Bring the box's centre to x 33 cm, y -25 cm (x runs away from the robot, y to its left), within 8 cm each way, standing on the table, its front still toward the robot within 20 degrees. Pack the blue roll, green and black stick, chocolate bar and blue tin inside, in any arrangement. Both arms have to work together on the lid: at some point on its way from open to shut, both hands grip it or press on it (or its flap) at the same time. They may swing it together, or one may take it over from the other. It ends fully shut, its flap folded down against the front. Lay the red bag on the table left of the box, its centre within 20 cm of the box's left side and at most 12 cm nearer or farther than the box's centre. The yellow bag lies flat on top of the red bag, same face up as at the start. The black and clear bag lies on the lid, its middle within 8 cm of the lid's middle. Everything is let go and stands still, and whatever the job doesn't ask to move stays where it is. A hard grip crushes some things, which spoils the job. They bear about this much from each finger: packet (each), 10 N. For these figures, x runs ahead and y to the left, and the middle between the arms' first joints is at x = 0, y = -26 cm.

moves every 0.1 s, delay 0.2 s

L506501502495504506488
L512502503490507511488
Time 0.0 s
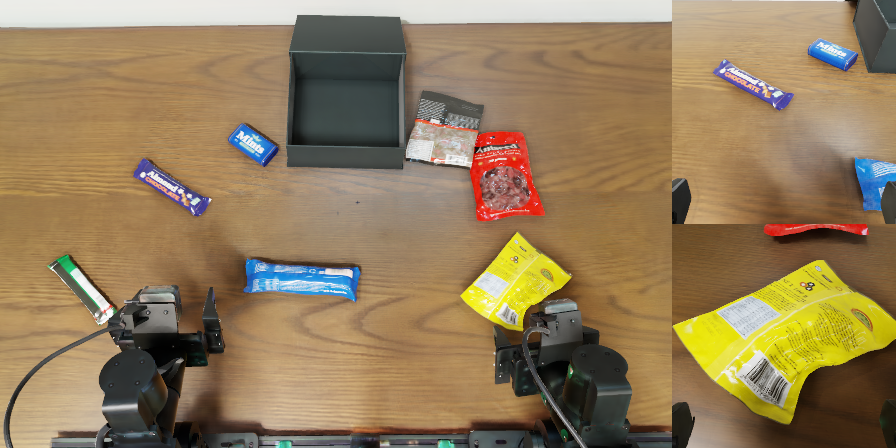C570 R567705285492566575599496515090 L445692296495541591600502505090

L514500505487510516495
L511490507490509518500
L509487508492510518500
L510487508492511518500
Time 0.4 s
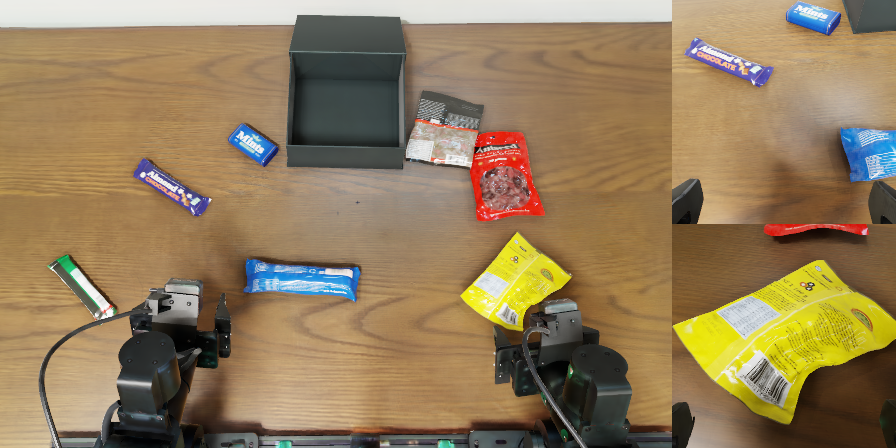C570 R567705285492566575599496515090 L451696296500554584599511493079

R492497512497495497460 L511488509492512517500
R485494525494490494460 L512489508491513517500
R487497521492491494463 L508491507494509513500
R489489524494491492481 L508490507495510511500
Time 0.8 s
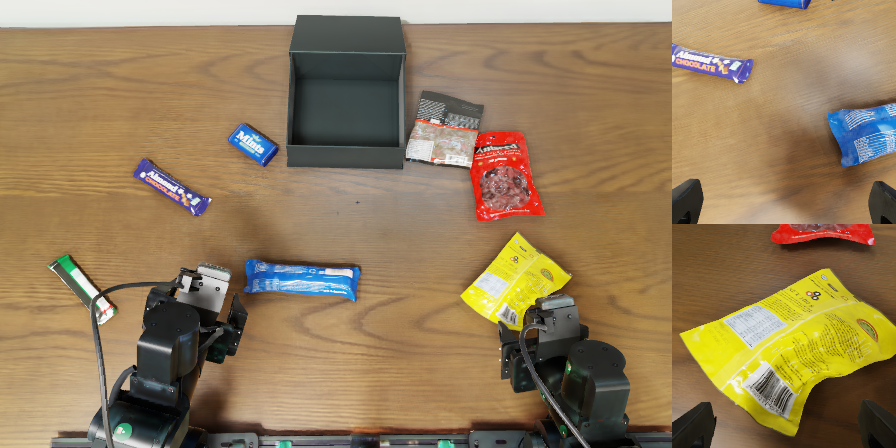C570 R565705288489567574598495519060 L455696297501565576594525478079

R486478533498488491491 L509490507494511511500
R486478532499488492500 L510490508495511509500
R484481533498486492500 L512490508495513509500
R481480537498484492500 L514491507493514509500
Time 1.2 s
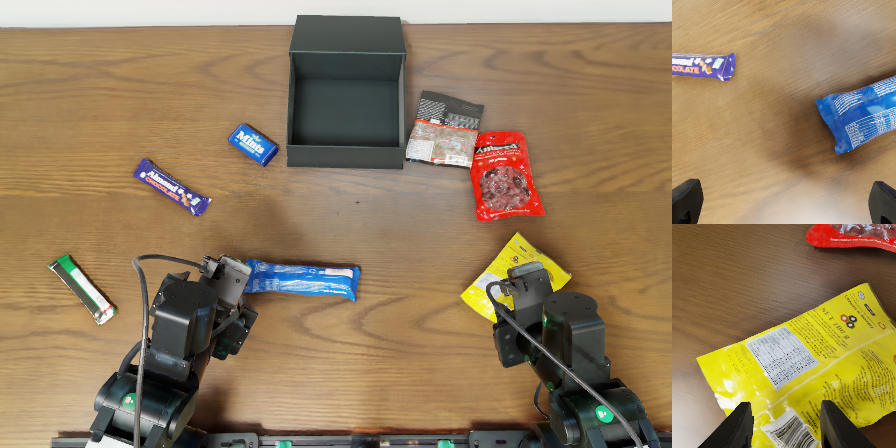C570 R560705295486576564595491531032 L458696298500573569588532465079

R481479535499485494500 L514491507494513508500
R478480536499484495500 L515491508494515507500
R474480537499482495500 L516491508493516507500
R476481534500483496500 L516491508495515505500
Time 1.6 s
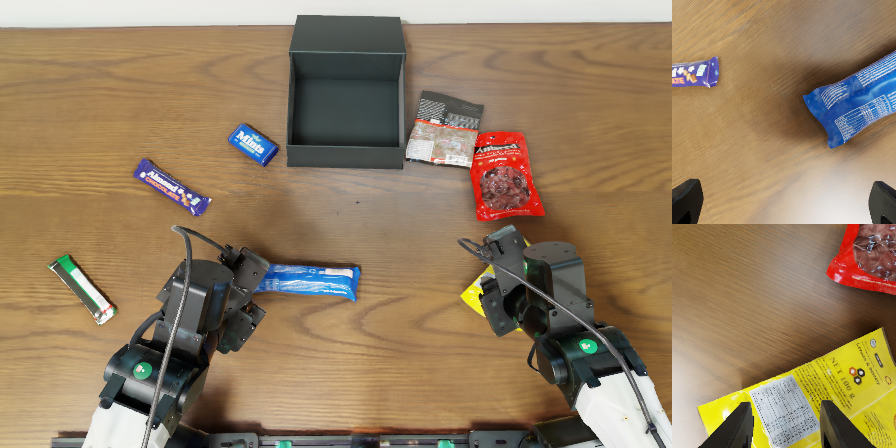C570 R556703304485582555589487544032 L460697299500579561580537452079

R475483533499482497500 L518492508494516505500
R472485535498481497500 L519493506493518505500
R474485532499482498500 L518491508495516504500
R472486532499481498500 L518492507494517503500
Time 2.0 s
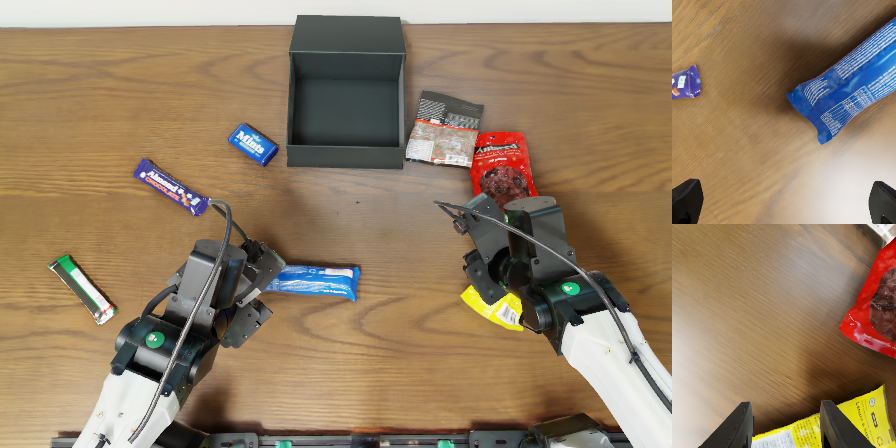C570 R550701314482586547580485558032 L463697300501586552570537438079

R469487533498480498500 L519493507493518504500
R471488531499482499500 L518492508494516502500
R470490531499481500500 L519493507494518502500
R468490533498479500500 L520493507493519502500
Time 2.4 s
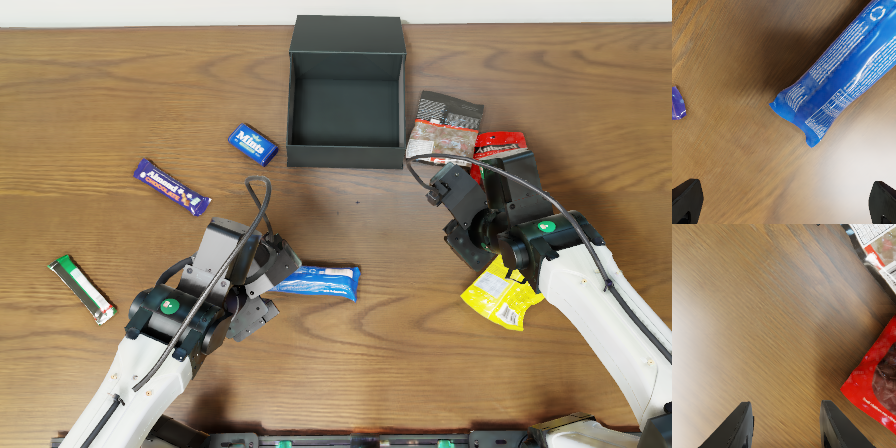C570 R543699323478590538568486572032 L467697301502591542557533425079

R470491530499481501500 L519493507494517501500
R468492530499480502500 L519494507494518500500
R466492530498479502500 L520494507493519500500
R468493529500481503500 L519494507494518500500
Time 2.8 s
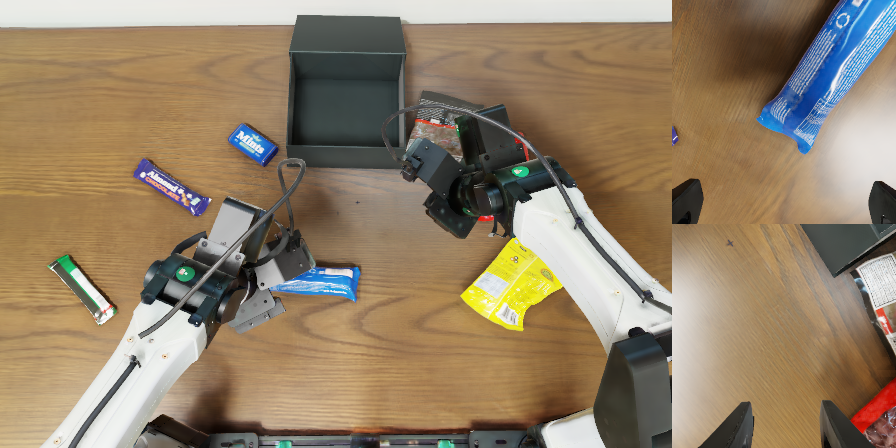C570 R536699331474592529555490583032 L470697302504594533544528415079

R466495529500480503500 L520495507494519499500
R464495529499479503500 L520495506493520499500
R466496528500481504500 L519496506493518498500
R466497526500480505500 L520496506493518498500
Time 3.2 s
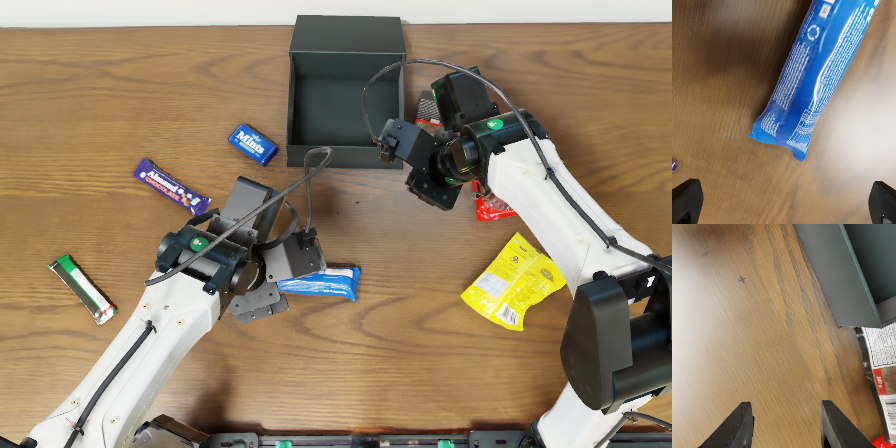C570 R528698340470594519539494592032 L473697303506597523529520407079

R468496525499481505500 L520495505494518497500
R468496526500482505500 L519496506495517497500
R474498518501486505500 L516496505496513496500
R477498515502487505500 L515496504496512496500
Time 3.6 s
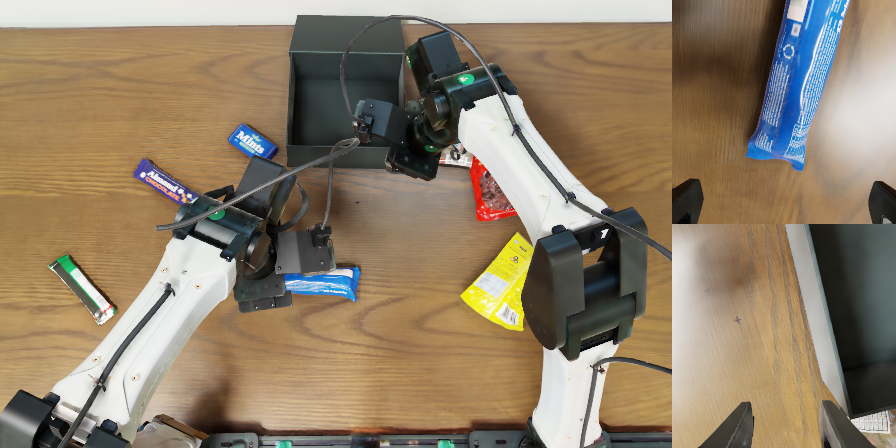C570 R520699348466594509523498597032 L477697303508599513514512402079

R479497513501489505500 L515496504496511496500
R480498513501490505500 L514496504497510496500
R481500510501491505500 L513497504497509497500
R483500509500492504500 L512496503498508497500
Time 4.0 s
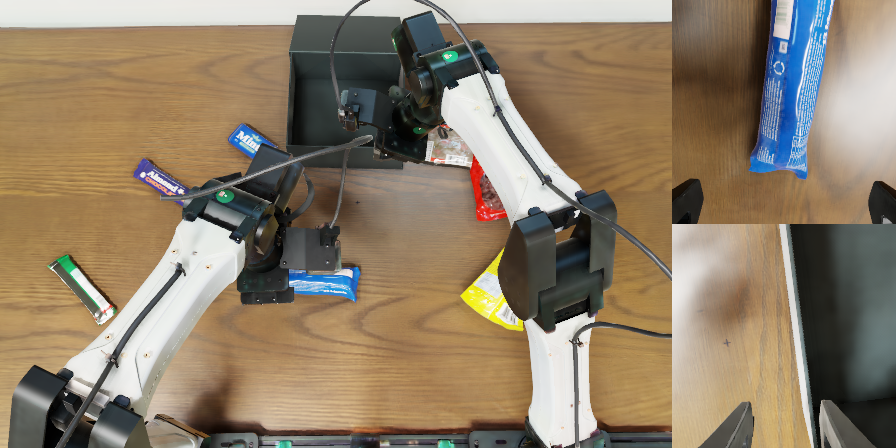C570 R515698353463593505512499599032 L479697304510599507505507400079

R483499508500492504500 L512497504498508497500
R483500509501493504500 L512496503498507496500
R484501508501493504500 L512497504498507496500
R486500506500494504500 L511497503498506497500
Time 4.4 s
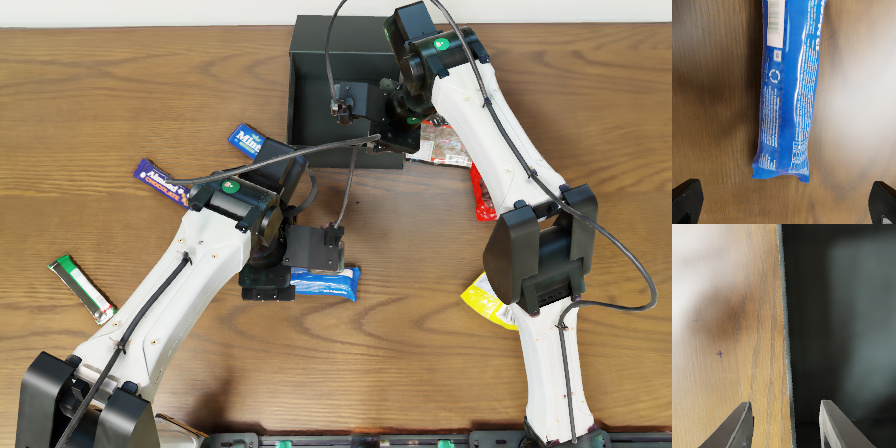C570 R512698355462592502506500600032 L480697305511599504499504400079

R488501504500495504500 L510497503498505497500
R490501502501496503500 L509497502499504497500
R491500501501497503500 L509497502500503497500
R491500501500498503500 L509497502500502497500
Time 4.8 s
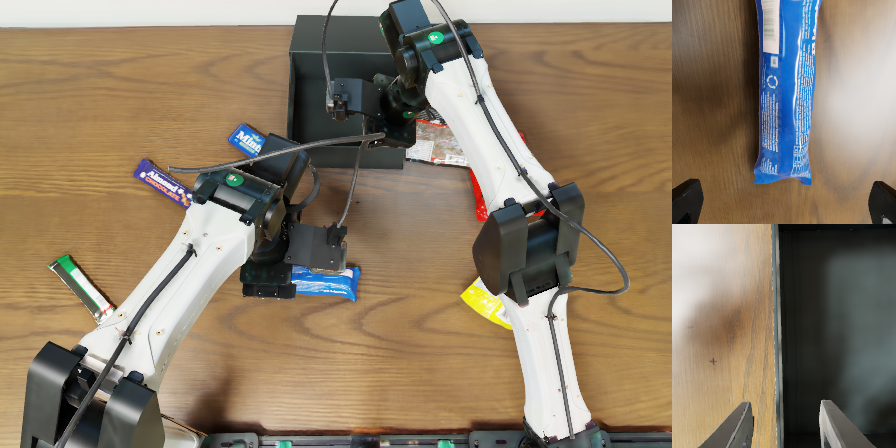C570 R511699357461592501503500600032 L481697305511599502495503400079

R492500501500498503500 L508497502499502497500
R493501500 L507497502499502497500
R496502499 L504499501
R497501500 L502499500
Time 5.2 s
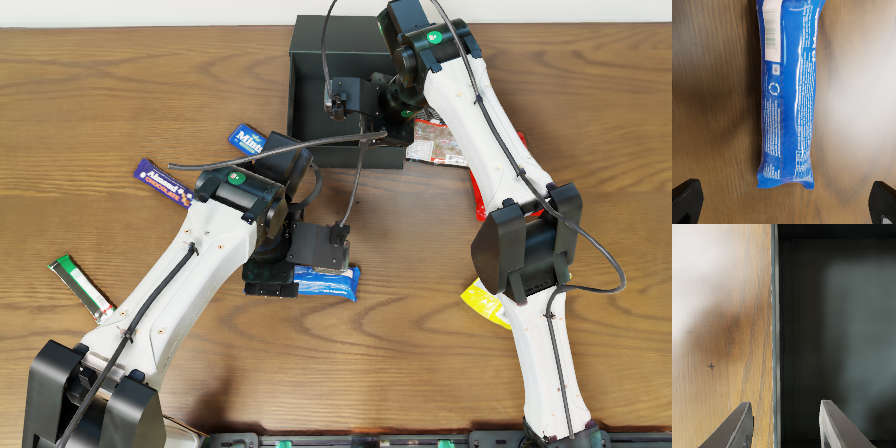C570 R509698357459591501501500600032 L482697305513599502494503400079

hold
hold
hold
hold
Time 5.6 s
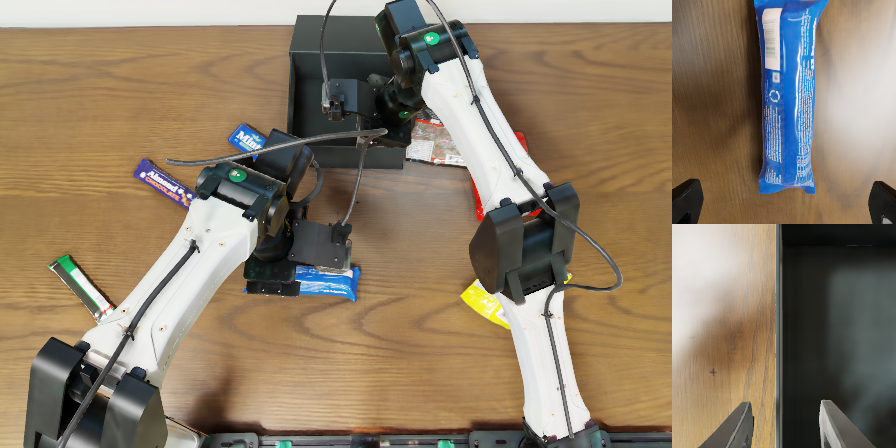C570 R508699357458591500500501600032 L483696305515599501492502400079

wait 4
L502515499
L505530497
L503529493
L501536487496499503500
L503539491498498502500
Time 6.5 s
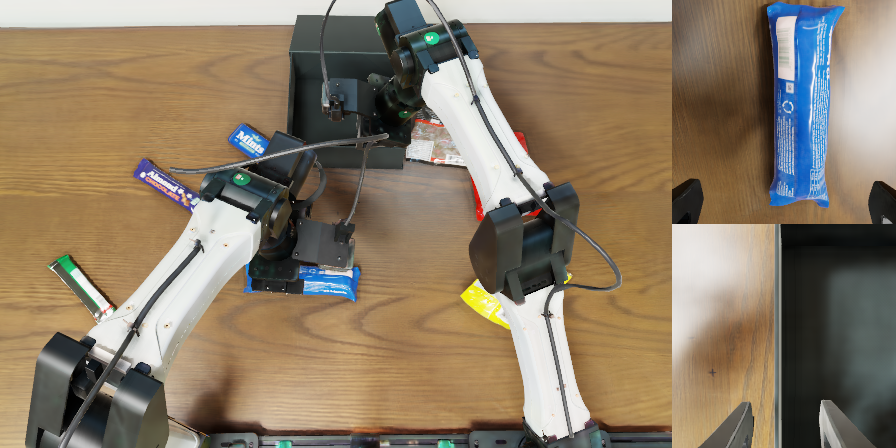C570 R508699357458591500500500600032 L485700307516599503491505400079

R496509497 L501539490497498502500
R492519494500502499500 L497535489496497503500
R491525491498502499500 L497529492497497502500
R493518490498502498500 L497528493498498502500
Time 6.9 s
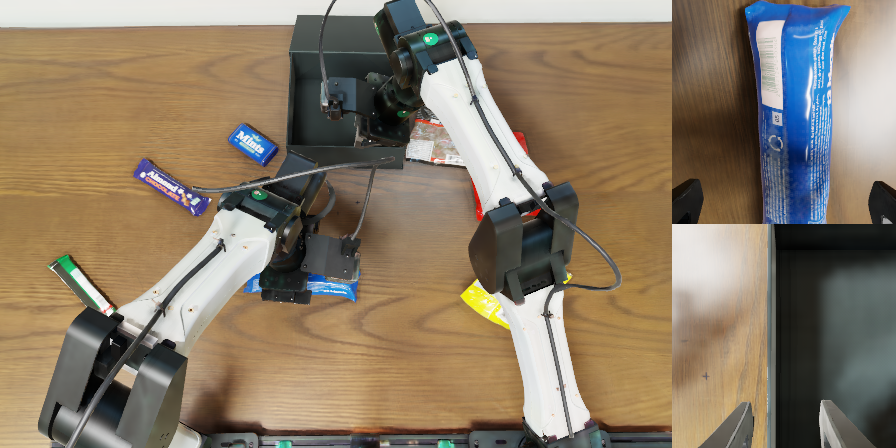C570 R507701358458591501500499600032 L487711306516599503490504401079

R494508497 L497528493497498502500
R495510498500503499500 L497528492497498502500
R499508497499503499500 L496521492497498502500
R502505496499503498500 L495513491497498502500
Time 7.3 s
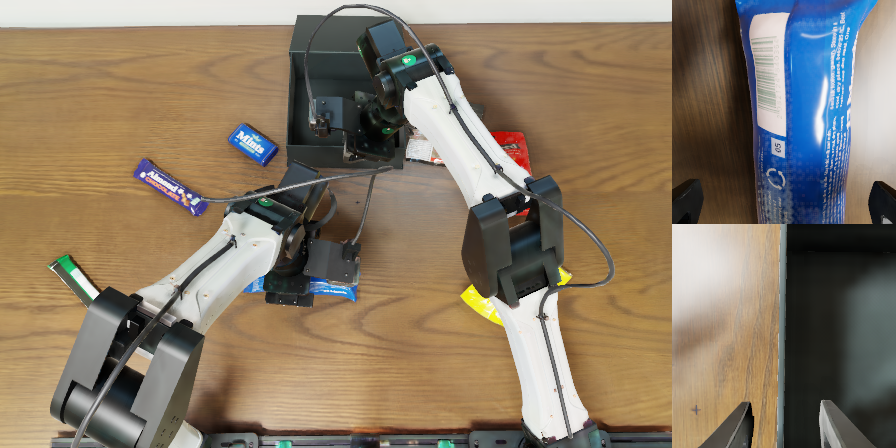C570 R503709356458591500499500600032 L487718307516599503491504401079

R505504496498503498500 L496508492498498502500
R505502496498503498500 L497507493
R505502496499502498500 L497507493499498502469
R505502497499502498500 L496507493499498502469
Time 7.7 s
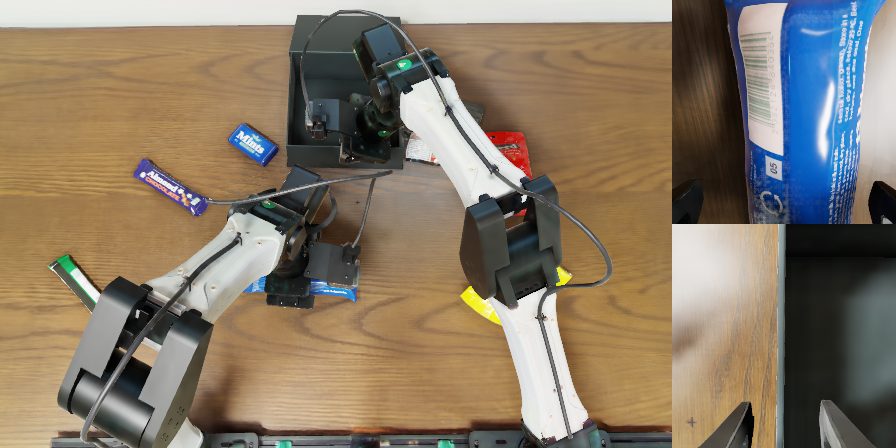C570 R502710356457590500500499600032 L487721306515599502491503400079

R504499498 L496505494499498502486
R502495500 L496503496
R502494500 L496503496
R501492501 L496502496
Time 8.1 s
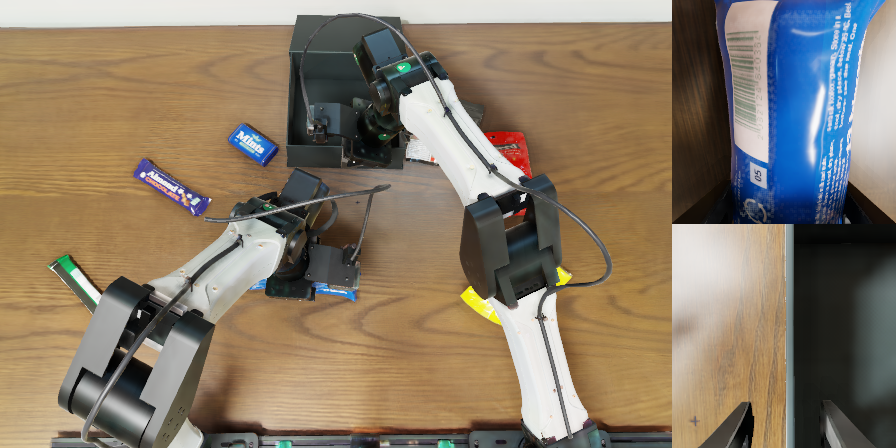C570 R503713355459591499501502600032 L487722305515599502492503400049

R500492502502500501468 L497502496499500501495
R500492502502500501468 L498501498500500501494
R500495501501500501490 L498500499
R500496500 L498500498
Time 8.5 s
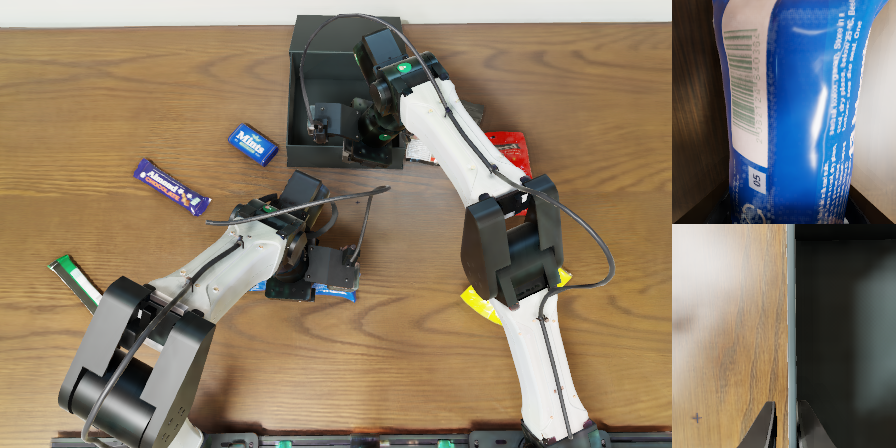C570 R503712355459591500501501600006 L487722305515599501493503400046

R500496500 L498500498
R500496500
R499496501 L500486505502500499500
R499495501 L502472510505500497500
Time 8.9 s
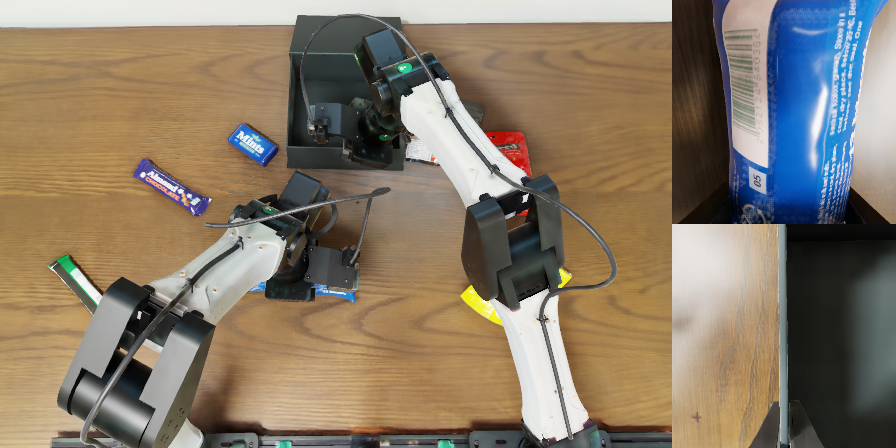C570 R503712355459591500502501600003 L487722305514599502493503400045

R499494501 L504458517508500496500
R499494501 L509455525512500493500
R499494501 L502451525511499493500
R499494501 L491451517508498495500
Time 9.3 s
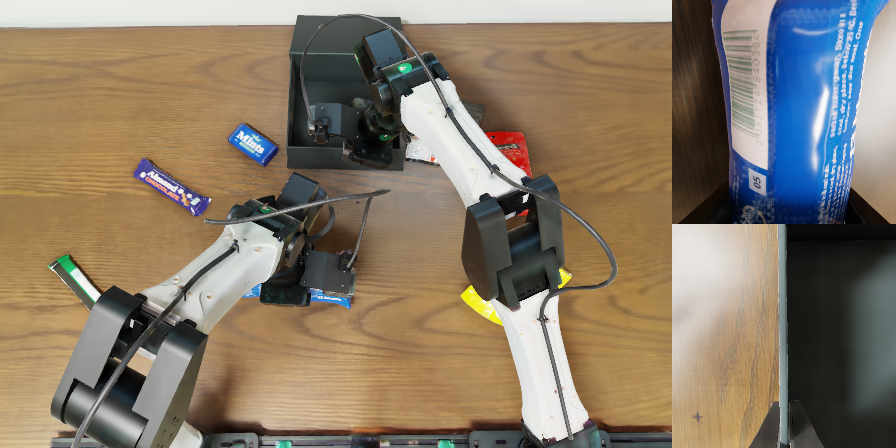C570 R503712355459591500502501600003 L485719302512599499493500400045

R499494501 L484450513506497496500
R499494502 L478457516507497496500
R498495502 L472465517508496496500
R498495502 L469472515507496497500
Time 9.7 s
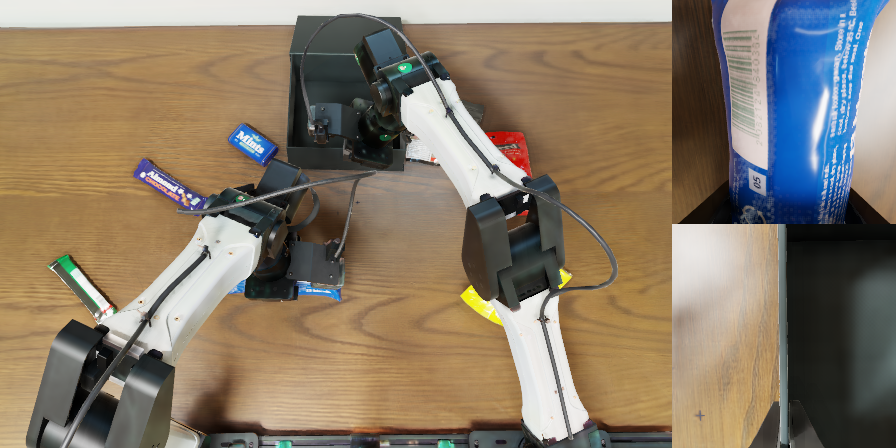C570 R503712355460591499502501600003 L480709302512599500498500400045

R498495503 L468475512506497497500
R498495503 L469478510506498497500
R498496503 L471480510506499497500
R498497503 L478482509506500497500
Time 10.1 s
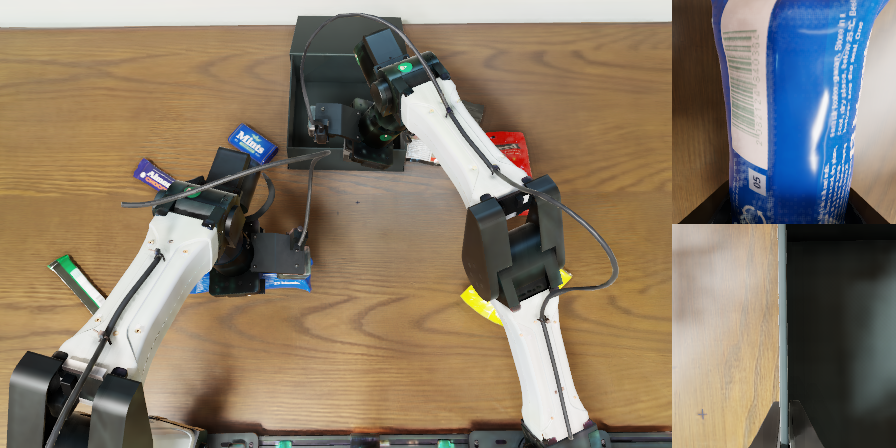C570 R503711354460592499502502600003 L468704302511599500507499400045

R498499501 L483484508505501497500
R499499501 L486485508505501498500
L488485509505501497500
L490484510506501497500
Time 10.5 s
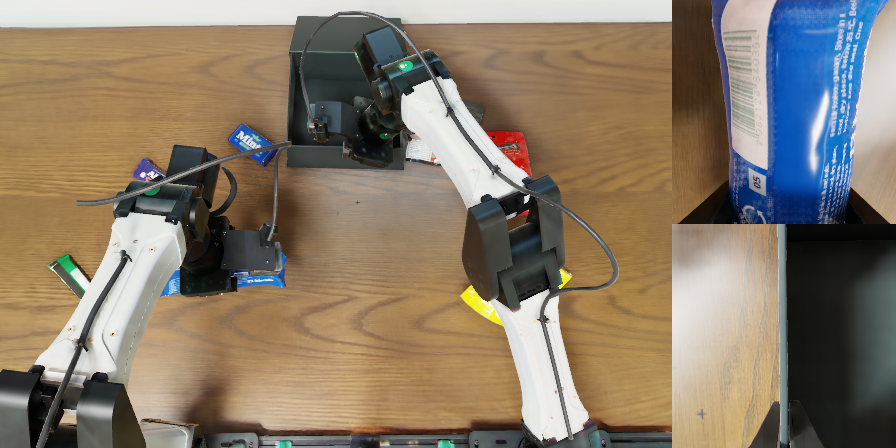C570 R503711355459591500502501600003 L459702302511599500511498401045

L492484510507501497500
L493484511507501497500
L493484510506500498500
L493485510506500498500
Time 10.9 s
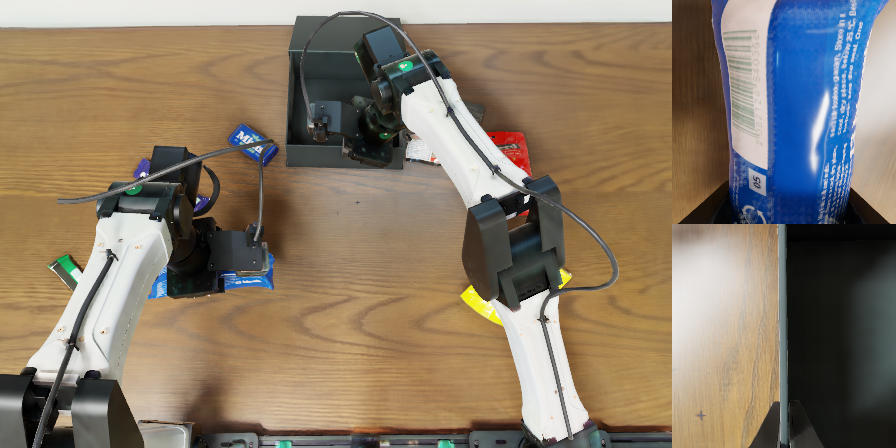C570 R503711355459591500502501600003 L455702301511599499512497401045

L495484511507501498500
L497485512507501498500
L499485512507502498500
L499485512507502498500
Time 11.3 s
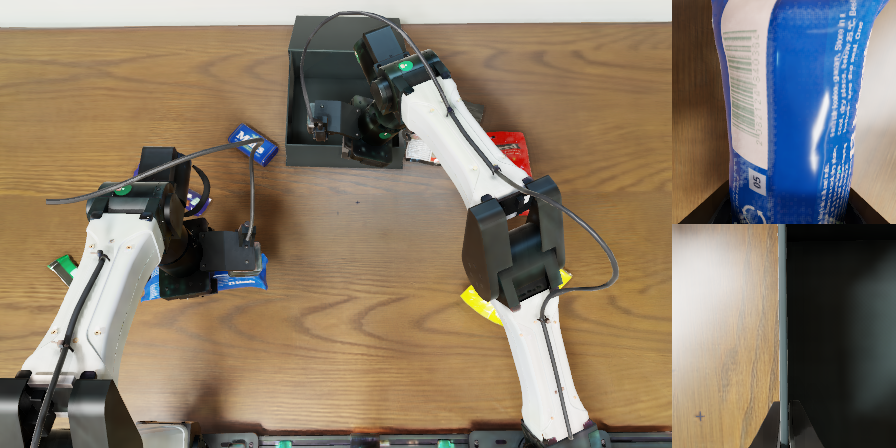C570 R503710355459591500502501600003 L453702301511599498514496401045

L499485512507501498500
L500485512507501498500
R500502499 L501486512506501498500
R500502499 L502489509505501498500
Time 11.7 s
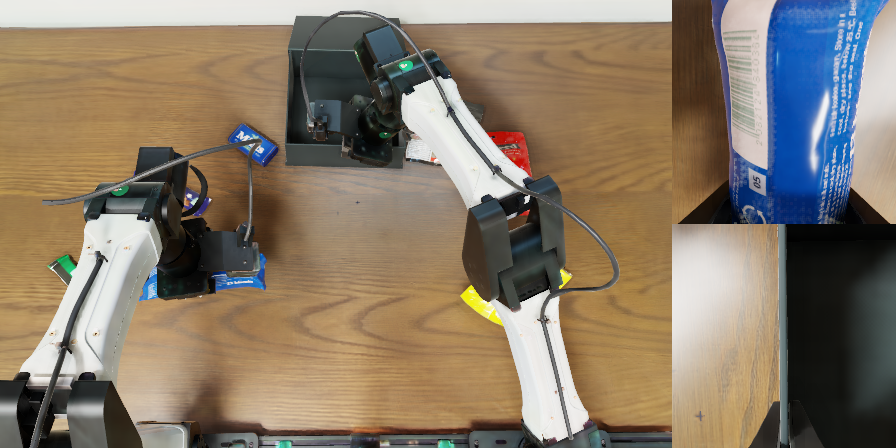C570 R503710355459591500502500600003 L453701301511599499513498401045

R500502499 L502495504502500498500
L502498501
hold
hold
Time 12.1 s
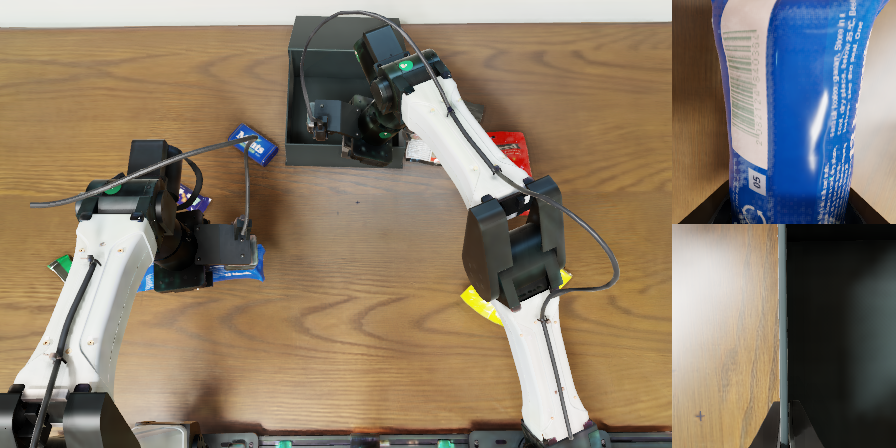C570 R503710355459591500502500600003 L453698304512599504512502401045

hold
hold
hold
hold
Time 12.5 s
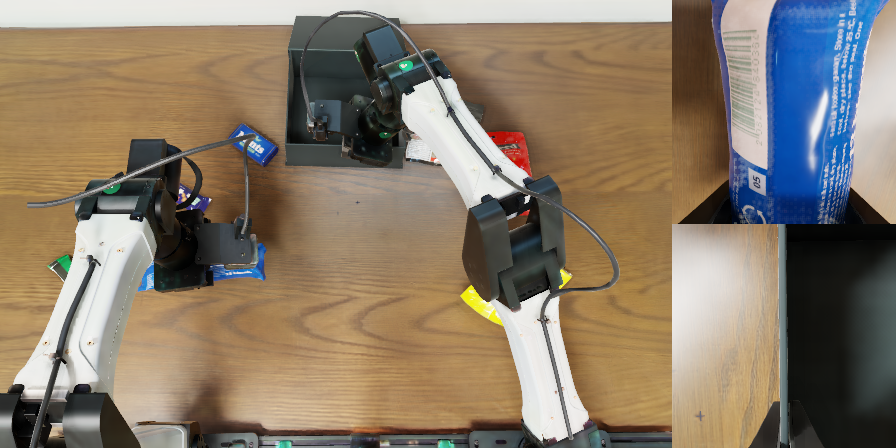C570 R503710355459591500502500600003 L453698304513599504512502401045

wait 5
R501499492
R501497484
R501494477
R498490476
R496491475
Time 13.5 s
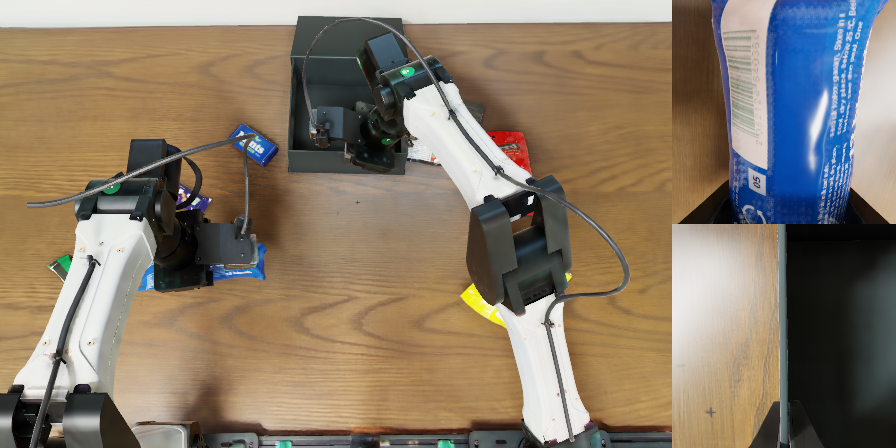C570 R504711352459591499502502600003 L453698304513599504512502401045

R496494474
R498497473
R498498472
R498498467
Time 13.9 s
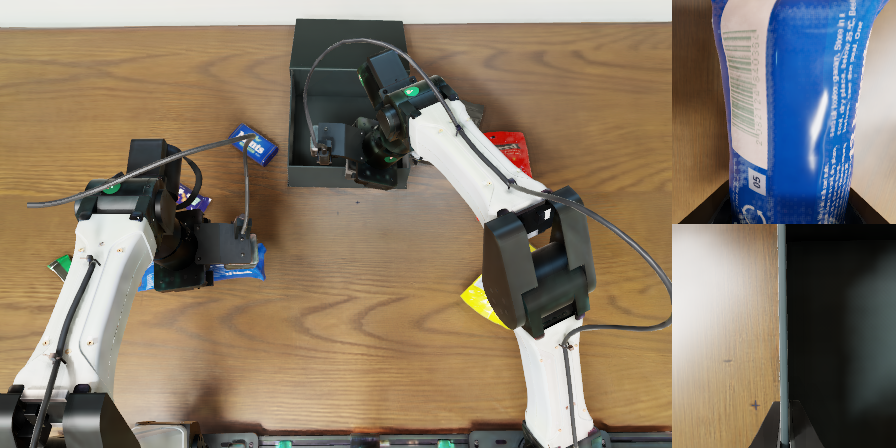C570 R504709344458591500501501600003 L453698304513599504512502401045

R498498462500499499497
R499498470
R499499470
R500501468501499499497
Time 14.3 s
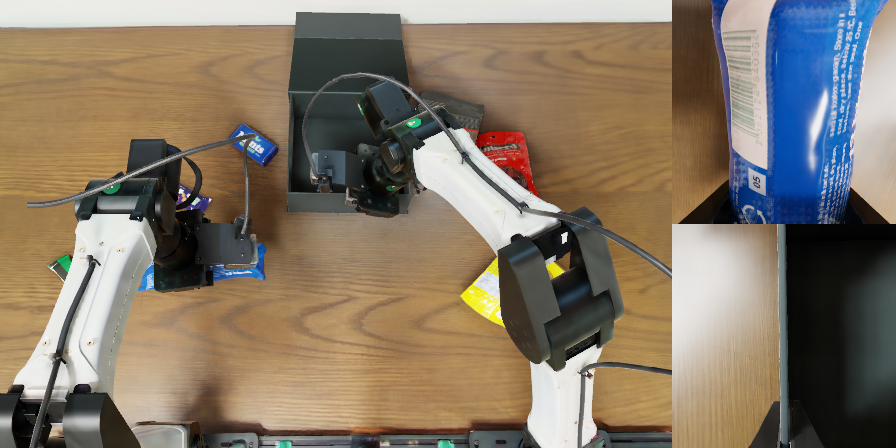C570 R504708332458591499500501600003 L453698304513599504512502401045

R501502470
R500501468
R499502468501499499497
R501503470
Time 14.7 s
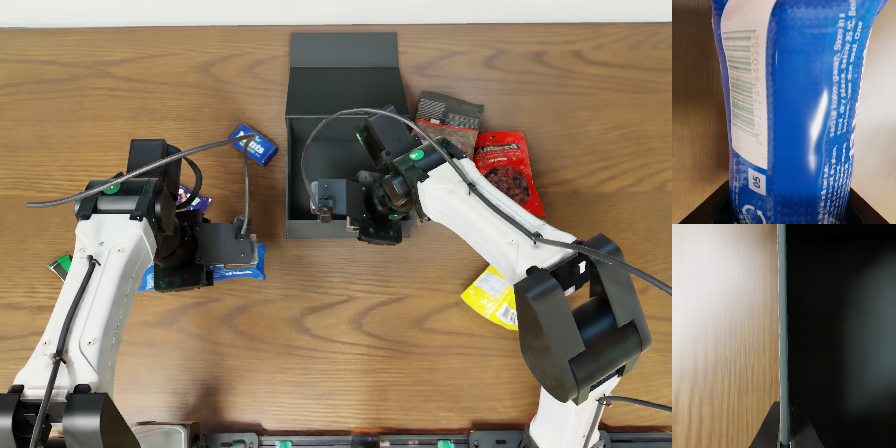C570 R504708322458591498498501600003 L453698304513599504512502401045

R500503473
R500504477500500498497
R501505478
R501505483
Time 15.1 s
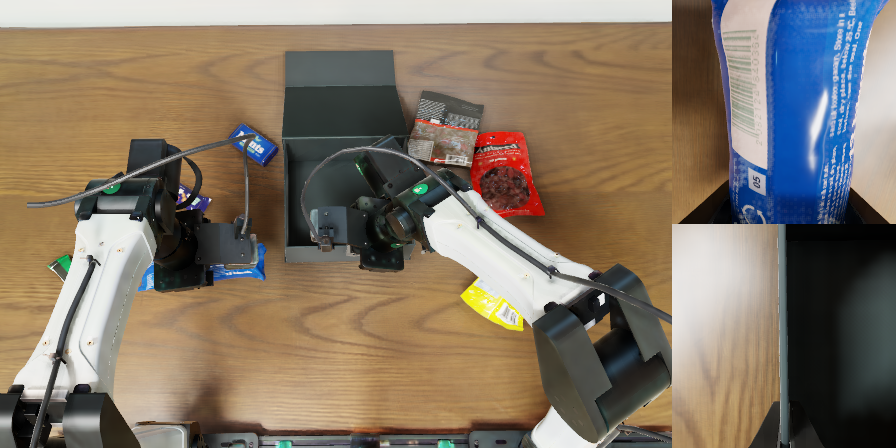C570 R505707312457590498496500600003 L453698304513599504512502401045

R501505490
R501505492
R501506493
R501506492
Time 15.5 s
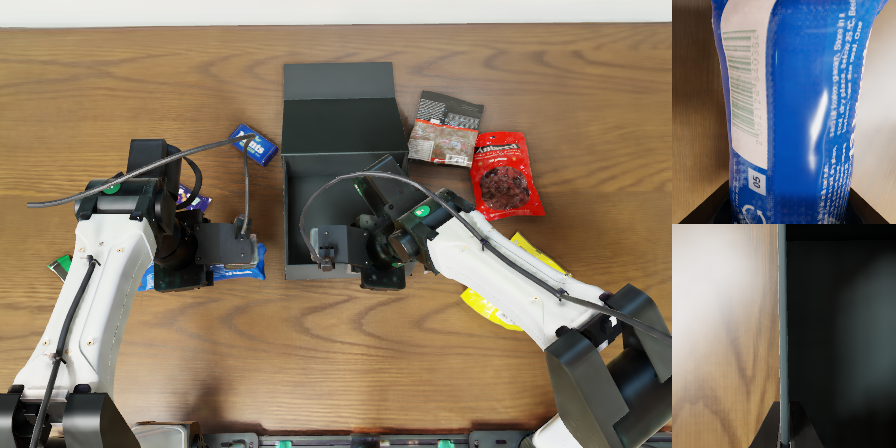C570 R505707306457590497495501600003 L453698304513599504512502401045

R501507492
R501507492
R501507492
R501506495
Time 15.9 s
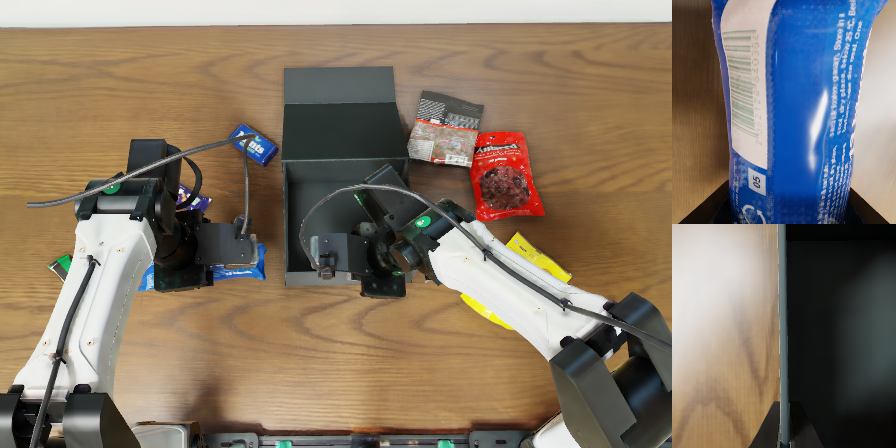C570 R505708303457590498496501600003 L453698304513599504512502401045

R501505498
R501505500
R501504500
R501504500
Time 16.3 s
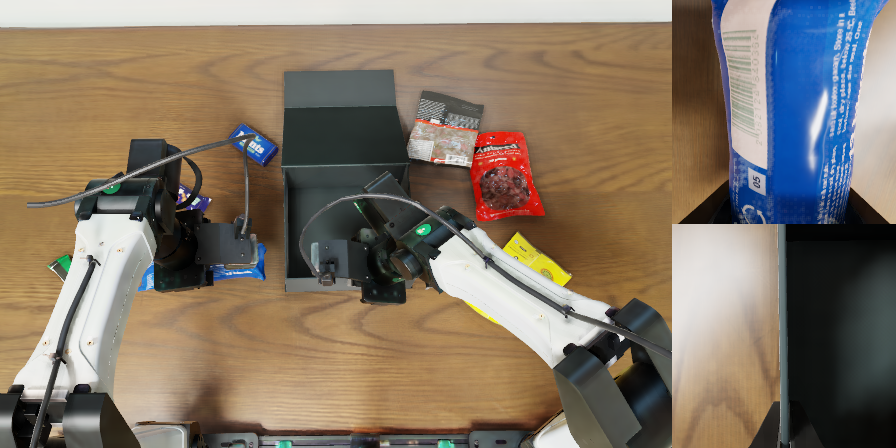C570 R505708301457590497496501600003 L453698304513599504512502401045

R501504500
R501503501
R501503500
R501502500
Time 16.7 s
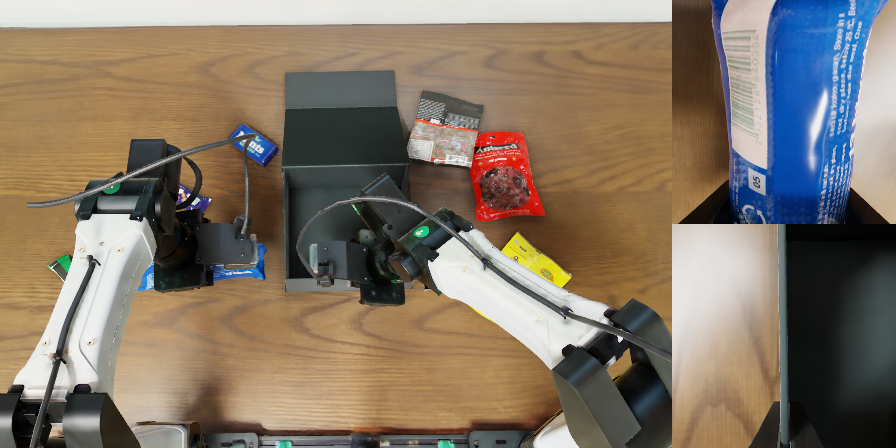C570 R505709301458591498496500600003 L453698304513599504512502401045

R500502500
R500502500
R500502500
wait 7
R500501500500499500531
R500501500500499500531
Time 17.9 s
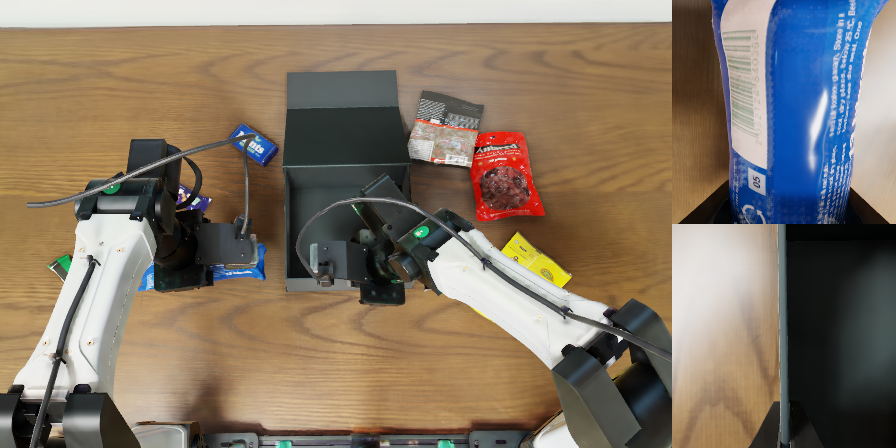C570 R505709301459591499496500600003 L453698304513599504512502401045

R500501499500499500519
hold
hold
hold
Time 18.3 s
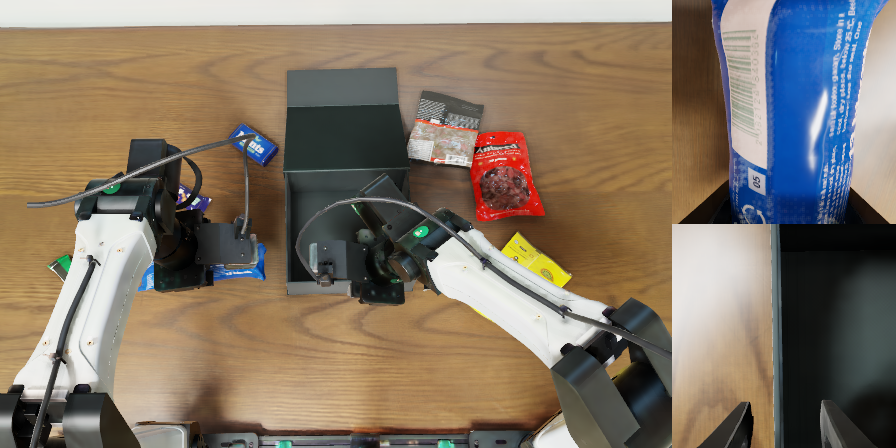C570 R505709302459591499496500600033 L453698304513599504512502401045

R498486502502499501500
R496471505504499503500
R493457509507500505500
R491454513509500507500
R499451514506503506500
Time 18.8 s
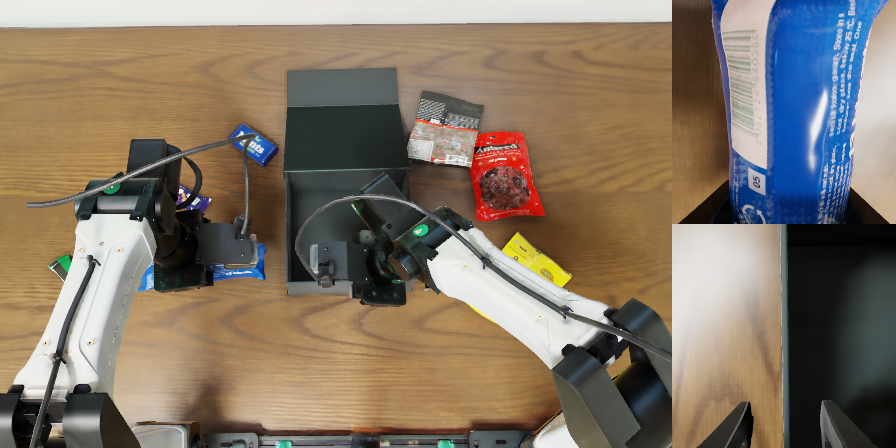C570 R505707301459591498496501600033 L453698304513599504512502401045

R508452513501506504500
R508459513501506504500
R510470519500512507537
R513482520496517509537
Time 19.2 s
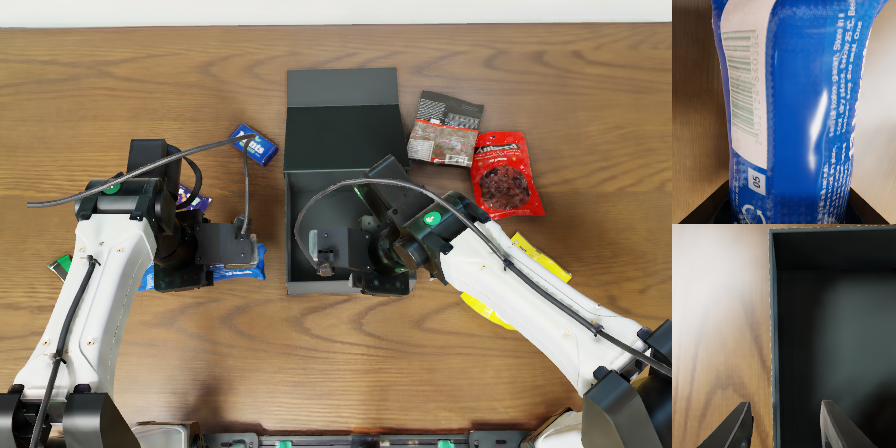C570 R505696303458591500498499600033 L453698304513599504512502401045

R518491522493522510517
R519495524491524511500
R520500520489523511500 L505486502501501499500
R520505516487522510500 L509472503
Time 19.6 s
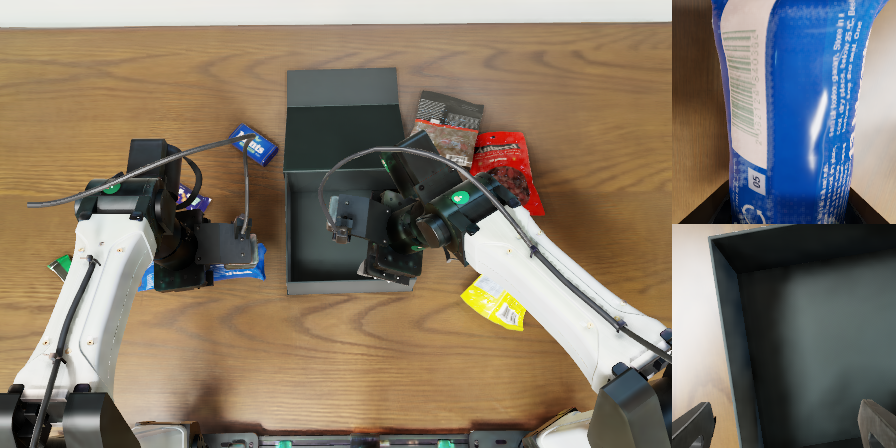C570 R510692311452588506514501599069 L453698304513599504512502401045

R514506509488516508500 L510473506
R512506507489514508500 L522484512504502497500
R511506509489514508500 L533494514504502494500
R513505511489515508500 L542497517503502492500
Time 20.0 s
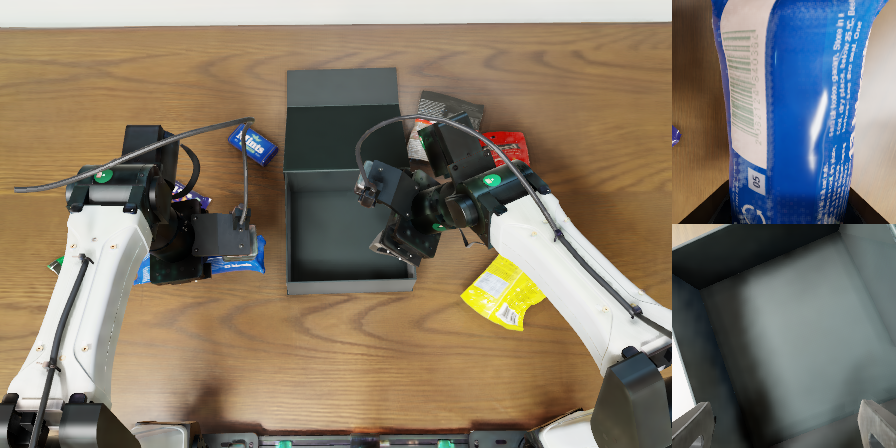C570 R515692318447584510533510594069 L454691305513599504512503401045

R510505507491512506500 L533498513503500493500
R509503508492512507500 L534498513503500492500
R510502511491513508500 L538498515503500491500
R514503513489515509500 L546498519504501490500
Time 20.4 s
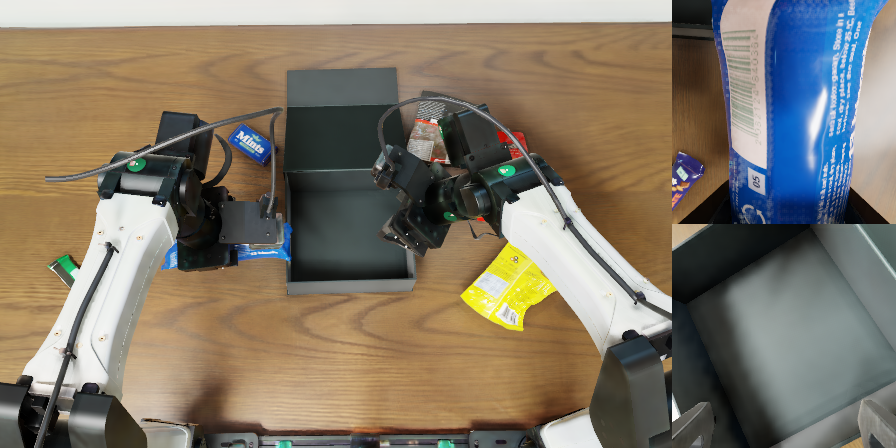C570 R518693322443581512544517588069 L464690310517598507510506401045

R510503509491511507500 L535498512502500492500
R509500510492511508500 L535497511502500492500
R509498513493511509500 L538496514503500491500
R512498517492514510500 L546496518504501490500
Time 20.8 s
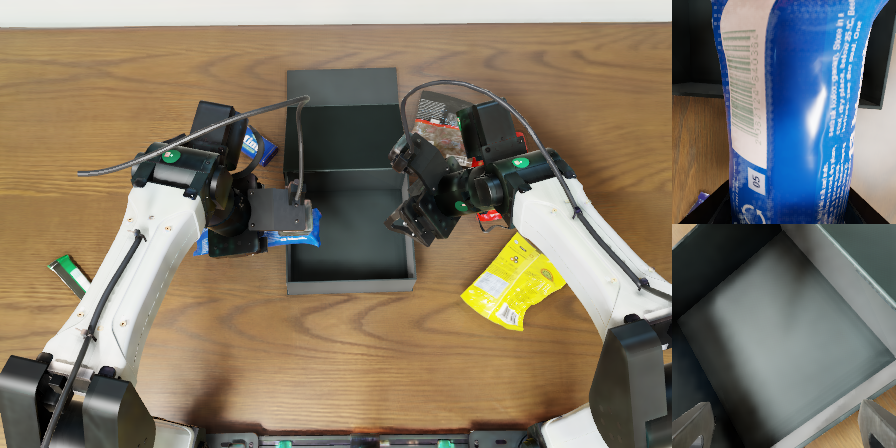C570 R522694326440579513552526581069 L474691315523597511509509401045

R509498513493511508500 L534497510501500492500
R508496513493511509500 L535497510501500492500
R509494516493511510500 L539497514503500491500
R512494521492513511500 L547496518504502490500
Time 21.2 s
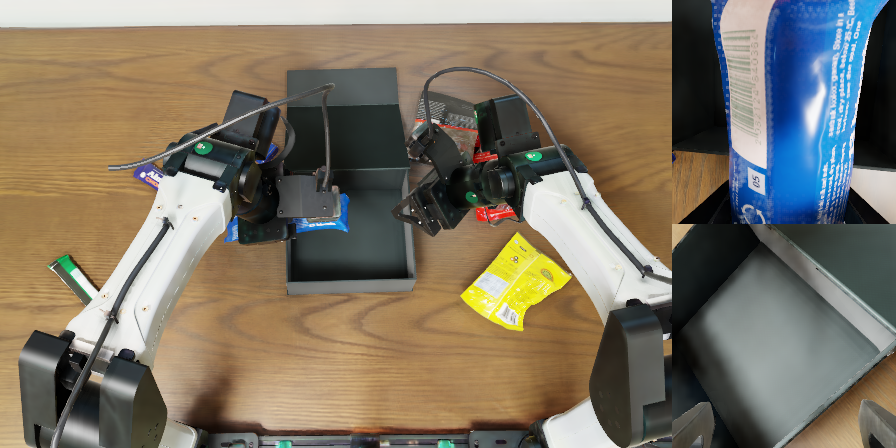C570 R525695329437576515559534573069 L484691320529595514509512401045

R508493517494510509500 L535497509501501492500
R508491518494510510500 L534500510501501492500
R509490520493512511500 L537503513503501491500
R512491523493513511500 L541504514504502491500
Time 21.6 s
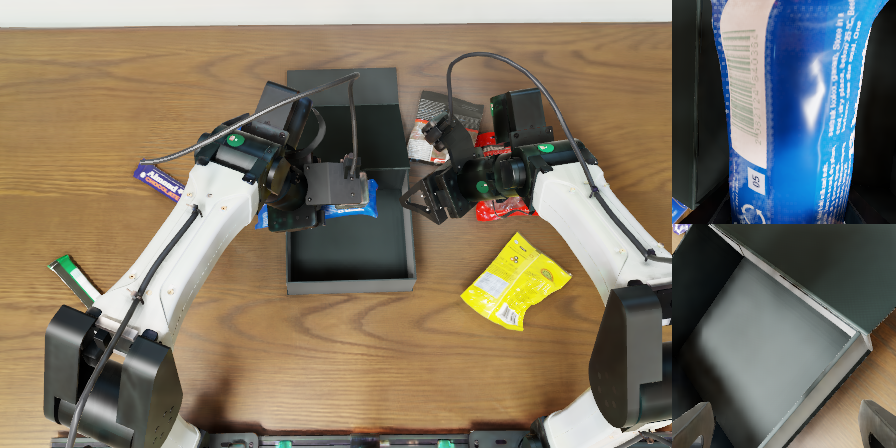C570 R528695333434573516564544564069 L494691326534592518509515402045

R515492525491515513500 L532517508501502493500
R516491527489516515500 L523526505499501495500
R519491530487517517500 L512537502498500497500
R519491530486517518500 L505546496496500498500
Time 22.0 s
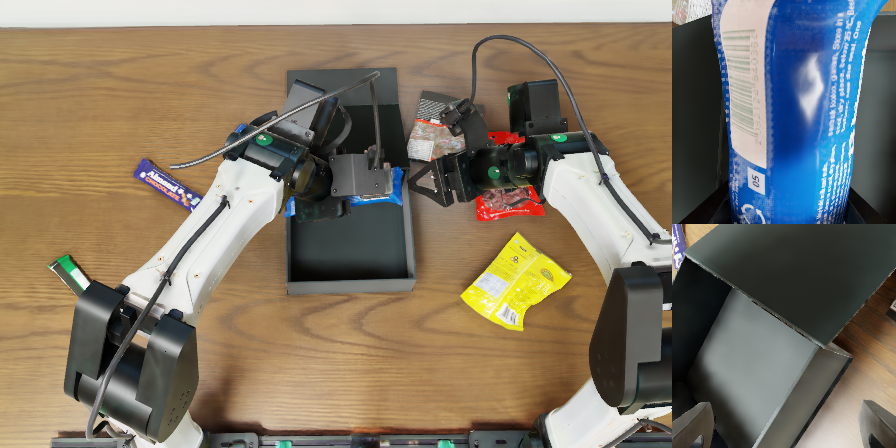C570 R532695340430568520567554552069 L504694332540589523510521403045

R519490530486517518500 L504548491495501501500
R517490528486516518500 L504543490495502503500
R512490521490512514500 L504530491496502503500
R511490519490510513500 L503524492498502508500
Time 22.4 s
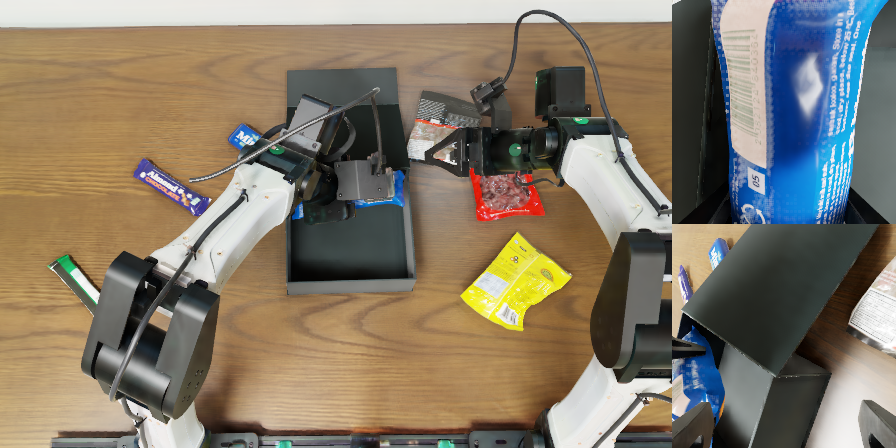C570 R539695349424561524565569531069 L505706335541588523511521403045

R511490518491509513500 L502521494499501511500
R512491519491509512500 L502520496499501513500
R511493515492508510500 L502514500500501511500
R507493511495505508500 L502508504502500510500
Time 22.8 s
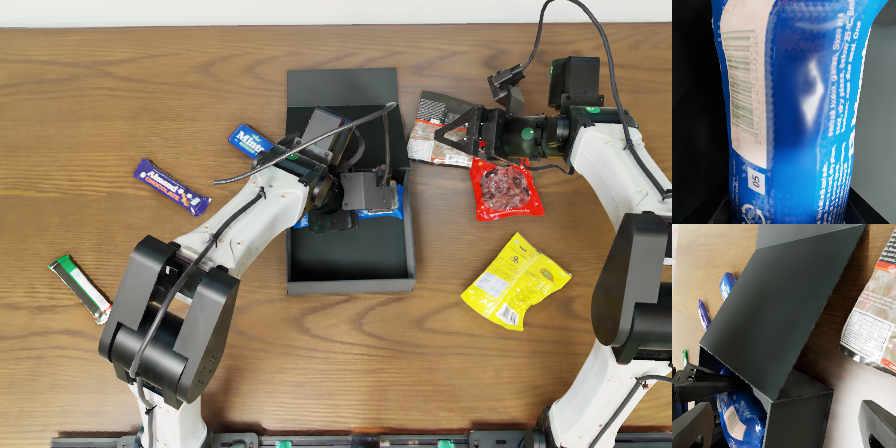C570 R542694355421555527560578518069 L505714333533592519508518402045

R505493507498503506500 L502506504502500509500
R504493506499502504500 L502508503502500509500
R504494505500502503500 L502509502501500509500
R504494505 L502509502501500510500
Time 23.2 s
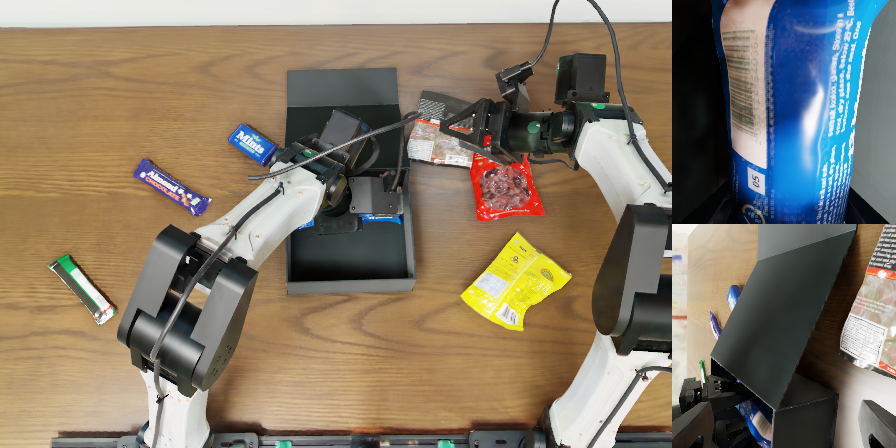C570 R543694356419552527557582511069 L505718333523595519506518402045

R505494505 L503507502502500508500
R504495504 L503504502502500505500
R502497503 L502502501502500503500
L502500501
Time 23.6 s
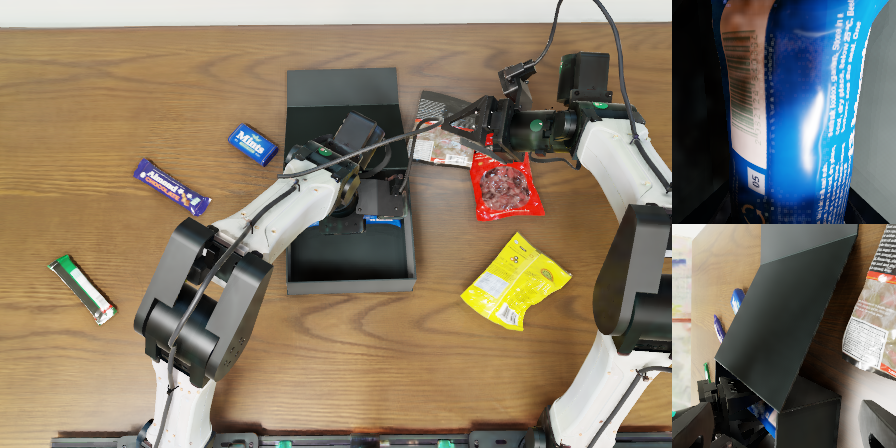C570 R544693357419551528555583510069 L505720334515597518504518402045

L503500500
L504500500501501501510
L504500500501501501510
L503501499500501500505
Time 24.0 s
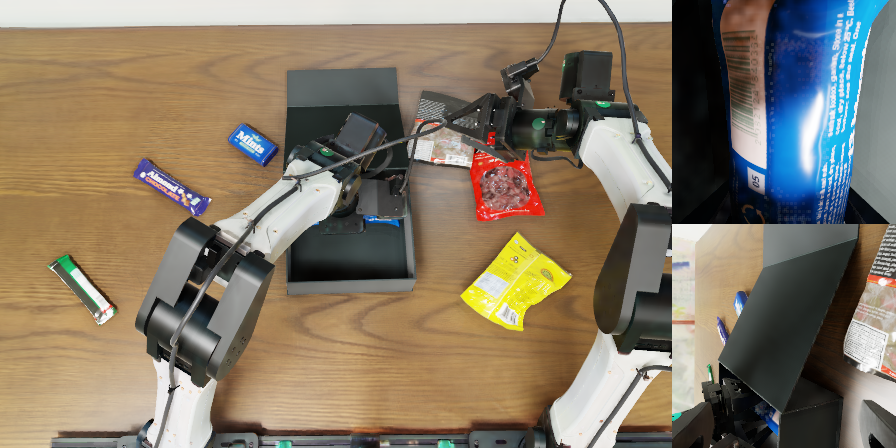C570 R544692358418550528555583509069 L504721334513597519504519402047

L501503498
L500503498
L500503498
L500502498
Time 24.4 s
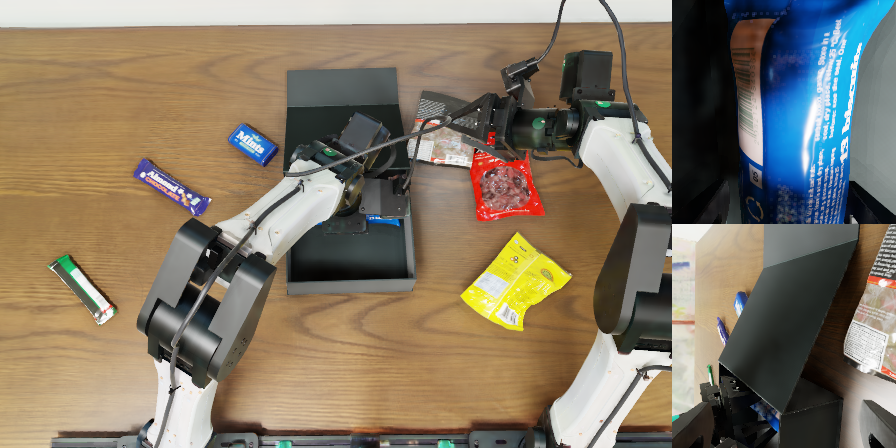C570 R544692358418550529555583509069 L505720335514597520504520402054

L500502498
L500501499
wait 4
L503476505504500498500
L507452511508500495500
L502429512508499495500
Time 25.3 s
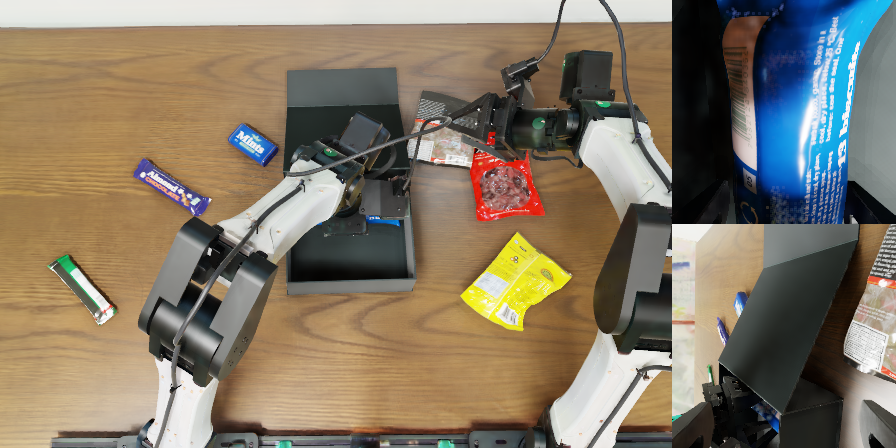C570 R544692358418550529555583509069 L505721334513597519503519402054

L495411510507499496500
L495428511508499496500
L492452511506494495500
L482474505501489497500
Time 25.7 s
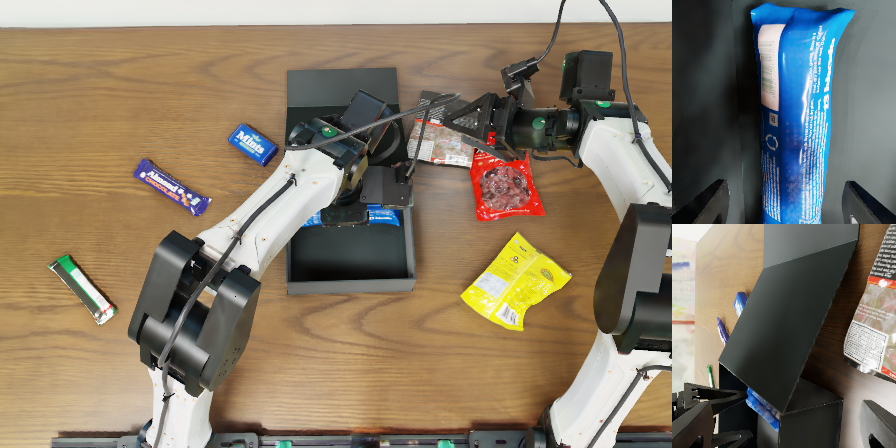C570 R544692358418550529555583509069 L505705334513597519504519402054

L477484503497482498514
L479485505498478497514
L479487506498475497507
L477490506498473497500
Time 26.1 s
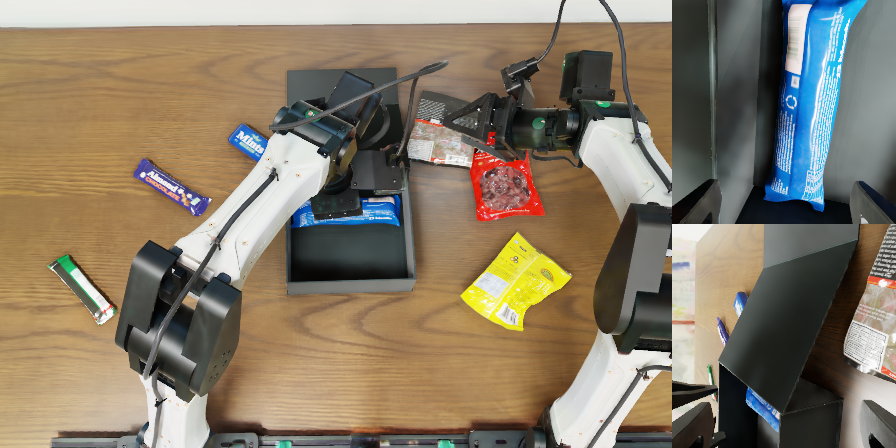C570 R544692358418550529555583509069 L501700335511598518514516402064

L474490508499472497500
L473490508500472497500
L472490507500472497500
L471490506500472498500
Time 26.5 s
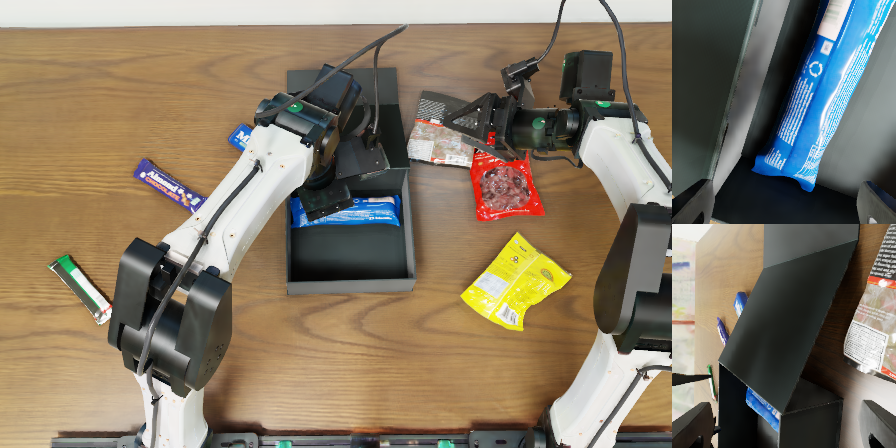C570 R544692358418550529555583509069 L494700336508599515538511408068

L470490504500472498500
L469489503500472498500
L468489502500472499500
L468489502500472499500
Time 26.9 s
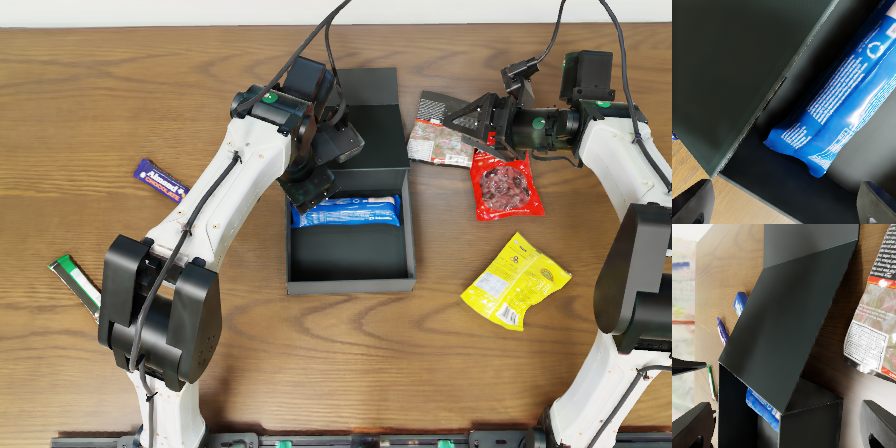C570 R544692358418550529555583509069 L487700338506599514561508421068

L469489502501472499500
L468489502501472499500
L468489501501472500500
L468490501501472500500
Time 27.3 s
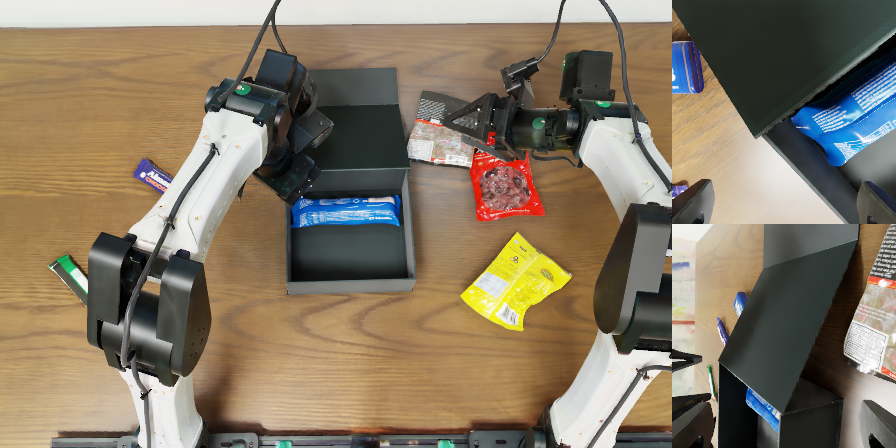C570 R544692358418550529555583509069 L478700340504599513580504441068

L468490502501471500500
L468491502501471500500
L468491502502471500500
L469492503502472501500
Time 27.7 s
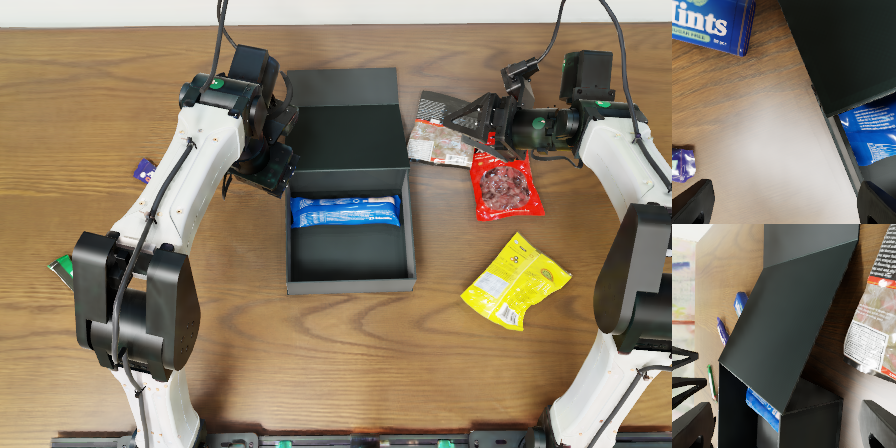C570 R544692358418550529555583509069 L470700341501599511593503464068

L469493502502472501500
L468494502502472501500
L468495503502472501500
L468496503502472502500
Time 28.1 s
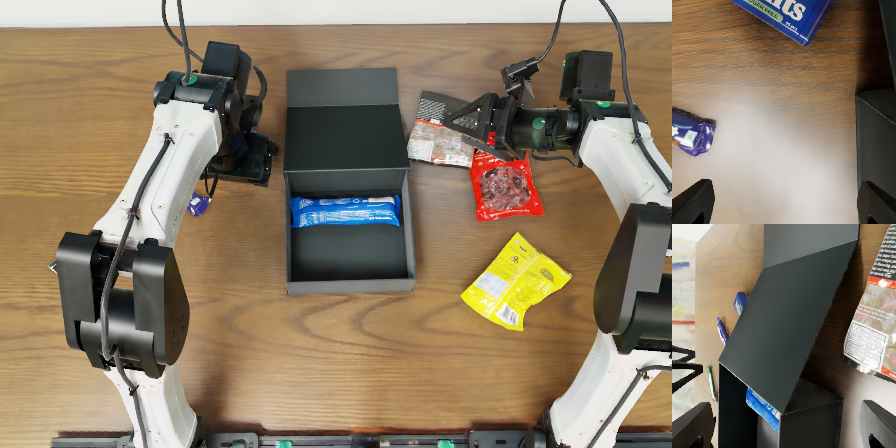C570 R544692358418550529555583509069 L462700342499599510600502491068

L469498503501472502500
L468499503501472502500
L468500504501471502500
L468502505501471502500
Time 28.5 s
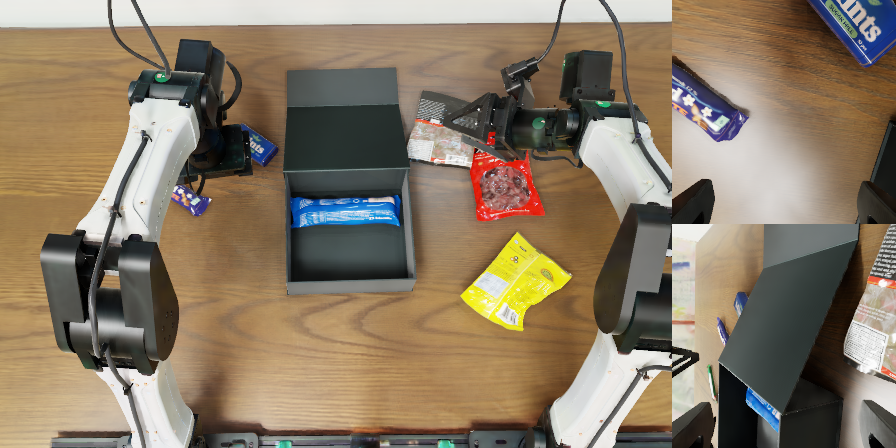C570 R544692358418550529555583509069 L454700343497599510598502518068

L468503505502471502500
L468503505502472502500
L468502506502472502500
L468503507502472503500
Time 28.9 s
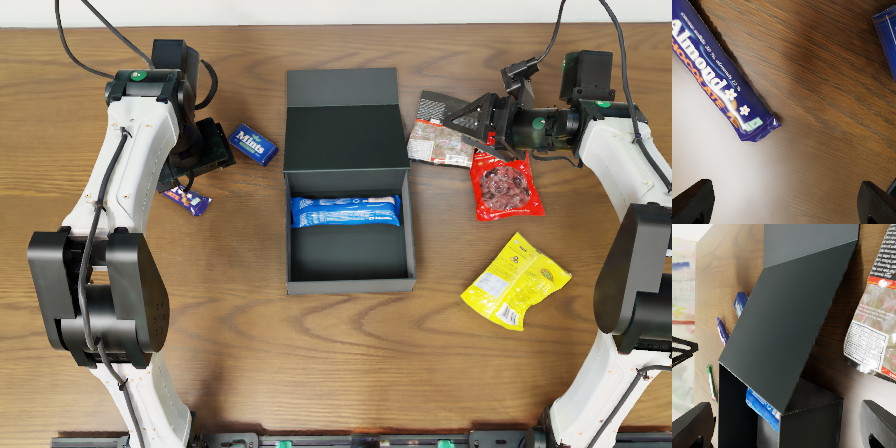C570 R544692358418550529555583509069 L445701343494600508590502544068

L469502507503473503500
L472501506503476503500
L475500506503479503500
L481499506503485503500
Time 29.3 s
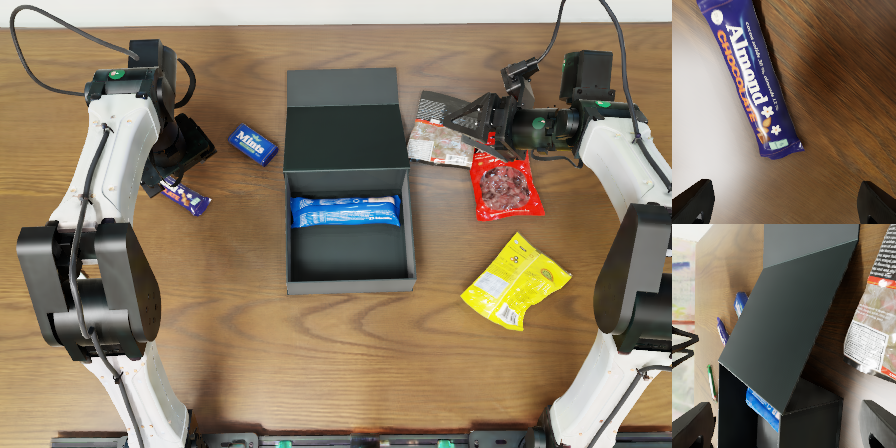C570 R544692358418550529555583509069 L438703344492599506575502566068

L483499505503488503500
L483499505502489503500
L481500505502488503500
L481500504502488503500
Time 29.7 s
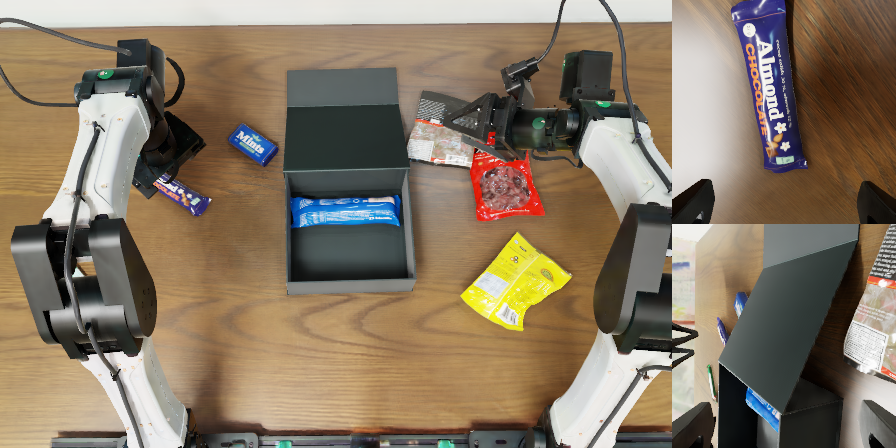C570 R544692358418550529555583509069 L434704345491599506565501576068

L481500503502488503500
L483498504502490503500
L486498504502493503500
L488498503502495503500
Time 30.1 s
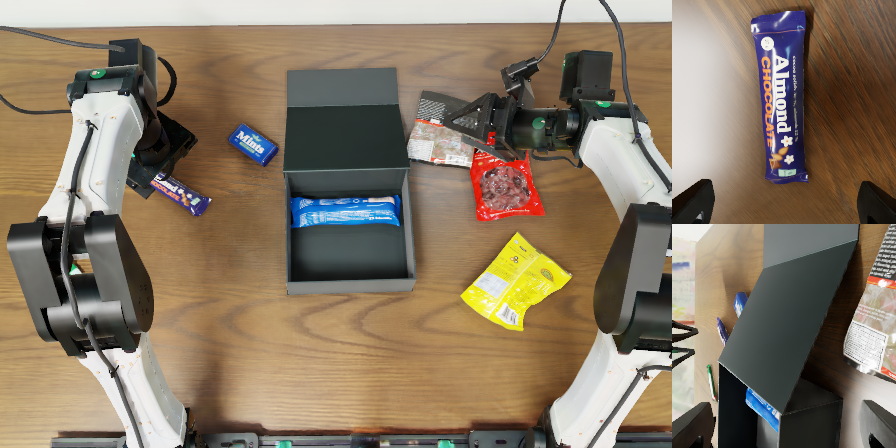C570 R544692358418550529555583509069 L431704345490599505557501582068

L490498502501497503500
L490498502501497503500
L490498502501498503500
L491498501501498503500
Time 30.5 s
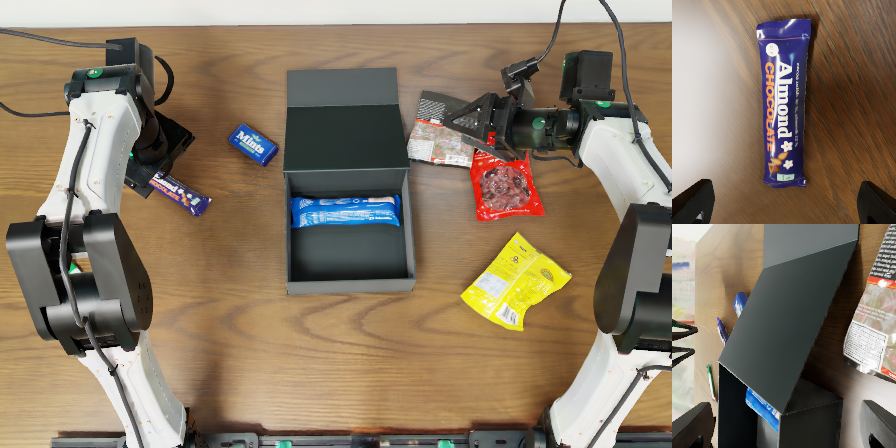C570 R544692358418550529555583509069 L430704346490599505555501584068

L494499501
L497499501
hold
hold
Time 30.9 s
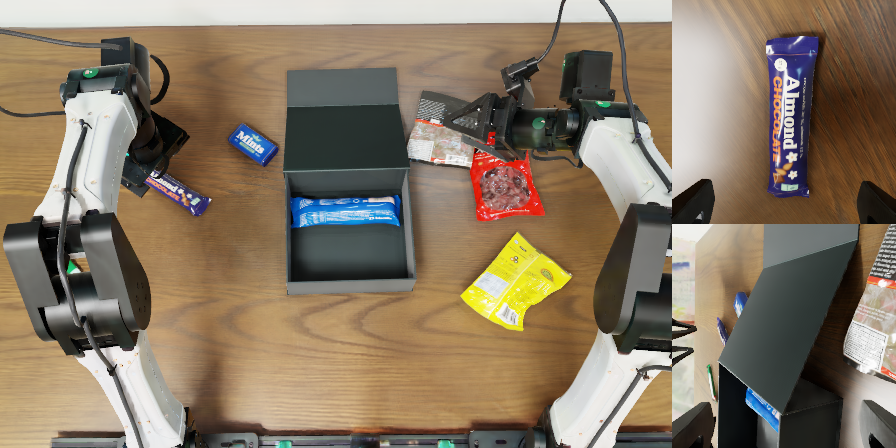C570 R544692358418550529555583509069 L428704346487599506553502585068

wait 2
L500512501
L500525501
L501539495
L502550488494500499500
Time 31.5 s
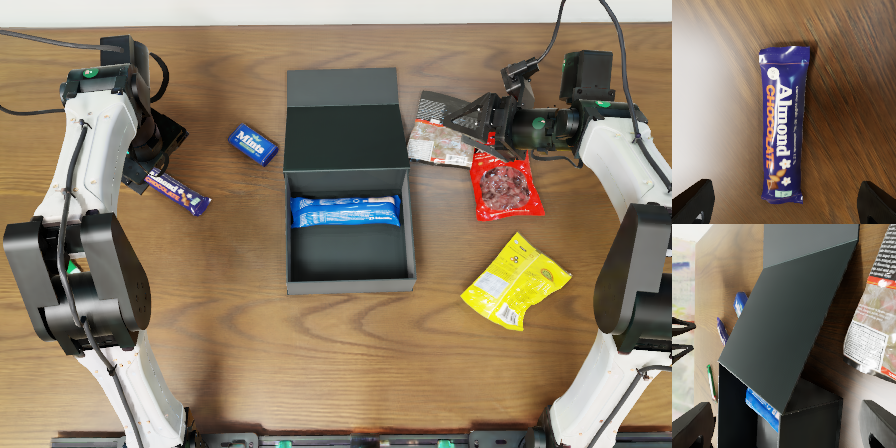C570 R544692358418550529555583509069 L427704349486599510553499585068

L502544487494500499500
L502535488494500499500
L502528491495500499500
L501527492496500499500
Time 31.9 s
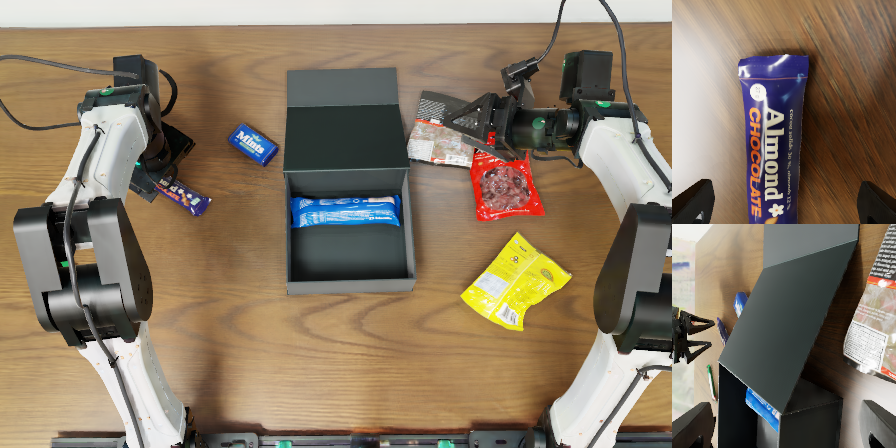C570 R544692358418550529555583509069 L427716349486599510553499585068

L502522490496500499500
L502516488495500499500
L502511489496500499500
L502510490496500499500
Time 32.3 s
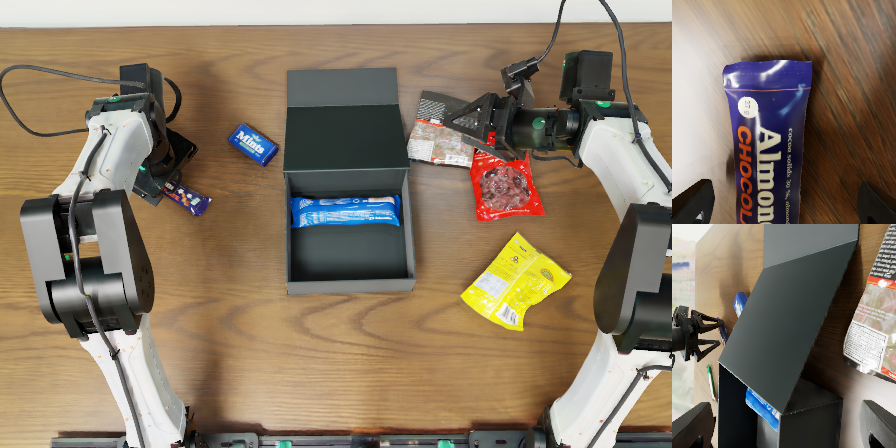C570 R544692358418550529555583509069 L427721350486599510553499585068

L502509490496500499470
L502509490496500499470
L502508491497500499487
L502506493
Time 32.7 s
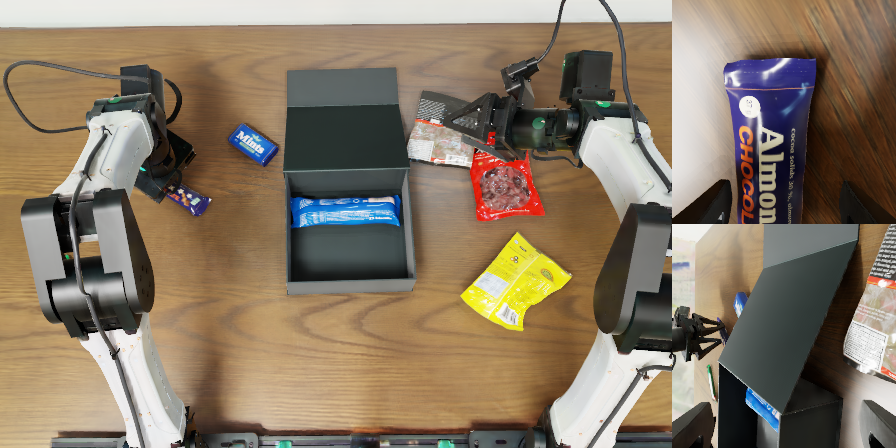C570 R544692358418550529555583509069 L427722349486599509553500585045

L501503496
hold
L501500500500500500495
L501500500500500500495
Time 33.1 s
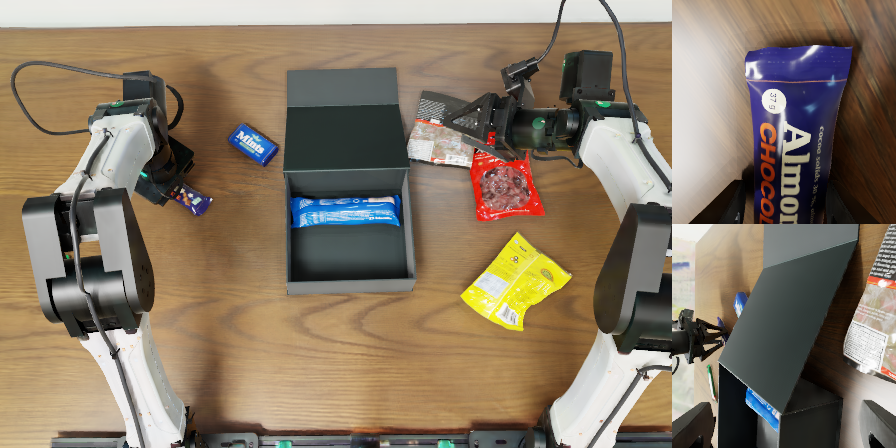C570 R544692358418550529555583509069 L427724347487599506553501585039

hold
hold
hold
hold
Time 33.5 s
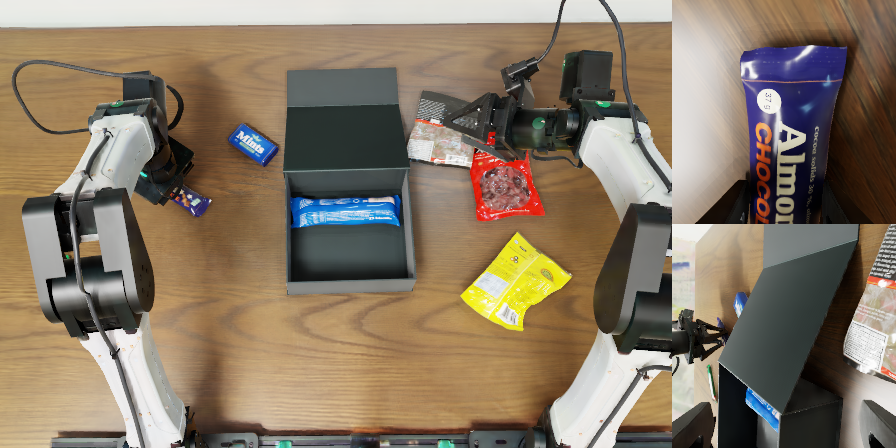C570 R544692358418550529555583509069 L427724347486599506553502585035

L500476507505500500500
L499452514510500501500
L500441508505501500500
L501432504502501500500
L500444509505501500500
L500462512507501500500
L500474510507501500500
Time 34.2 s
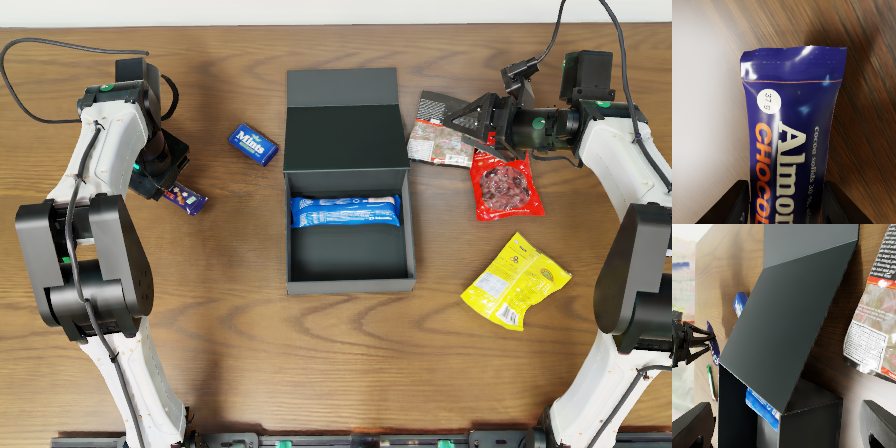C570 R544692358418550529555583509069 L428714345487599501552506585035

L500476508506501500500
L500477508506501500500
L500477509507501500500
L500479508506501500500
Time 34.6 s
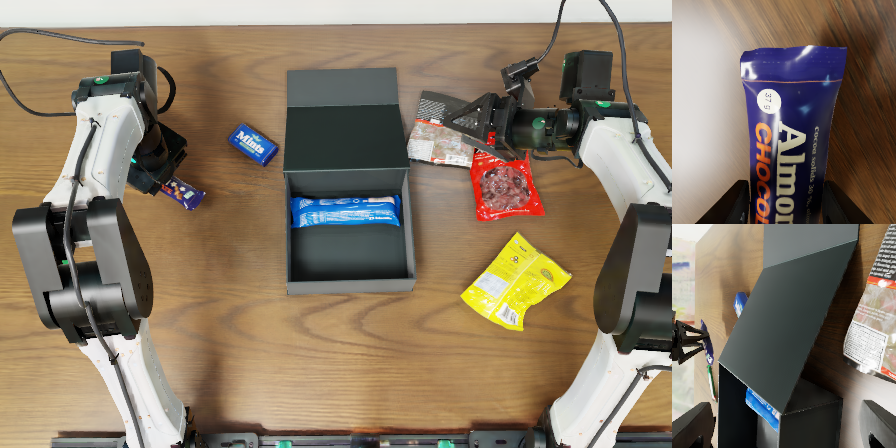C570 R544692358418550529555583509069 L428712345487599501552506585035

L499483505505501500500
L499491503
hold
L500502499
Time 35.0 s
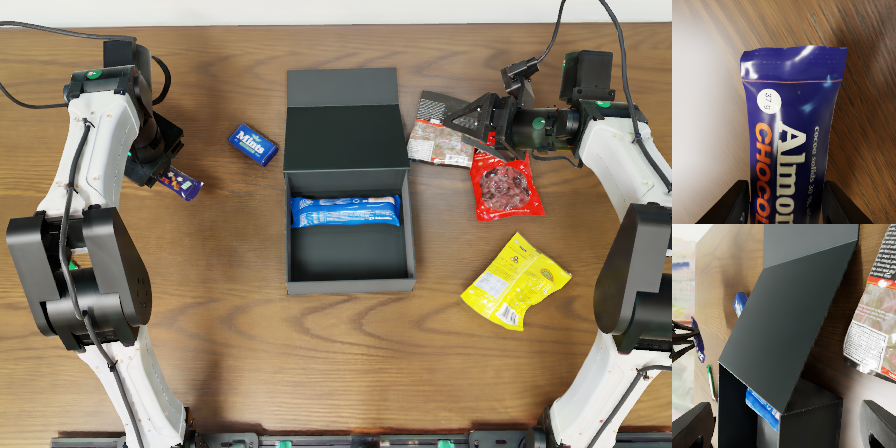C570 R544692358418550529555583509069 L428706347487599507553501585035

L500502499
L500502499
L500502499
L500502499
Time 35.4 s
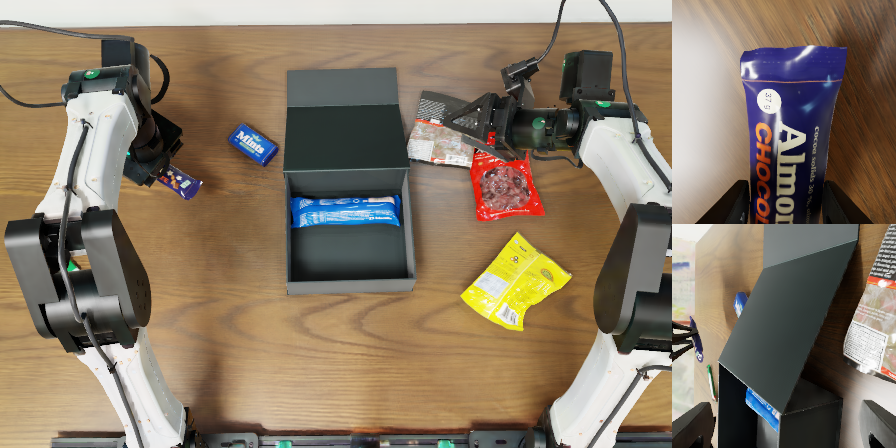C570 R544692358418550529555583509069 L428706348487599507553500585035

L500502499
L500502499
L500502499
L500502499
L500502499
L500502499
L500502499
L500502499
L500502499
L500502499
L510499496498508500500
L520495492498517501500
L526492490498523500500
L531487489499527500500
L531484490500528500500
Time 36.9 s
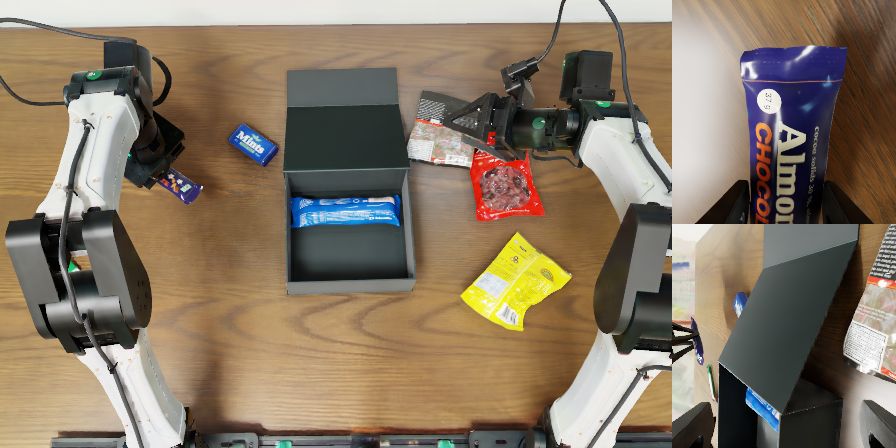C570 R544692358418550529555583509069 L429706346488599506559502581035

L530484488500529500500
L530487488499529499500
L529489487499529499500
L530490487499529499500
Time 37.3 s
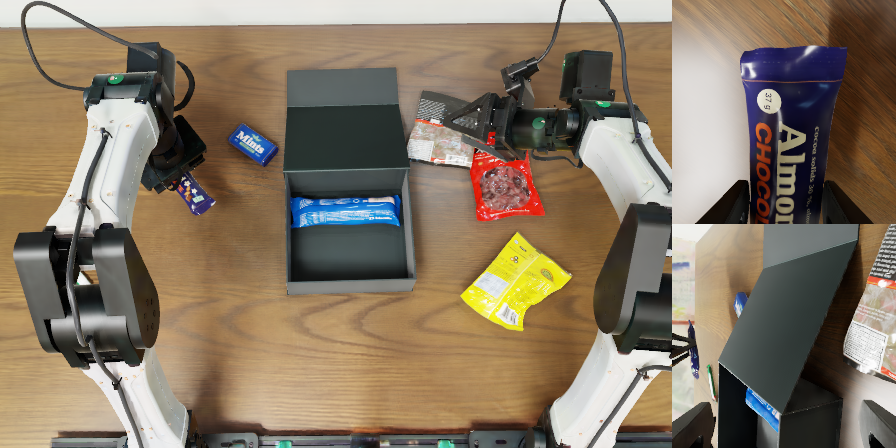C570 R544692358418550529555583509069 L438702343490599508579503562035

L530490487499529499500
L531490487499529499500
L530492487499529498500
L530493486499529498500
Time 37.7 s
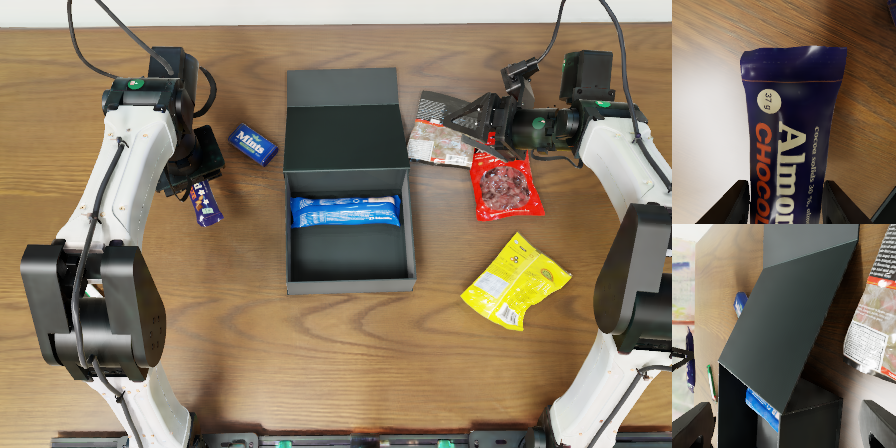C570 R544692358418550529555583509069 L447700339492599508593504537035

L531494486499529498500
L531494486499529498500
L531494486499529497500
L531496485499529497500
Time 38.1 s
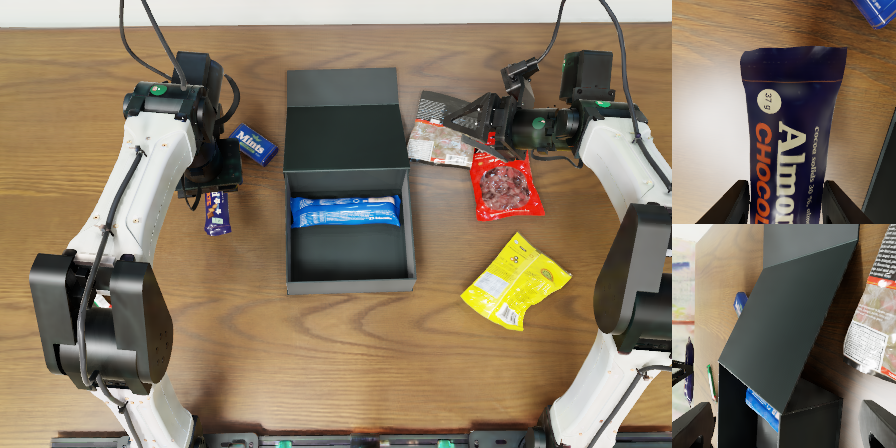C570 R544692358418550529555583509069 L455698336496600508599503510035

L531496485499529497500
L532497485499529497500
L532497485499529497500
L532497484499529496500
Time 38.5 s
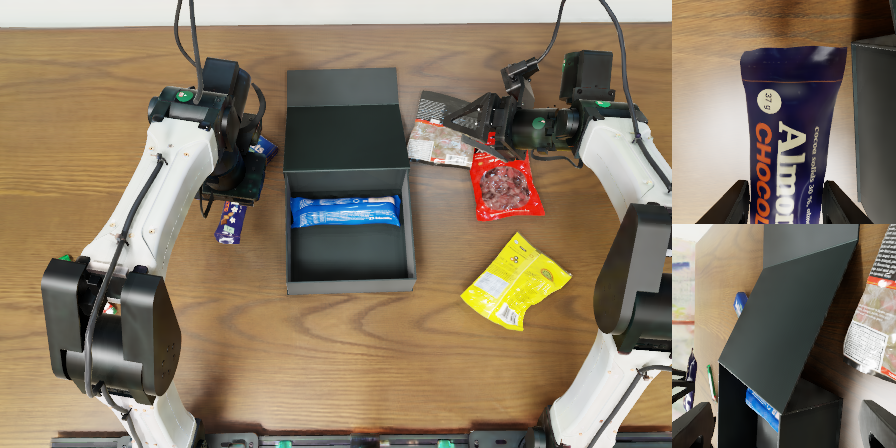C570 R544692358418550529555583509069 L464698332500600506598501482035

L531497484499529496500
L531497484499528496500
L531497484499528496500
L532497484498528495500
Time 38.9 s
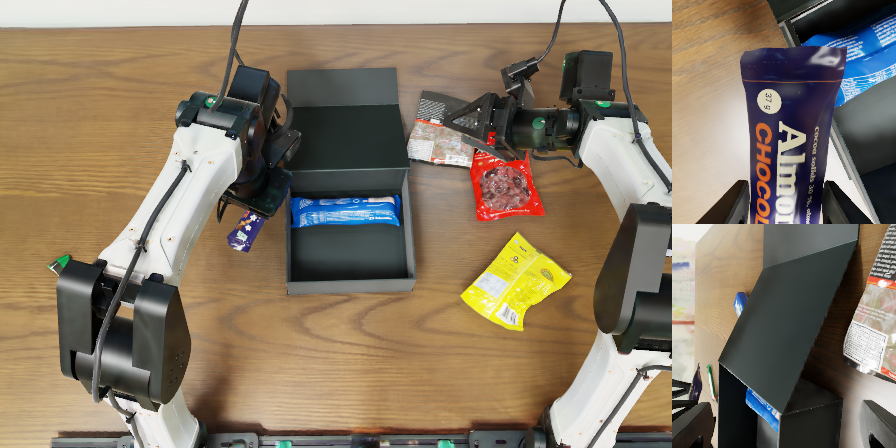C570 R544692358418550529555583509069 L473698328504600503589498455035

L531497484498529495500
L532497486499529494500
L533497488500529494500
L534497489500528494500
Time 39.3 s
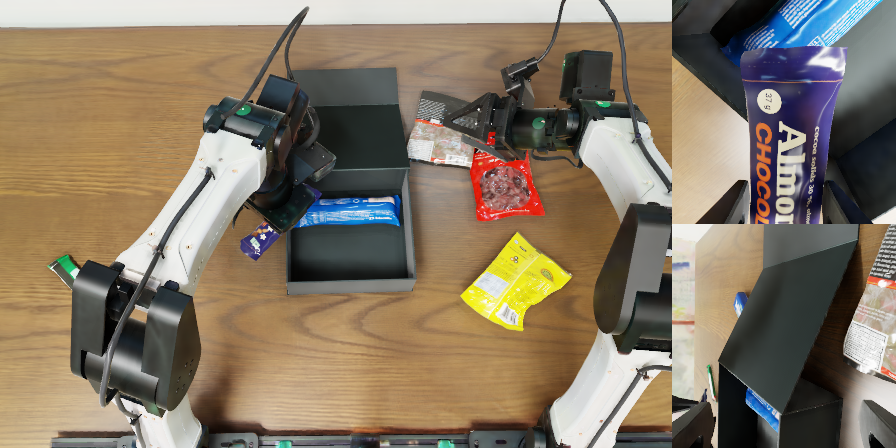C570 R544692358418550529555583509069 L482698323507600499573494432035

L534497489499528494500
L535498490499528494500
L535502490498528494500
L534504489497529494500
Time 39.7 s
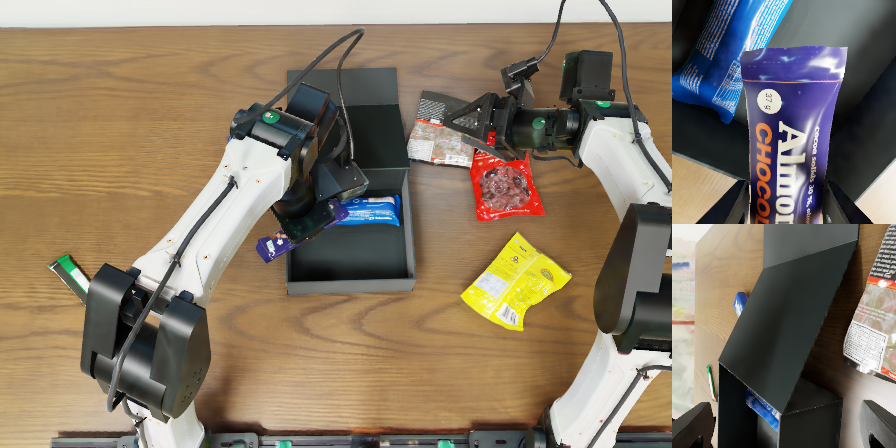C570 R544692358418550529555583509069 L490696318510599496552491415035

L533505489497529494500
L531507490498528494500
L529509491498528493500
L524523492498520495500
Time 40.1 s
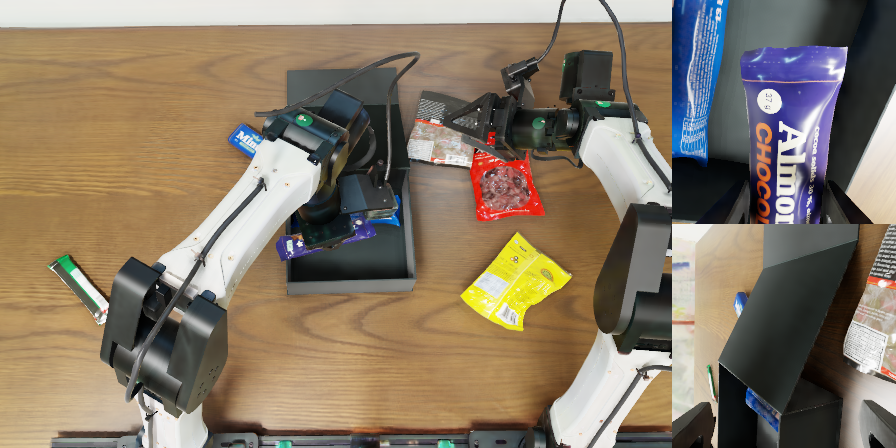C570 R544692358418550529555583509069 L499696315512599491526488404035

L521535493498513496500
L515532492497507498500
L508537488494504500500
L506536491496502500500
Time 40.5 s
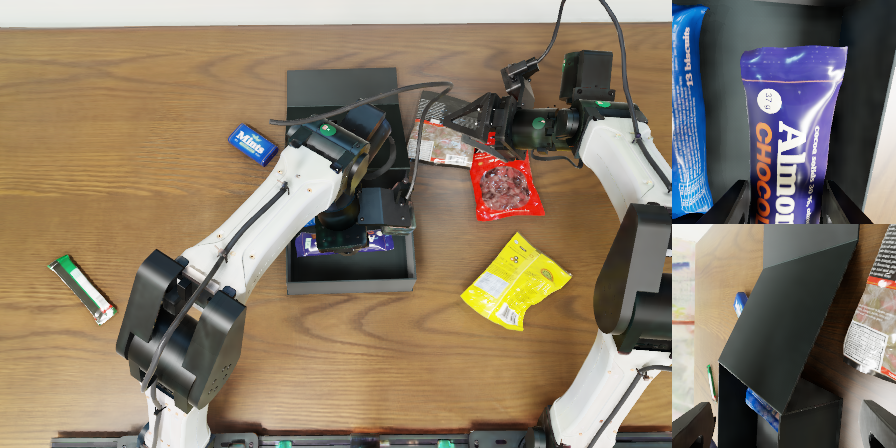C570 R544692358418550529555583509069 L505701314514598490507489401035

L505538491496502500500
L504530490495502500500
L504526490495502500500
L505523492496502500500
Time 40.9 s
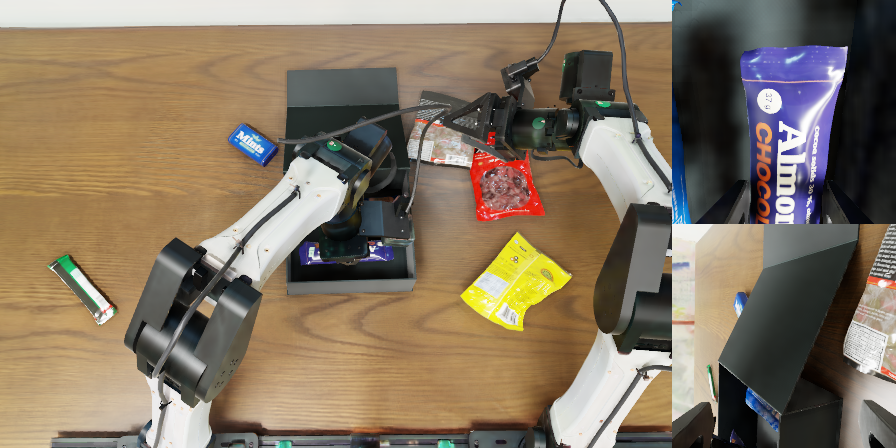C570 R544692358418550529555583509069 L505710313514598489506488401035

L505524492496502500500
L505523491496501500500
L504521490496501500500
L504519490496501500500
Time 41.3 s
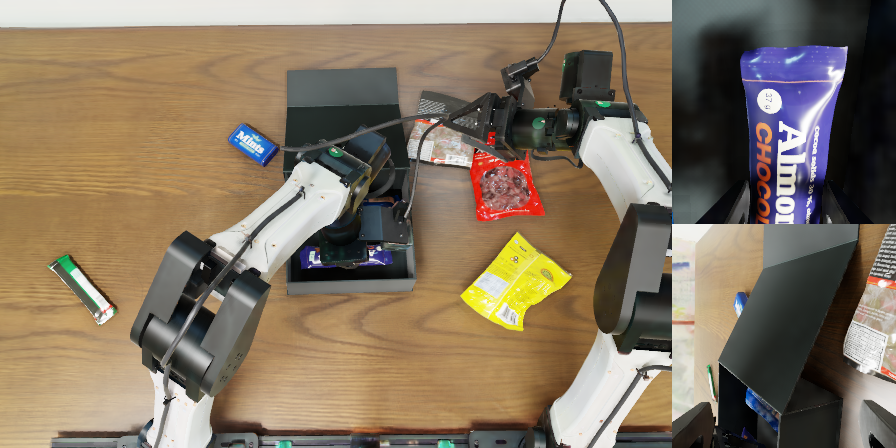C570 R544692358418550529555583509069 L505715313514598489505488401035

L505519491496501500500
L505520491496501500500
L505518491496501500500
L504514491496501500500
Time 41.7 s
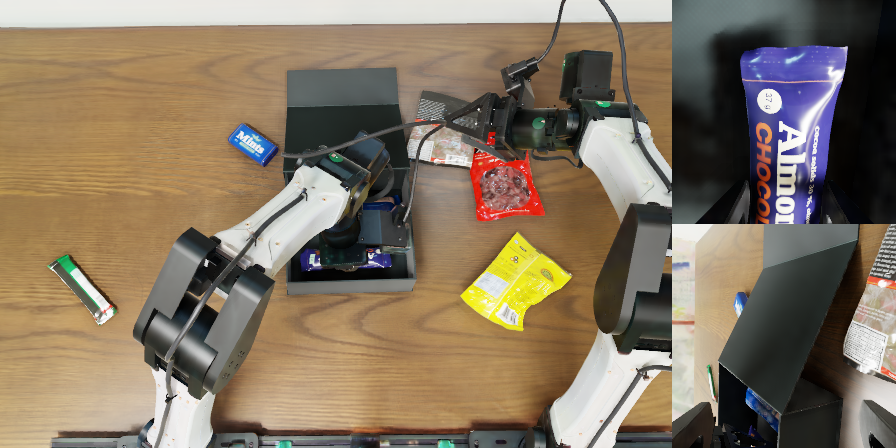C570 R544692358418550529555583509069 L505718313514598489505488401035

L505511491496501500500
L505511492497501500500
L505511492497501500500
L504511492496501500510
L503508492496501500510
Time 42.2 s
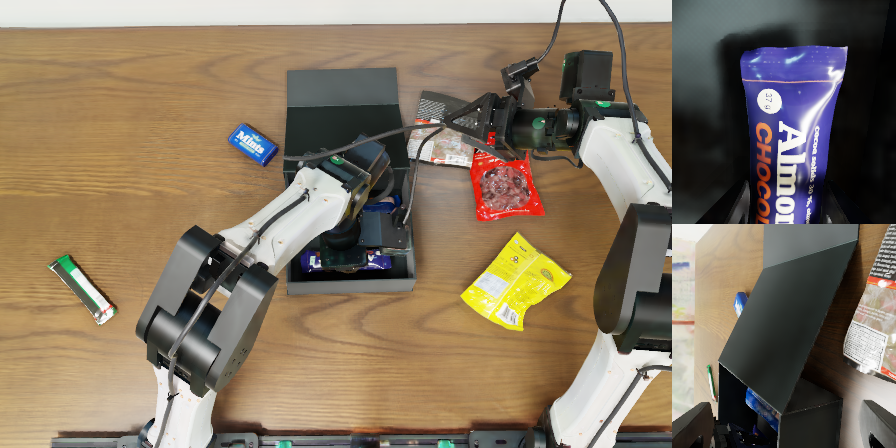C570 R544692358418550529555583509069 L505720313514598488505488401035

L502505495498500500505
L501502497
L501502497
L501502497
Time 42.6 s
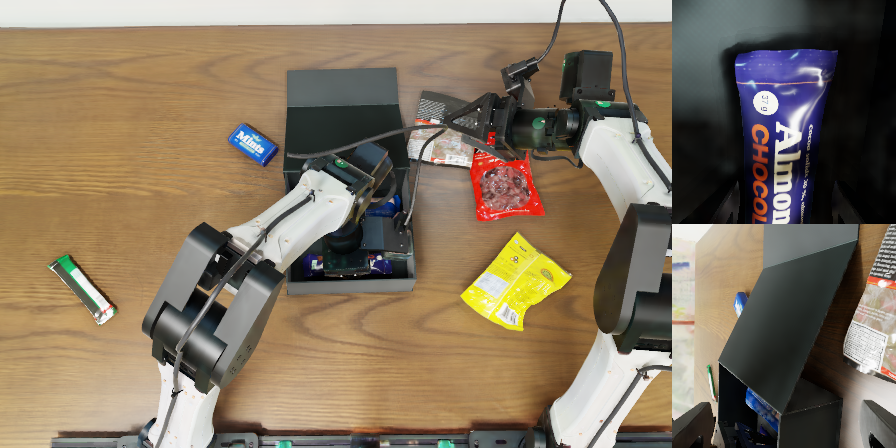C570 R544692358418550529555583509069 L506722311514598486504485401044

L501502497
L501502497
L501502497
L501502497
L501502497
L501502497
L501502497
L501502497
L505478504503500497500
L509454510507500494500
L504431509507500495500
L499411512508499495500
L500429514509499494500
L492451513508494496500
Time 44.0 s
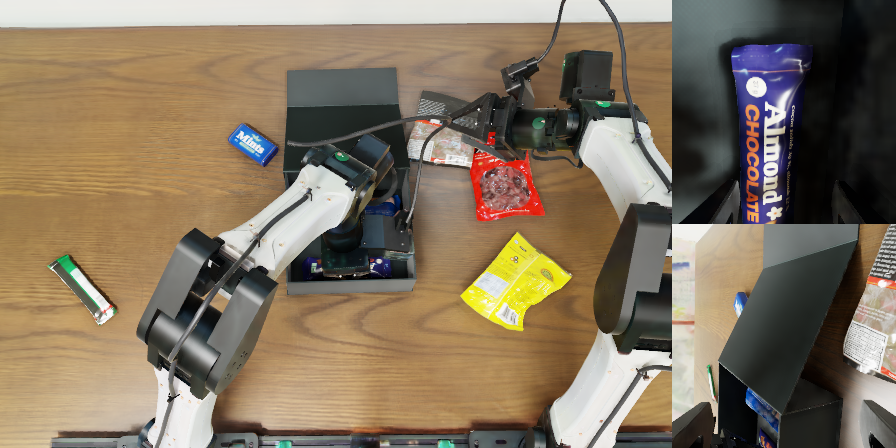C570 R544692358418550529555583509069 L505713309513598483504482402044

L480468506503489501500
L470475504502482504518
L468478506504477505518
L461484503503474507508
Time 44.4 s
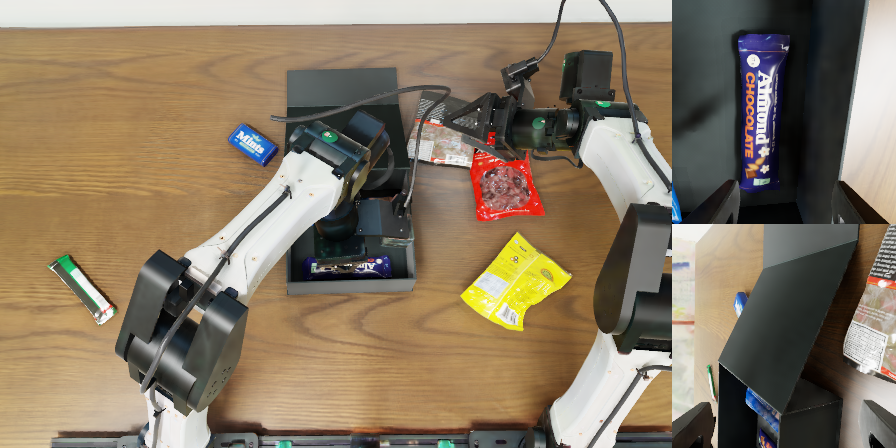C570 R544692358418550529555583509069 L503701309514598484509483402049

L456492500502473508500
L453493501502472508500
L453490502504472508500
L455488504506472508500
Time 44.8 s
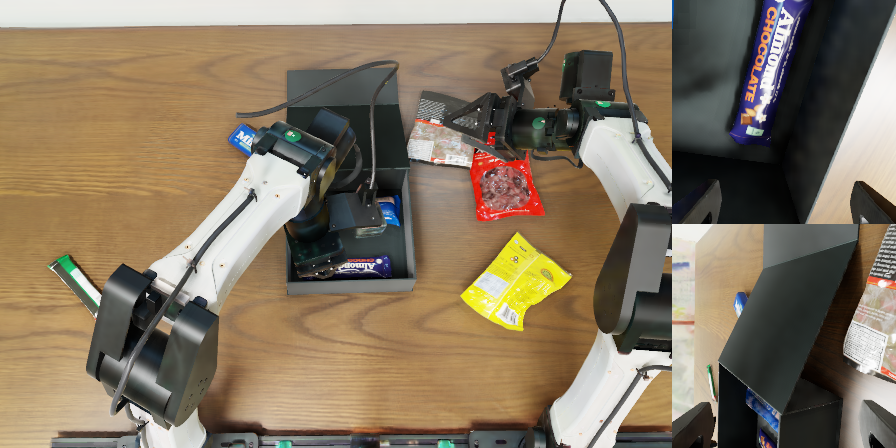C570 R544692358418550529555583509069 L492700308512598484533481407062

L455488504507472508500
L455489504507472508500
L454490504506472508500
L454491503506473508500
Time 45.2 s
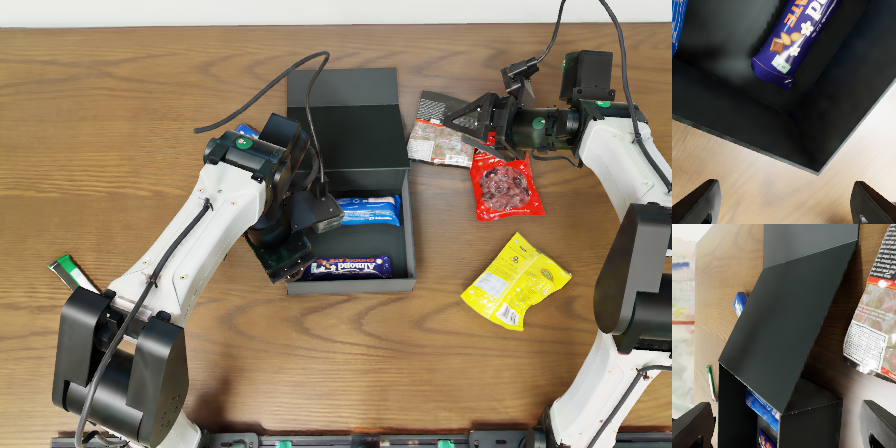C570 R544692358418550529555583509069 L480700307509599487558484420062

L454492503506473508500
L453493502507473508500
L453493502507473508500
L453493501506472508500
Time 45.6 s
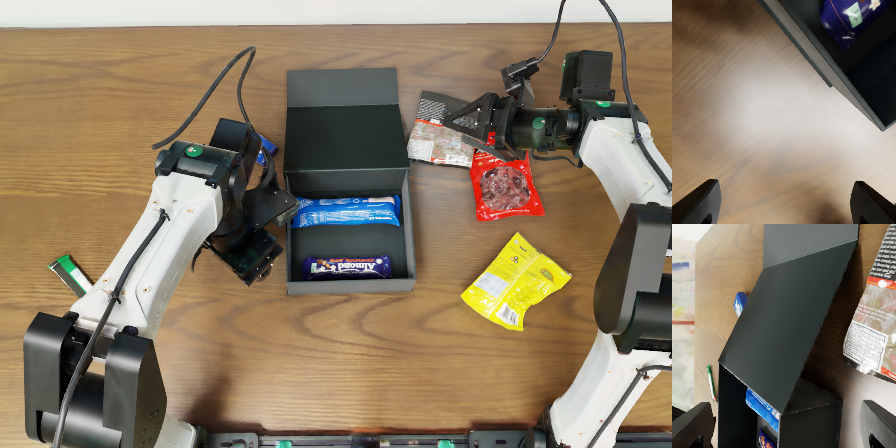C570 R544692358418550529555583509069 L467700306507599490578489438062

L454493501506473508500
L453494501506473508500
L453495500507473508500
L452495499507473508500
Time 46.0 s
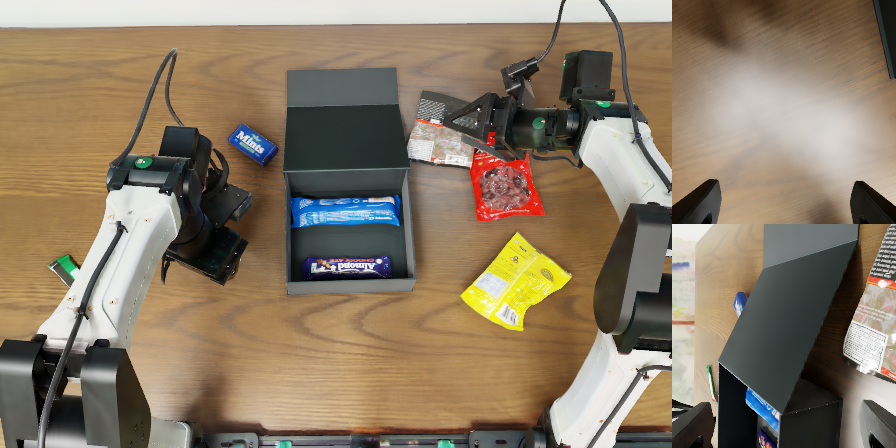C570 R544692358418550529555583509069 L454701306505600494592493462062

L453495498506473507500
L453494498506473507500
L453495498506473507500
L453495498506473508500
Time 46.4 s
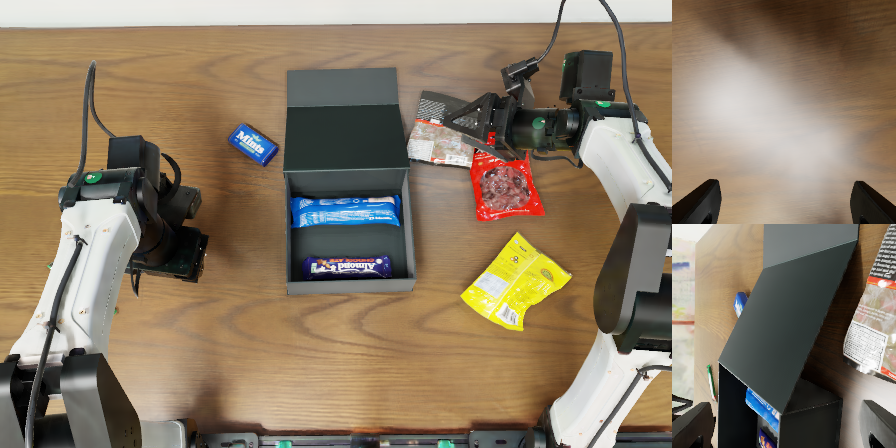C570 R544692358418550529555583509069 L441702305502600498599497489062

L453495497506473508500
L453494496505473507500
L453494495505473507500
L453494496505473507500
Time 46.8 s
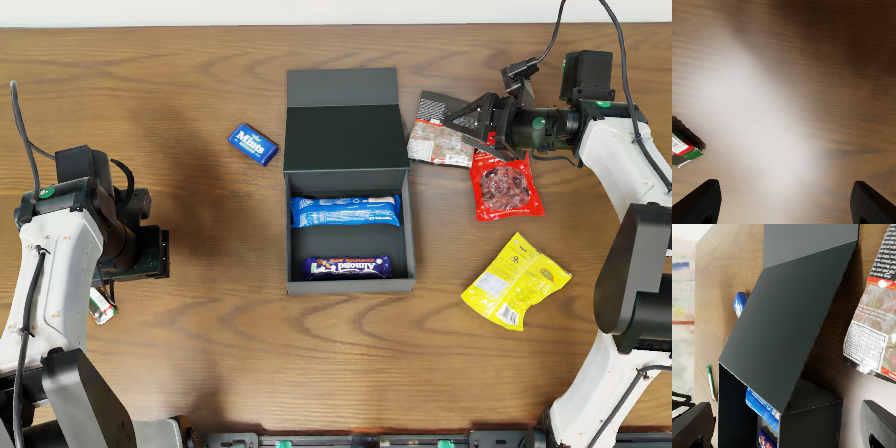C570 R544692358418550529555583509069 L428704305500600502599500516062

L453496495505473506500
L466496495503480505500
L469497495502482505500
L470499496502483505500
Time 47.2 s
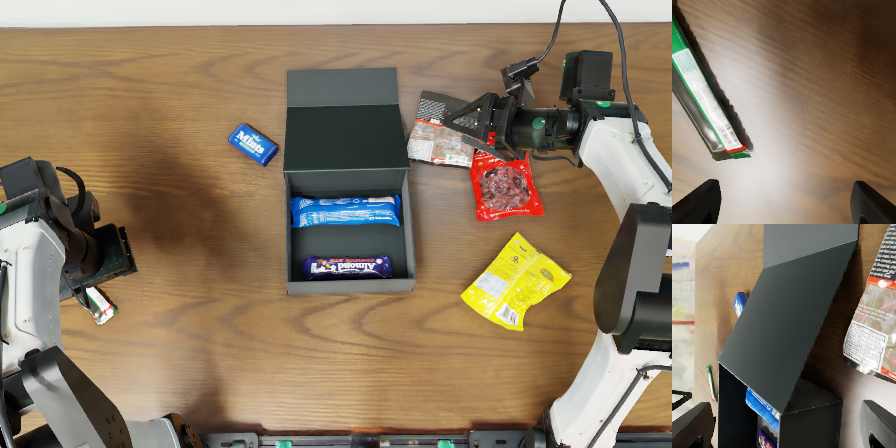C570 R544692358418550529555583509069 L415704304496600507591501541062

L467499496502482504500
L475498495501486504500
L478497497501488504500
L478495499502489504500
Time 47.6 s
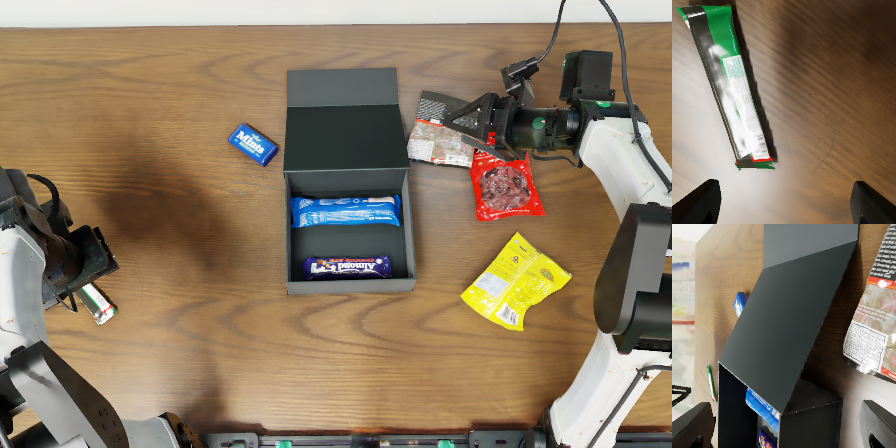C570 R544692358418550529555583509069 L409705303494600508584500555062

L478495498501489504500
L478495498501490504500
L479493500502491505500
L478492501503491505500
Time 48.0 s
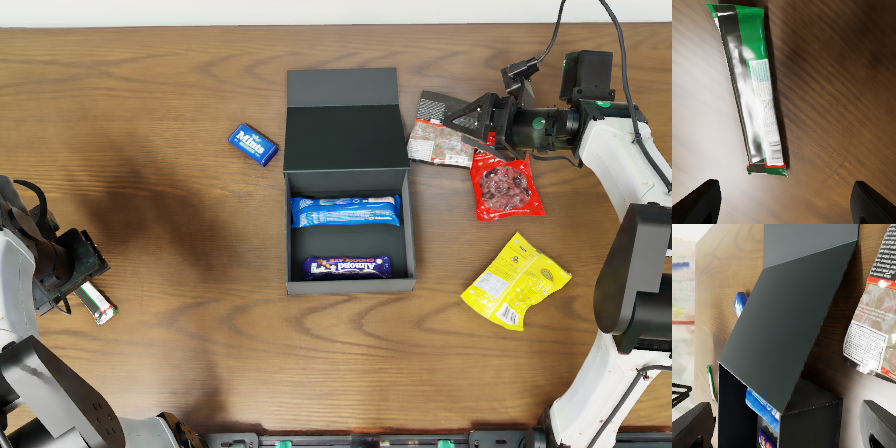C570 R544692358418550529555583509069 L405706302494600508579500562062

L478492501502491505500
L480492501502492505500
L483492502502494505500
L484490503502495505500
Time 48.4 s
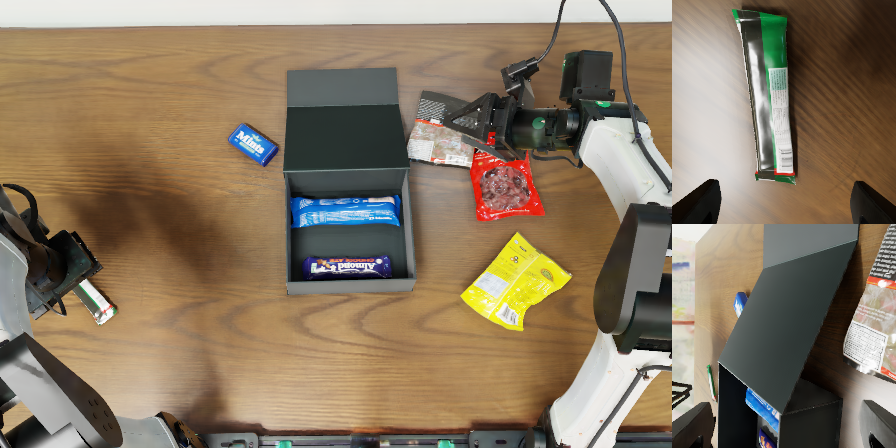C570 R544692358418550529555583509069 L403706301493599508575500567062

L485490502501496505500
L486490502501496505500
L486490502501496505500
L488491501501497504500
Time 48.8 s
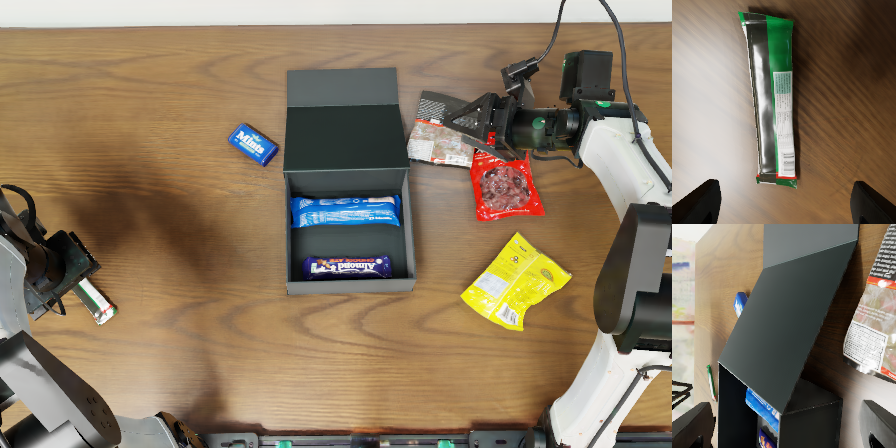C570 R544692358418550529555583509069 L402706302493599508573500568062

L492494500500498503500
L496496499
L498498499
hold
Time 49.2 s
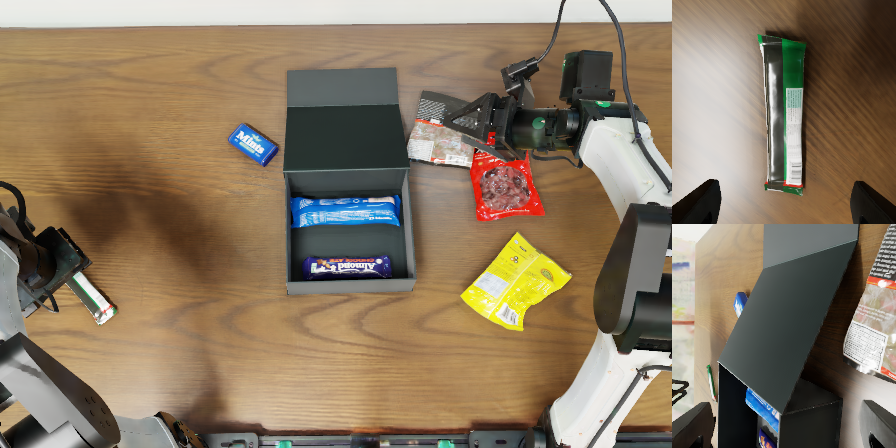C570 R544692358418550529555583509069 L399704302489599509571501570062

hold
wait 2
L500515500
L499530501
L502536497
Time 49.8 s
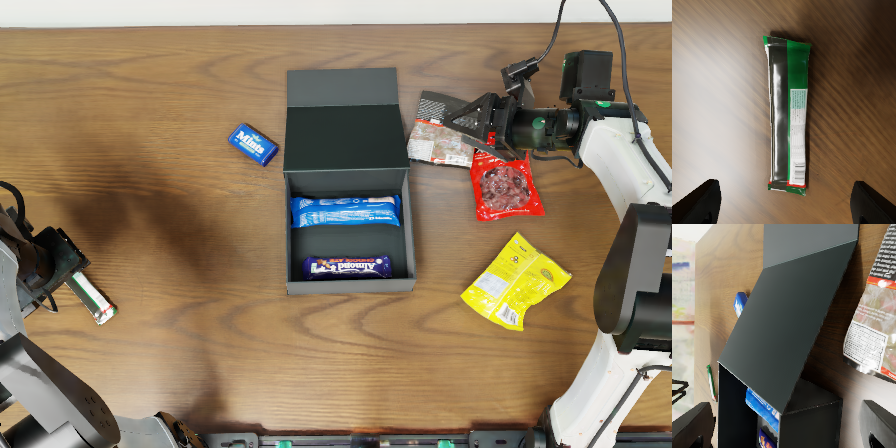C570 R544692358418550529555583509069 L398704302488599509571502570062

L507544491496500496500
L505544492497500497500
L505542493497500497500
L507539492496500496500
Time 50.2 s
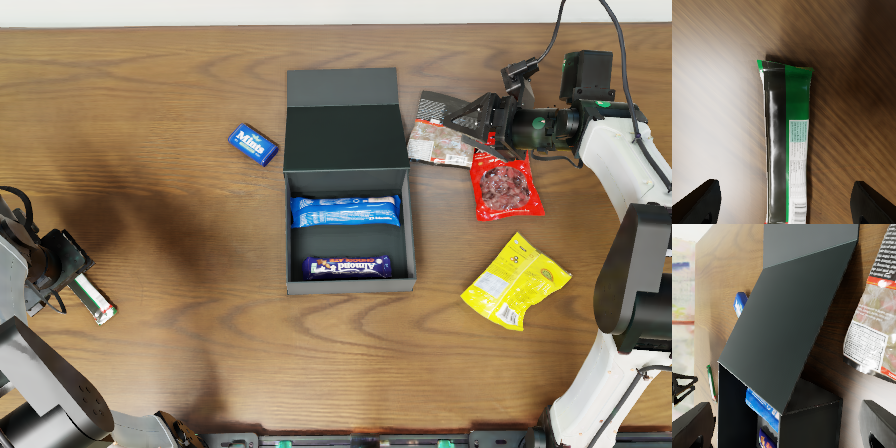C570 R544692358418550529555583509069 L396713305486598512571501571062

L507527493496500497500
L507518493497500497500
L507512493497500497500
L507511493497500498500
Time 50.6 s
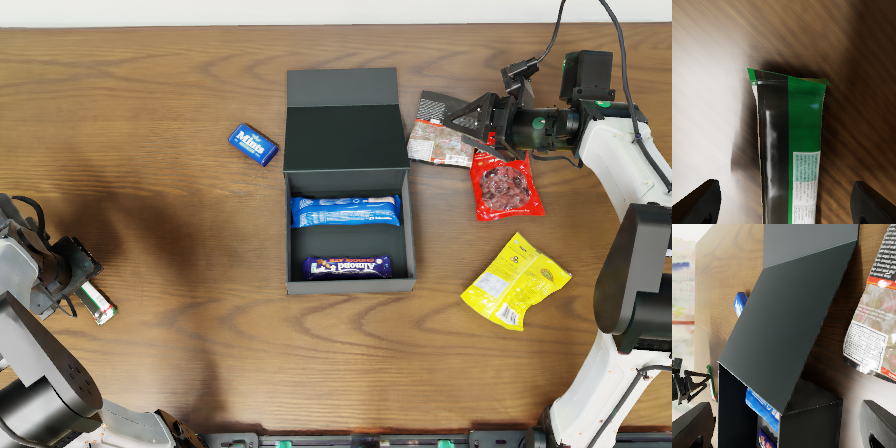C570 R544692358418550529555583509069 L395721305487598511571502571062

L507511493497500498469
L507510493498500498469
L506509494498500498486
L504505497
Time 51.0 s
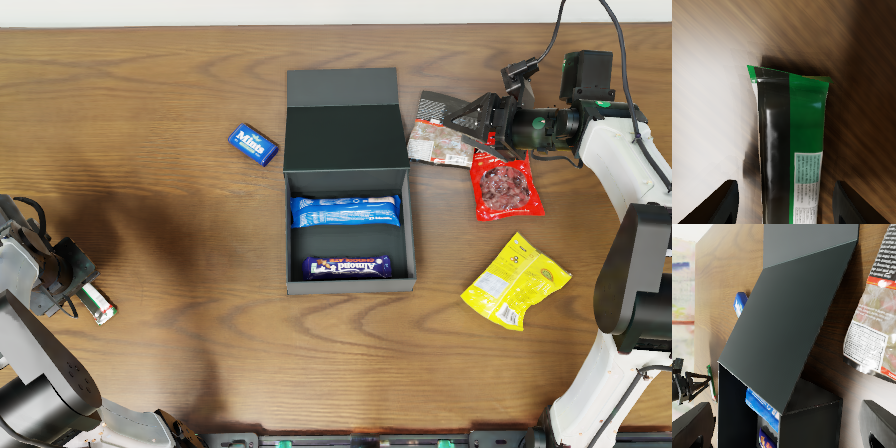C570 R544692358418550529555583509069 L396722304487599510570502571038

L503503499
L502501500
L501501499500500500495
L501501499500500500495
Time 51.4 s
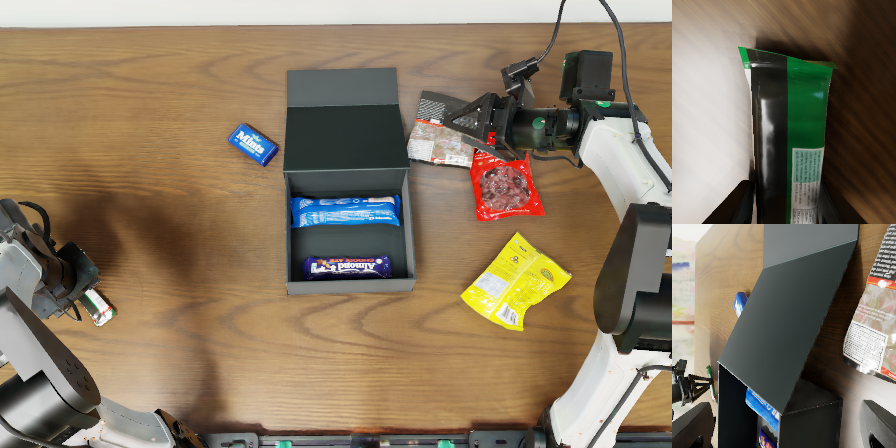C570 R544692358418550529555583509069 L397724303488599509570502571031

hold
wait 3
L496477505504500502500
L491453511508500505500
L496442507504501503500
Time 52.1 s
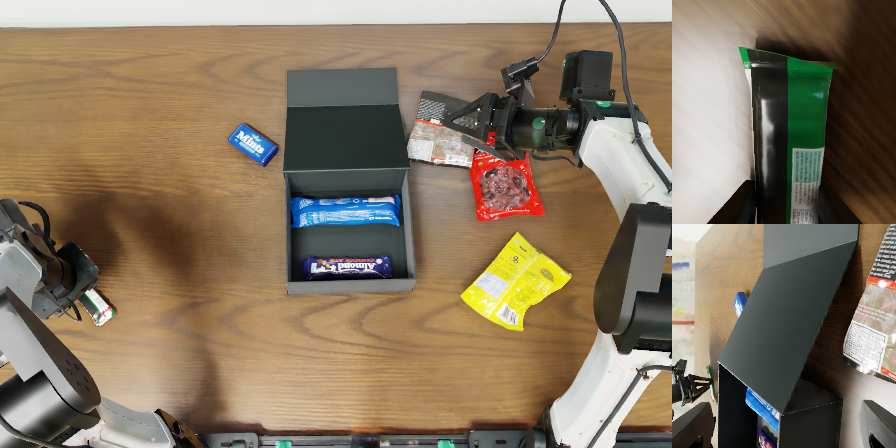C570 R544692358418550529555583509069 L397724303488599509570502571028

L497437507503501501500
L496456506
L495473508504501503500
L494482509505501503500
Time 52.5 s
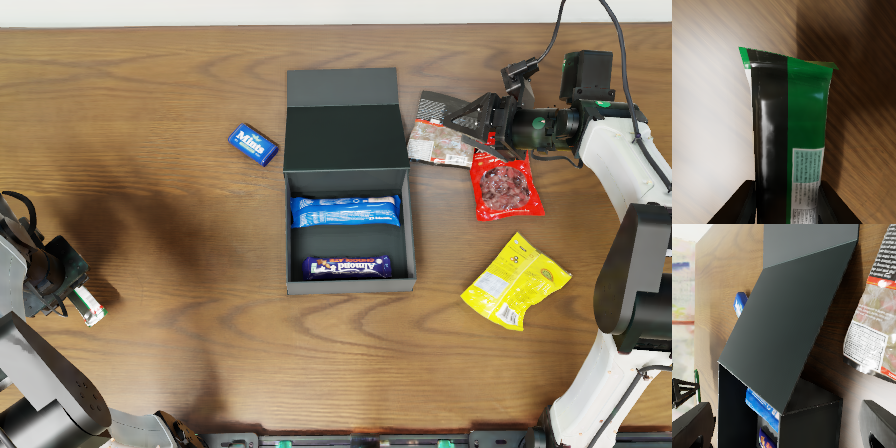C570 R544692358418550529555583509069 L398712301491599505570503571028

L495483508504501503500
L495483509504501503500
L495483509505501503500
L495485507504501503500
L497490504503501502500
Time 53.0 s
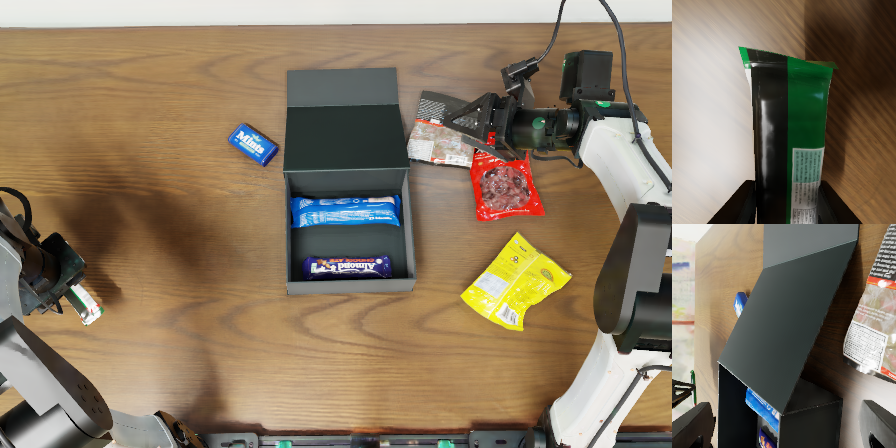C570 R544692358418550529555583509069 L398709301491599506570502571028

L499496503
hold
hold
hold
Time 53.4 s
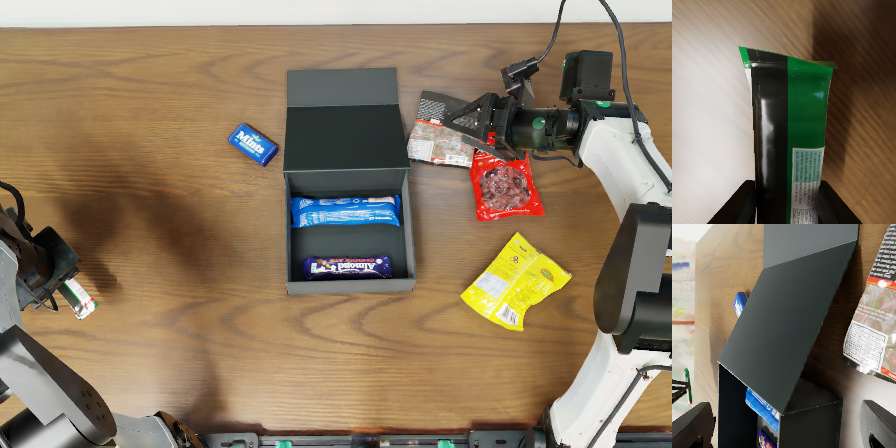C570 R544692358418550529555583509069 L397706303488599509570502571028

L514498503500509500500
L529496506500517500500
L540495506500524500500
L545498503498526499500
L545503499497526498500
L545504499497527498500
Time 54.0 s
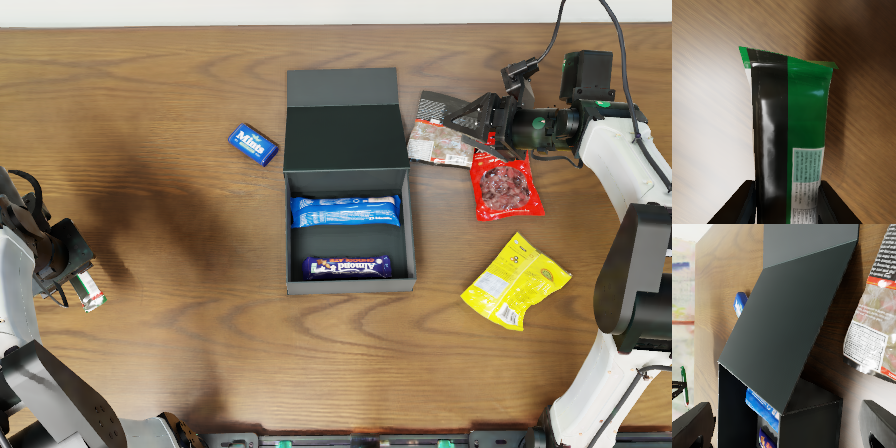C570 R544692358418550529555583509069 L404702306487598513581503559028

L545504498497527498500
L545503498497527498500
L545504497496526498500
L545504497496526498500
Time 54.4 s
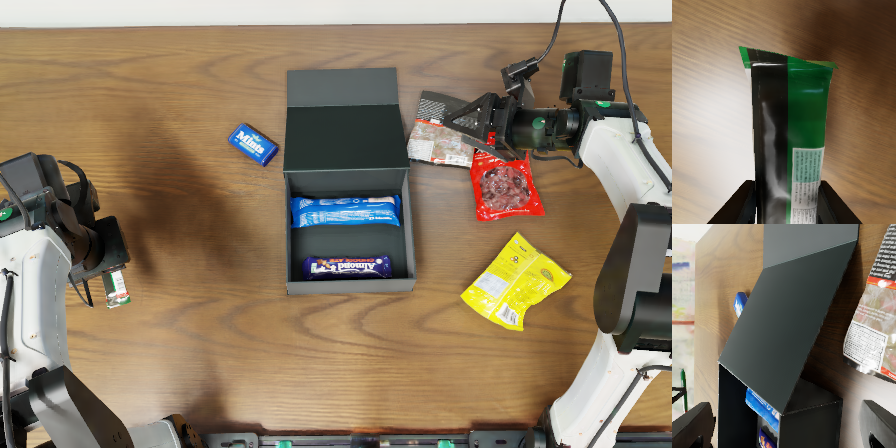C570 R544692358418550529555583509069 L418700309491598516594504533028

L544504497496526498500
L543503498497526498500
L543502499497526498500
L543500500498526498500
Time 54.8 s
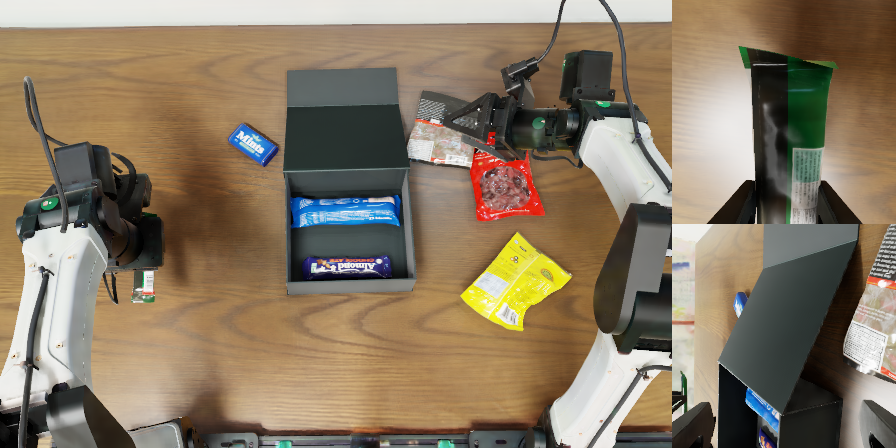C570 R544692358418550529555583509069 L432699310495599516600504505028

L542499502499526499500
L541497504499526499500
L542497505499526499500
L542500505499526499500
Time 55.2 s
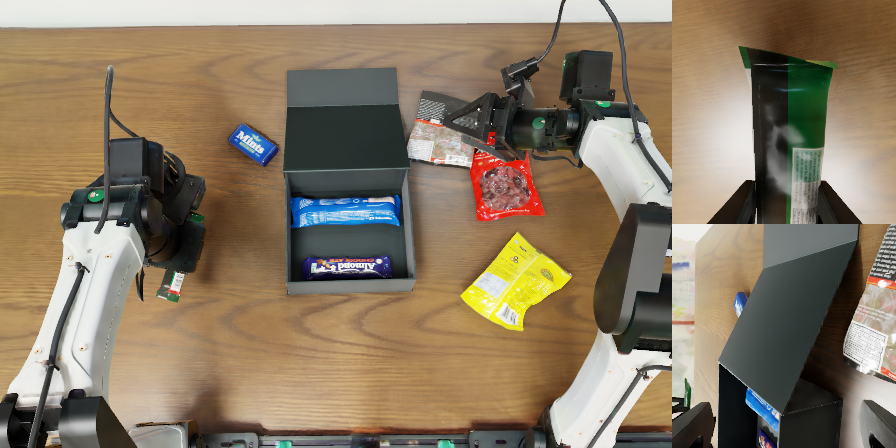C570 R544692358418550529555583509069 L446698311500599515597504477028

L542504505497526499500
L541506503496526499500
L541506504496527499500
L542506503497527499500
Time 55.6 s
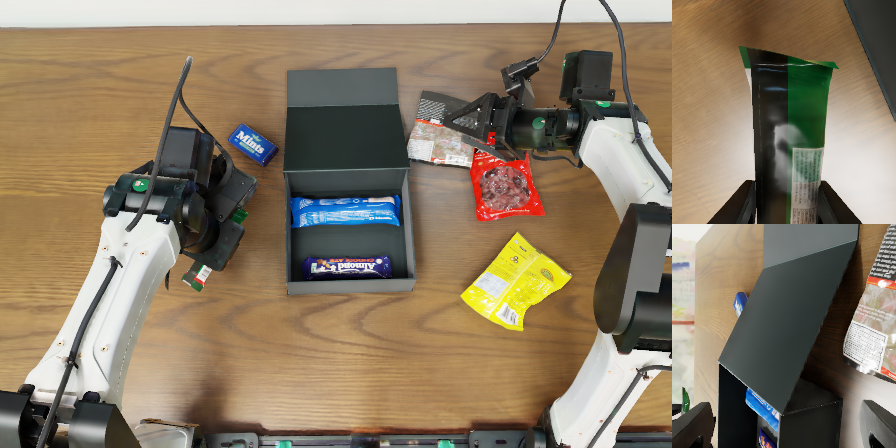C570 R544692358418550529555583509069 L459696313504599516587505451028

L542507503497527499500
L542508502496527500500
L542508503496527500500
L542509503496527500500
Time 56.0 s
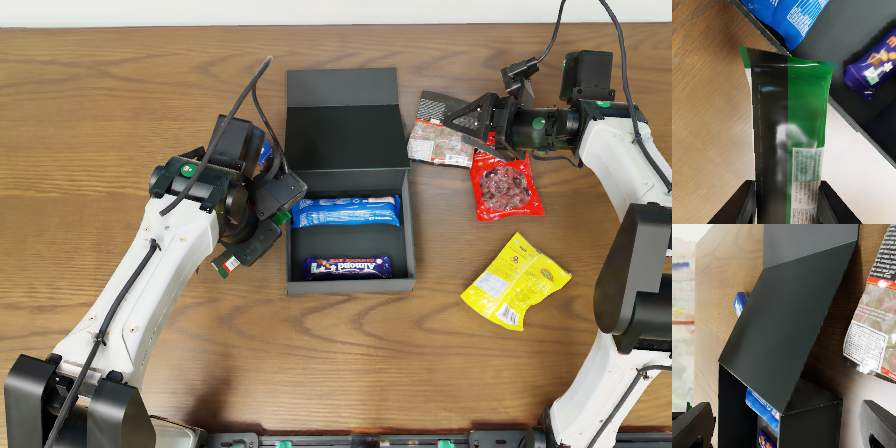C570 R544692358418550529555583509069 L472695316508599515569505428028

L542509503497527500500
L542509502497527500500
L542509501496527500500
L542509501496527500500
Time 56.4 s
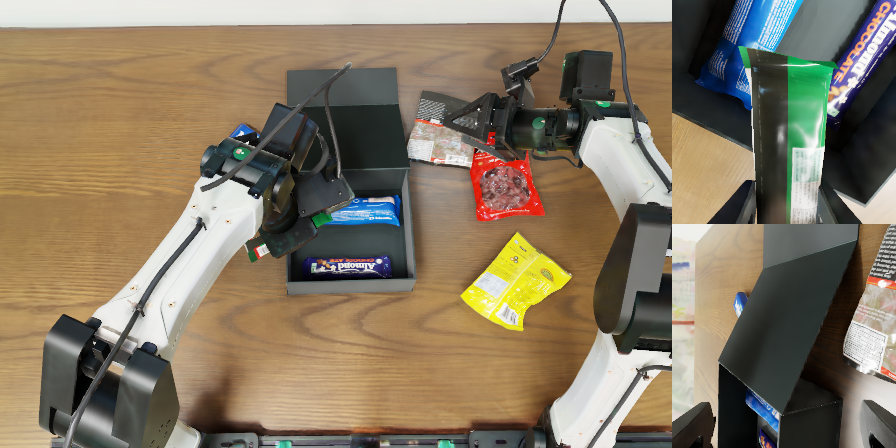C570 R544692358418550529555583509069 L486695318511599512547505412028

L540512502496527500500
L537515501496527500500
L530529501496521501500
L524541500496515501500
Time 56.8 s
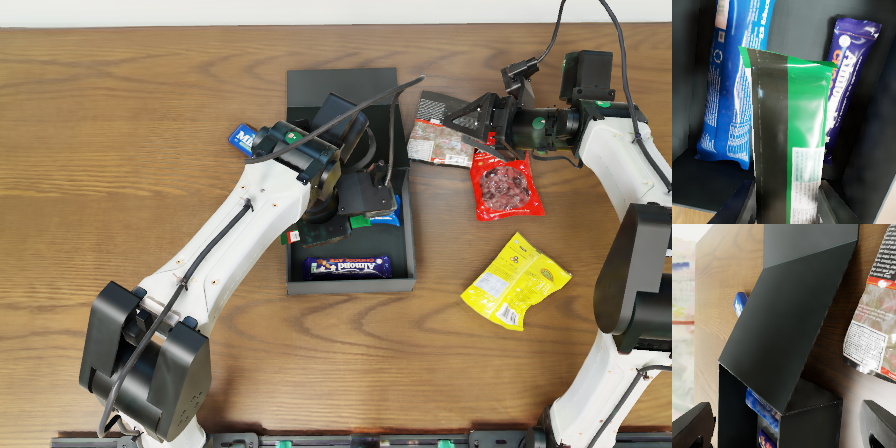C570 R544692358418550529555583509069 L499695320513599508521505402028

L514548499496509501500
L505549496495504501500
L498547491493502502500
L497540489493501502500
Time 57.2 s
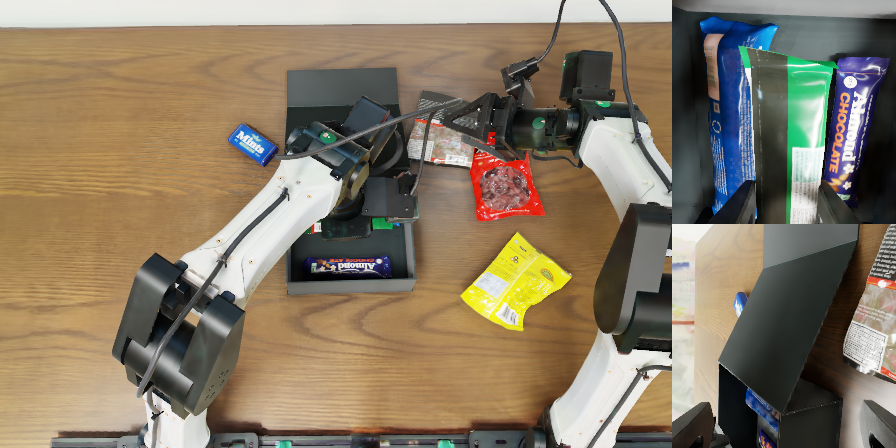C570 R544692358418550529555583509069 L506702323515598509506508401028

L496536489493501502500
L496534490493501502500
L496534490493500502500
L496533489493500502500
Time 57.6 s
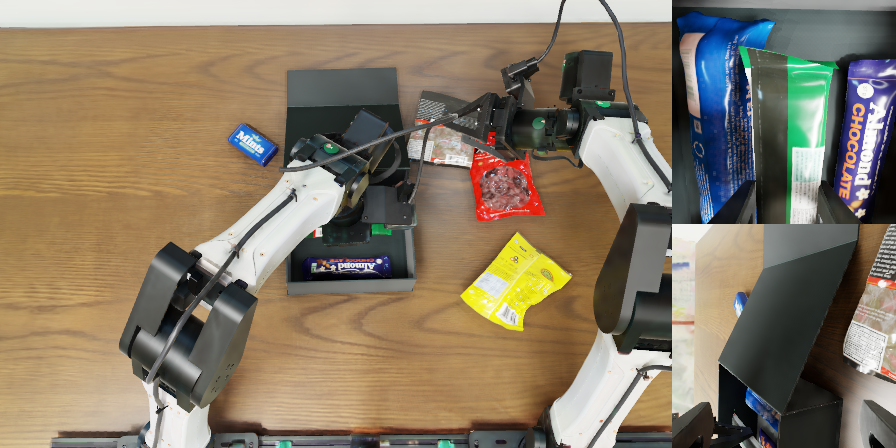C570 R544692358418550529555583509069 L506709324515598509505508400028

L496530489493500502500
L496529489493500502500
L496530489493500502500
L496530488493500502500
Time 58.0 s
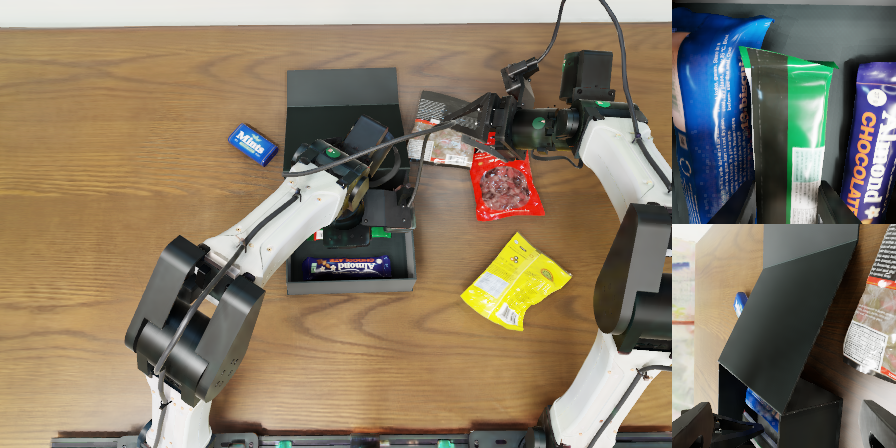C570 R544692358418550529555583509069 L507713324515599508505508400028

L496528488493500502500
L496525488493500502500
L496523488494500502500
L496521489494500502500
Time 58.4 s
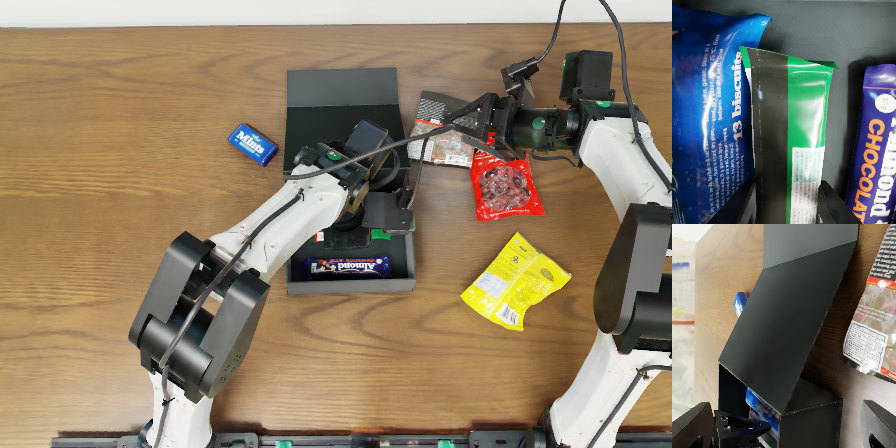C570 R544692358418550529555583509069 L507716324515599508505507400028

L496521489494500502500
L496520489494500502509
L496517490495500501509
L498510494496500500505
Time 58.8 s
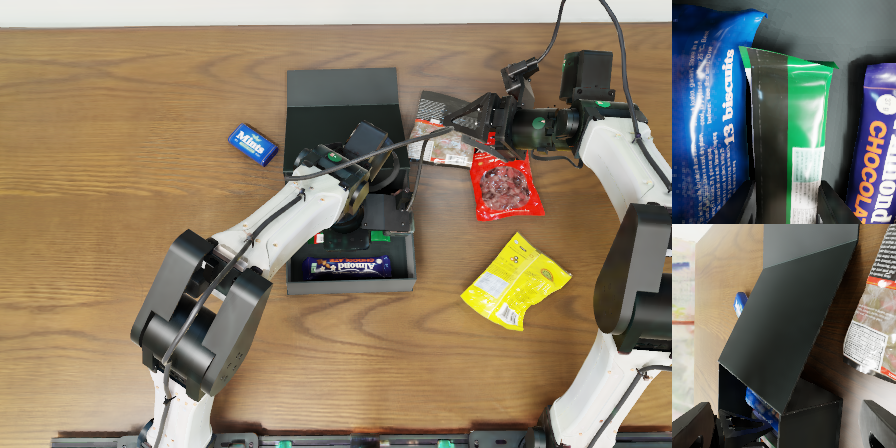C570 R544692358418550529555583509069 L506718323514599506505506400030

L500503497
hold
hold
hold
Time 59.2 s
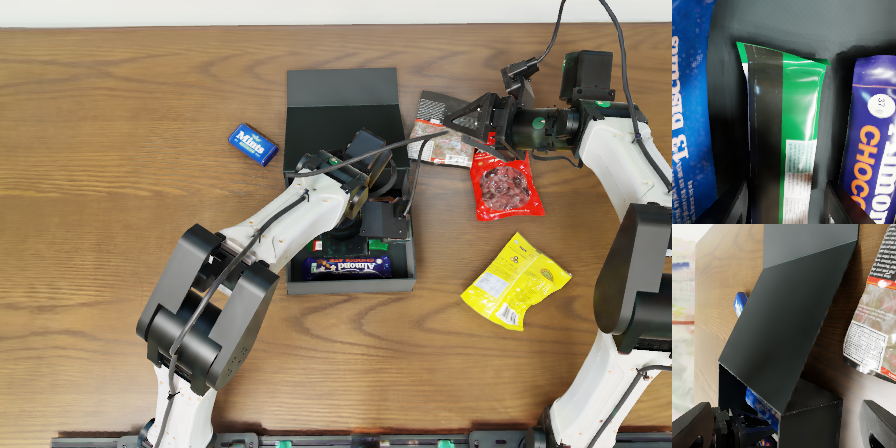C570 R544692358418550529555583509069 L506721321514599503505502400037

hold
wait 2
L503476507504500498500
L507452512509500495500
L505428515509500495500
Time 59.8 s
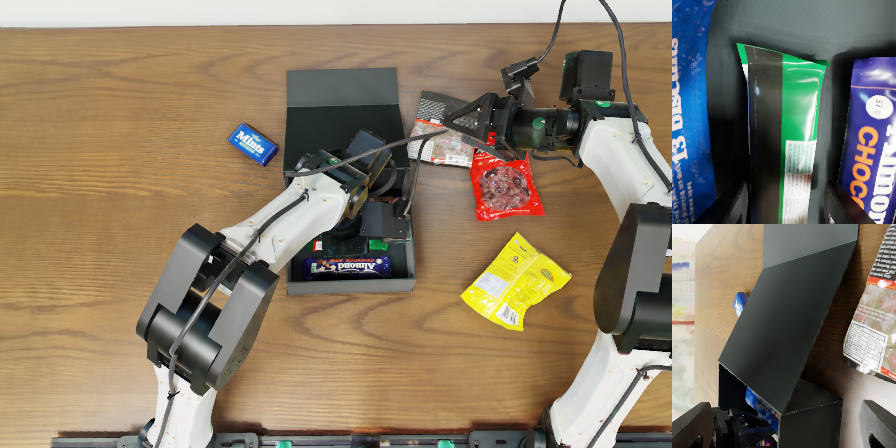C570 R544692358418550529555583509069 L506721321514599502505501400037

L502409516508500496500
L503427517509500495500
L500453518508495496500
L494474512503489499500
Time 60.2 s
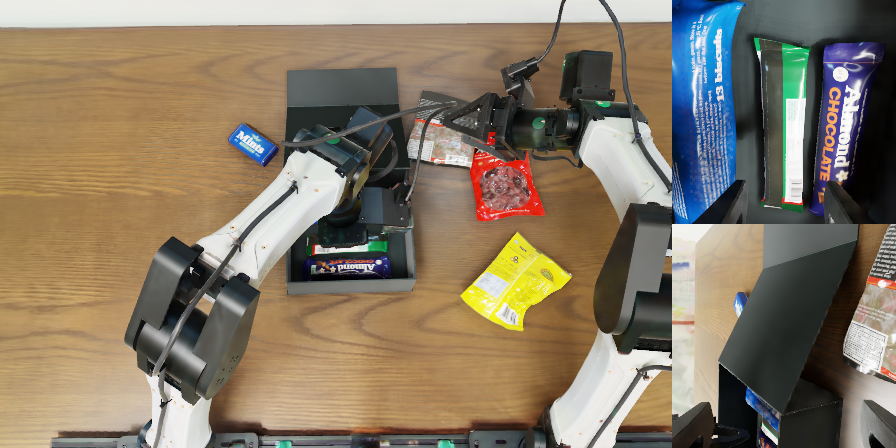C570 R544692358418550529555583509069 L505705321513599501505500400037

L491483512500482501539
L491489514500476501539
L490496514499473503518
L488500514498472504500
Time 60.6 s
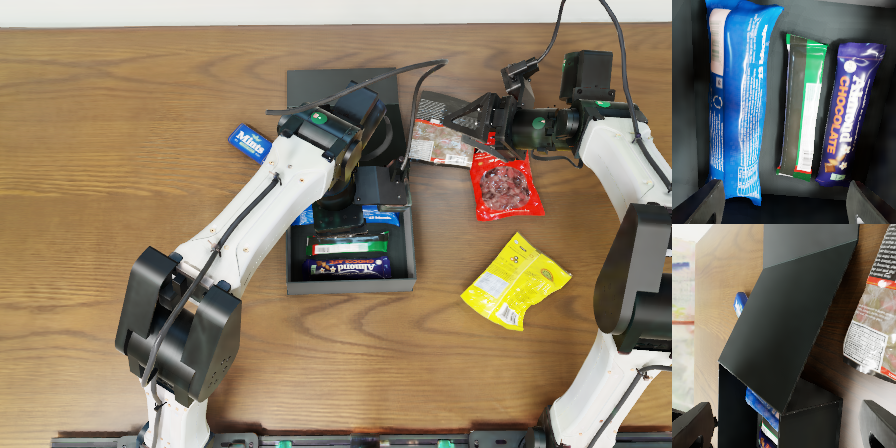C570 R544692358418550529555583509069 L503698324514599503514501401067

L487499517499471504500
L487496520501470504500
L487495522502470503500
L486495522502470503500
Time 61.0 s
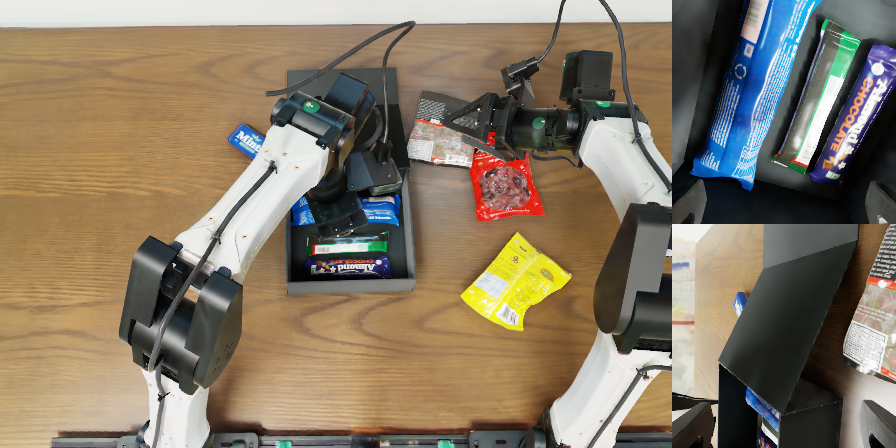C570 R544692358418550529555583509069 L499700327510599501539497408076

L485496521502470504500
L485496521502470504500
L485496521502470504500
L484496522502470504500
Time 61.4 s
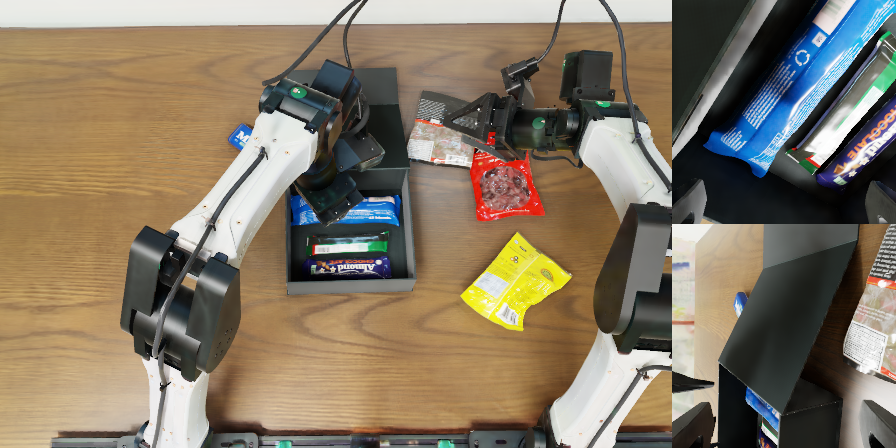C570 R544692358418550529555583509069 L495700332508600502563496422076

L484497522503469504500
L484497522503469504500
L484496521503470504500
L484496522504470504500
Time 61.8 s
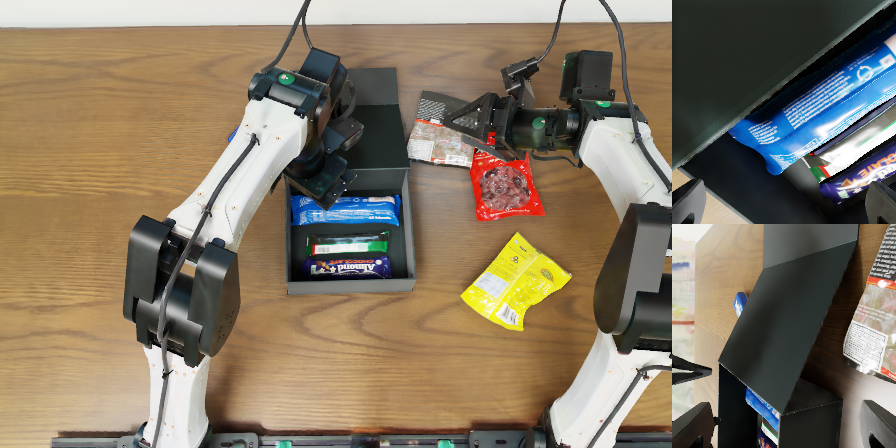C570 R544692358418550529555583509069 L490701337505600502582497443076

L484496522504470504500
L483496521504470504500
L483497521504470504500
L482497521504470504500
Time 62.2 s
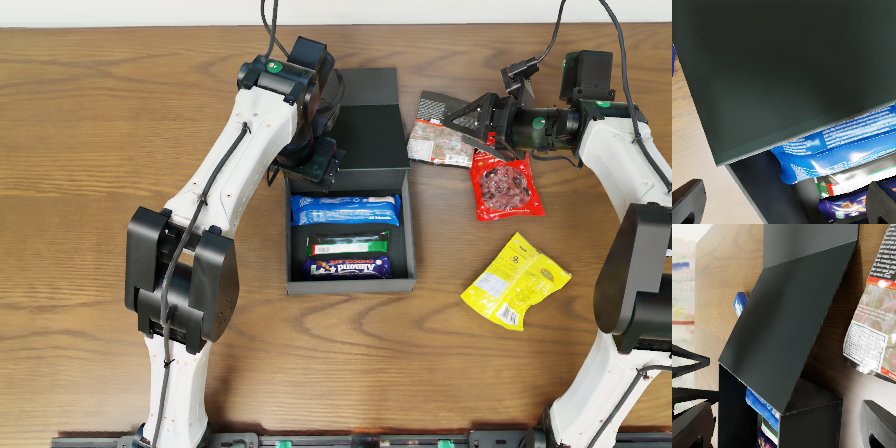C570 R544692358418550529555583509069 L486702342503600503594498467076

L483497521504469504500
L483496521504469504500
L483496521505469504500
L482496521505470505500
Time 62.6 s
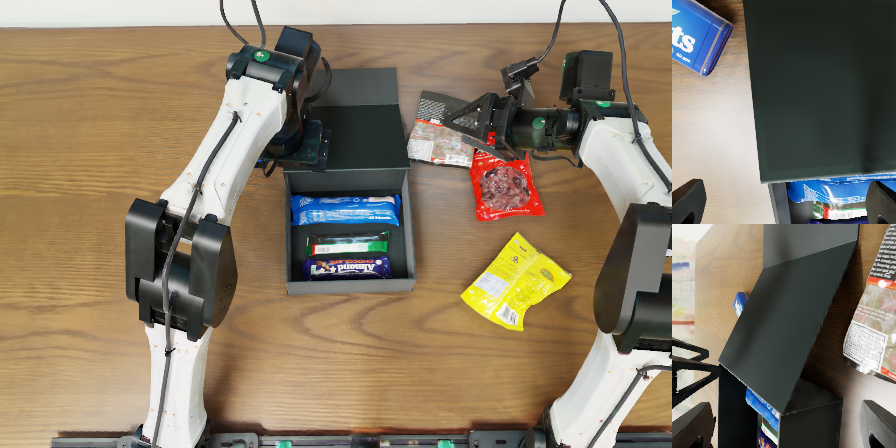C570 R544692358418550529555583509069 L481702347500600503600500494076

L481497521505470505500
L481497521505470505500
L481497521505469504500
L481497521505469504500
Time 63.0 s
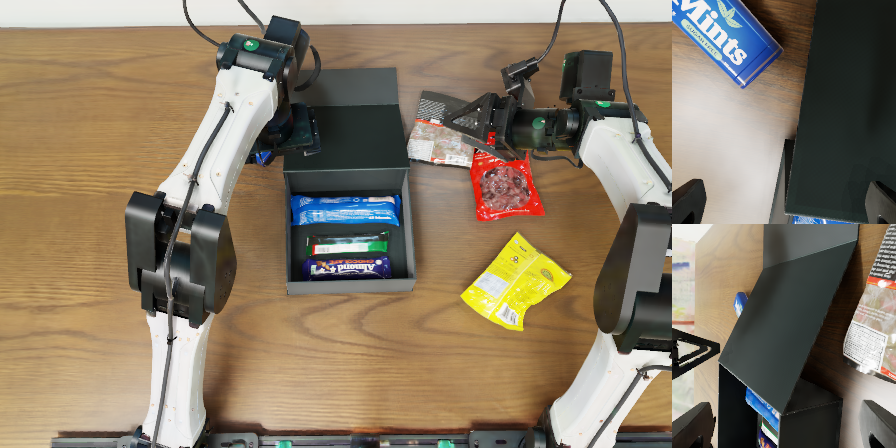C570 R544692358418550529555583509069 L477703352497600504598502522076

L481497521506469504500
L481497520506470505500
L486496515505478504500
L487496514505479504500
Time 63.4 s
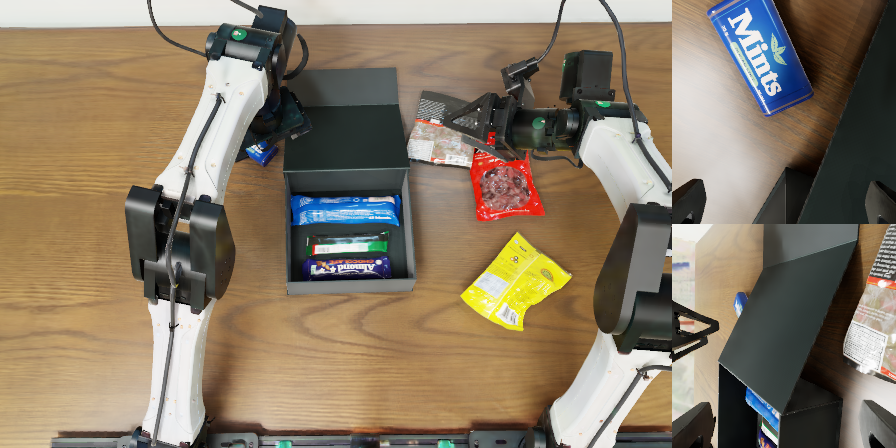C570 R544692358418550529555583509069 L472704357495600504587502548076

L487495514505480504500
L486496515505481504500
L488496512505485504500
L488496510505486504500
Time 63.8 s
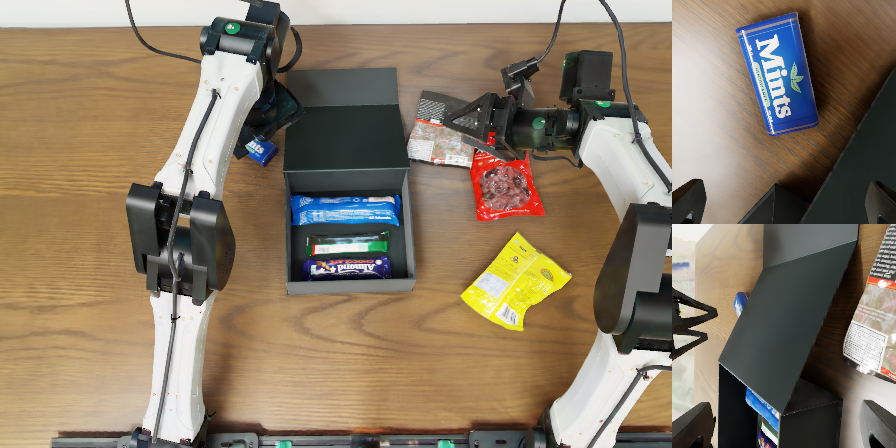C570 R544692358418550529555583509069 L469704360493600505577502564076

L489496510505487504500
L488496511505486504500
L488496513505485504500
L489496511505487504500
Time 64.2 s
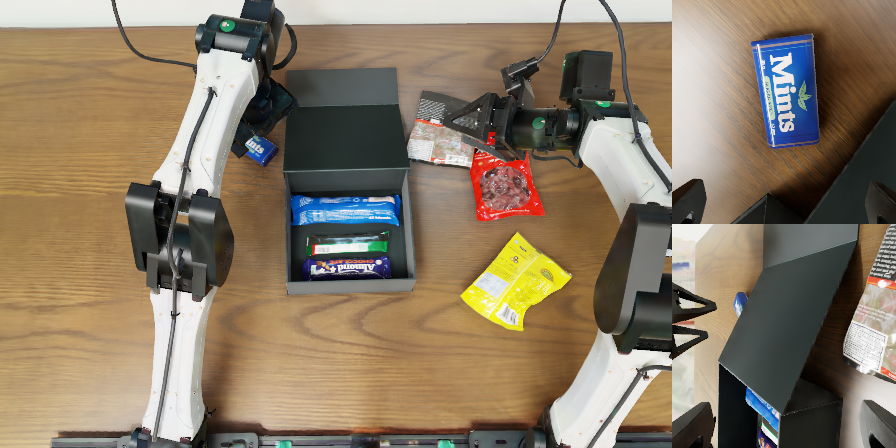C570 R544692358418550529555583509069 L467705362492600505569501573076

L491496508504490504500
L492495506503494504500
L493495506503496504500
L493496506503496504500
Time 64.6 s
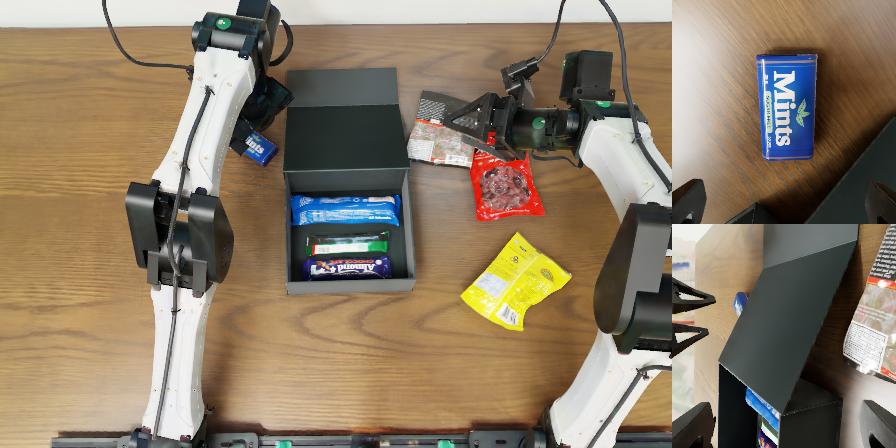C570 R544692358418550529555583509069 L466705364492599506562500579076

L493496505503497504500
L493495505503497504500
L494496504503497504500
L496496503502498503500
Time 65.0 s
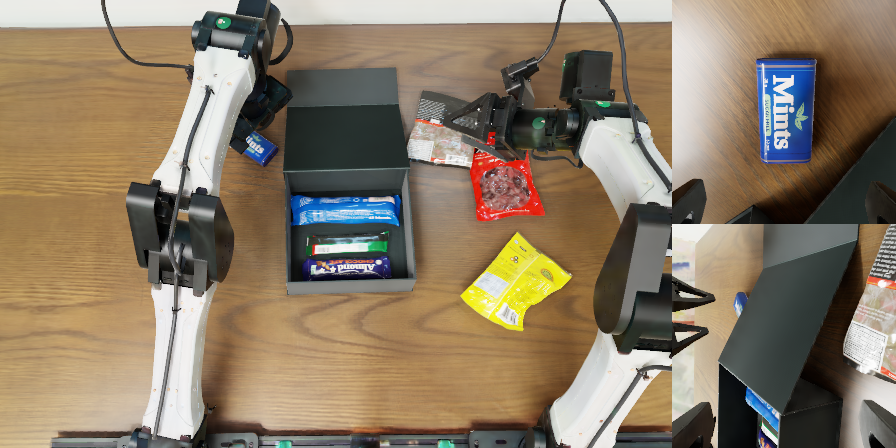C570 R544692358418550529555583509069 L465705364491599507560500580076

L498498501
hold
hold
L501502499
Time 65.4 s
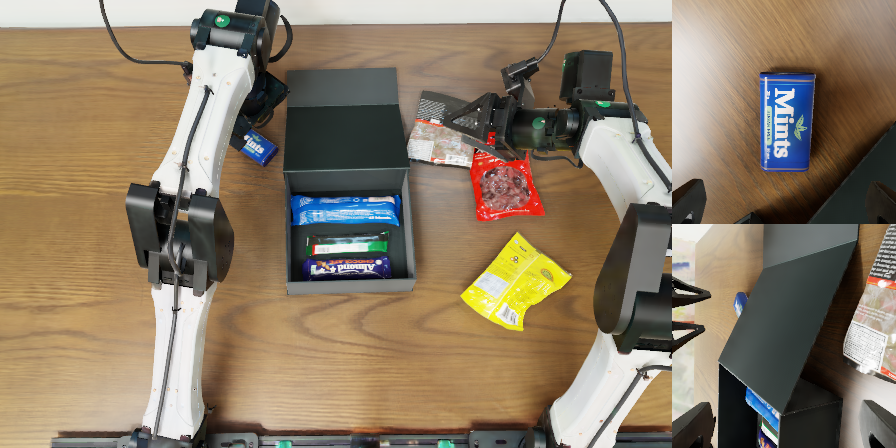C570 R544692358418550529555583509069 L464703366488599509559500581076

L502502499
L501501499
L501501499
L502501499
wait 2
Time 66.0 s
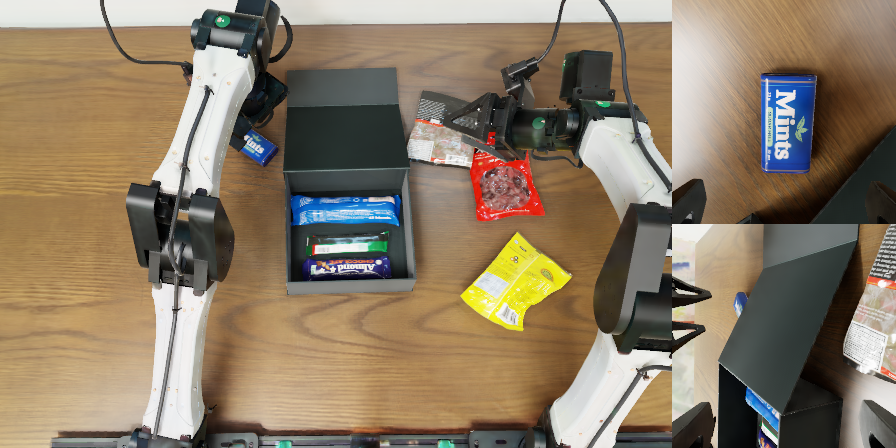C570 R544692358418550529555583509069 L463704365487599509558500581076

hold
L499514500
L498528500
L497535497498501500500
L497528497
L498518500
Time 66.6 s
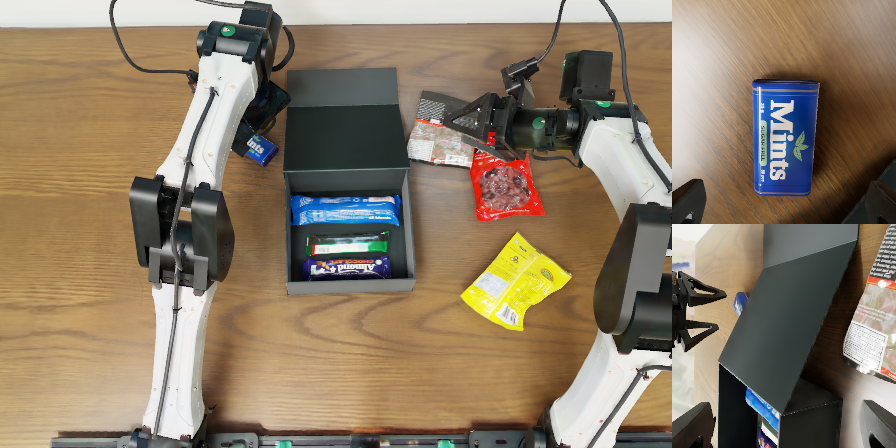C570 R544692358418550529555583509069 L463712366487599508558502581076

L498515499
L498514501
L498515501
L498512500
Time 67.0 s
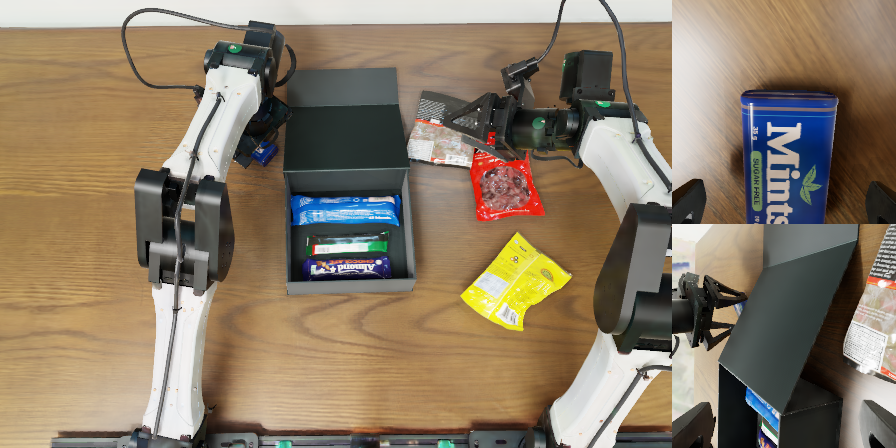C570 R544692358418550529555583509069 L463720366487599508558501581076

L497510497
L497508497
L497507497
L497507497498501500468
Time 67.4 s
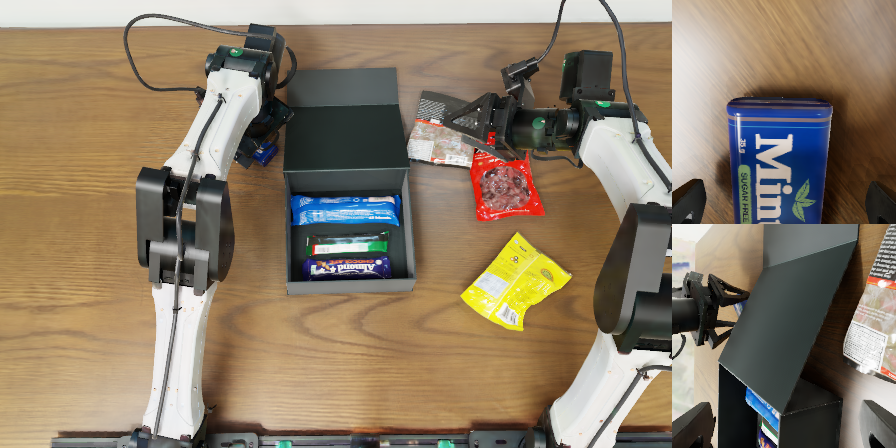C570 R544692358418550529555583509069 L464722367487599509558500581076

L497507497498501500468
L498506497498501500486
L499503498
hold
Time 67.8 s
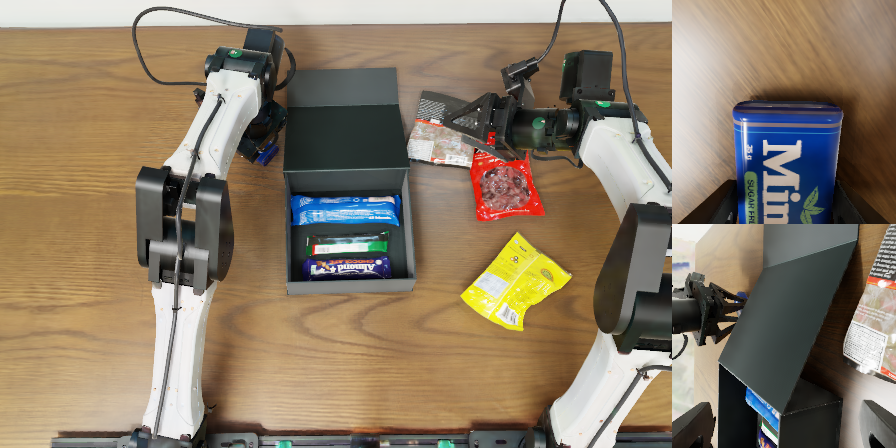C570 R544692358418550529555583509069 L463723366487599508558501581045

hold
L501500500499500499495
L501500500499500499495
hold
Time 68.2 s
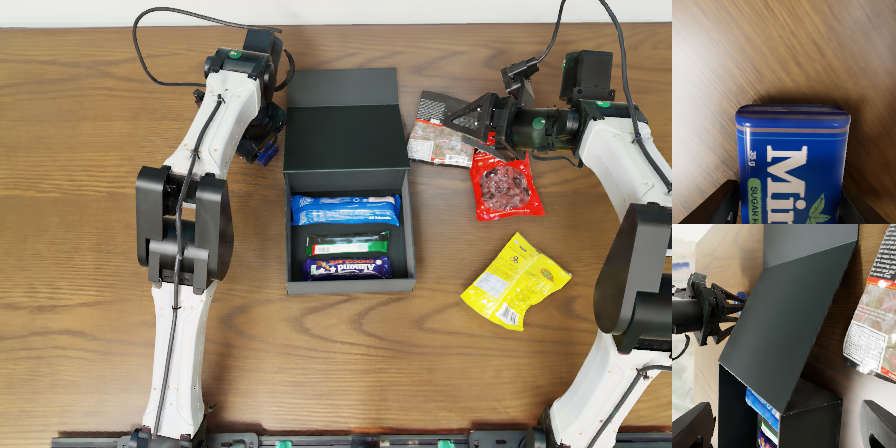C570 R544692358418550529555583509069 L463724366487599508559502581043

hold
hold
hold
L502477508505500499500
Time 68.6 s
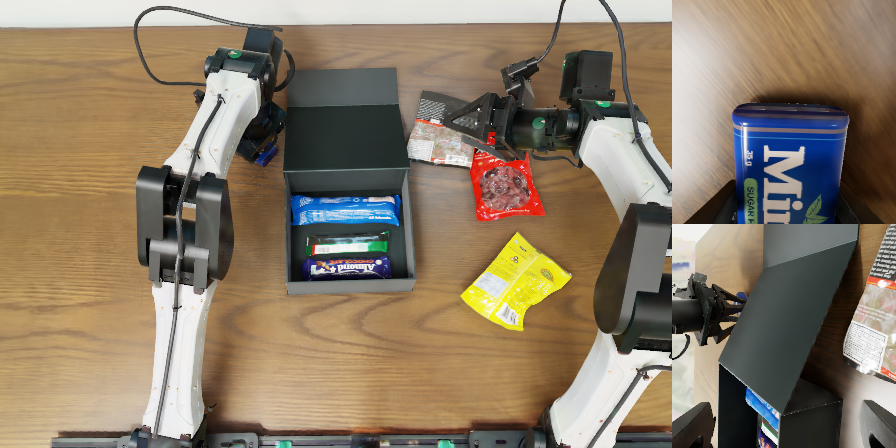C570 R544692358418550529555583509069 L463724366487599507559502581041

L503455514508500499500
L502445510506500499500
L500444504504500500500
L499452499504500500500
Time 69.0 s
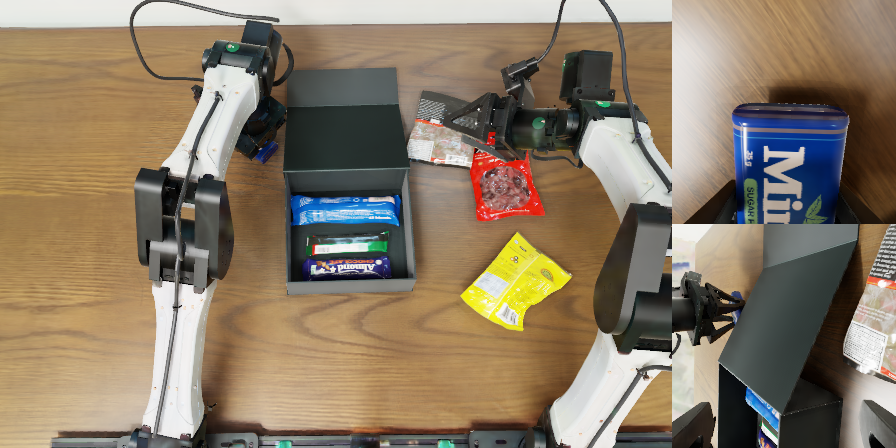C570 R544692358418550529555583509069 L463718367488599507559501581041

L500457499506500500500
L500469499506500500500
L500471502506500500500
L500471502506500500500
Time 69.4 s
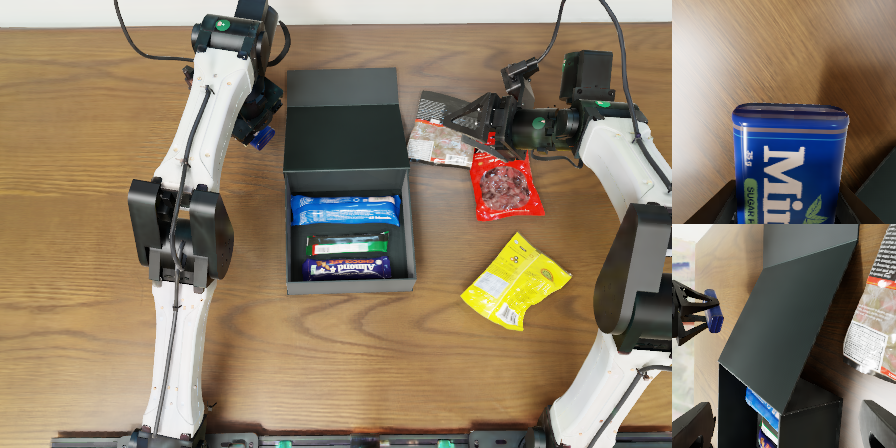C570 R544692358418550529555583509069 L463708366488599507559501581041

L501471503507500500500
L500473504507500500500
L500474503507500500500
L500475502506500500500
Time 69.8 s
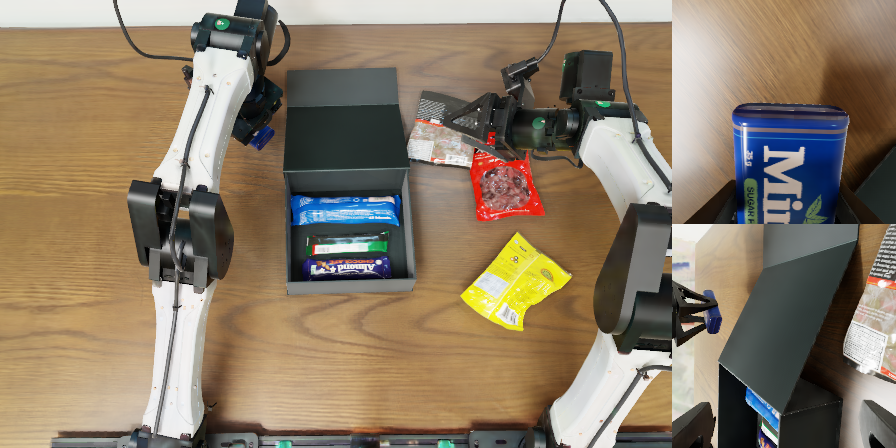C570 R544692358418550529555583509069 L463707366488599507559501581041

L500481501505500500500
L500493500
L499503499
L499507499
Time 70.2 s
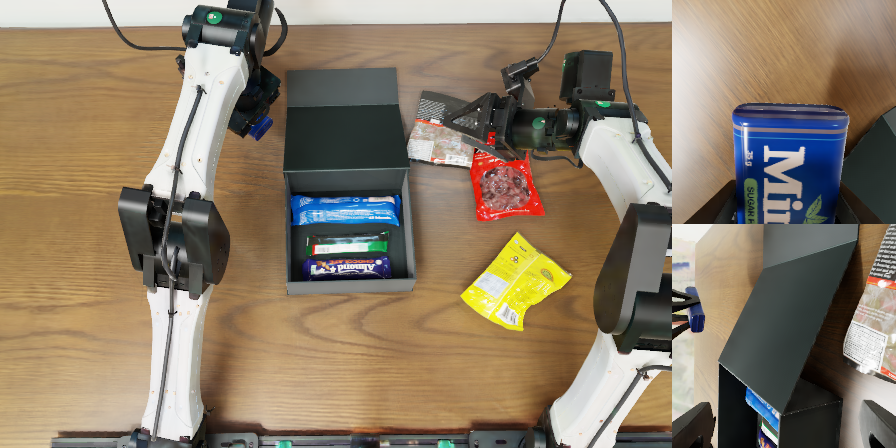C570 R544692358418550529555583509069 L463699367489599513559495581041

L499505500
L500504500
L500504500
L499504500
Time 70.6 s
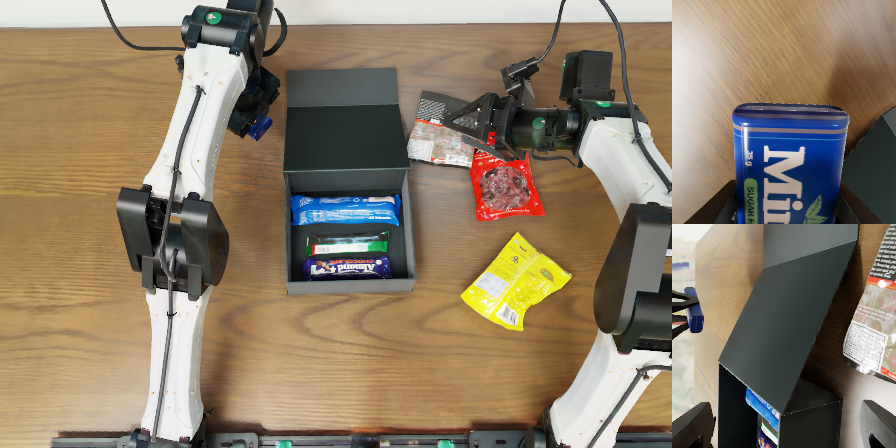C570 R544692358418550529555583509069 L463699366489599513559496581041

L500504500
L500503500
L500503499
L500503500
L500503500
L500502500
L500502500
L500502500
L500502500
L500502500
L508496493499505501500
L515491486499509501500
L523490475499516501500
L530483469502521500500
L524474477504518499500
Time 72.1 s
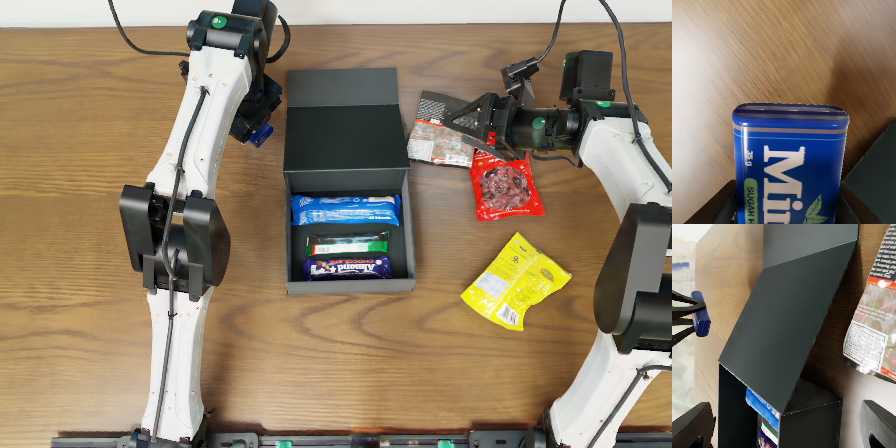C570 R544692358418550529555583509069 L464703363488599509562500579041

L523474476504519499500
L524481473503520499500
L519486476501517499500
L524484475502519499500
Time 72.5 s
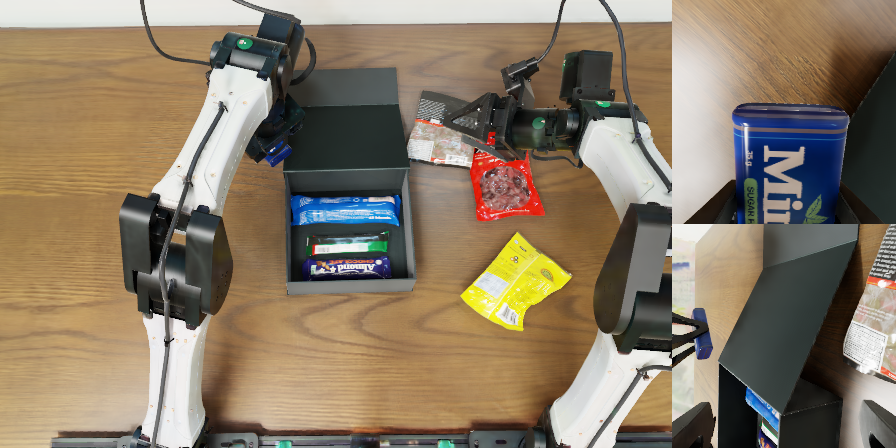C570 R544692358418550529555583509069 L472701355489599511575501566041

L526484473503520498500
L522484476502517498500
L525483474502519498500
L526485472502520497500
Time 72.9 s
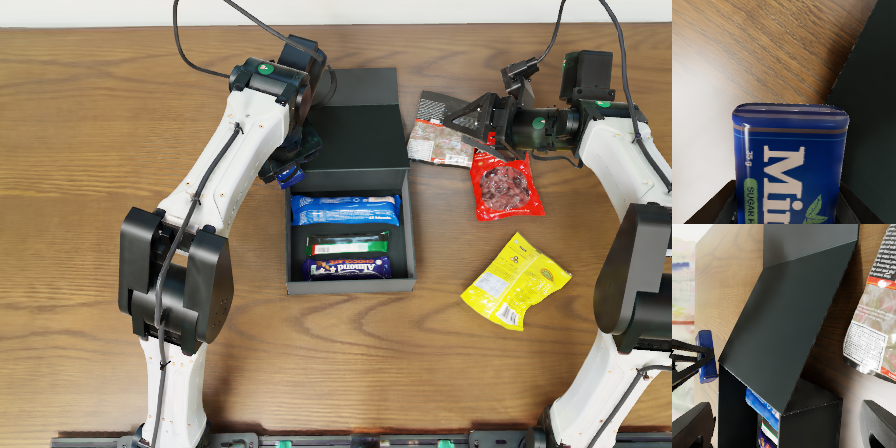C570 R544692358418550529555583509069 L479701346489599512586503551041

L522486475502517497500
L525485474502519497500
L527486471502520497500
L523487475501517497500
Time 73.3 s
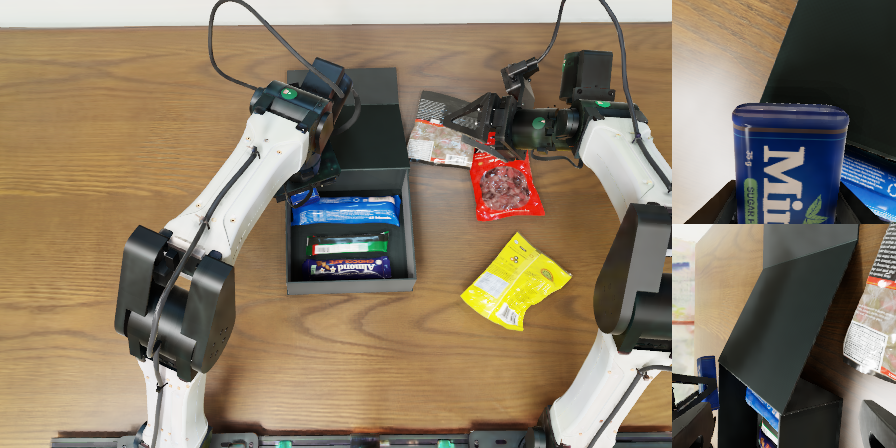C570 R544692358418550529555583509069 L486701339491599513593504535041

L525487474501519497500
L526488471501520496500
L522488475501517496500
L525488473501519496500
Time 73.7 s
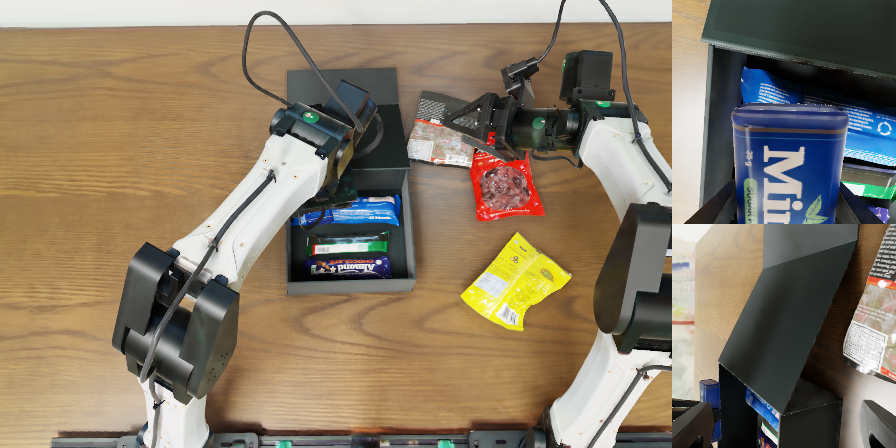C570 R544692358418550529555583509069 L492701331492599513598505518041

L526490471501521496500
L521490476501517496500
L519499479501514496500
L517509483501512496500
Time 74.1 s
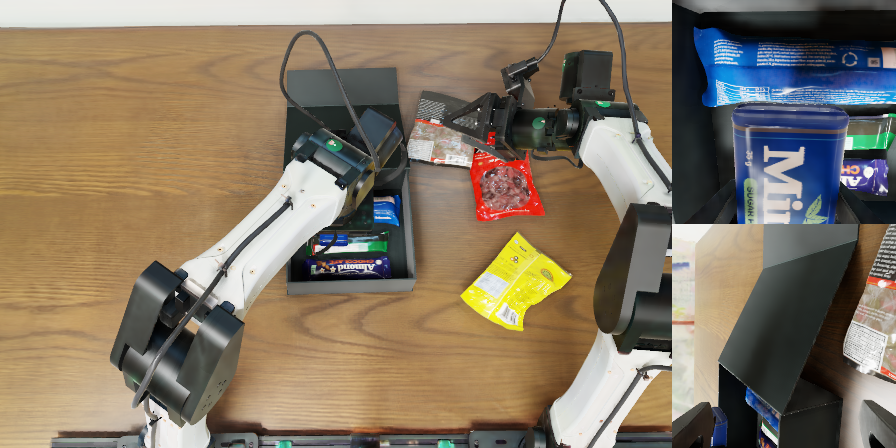C570 R544692358418550529555583509069 L500701322495599513600505499041

L512520486500509497500
L508521490500506497500
L503520495499503497500
L502514495499502498500
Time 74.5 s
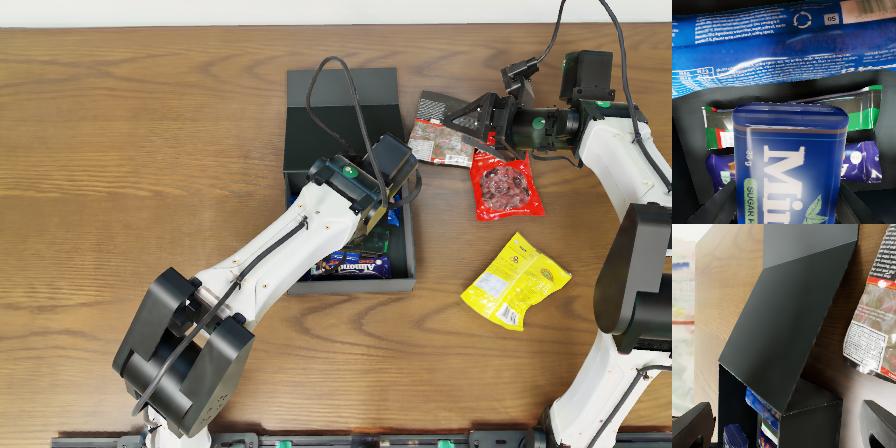C570 R544692358418550529555583509069 L504706319498599515599504489041

L502514496498502498500
L501515496498502499500
L501516496497502499500
L500515496497502499500
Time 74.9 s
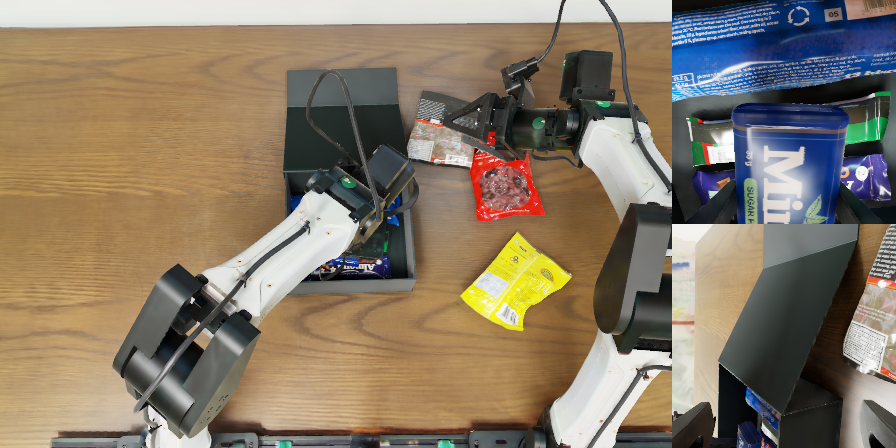C570 R544692358418550529555583509069 L504711319499599517599503488041

L501513496498501499500
L501512496498501499500
L501513496497501499500
L500513496497501499500
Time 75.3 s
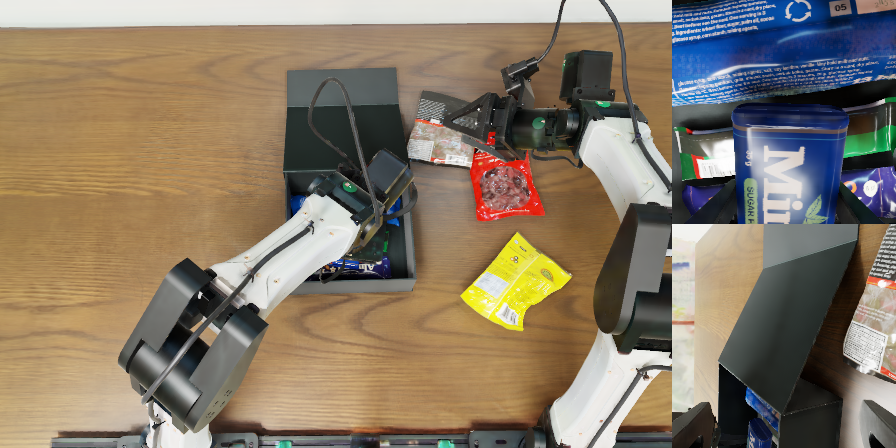C570 R544692358418550529555583509069 L505714319499599517599503488041

L500510495497501499500
L501507496
L501504497
L501504497
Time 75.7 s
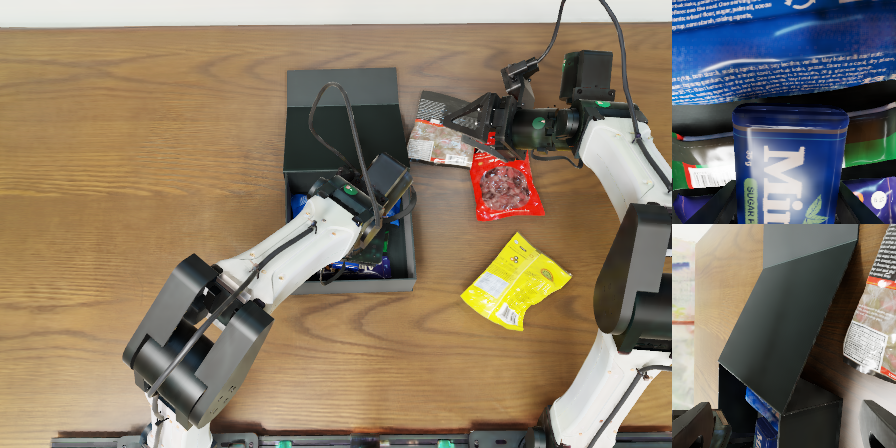C570 R544692358418550529555583509069 L504717319499599516599503487041

L502503497498501498510
L501503497498501498510
L501503497498501499506
L500503497
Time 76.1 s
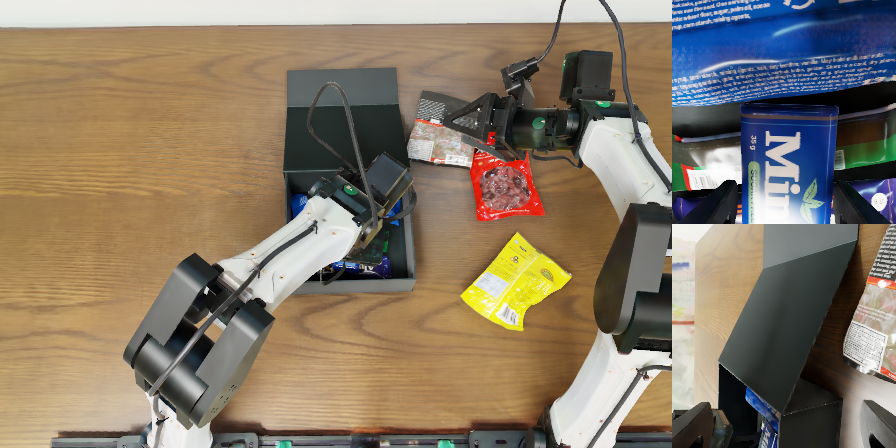C570 R544692358418550529555583509069 L505717319499599516599503487048

L500502498
L499502499
hold
hold
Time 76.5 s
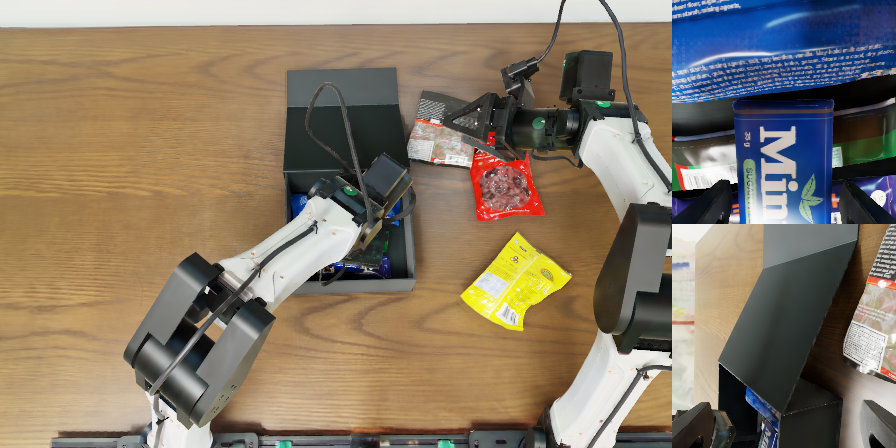C570 R544692358418550529555583509069 L505718318500599515599502486051

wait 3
L502485503503500498500
L505471506505500496500
L508457510507500494500
L510452513509500493500
L509442515509500493500
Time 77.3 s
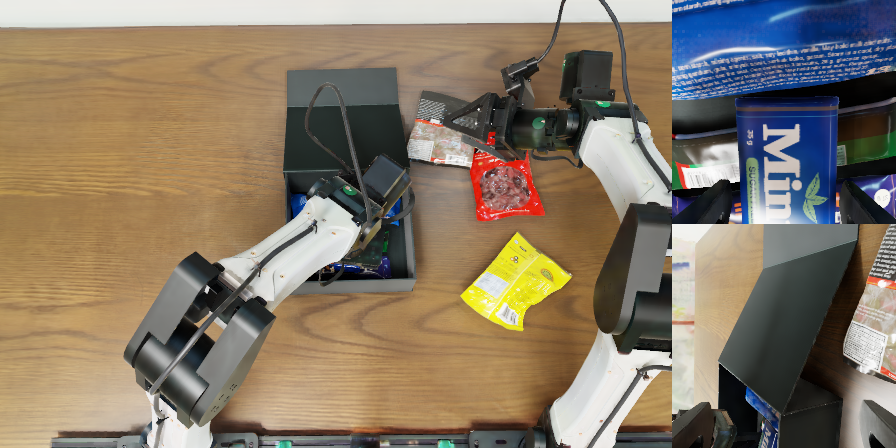C570 R544692358418550529555583509069 L504717317499599513599502486051

L503439510506500496500
L501436509505500497500
L503445510506500496500
L498454516507499491500
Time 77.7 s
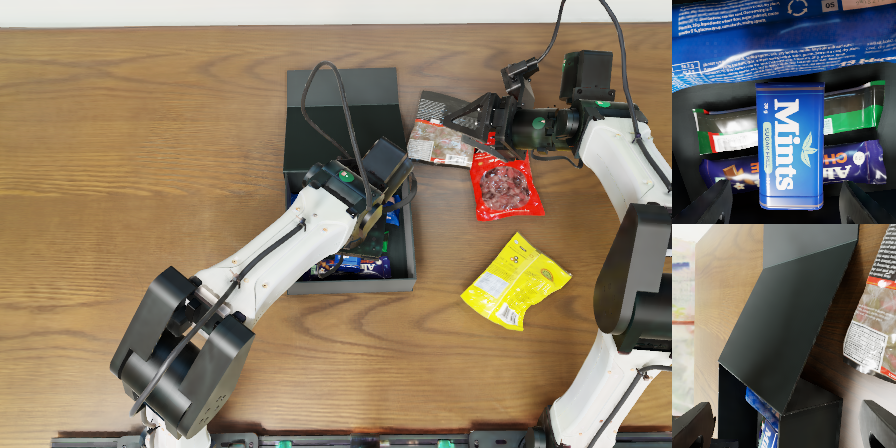C570 R544692358418550529555583509069 L504706318500599514599502487051

L491461519507498487500
L484470523507497482519
L485477525508497478519
L482490522505498477508
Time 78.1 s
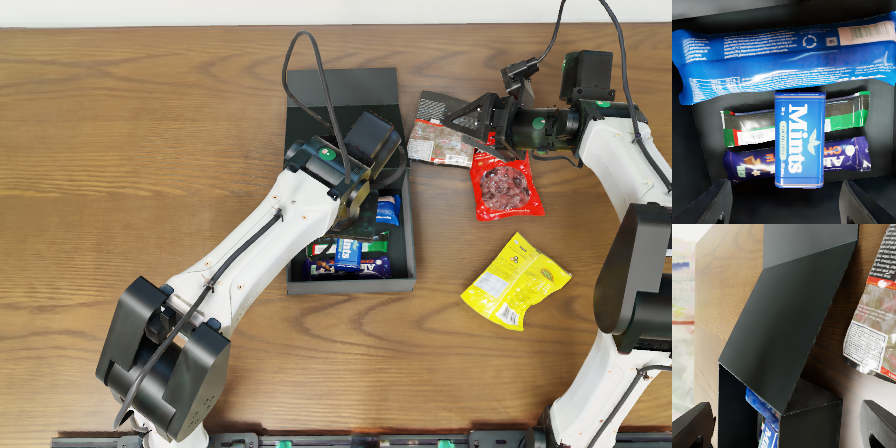C570 R544692358418550529555583509069 L501697323506598517599496490057

L481499520503499477500
L482498522503500475500
L484492523504501474500
L486489524505501473500
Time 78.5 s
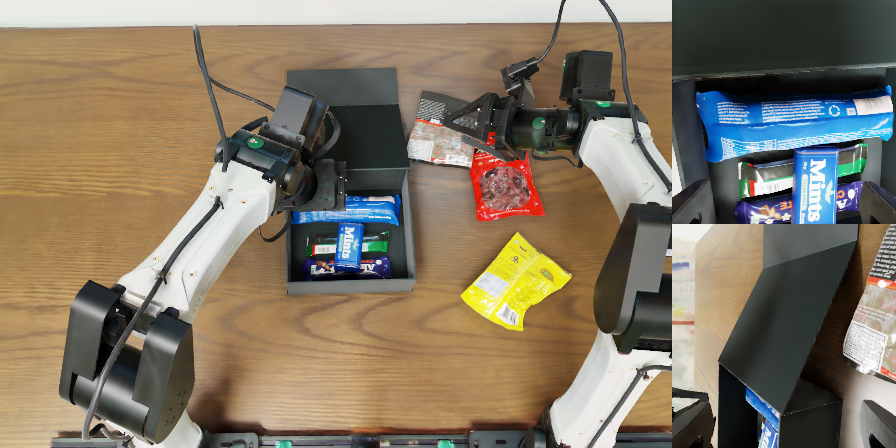C570 R544692358418550529555583509069 L492698334526594524597474497070

L488491524505502472500
L488496523503502472500
L488500523502502472500
R486505503 L490500521501502473500
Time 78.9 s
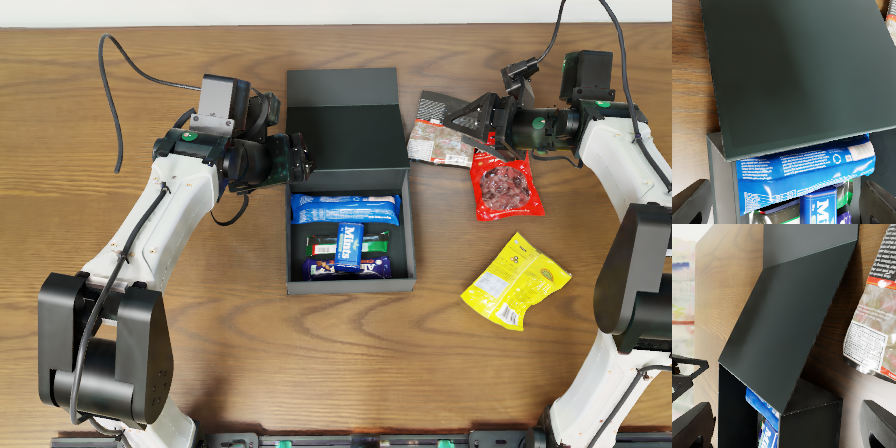C570 R544692358418550529555583509069 L483697345547582533587450498070

R472510505500498500500 L491497519501503474500
R470514503497499500500 L496494515501503478500
R467528499494499500500 L498494518503503480500
R473538500493501500500 L499494521505503481500
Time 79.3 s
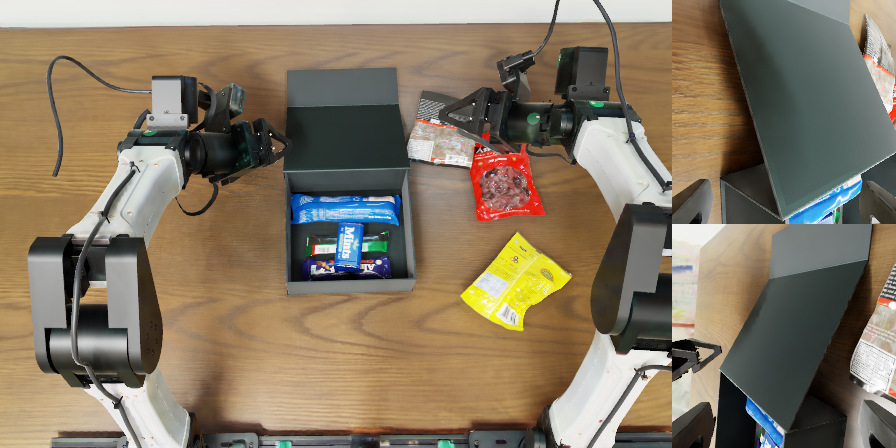C570 R540691361418549531555582515069 L476701353564568535572431501070

R482537498491502500500 L500493518504502484500
R488537496491502499500 L505500510502502489500
R493532497494502499500 L511502507502502493500
R494532497495502499500 L512506504501502495500
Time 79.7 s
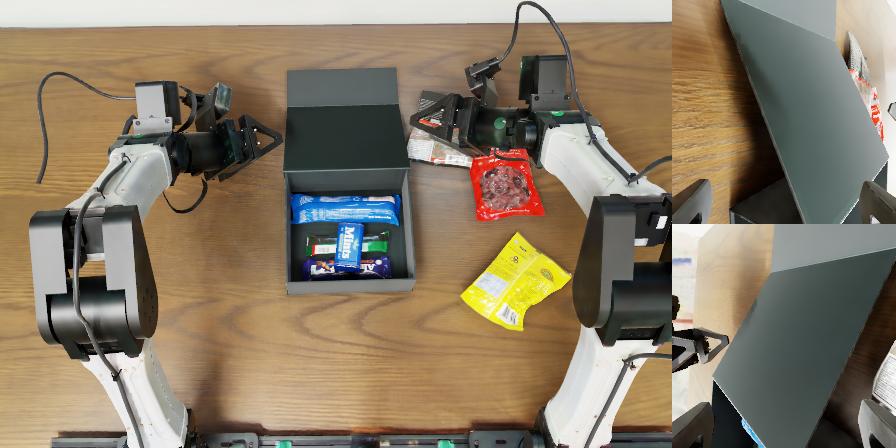C570 R532698361417548529554583515069 L473705358574556537561421498070

R494531495494501499500 L511510500499502496500
R495525494494501499500 L510508497497502496500
R493520495496501499500 L514504497498502497500
R491516495497501499500 L516501498499502497500
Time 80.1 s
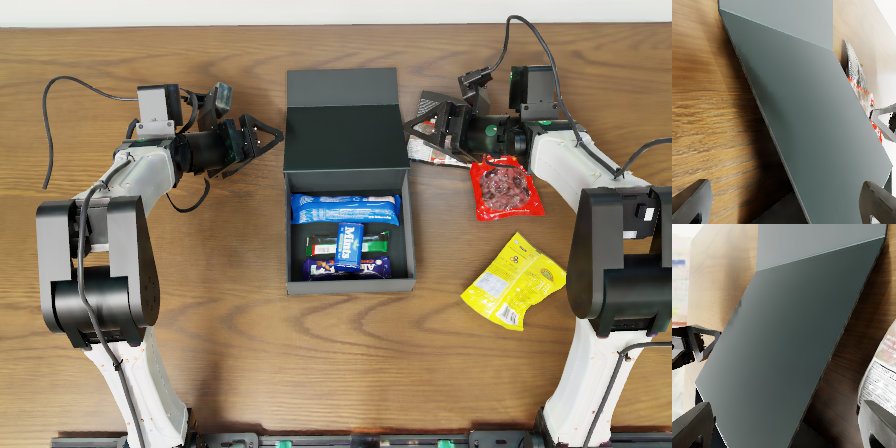C570 R531704362418549529554583513069 L474708360576553538559419496070

R489516495496500499500 L517500497499502497500
R489516494495500499500 L516502497497501497500
R490516495496501499500 L515503497497501498500
R490516496496501499500 L515503498497501498500
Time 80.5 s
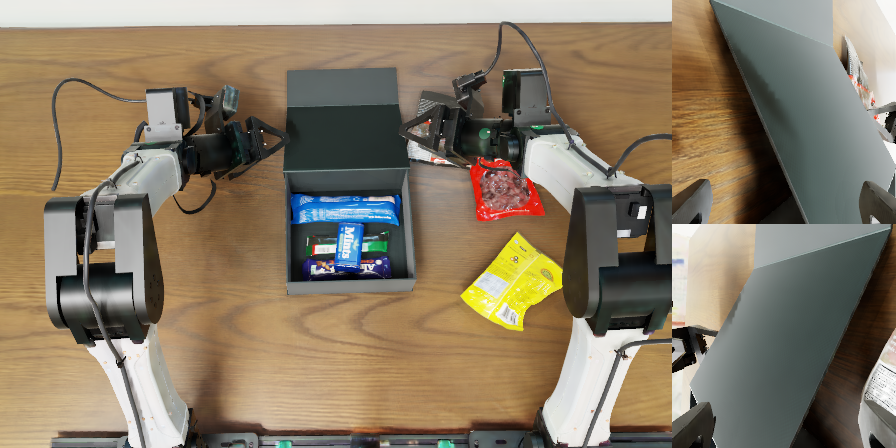C570 R528705362418549529554583513069 L476709360576552538558419494070

R492516495495501499500 L513502498
R495515495495501499500 L510501498
R497514496496501499500 L507500498
R498513496496501499500 L506500499
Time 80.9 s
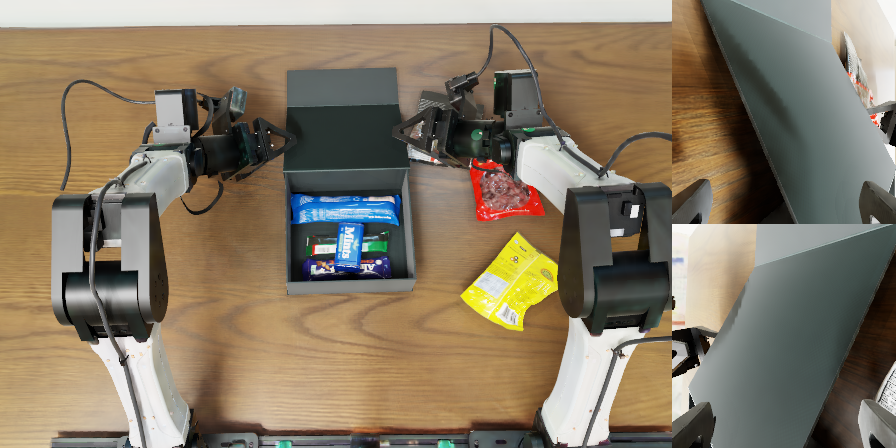C570 R526706362417549529554583513069 L479710360577552537557418495070

R498513496496501499500 L506500499
R498512496497500499500 L506500499
R499507497 L505500499
R500502499 L503499500
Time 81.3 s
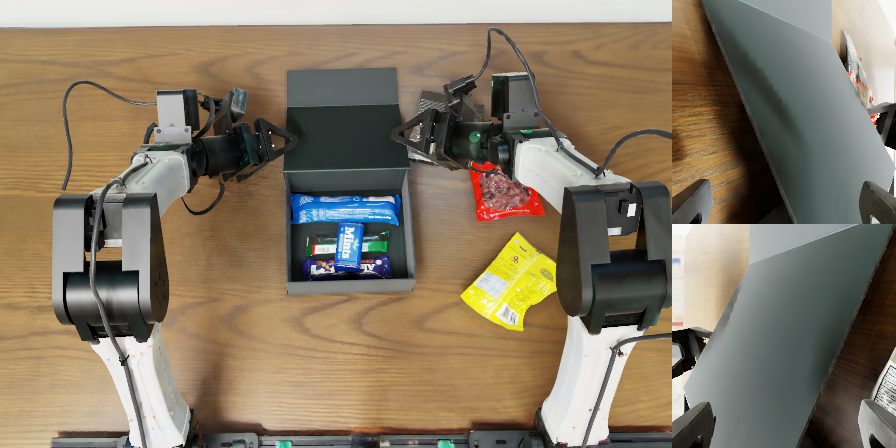C570 R526708361418550528554583511069 L480710360577552536557418496070

hold
hold
hold
R489499499 L511500500
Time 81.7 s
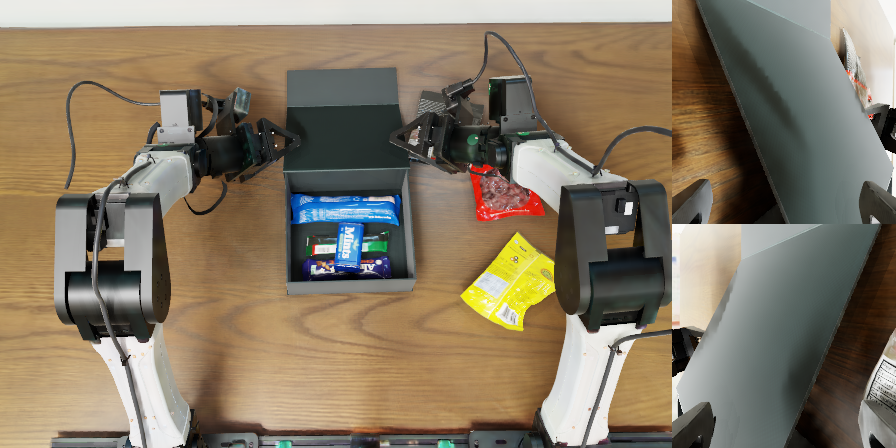C570 R526710360418550527555583510069 L480710360578552536557418496070

R478499498 L522499500
R478492500503496499495 L521493502504505502495
R485485504506492498495 L513487505506509503495
R499479513513489498489 L499481513513513504489
R506472523522485499491 L492475520522516503491
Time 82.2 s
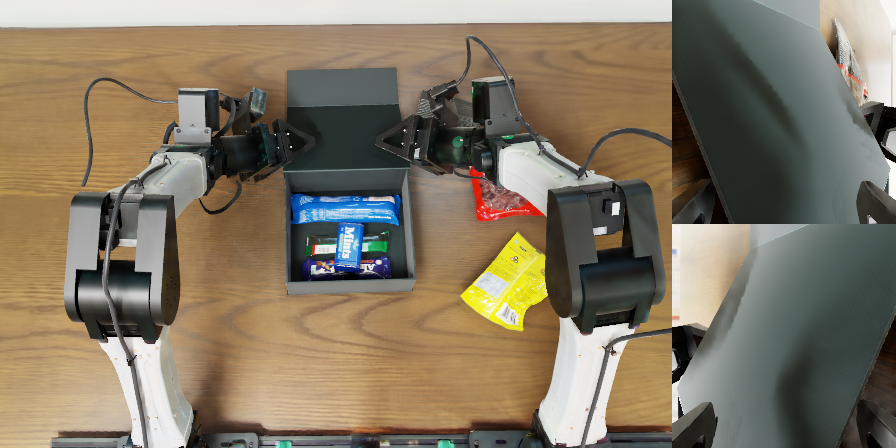C570 R519710359418551525555583511066 L487710359579552533557418495067

R507470520524481501486 L491472518525519500487
R507468519526479503490 L490467517527521498490
R507462518529478505487 L491462516530522497487
R506458516530478506491 L493458514532522496491
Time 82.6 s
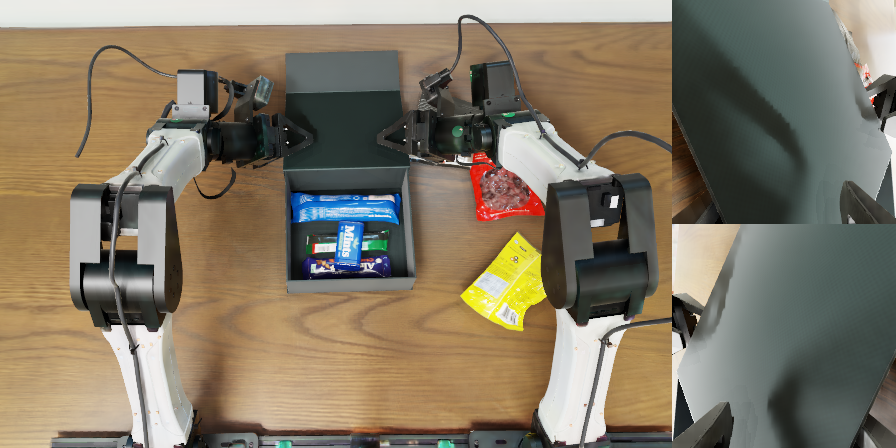C570 R520707361416552518555580525050 L486707361581553525558421480050

R506456513531478507487 L494457511533522495488
R505455510532478508491 L495456509533522495492
R505455506532479509489 L496456505534522493489
R504455503533479510492 L496457503535521492492
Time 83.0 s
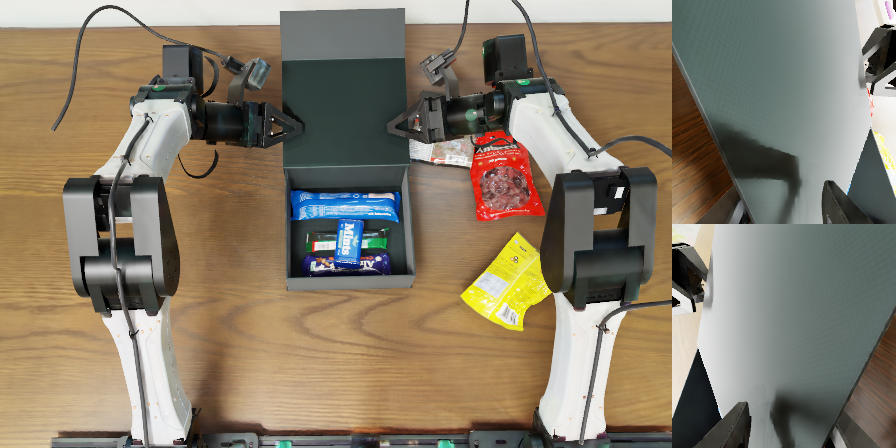C570 R522700363412547509545575549033 L484700363586548517550425456033

R504456500533480510489 L497458499536520491490
R504458499535480511493 L497459497537519491493
R504461495535481511491 L497463495537517491492
R505465493537483511494 L497467494538516491495
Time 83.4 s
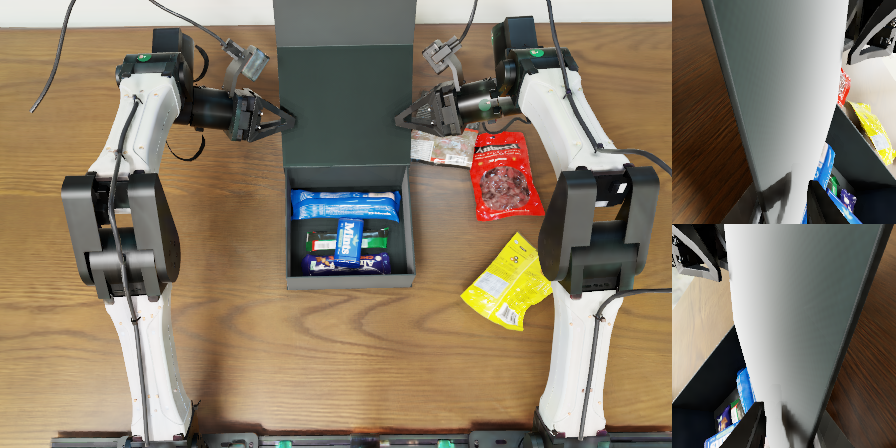C570 R523691361409541499529566569019 L483691361591541508536434434019

R506469490537485510485 L496471491538514492485
R506471487537486509488 L496474490538513492487
R505474485536490507495 L496475485536510494500
R506475484536493506500 L496476481537508496500
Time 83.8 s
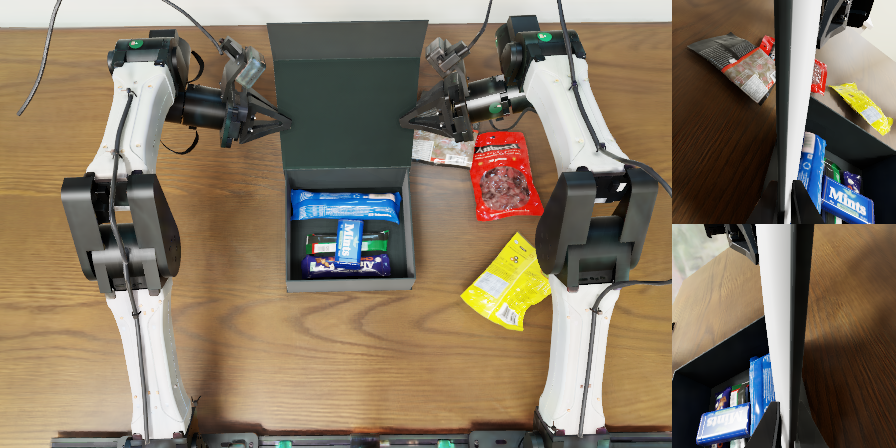C570 R523685356406534491509547588005 L484685356594534502519453414005

R506474479533495504500 L497475475535506498500
R506476478531496503500 L497477472533505500497
R506478477530497503498 L497479473531505500498
R506480476528497503498 L497481474531504500498
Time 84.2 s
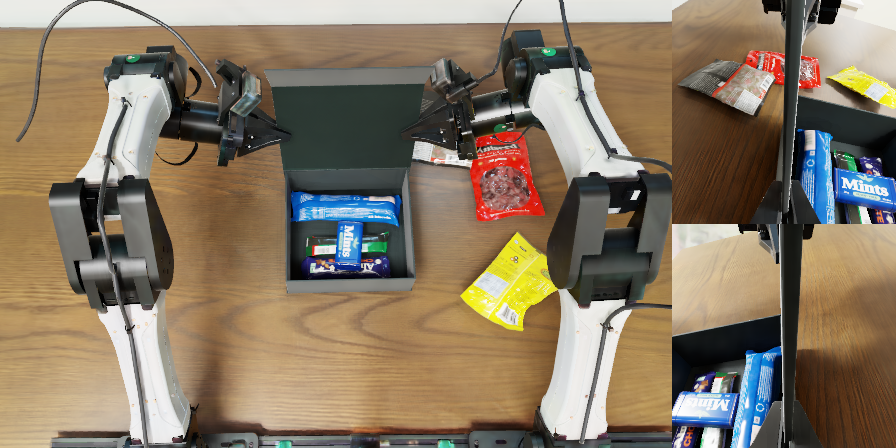C570 R523684350406532493498516599003 L484683349595530504509482402003

R506482476528498503498 L496483475531503500498
R506483477529499504498 L496484474531501500498
R506486477528500503498 L496487475530501500498
R506488476527500503498 L496489474528500500498
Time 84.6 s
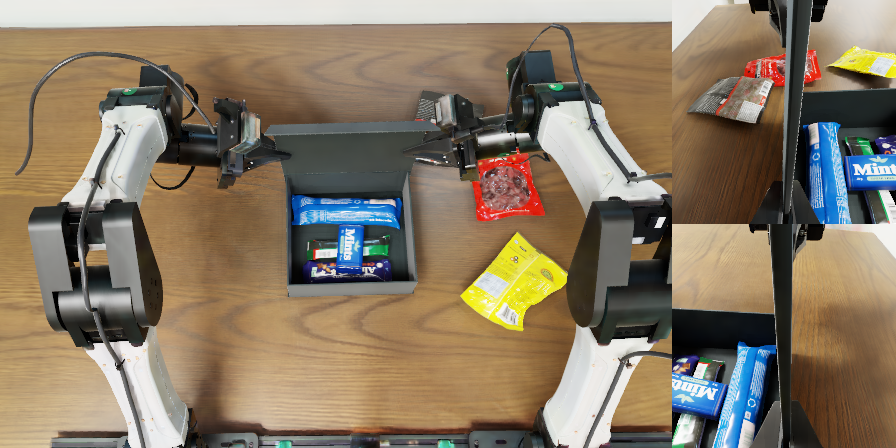C570 R524684343405532499495487599003 L484683341595530509505512401003

R505490476526500502498 L496491475527499501498
R503491476525500501498 L496493475526499502498
R503493477524502499514 L497495476525497504514
R503495479524504496511 L499497478525496506511
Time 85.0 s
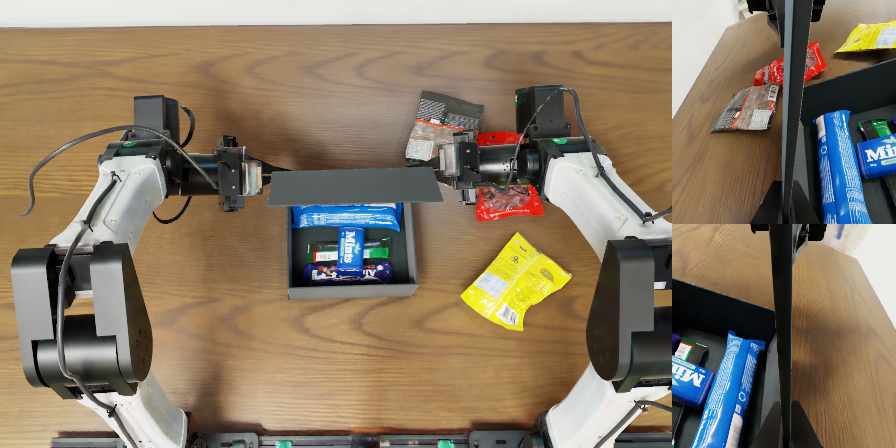C570 R524686335405530508495458591003 L485685334595528517504541409003

R503498479521507493514 L498500478521493509514
R504503480518510491506 L498505478516490510506
R503509480516511488512 L498511479514488513512
R503512481515511487509 L498514480513488514509
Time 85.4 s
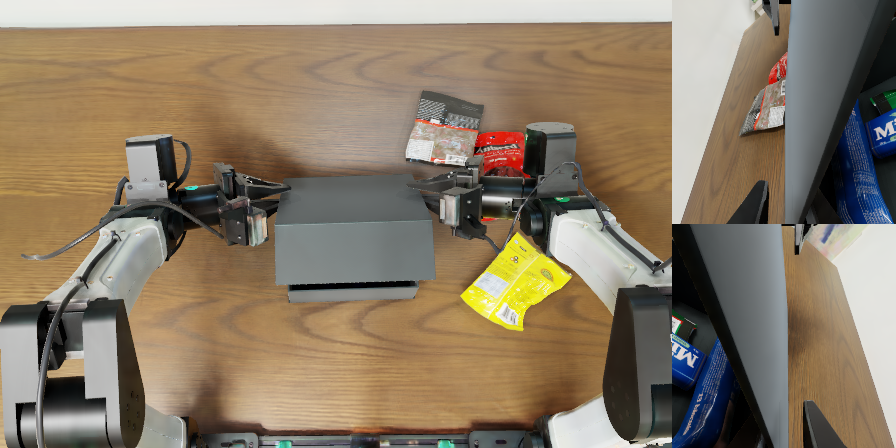C570 R525688329407530521496434575017 L484687327592527529503568426018

R503514486515510486512 L497516484512490515511
R504514489516508485508 L495516487512491515507
R504513492516506485510 L495515491513493515509
R504511494516505486506 L496513492514495515506
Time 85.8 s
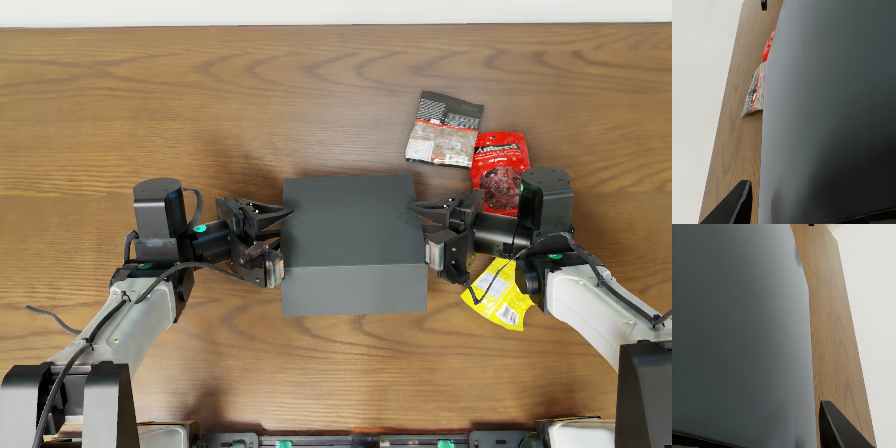C570 R525694321414537534493424564033 L485694320584535542500577436034

R510507497516503488506 L490510495515497513506
R517504499515502490500 L483507497515498512500
R523502500510502492500 L477504498510498509500
R525501500506502494500 L474503499505498507500
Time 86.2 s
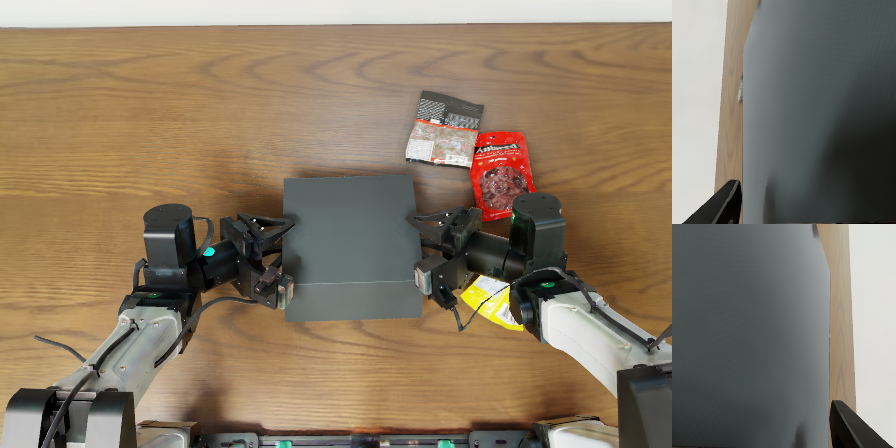C570 R526698318420541542485416553042 L484698317578539549492584447043

R521500500503502496500 L480500499503498505500
R517485501505500498500 L484484501506500503500
R516473501505499499500 L484471502507501502500
R512470504507499501500 L488469505509502501500
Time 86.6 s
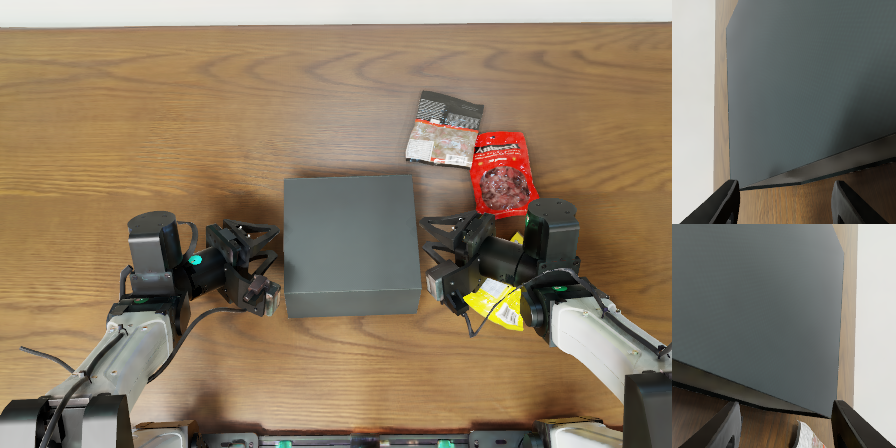C570 R532701318423546545481417552043 L478702315574544551488583446044

R505469510511498501500 L494472508511503500500
R502476509509498501500 L498481505508503500500
R501480508507498501500 L499484504506502500500
R501480508507499502500 L498484505506501500500
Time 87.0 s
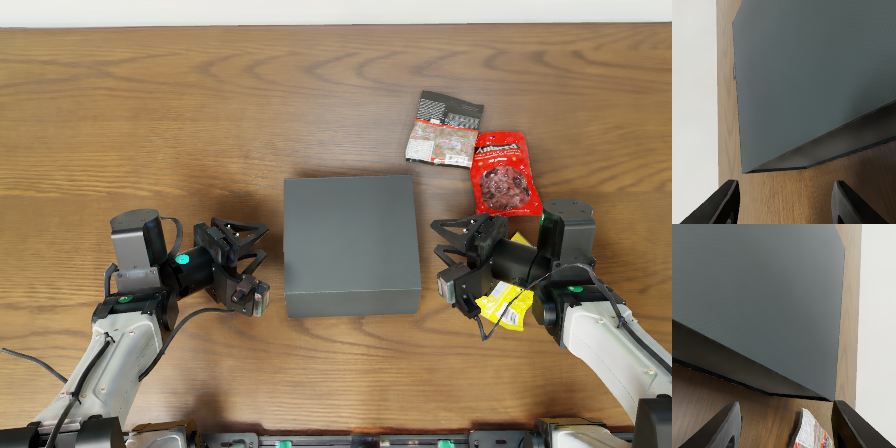C570 R536699316424547545480417552043 L474698315573544552486584447044

R502480508506499502500 L498484505506501500500
R501483506505499501500 L499487504505501499500
R500489504504499501500 L500492502503501499500
R500496501 L500496501
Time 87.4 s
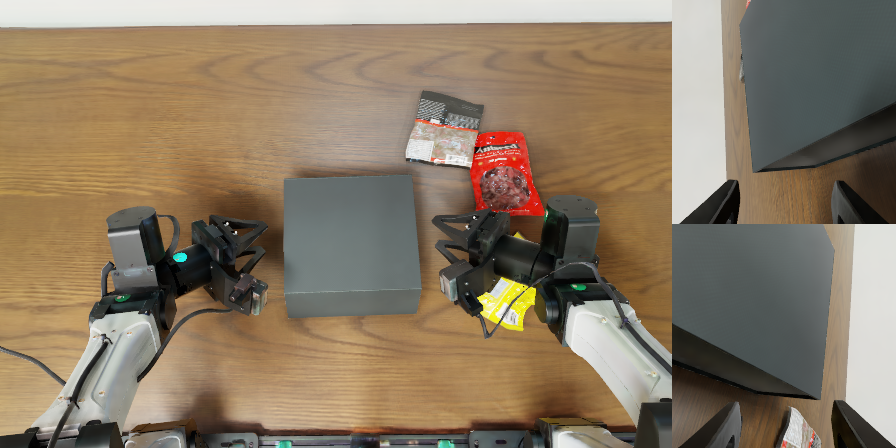C570 R536696318423545546480415549043 L474696316574543552486586450044

L499497501
L499498501
hold
hold
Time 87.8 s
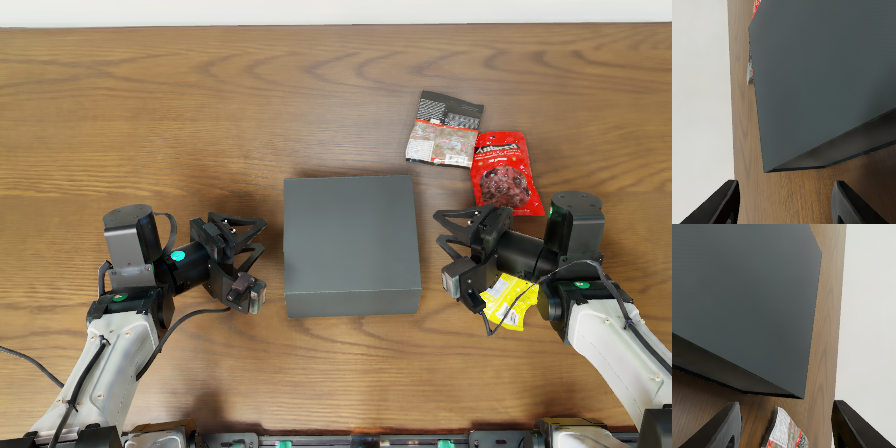C570 R536694318422543546480414547043 L474694316574541553486587452044

hold
hold
L505504486495496502465
L511507473489492504465
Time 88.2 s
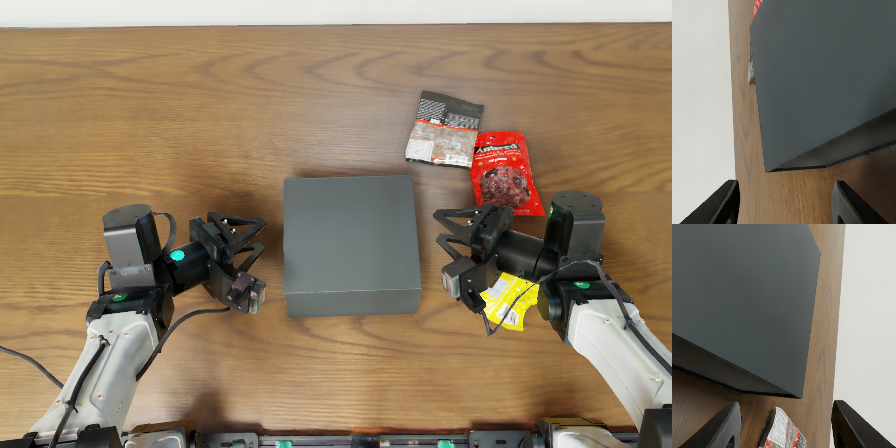C570 R536693319422542547480413546043 L474694316574541553486587452044

L509509476490492503485
L506518472485488503500
L505526466480484504500
L504522472484486504500
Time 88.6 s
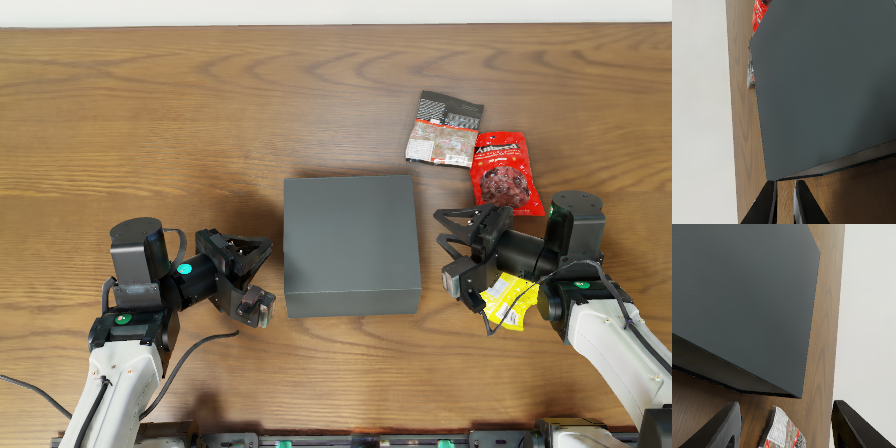C570 R536693319422542547480413546043 L477691310572544554486585449009

R500502499 L502521475485483504500
L502525469482480505500
R500502499 L500524474484483504500
R504502503492504500540 L498523479485479505500
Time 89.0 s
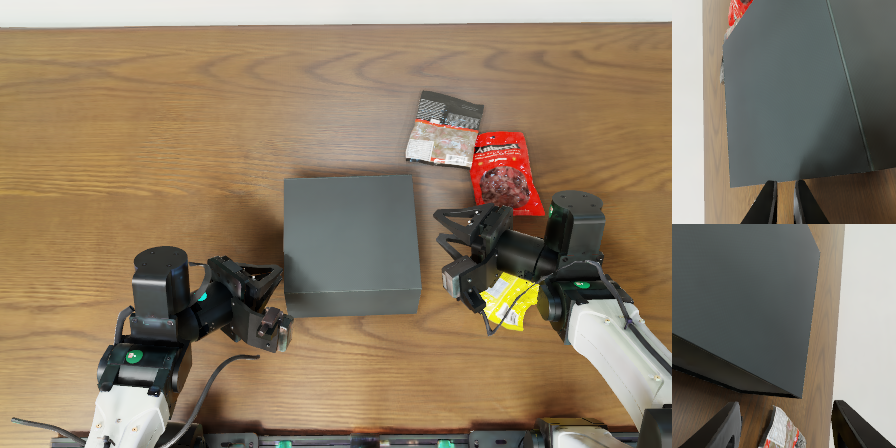C570 R536693319422542547480413546043 L481694299566553553488577438009

R508503506485508501540 L500528475483476506500
R512499512482512501524 L503534475483473507500
R514494519482514501507 L501536484485468507500
R514496519481515501500 L500545495485465508500
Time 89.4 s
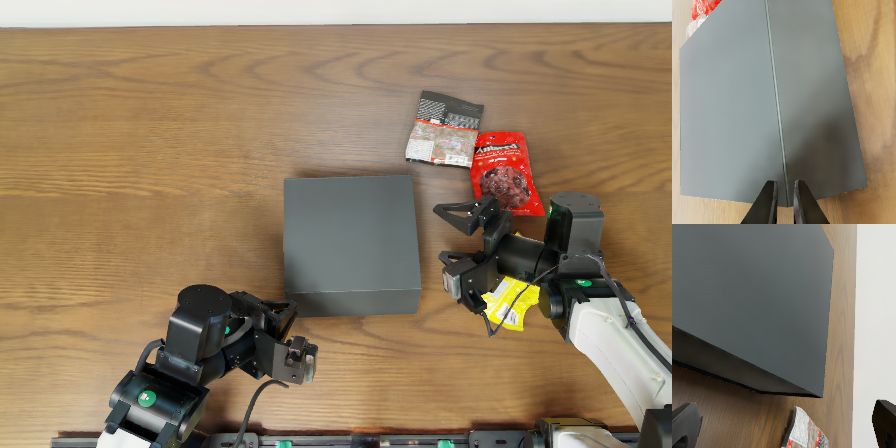C570 R537695317424547544482419556084 L487697288559562552491568428009

R515498519481516501500 L500550502486463508500
R515498519481517501500 L498546511489465508500
R515498519481518500500 L496540515492468507500
R515498519481519500500 L495525522497476504500
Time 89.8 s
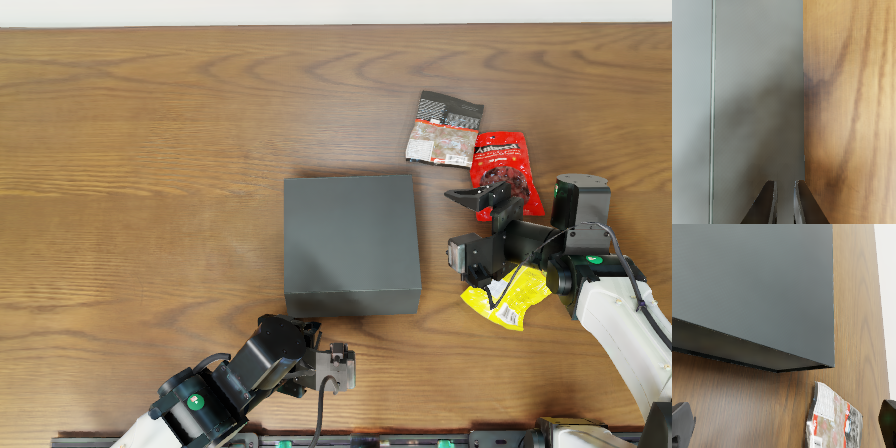C570 R540695321429556543491432573089 L494707284544573552504556417009

R516499518481520500500 L497512527501484502500
R517499518482520500500 L500501530503490500500
R517499518482521500500 L499502529503493501500
R516499518483521500500 L499503518502497502500
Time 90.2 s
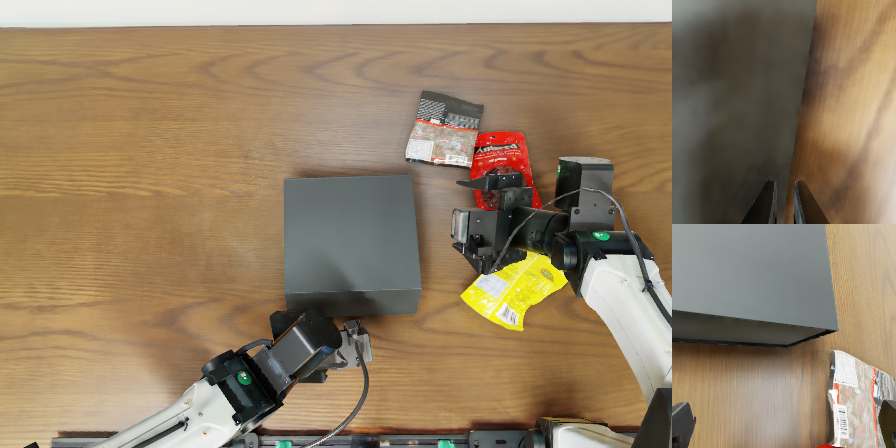C570 R544695324436565541504449586089 L495716290530579554518551416009

R516499517483522500500 L498503509
R516499517483523500500 L498502504
R517499517483523500500 L499501503
R516499517485522500500 L494491494
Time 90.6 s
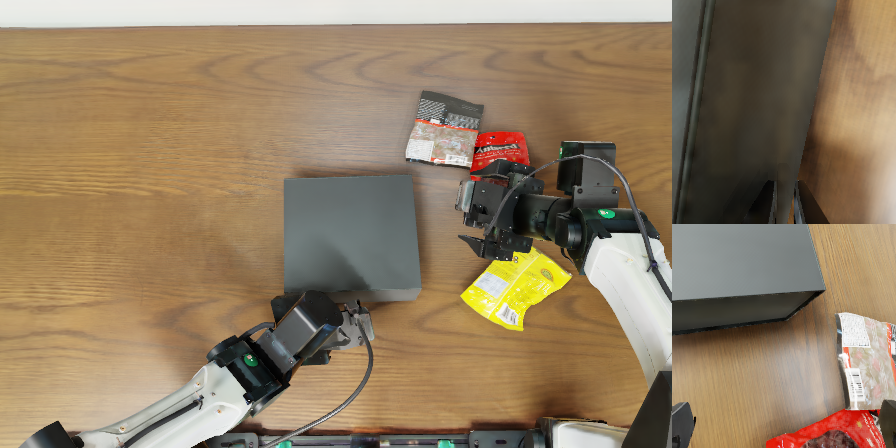C570 R548695328444573540520465592089 L495716295528578556522552417009

R514499516486521499500 L488480485
R512499513489518499500 L489476485
R510498512491517499500 L485472493503496498500
R509498511491516499500 L474475498500492499500
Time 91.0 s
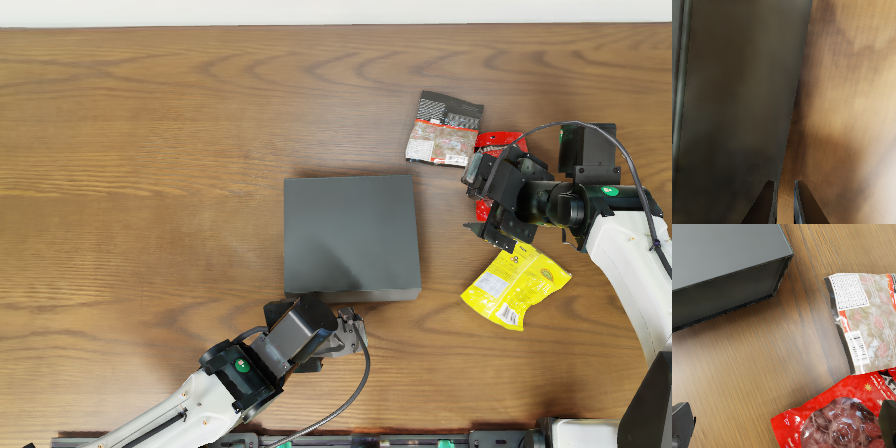C570 R552696331452579538538480590089 L491714291526580554519550416009

R508498512491516499500 L468472501499490499500
R506498511493512499500 L480478503500493498500
R506499510494512499500 L481482506499494498500
R507499510493513499500 L473485507496493500500
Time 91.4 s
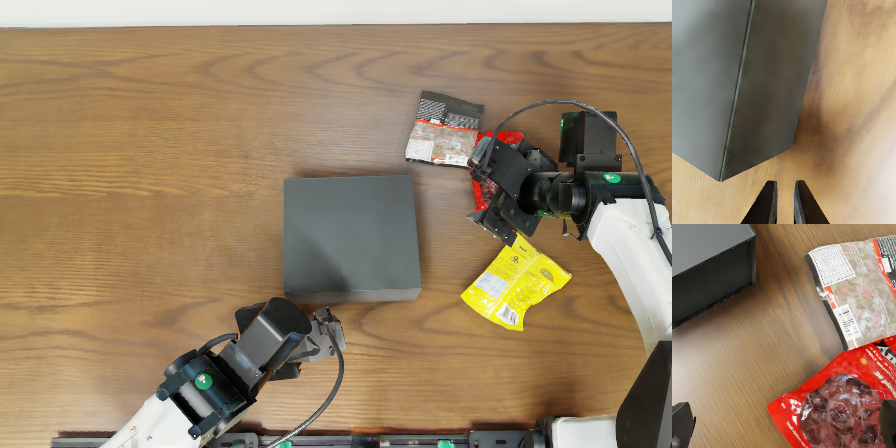C570 R554696333458583537551487585089 L483705289522581555525549417009

R508499511492515499500 L466482510495492500500
R506498510494512499500 L479485508498496499500
R506498510494512498500 L480486506498497499500
R507498510494514498500 L474487504496496500500
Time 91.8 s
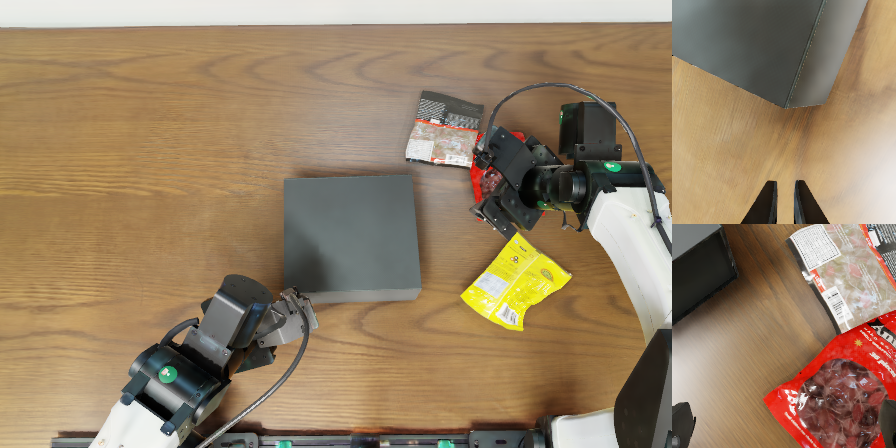C570 R556696335463586536560493580089 L472700292516583553536545418009

R508498512494515498500 L467483507496493501500
R505498510495512498500 L479487505498497500500
R505498510495512498500 L477489503498497500500
R506498510494514498500 L471491500496495501500
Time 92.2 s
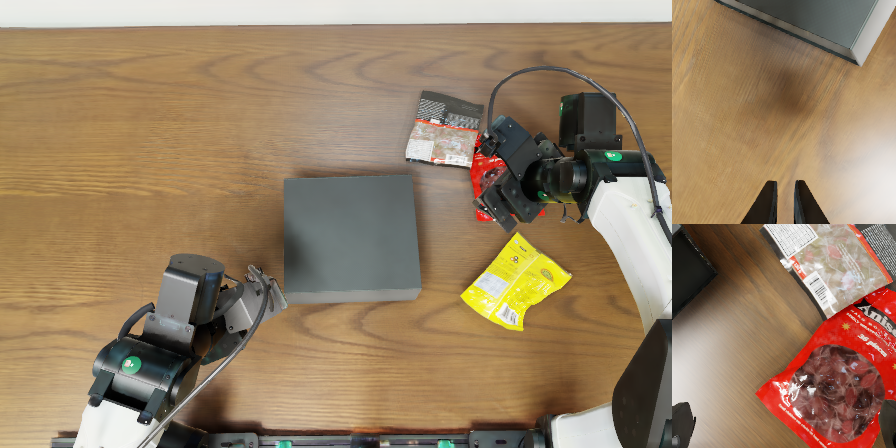C570 R559696337468588535569497572089 L462695294511585551544542421009

R506498511494515498500 L464489502496493501500
R504498510496512498500 L477492502497497501500
R504498509496512498500 L476495499496497501500
R504499509495514498500 L471496496496495501500
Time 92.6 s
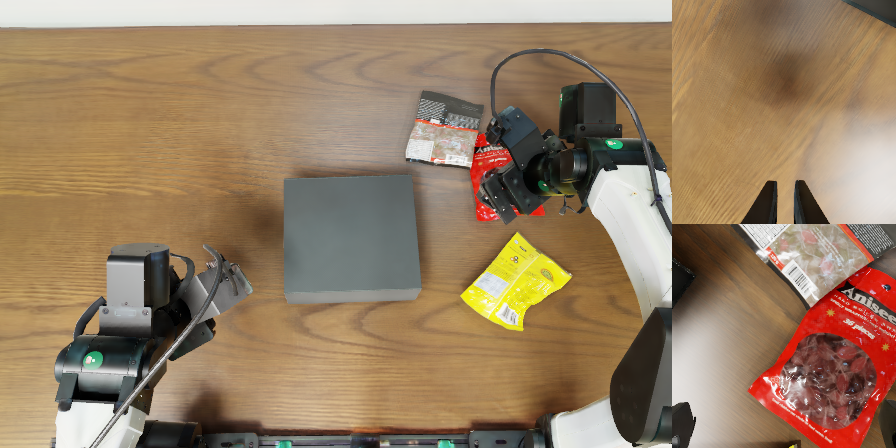C570 R561696338473590533578500563089 L451690294505587549552540425009

R505499511495515498500 L462494496496493501500
R503499510496512498500 L475496498497497501500
R504498509496512497500 L475497497497497501500
R505498510496514497500 L471498494496495501500
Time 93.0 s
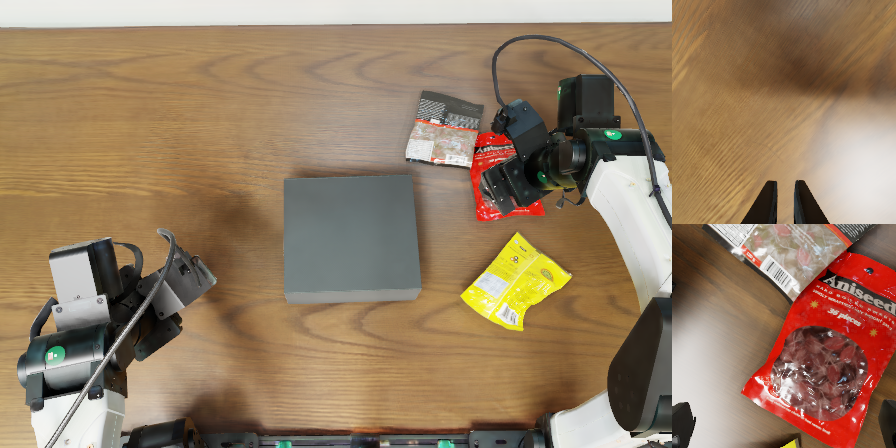C570 R563696340478592532585503553089 L440688293500589546560537429009

R506498511496516497500 L462497492496493501500
R504498510497512497500 L474499495497497501500
R504499509497513497500 L475499494497497501500
R504498510497513497500 L472499493497495501500
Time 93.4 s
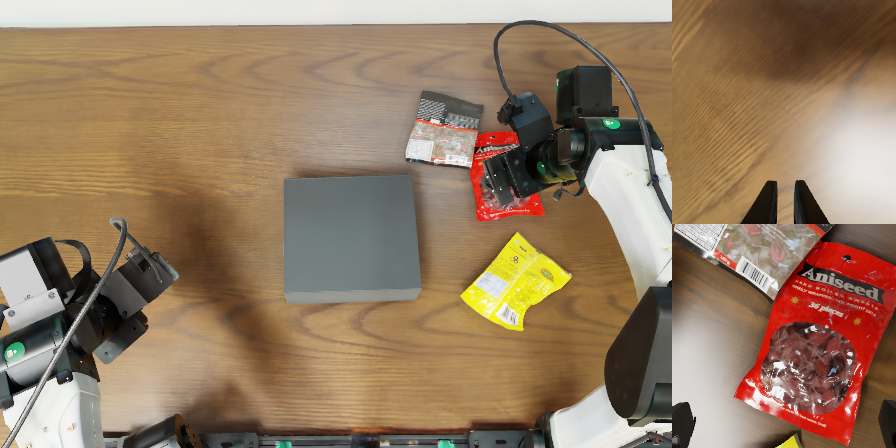C570 R565696342483594530591503541089 L428687291494590543567535434009

R505498510497514497500 L467497493497494502500
R505498510497513497500 L474499494497496501500
R504498509498512497500 L479500495497497501500
R503499509498511497500 L483500496498497500500
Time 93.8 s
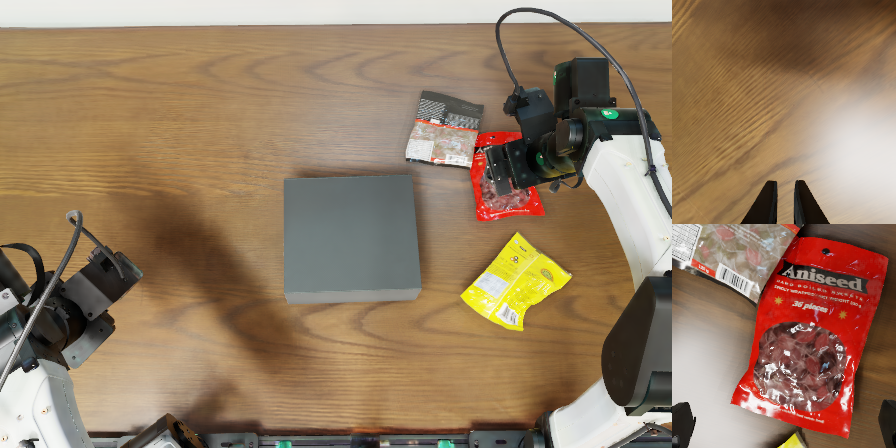C570 R567696343487595528595504530089 L418686289489591540572535440009

R502499508498509497500 L485500497498497500500
R501499507499508497500 L488501497
R501498507499507497500 L490501497499498500500
R501498507499506497500 L492501498
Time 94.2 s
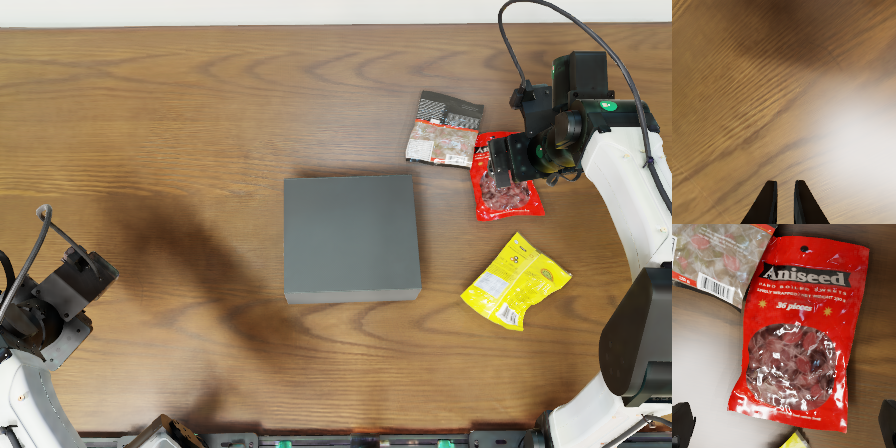C570 R568697345491596527598504520089 L412685287486592537574534443009

R500498507499505497500 L492501499499499500500
R500498506499505497500 L492501499499499500500
R500498506500505497500 L491501499499498500500
R500498506500504497500 L494501500
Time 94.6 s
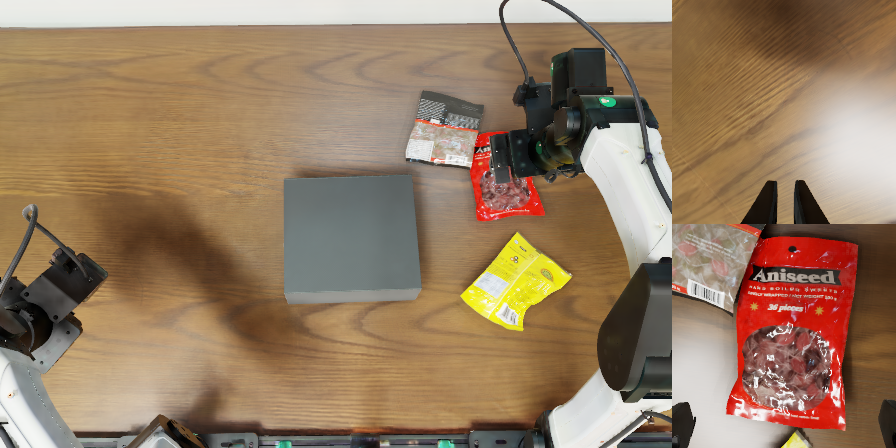C570 R569697345493596526599503515089 L409685286485592537576534444009

R499498506500502497500 L496502500
R498498506 L498502501
R498498505 L498502501
R498498505 L499502501
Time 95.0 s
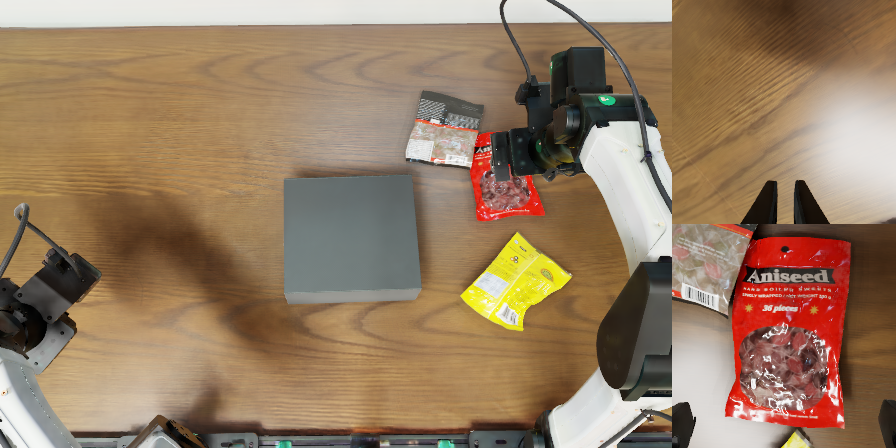C570 R569697346494596526599503512089 L407685286484592536576534445009

R498499504 L499502501
R500500502 L499501501
hold
hold
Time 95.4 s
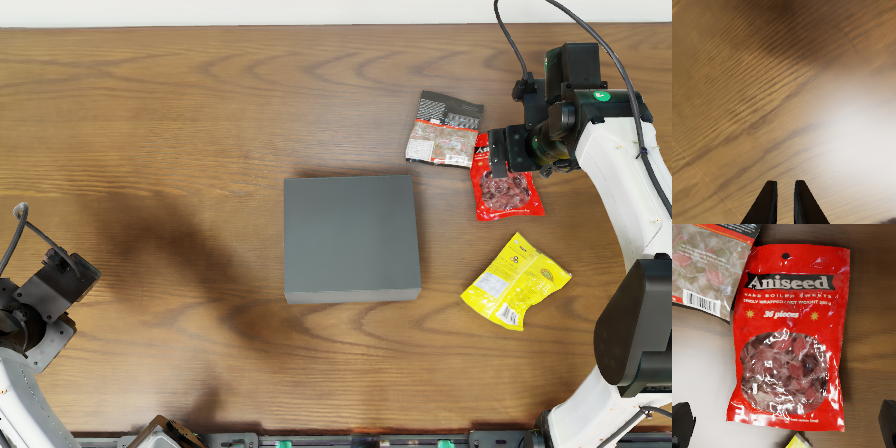C570 R569696347496596526599501512089 L407685286485592536576534445009

hold
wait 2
R499512502
R499524504500501500500
R499537505
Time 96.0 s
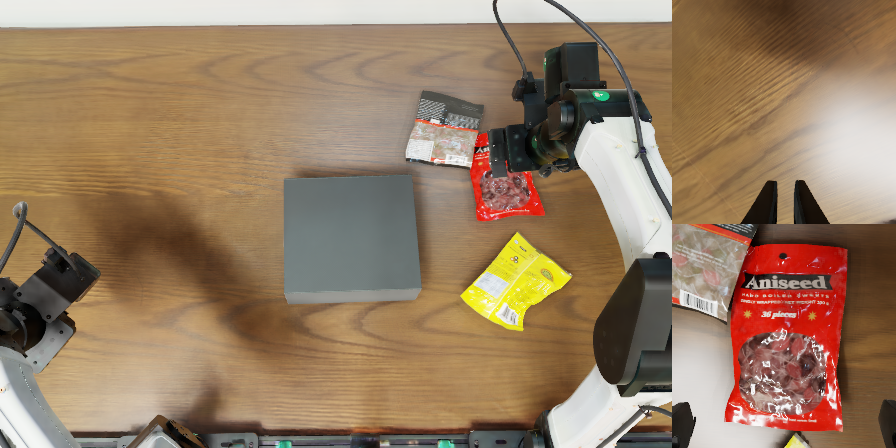C570 R569696347497596527599500511089 L407685286485592536577534445009

R499548498496501500500
R500552494495501500500
R500549493495502500500
R500534491496501500500
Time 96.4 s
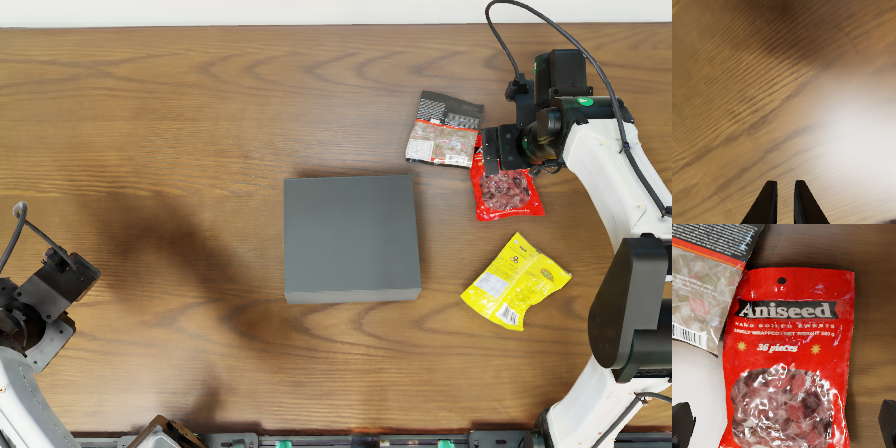C570 R568705352497595530599500511089 L407685286485592536577534445009

R500521490496501500500
R500511491
R500509492
R500509492
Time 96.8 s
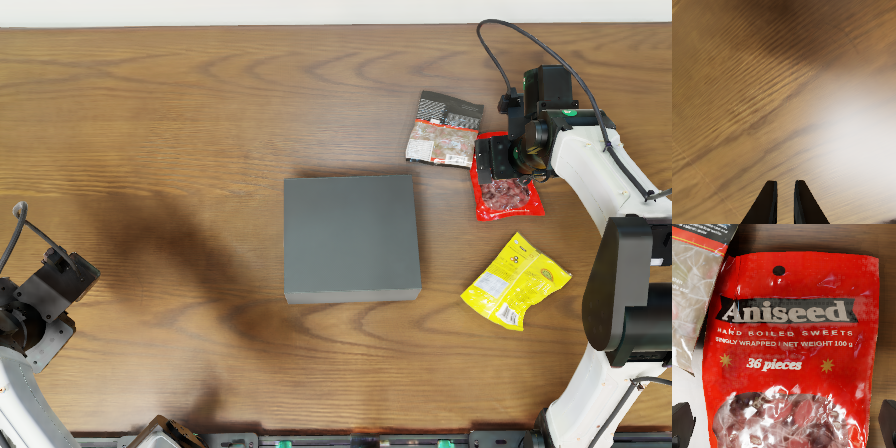C570 R569713352497596528600500510089 L407685286485592536577534445009

R500509492
R499515493
R500519495
R500522496
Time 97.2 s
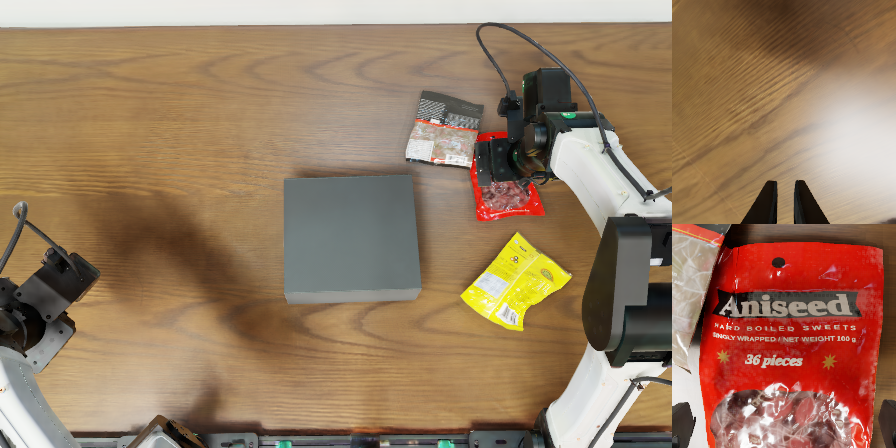C570 R568715351497596527600500509089 L407685286485592536576534445009

R500523496
R500515496
R500508497
R500503498
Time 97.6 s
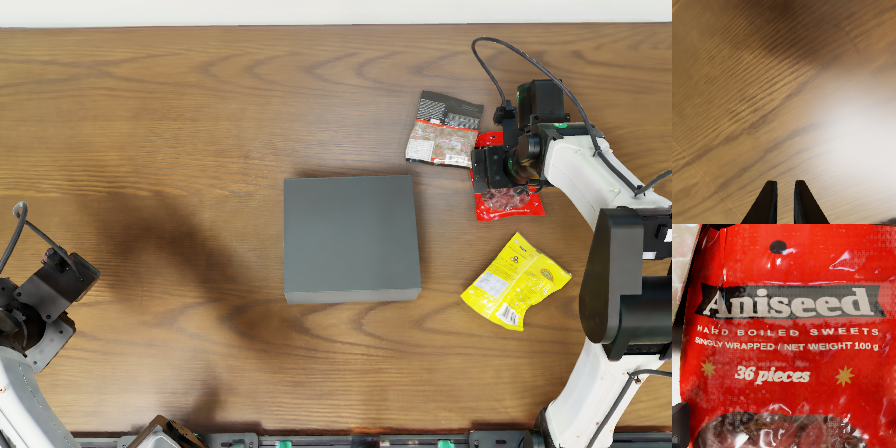C570 R568721351497596527600500509089 L407685286484592536576534445009

R500502499
R500502499500500500492
R500502499500500500492
R500502498499500500495
R500501498
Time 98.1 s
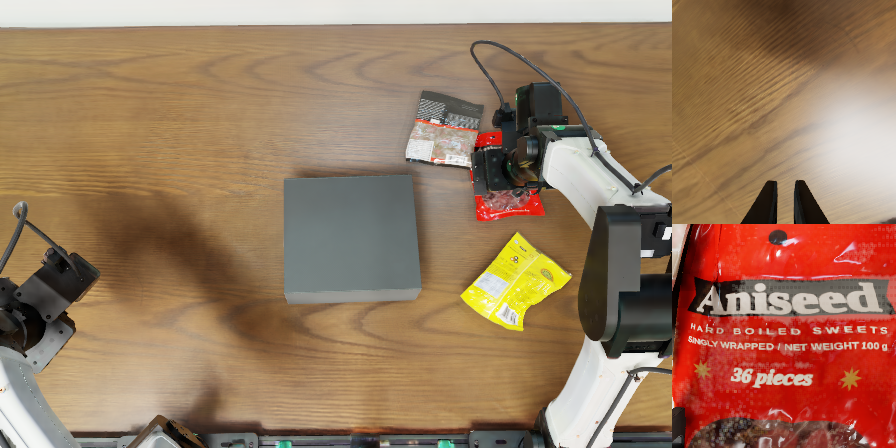C570 R568722351497596527600500509084 L407685286484592536576534445009

hold
hold
R500501499500500500495
R500501499500500500495
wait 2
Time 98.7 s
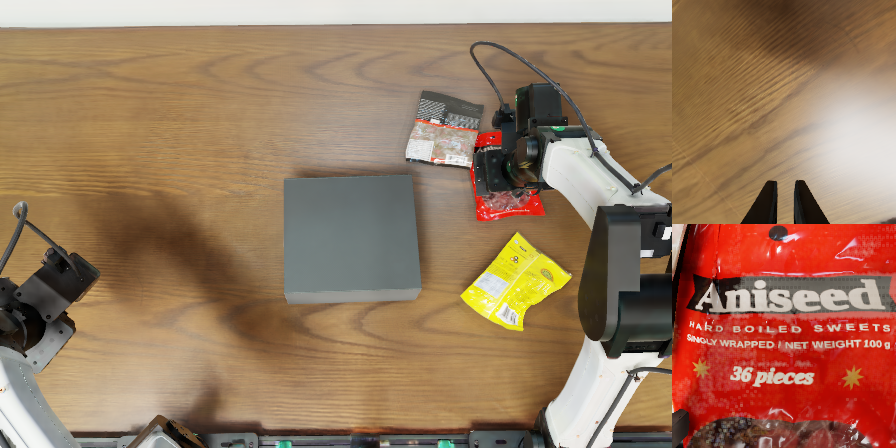C570 R568722350497596527600500509079 L407685286484592536576534445009

hold
R509495498
R516489498500501500500
R517479497
R518469498
R516452501
R510435508506499501500
R507425517511499501500
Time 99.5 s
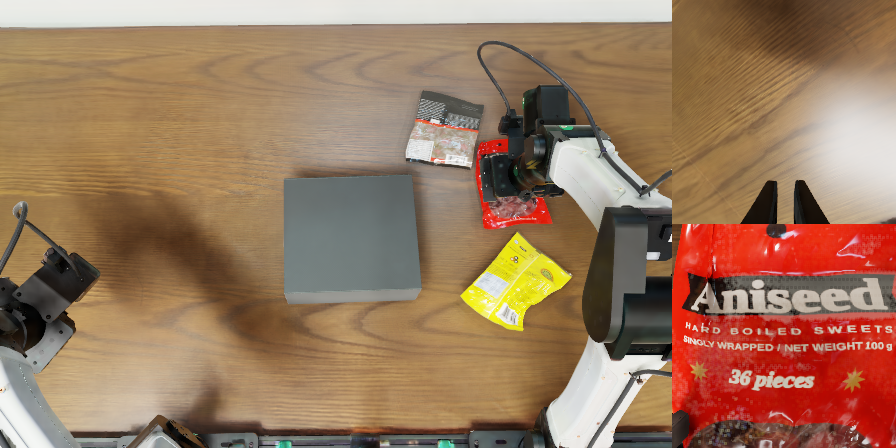C570 R571722345498598519600501508078 L407685286484592536576534445009

R506421523514499500500
R506439520513499500500
R506457517511499500500
R505469514509499500500
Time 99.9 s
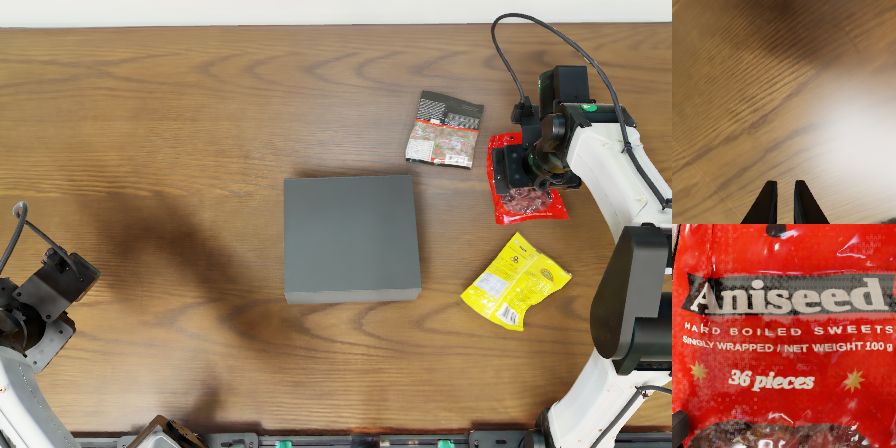C570 R572709344498598517600501508078 L407685286484592536576534445009

R505471513509499500500
R505470514509499500500
R505471513509499501500
R504473511508499501500
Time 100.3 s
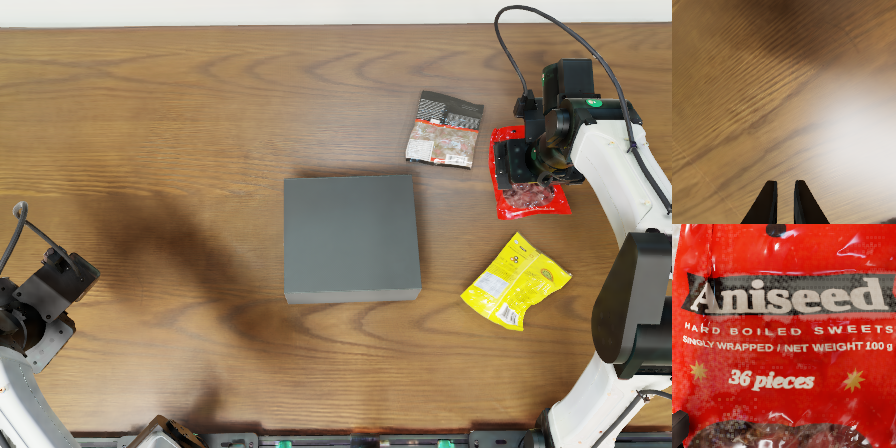C570 R572706345498598519600500508078 L407685286484592536576534445009

R502480508506499500500
R500490504503499501500
hold
R499502499
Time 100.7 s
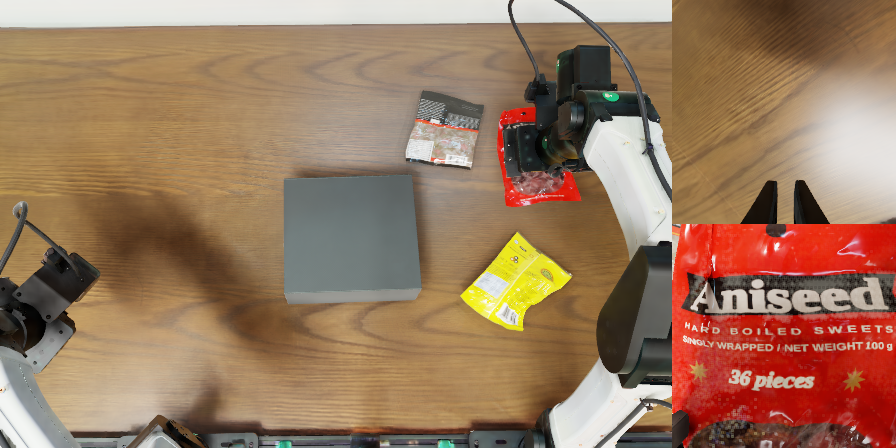C570 R574699348498596526600499508078 L407685286484592536576534445009

R500502499
R500502499
R500502499
R500502499
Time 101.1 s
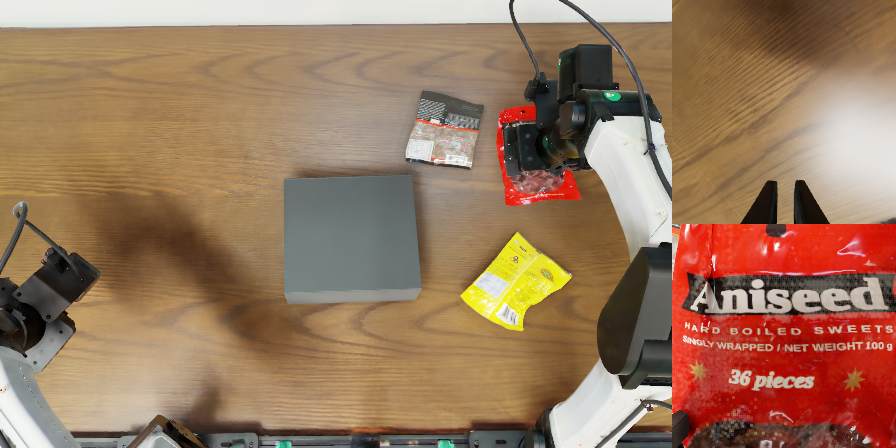C570 R574699348497596527600500509078 L407685286484592536576534445009

R500502499
R500502499
R500502499
R500502499
R500502499
R500502499
R500502499
R500502499
R500502499
R500502499
R486498495499498500500
R472494491499496500500
R469493489500496500500
R461489487501496499500
R460489485500497499500
R459490483500497499500
R459493482500497499500
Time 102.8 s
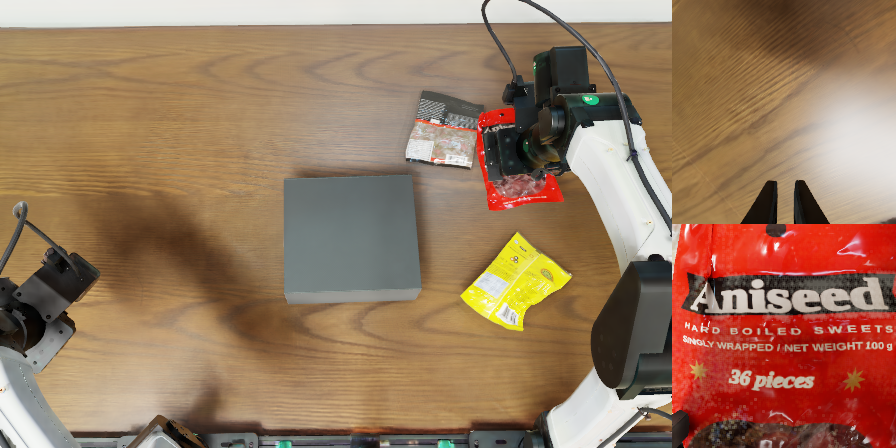C570 R564697346495596526599501515078 L407685286484592536576534445009

R460495481499498499500
R460496482499498499500
R460498482500498498500
R461499482500498498500
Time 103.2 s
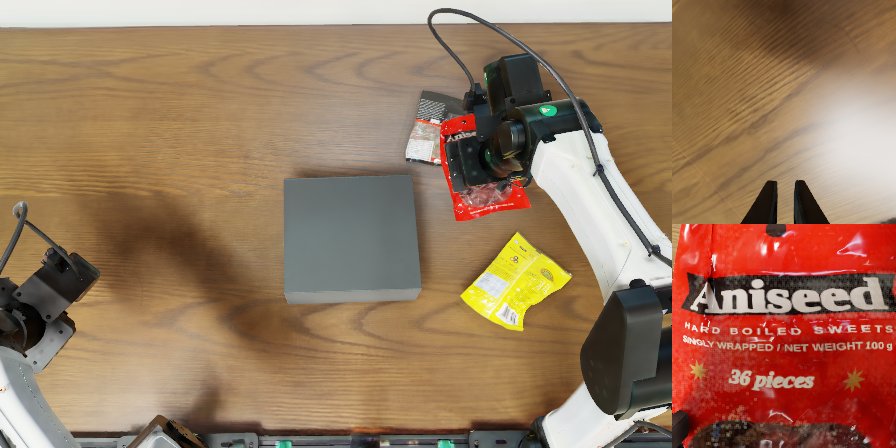C570 R549694341492596526598502521078 L407685286484592536576534445009

R462500482500499498500
R462500482500499498500
R462500482500499498500
R462500483500499498500
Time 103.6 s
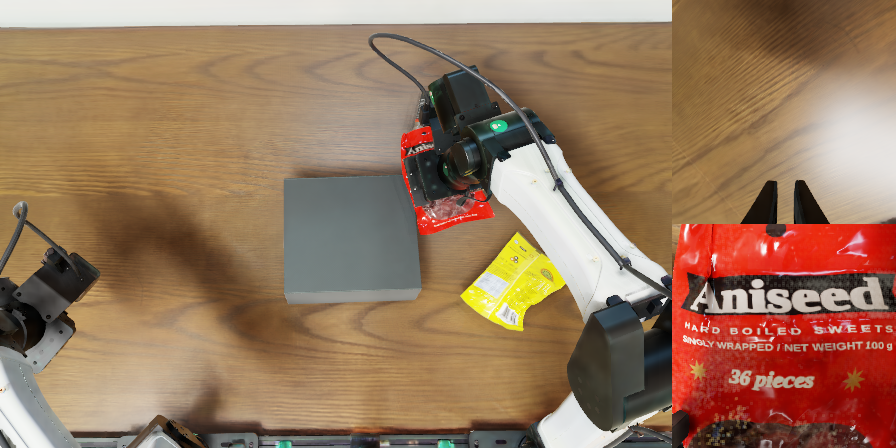C570 R535693336491596525596502527078 L407685286484592536576534445009

R462500485501499498500
R461499487501499498500
R460499489501498499500
R458499491501498499500
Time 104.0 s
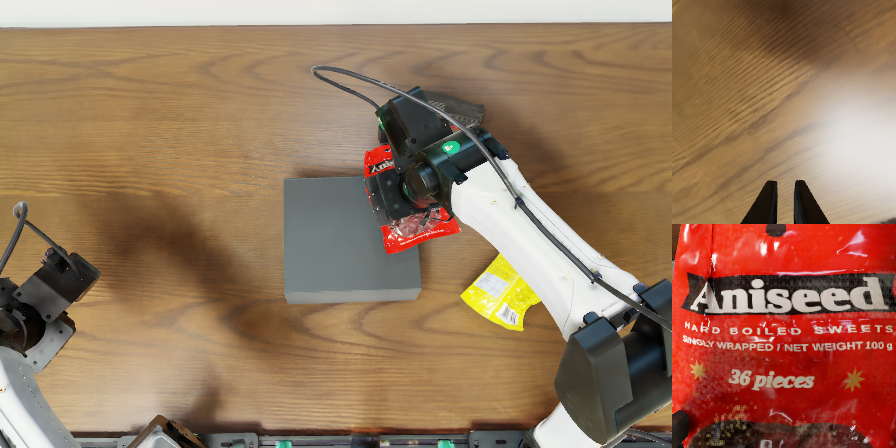C570 R522693329490597524595502532078 L407685286484592536576534445009

R457502491501498498500
R457504491501499498500
R457504491501499498500
R458503491501499498500
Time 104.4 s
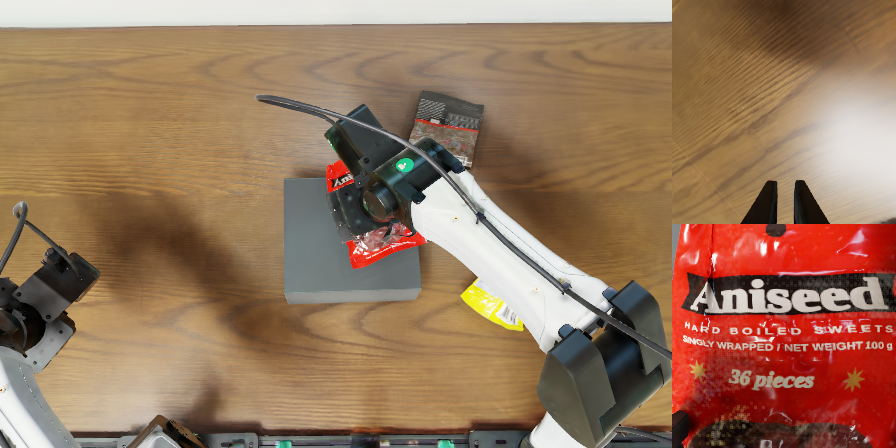C570 R509692324488596523593503537078 L407685286484592536576534445009

R457503491502498498500
R456504491502498498500
R456504490501498498500
R457504490501498498500
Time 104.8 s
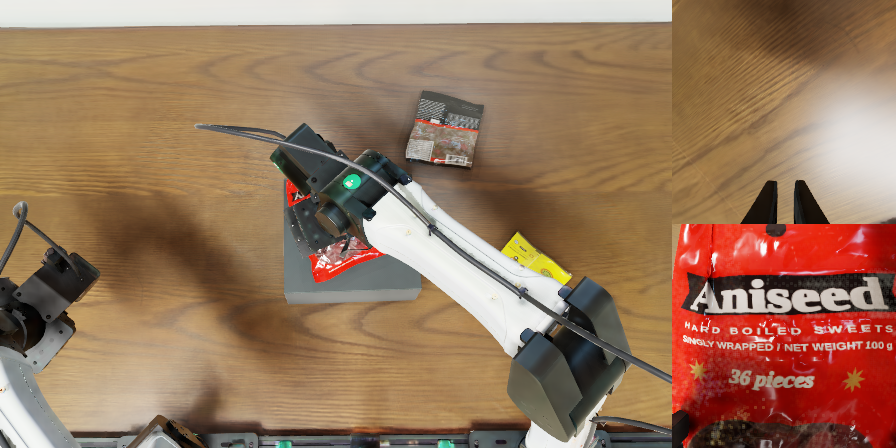C570 R495692319487597522591503542078 L407685286484592536576534445009

R457504490502498498500
R456504490502498498500
R456505490502498498500
R455505489502498498500
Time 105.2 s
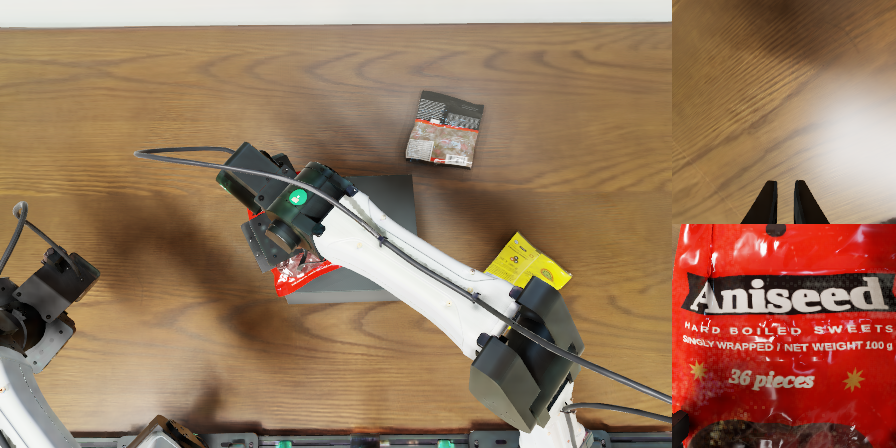C570 R481692314486597521588503547078 L407685286484592536576534445009

R456506489502498498500
R455506489503497499500
R457514489503497499500
R459521489503497499500
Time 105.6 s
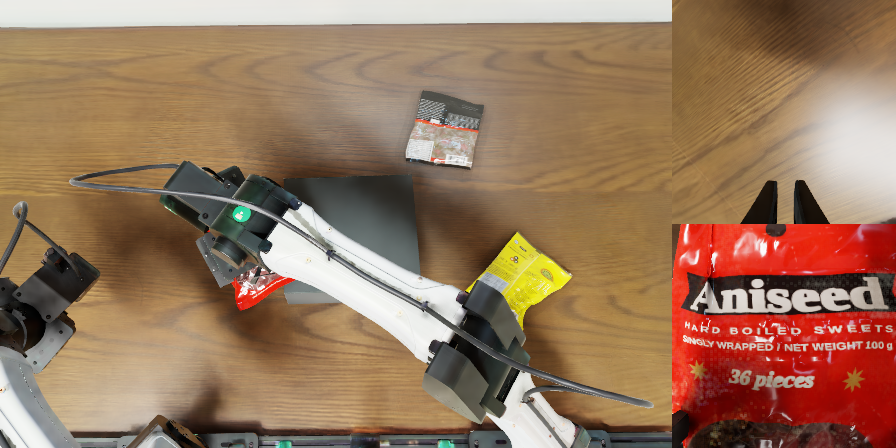C570 R467692310485597520586503551078 L407685286484592536576534445009

R468523491502499498500
R480534494502500497500
R489541498502501497500
R496537500502501497500
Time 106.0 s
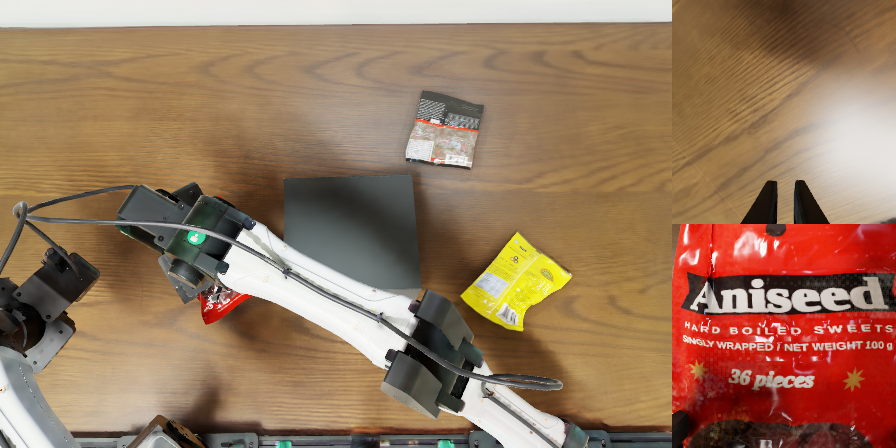C570 R455696306483597520584503555078 L407685286484592536576534445009

R503543497500501494500
R502541497501501495500
R503540497501501495500
R504534496501501495500
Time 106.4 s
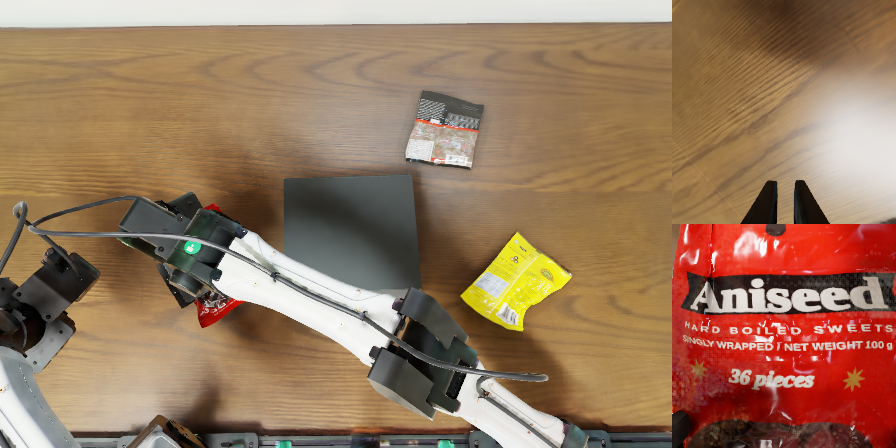C570 R453704306481596521584504555078 L407685286484592536576534445009

R503530496501501495500
R503528497501501496500
R502528497501501496500
R504528496500501495500
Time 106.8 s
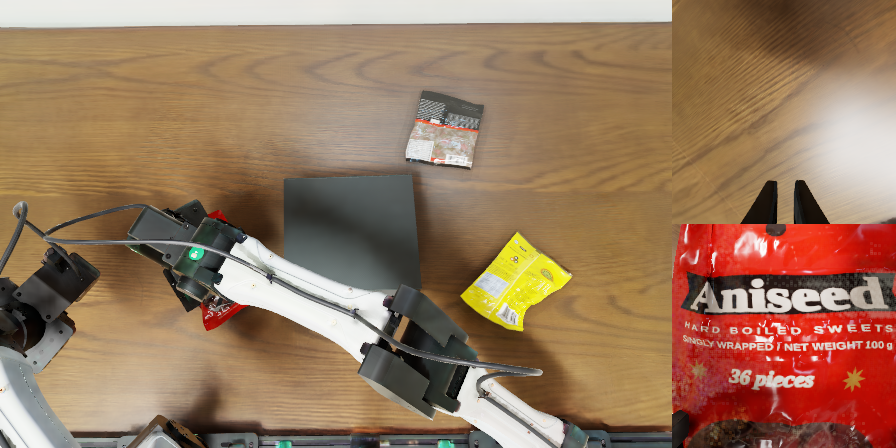C570 R453711307482596521584504555078 L407685286484592536576534445009

R503526496501501495500
R503528496501501495500
R504530496500501495500
R504530495500501495500
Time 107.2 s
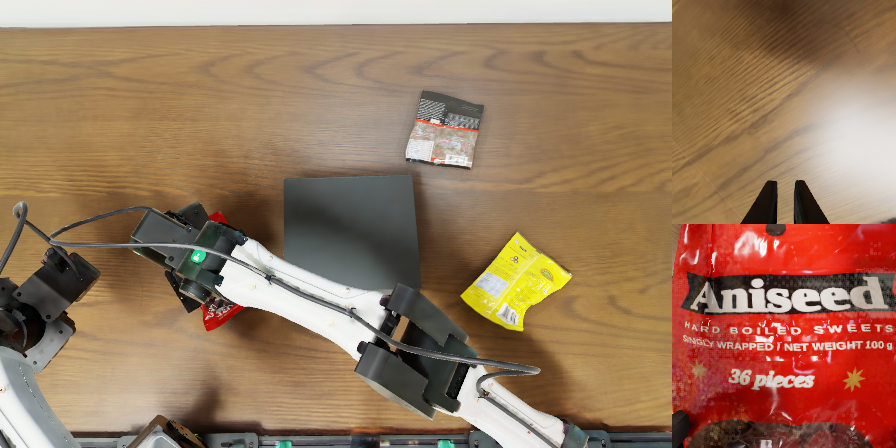C570 R452713307481596521584504555078 L407685286484592536576534445009

R504527495500501494500
R504524495500501494500
R504521496500501495500
R503519496501501496500
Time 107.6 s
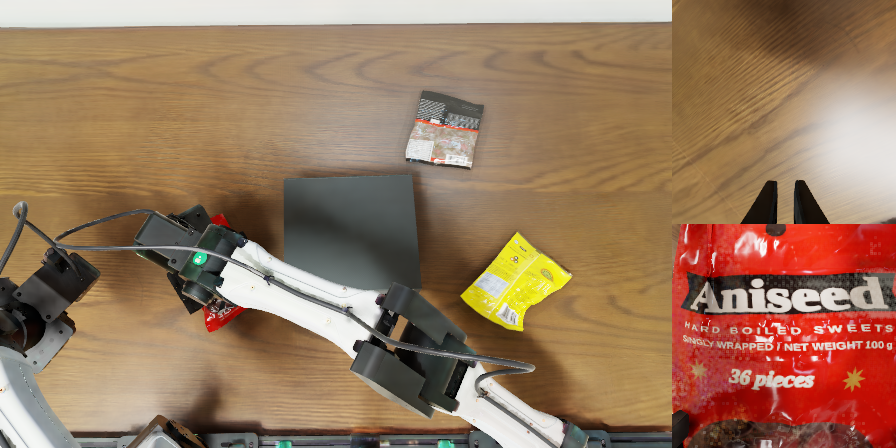C570 R453716307482596521584504554078 L407685286484592536576534445009

R503518496501501496500
R503516496500500496512
R503512497500500497512
R502506499500500498507
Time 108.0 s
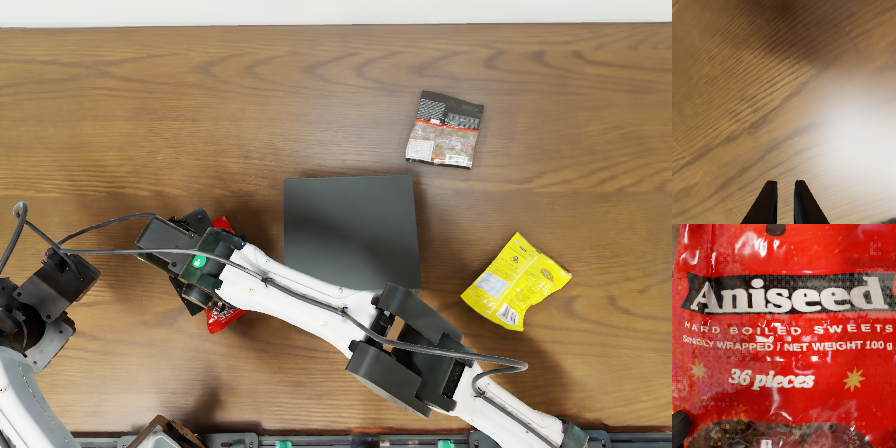C570 R453719306483596522584502554080 L407685286484592536576534445009

R502503499
R501503499
R501502499
R500502499
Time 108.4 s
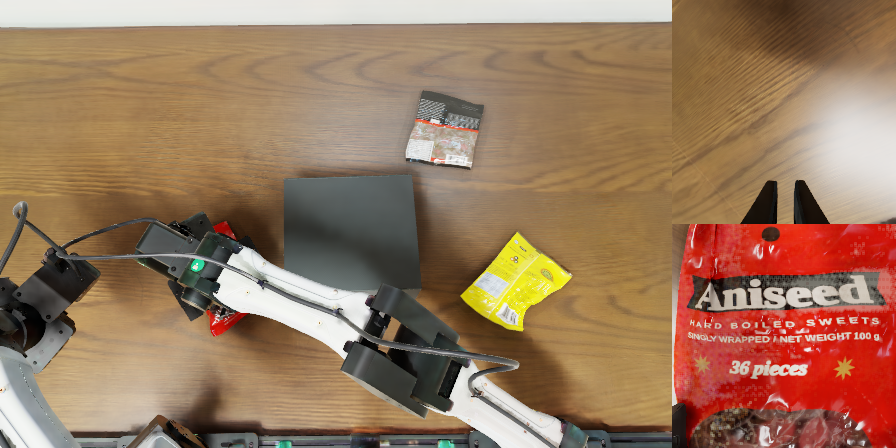C570 R453721306485596522584501554089 L407685286484592536576534445009

hold
hold
hold
R499497500
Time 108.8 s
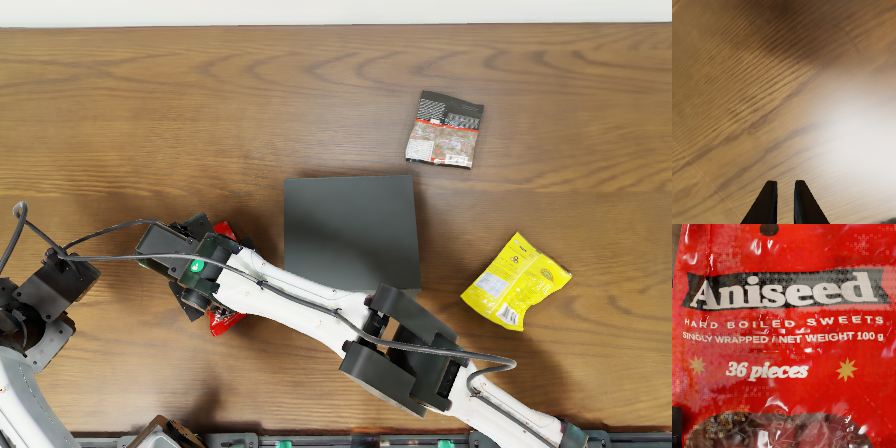C570 R454722306486597522584500554089 L407685286484592536576534445009

R499497500
R499497500
R498497500
R498497500
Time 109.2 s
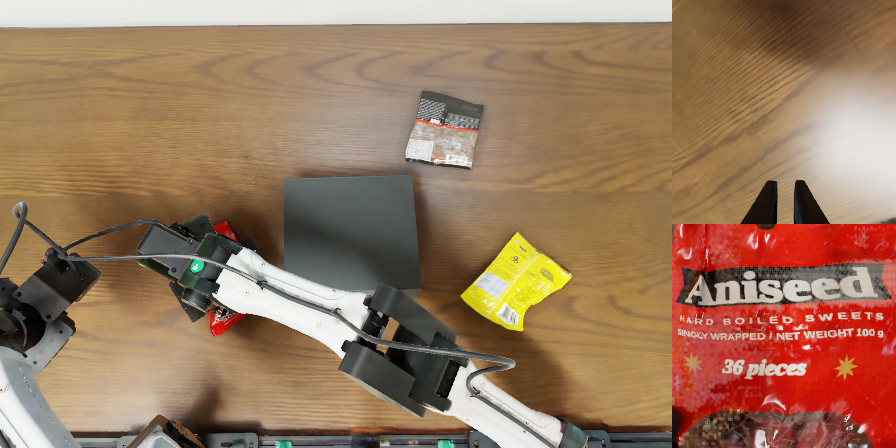C570 R454722306487597521584500554089 L407685286484592536576534445009

R498497500
R499497501
R499497501
R499498501
R499498501
R499497501
R499498501
R499498500
R499498501
R499498501
R499498500
R499498500
R499498500
R499498500
R499498500
R499498500
R494474503503500505500
R489449505505500509500
R496426506504501508500
R503408506503501506500
R501427507503501506500
R511450505502505506500
R528472502499510501500
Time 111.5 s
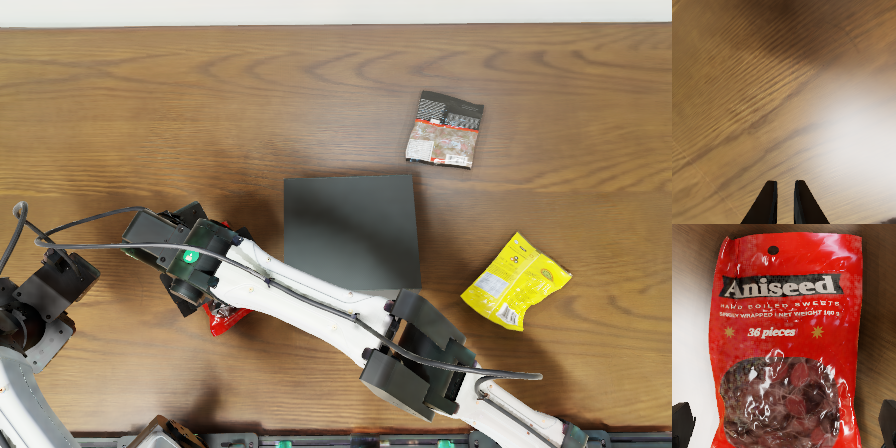C570 R454704305484596522584501554089 L407685286484592536576534445009

R540480500496513498500
R546488501496516498500
R548496501497518498500
R550502499497519498500
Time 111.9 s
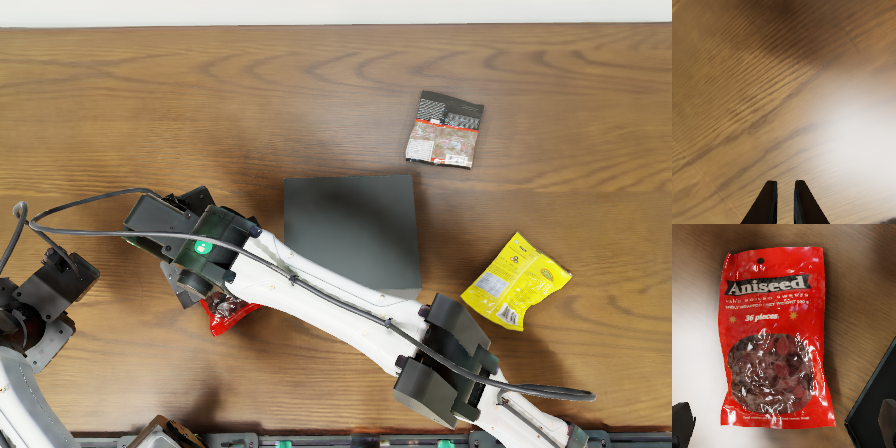C570 R460694305484596523587503549089 L407685286484592536576534445009

R539503501498516499500
R540502501498516499500
R544502501499516499500
R551503500498518498500
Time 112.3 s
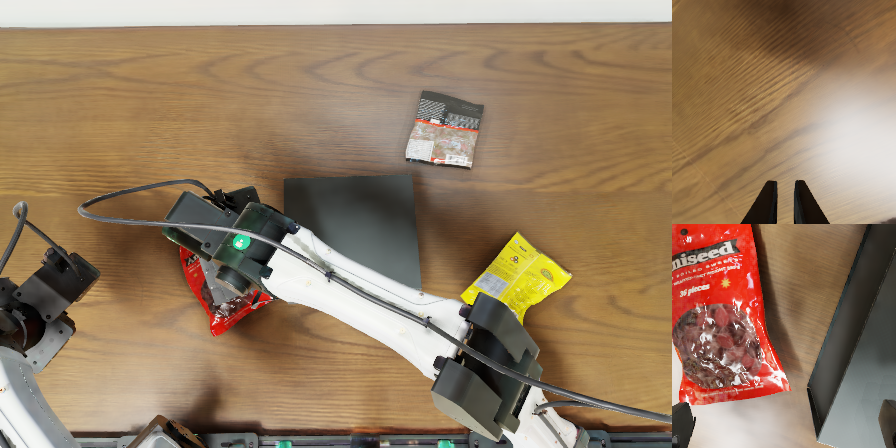C570 R472695304490597521594503535089 L407685286484592536576534445009

R541501501499515498500
R540500502500516499500
R544500500500516499500
R552500500500518498500
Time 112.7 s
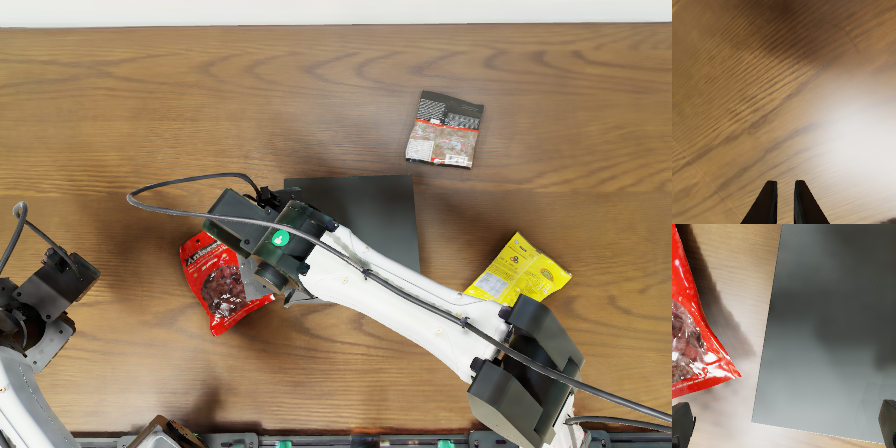C570 R485696304494598519598502521089 L407685286484592536576534445009

R540498502501515499500
R539499502502515499500
R543501500502516498500
R552502499501519497500
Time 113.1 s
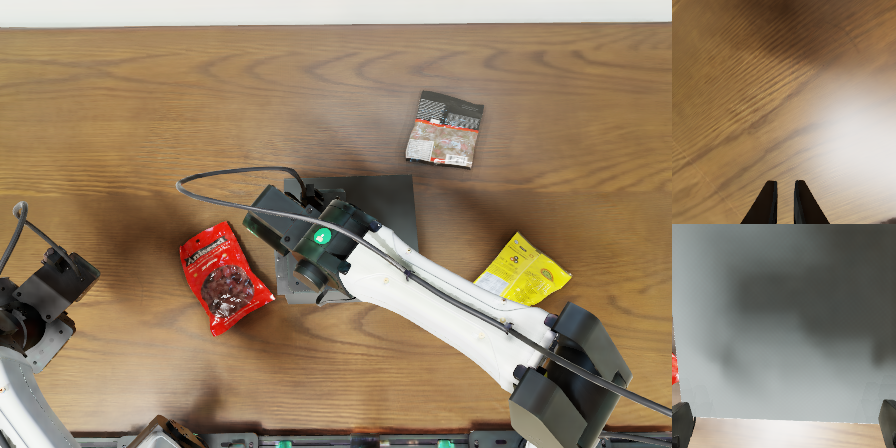C570 R496696304496598519600502508089 L407685286484592536576534445009

R540500501502515498500
R540500501502515498500
R544502500501516498500
R553503499501518497500
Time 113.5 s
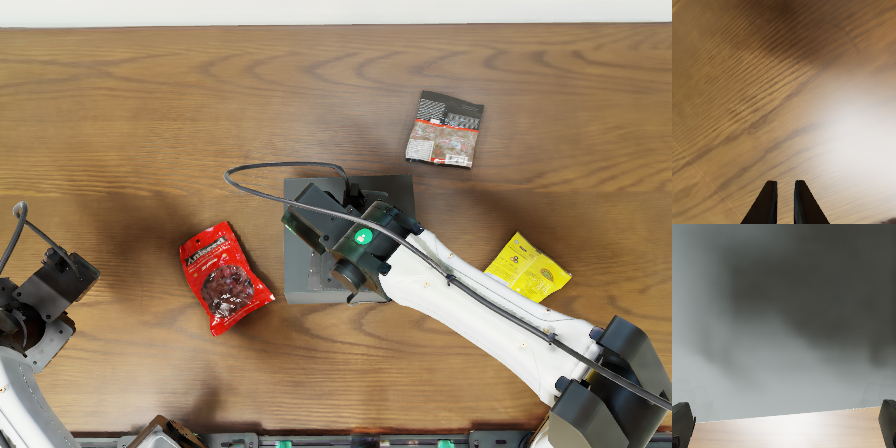C570 R508695303499598519600502493089 L407685286484592536576534445009

R541502500502514497500
R540502498502514497500
R544503497501515497500
R552504497501518497500
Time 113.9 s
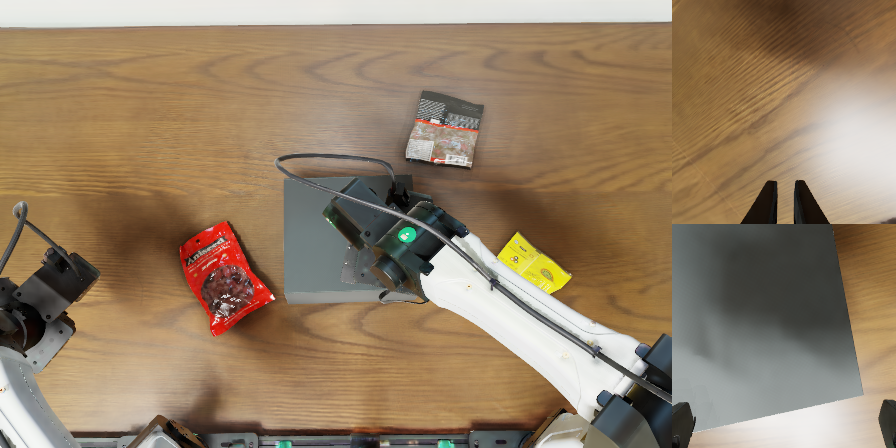C570 R519695303502598519598502479089 L407685286484592536576534445009

R541503498502514497500
R540503497502514496500
R545504496501515496500
R553504496501517496500
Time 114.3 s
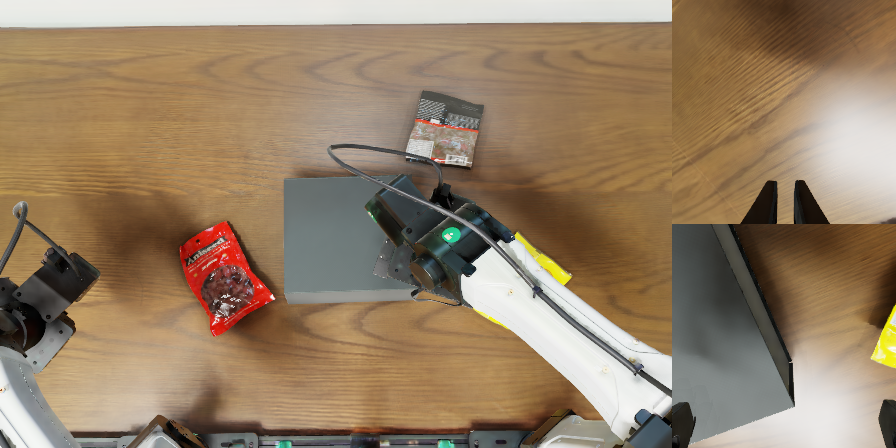C570 R531695303505598519594502466089 L407685286484592536576534445009

R541504496501513496500
R540505494501513496500
R543506493501514495500
R548505493501515495500
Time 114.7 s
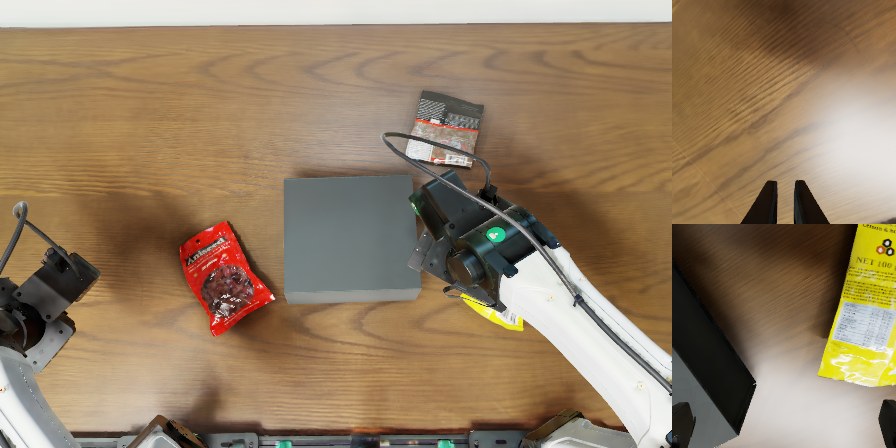C570 R543695303508598520588502453089 L407685286484592536576534445009

R540504495501513496500
R534505494501511496500
R530506494500509496500
R528506494500507496500
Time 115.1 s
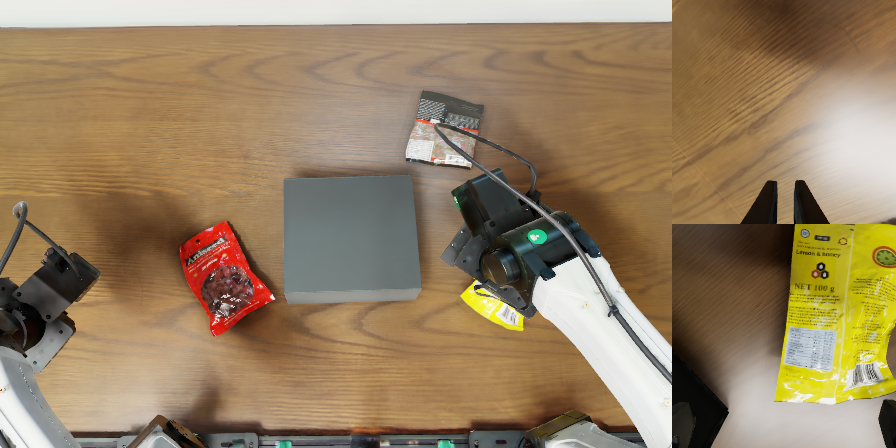C570 R554695303512597520580503441089 L407685286484592536576534445009

R525505494500506496500
R521505493499505496500
R519505494499504496500
R519506494499504496500
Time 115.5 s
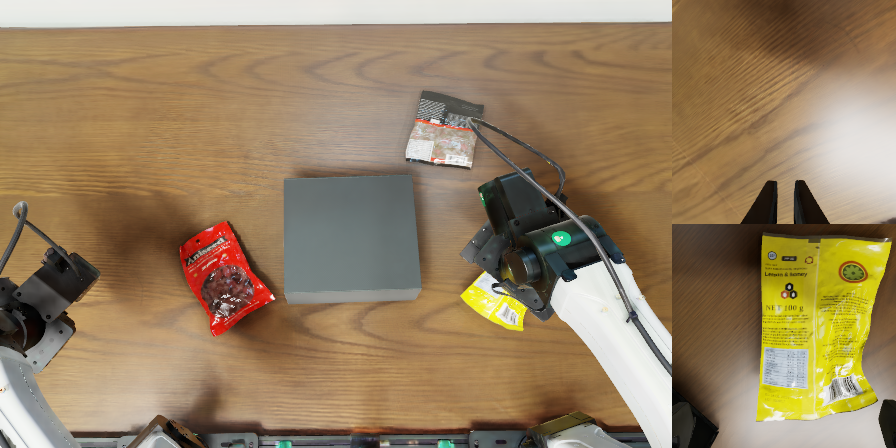C570 R560695303513597521575504434089 L407685286484592536576534445009

R519506493499503496500
R518506493499503496500
R516505494499503496500
R513506494498502496500
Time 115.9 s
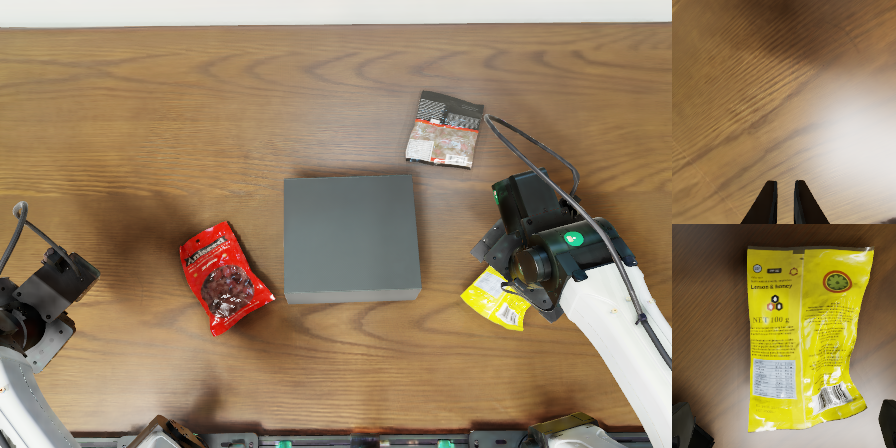C570 R564695303514597521573504431089 L407685286484592536576534445009

R511506494498501496500
R509506494498501496500
R509506494498501496500
R509506494498501496500
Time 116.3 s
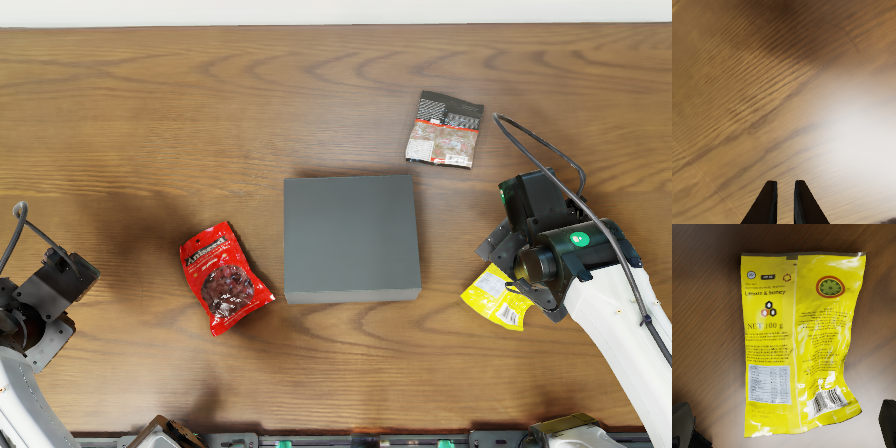C570 R565695303515597521572504430089 L407685286484592536576534445009

R509506494498501496500
R508505495499501497500
R505502497
R503500499
hold
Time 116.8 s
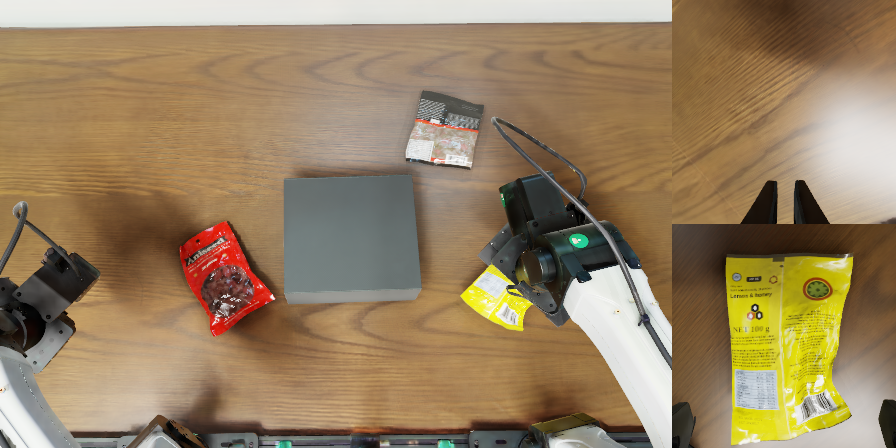C570 R567696302518597519571501430089 L407685286484592536576534445009

hold
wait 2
R501512501
R502524503
R503535502
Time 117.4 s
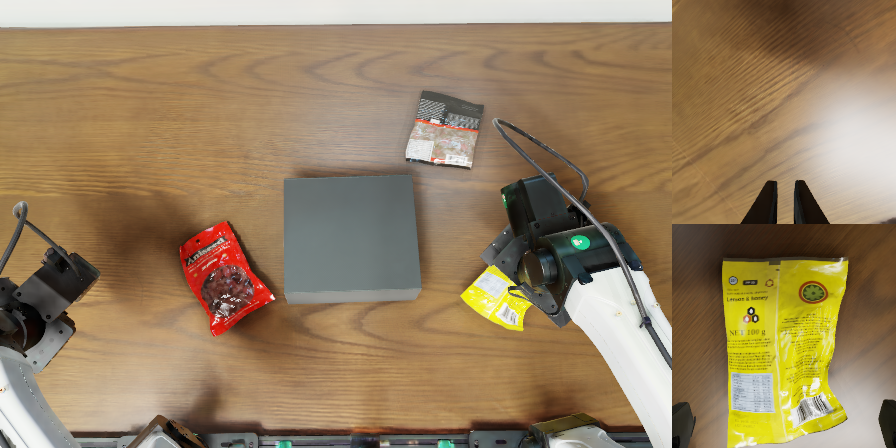C570 R567696302518596520571501430089 L407685286484592536576534445009

R504540501496500500500
R504541500495500500500
R504540499495500500500
R502526498496499500500
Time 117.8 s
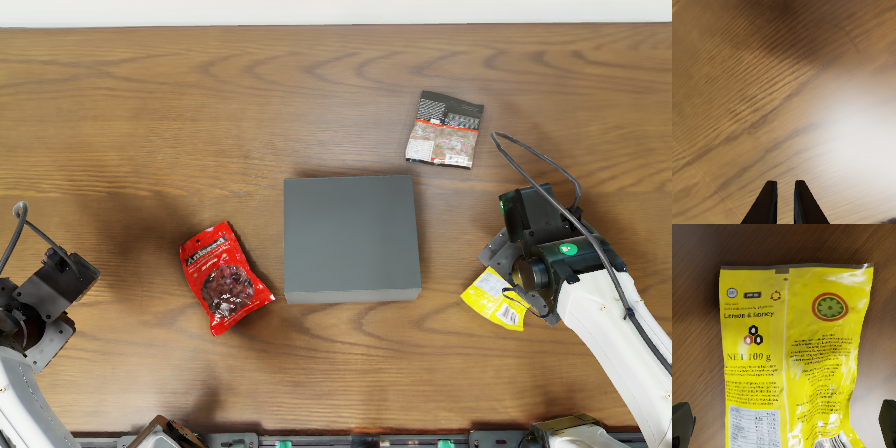C570 R568706305518596523570503429089 L407685286484592536576534445009

R500515496496499500500
R498506498
R498505499
R498505498
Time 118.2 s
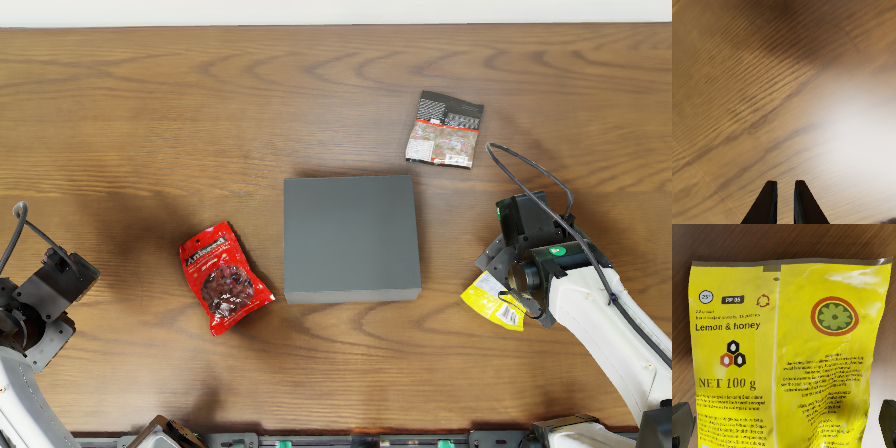C570 R570713305519596521571502429089 L407685286484592536576534445009

R498505498
R498512498
R498518499
R499522497
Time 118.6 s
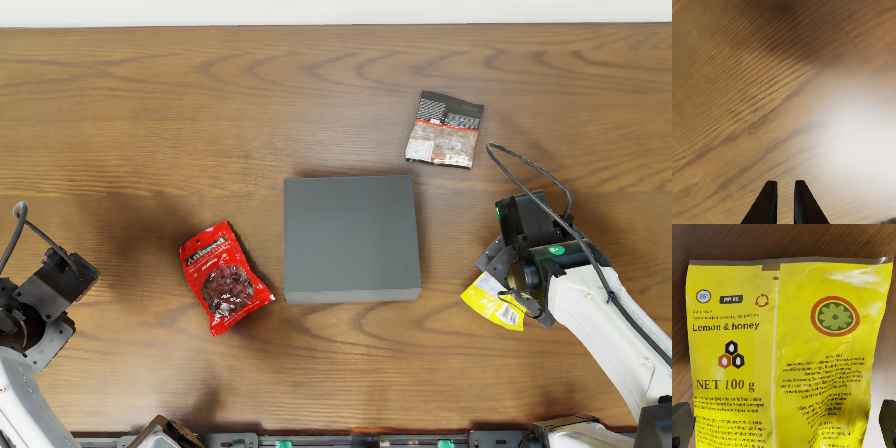C570 R570714305519596521571501429089 L407685286484592536576534445009

R499522497
R499515497
R499507497
R498502499
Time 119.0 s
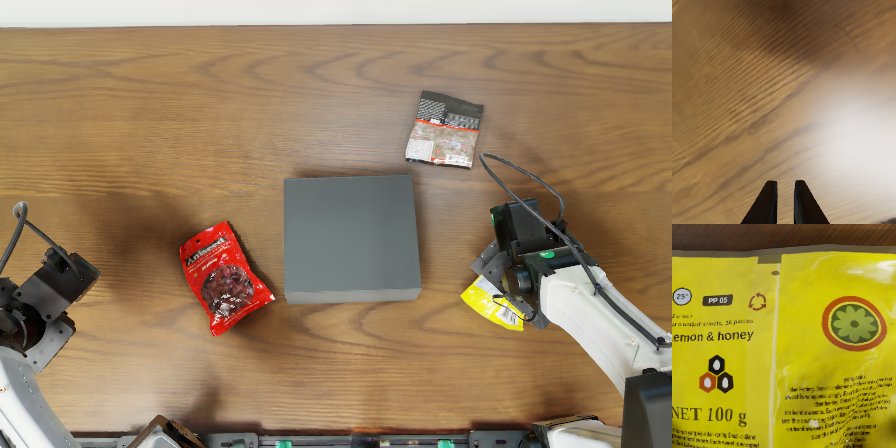C570 R570721305519596520571501429089 L407685286484592536576534445009

R498501500
R498501500499500501491
R498501500499500501491
R498500501
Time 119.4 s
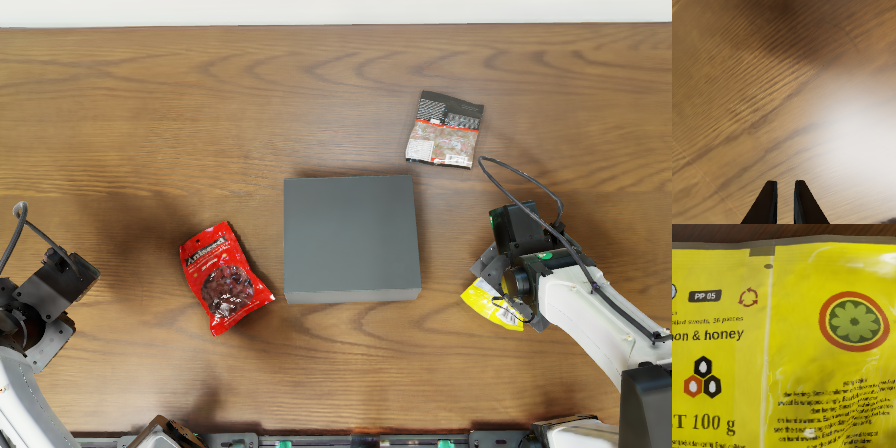C570 R570722304519596520571500429087 L407685286484592536576534445009

R498499501
R498499501
R498499501
R498499501500500501495
R498499501500500501495
hold
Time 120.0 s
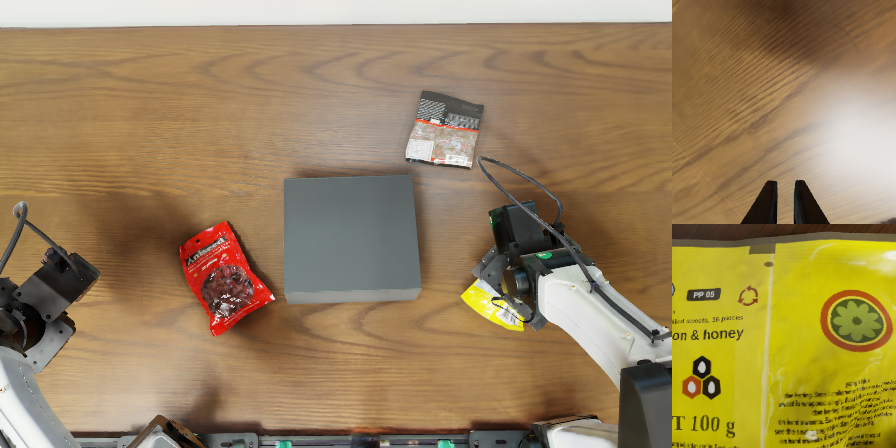C570 R570722304519596519571500429080 L407685286484592536576534445009

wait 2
R498477511505500501500
R496455520510500502500
R498440519511500501500
R500432514510500500500
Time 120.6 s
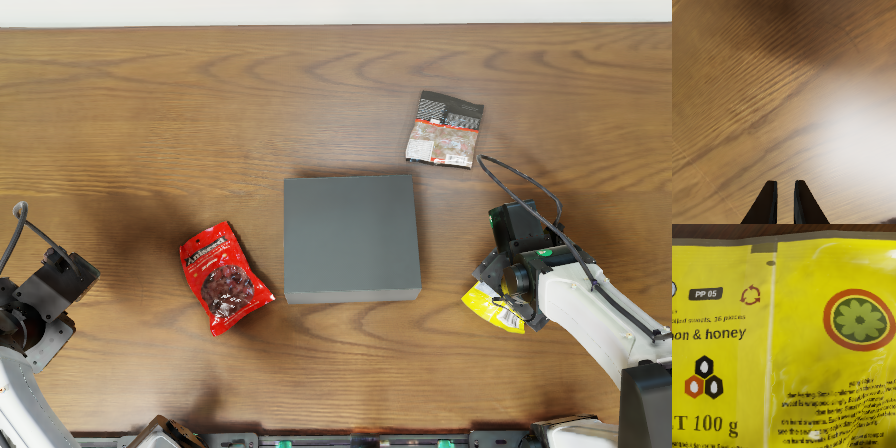C570 R569721303518597516571498429078 L407685286484592536576534445009

R502448503504500499500
R503463499501500498500
R503478502
R502485505504500499500
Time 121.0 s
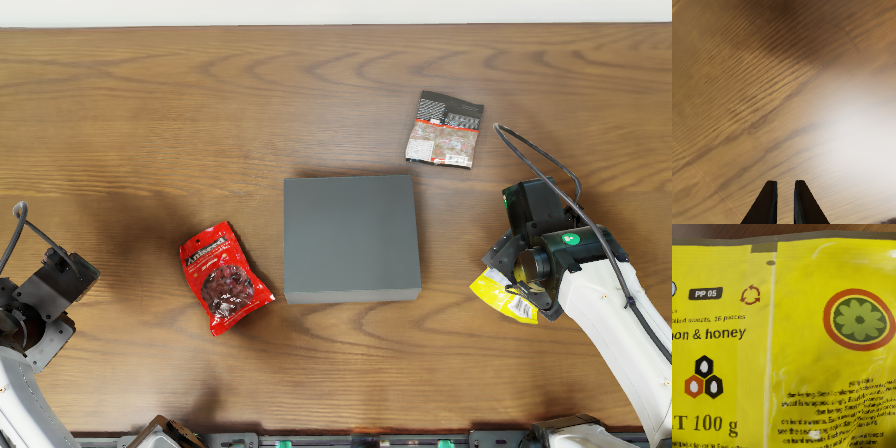C570 R569704303517597517571500430078 L407685286484592536576534445009

R502488507505500499500
R502489507505500499500
R502489507506500499500
R502490507505500499500
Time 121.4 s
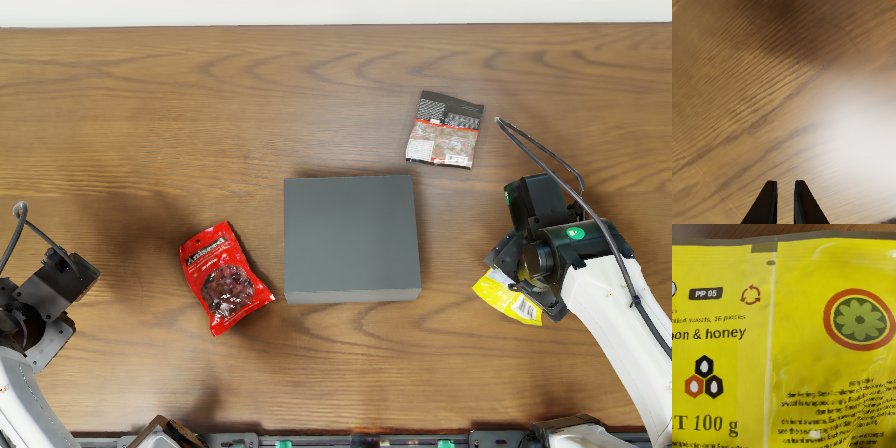C570 R569702302517597514571498430078 L407685286484592536576534445009

R502491506505500499500
R502493505504500499500
R503496503
R503498503
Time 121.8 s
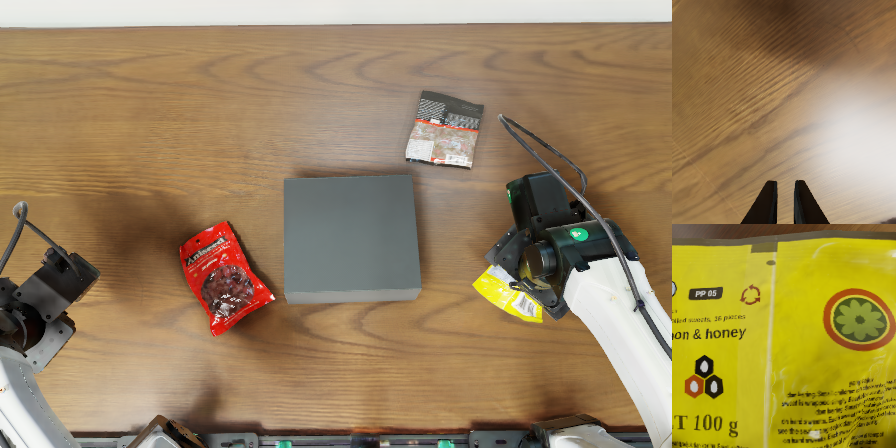C570 R569700303517597517571500430078 L407685286484592536576534445009

R502499502
R502500501
hold
hold
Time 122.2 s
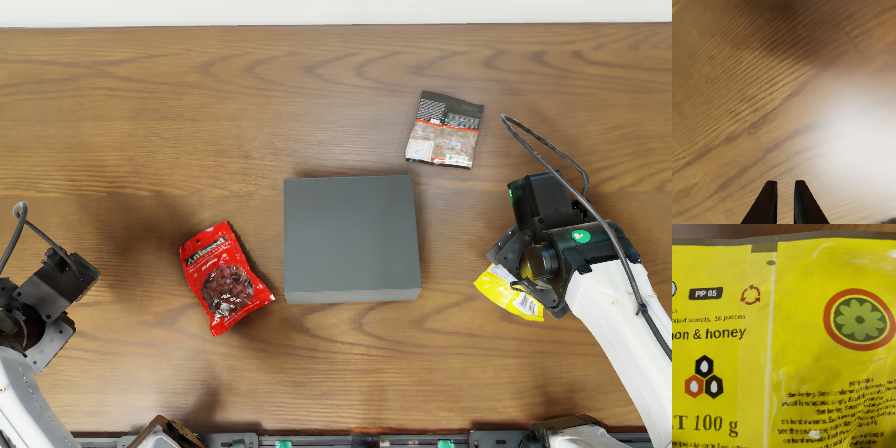C570 R569699304518597519571501430078 L407685286484592536576534445009

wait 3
R493488500500498500500
R485476500500495500500
R472478502500491500500
R460488503501488500500
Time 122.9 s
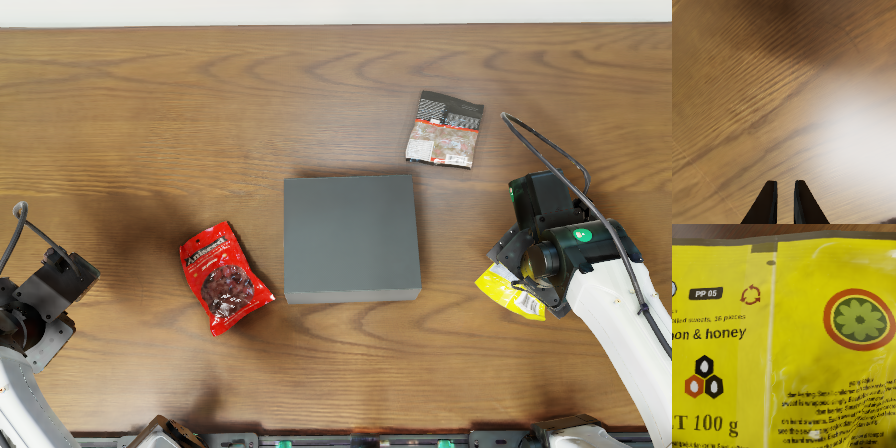C570 R569698304518597519572500430078 L407685286484592536576534445009

R455499500499487500500
R455504498498488500500
R456506498497488499500
R457505499497489499500
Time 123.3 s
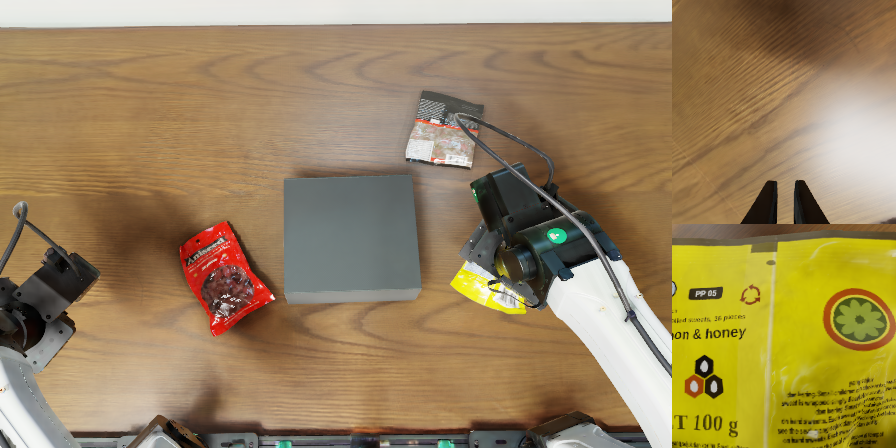C570 R556692305514596524582502443078 L407685286484592536576534445009

R457504500498488499500
R456504500498488499500
R457505499498488499500
R456505500498488499500
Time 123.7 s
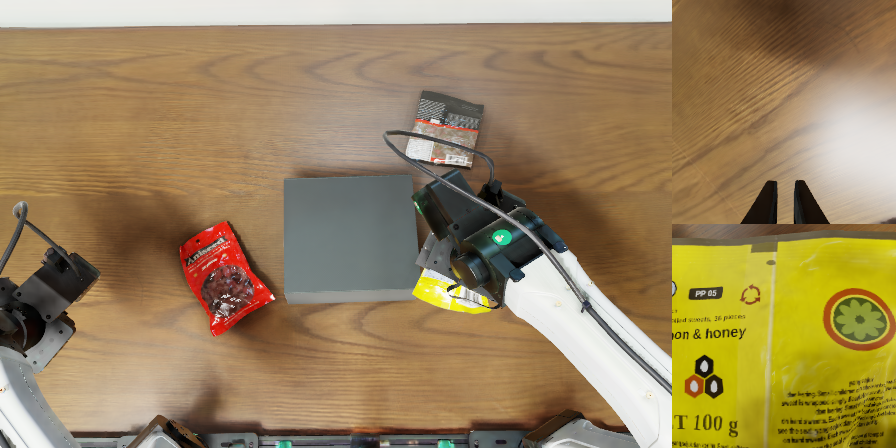C570 R542692305510596526590502457078 L407685286484592536576534445009

R455506500498487499500
R455506500498487499500
R455506499498486499500
R454506499498485499500
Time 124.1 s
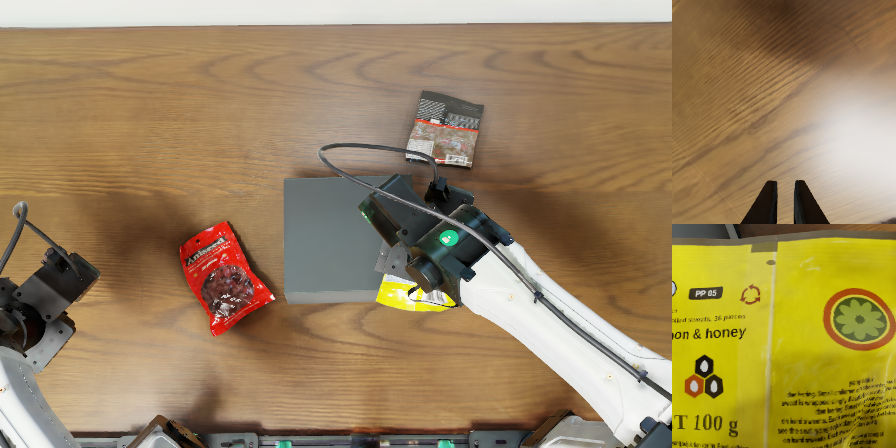C570 R528692306507596527596502471078 L407685286484592536576534445009

R454506499498485499500
R453507498498484498500
R453508497497484498500
R454508496497483498500
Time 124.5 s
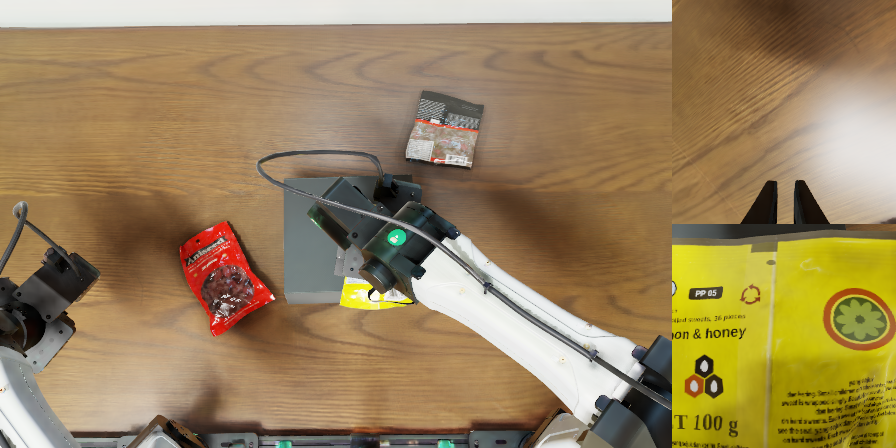C570 R513691307502596529599502485078 L407685286484592536576534445009

R455509495497483498500
R454509494496483498500
R454510493496483497500
R454511492495482497500
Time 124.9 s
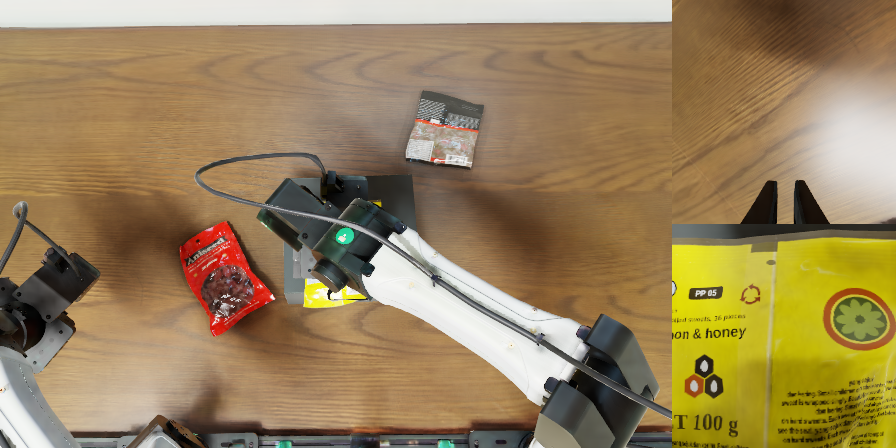C570 R499691308498595530600502501078 L407685286484592536576534445009

R454511492495482497500
R454511492496482498500
R454512491496482498500
R454512490496482497500
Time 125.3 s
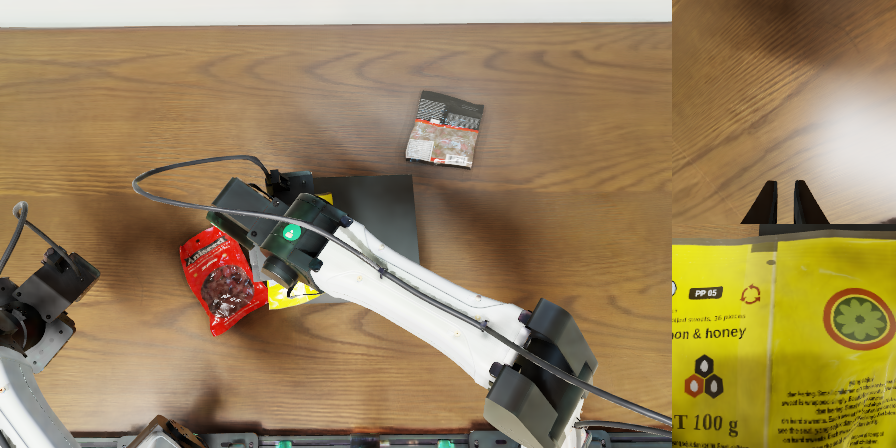C570 R484690309493595530599501517078 L407685286484592536576534445009

R454513490496482497500
R453514491496481498500
R453515490496481498500
R455516490496482498500
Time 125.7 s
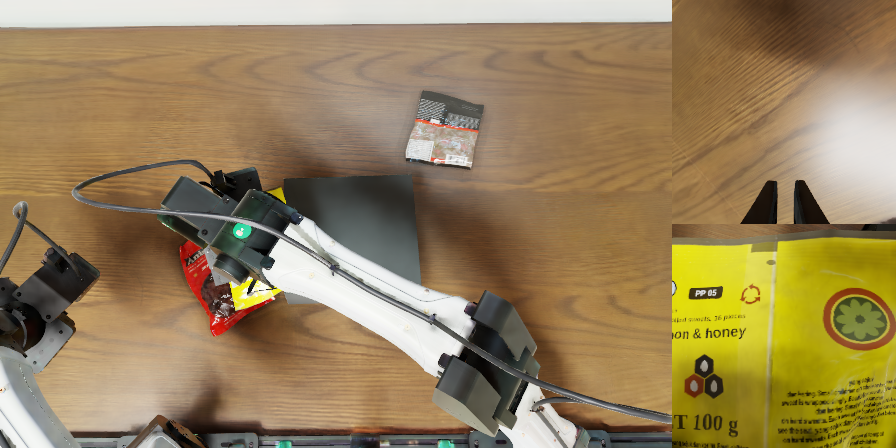C570 R470690310489595529594501533078 L407685286484592536576534445009

R460527489497484499500
R464539489497485500500
R477548488496489497500
R487548488495493495500
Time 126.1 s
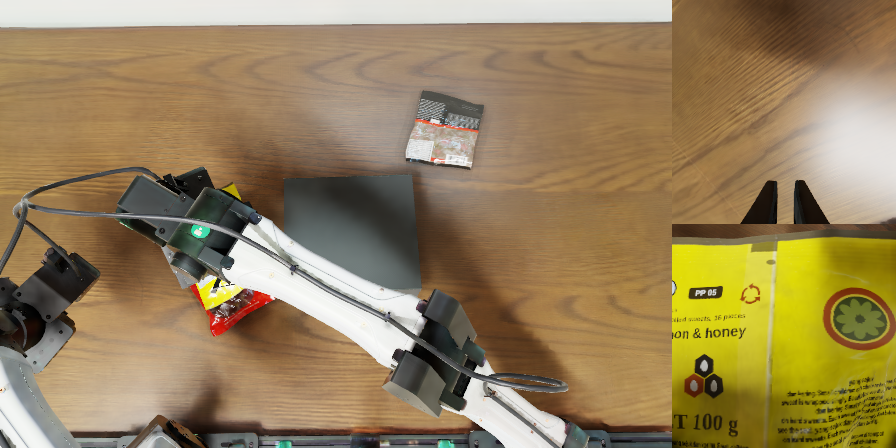C570 R456692311484595528588501547078 L407685286484592536576534445009

R495546487494495494500
R499541485493497494500
R501542484493497494500
R501542484493497494500
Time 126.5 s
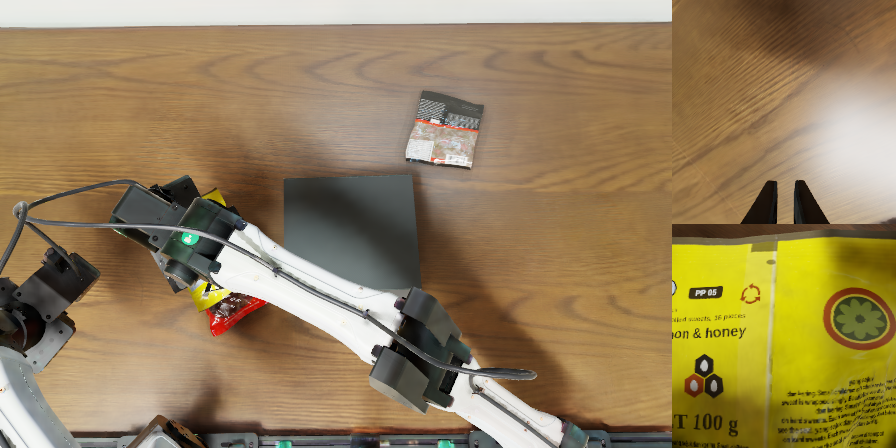C570 R452699311482594528586502552078 L407685286484592536576534445009

R502541484494497494500
R501538484494497495500
R502537484494498495500
R502535484494498495500
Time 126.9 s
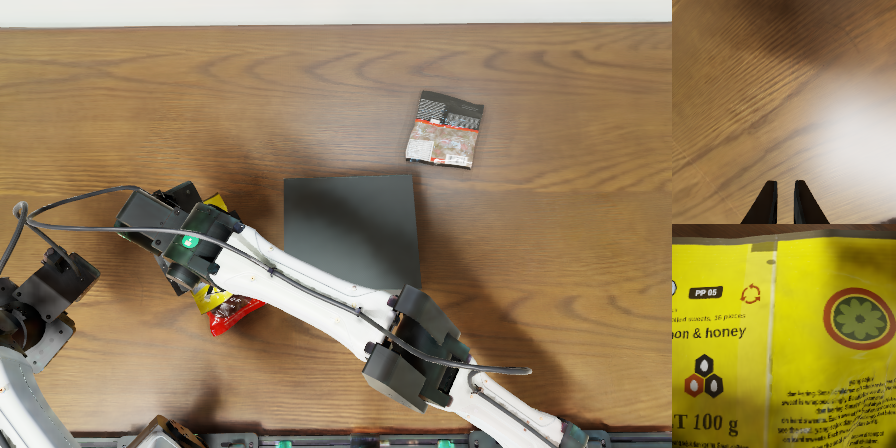C570 R451704311482595527585501552078 L407685286484592536576534445009

R502534484494498495500
R502533484494498495500
R503532484494498495500
R503530484494498495500
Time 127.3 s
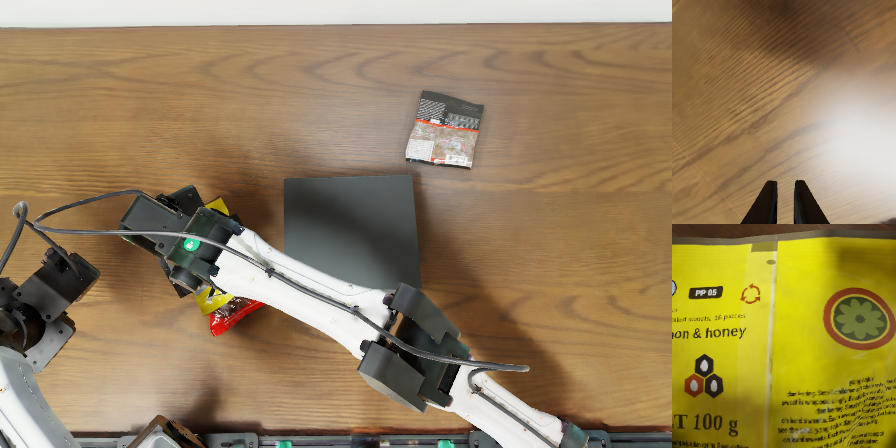C570 R451707311482595527585501552078 L407685286484592536576534445009

R503528483494498495500
R502527484494498495500
R503526484494498495512
R502526484494498495512
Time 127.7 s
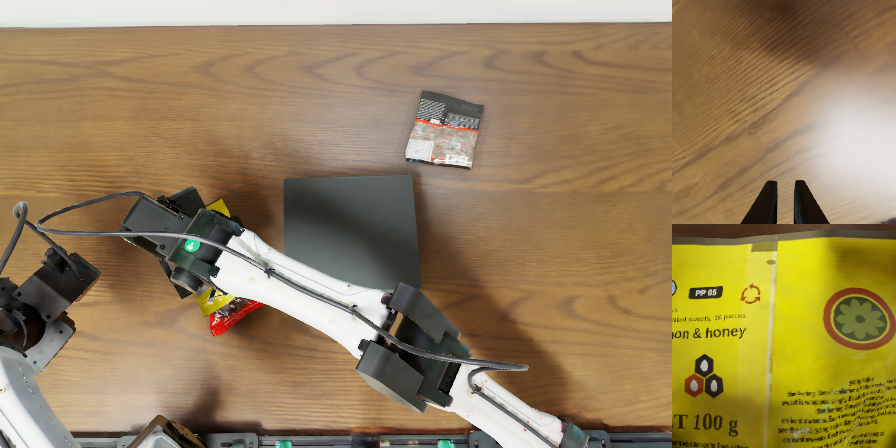C570 R451708311482595527585501552078 L407685286484592536576534445009

R502524485495498496507
R503520489496499496500
R502511495497499498500
R501503499
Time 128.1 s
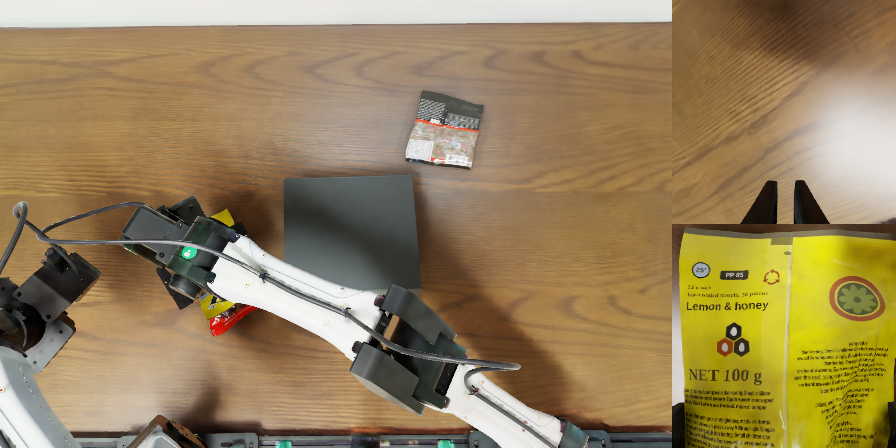C570 R452713308485596524584500554089 L407685286484592536576534445009

hold
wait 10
R500498500
hold
hold
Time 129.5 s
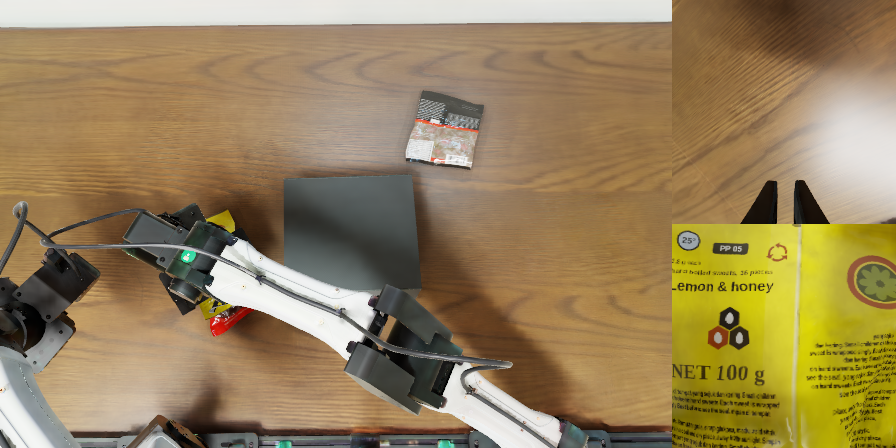C570 R452715307486597522584500554089 L407685286484592536576534445009

R499498500
R500498501
R500498501
R499498501
R499498501
R499498501
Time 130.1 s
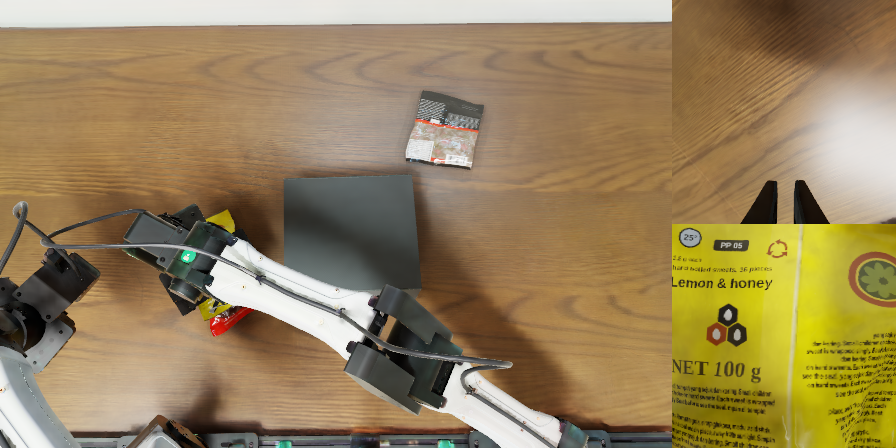C570 R452715307486597521584500554089 L407685286484592536576534445009

R499498501
R500498501
R499498501
R500498501
R499498501
R495485503501501501500
R491472505502501502500
R494451512505503507500
R506444516505505509500
R523456518503507504500
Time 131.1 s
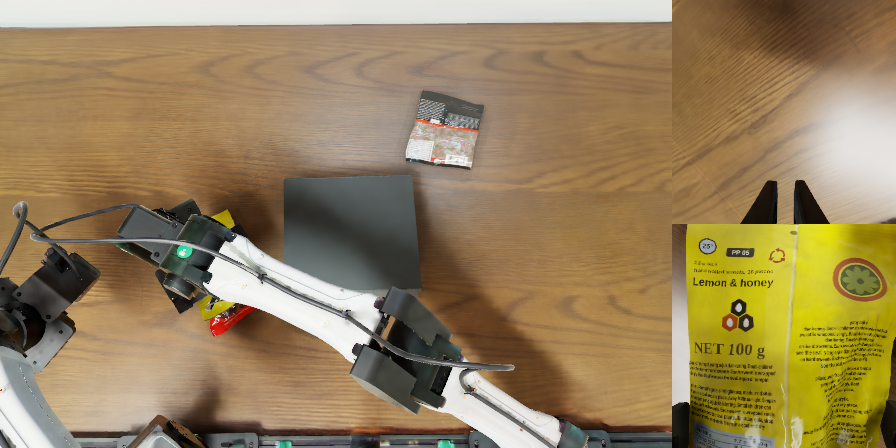C570 R452708307485597521584501554089 L407685286484592536576534445009

R532458525502510503500
R538468528501511501500
R532483522499510499500
R532495519499509498500
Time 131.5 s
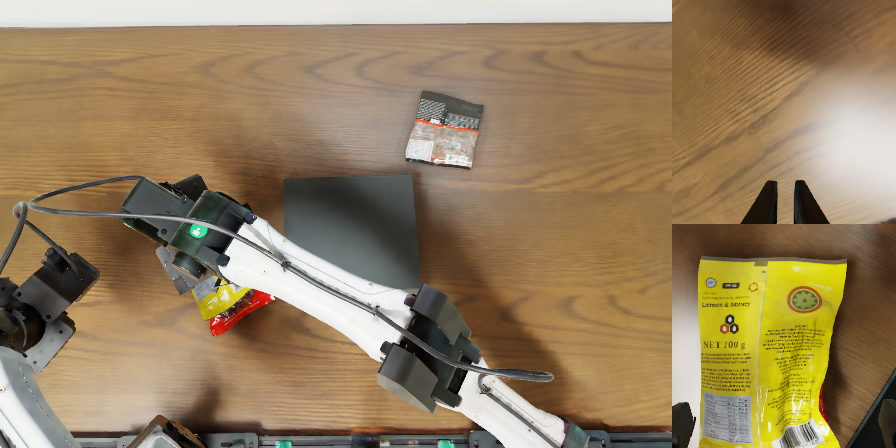C570 R457696312483596524587503550089 L407685286484592536576534445009

R533499520499509499500
R537499523500510500500
R530494521501509501500
R531494521501509501500
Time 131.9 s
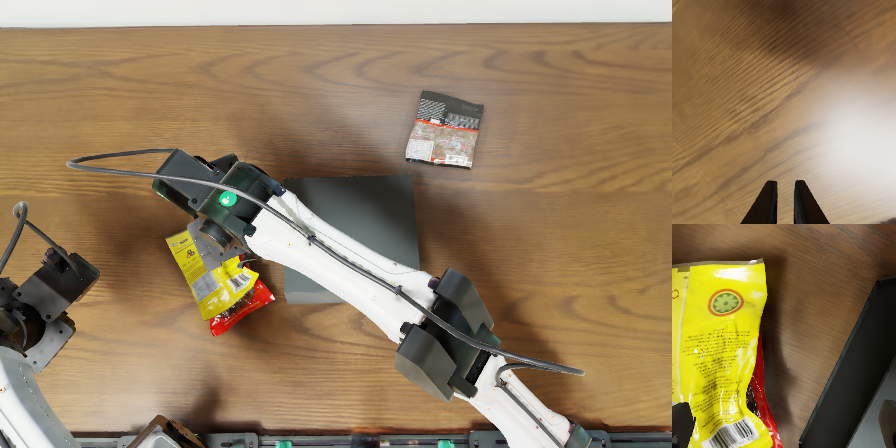C570 R468697318489597522591500542089 L407685286484592536576534445008

R531496521501509501500
R537498523501510500500
R528496518501508501500
R527493518502508501500
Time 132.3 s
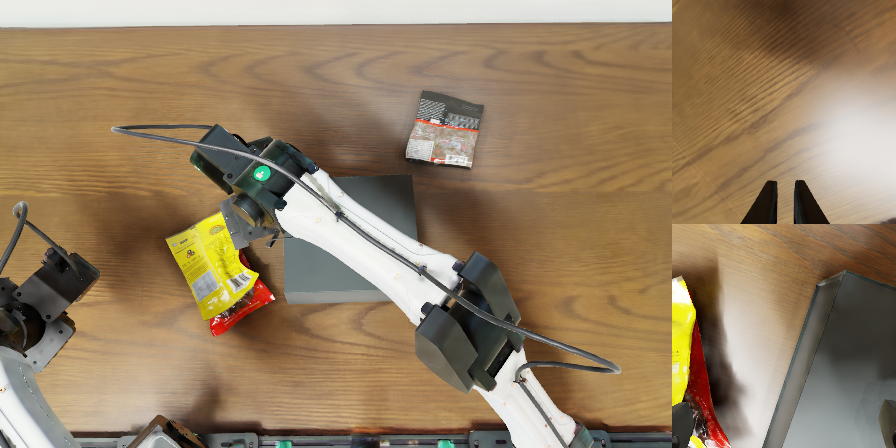C570 R478698325493597522594499534089 L407685286484592536576534445008

R529491520503508502500
R534491523503509502500
R540491527503511501500
R540492527502511501500
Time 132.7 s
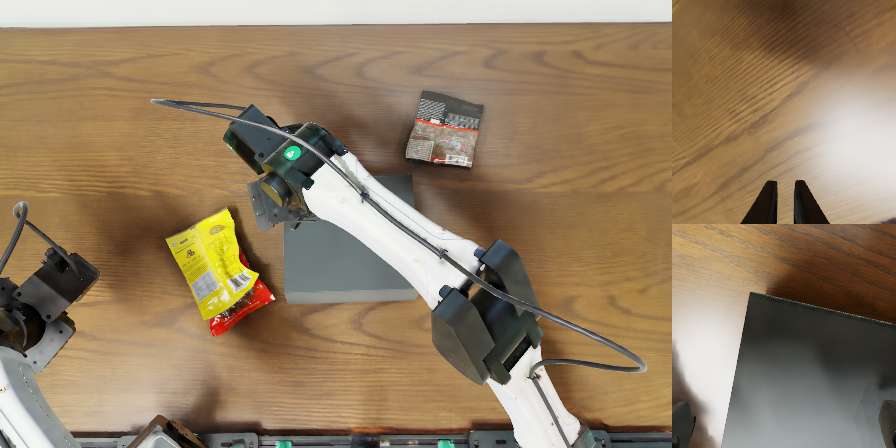C570 R487699331495597522597499526089 L407685286484592536576534445008

R538493525502510501500
R537493525503509501500
R537492525503509501500
R537492524503509501500
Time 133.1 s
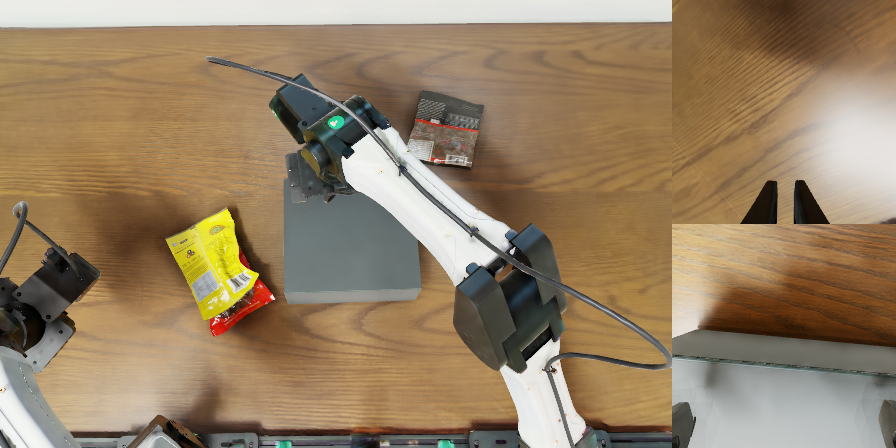C570 R500699340498597523599499514089 L407685286484592536576534445008

R538492525503509501500
R538492525504509500500
R537492525504509500500
R537492526504509500500
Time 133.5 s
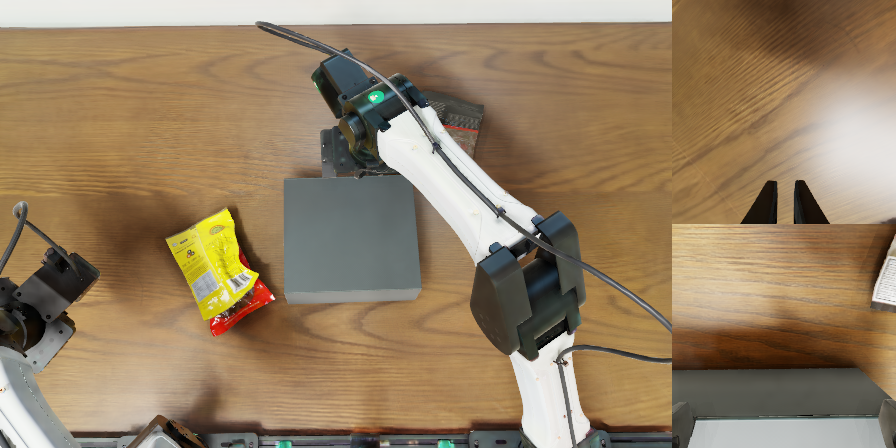C570 R512699348500597523600499503089 L407685286484592536576534445008

R538492528504509500500
R537492530505509501500
R537493531504510500500
R535498529503509500500
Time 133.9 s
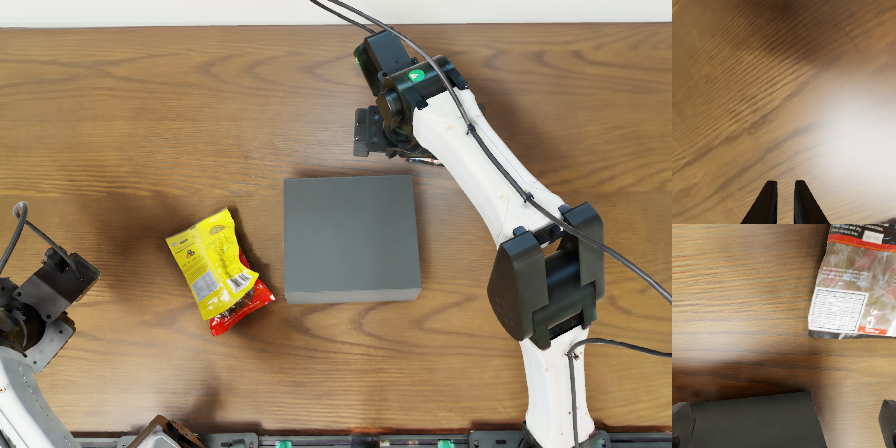C570 R524698355502597525600499493089 L407685286484592536576534445008

R532502527502508499500
R525507520501506499500
R521507517500505499500
R518506516501505499500
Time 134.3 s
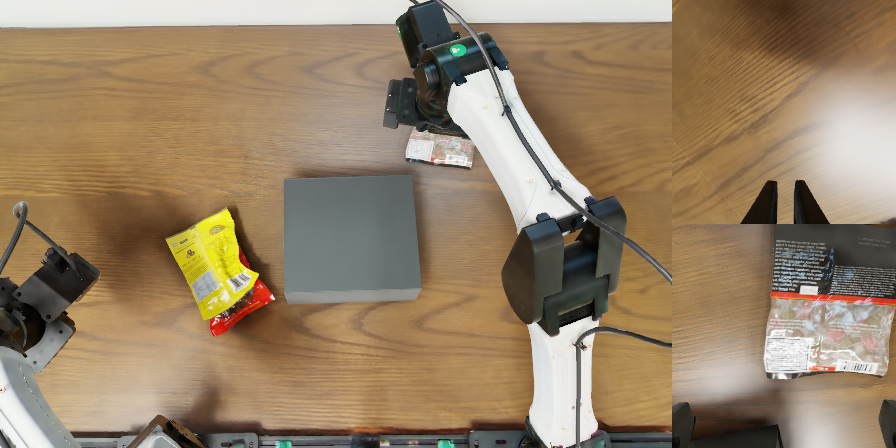C570 R535695363504596528599501483089 L407685286484592536576534445008

R517505516501504499500
R516505514501504499500
R514506512500504499500
R512506511500503499500
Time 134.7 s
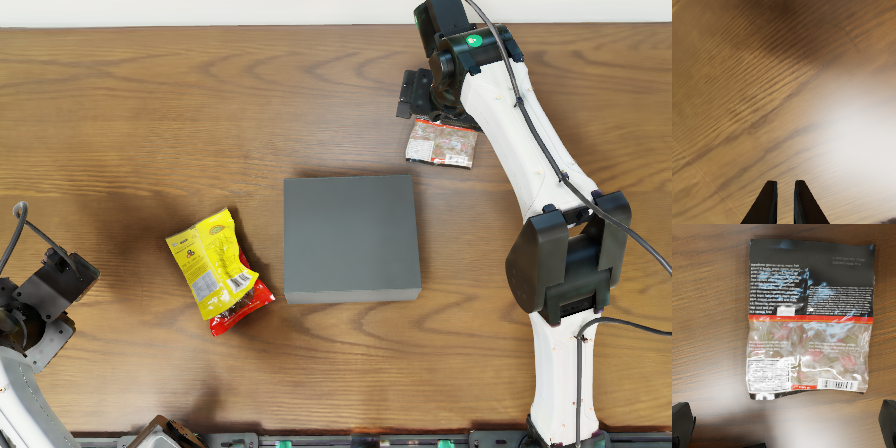C570 R540695366505596528598501479089 L407685286484592536576534445008

R511506511500503499500
R512506511500503499500
R512506510500503499500
R510506509
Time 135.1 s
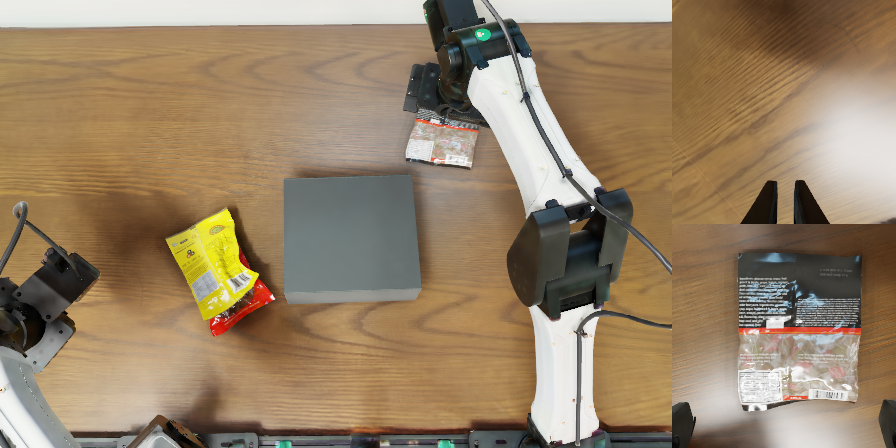C570 R542695368505596528597501477089 L407685286484592536576534445008

R507506507
R505507506
R505507506
R505507506
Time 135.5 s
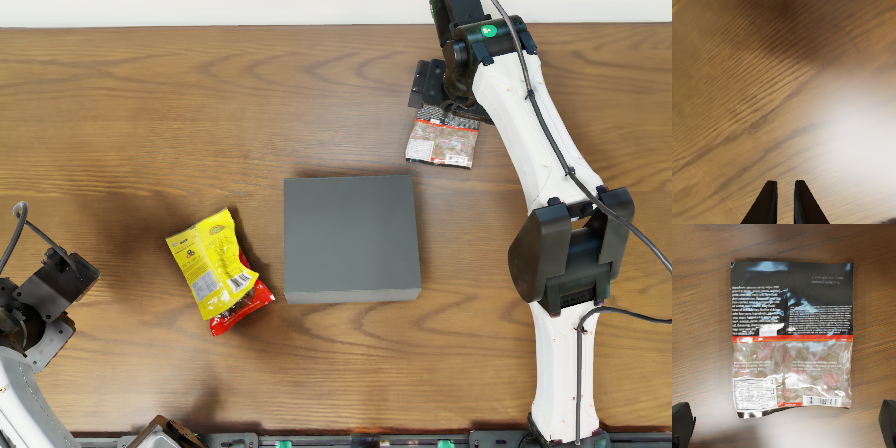C570 R544695369506596529597501476089 L407685286484592536576534445008

R505507506
R504506504
R503503503
R501499502
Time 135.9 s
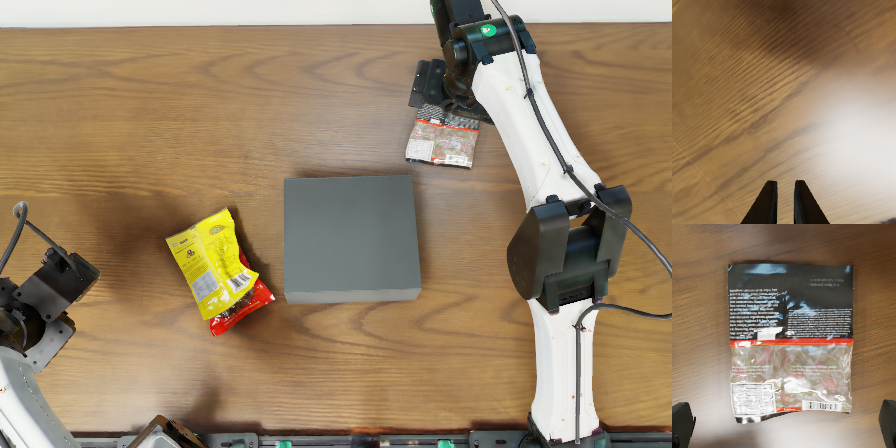C570 R545696370506596528597501475089 L407685286484592536576534445008

R500498501
hold
hold
hold
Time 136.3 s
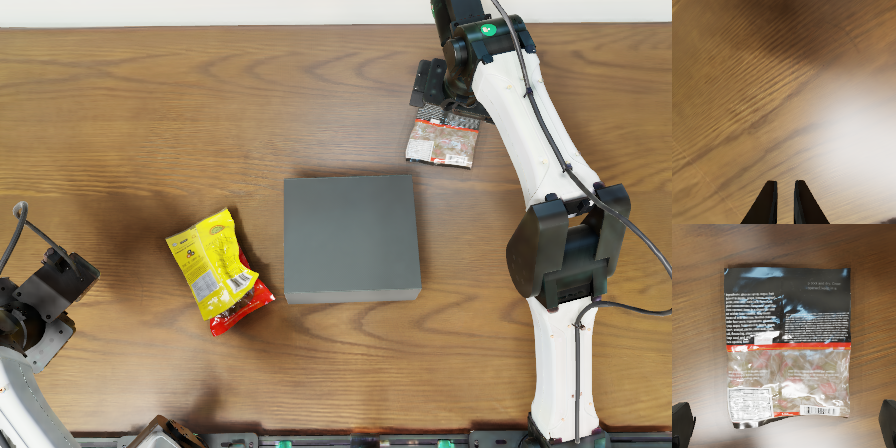C570 R545697371507596528597500475089 L407685286484592536576534445008

R501514502
R501528504
R503543502
R505553497495500499500
R504541494495500499500
R504541493495500499500
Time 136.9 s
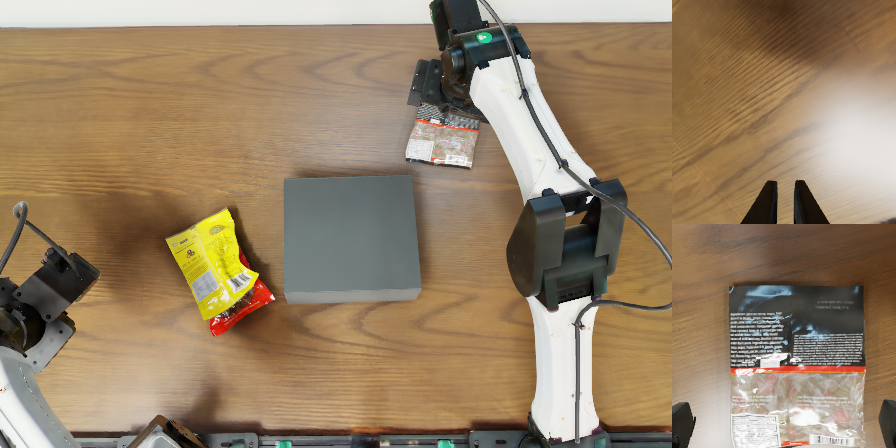C570 R545702375506594533597503475089 L407685286484592536576534445008

R503541497497500499500
R503533495496500499500
R504527490494500499500
R503516491496500499500
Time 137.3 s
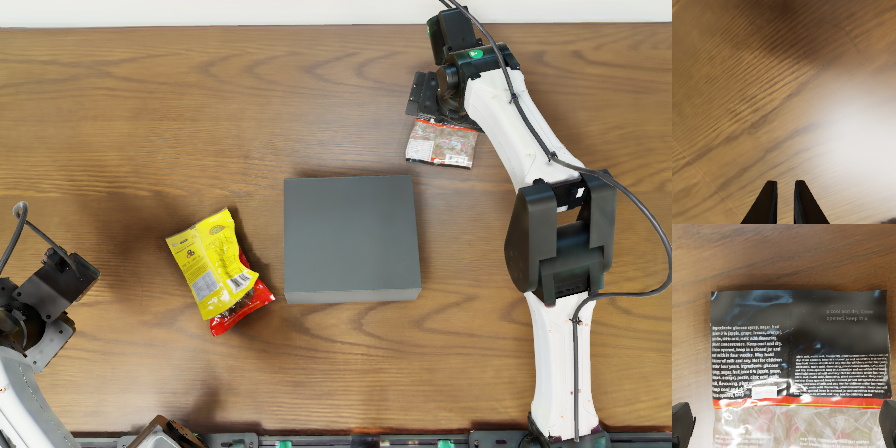C570 R545712376506594533597503474089 L407685286484592536576534445008

R502510492497500499500
R502510492497500499500
R502509492497500499500
R501512494
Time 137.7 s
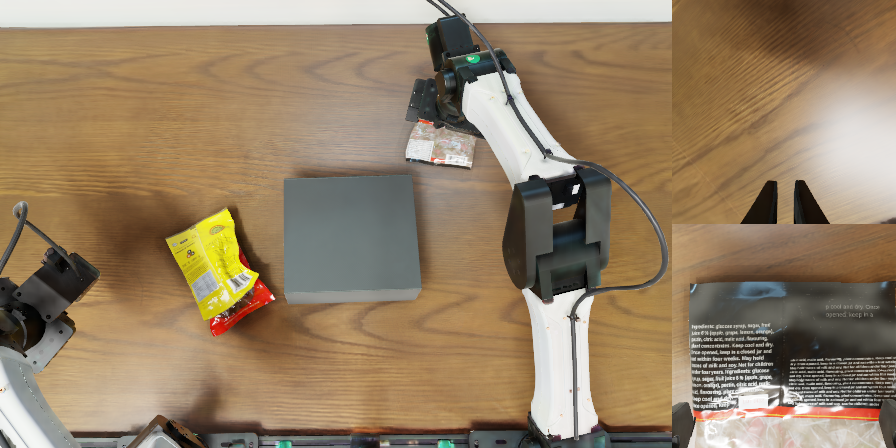C570 R546716376507595531597501474089 L407685286484592536576534445008

R500513497
R500515498
R500517498
R500514498
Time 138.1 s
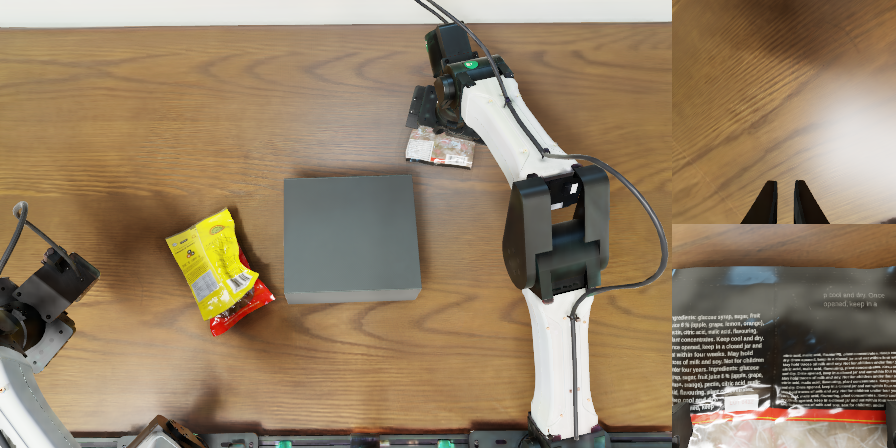C570 R546719374507595530597501474089 L407685286484592536576534445008

R500510497
R500506498
R500504498
R500504498499500500492
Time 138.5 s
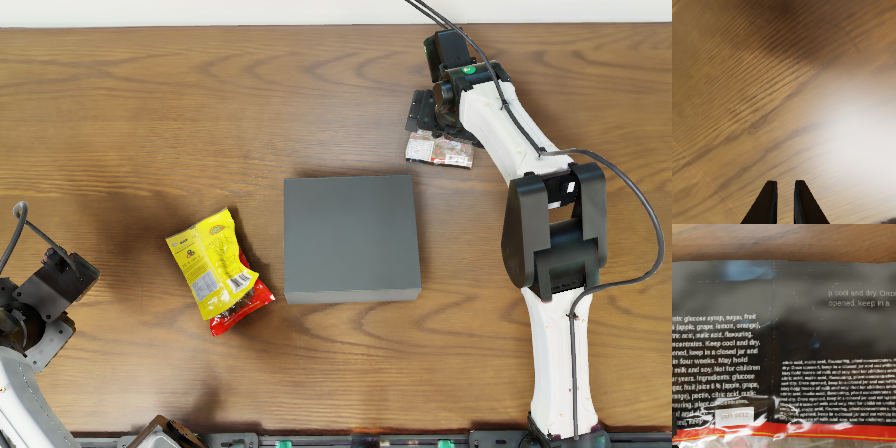C570 R546722374507595529597501474089 L407685286484592536576534445008

R500504498499500500492
R499504499499500500495
R499503499
R500502500
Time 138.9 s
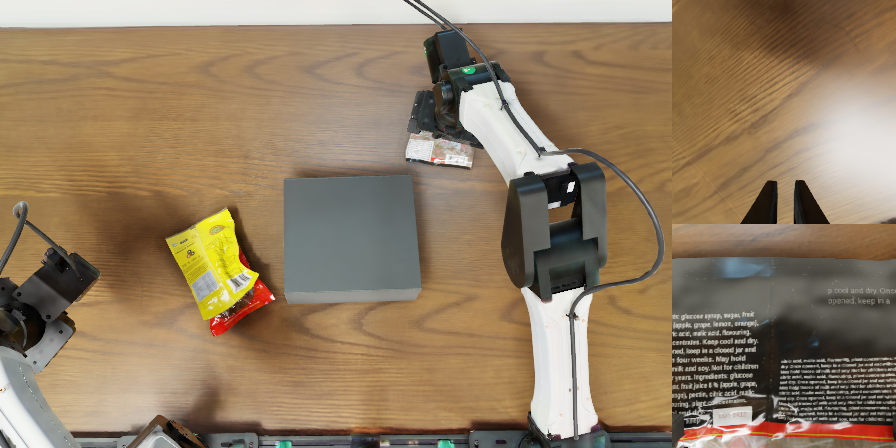C570 R546722374507595529597500474082 L407685286484592536576534445008

hold
R499502500500500500494
R499502500500500500494
hold
hold
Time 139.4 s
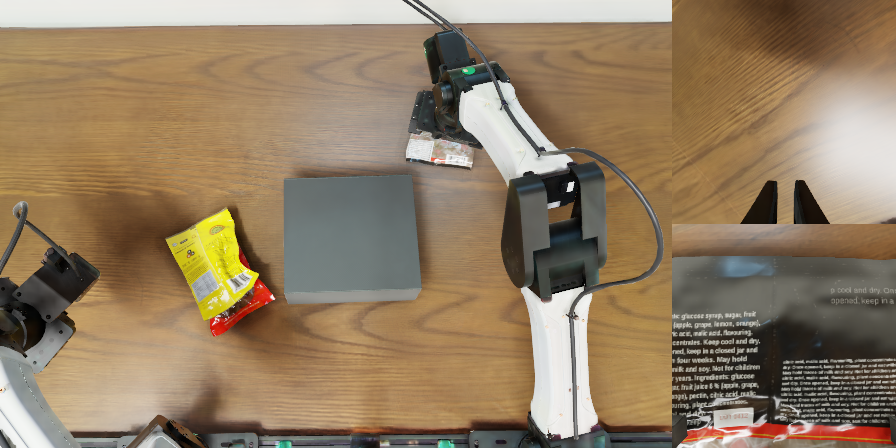C570 R546722374507595529597500474078 L407685286484592536576534445008

hold
R498477506504500501500
R497453512509500502500
R498432509508500502500
R498412507507500502500
R497416514510500502500
R496431516511500503500
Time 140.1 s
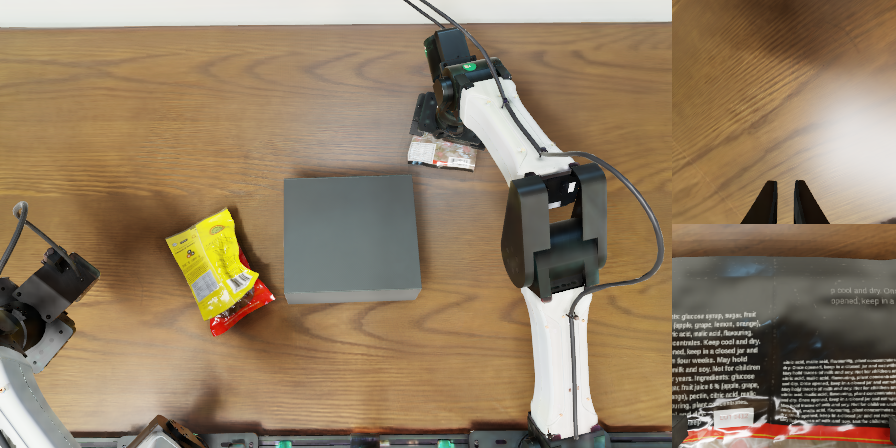C570 R547719371509597524597498474078 L407685286484592536576534445008

R498450506506500502500
R499460503504500501500
R498466507506500502500
R498473508506500502500
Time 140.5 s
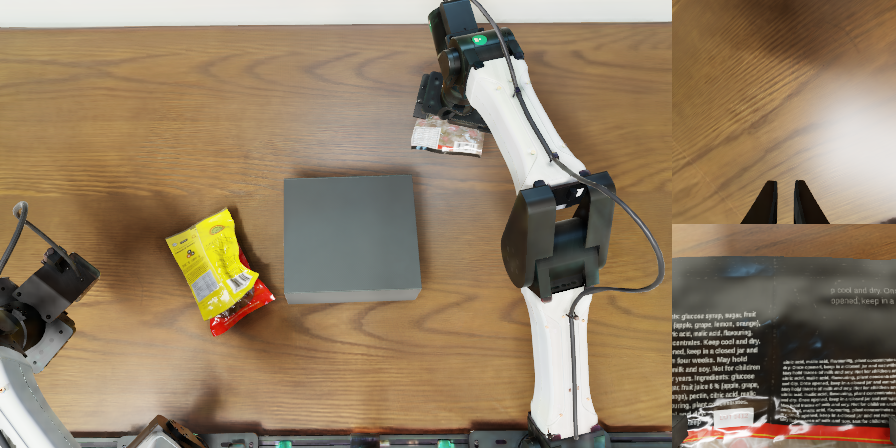C570 R547707372509597524597498474078 L407685286484592536576534445008

R498478506505500501500
R498478507505500502500
R498478507506500502500
R499482506505500501500
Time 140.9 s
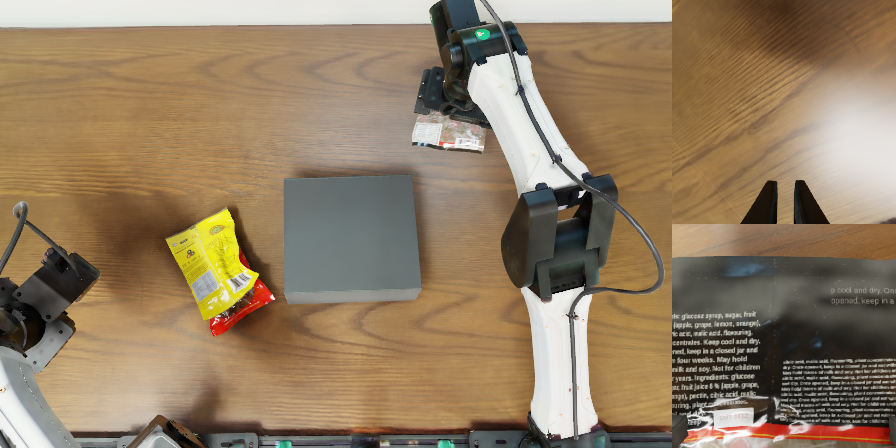C570 R547704372509597524597498474078 L407685286484592536576534445008

R499487503503500501500
R499487503503500501500
R499489502
R500492500
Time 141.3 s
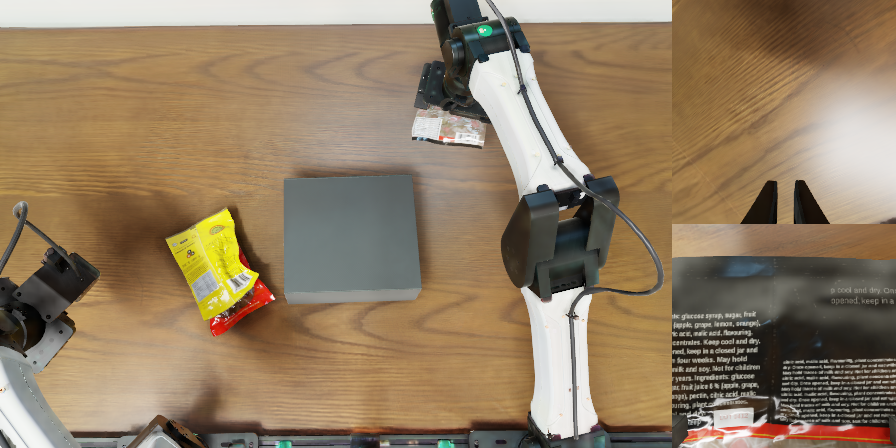C570 R546702374508596527597499474078 L407685286484592536576534445008

R500493500
R500494500
R500494500
R500494500
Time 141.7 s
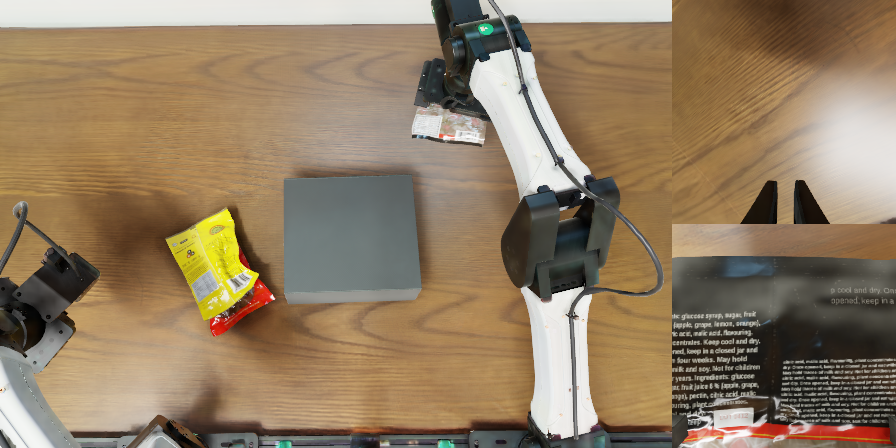C570 R546701374508596527597499474078 L407685286484592536576534445008

R500494500
R500494500
R500495500
R500497500
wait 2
R500502500
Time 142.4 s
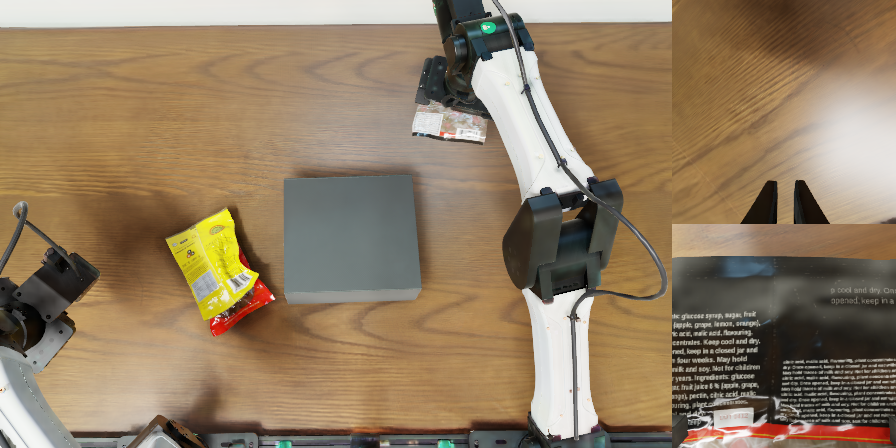C570 R546699374508596528597500474078 L407685286484592536576534445008

R500502500
R500502500
R500502500
R500502500
R494490495
R487478489500499500500
R478480481
R471485475
R466494466
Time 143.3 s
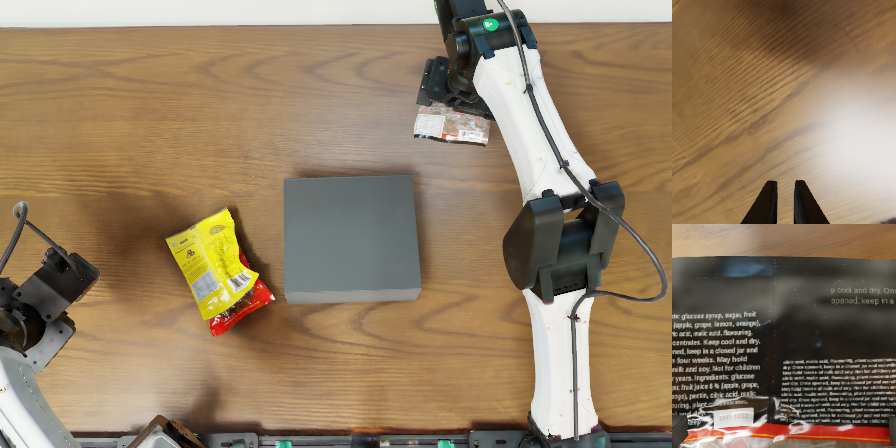C570 R546697372508596527597499474078 L407685286484592536576534445008

R466504462
R471512461497502498500
R475513463497503498500
R476511464498503498500
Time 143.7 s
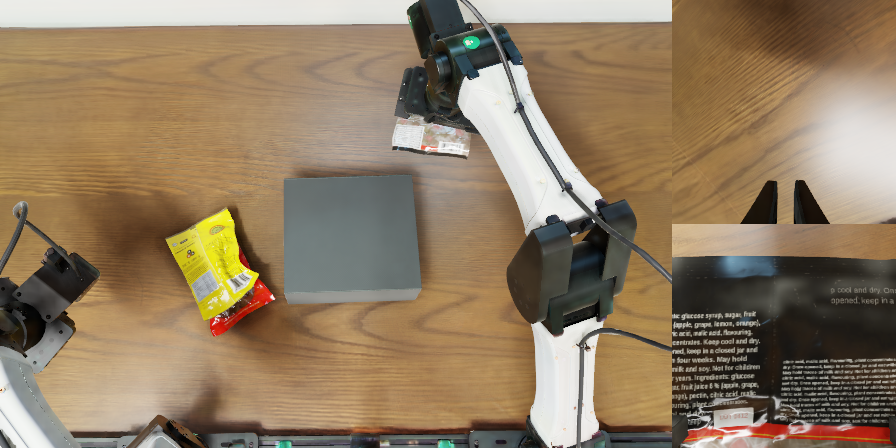C570 R536691362504595530597503477078 L407685286484592536576534445008

R475508464499503498500
R475507464500503497500
R474508463500503497500
R475509463499503497500
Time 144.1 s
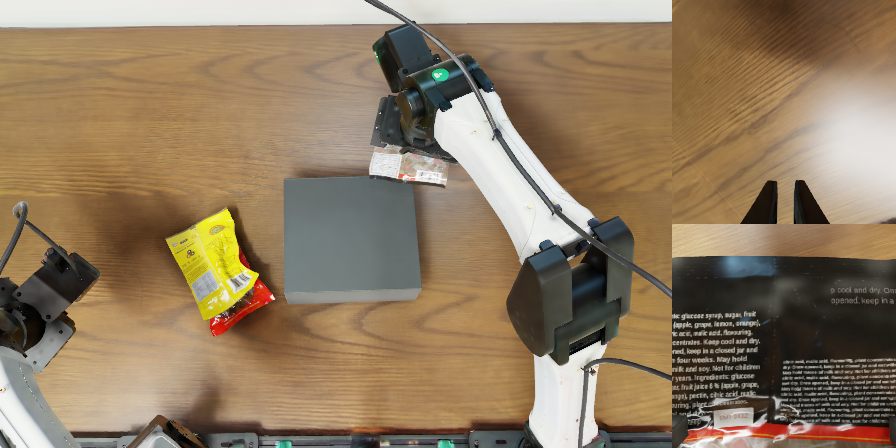C570 R527692351504596529597503477078 L407685286484592536576534445008

R477509464499503497500
R478510464499503497500
R478510462500503497500
R478510463500503497500
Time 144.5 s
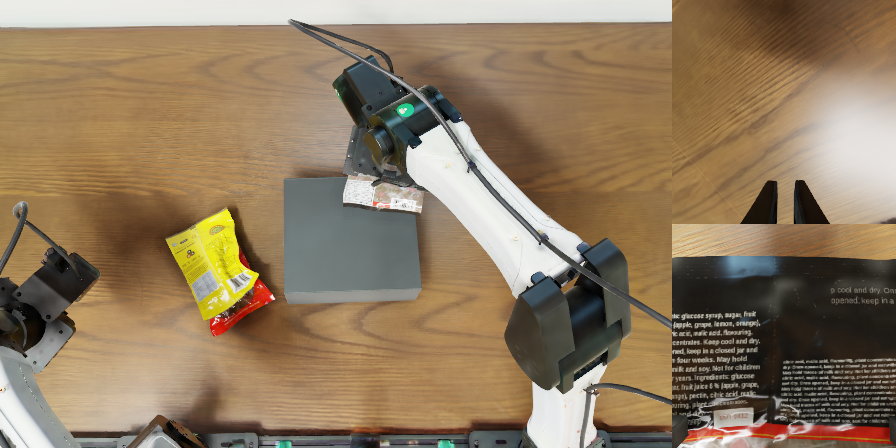C570 R518691340504596529597503478078 L407685286484592536576534445008

R479511465500504497500
R482512468500504497500
R486514471499504496500
R490514475500504496500
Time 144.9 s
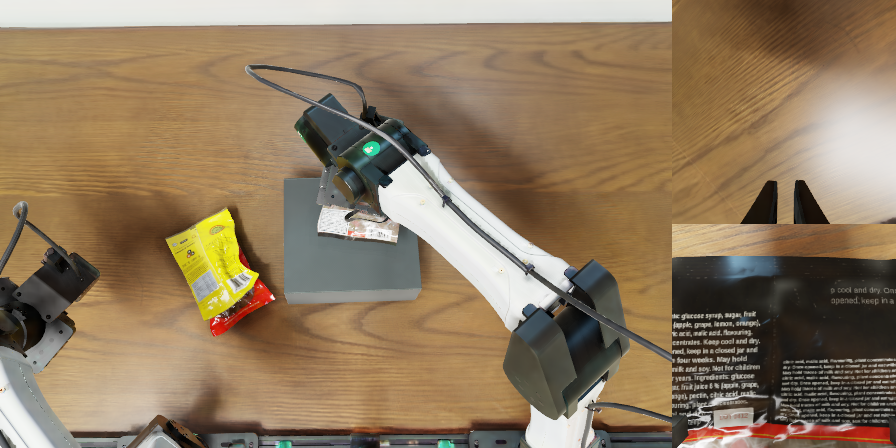C570 R509691329503596529597503478078 L407685286484592536576534445008

R496512482500503496500
R501517487500503495500
R503519491500502496500
R503521492500502496500
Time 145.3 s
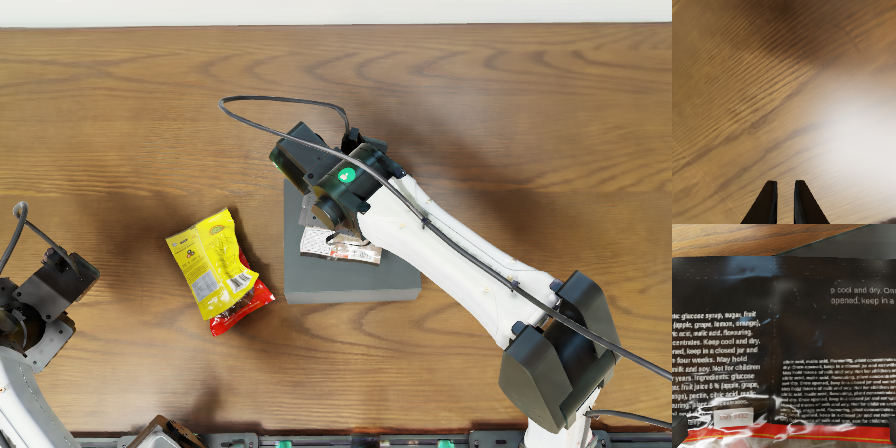C570 R504692323503596529597504476078 L407685286484592536576534445008

R503520491500501495500
R502519492500501495500
R502520492500501496500
R503521492499501496500
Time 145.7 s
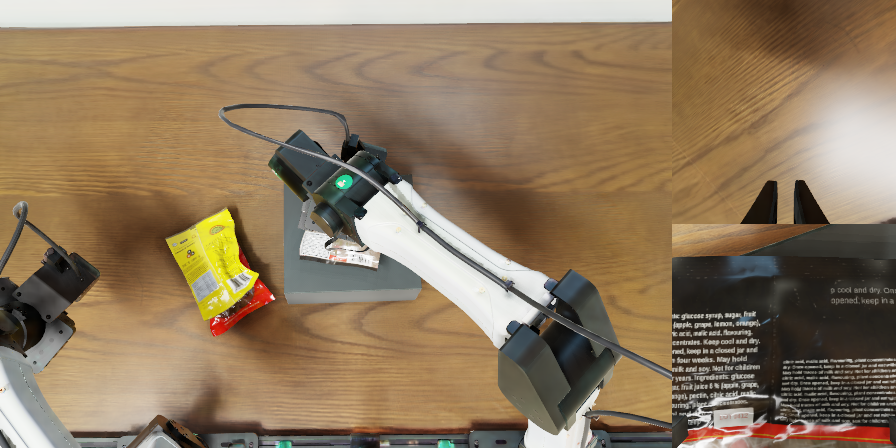C570 R503695323504596529597504475078 L407685286484592536576534445008

R504521491499500495500
R503517492499500495500
R503515492499500495500
R504515493499500495500
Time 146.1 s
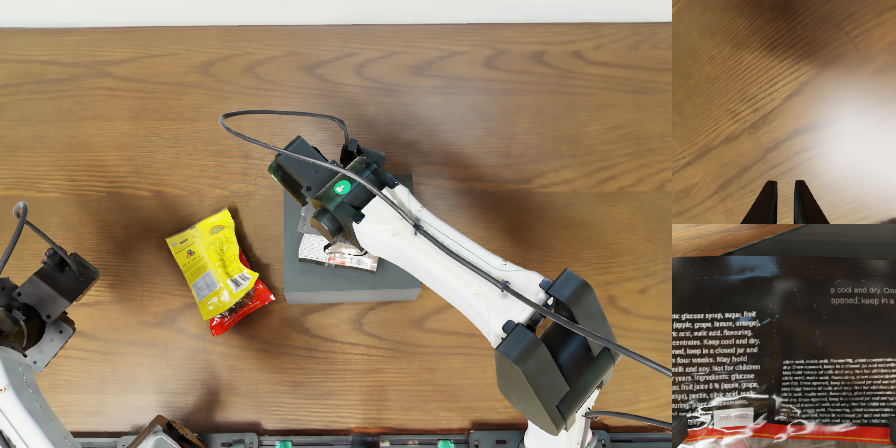C570 R503697322503596529597504475078 L407685286484592536576534445008

R504514493499500495500
R504514493499500495512
R503512494499500496512
R503510497499501497507
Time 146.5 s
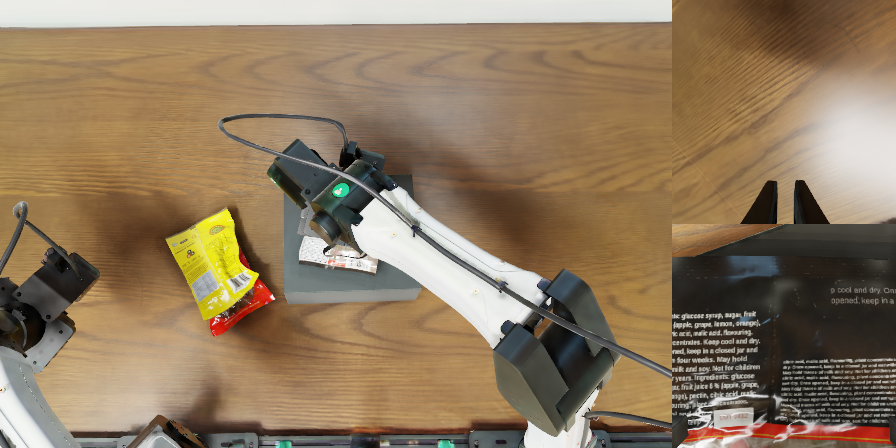C570 R503698321504596529597503475080 L407685286484592536576534445008

R502508498
R501506499
R501506499
R501506499
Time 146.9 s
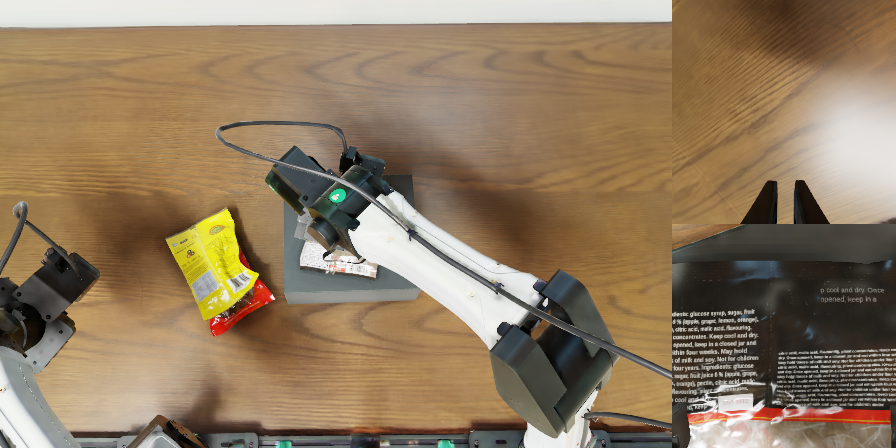C570 R504699321506595529597501475089 L407685286484592536576534445008

R500506499
R500505499
R500503499
hold
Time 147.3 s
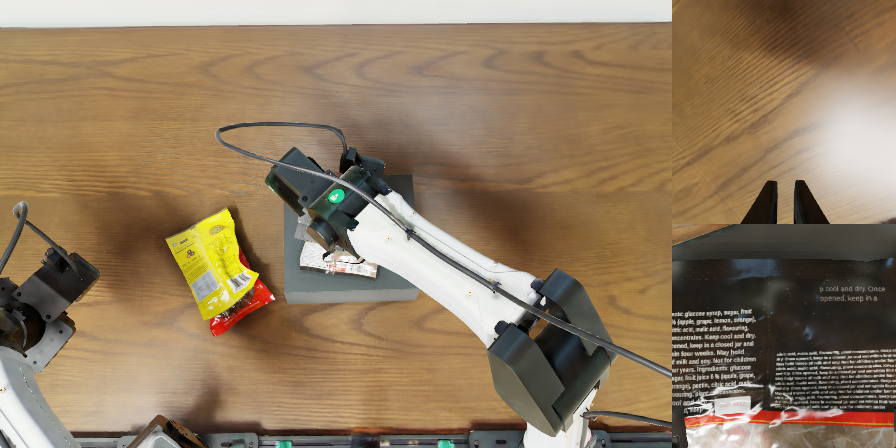C570 R504700321507595529597501474089 L407685286484592536576534445008

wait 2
R496476503503500503500
R493451507506500507500
R506434500507500507500
R520423493507501507500
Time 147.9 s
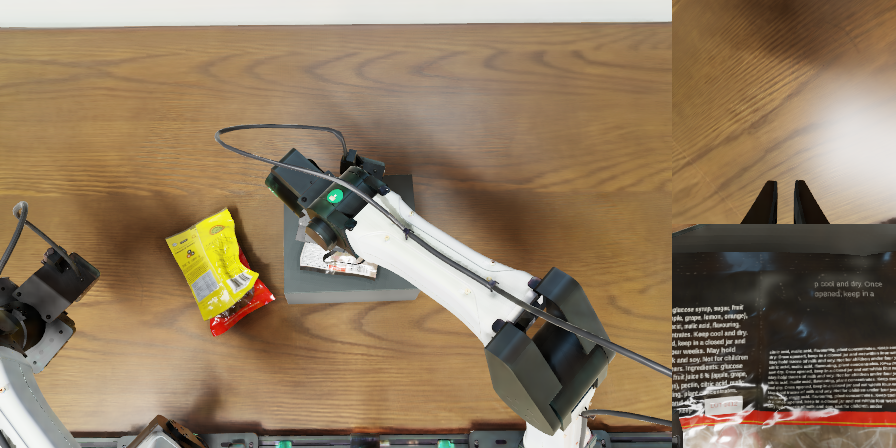C570 R505700320509596527597498474089 L407685286484592536576534445008

R531433486506501506500
R529448488506500506500
R531466488504500504500
R532481485
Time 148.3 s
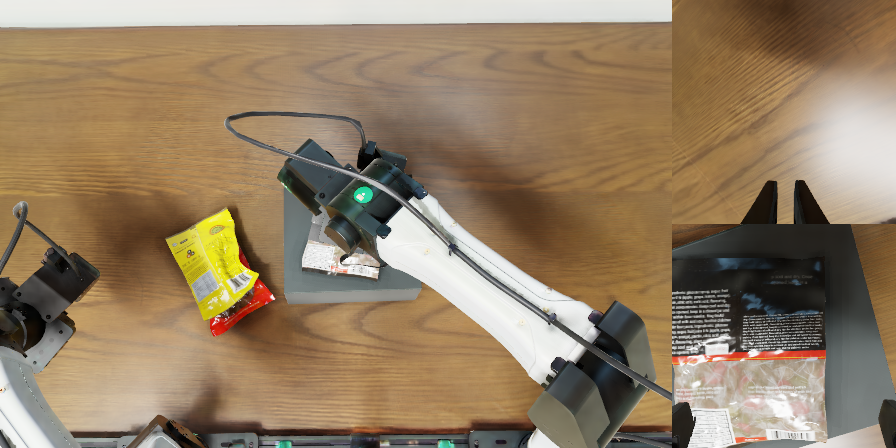C570 R510684315506595530597502474089 L407685286484592536576534445008

R528486487500499500500
R523487489500499500500
R519488491
R517489492500499501500
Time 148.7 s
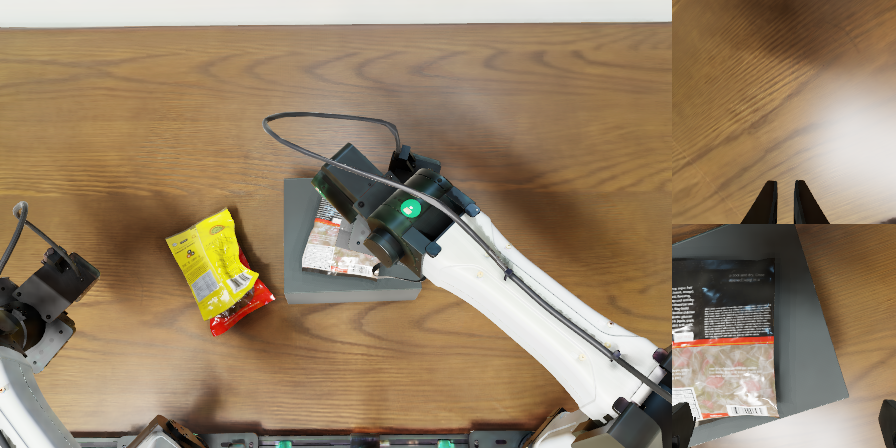C570 R519679311507595530596501473089 L407685286484592536576534445008

R515489494
R514489495500499501500
R513489494
R512490494
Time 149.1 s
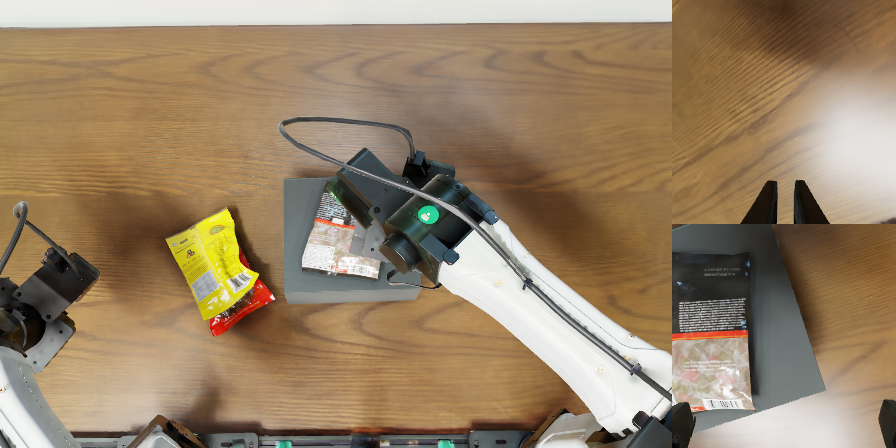C570 R523679308509595529596500473089 L407685286484592536576534445008

R512489494
R510490496
R507490497
R506491498
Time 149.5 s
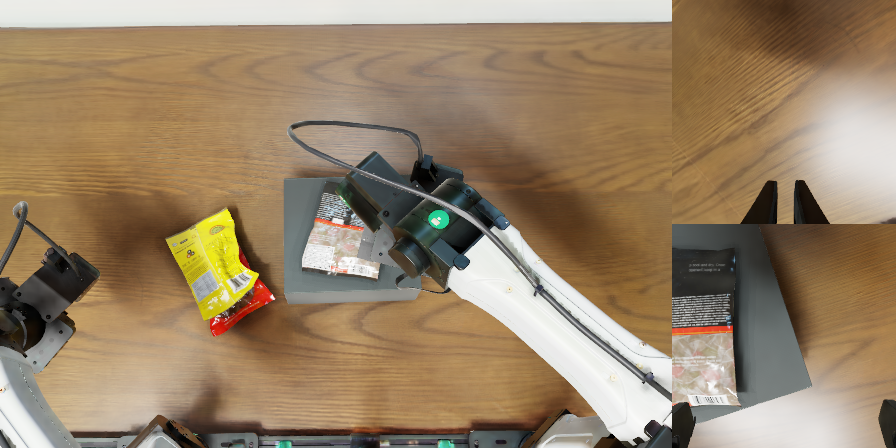C570 R525678307509596528596499473089 L407685286484592536576534445008

R505491498
R505491498
R505491498
R504492499
R502496499
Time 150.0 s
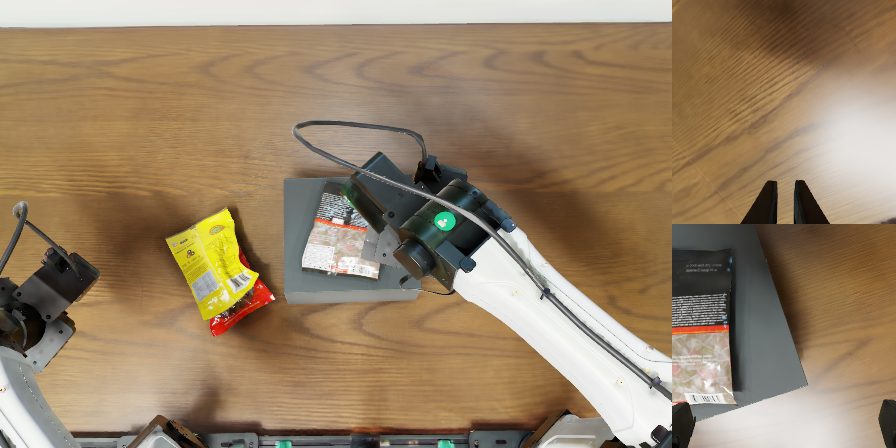C570 R526678307509595529596499473089 L407685286484592536576534445008

hold
hold
hold
hold
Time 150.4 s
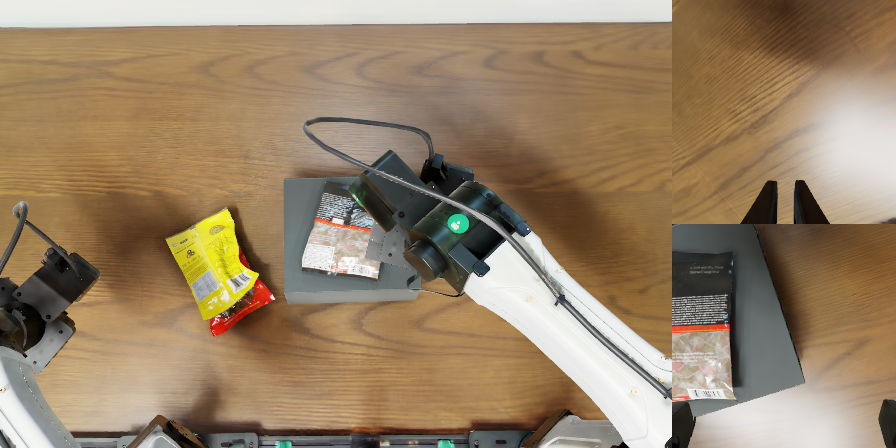C570 R527676306507595529597501474089 L407685286484592536576534445008

hold
hold
hold
hold
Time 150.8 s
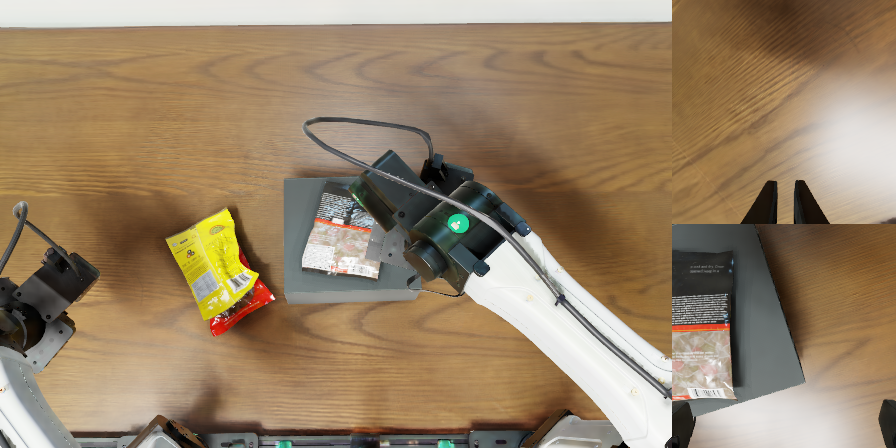C570 R527676306507595529597501474089 L407685286484592536576534445008

hold
hold
hold
hold
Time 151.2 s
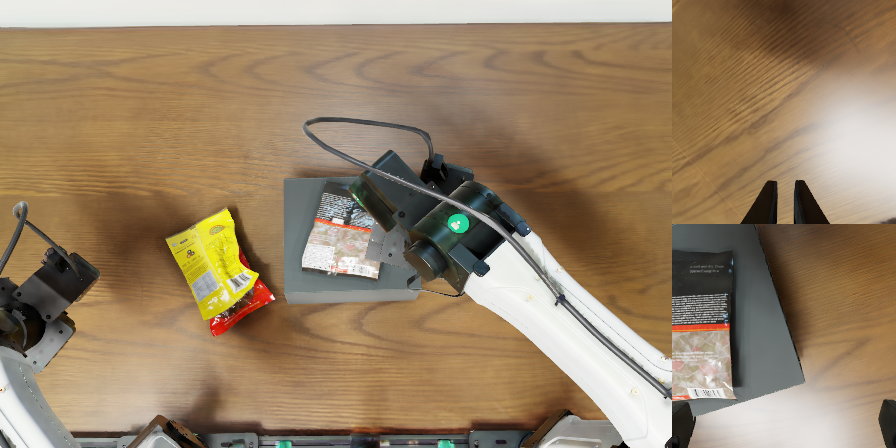C570 R527676306507595529597501474089 L407685286484592536576534445008

hold
hold
hold
hold
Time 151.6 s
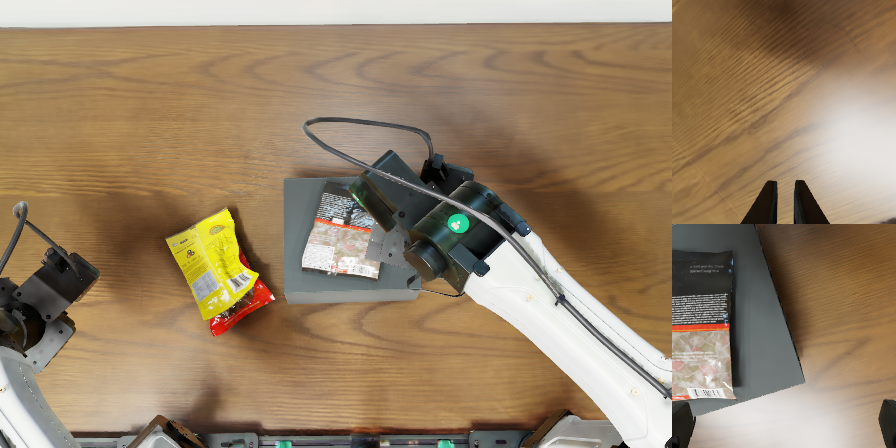C570 R527676306507595529597501474089 L407685286484592536576534445008

done
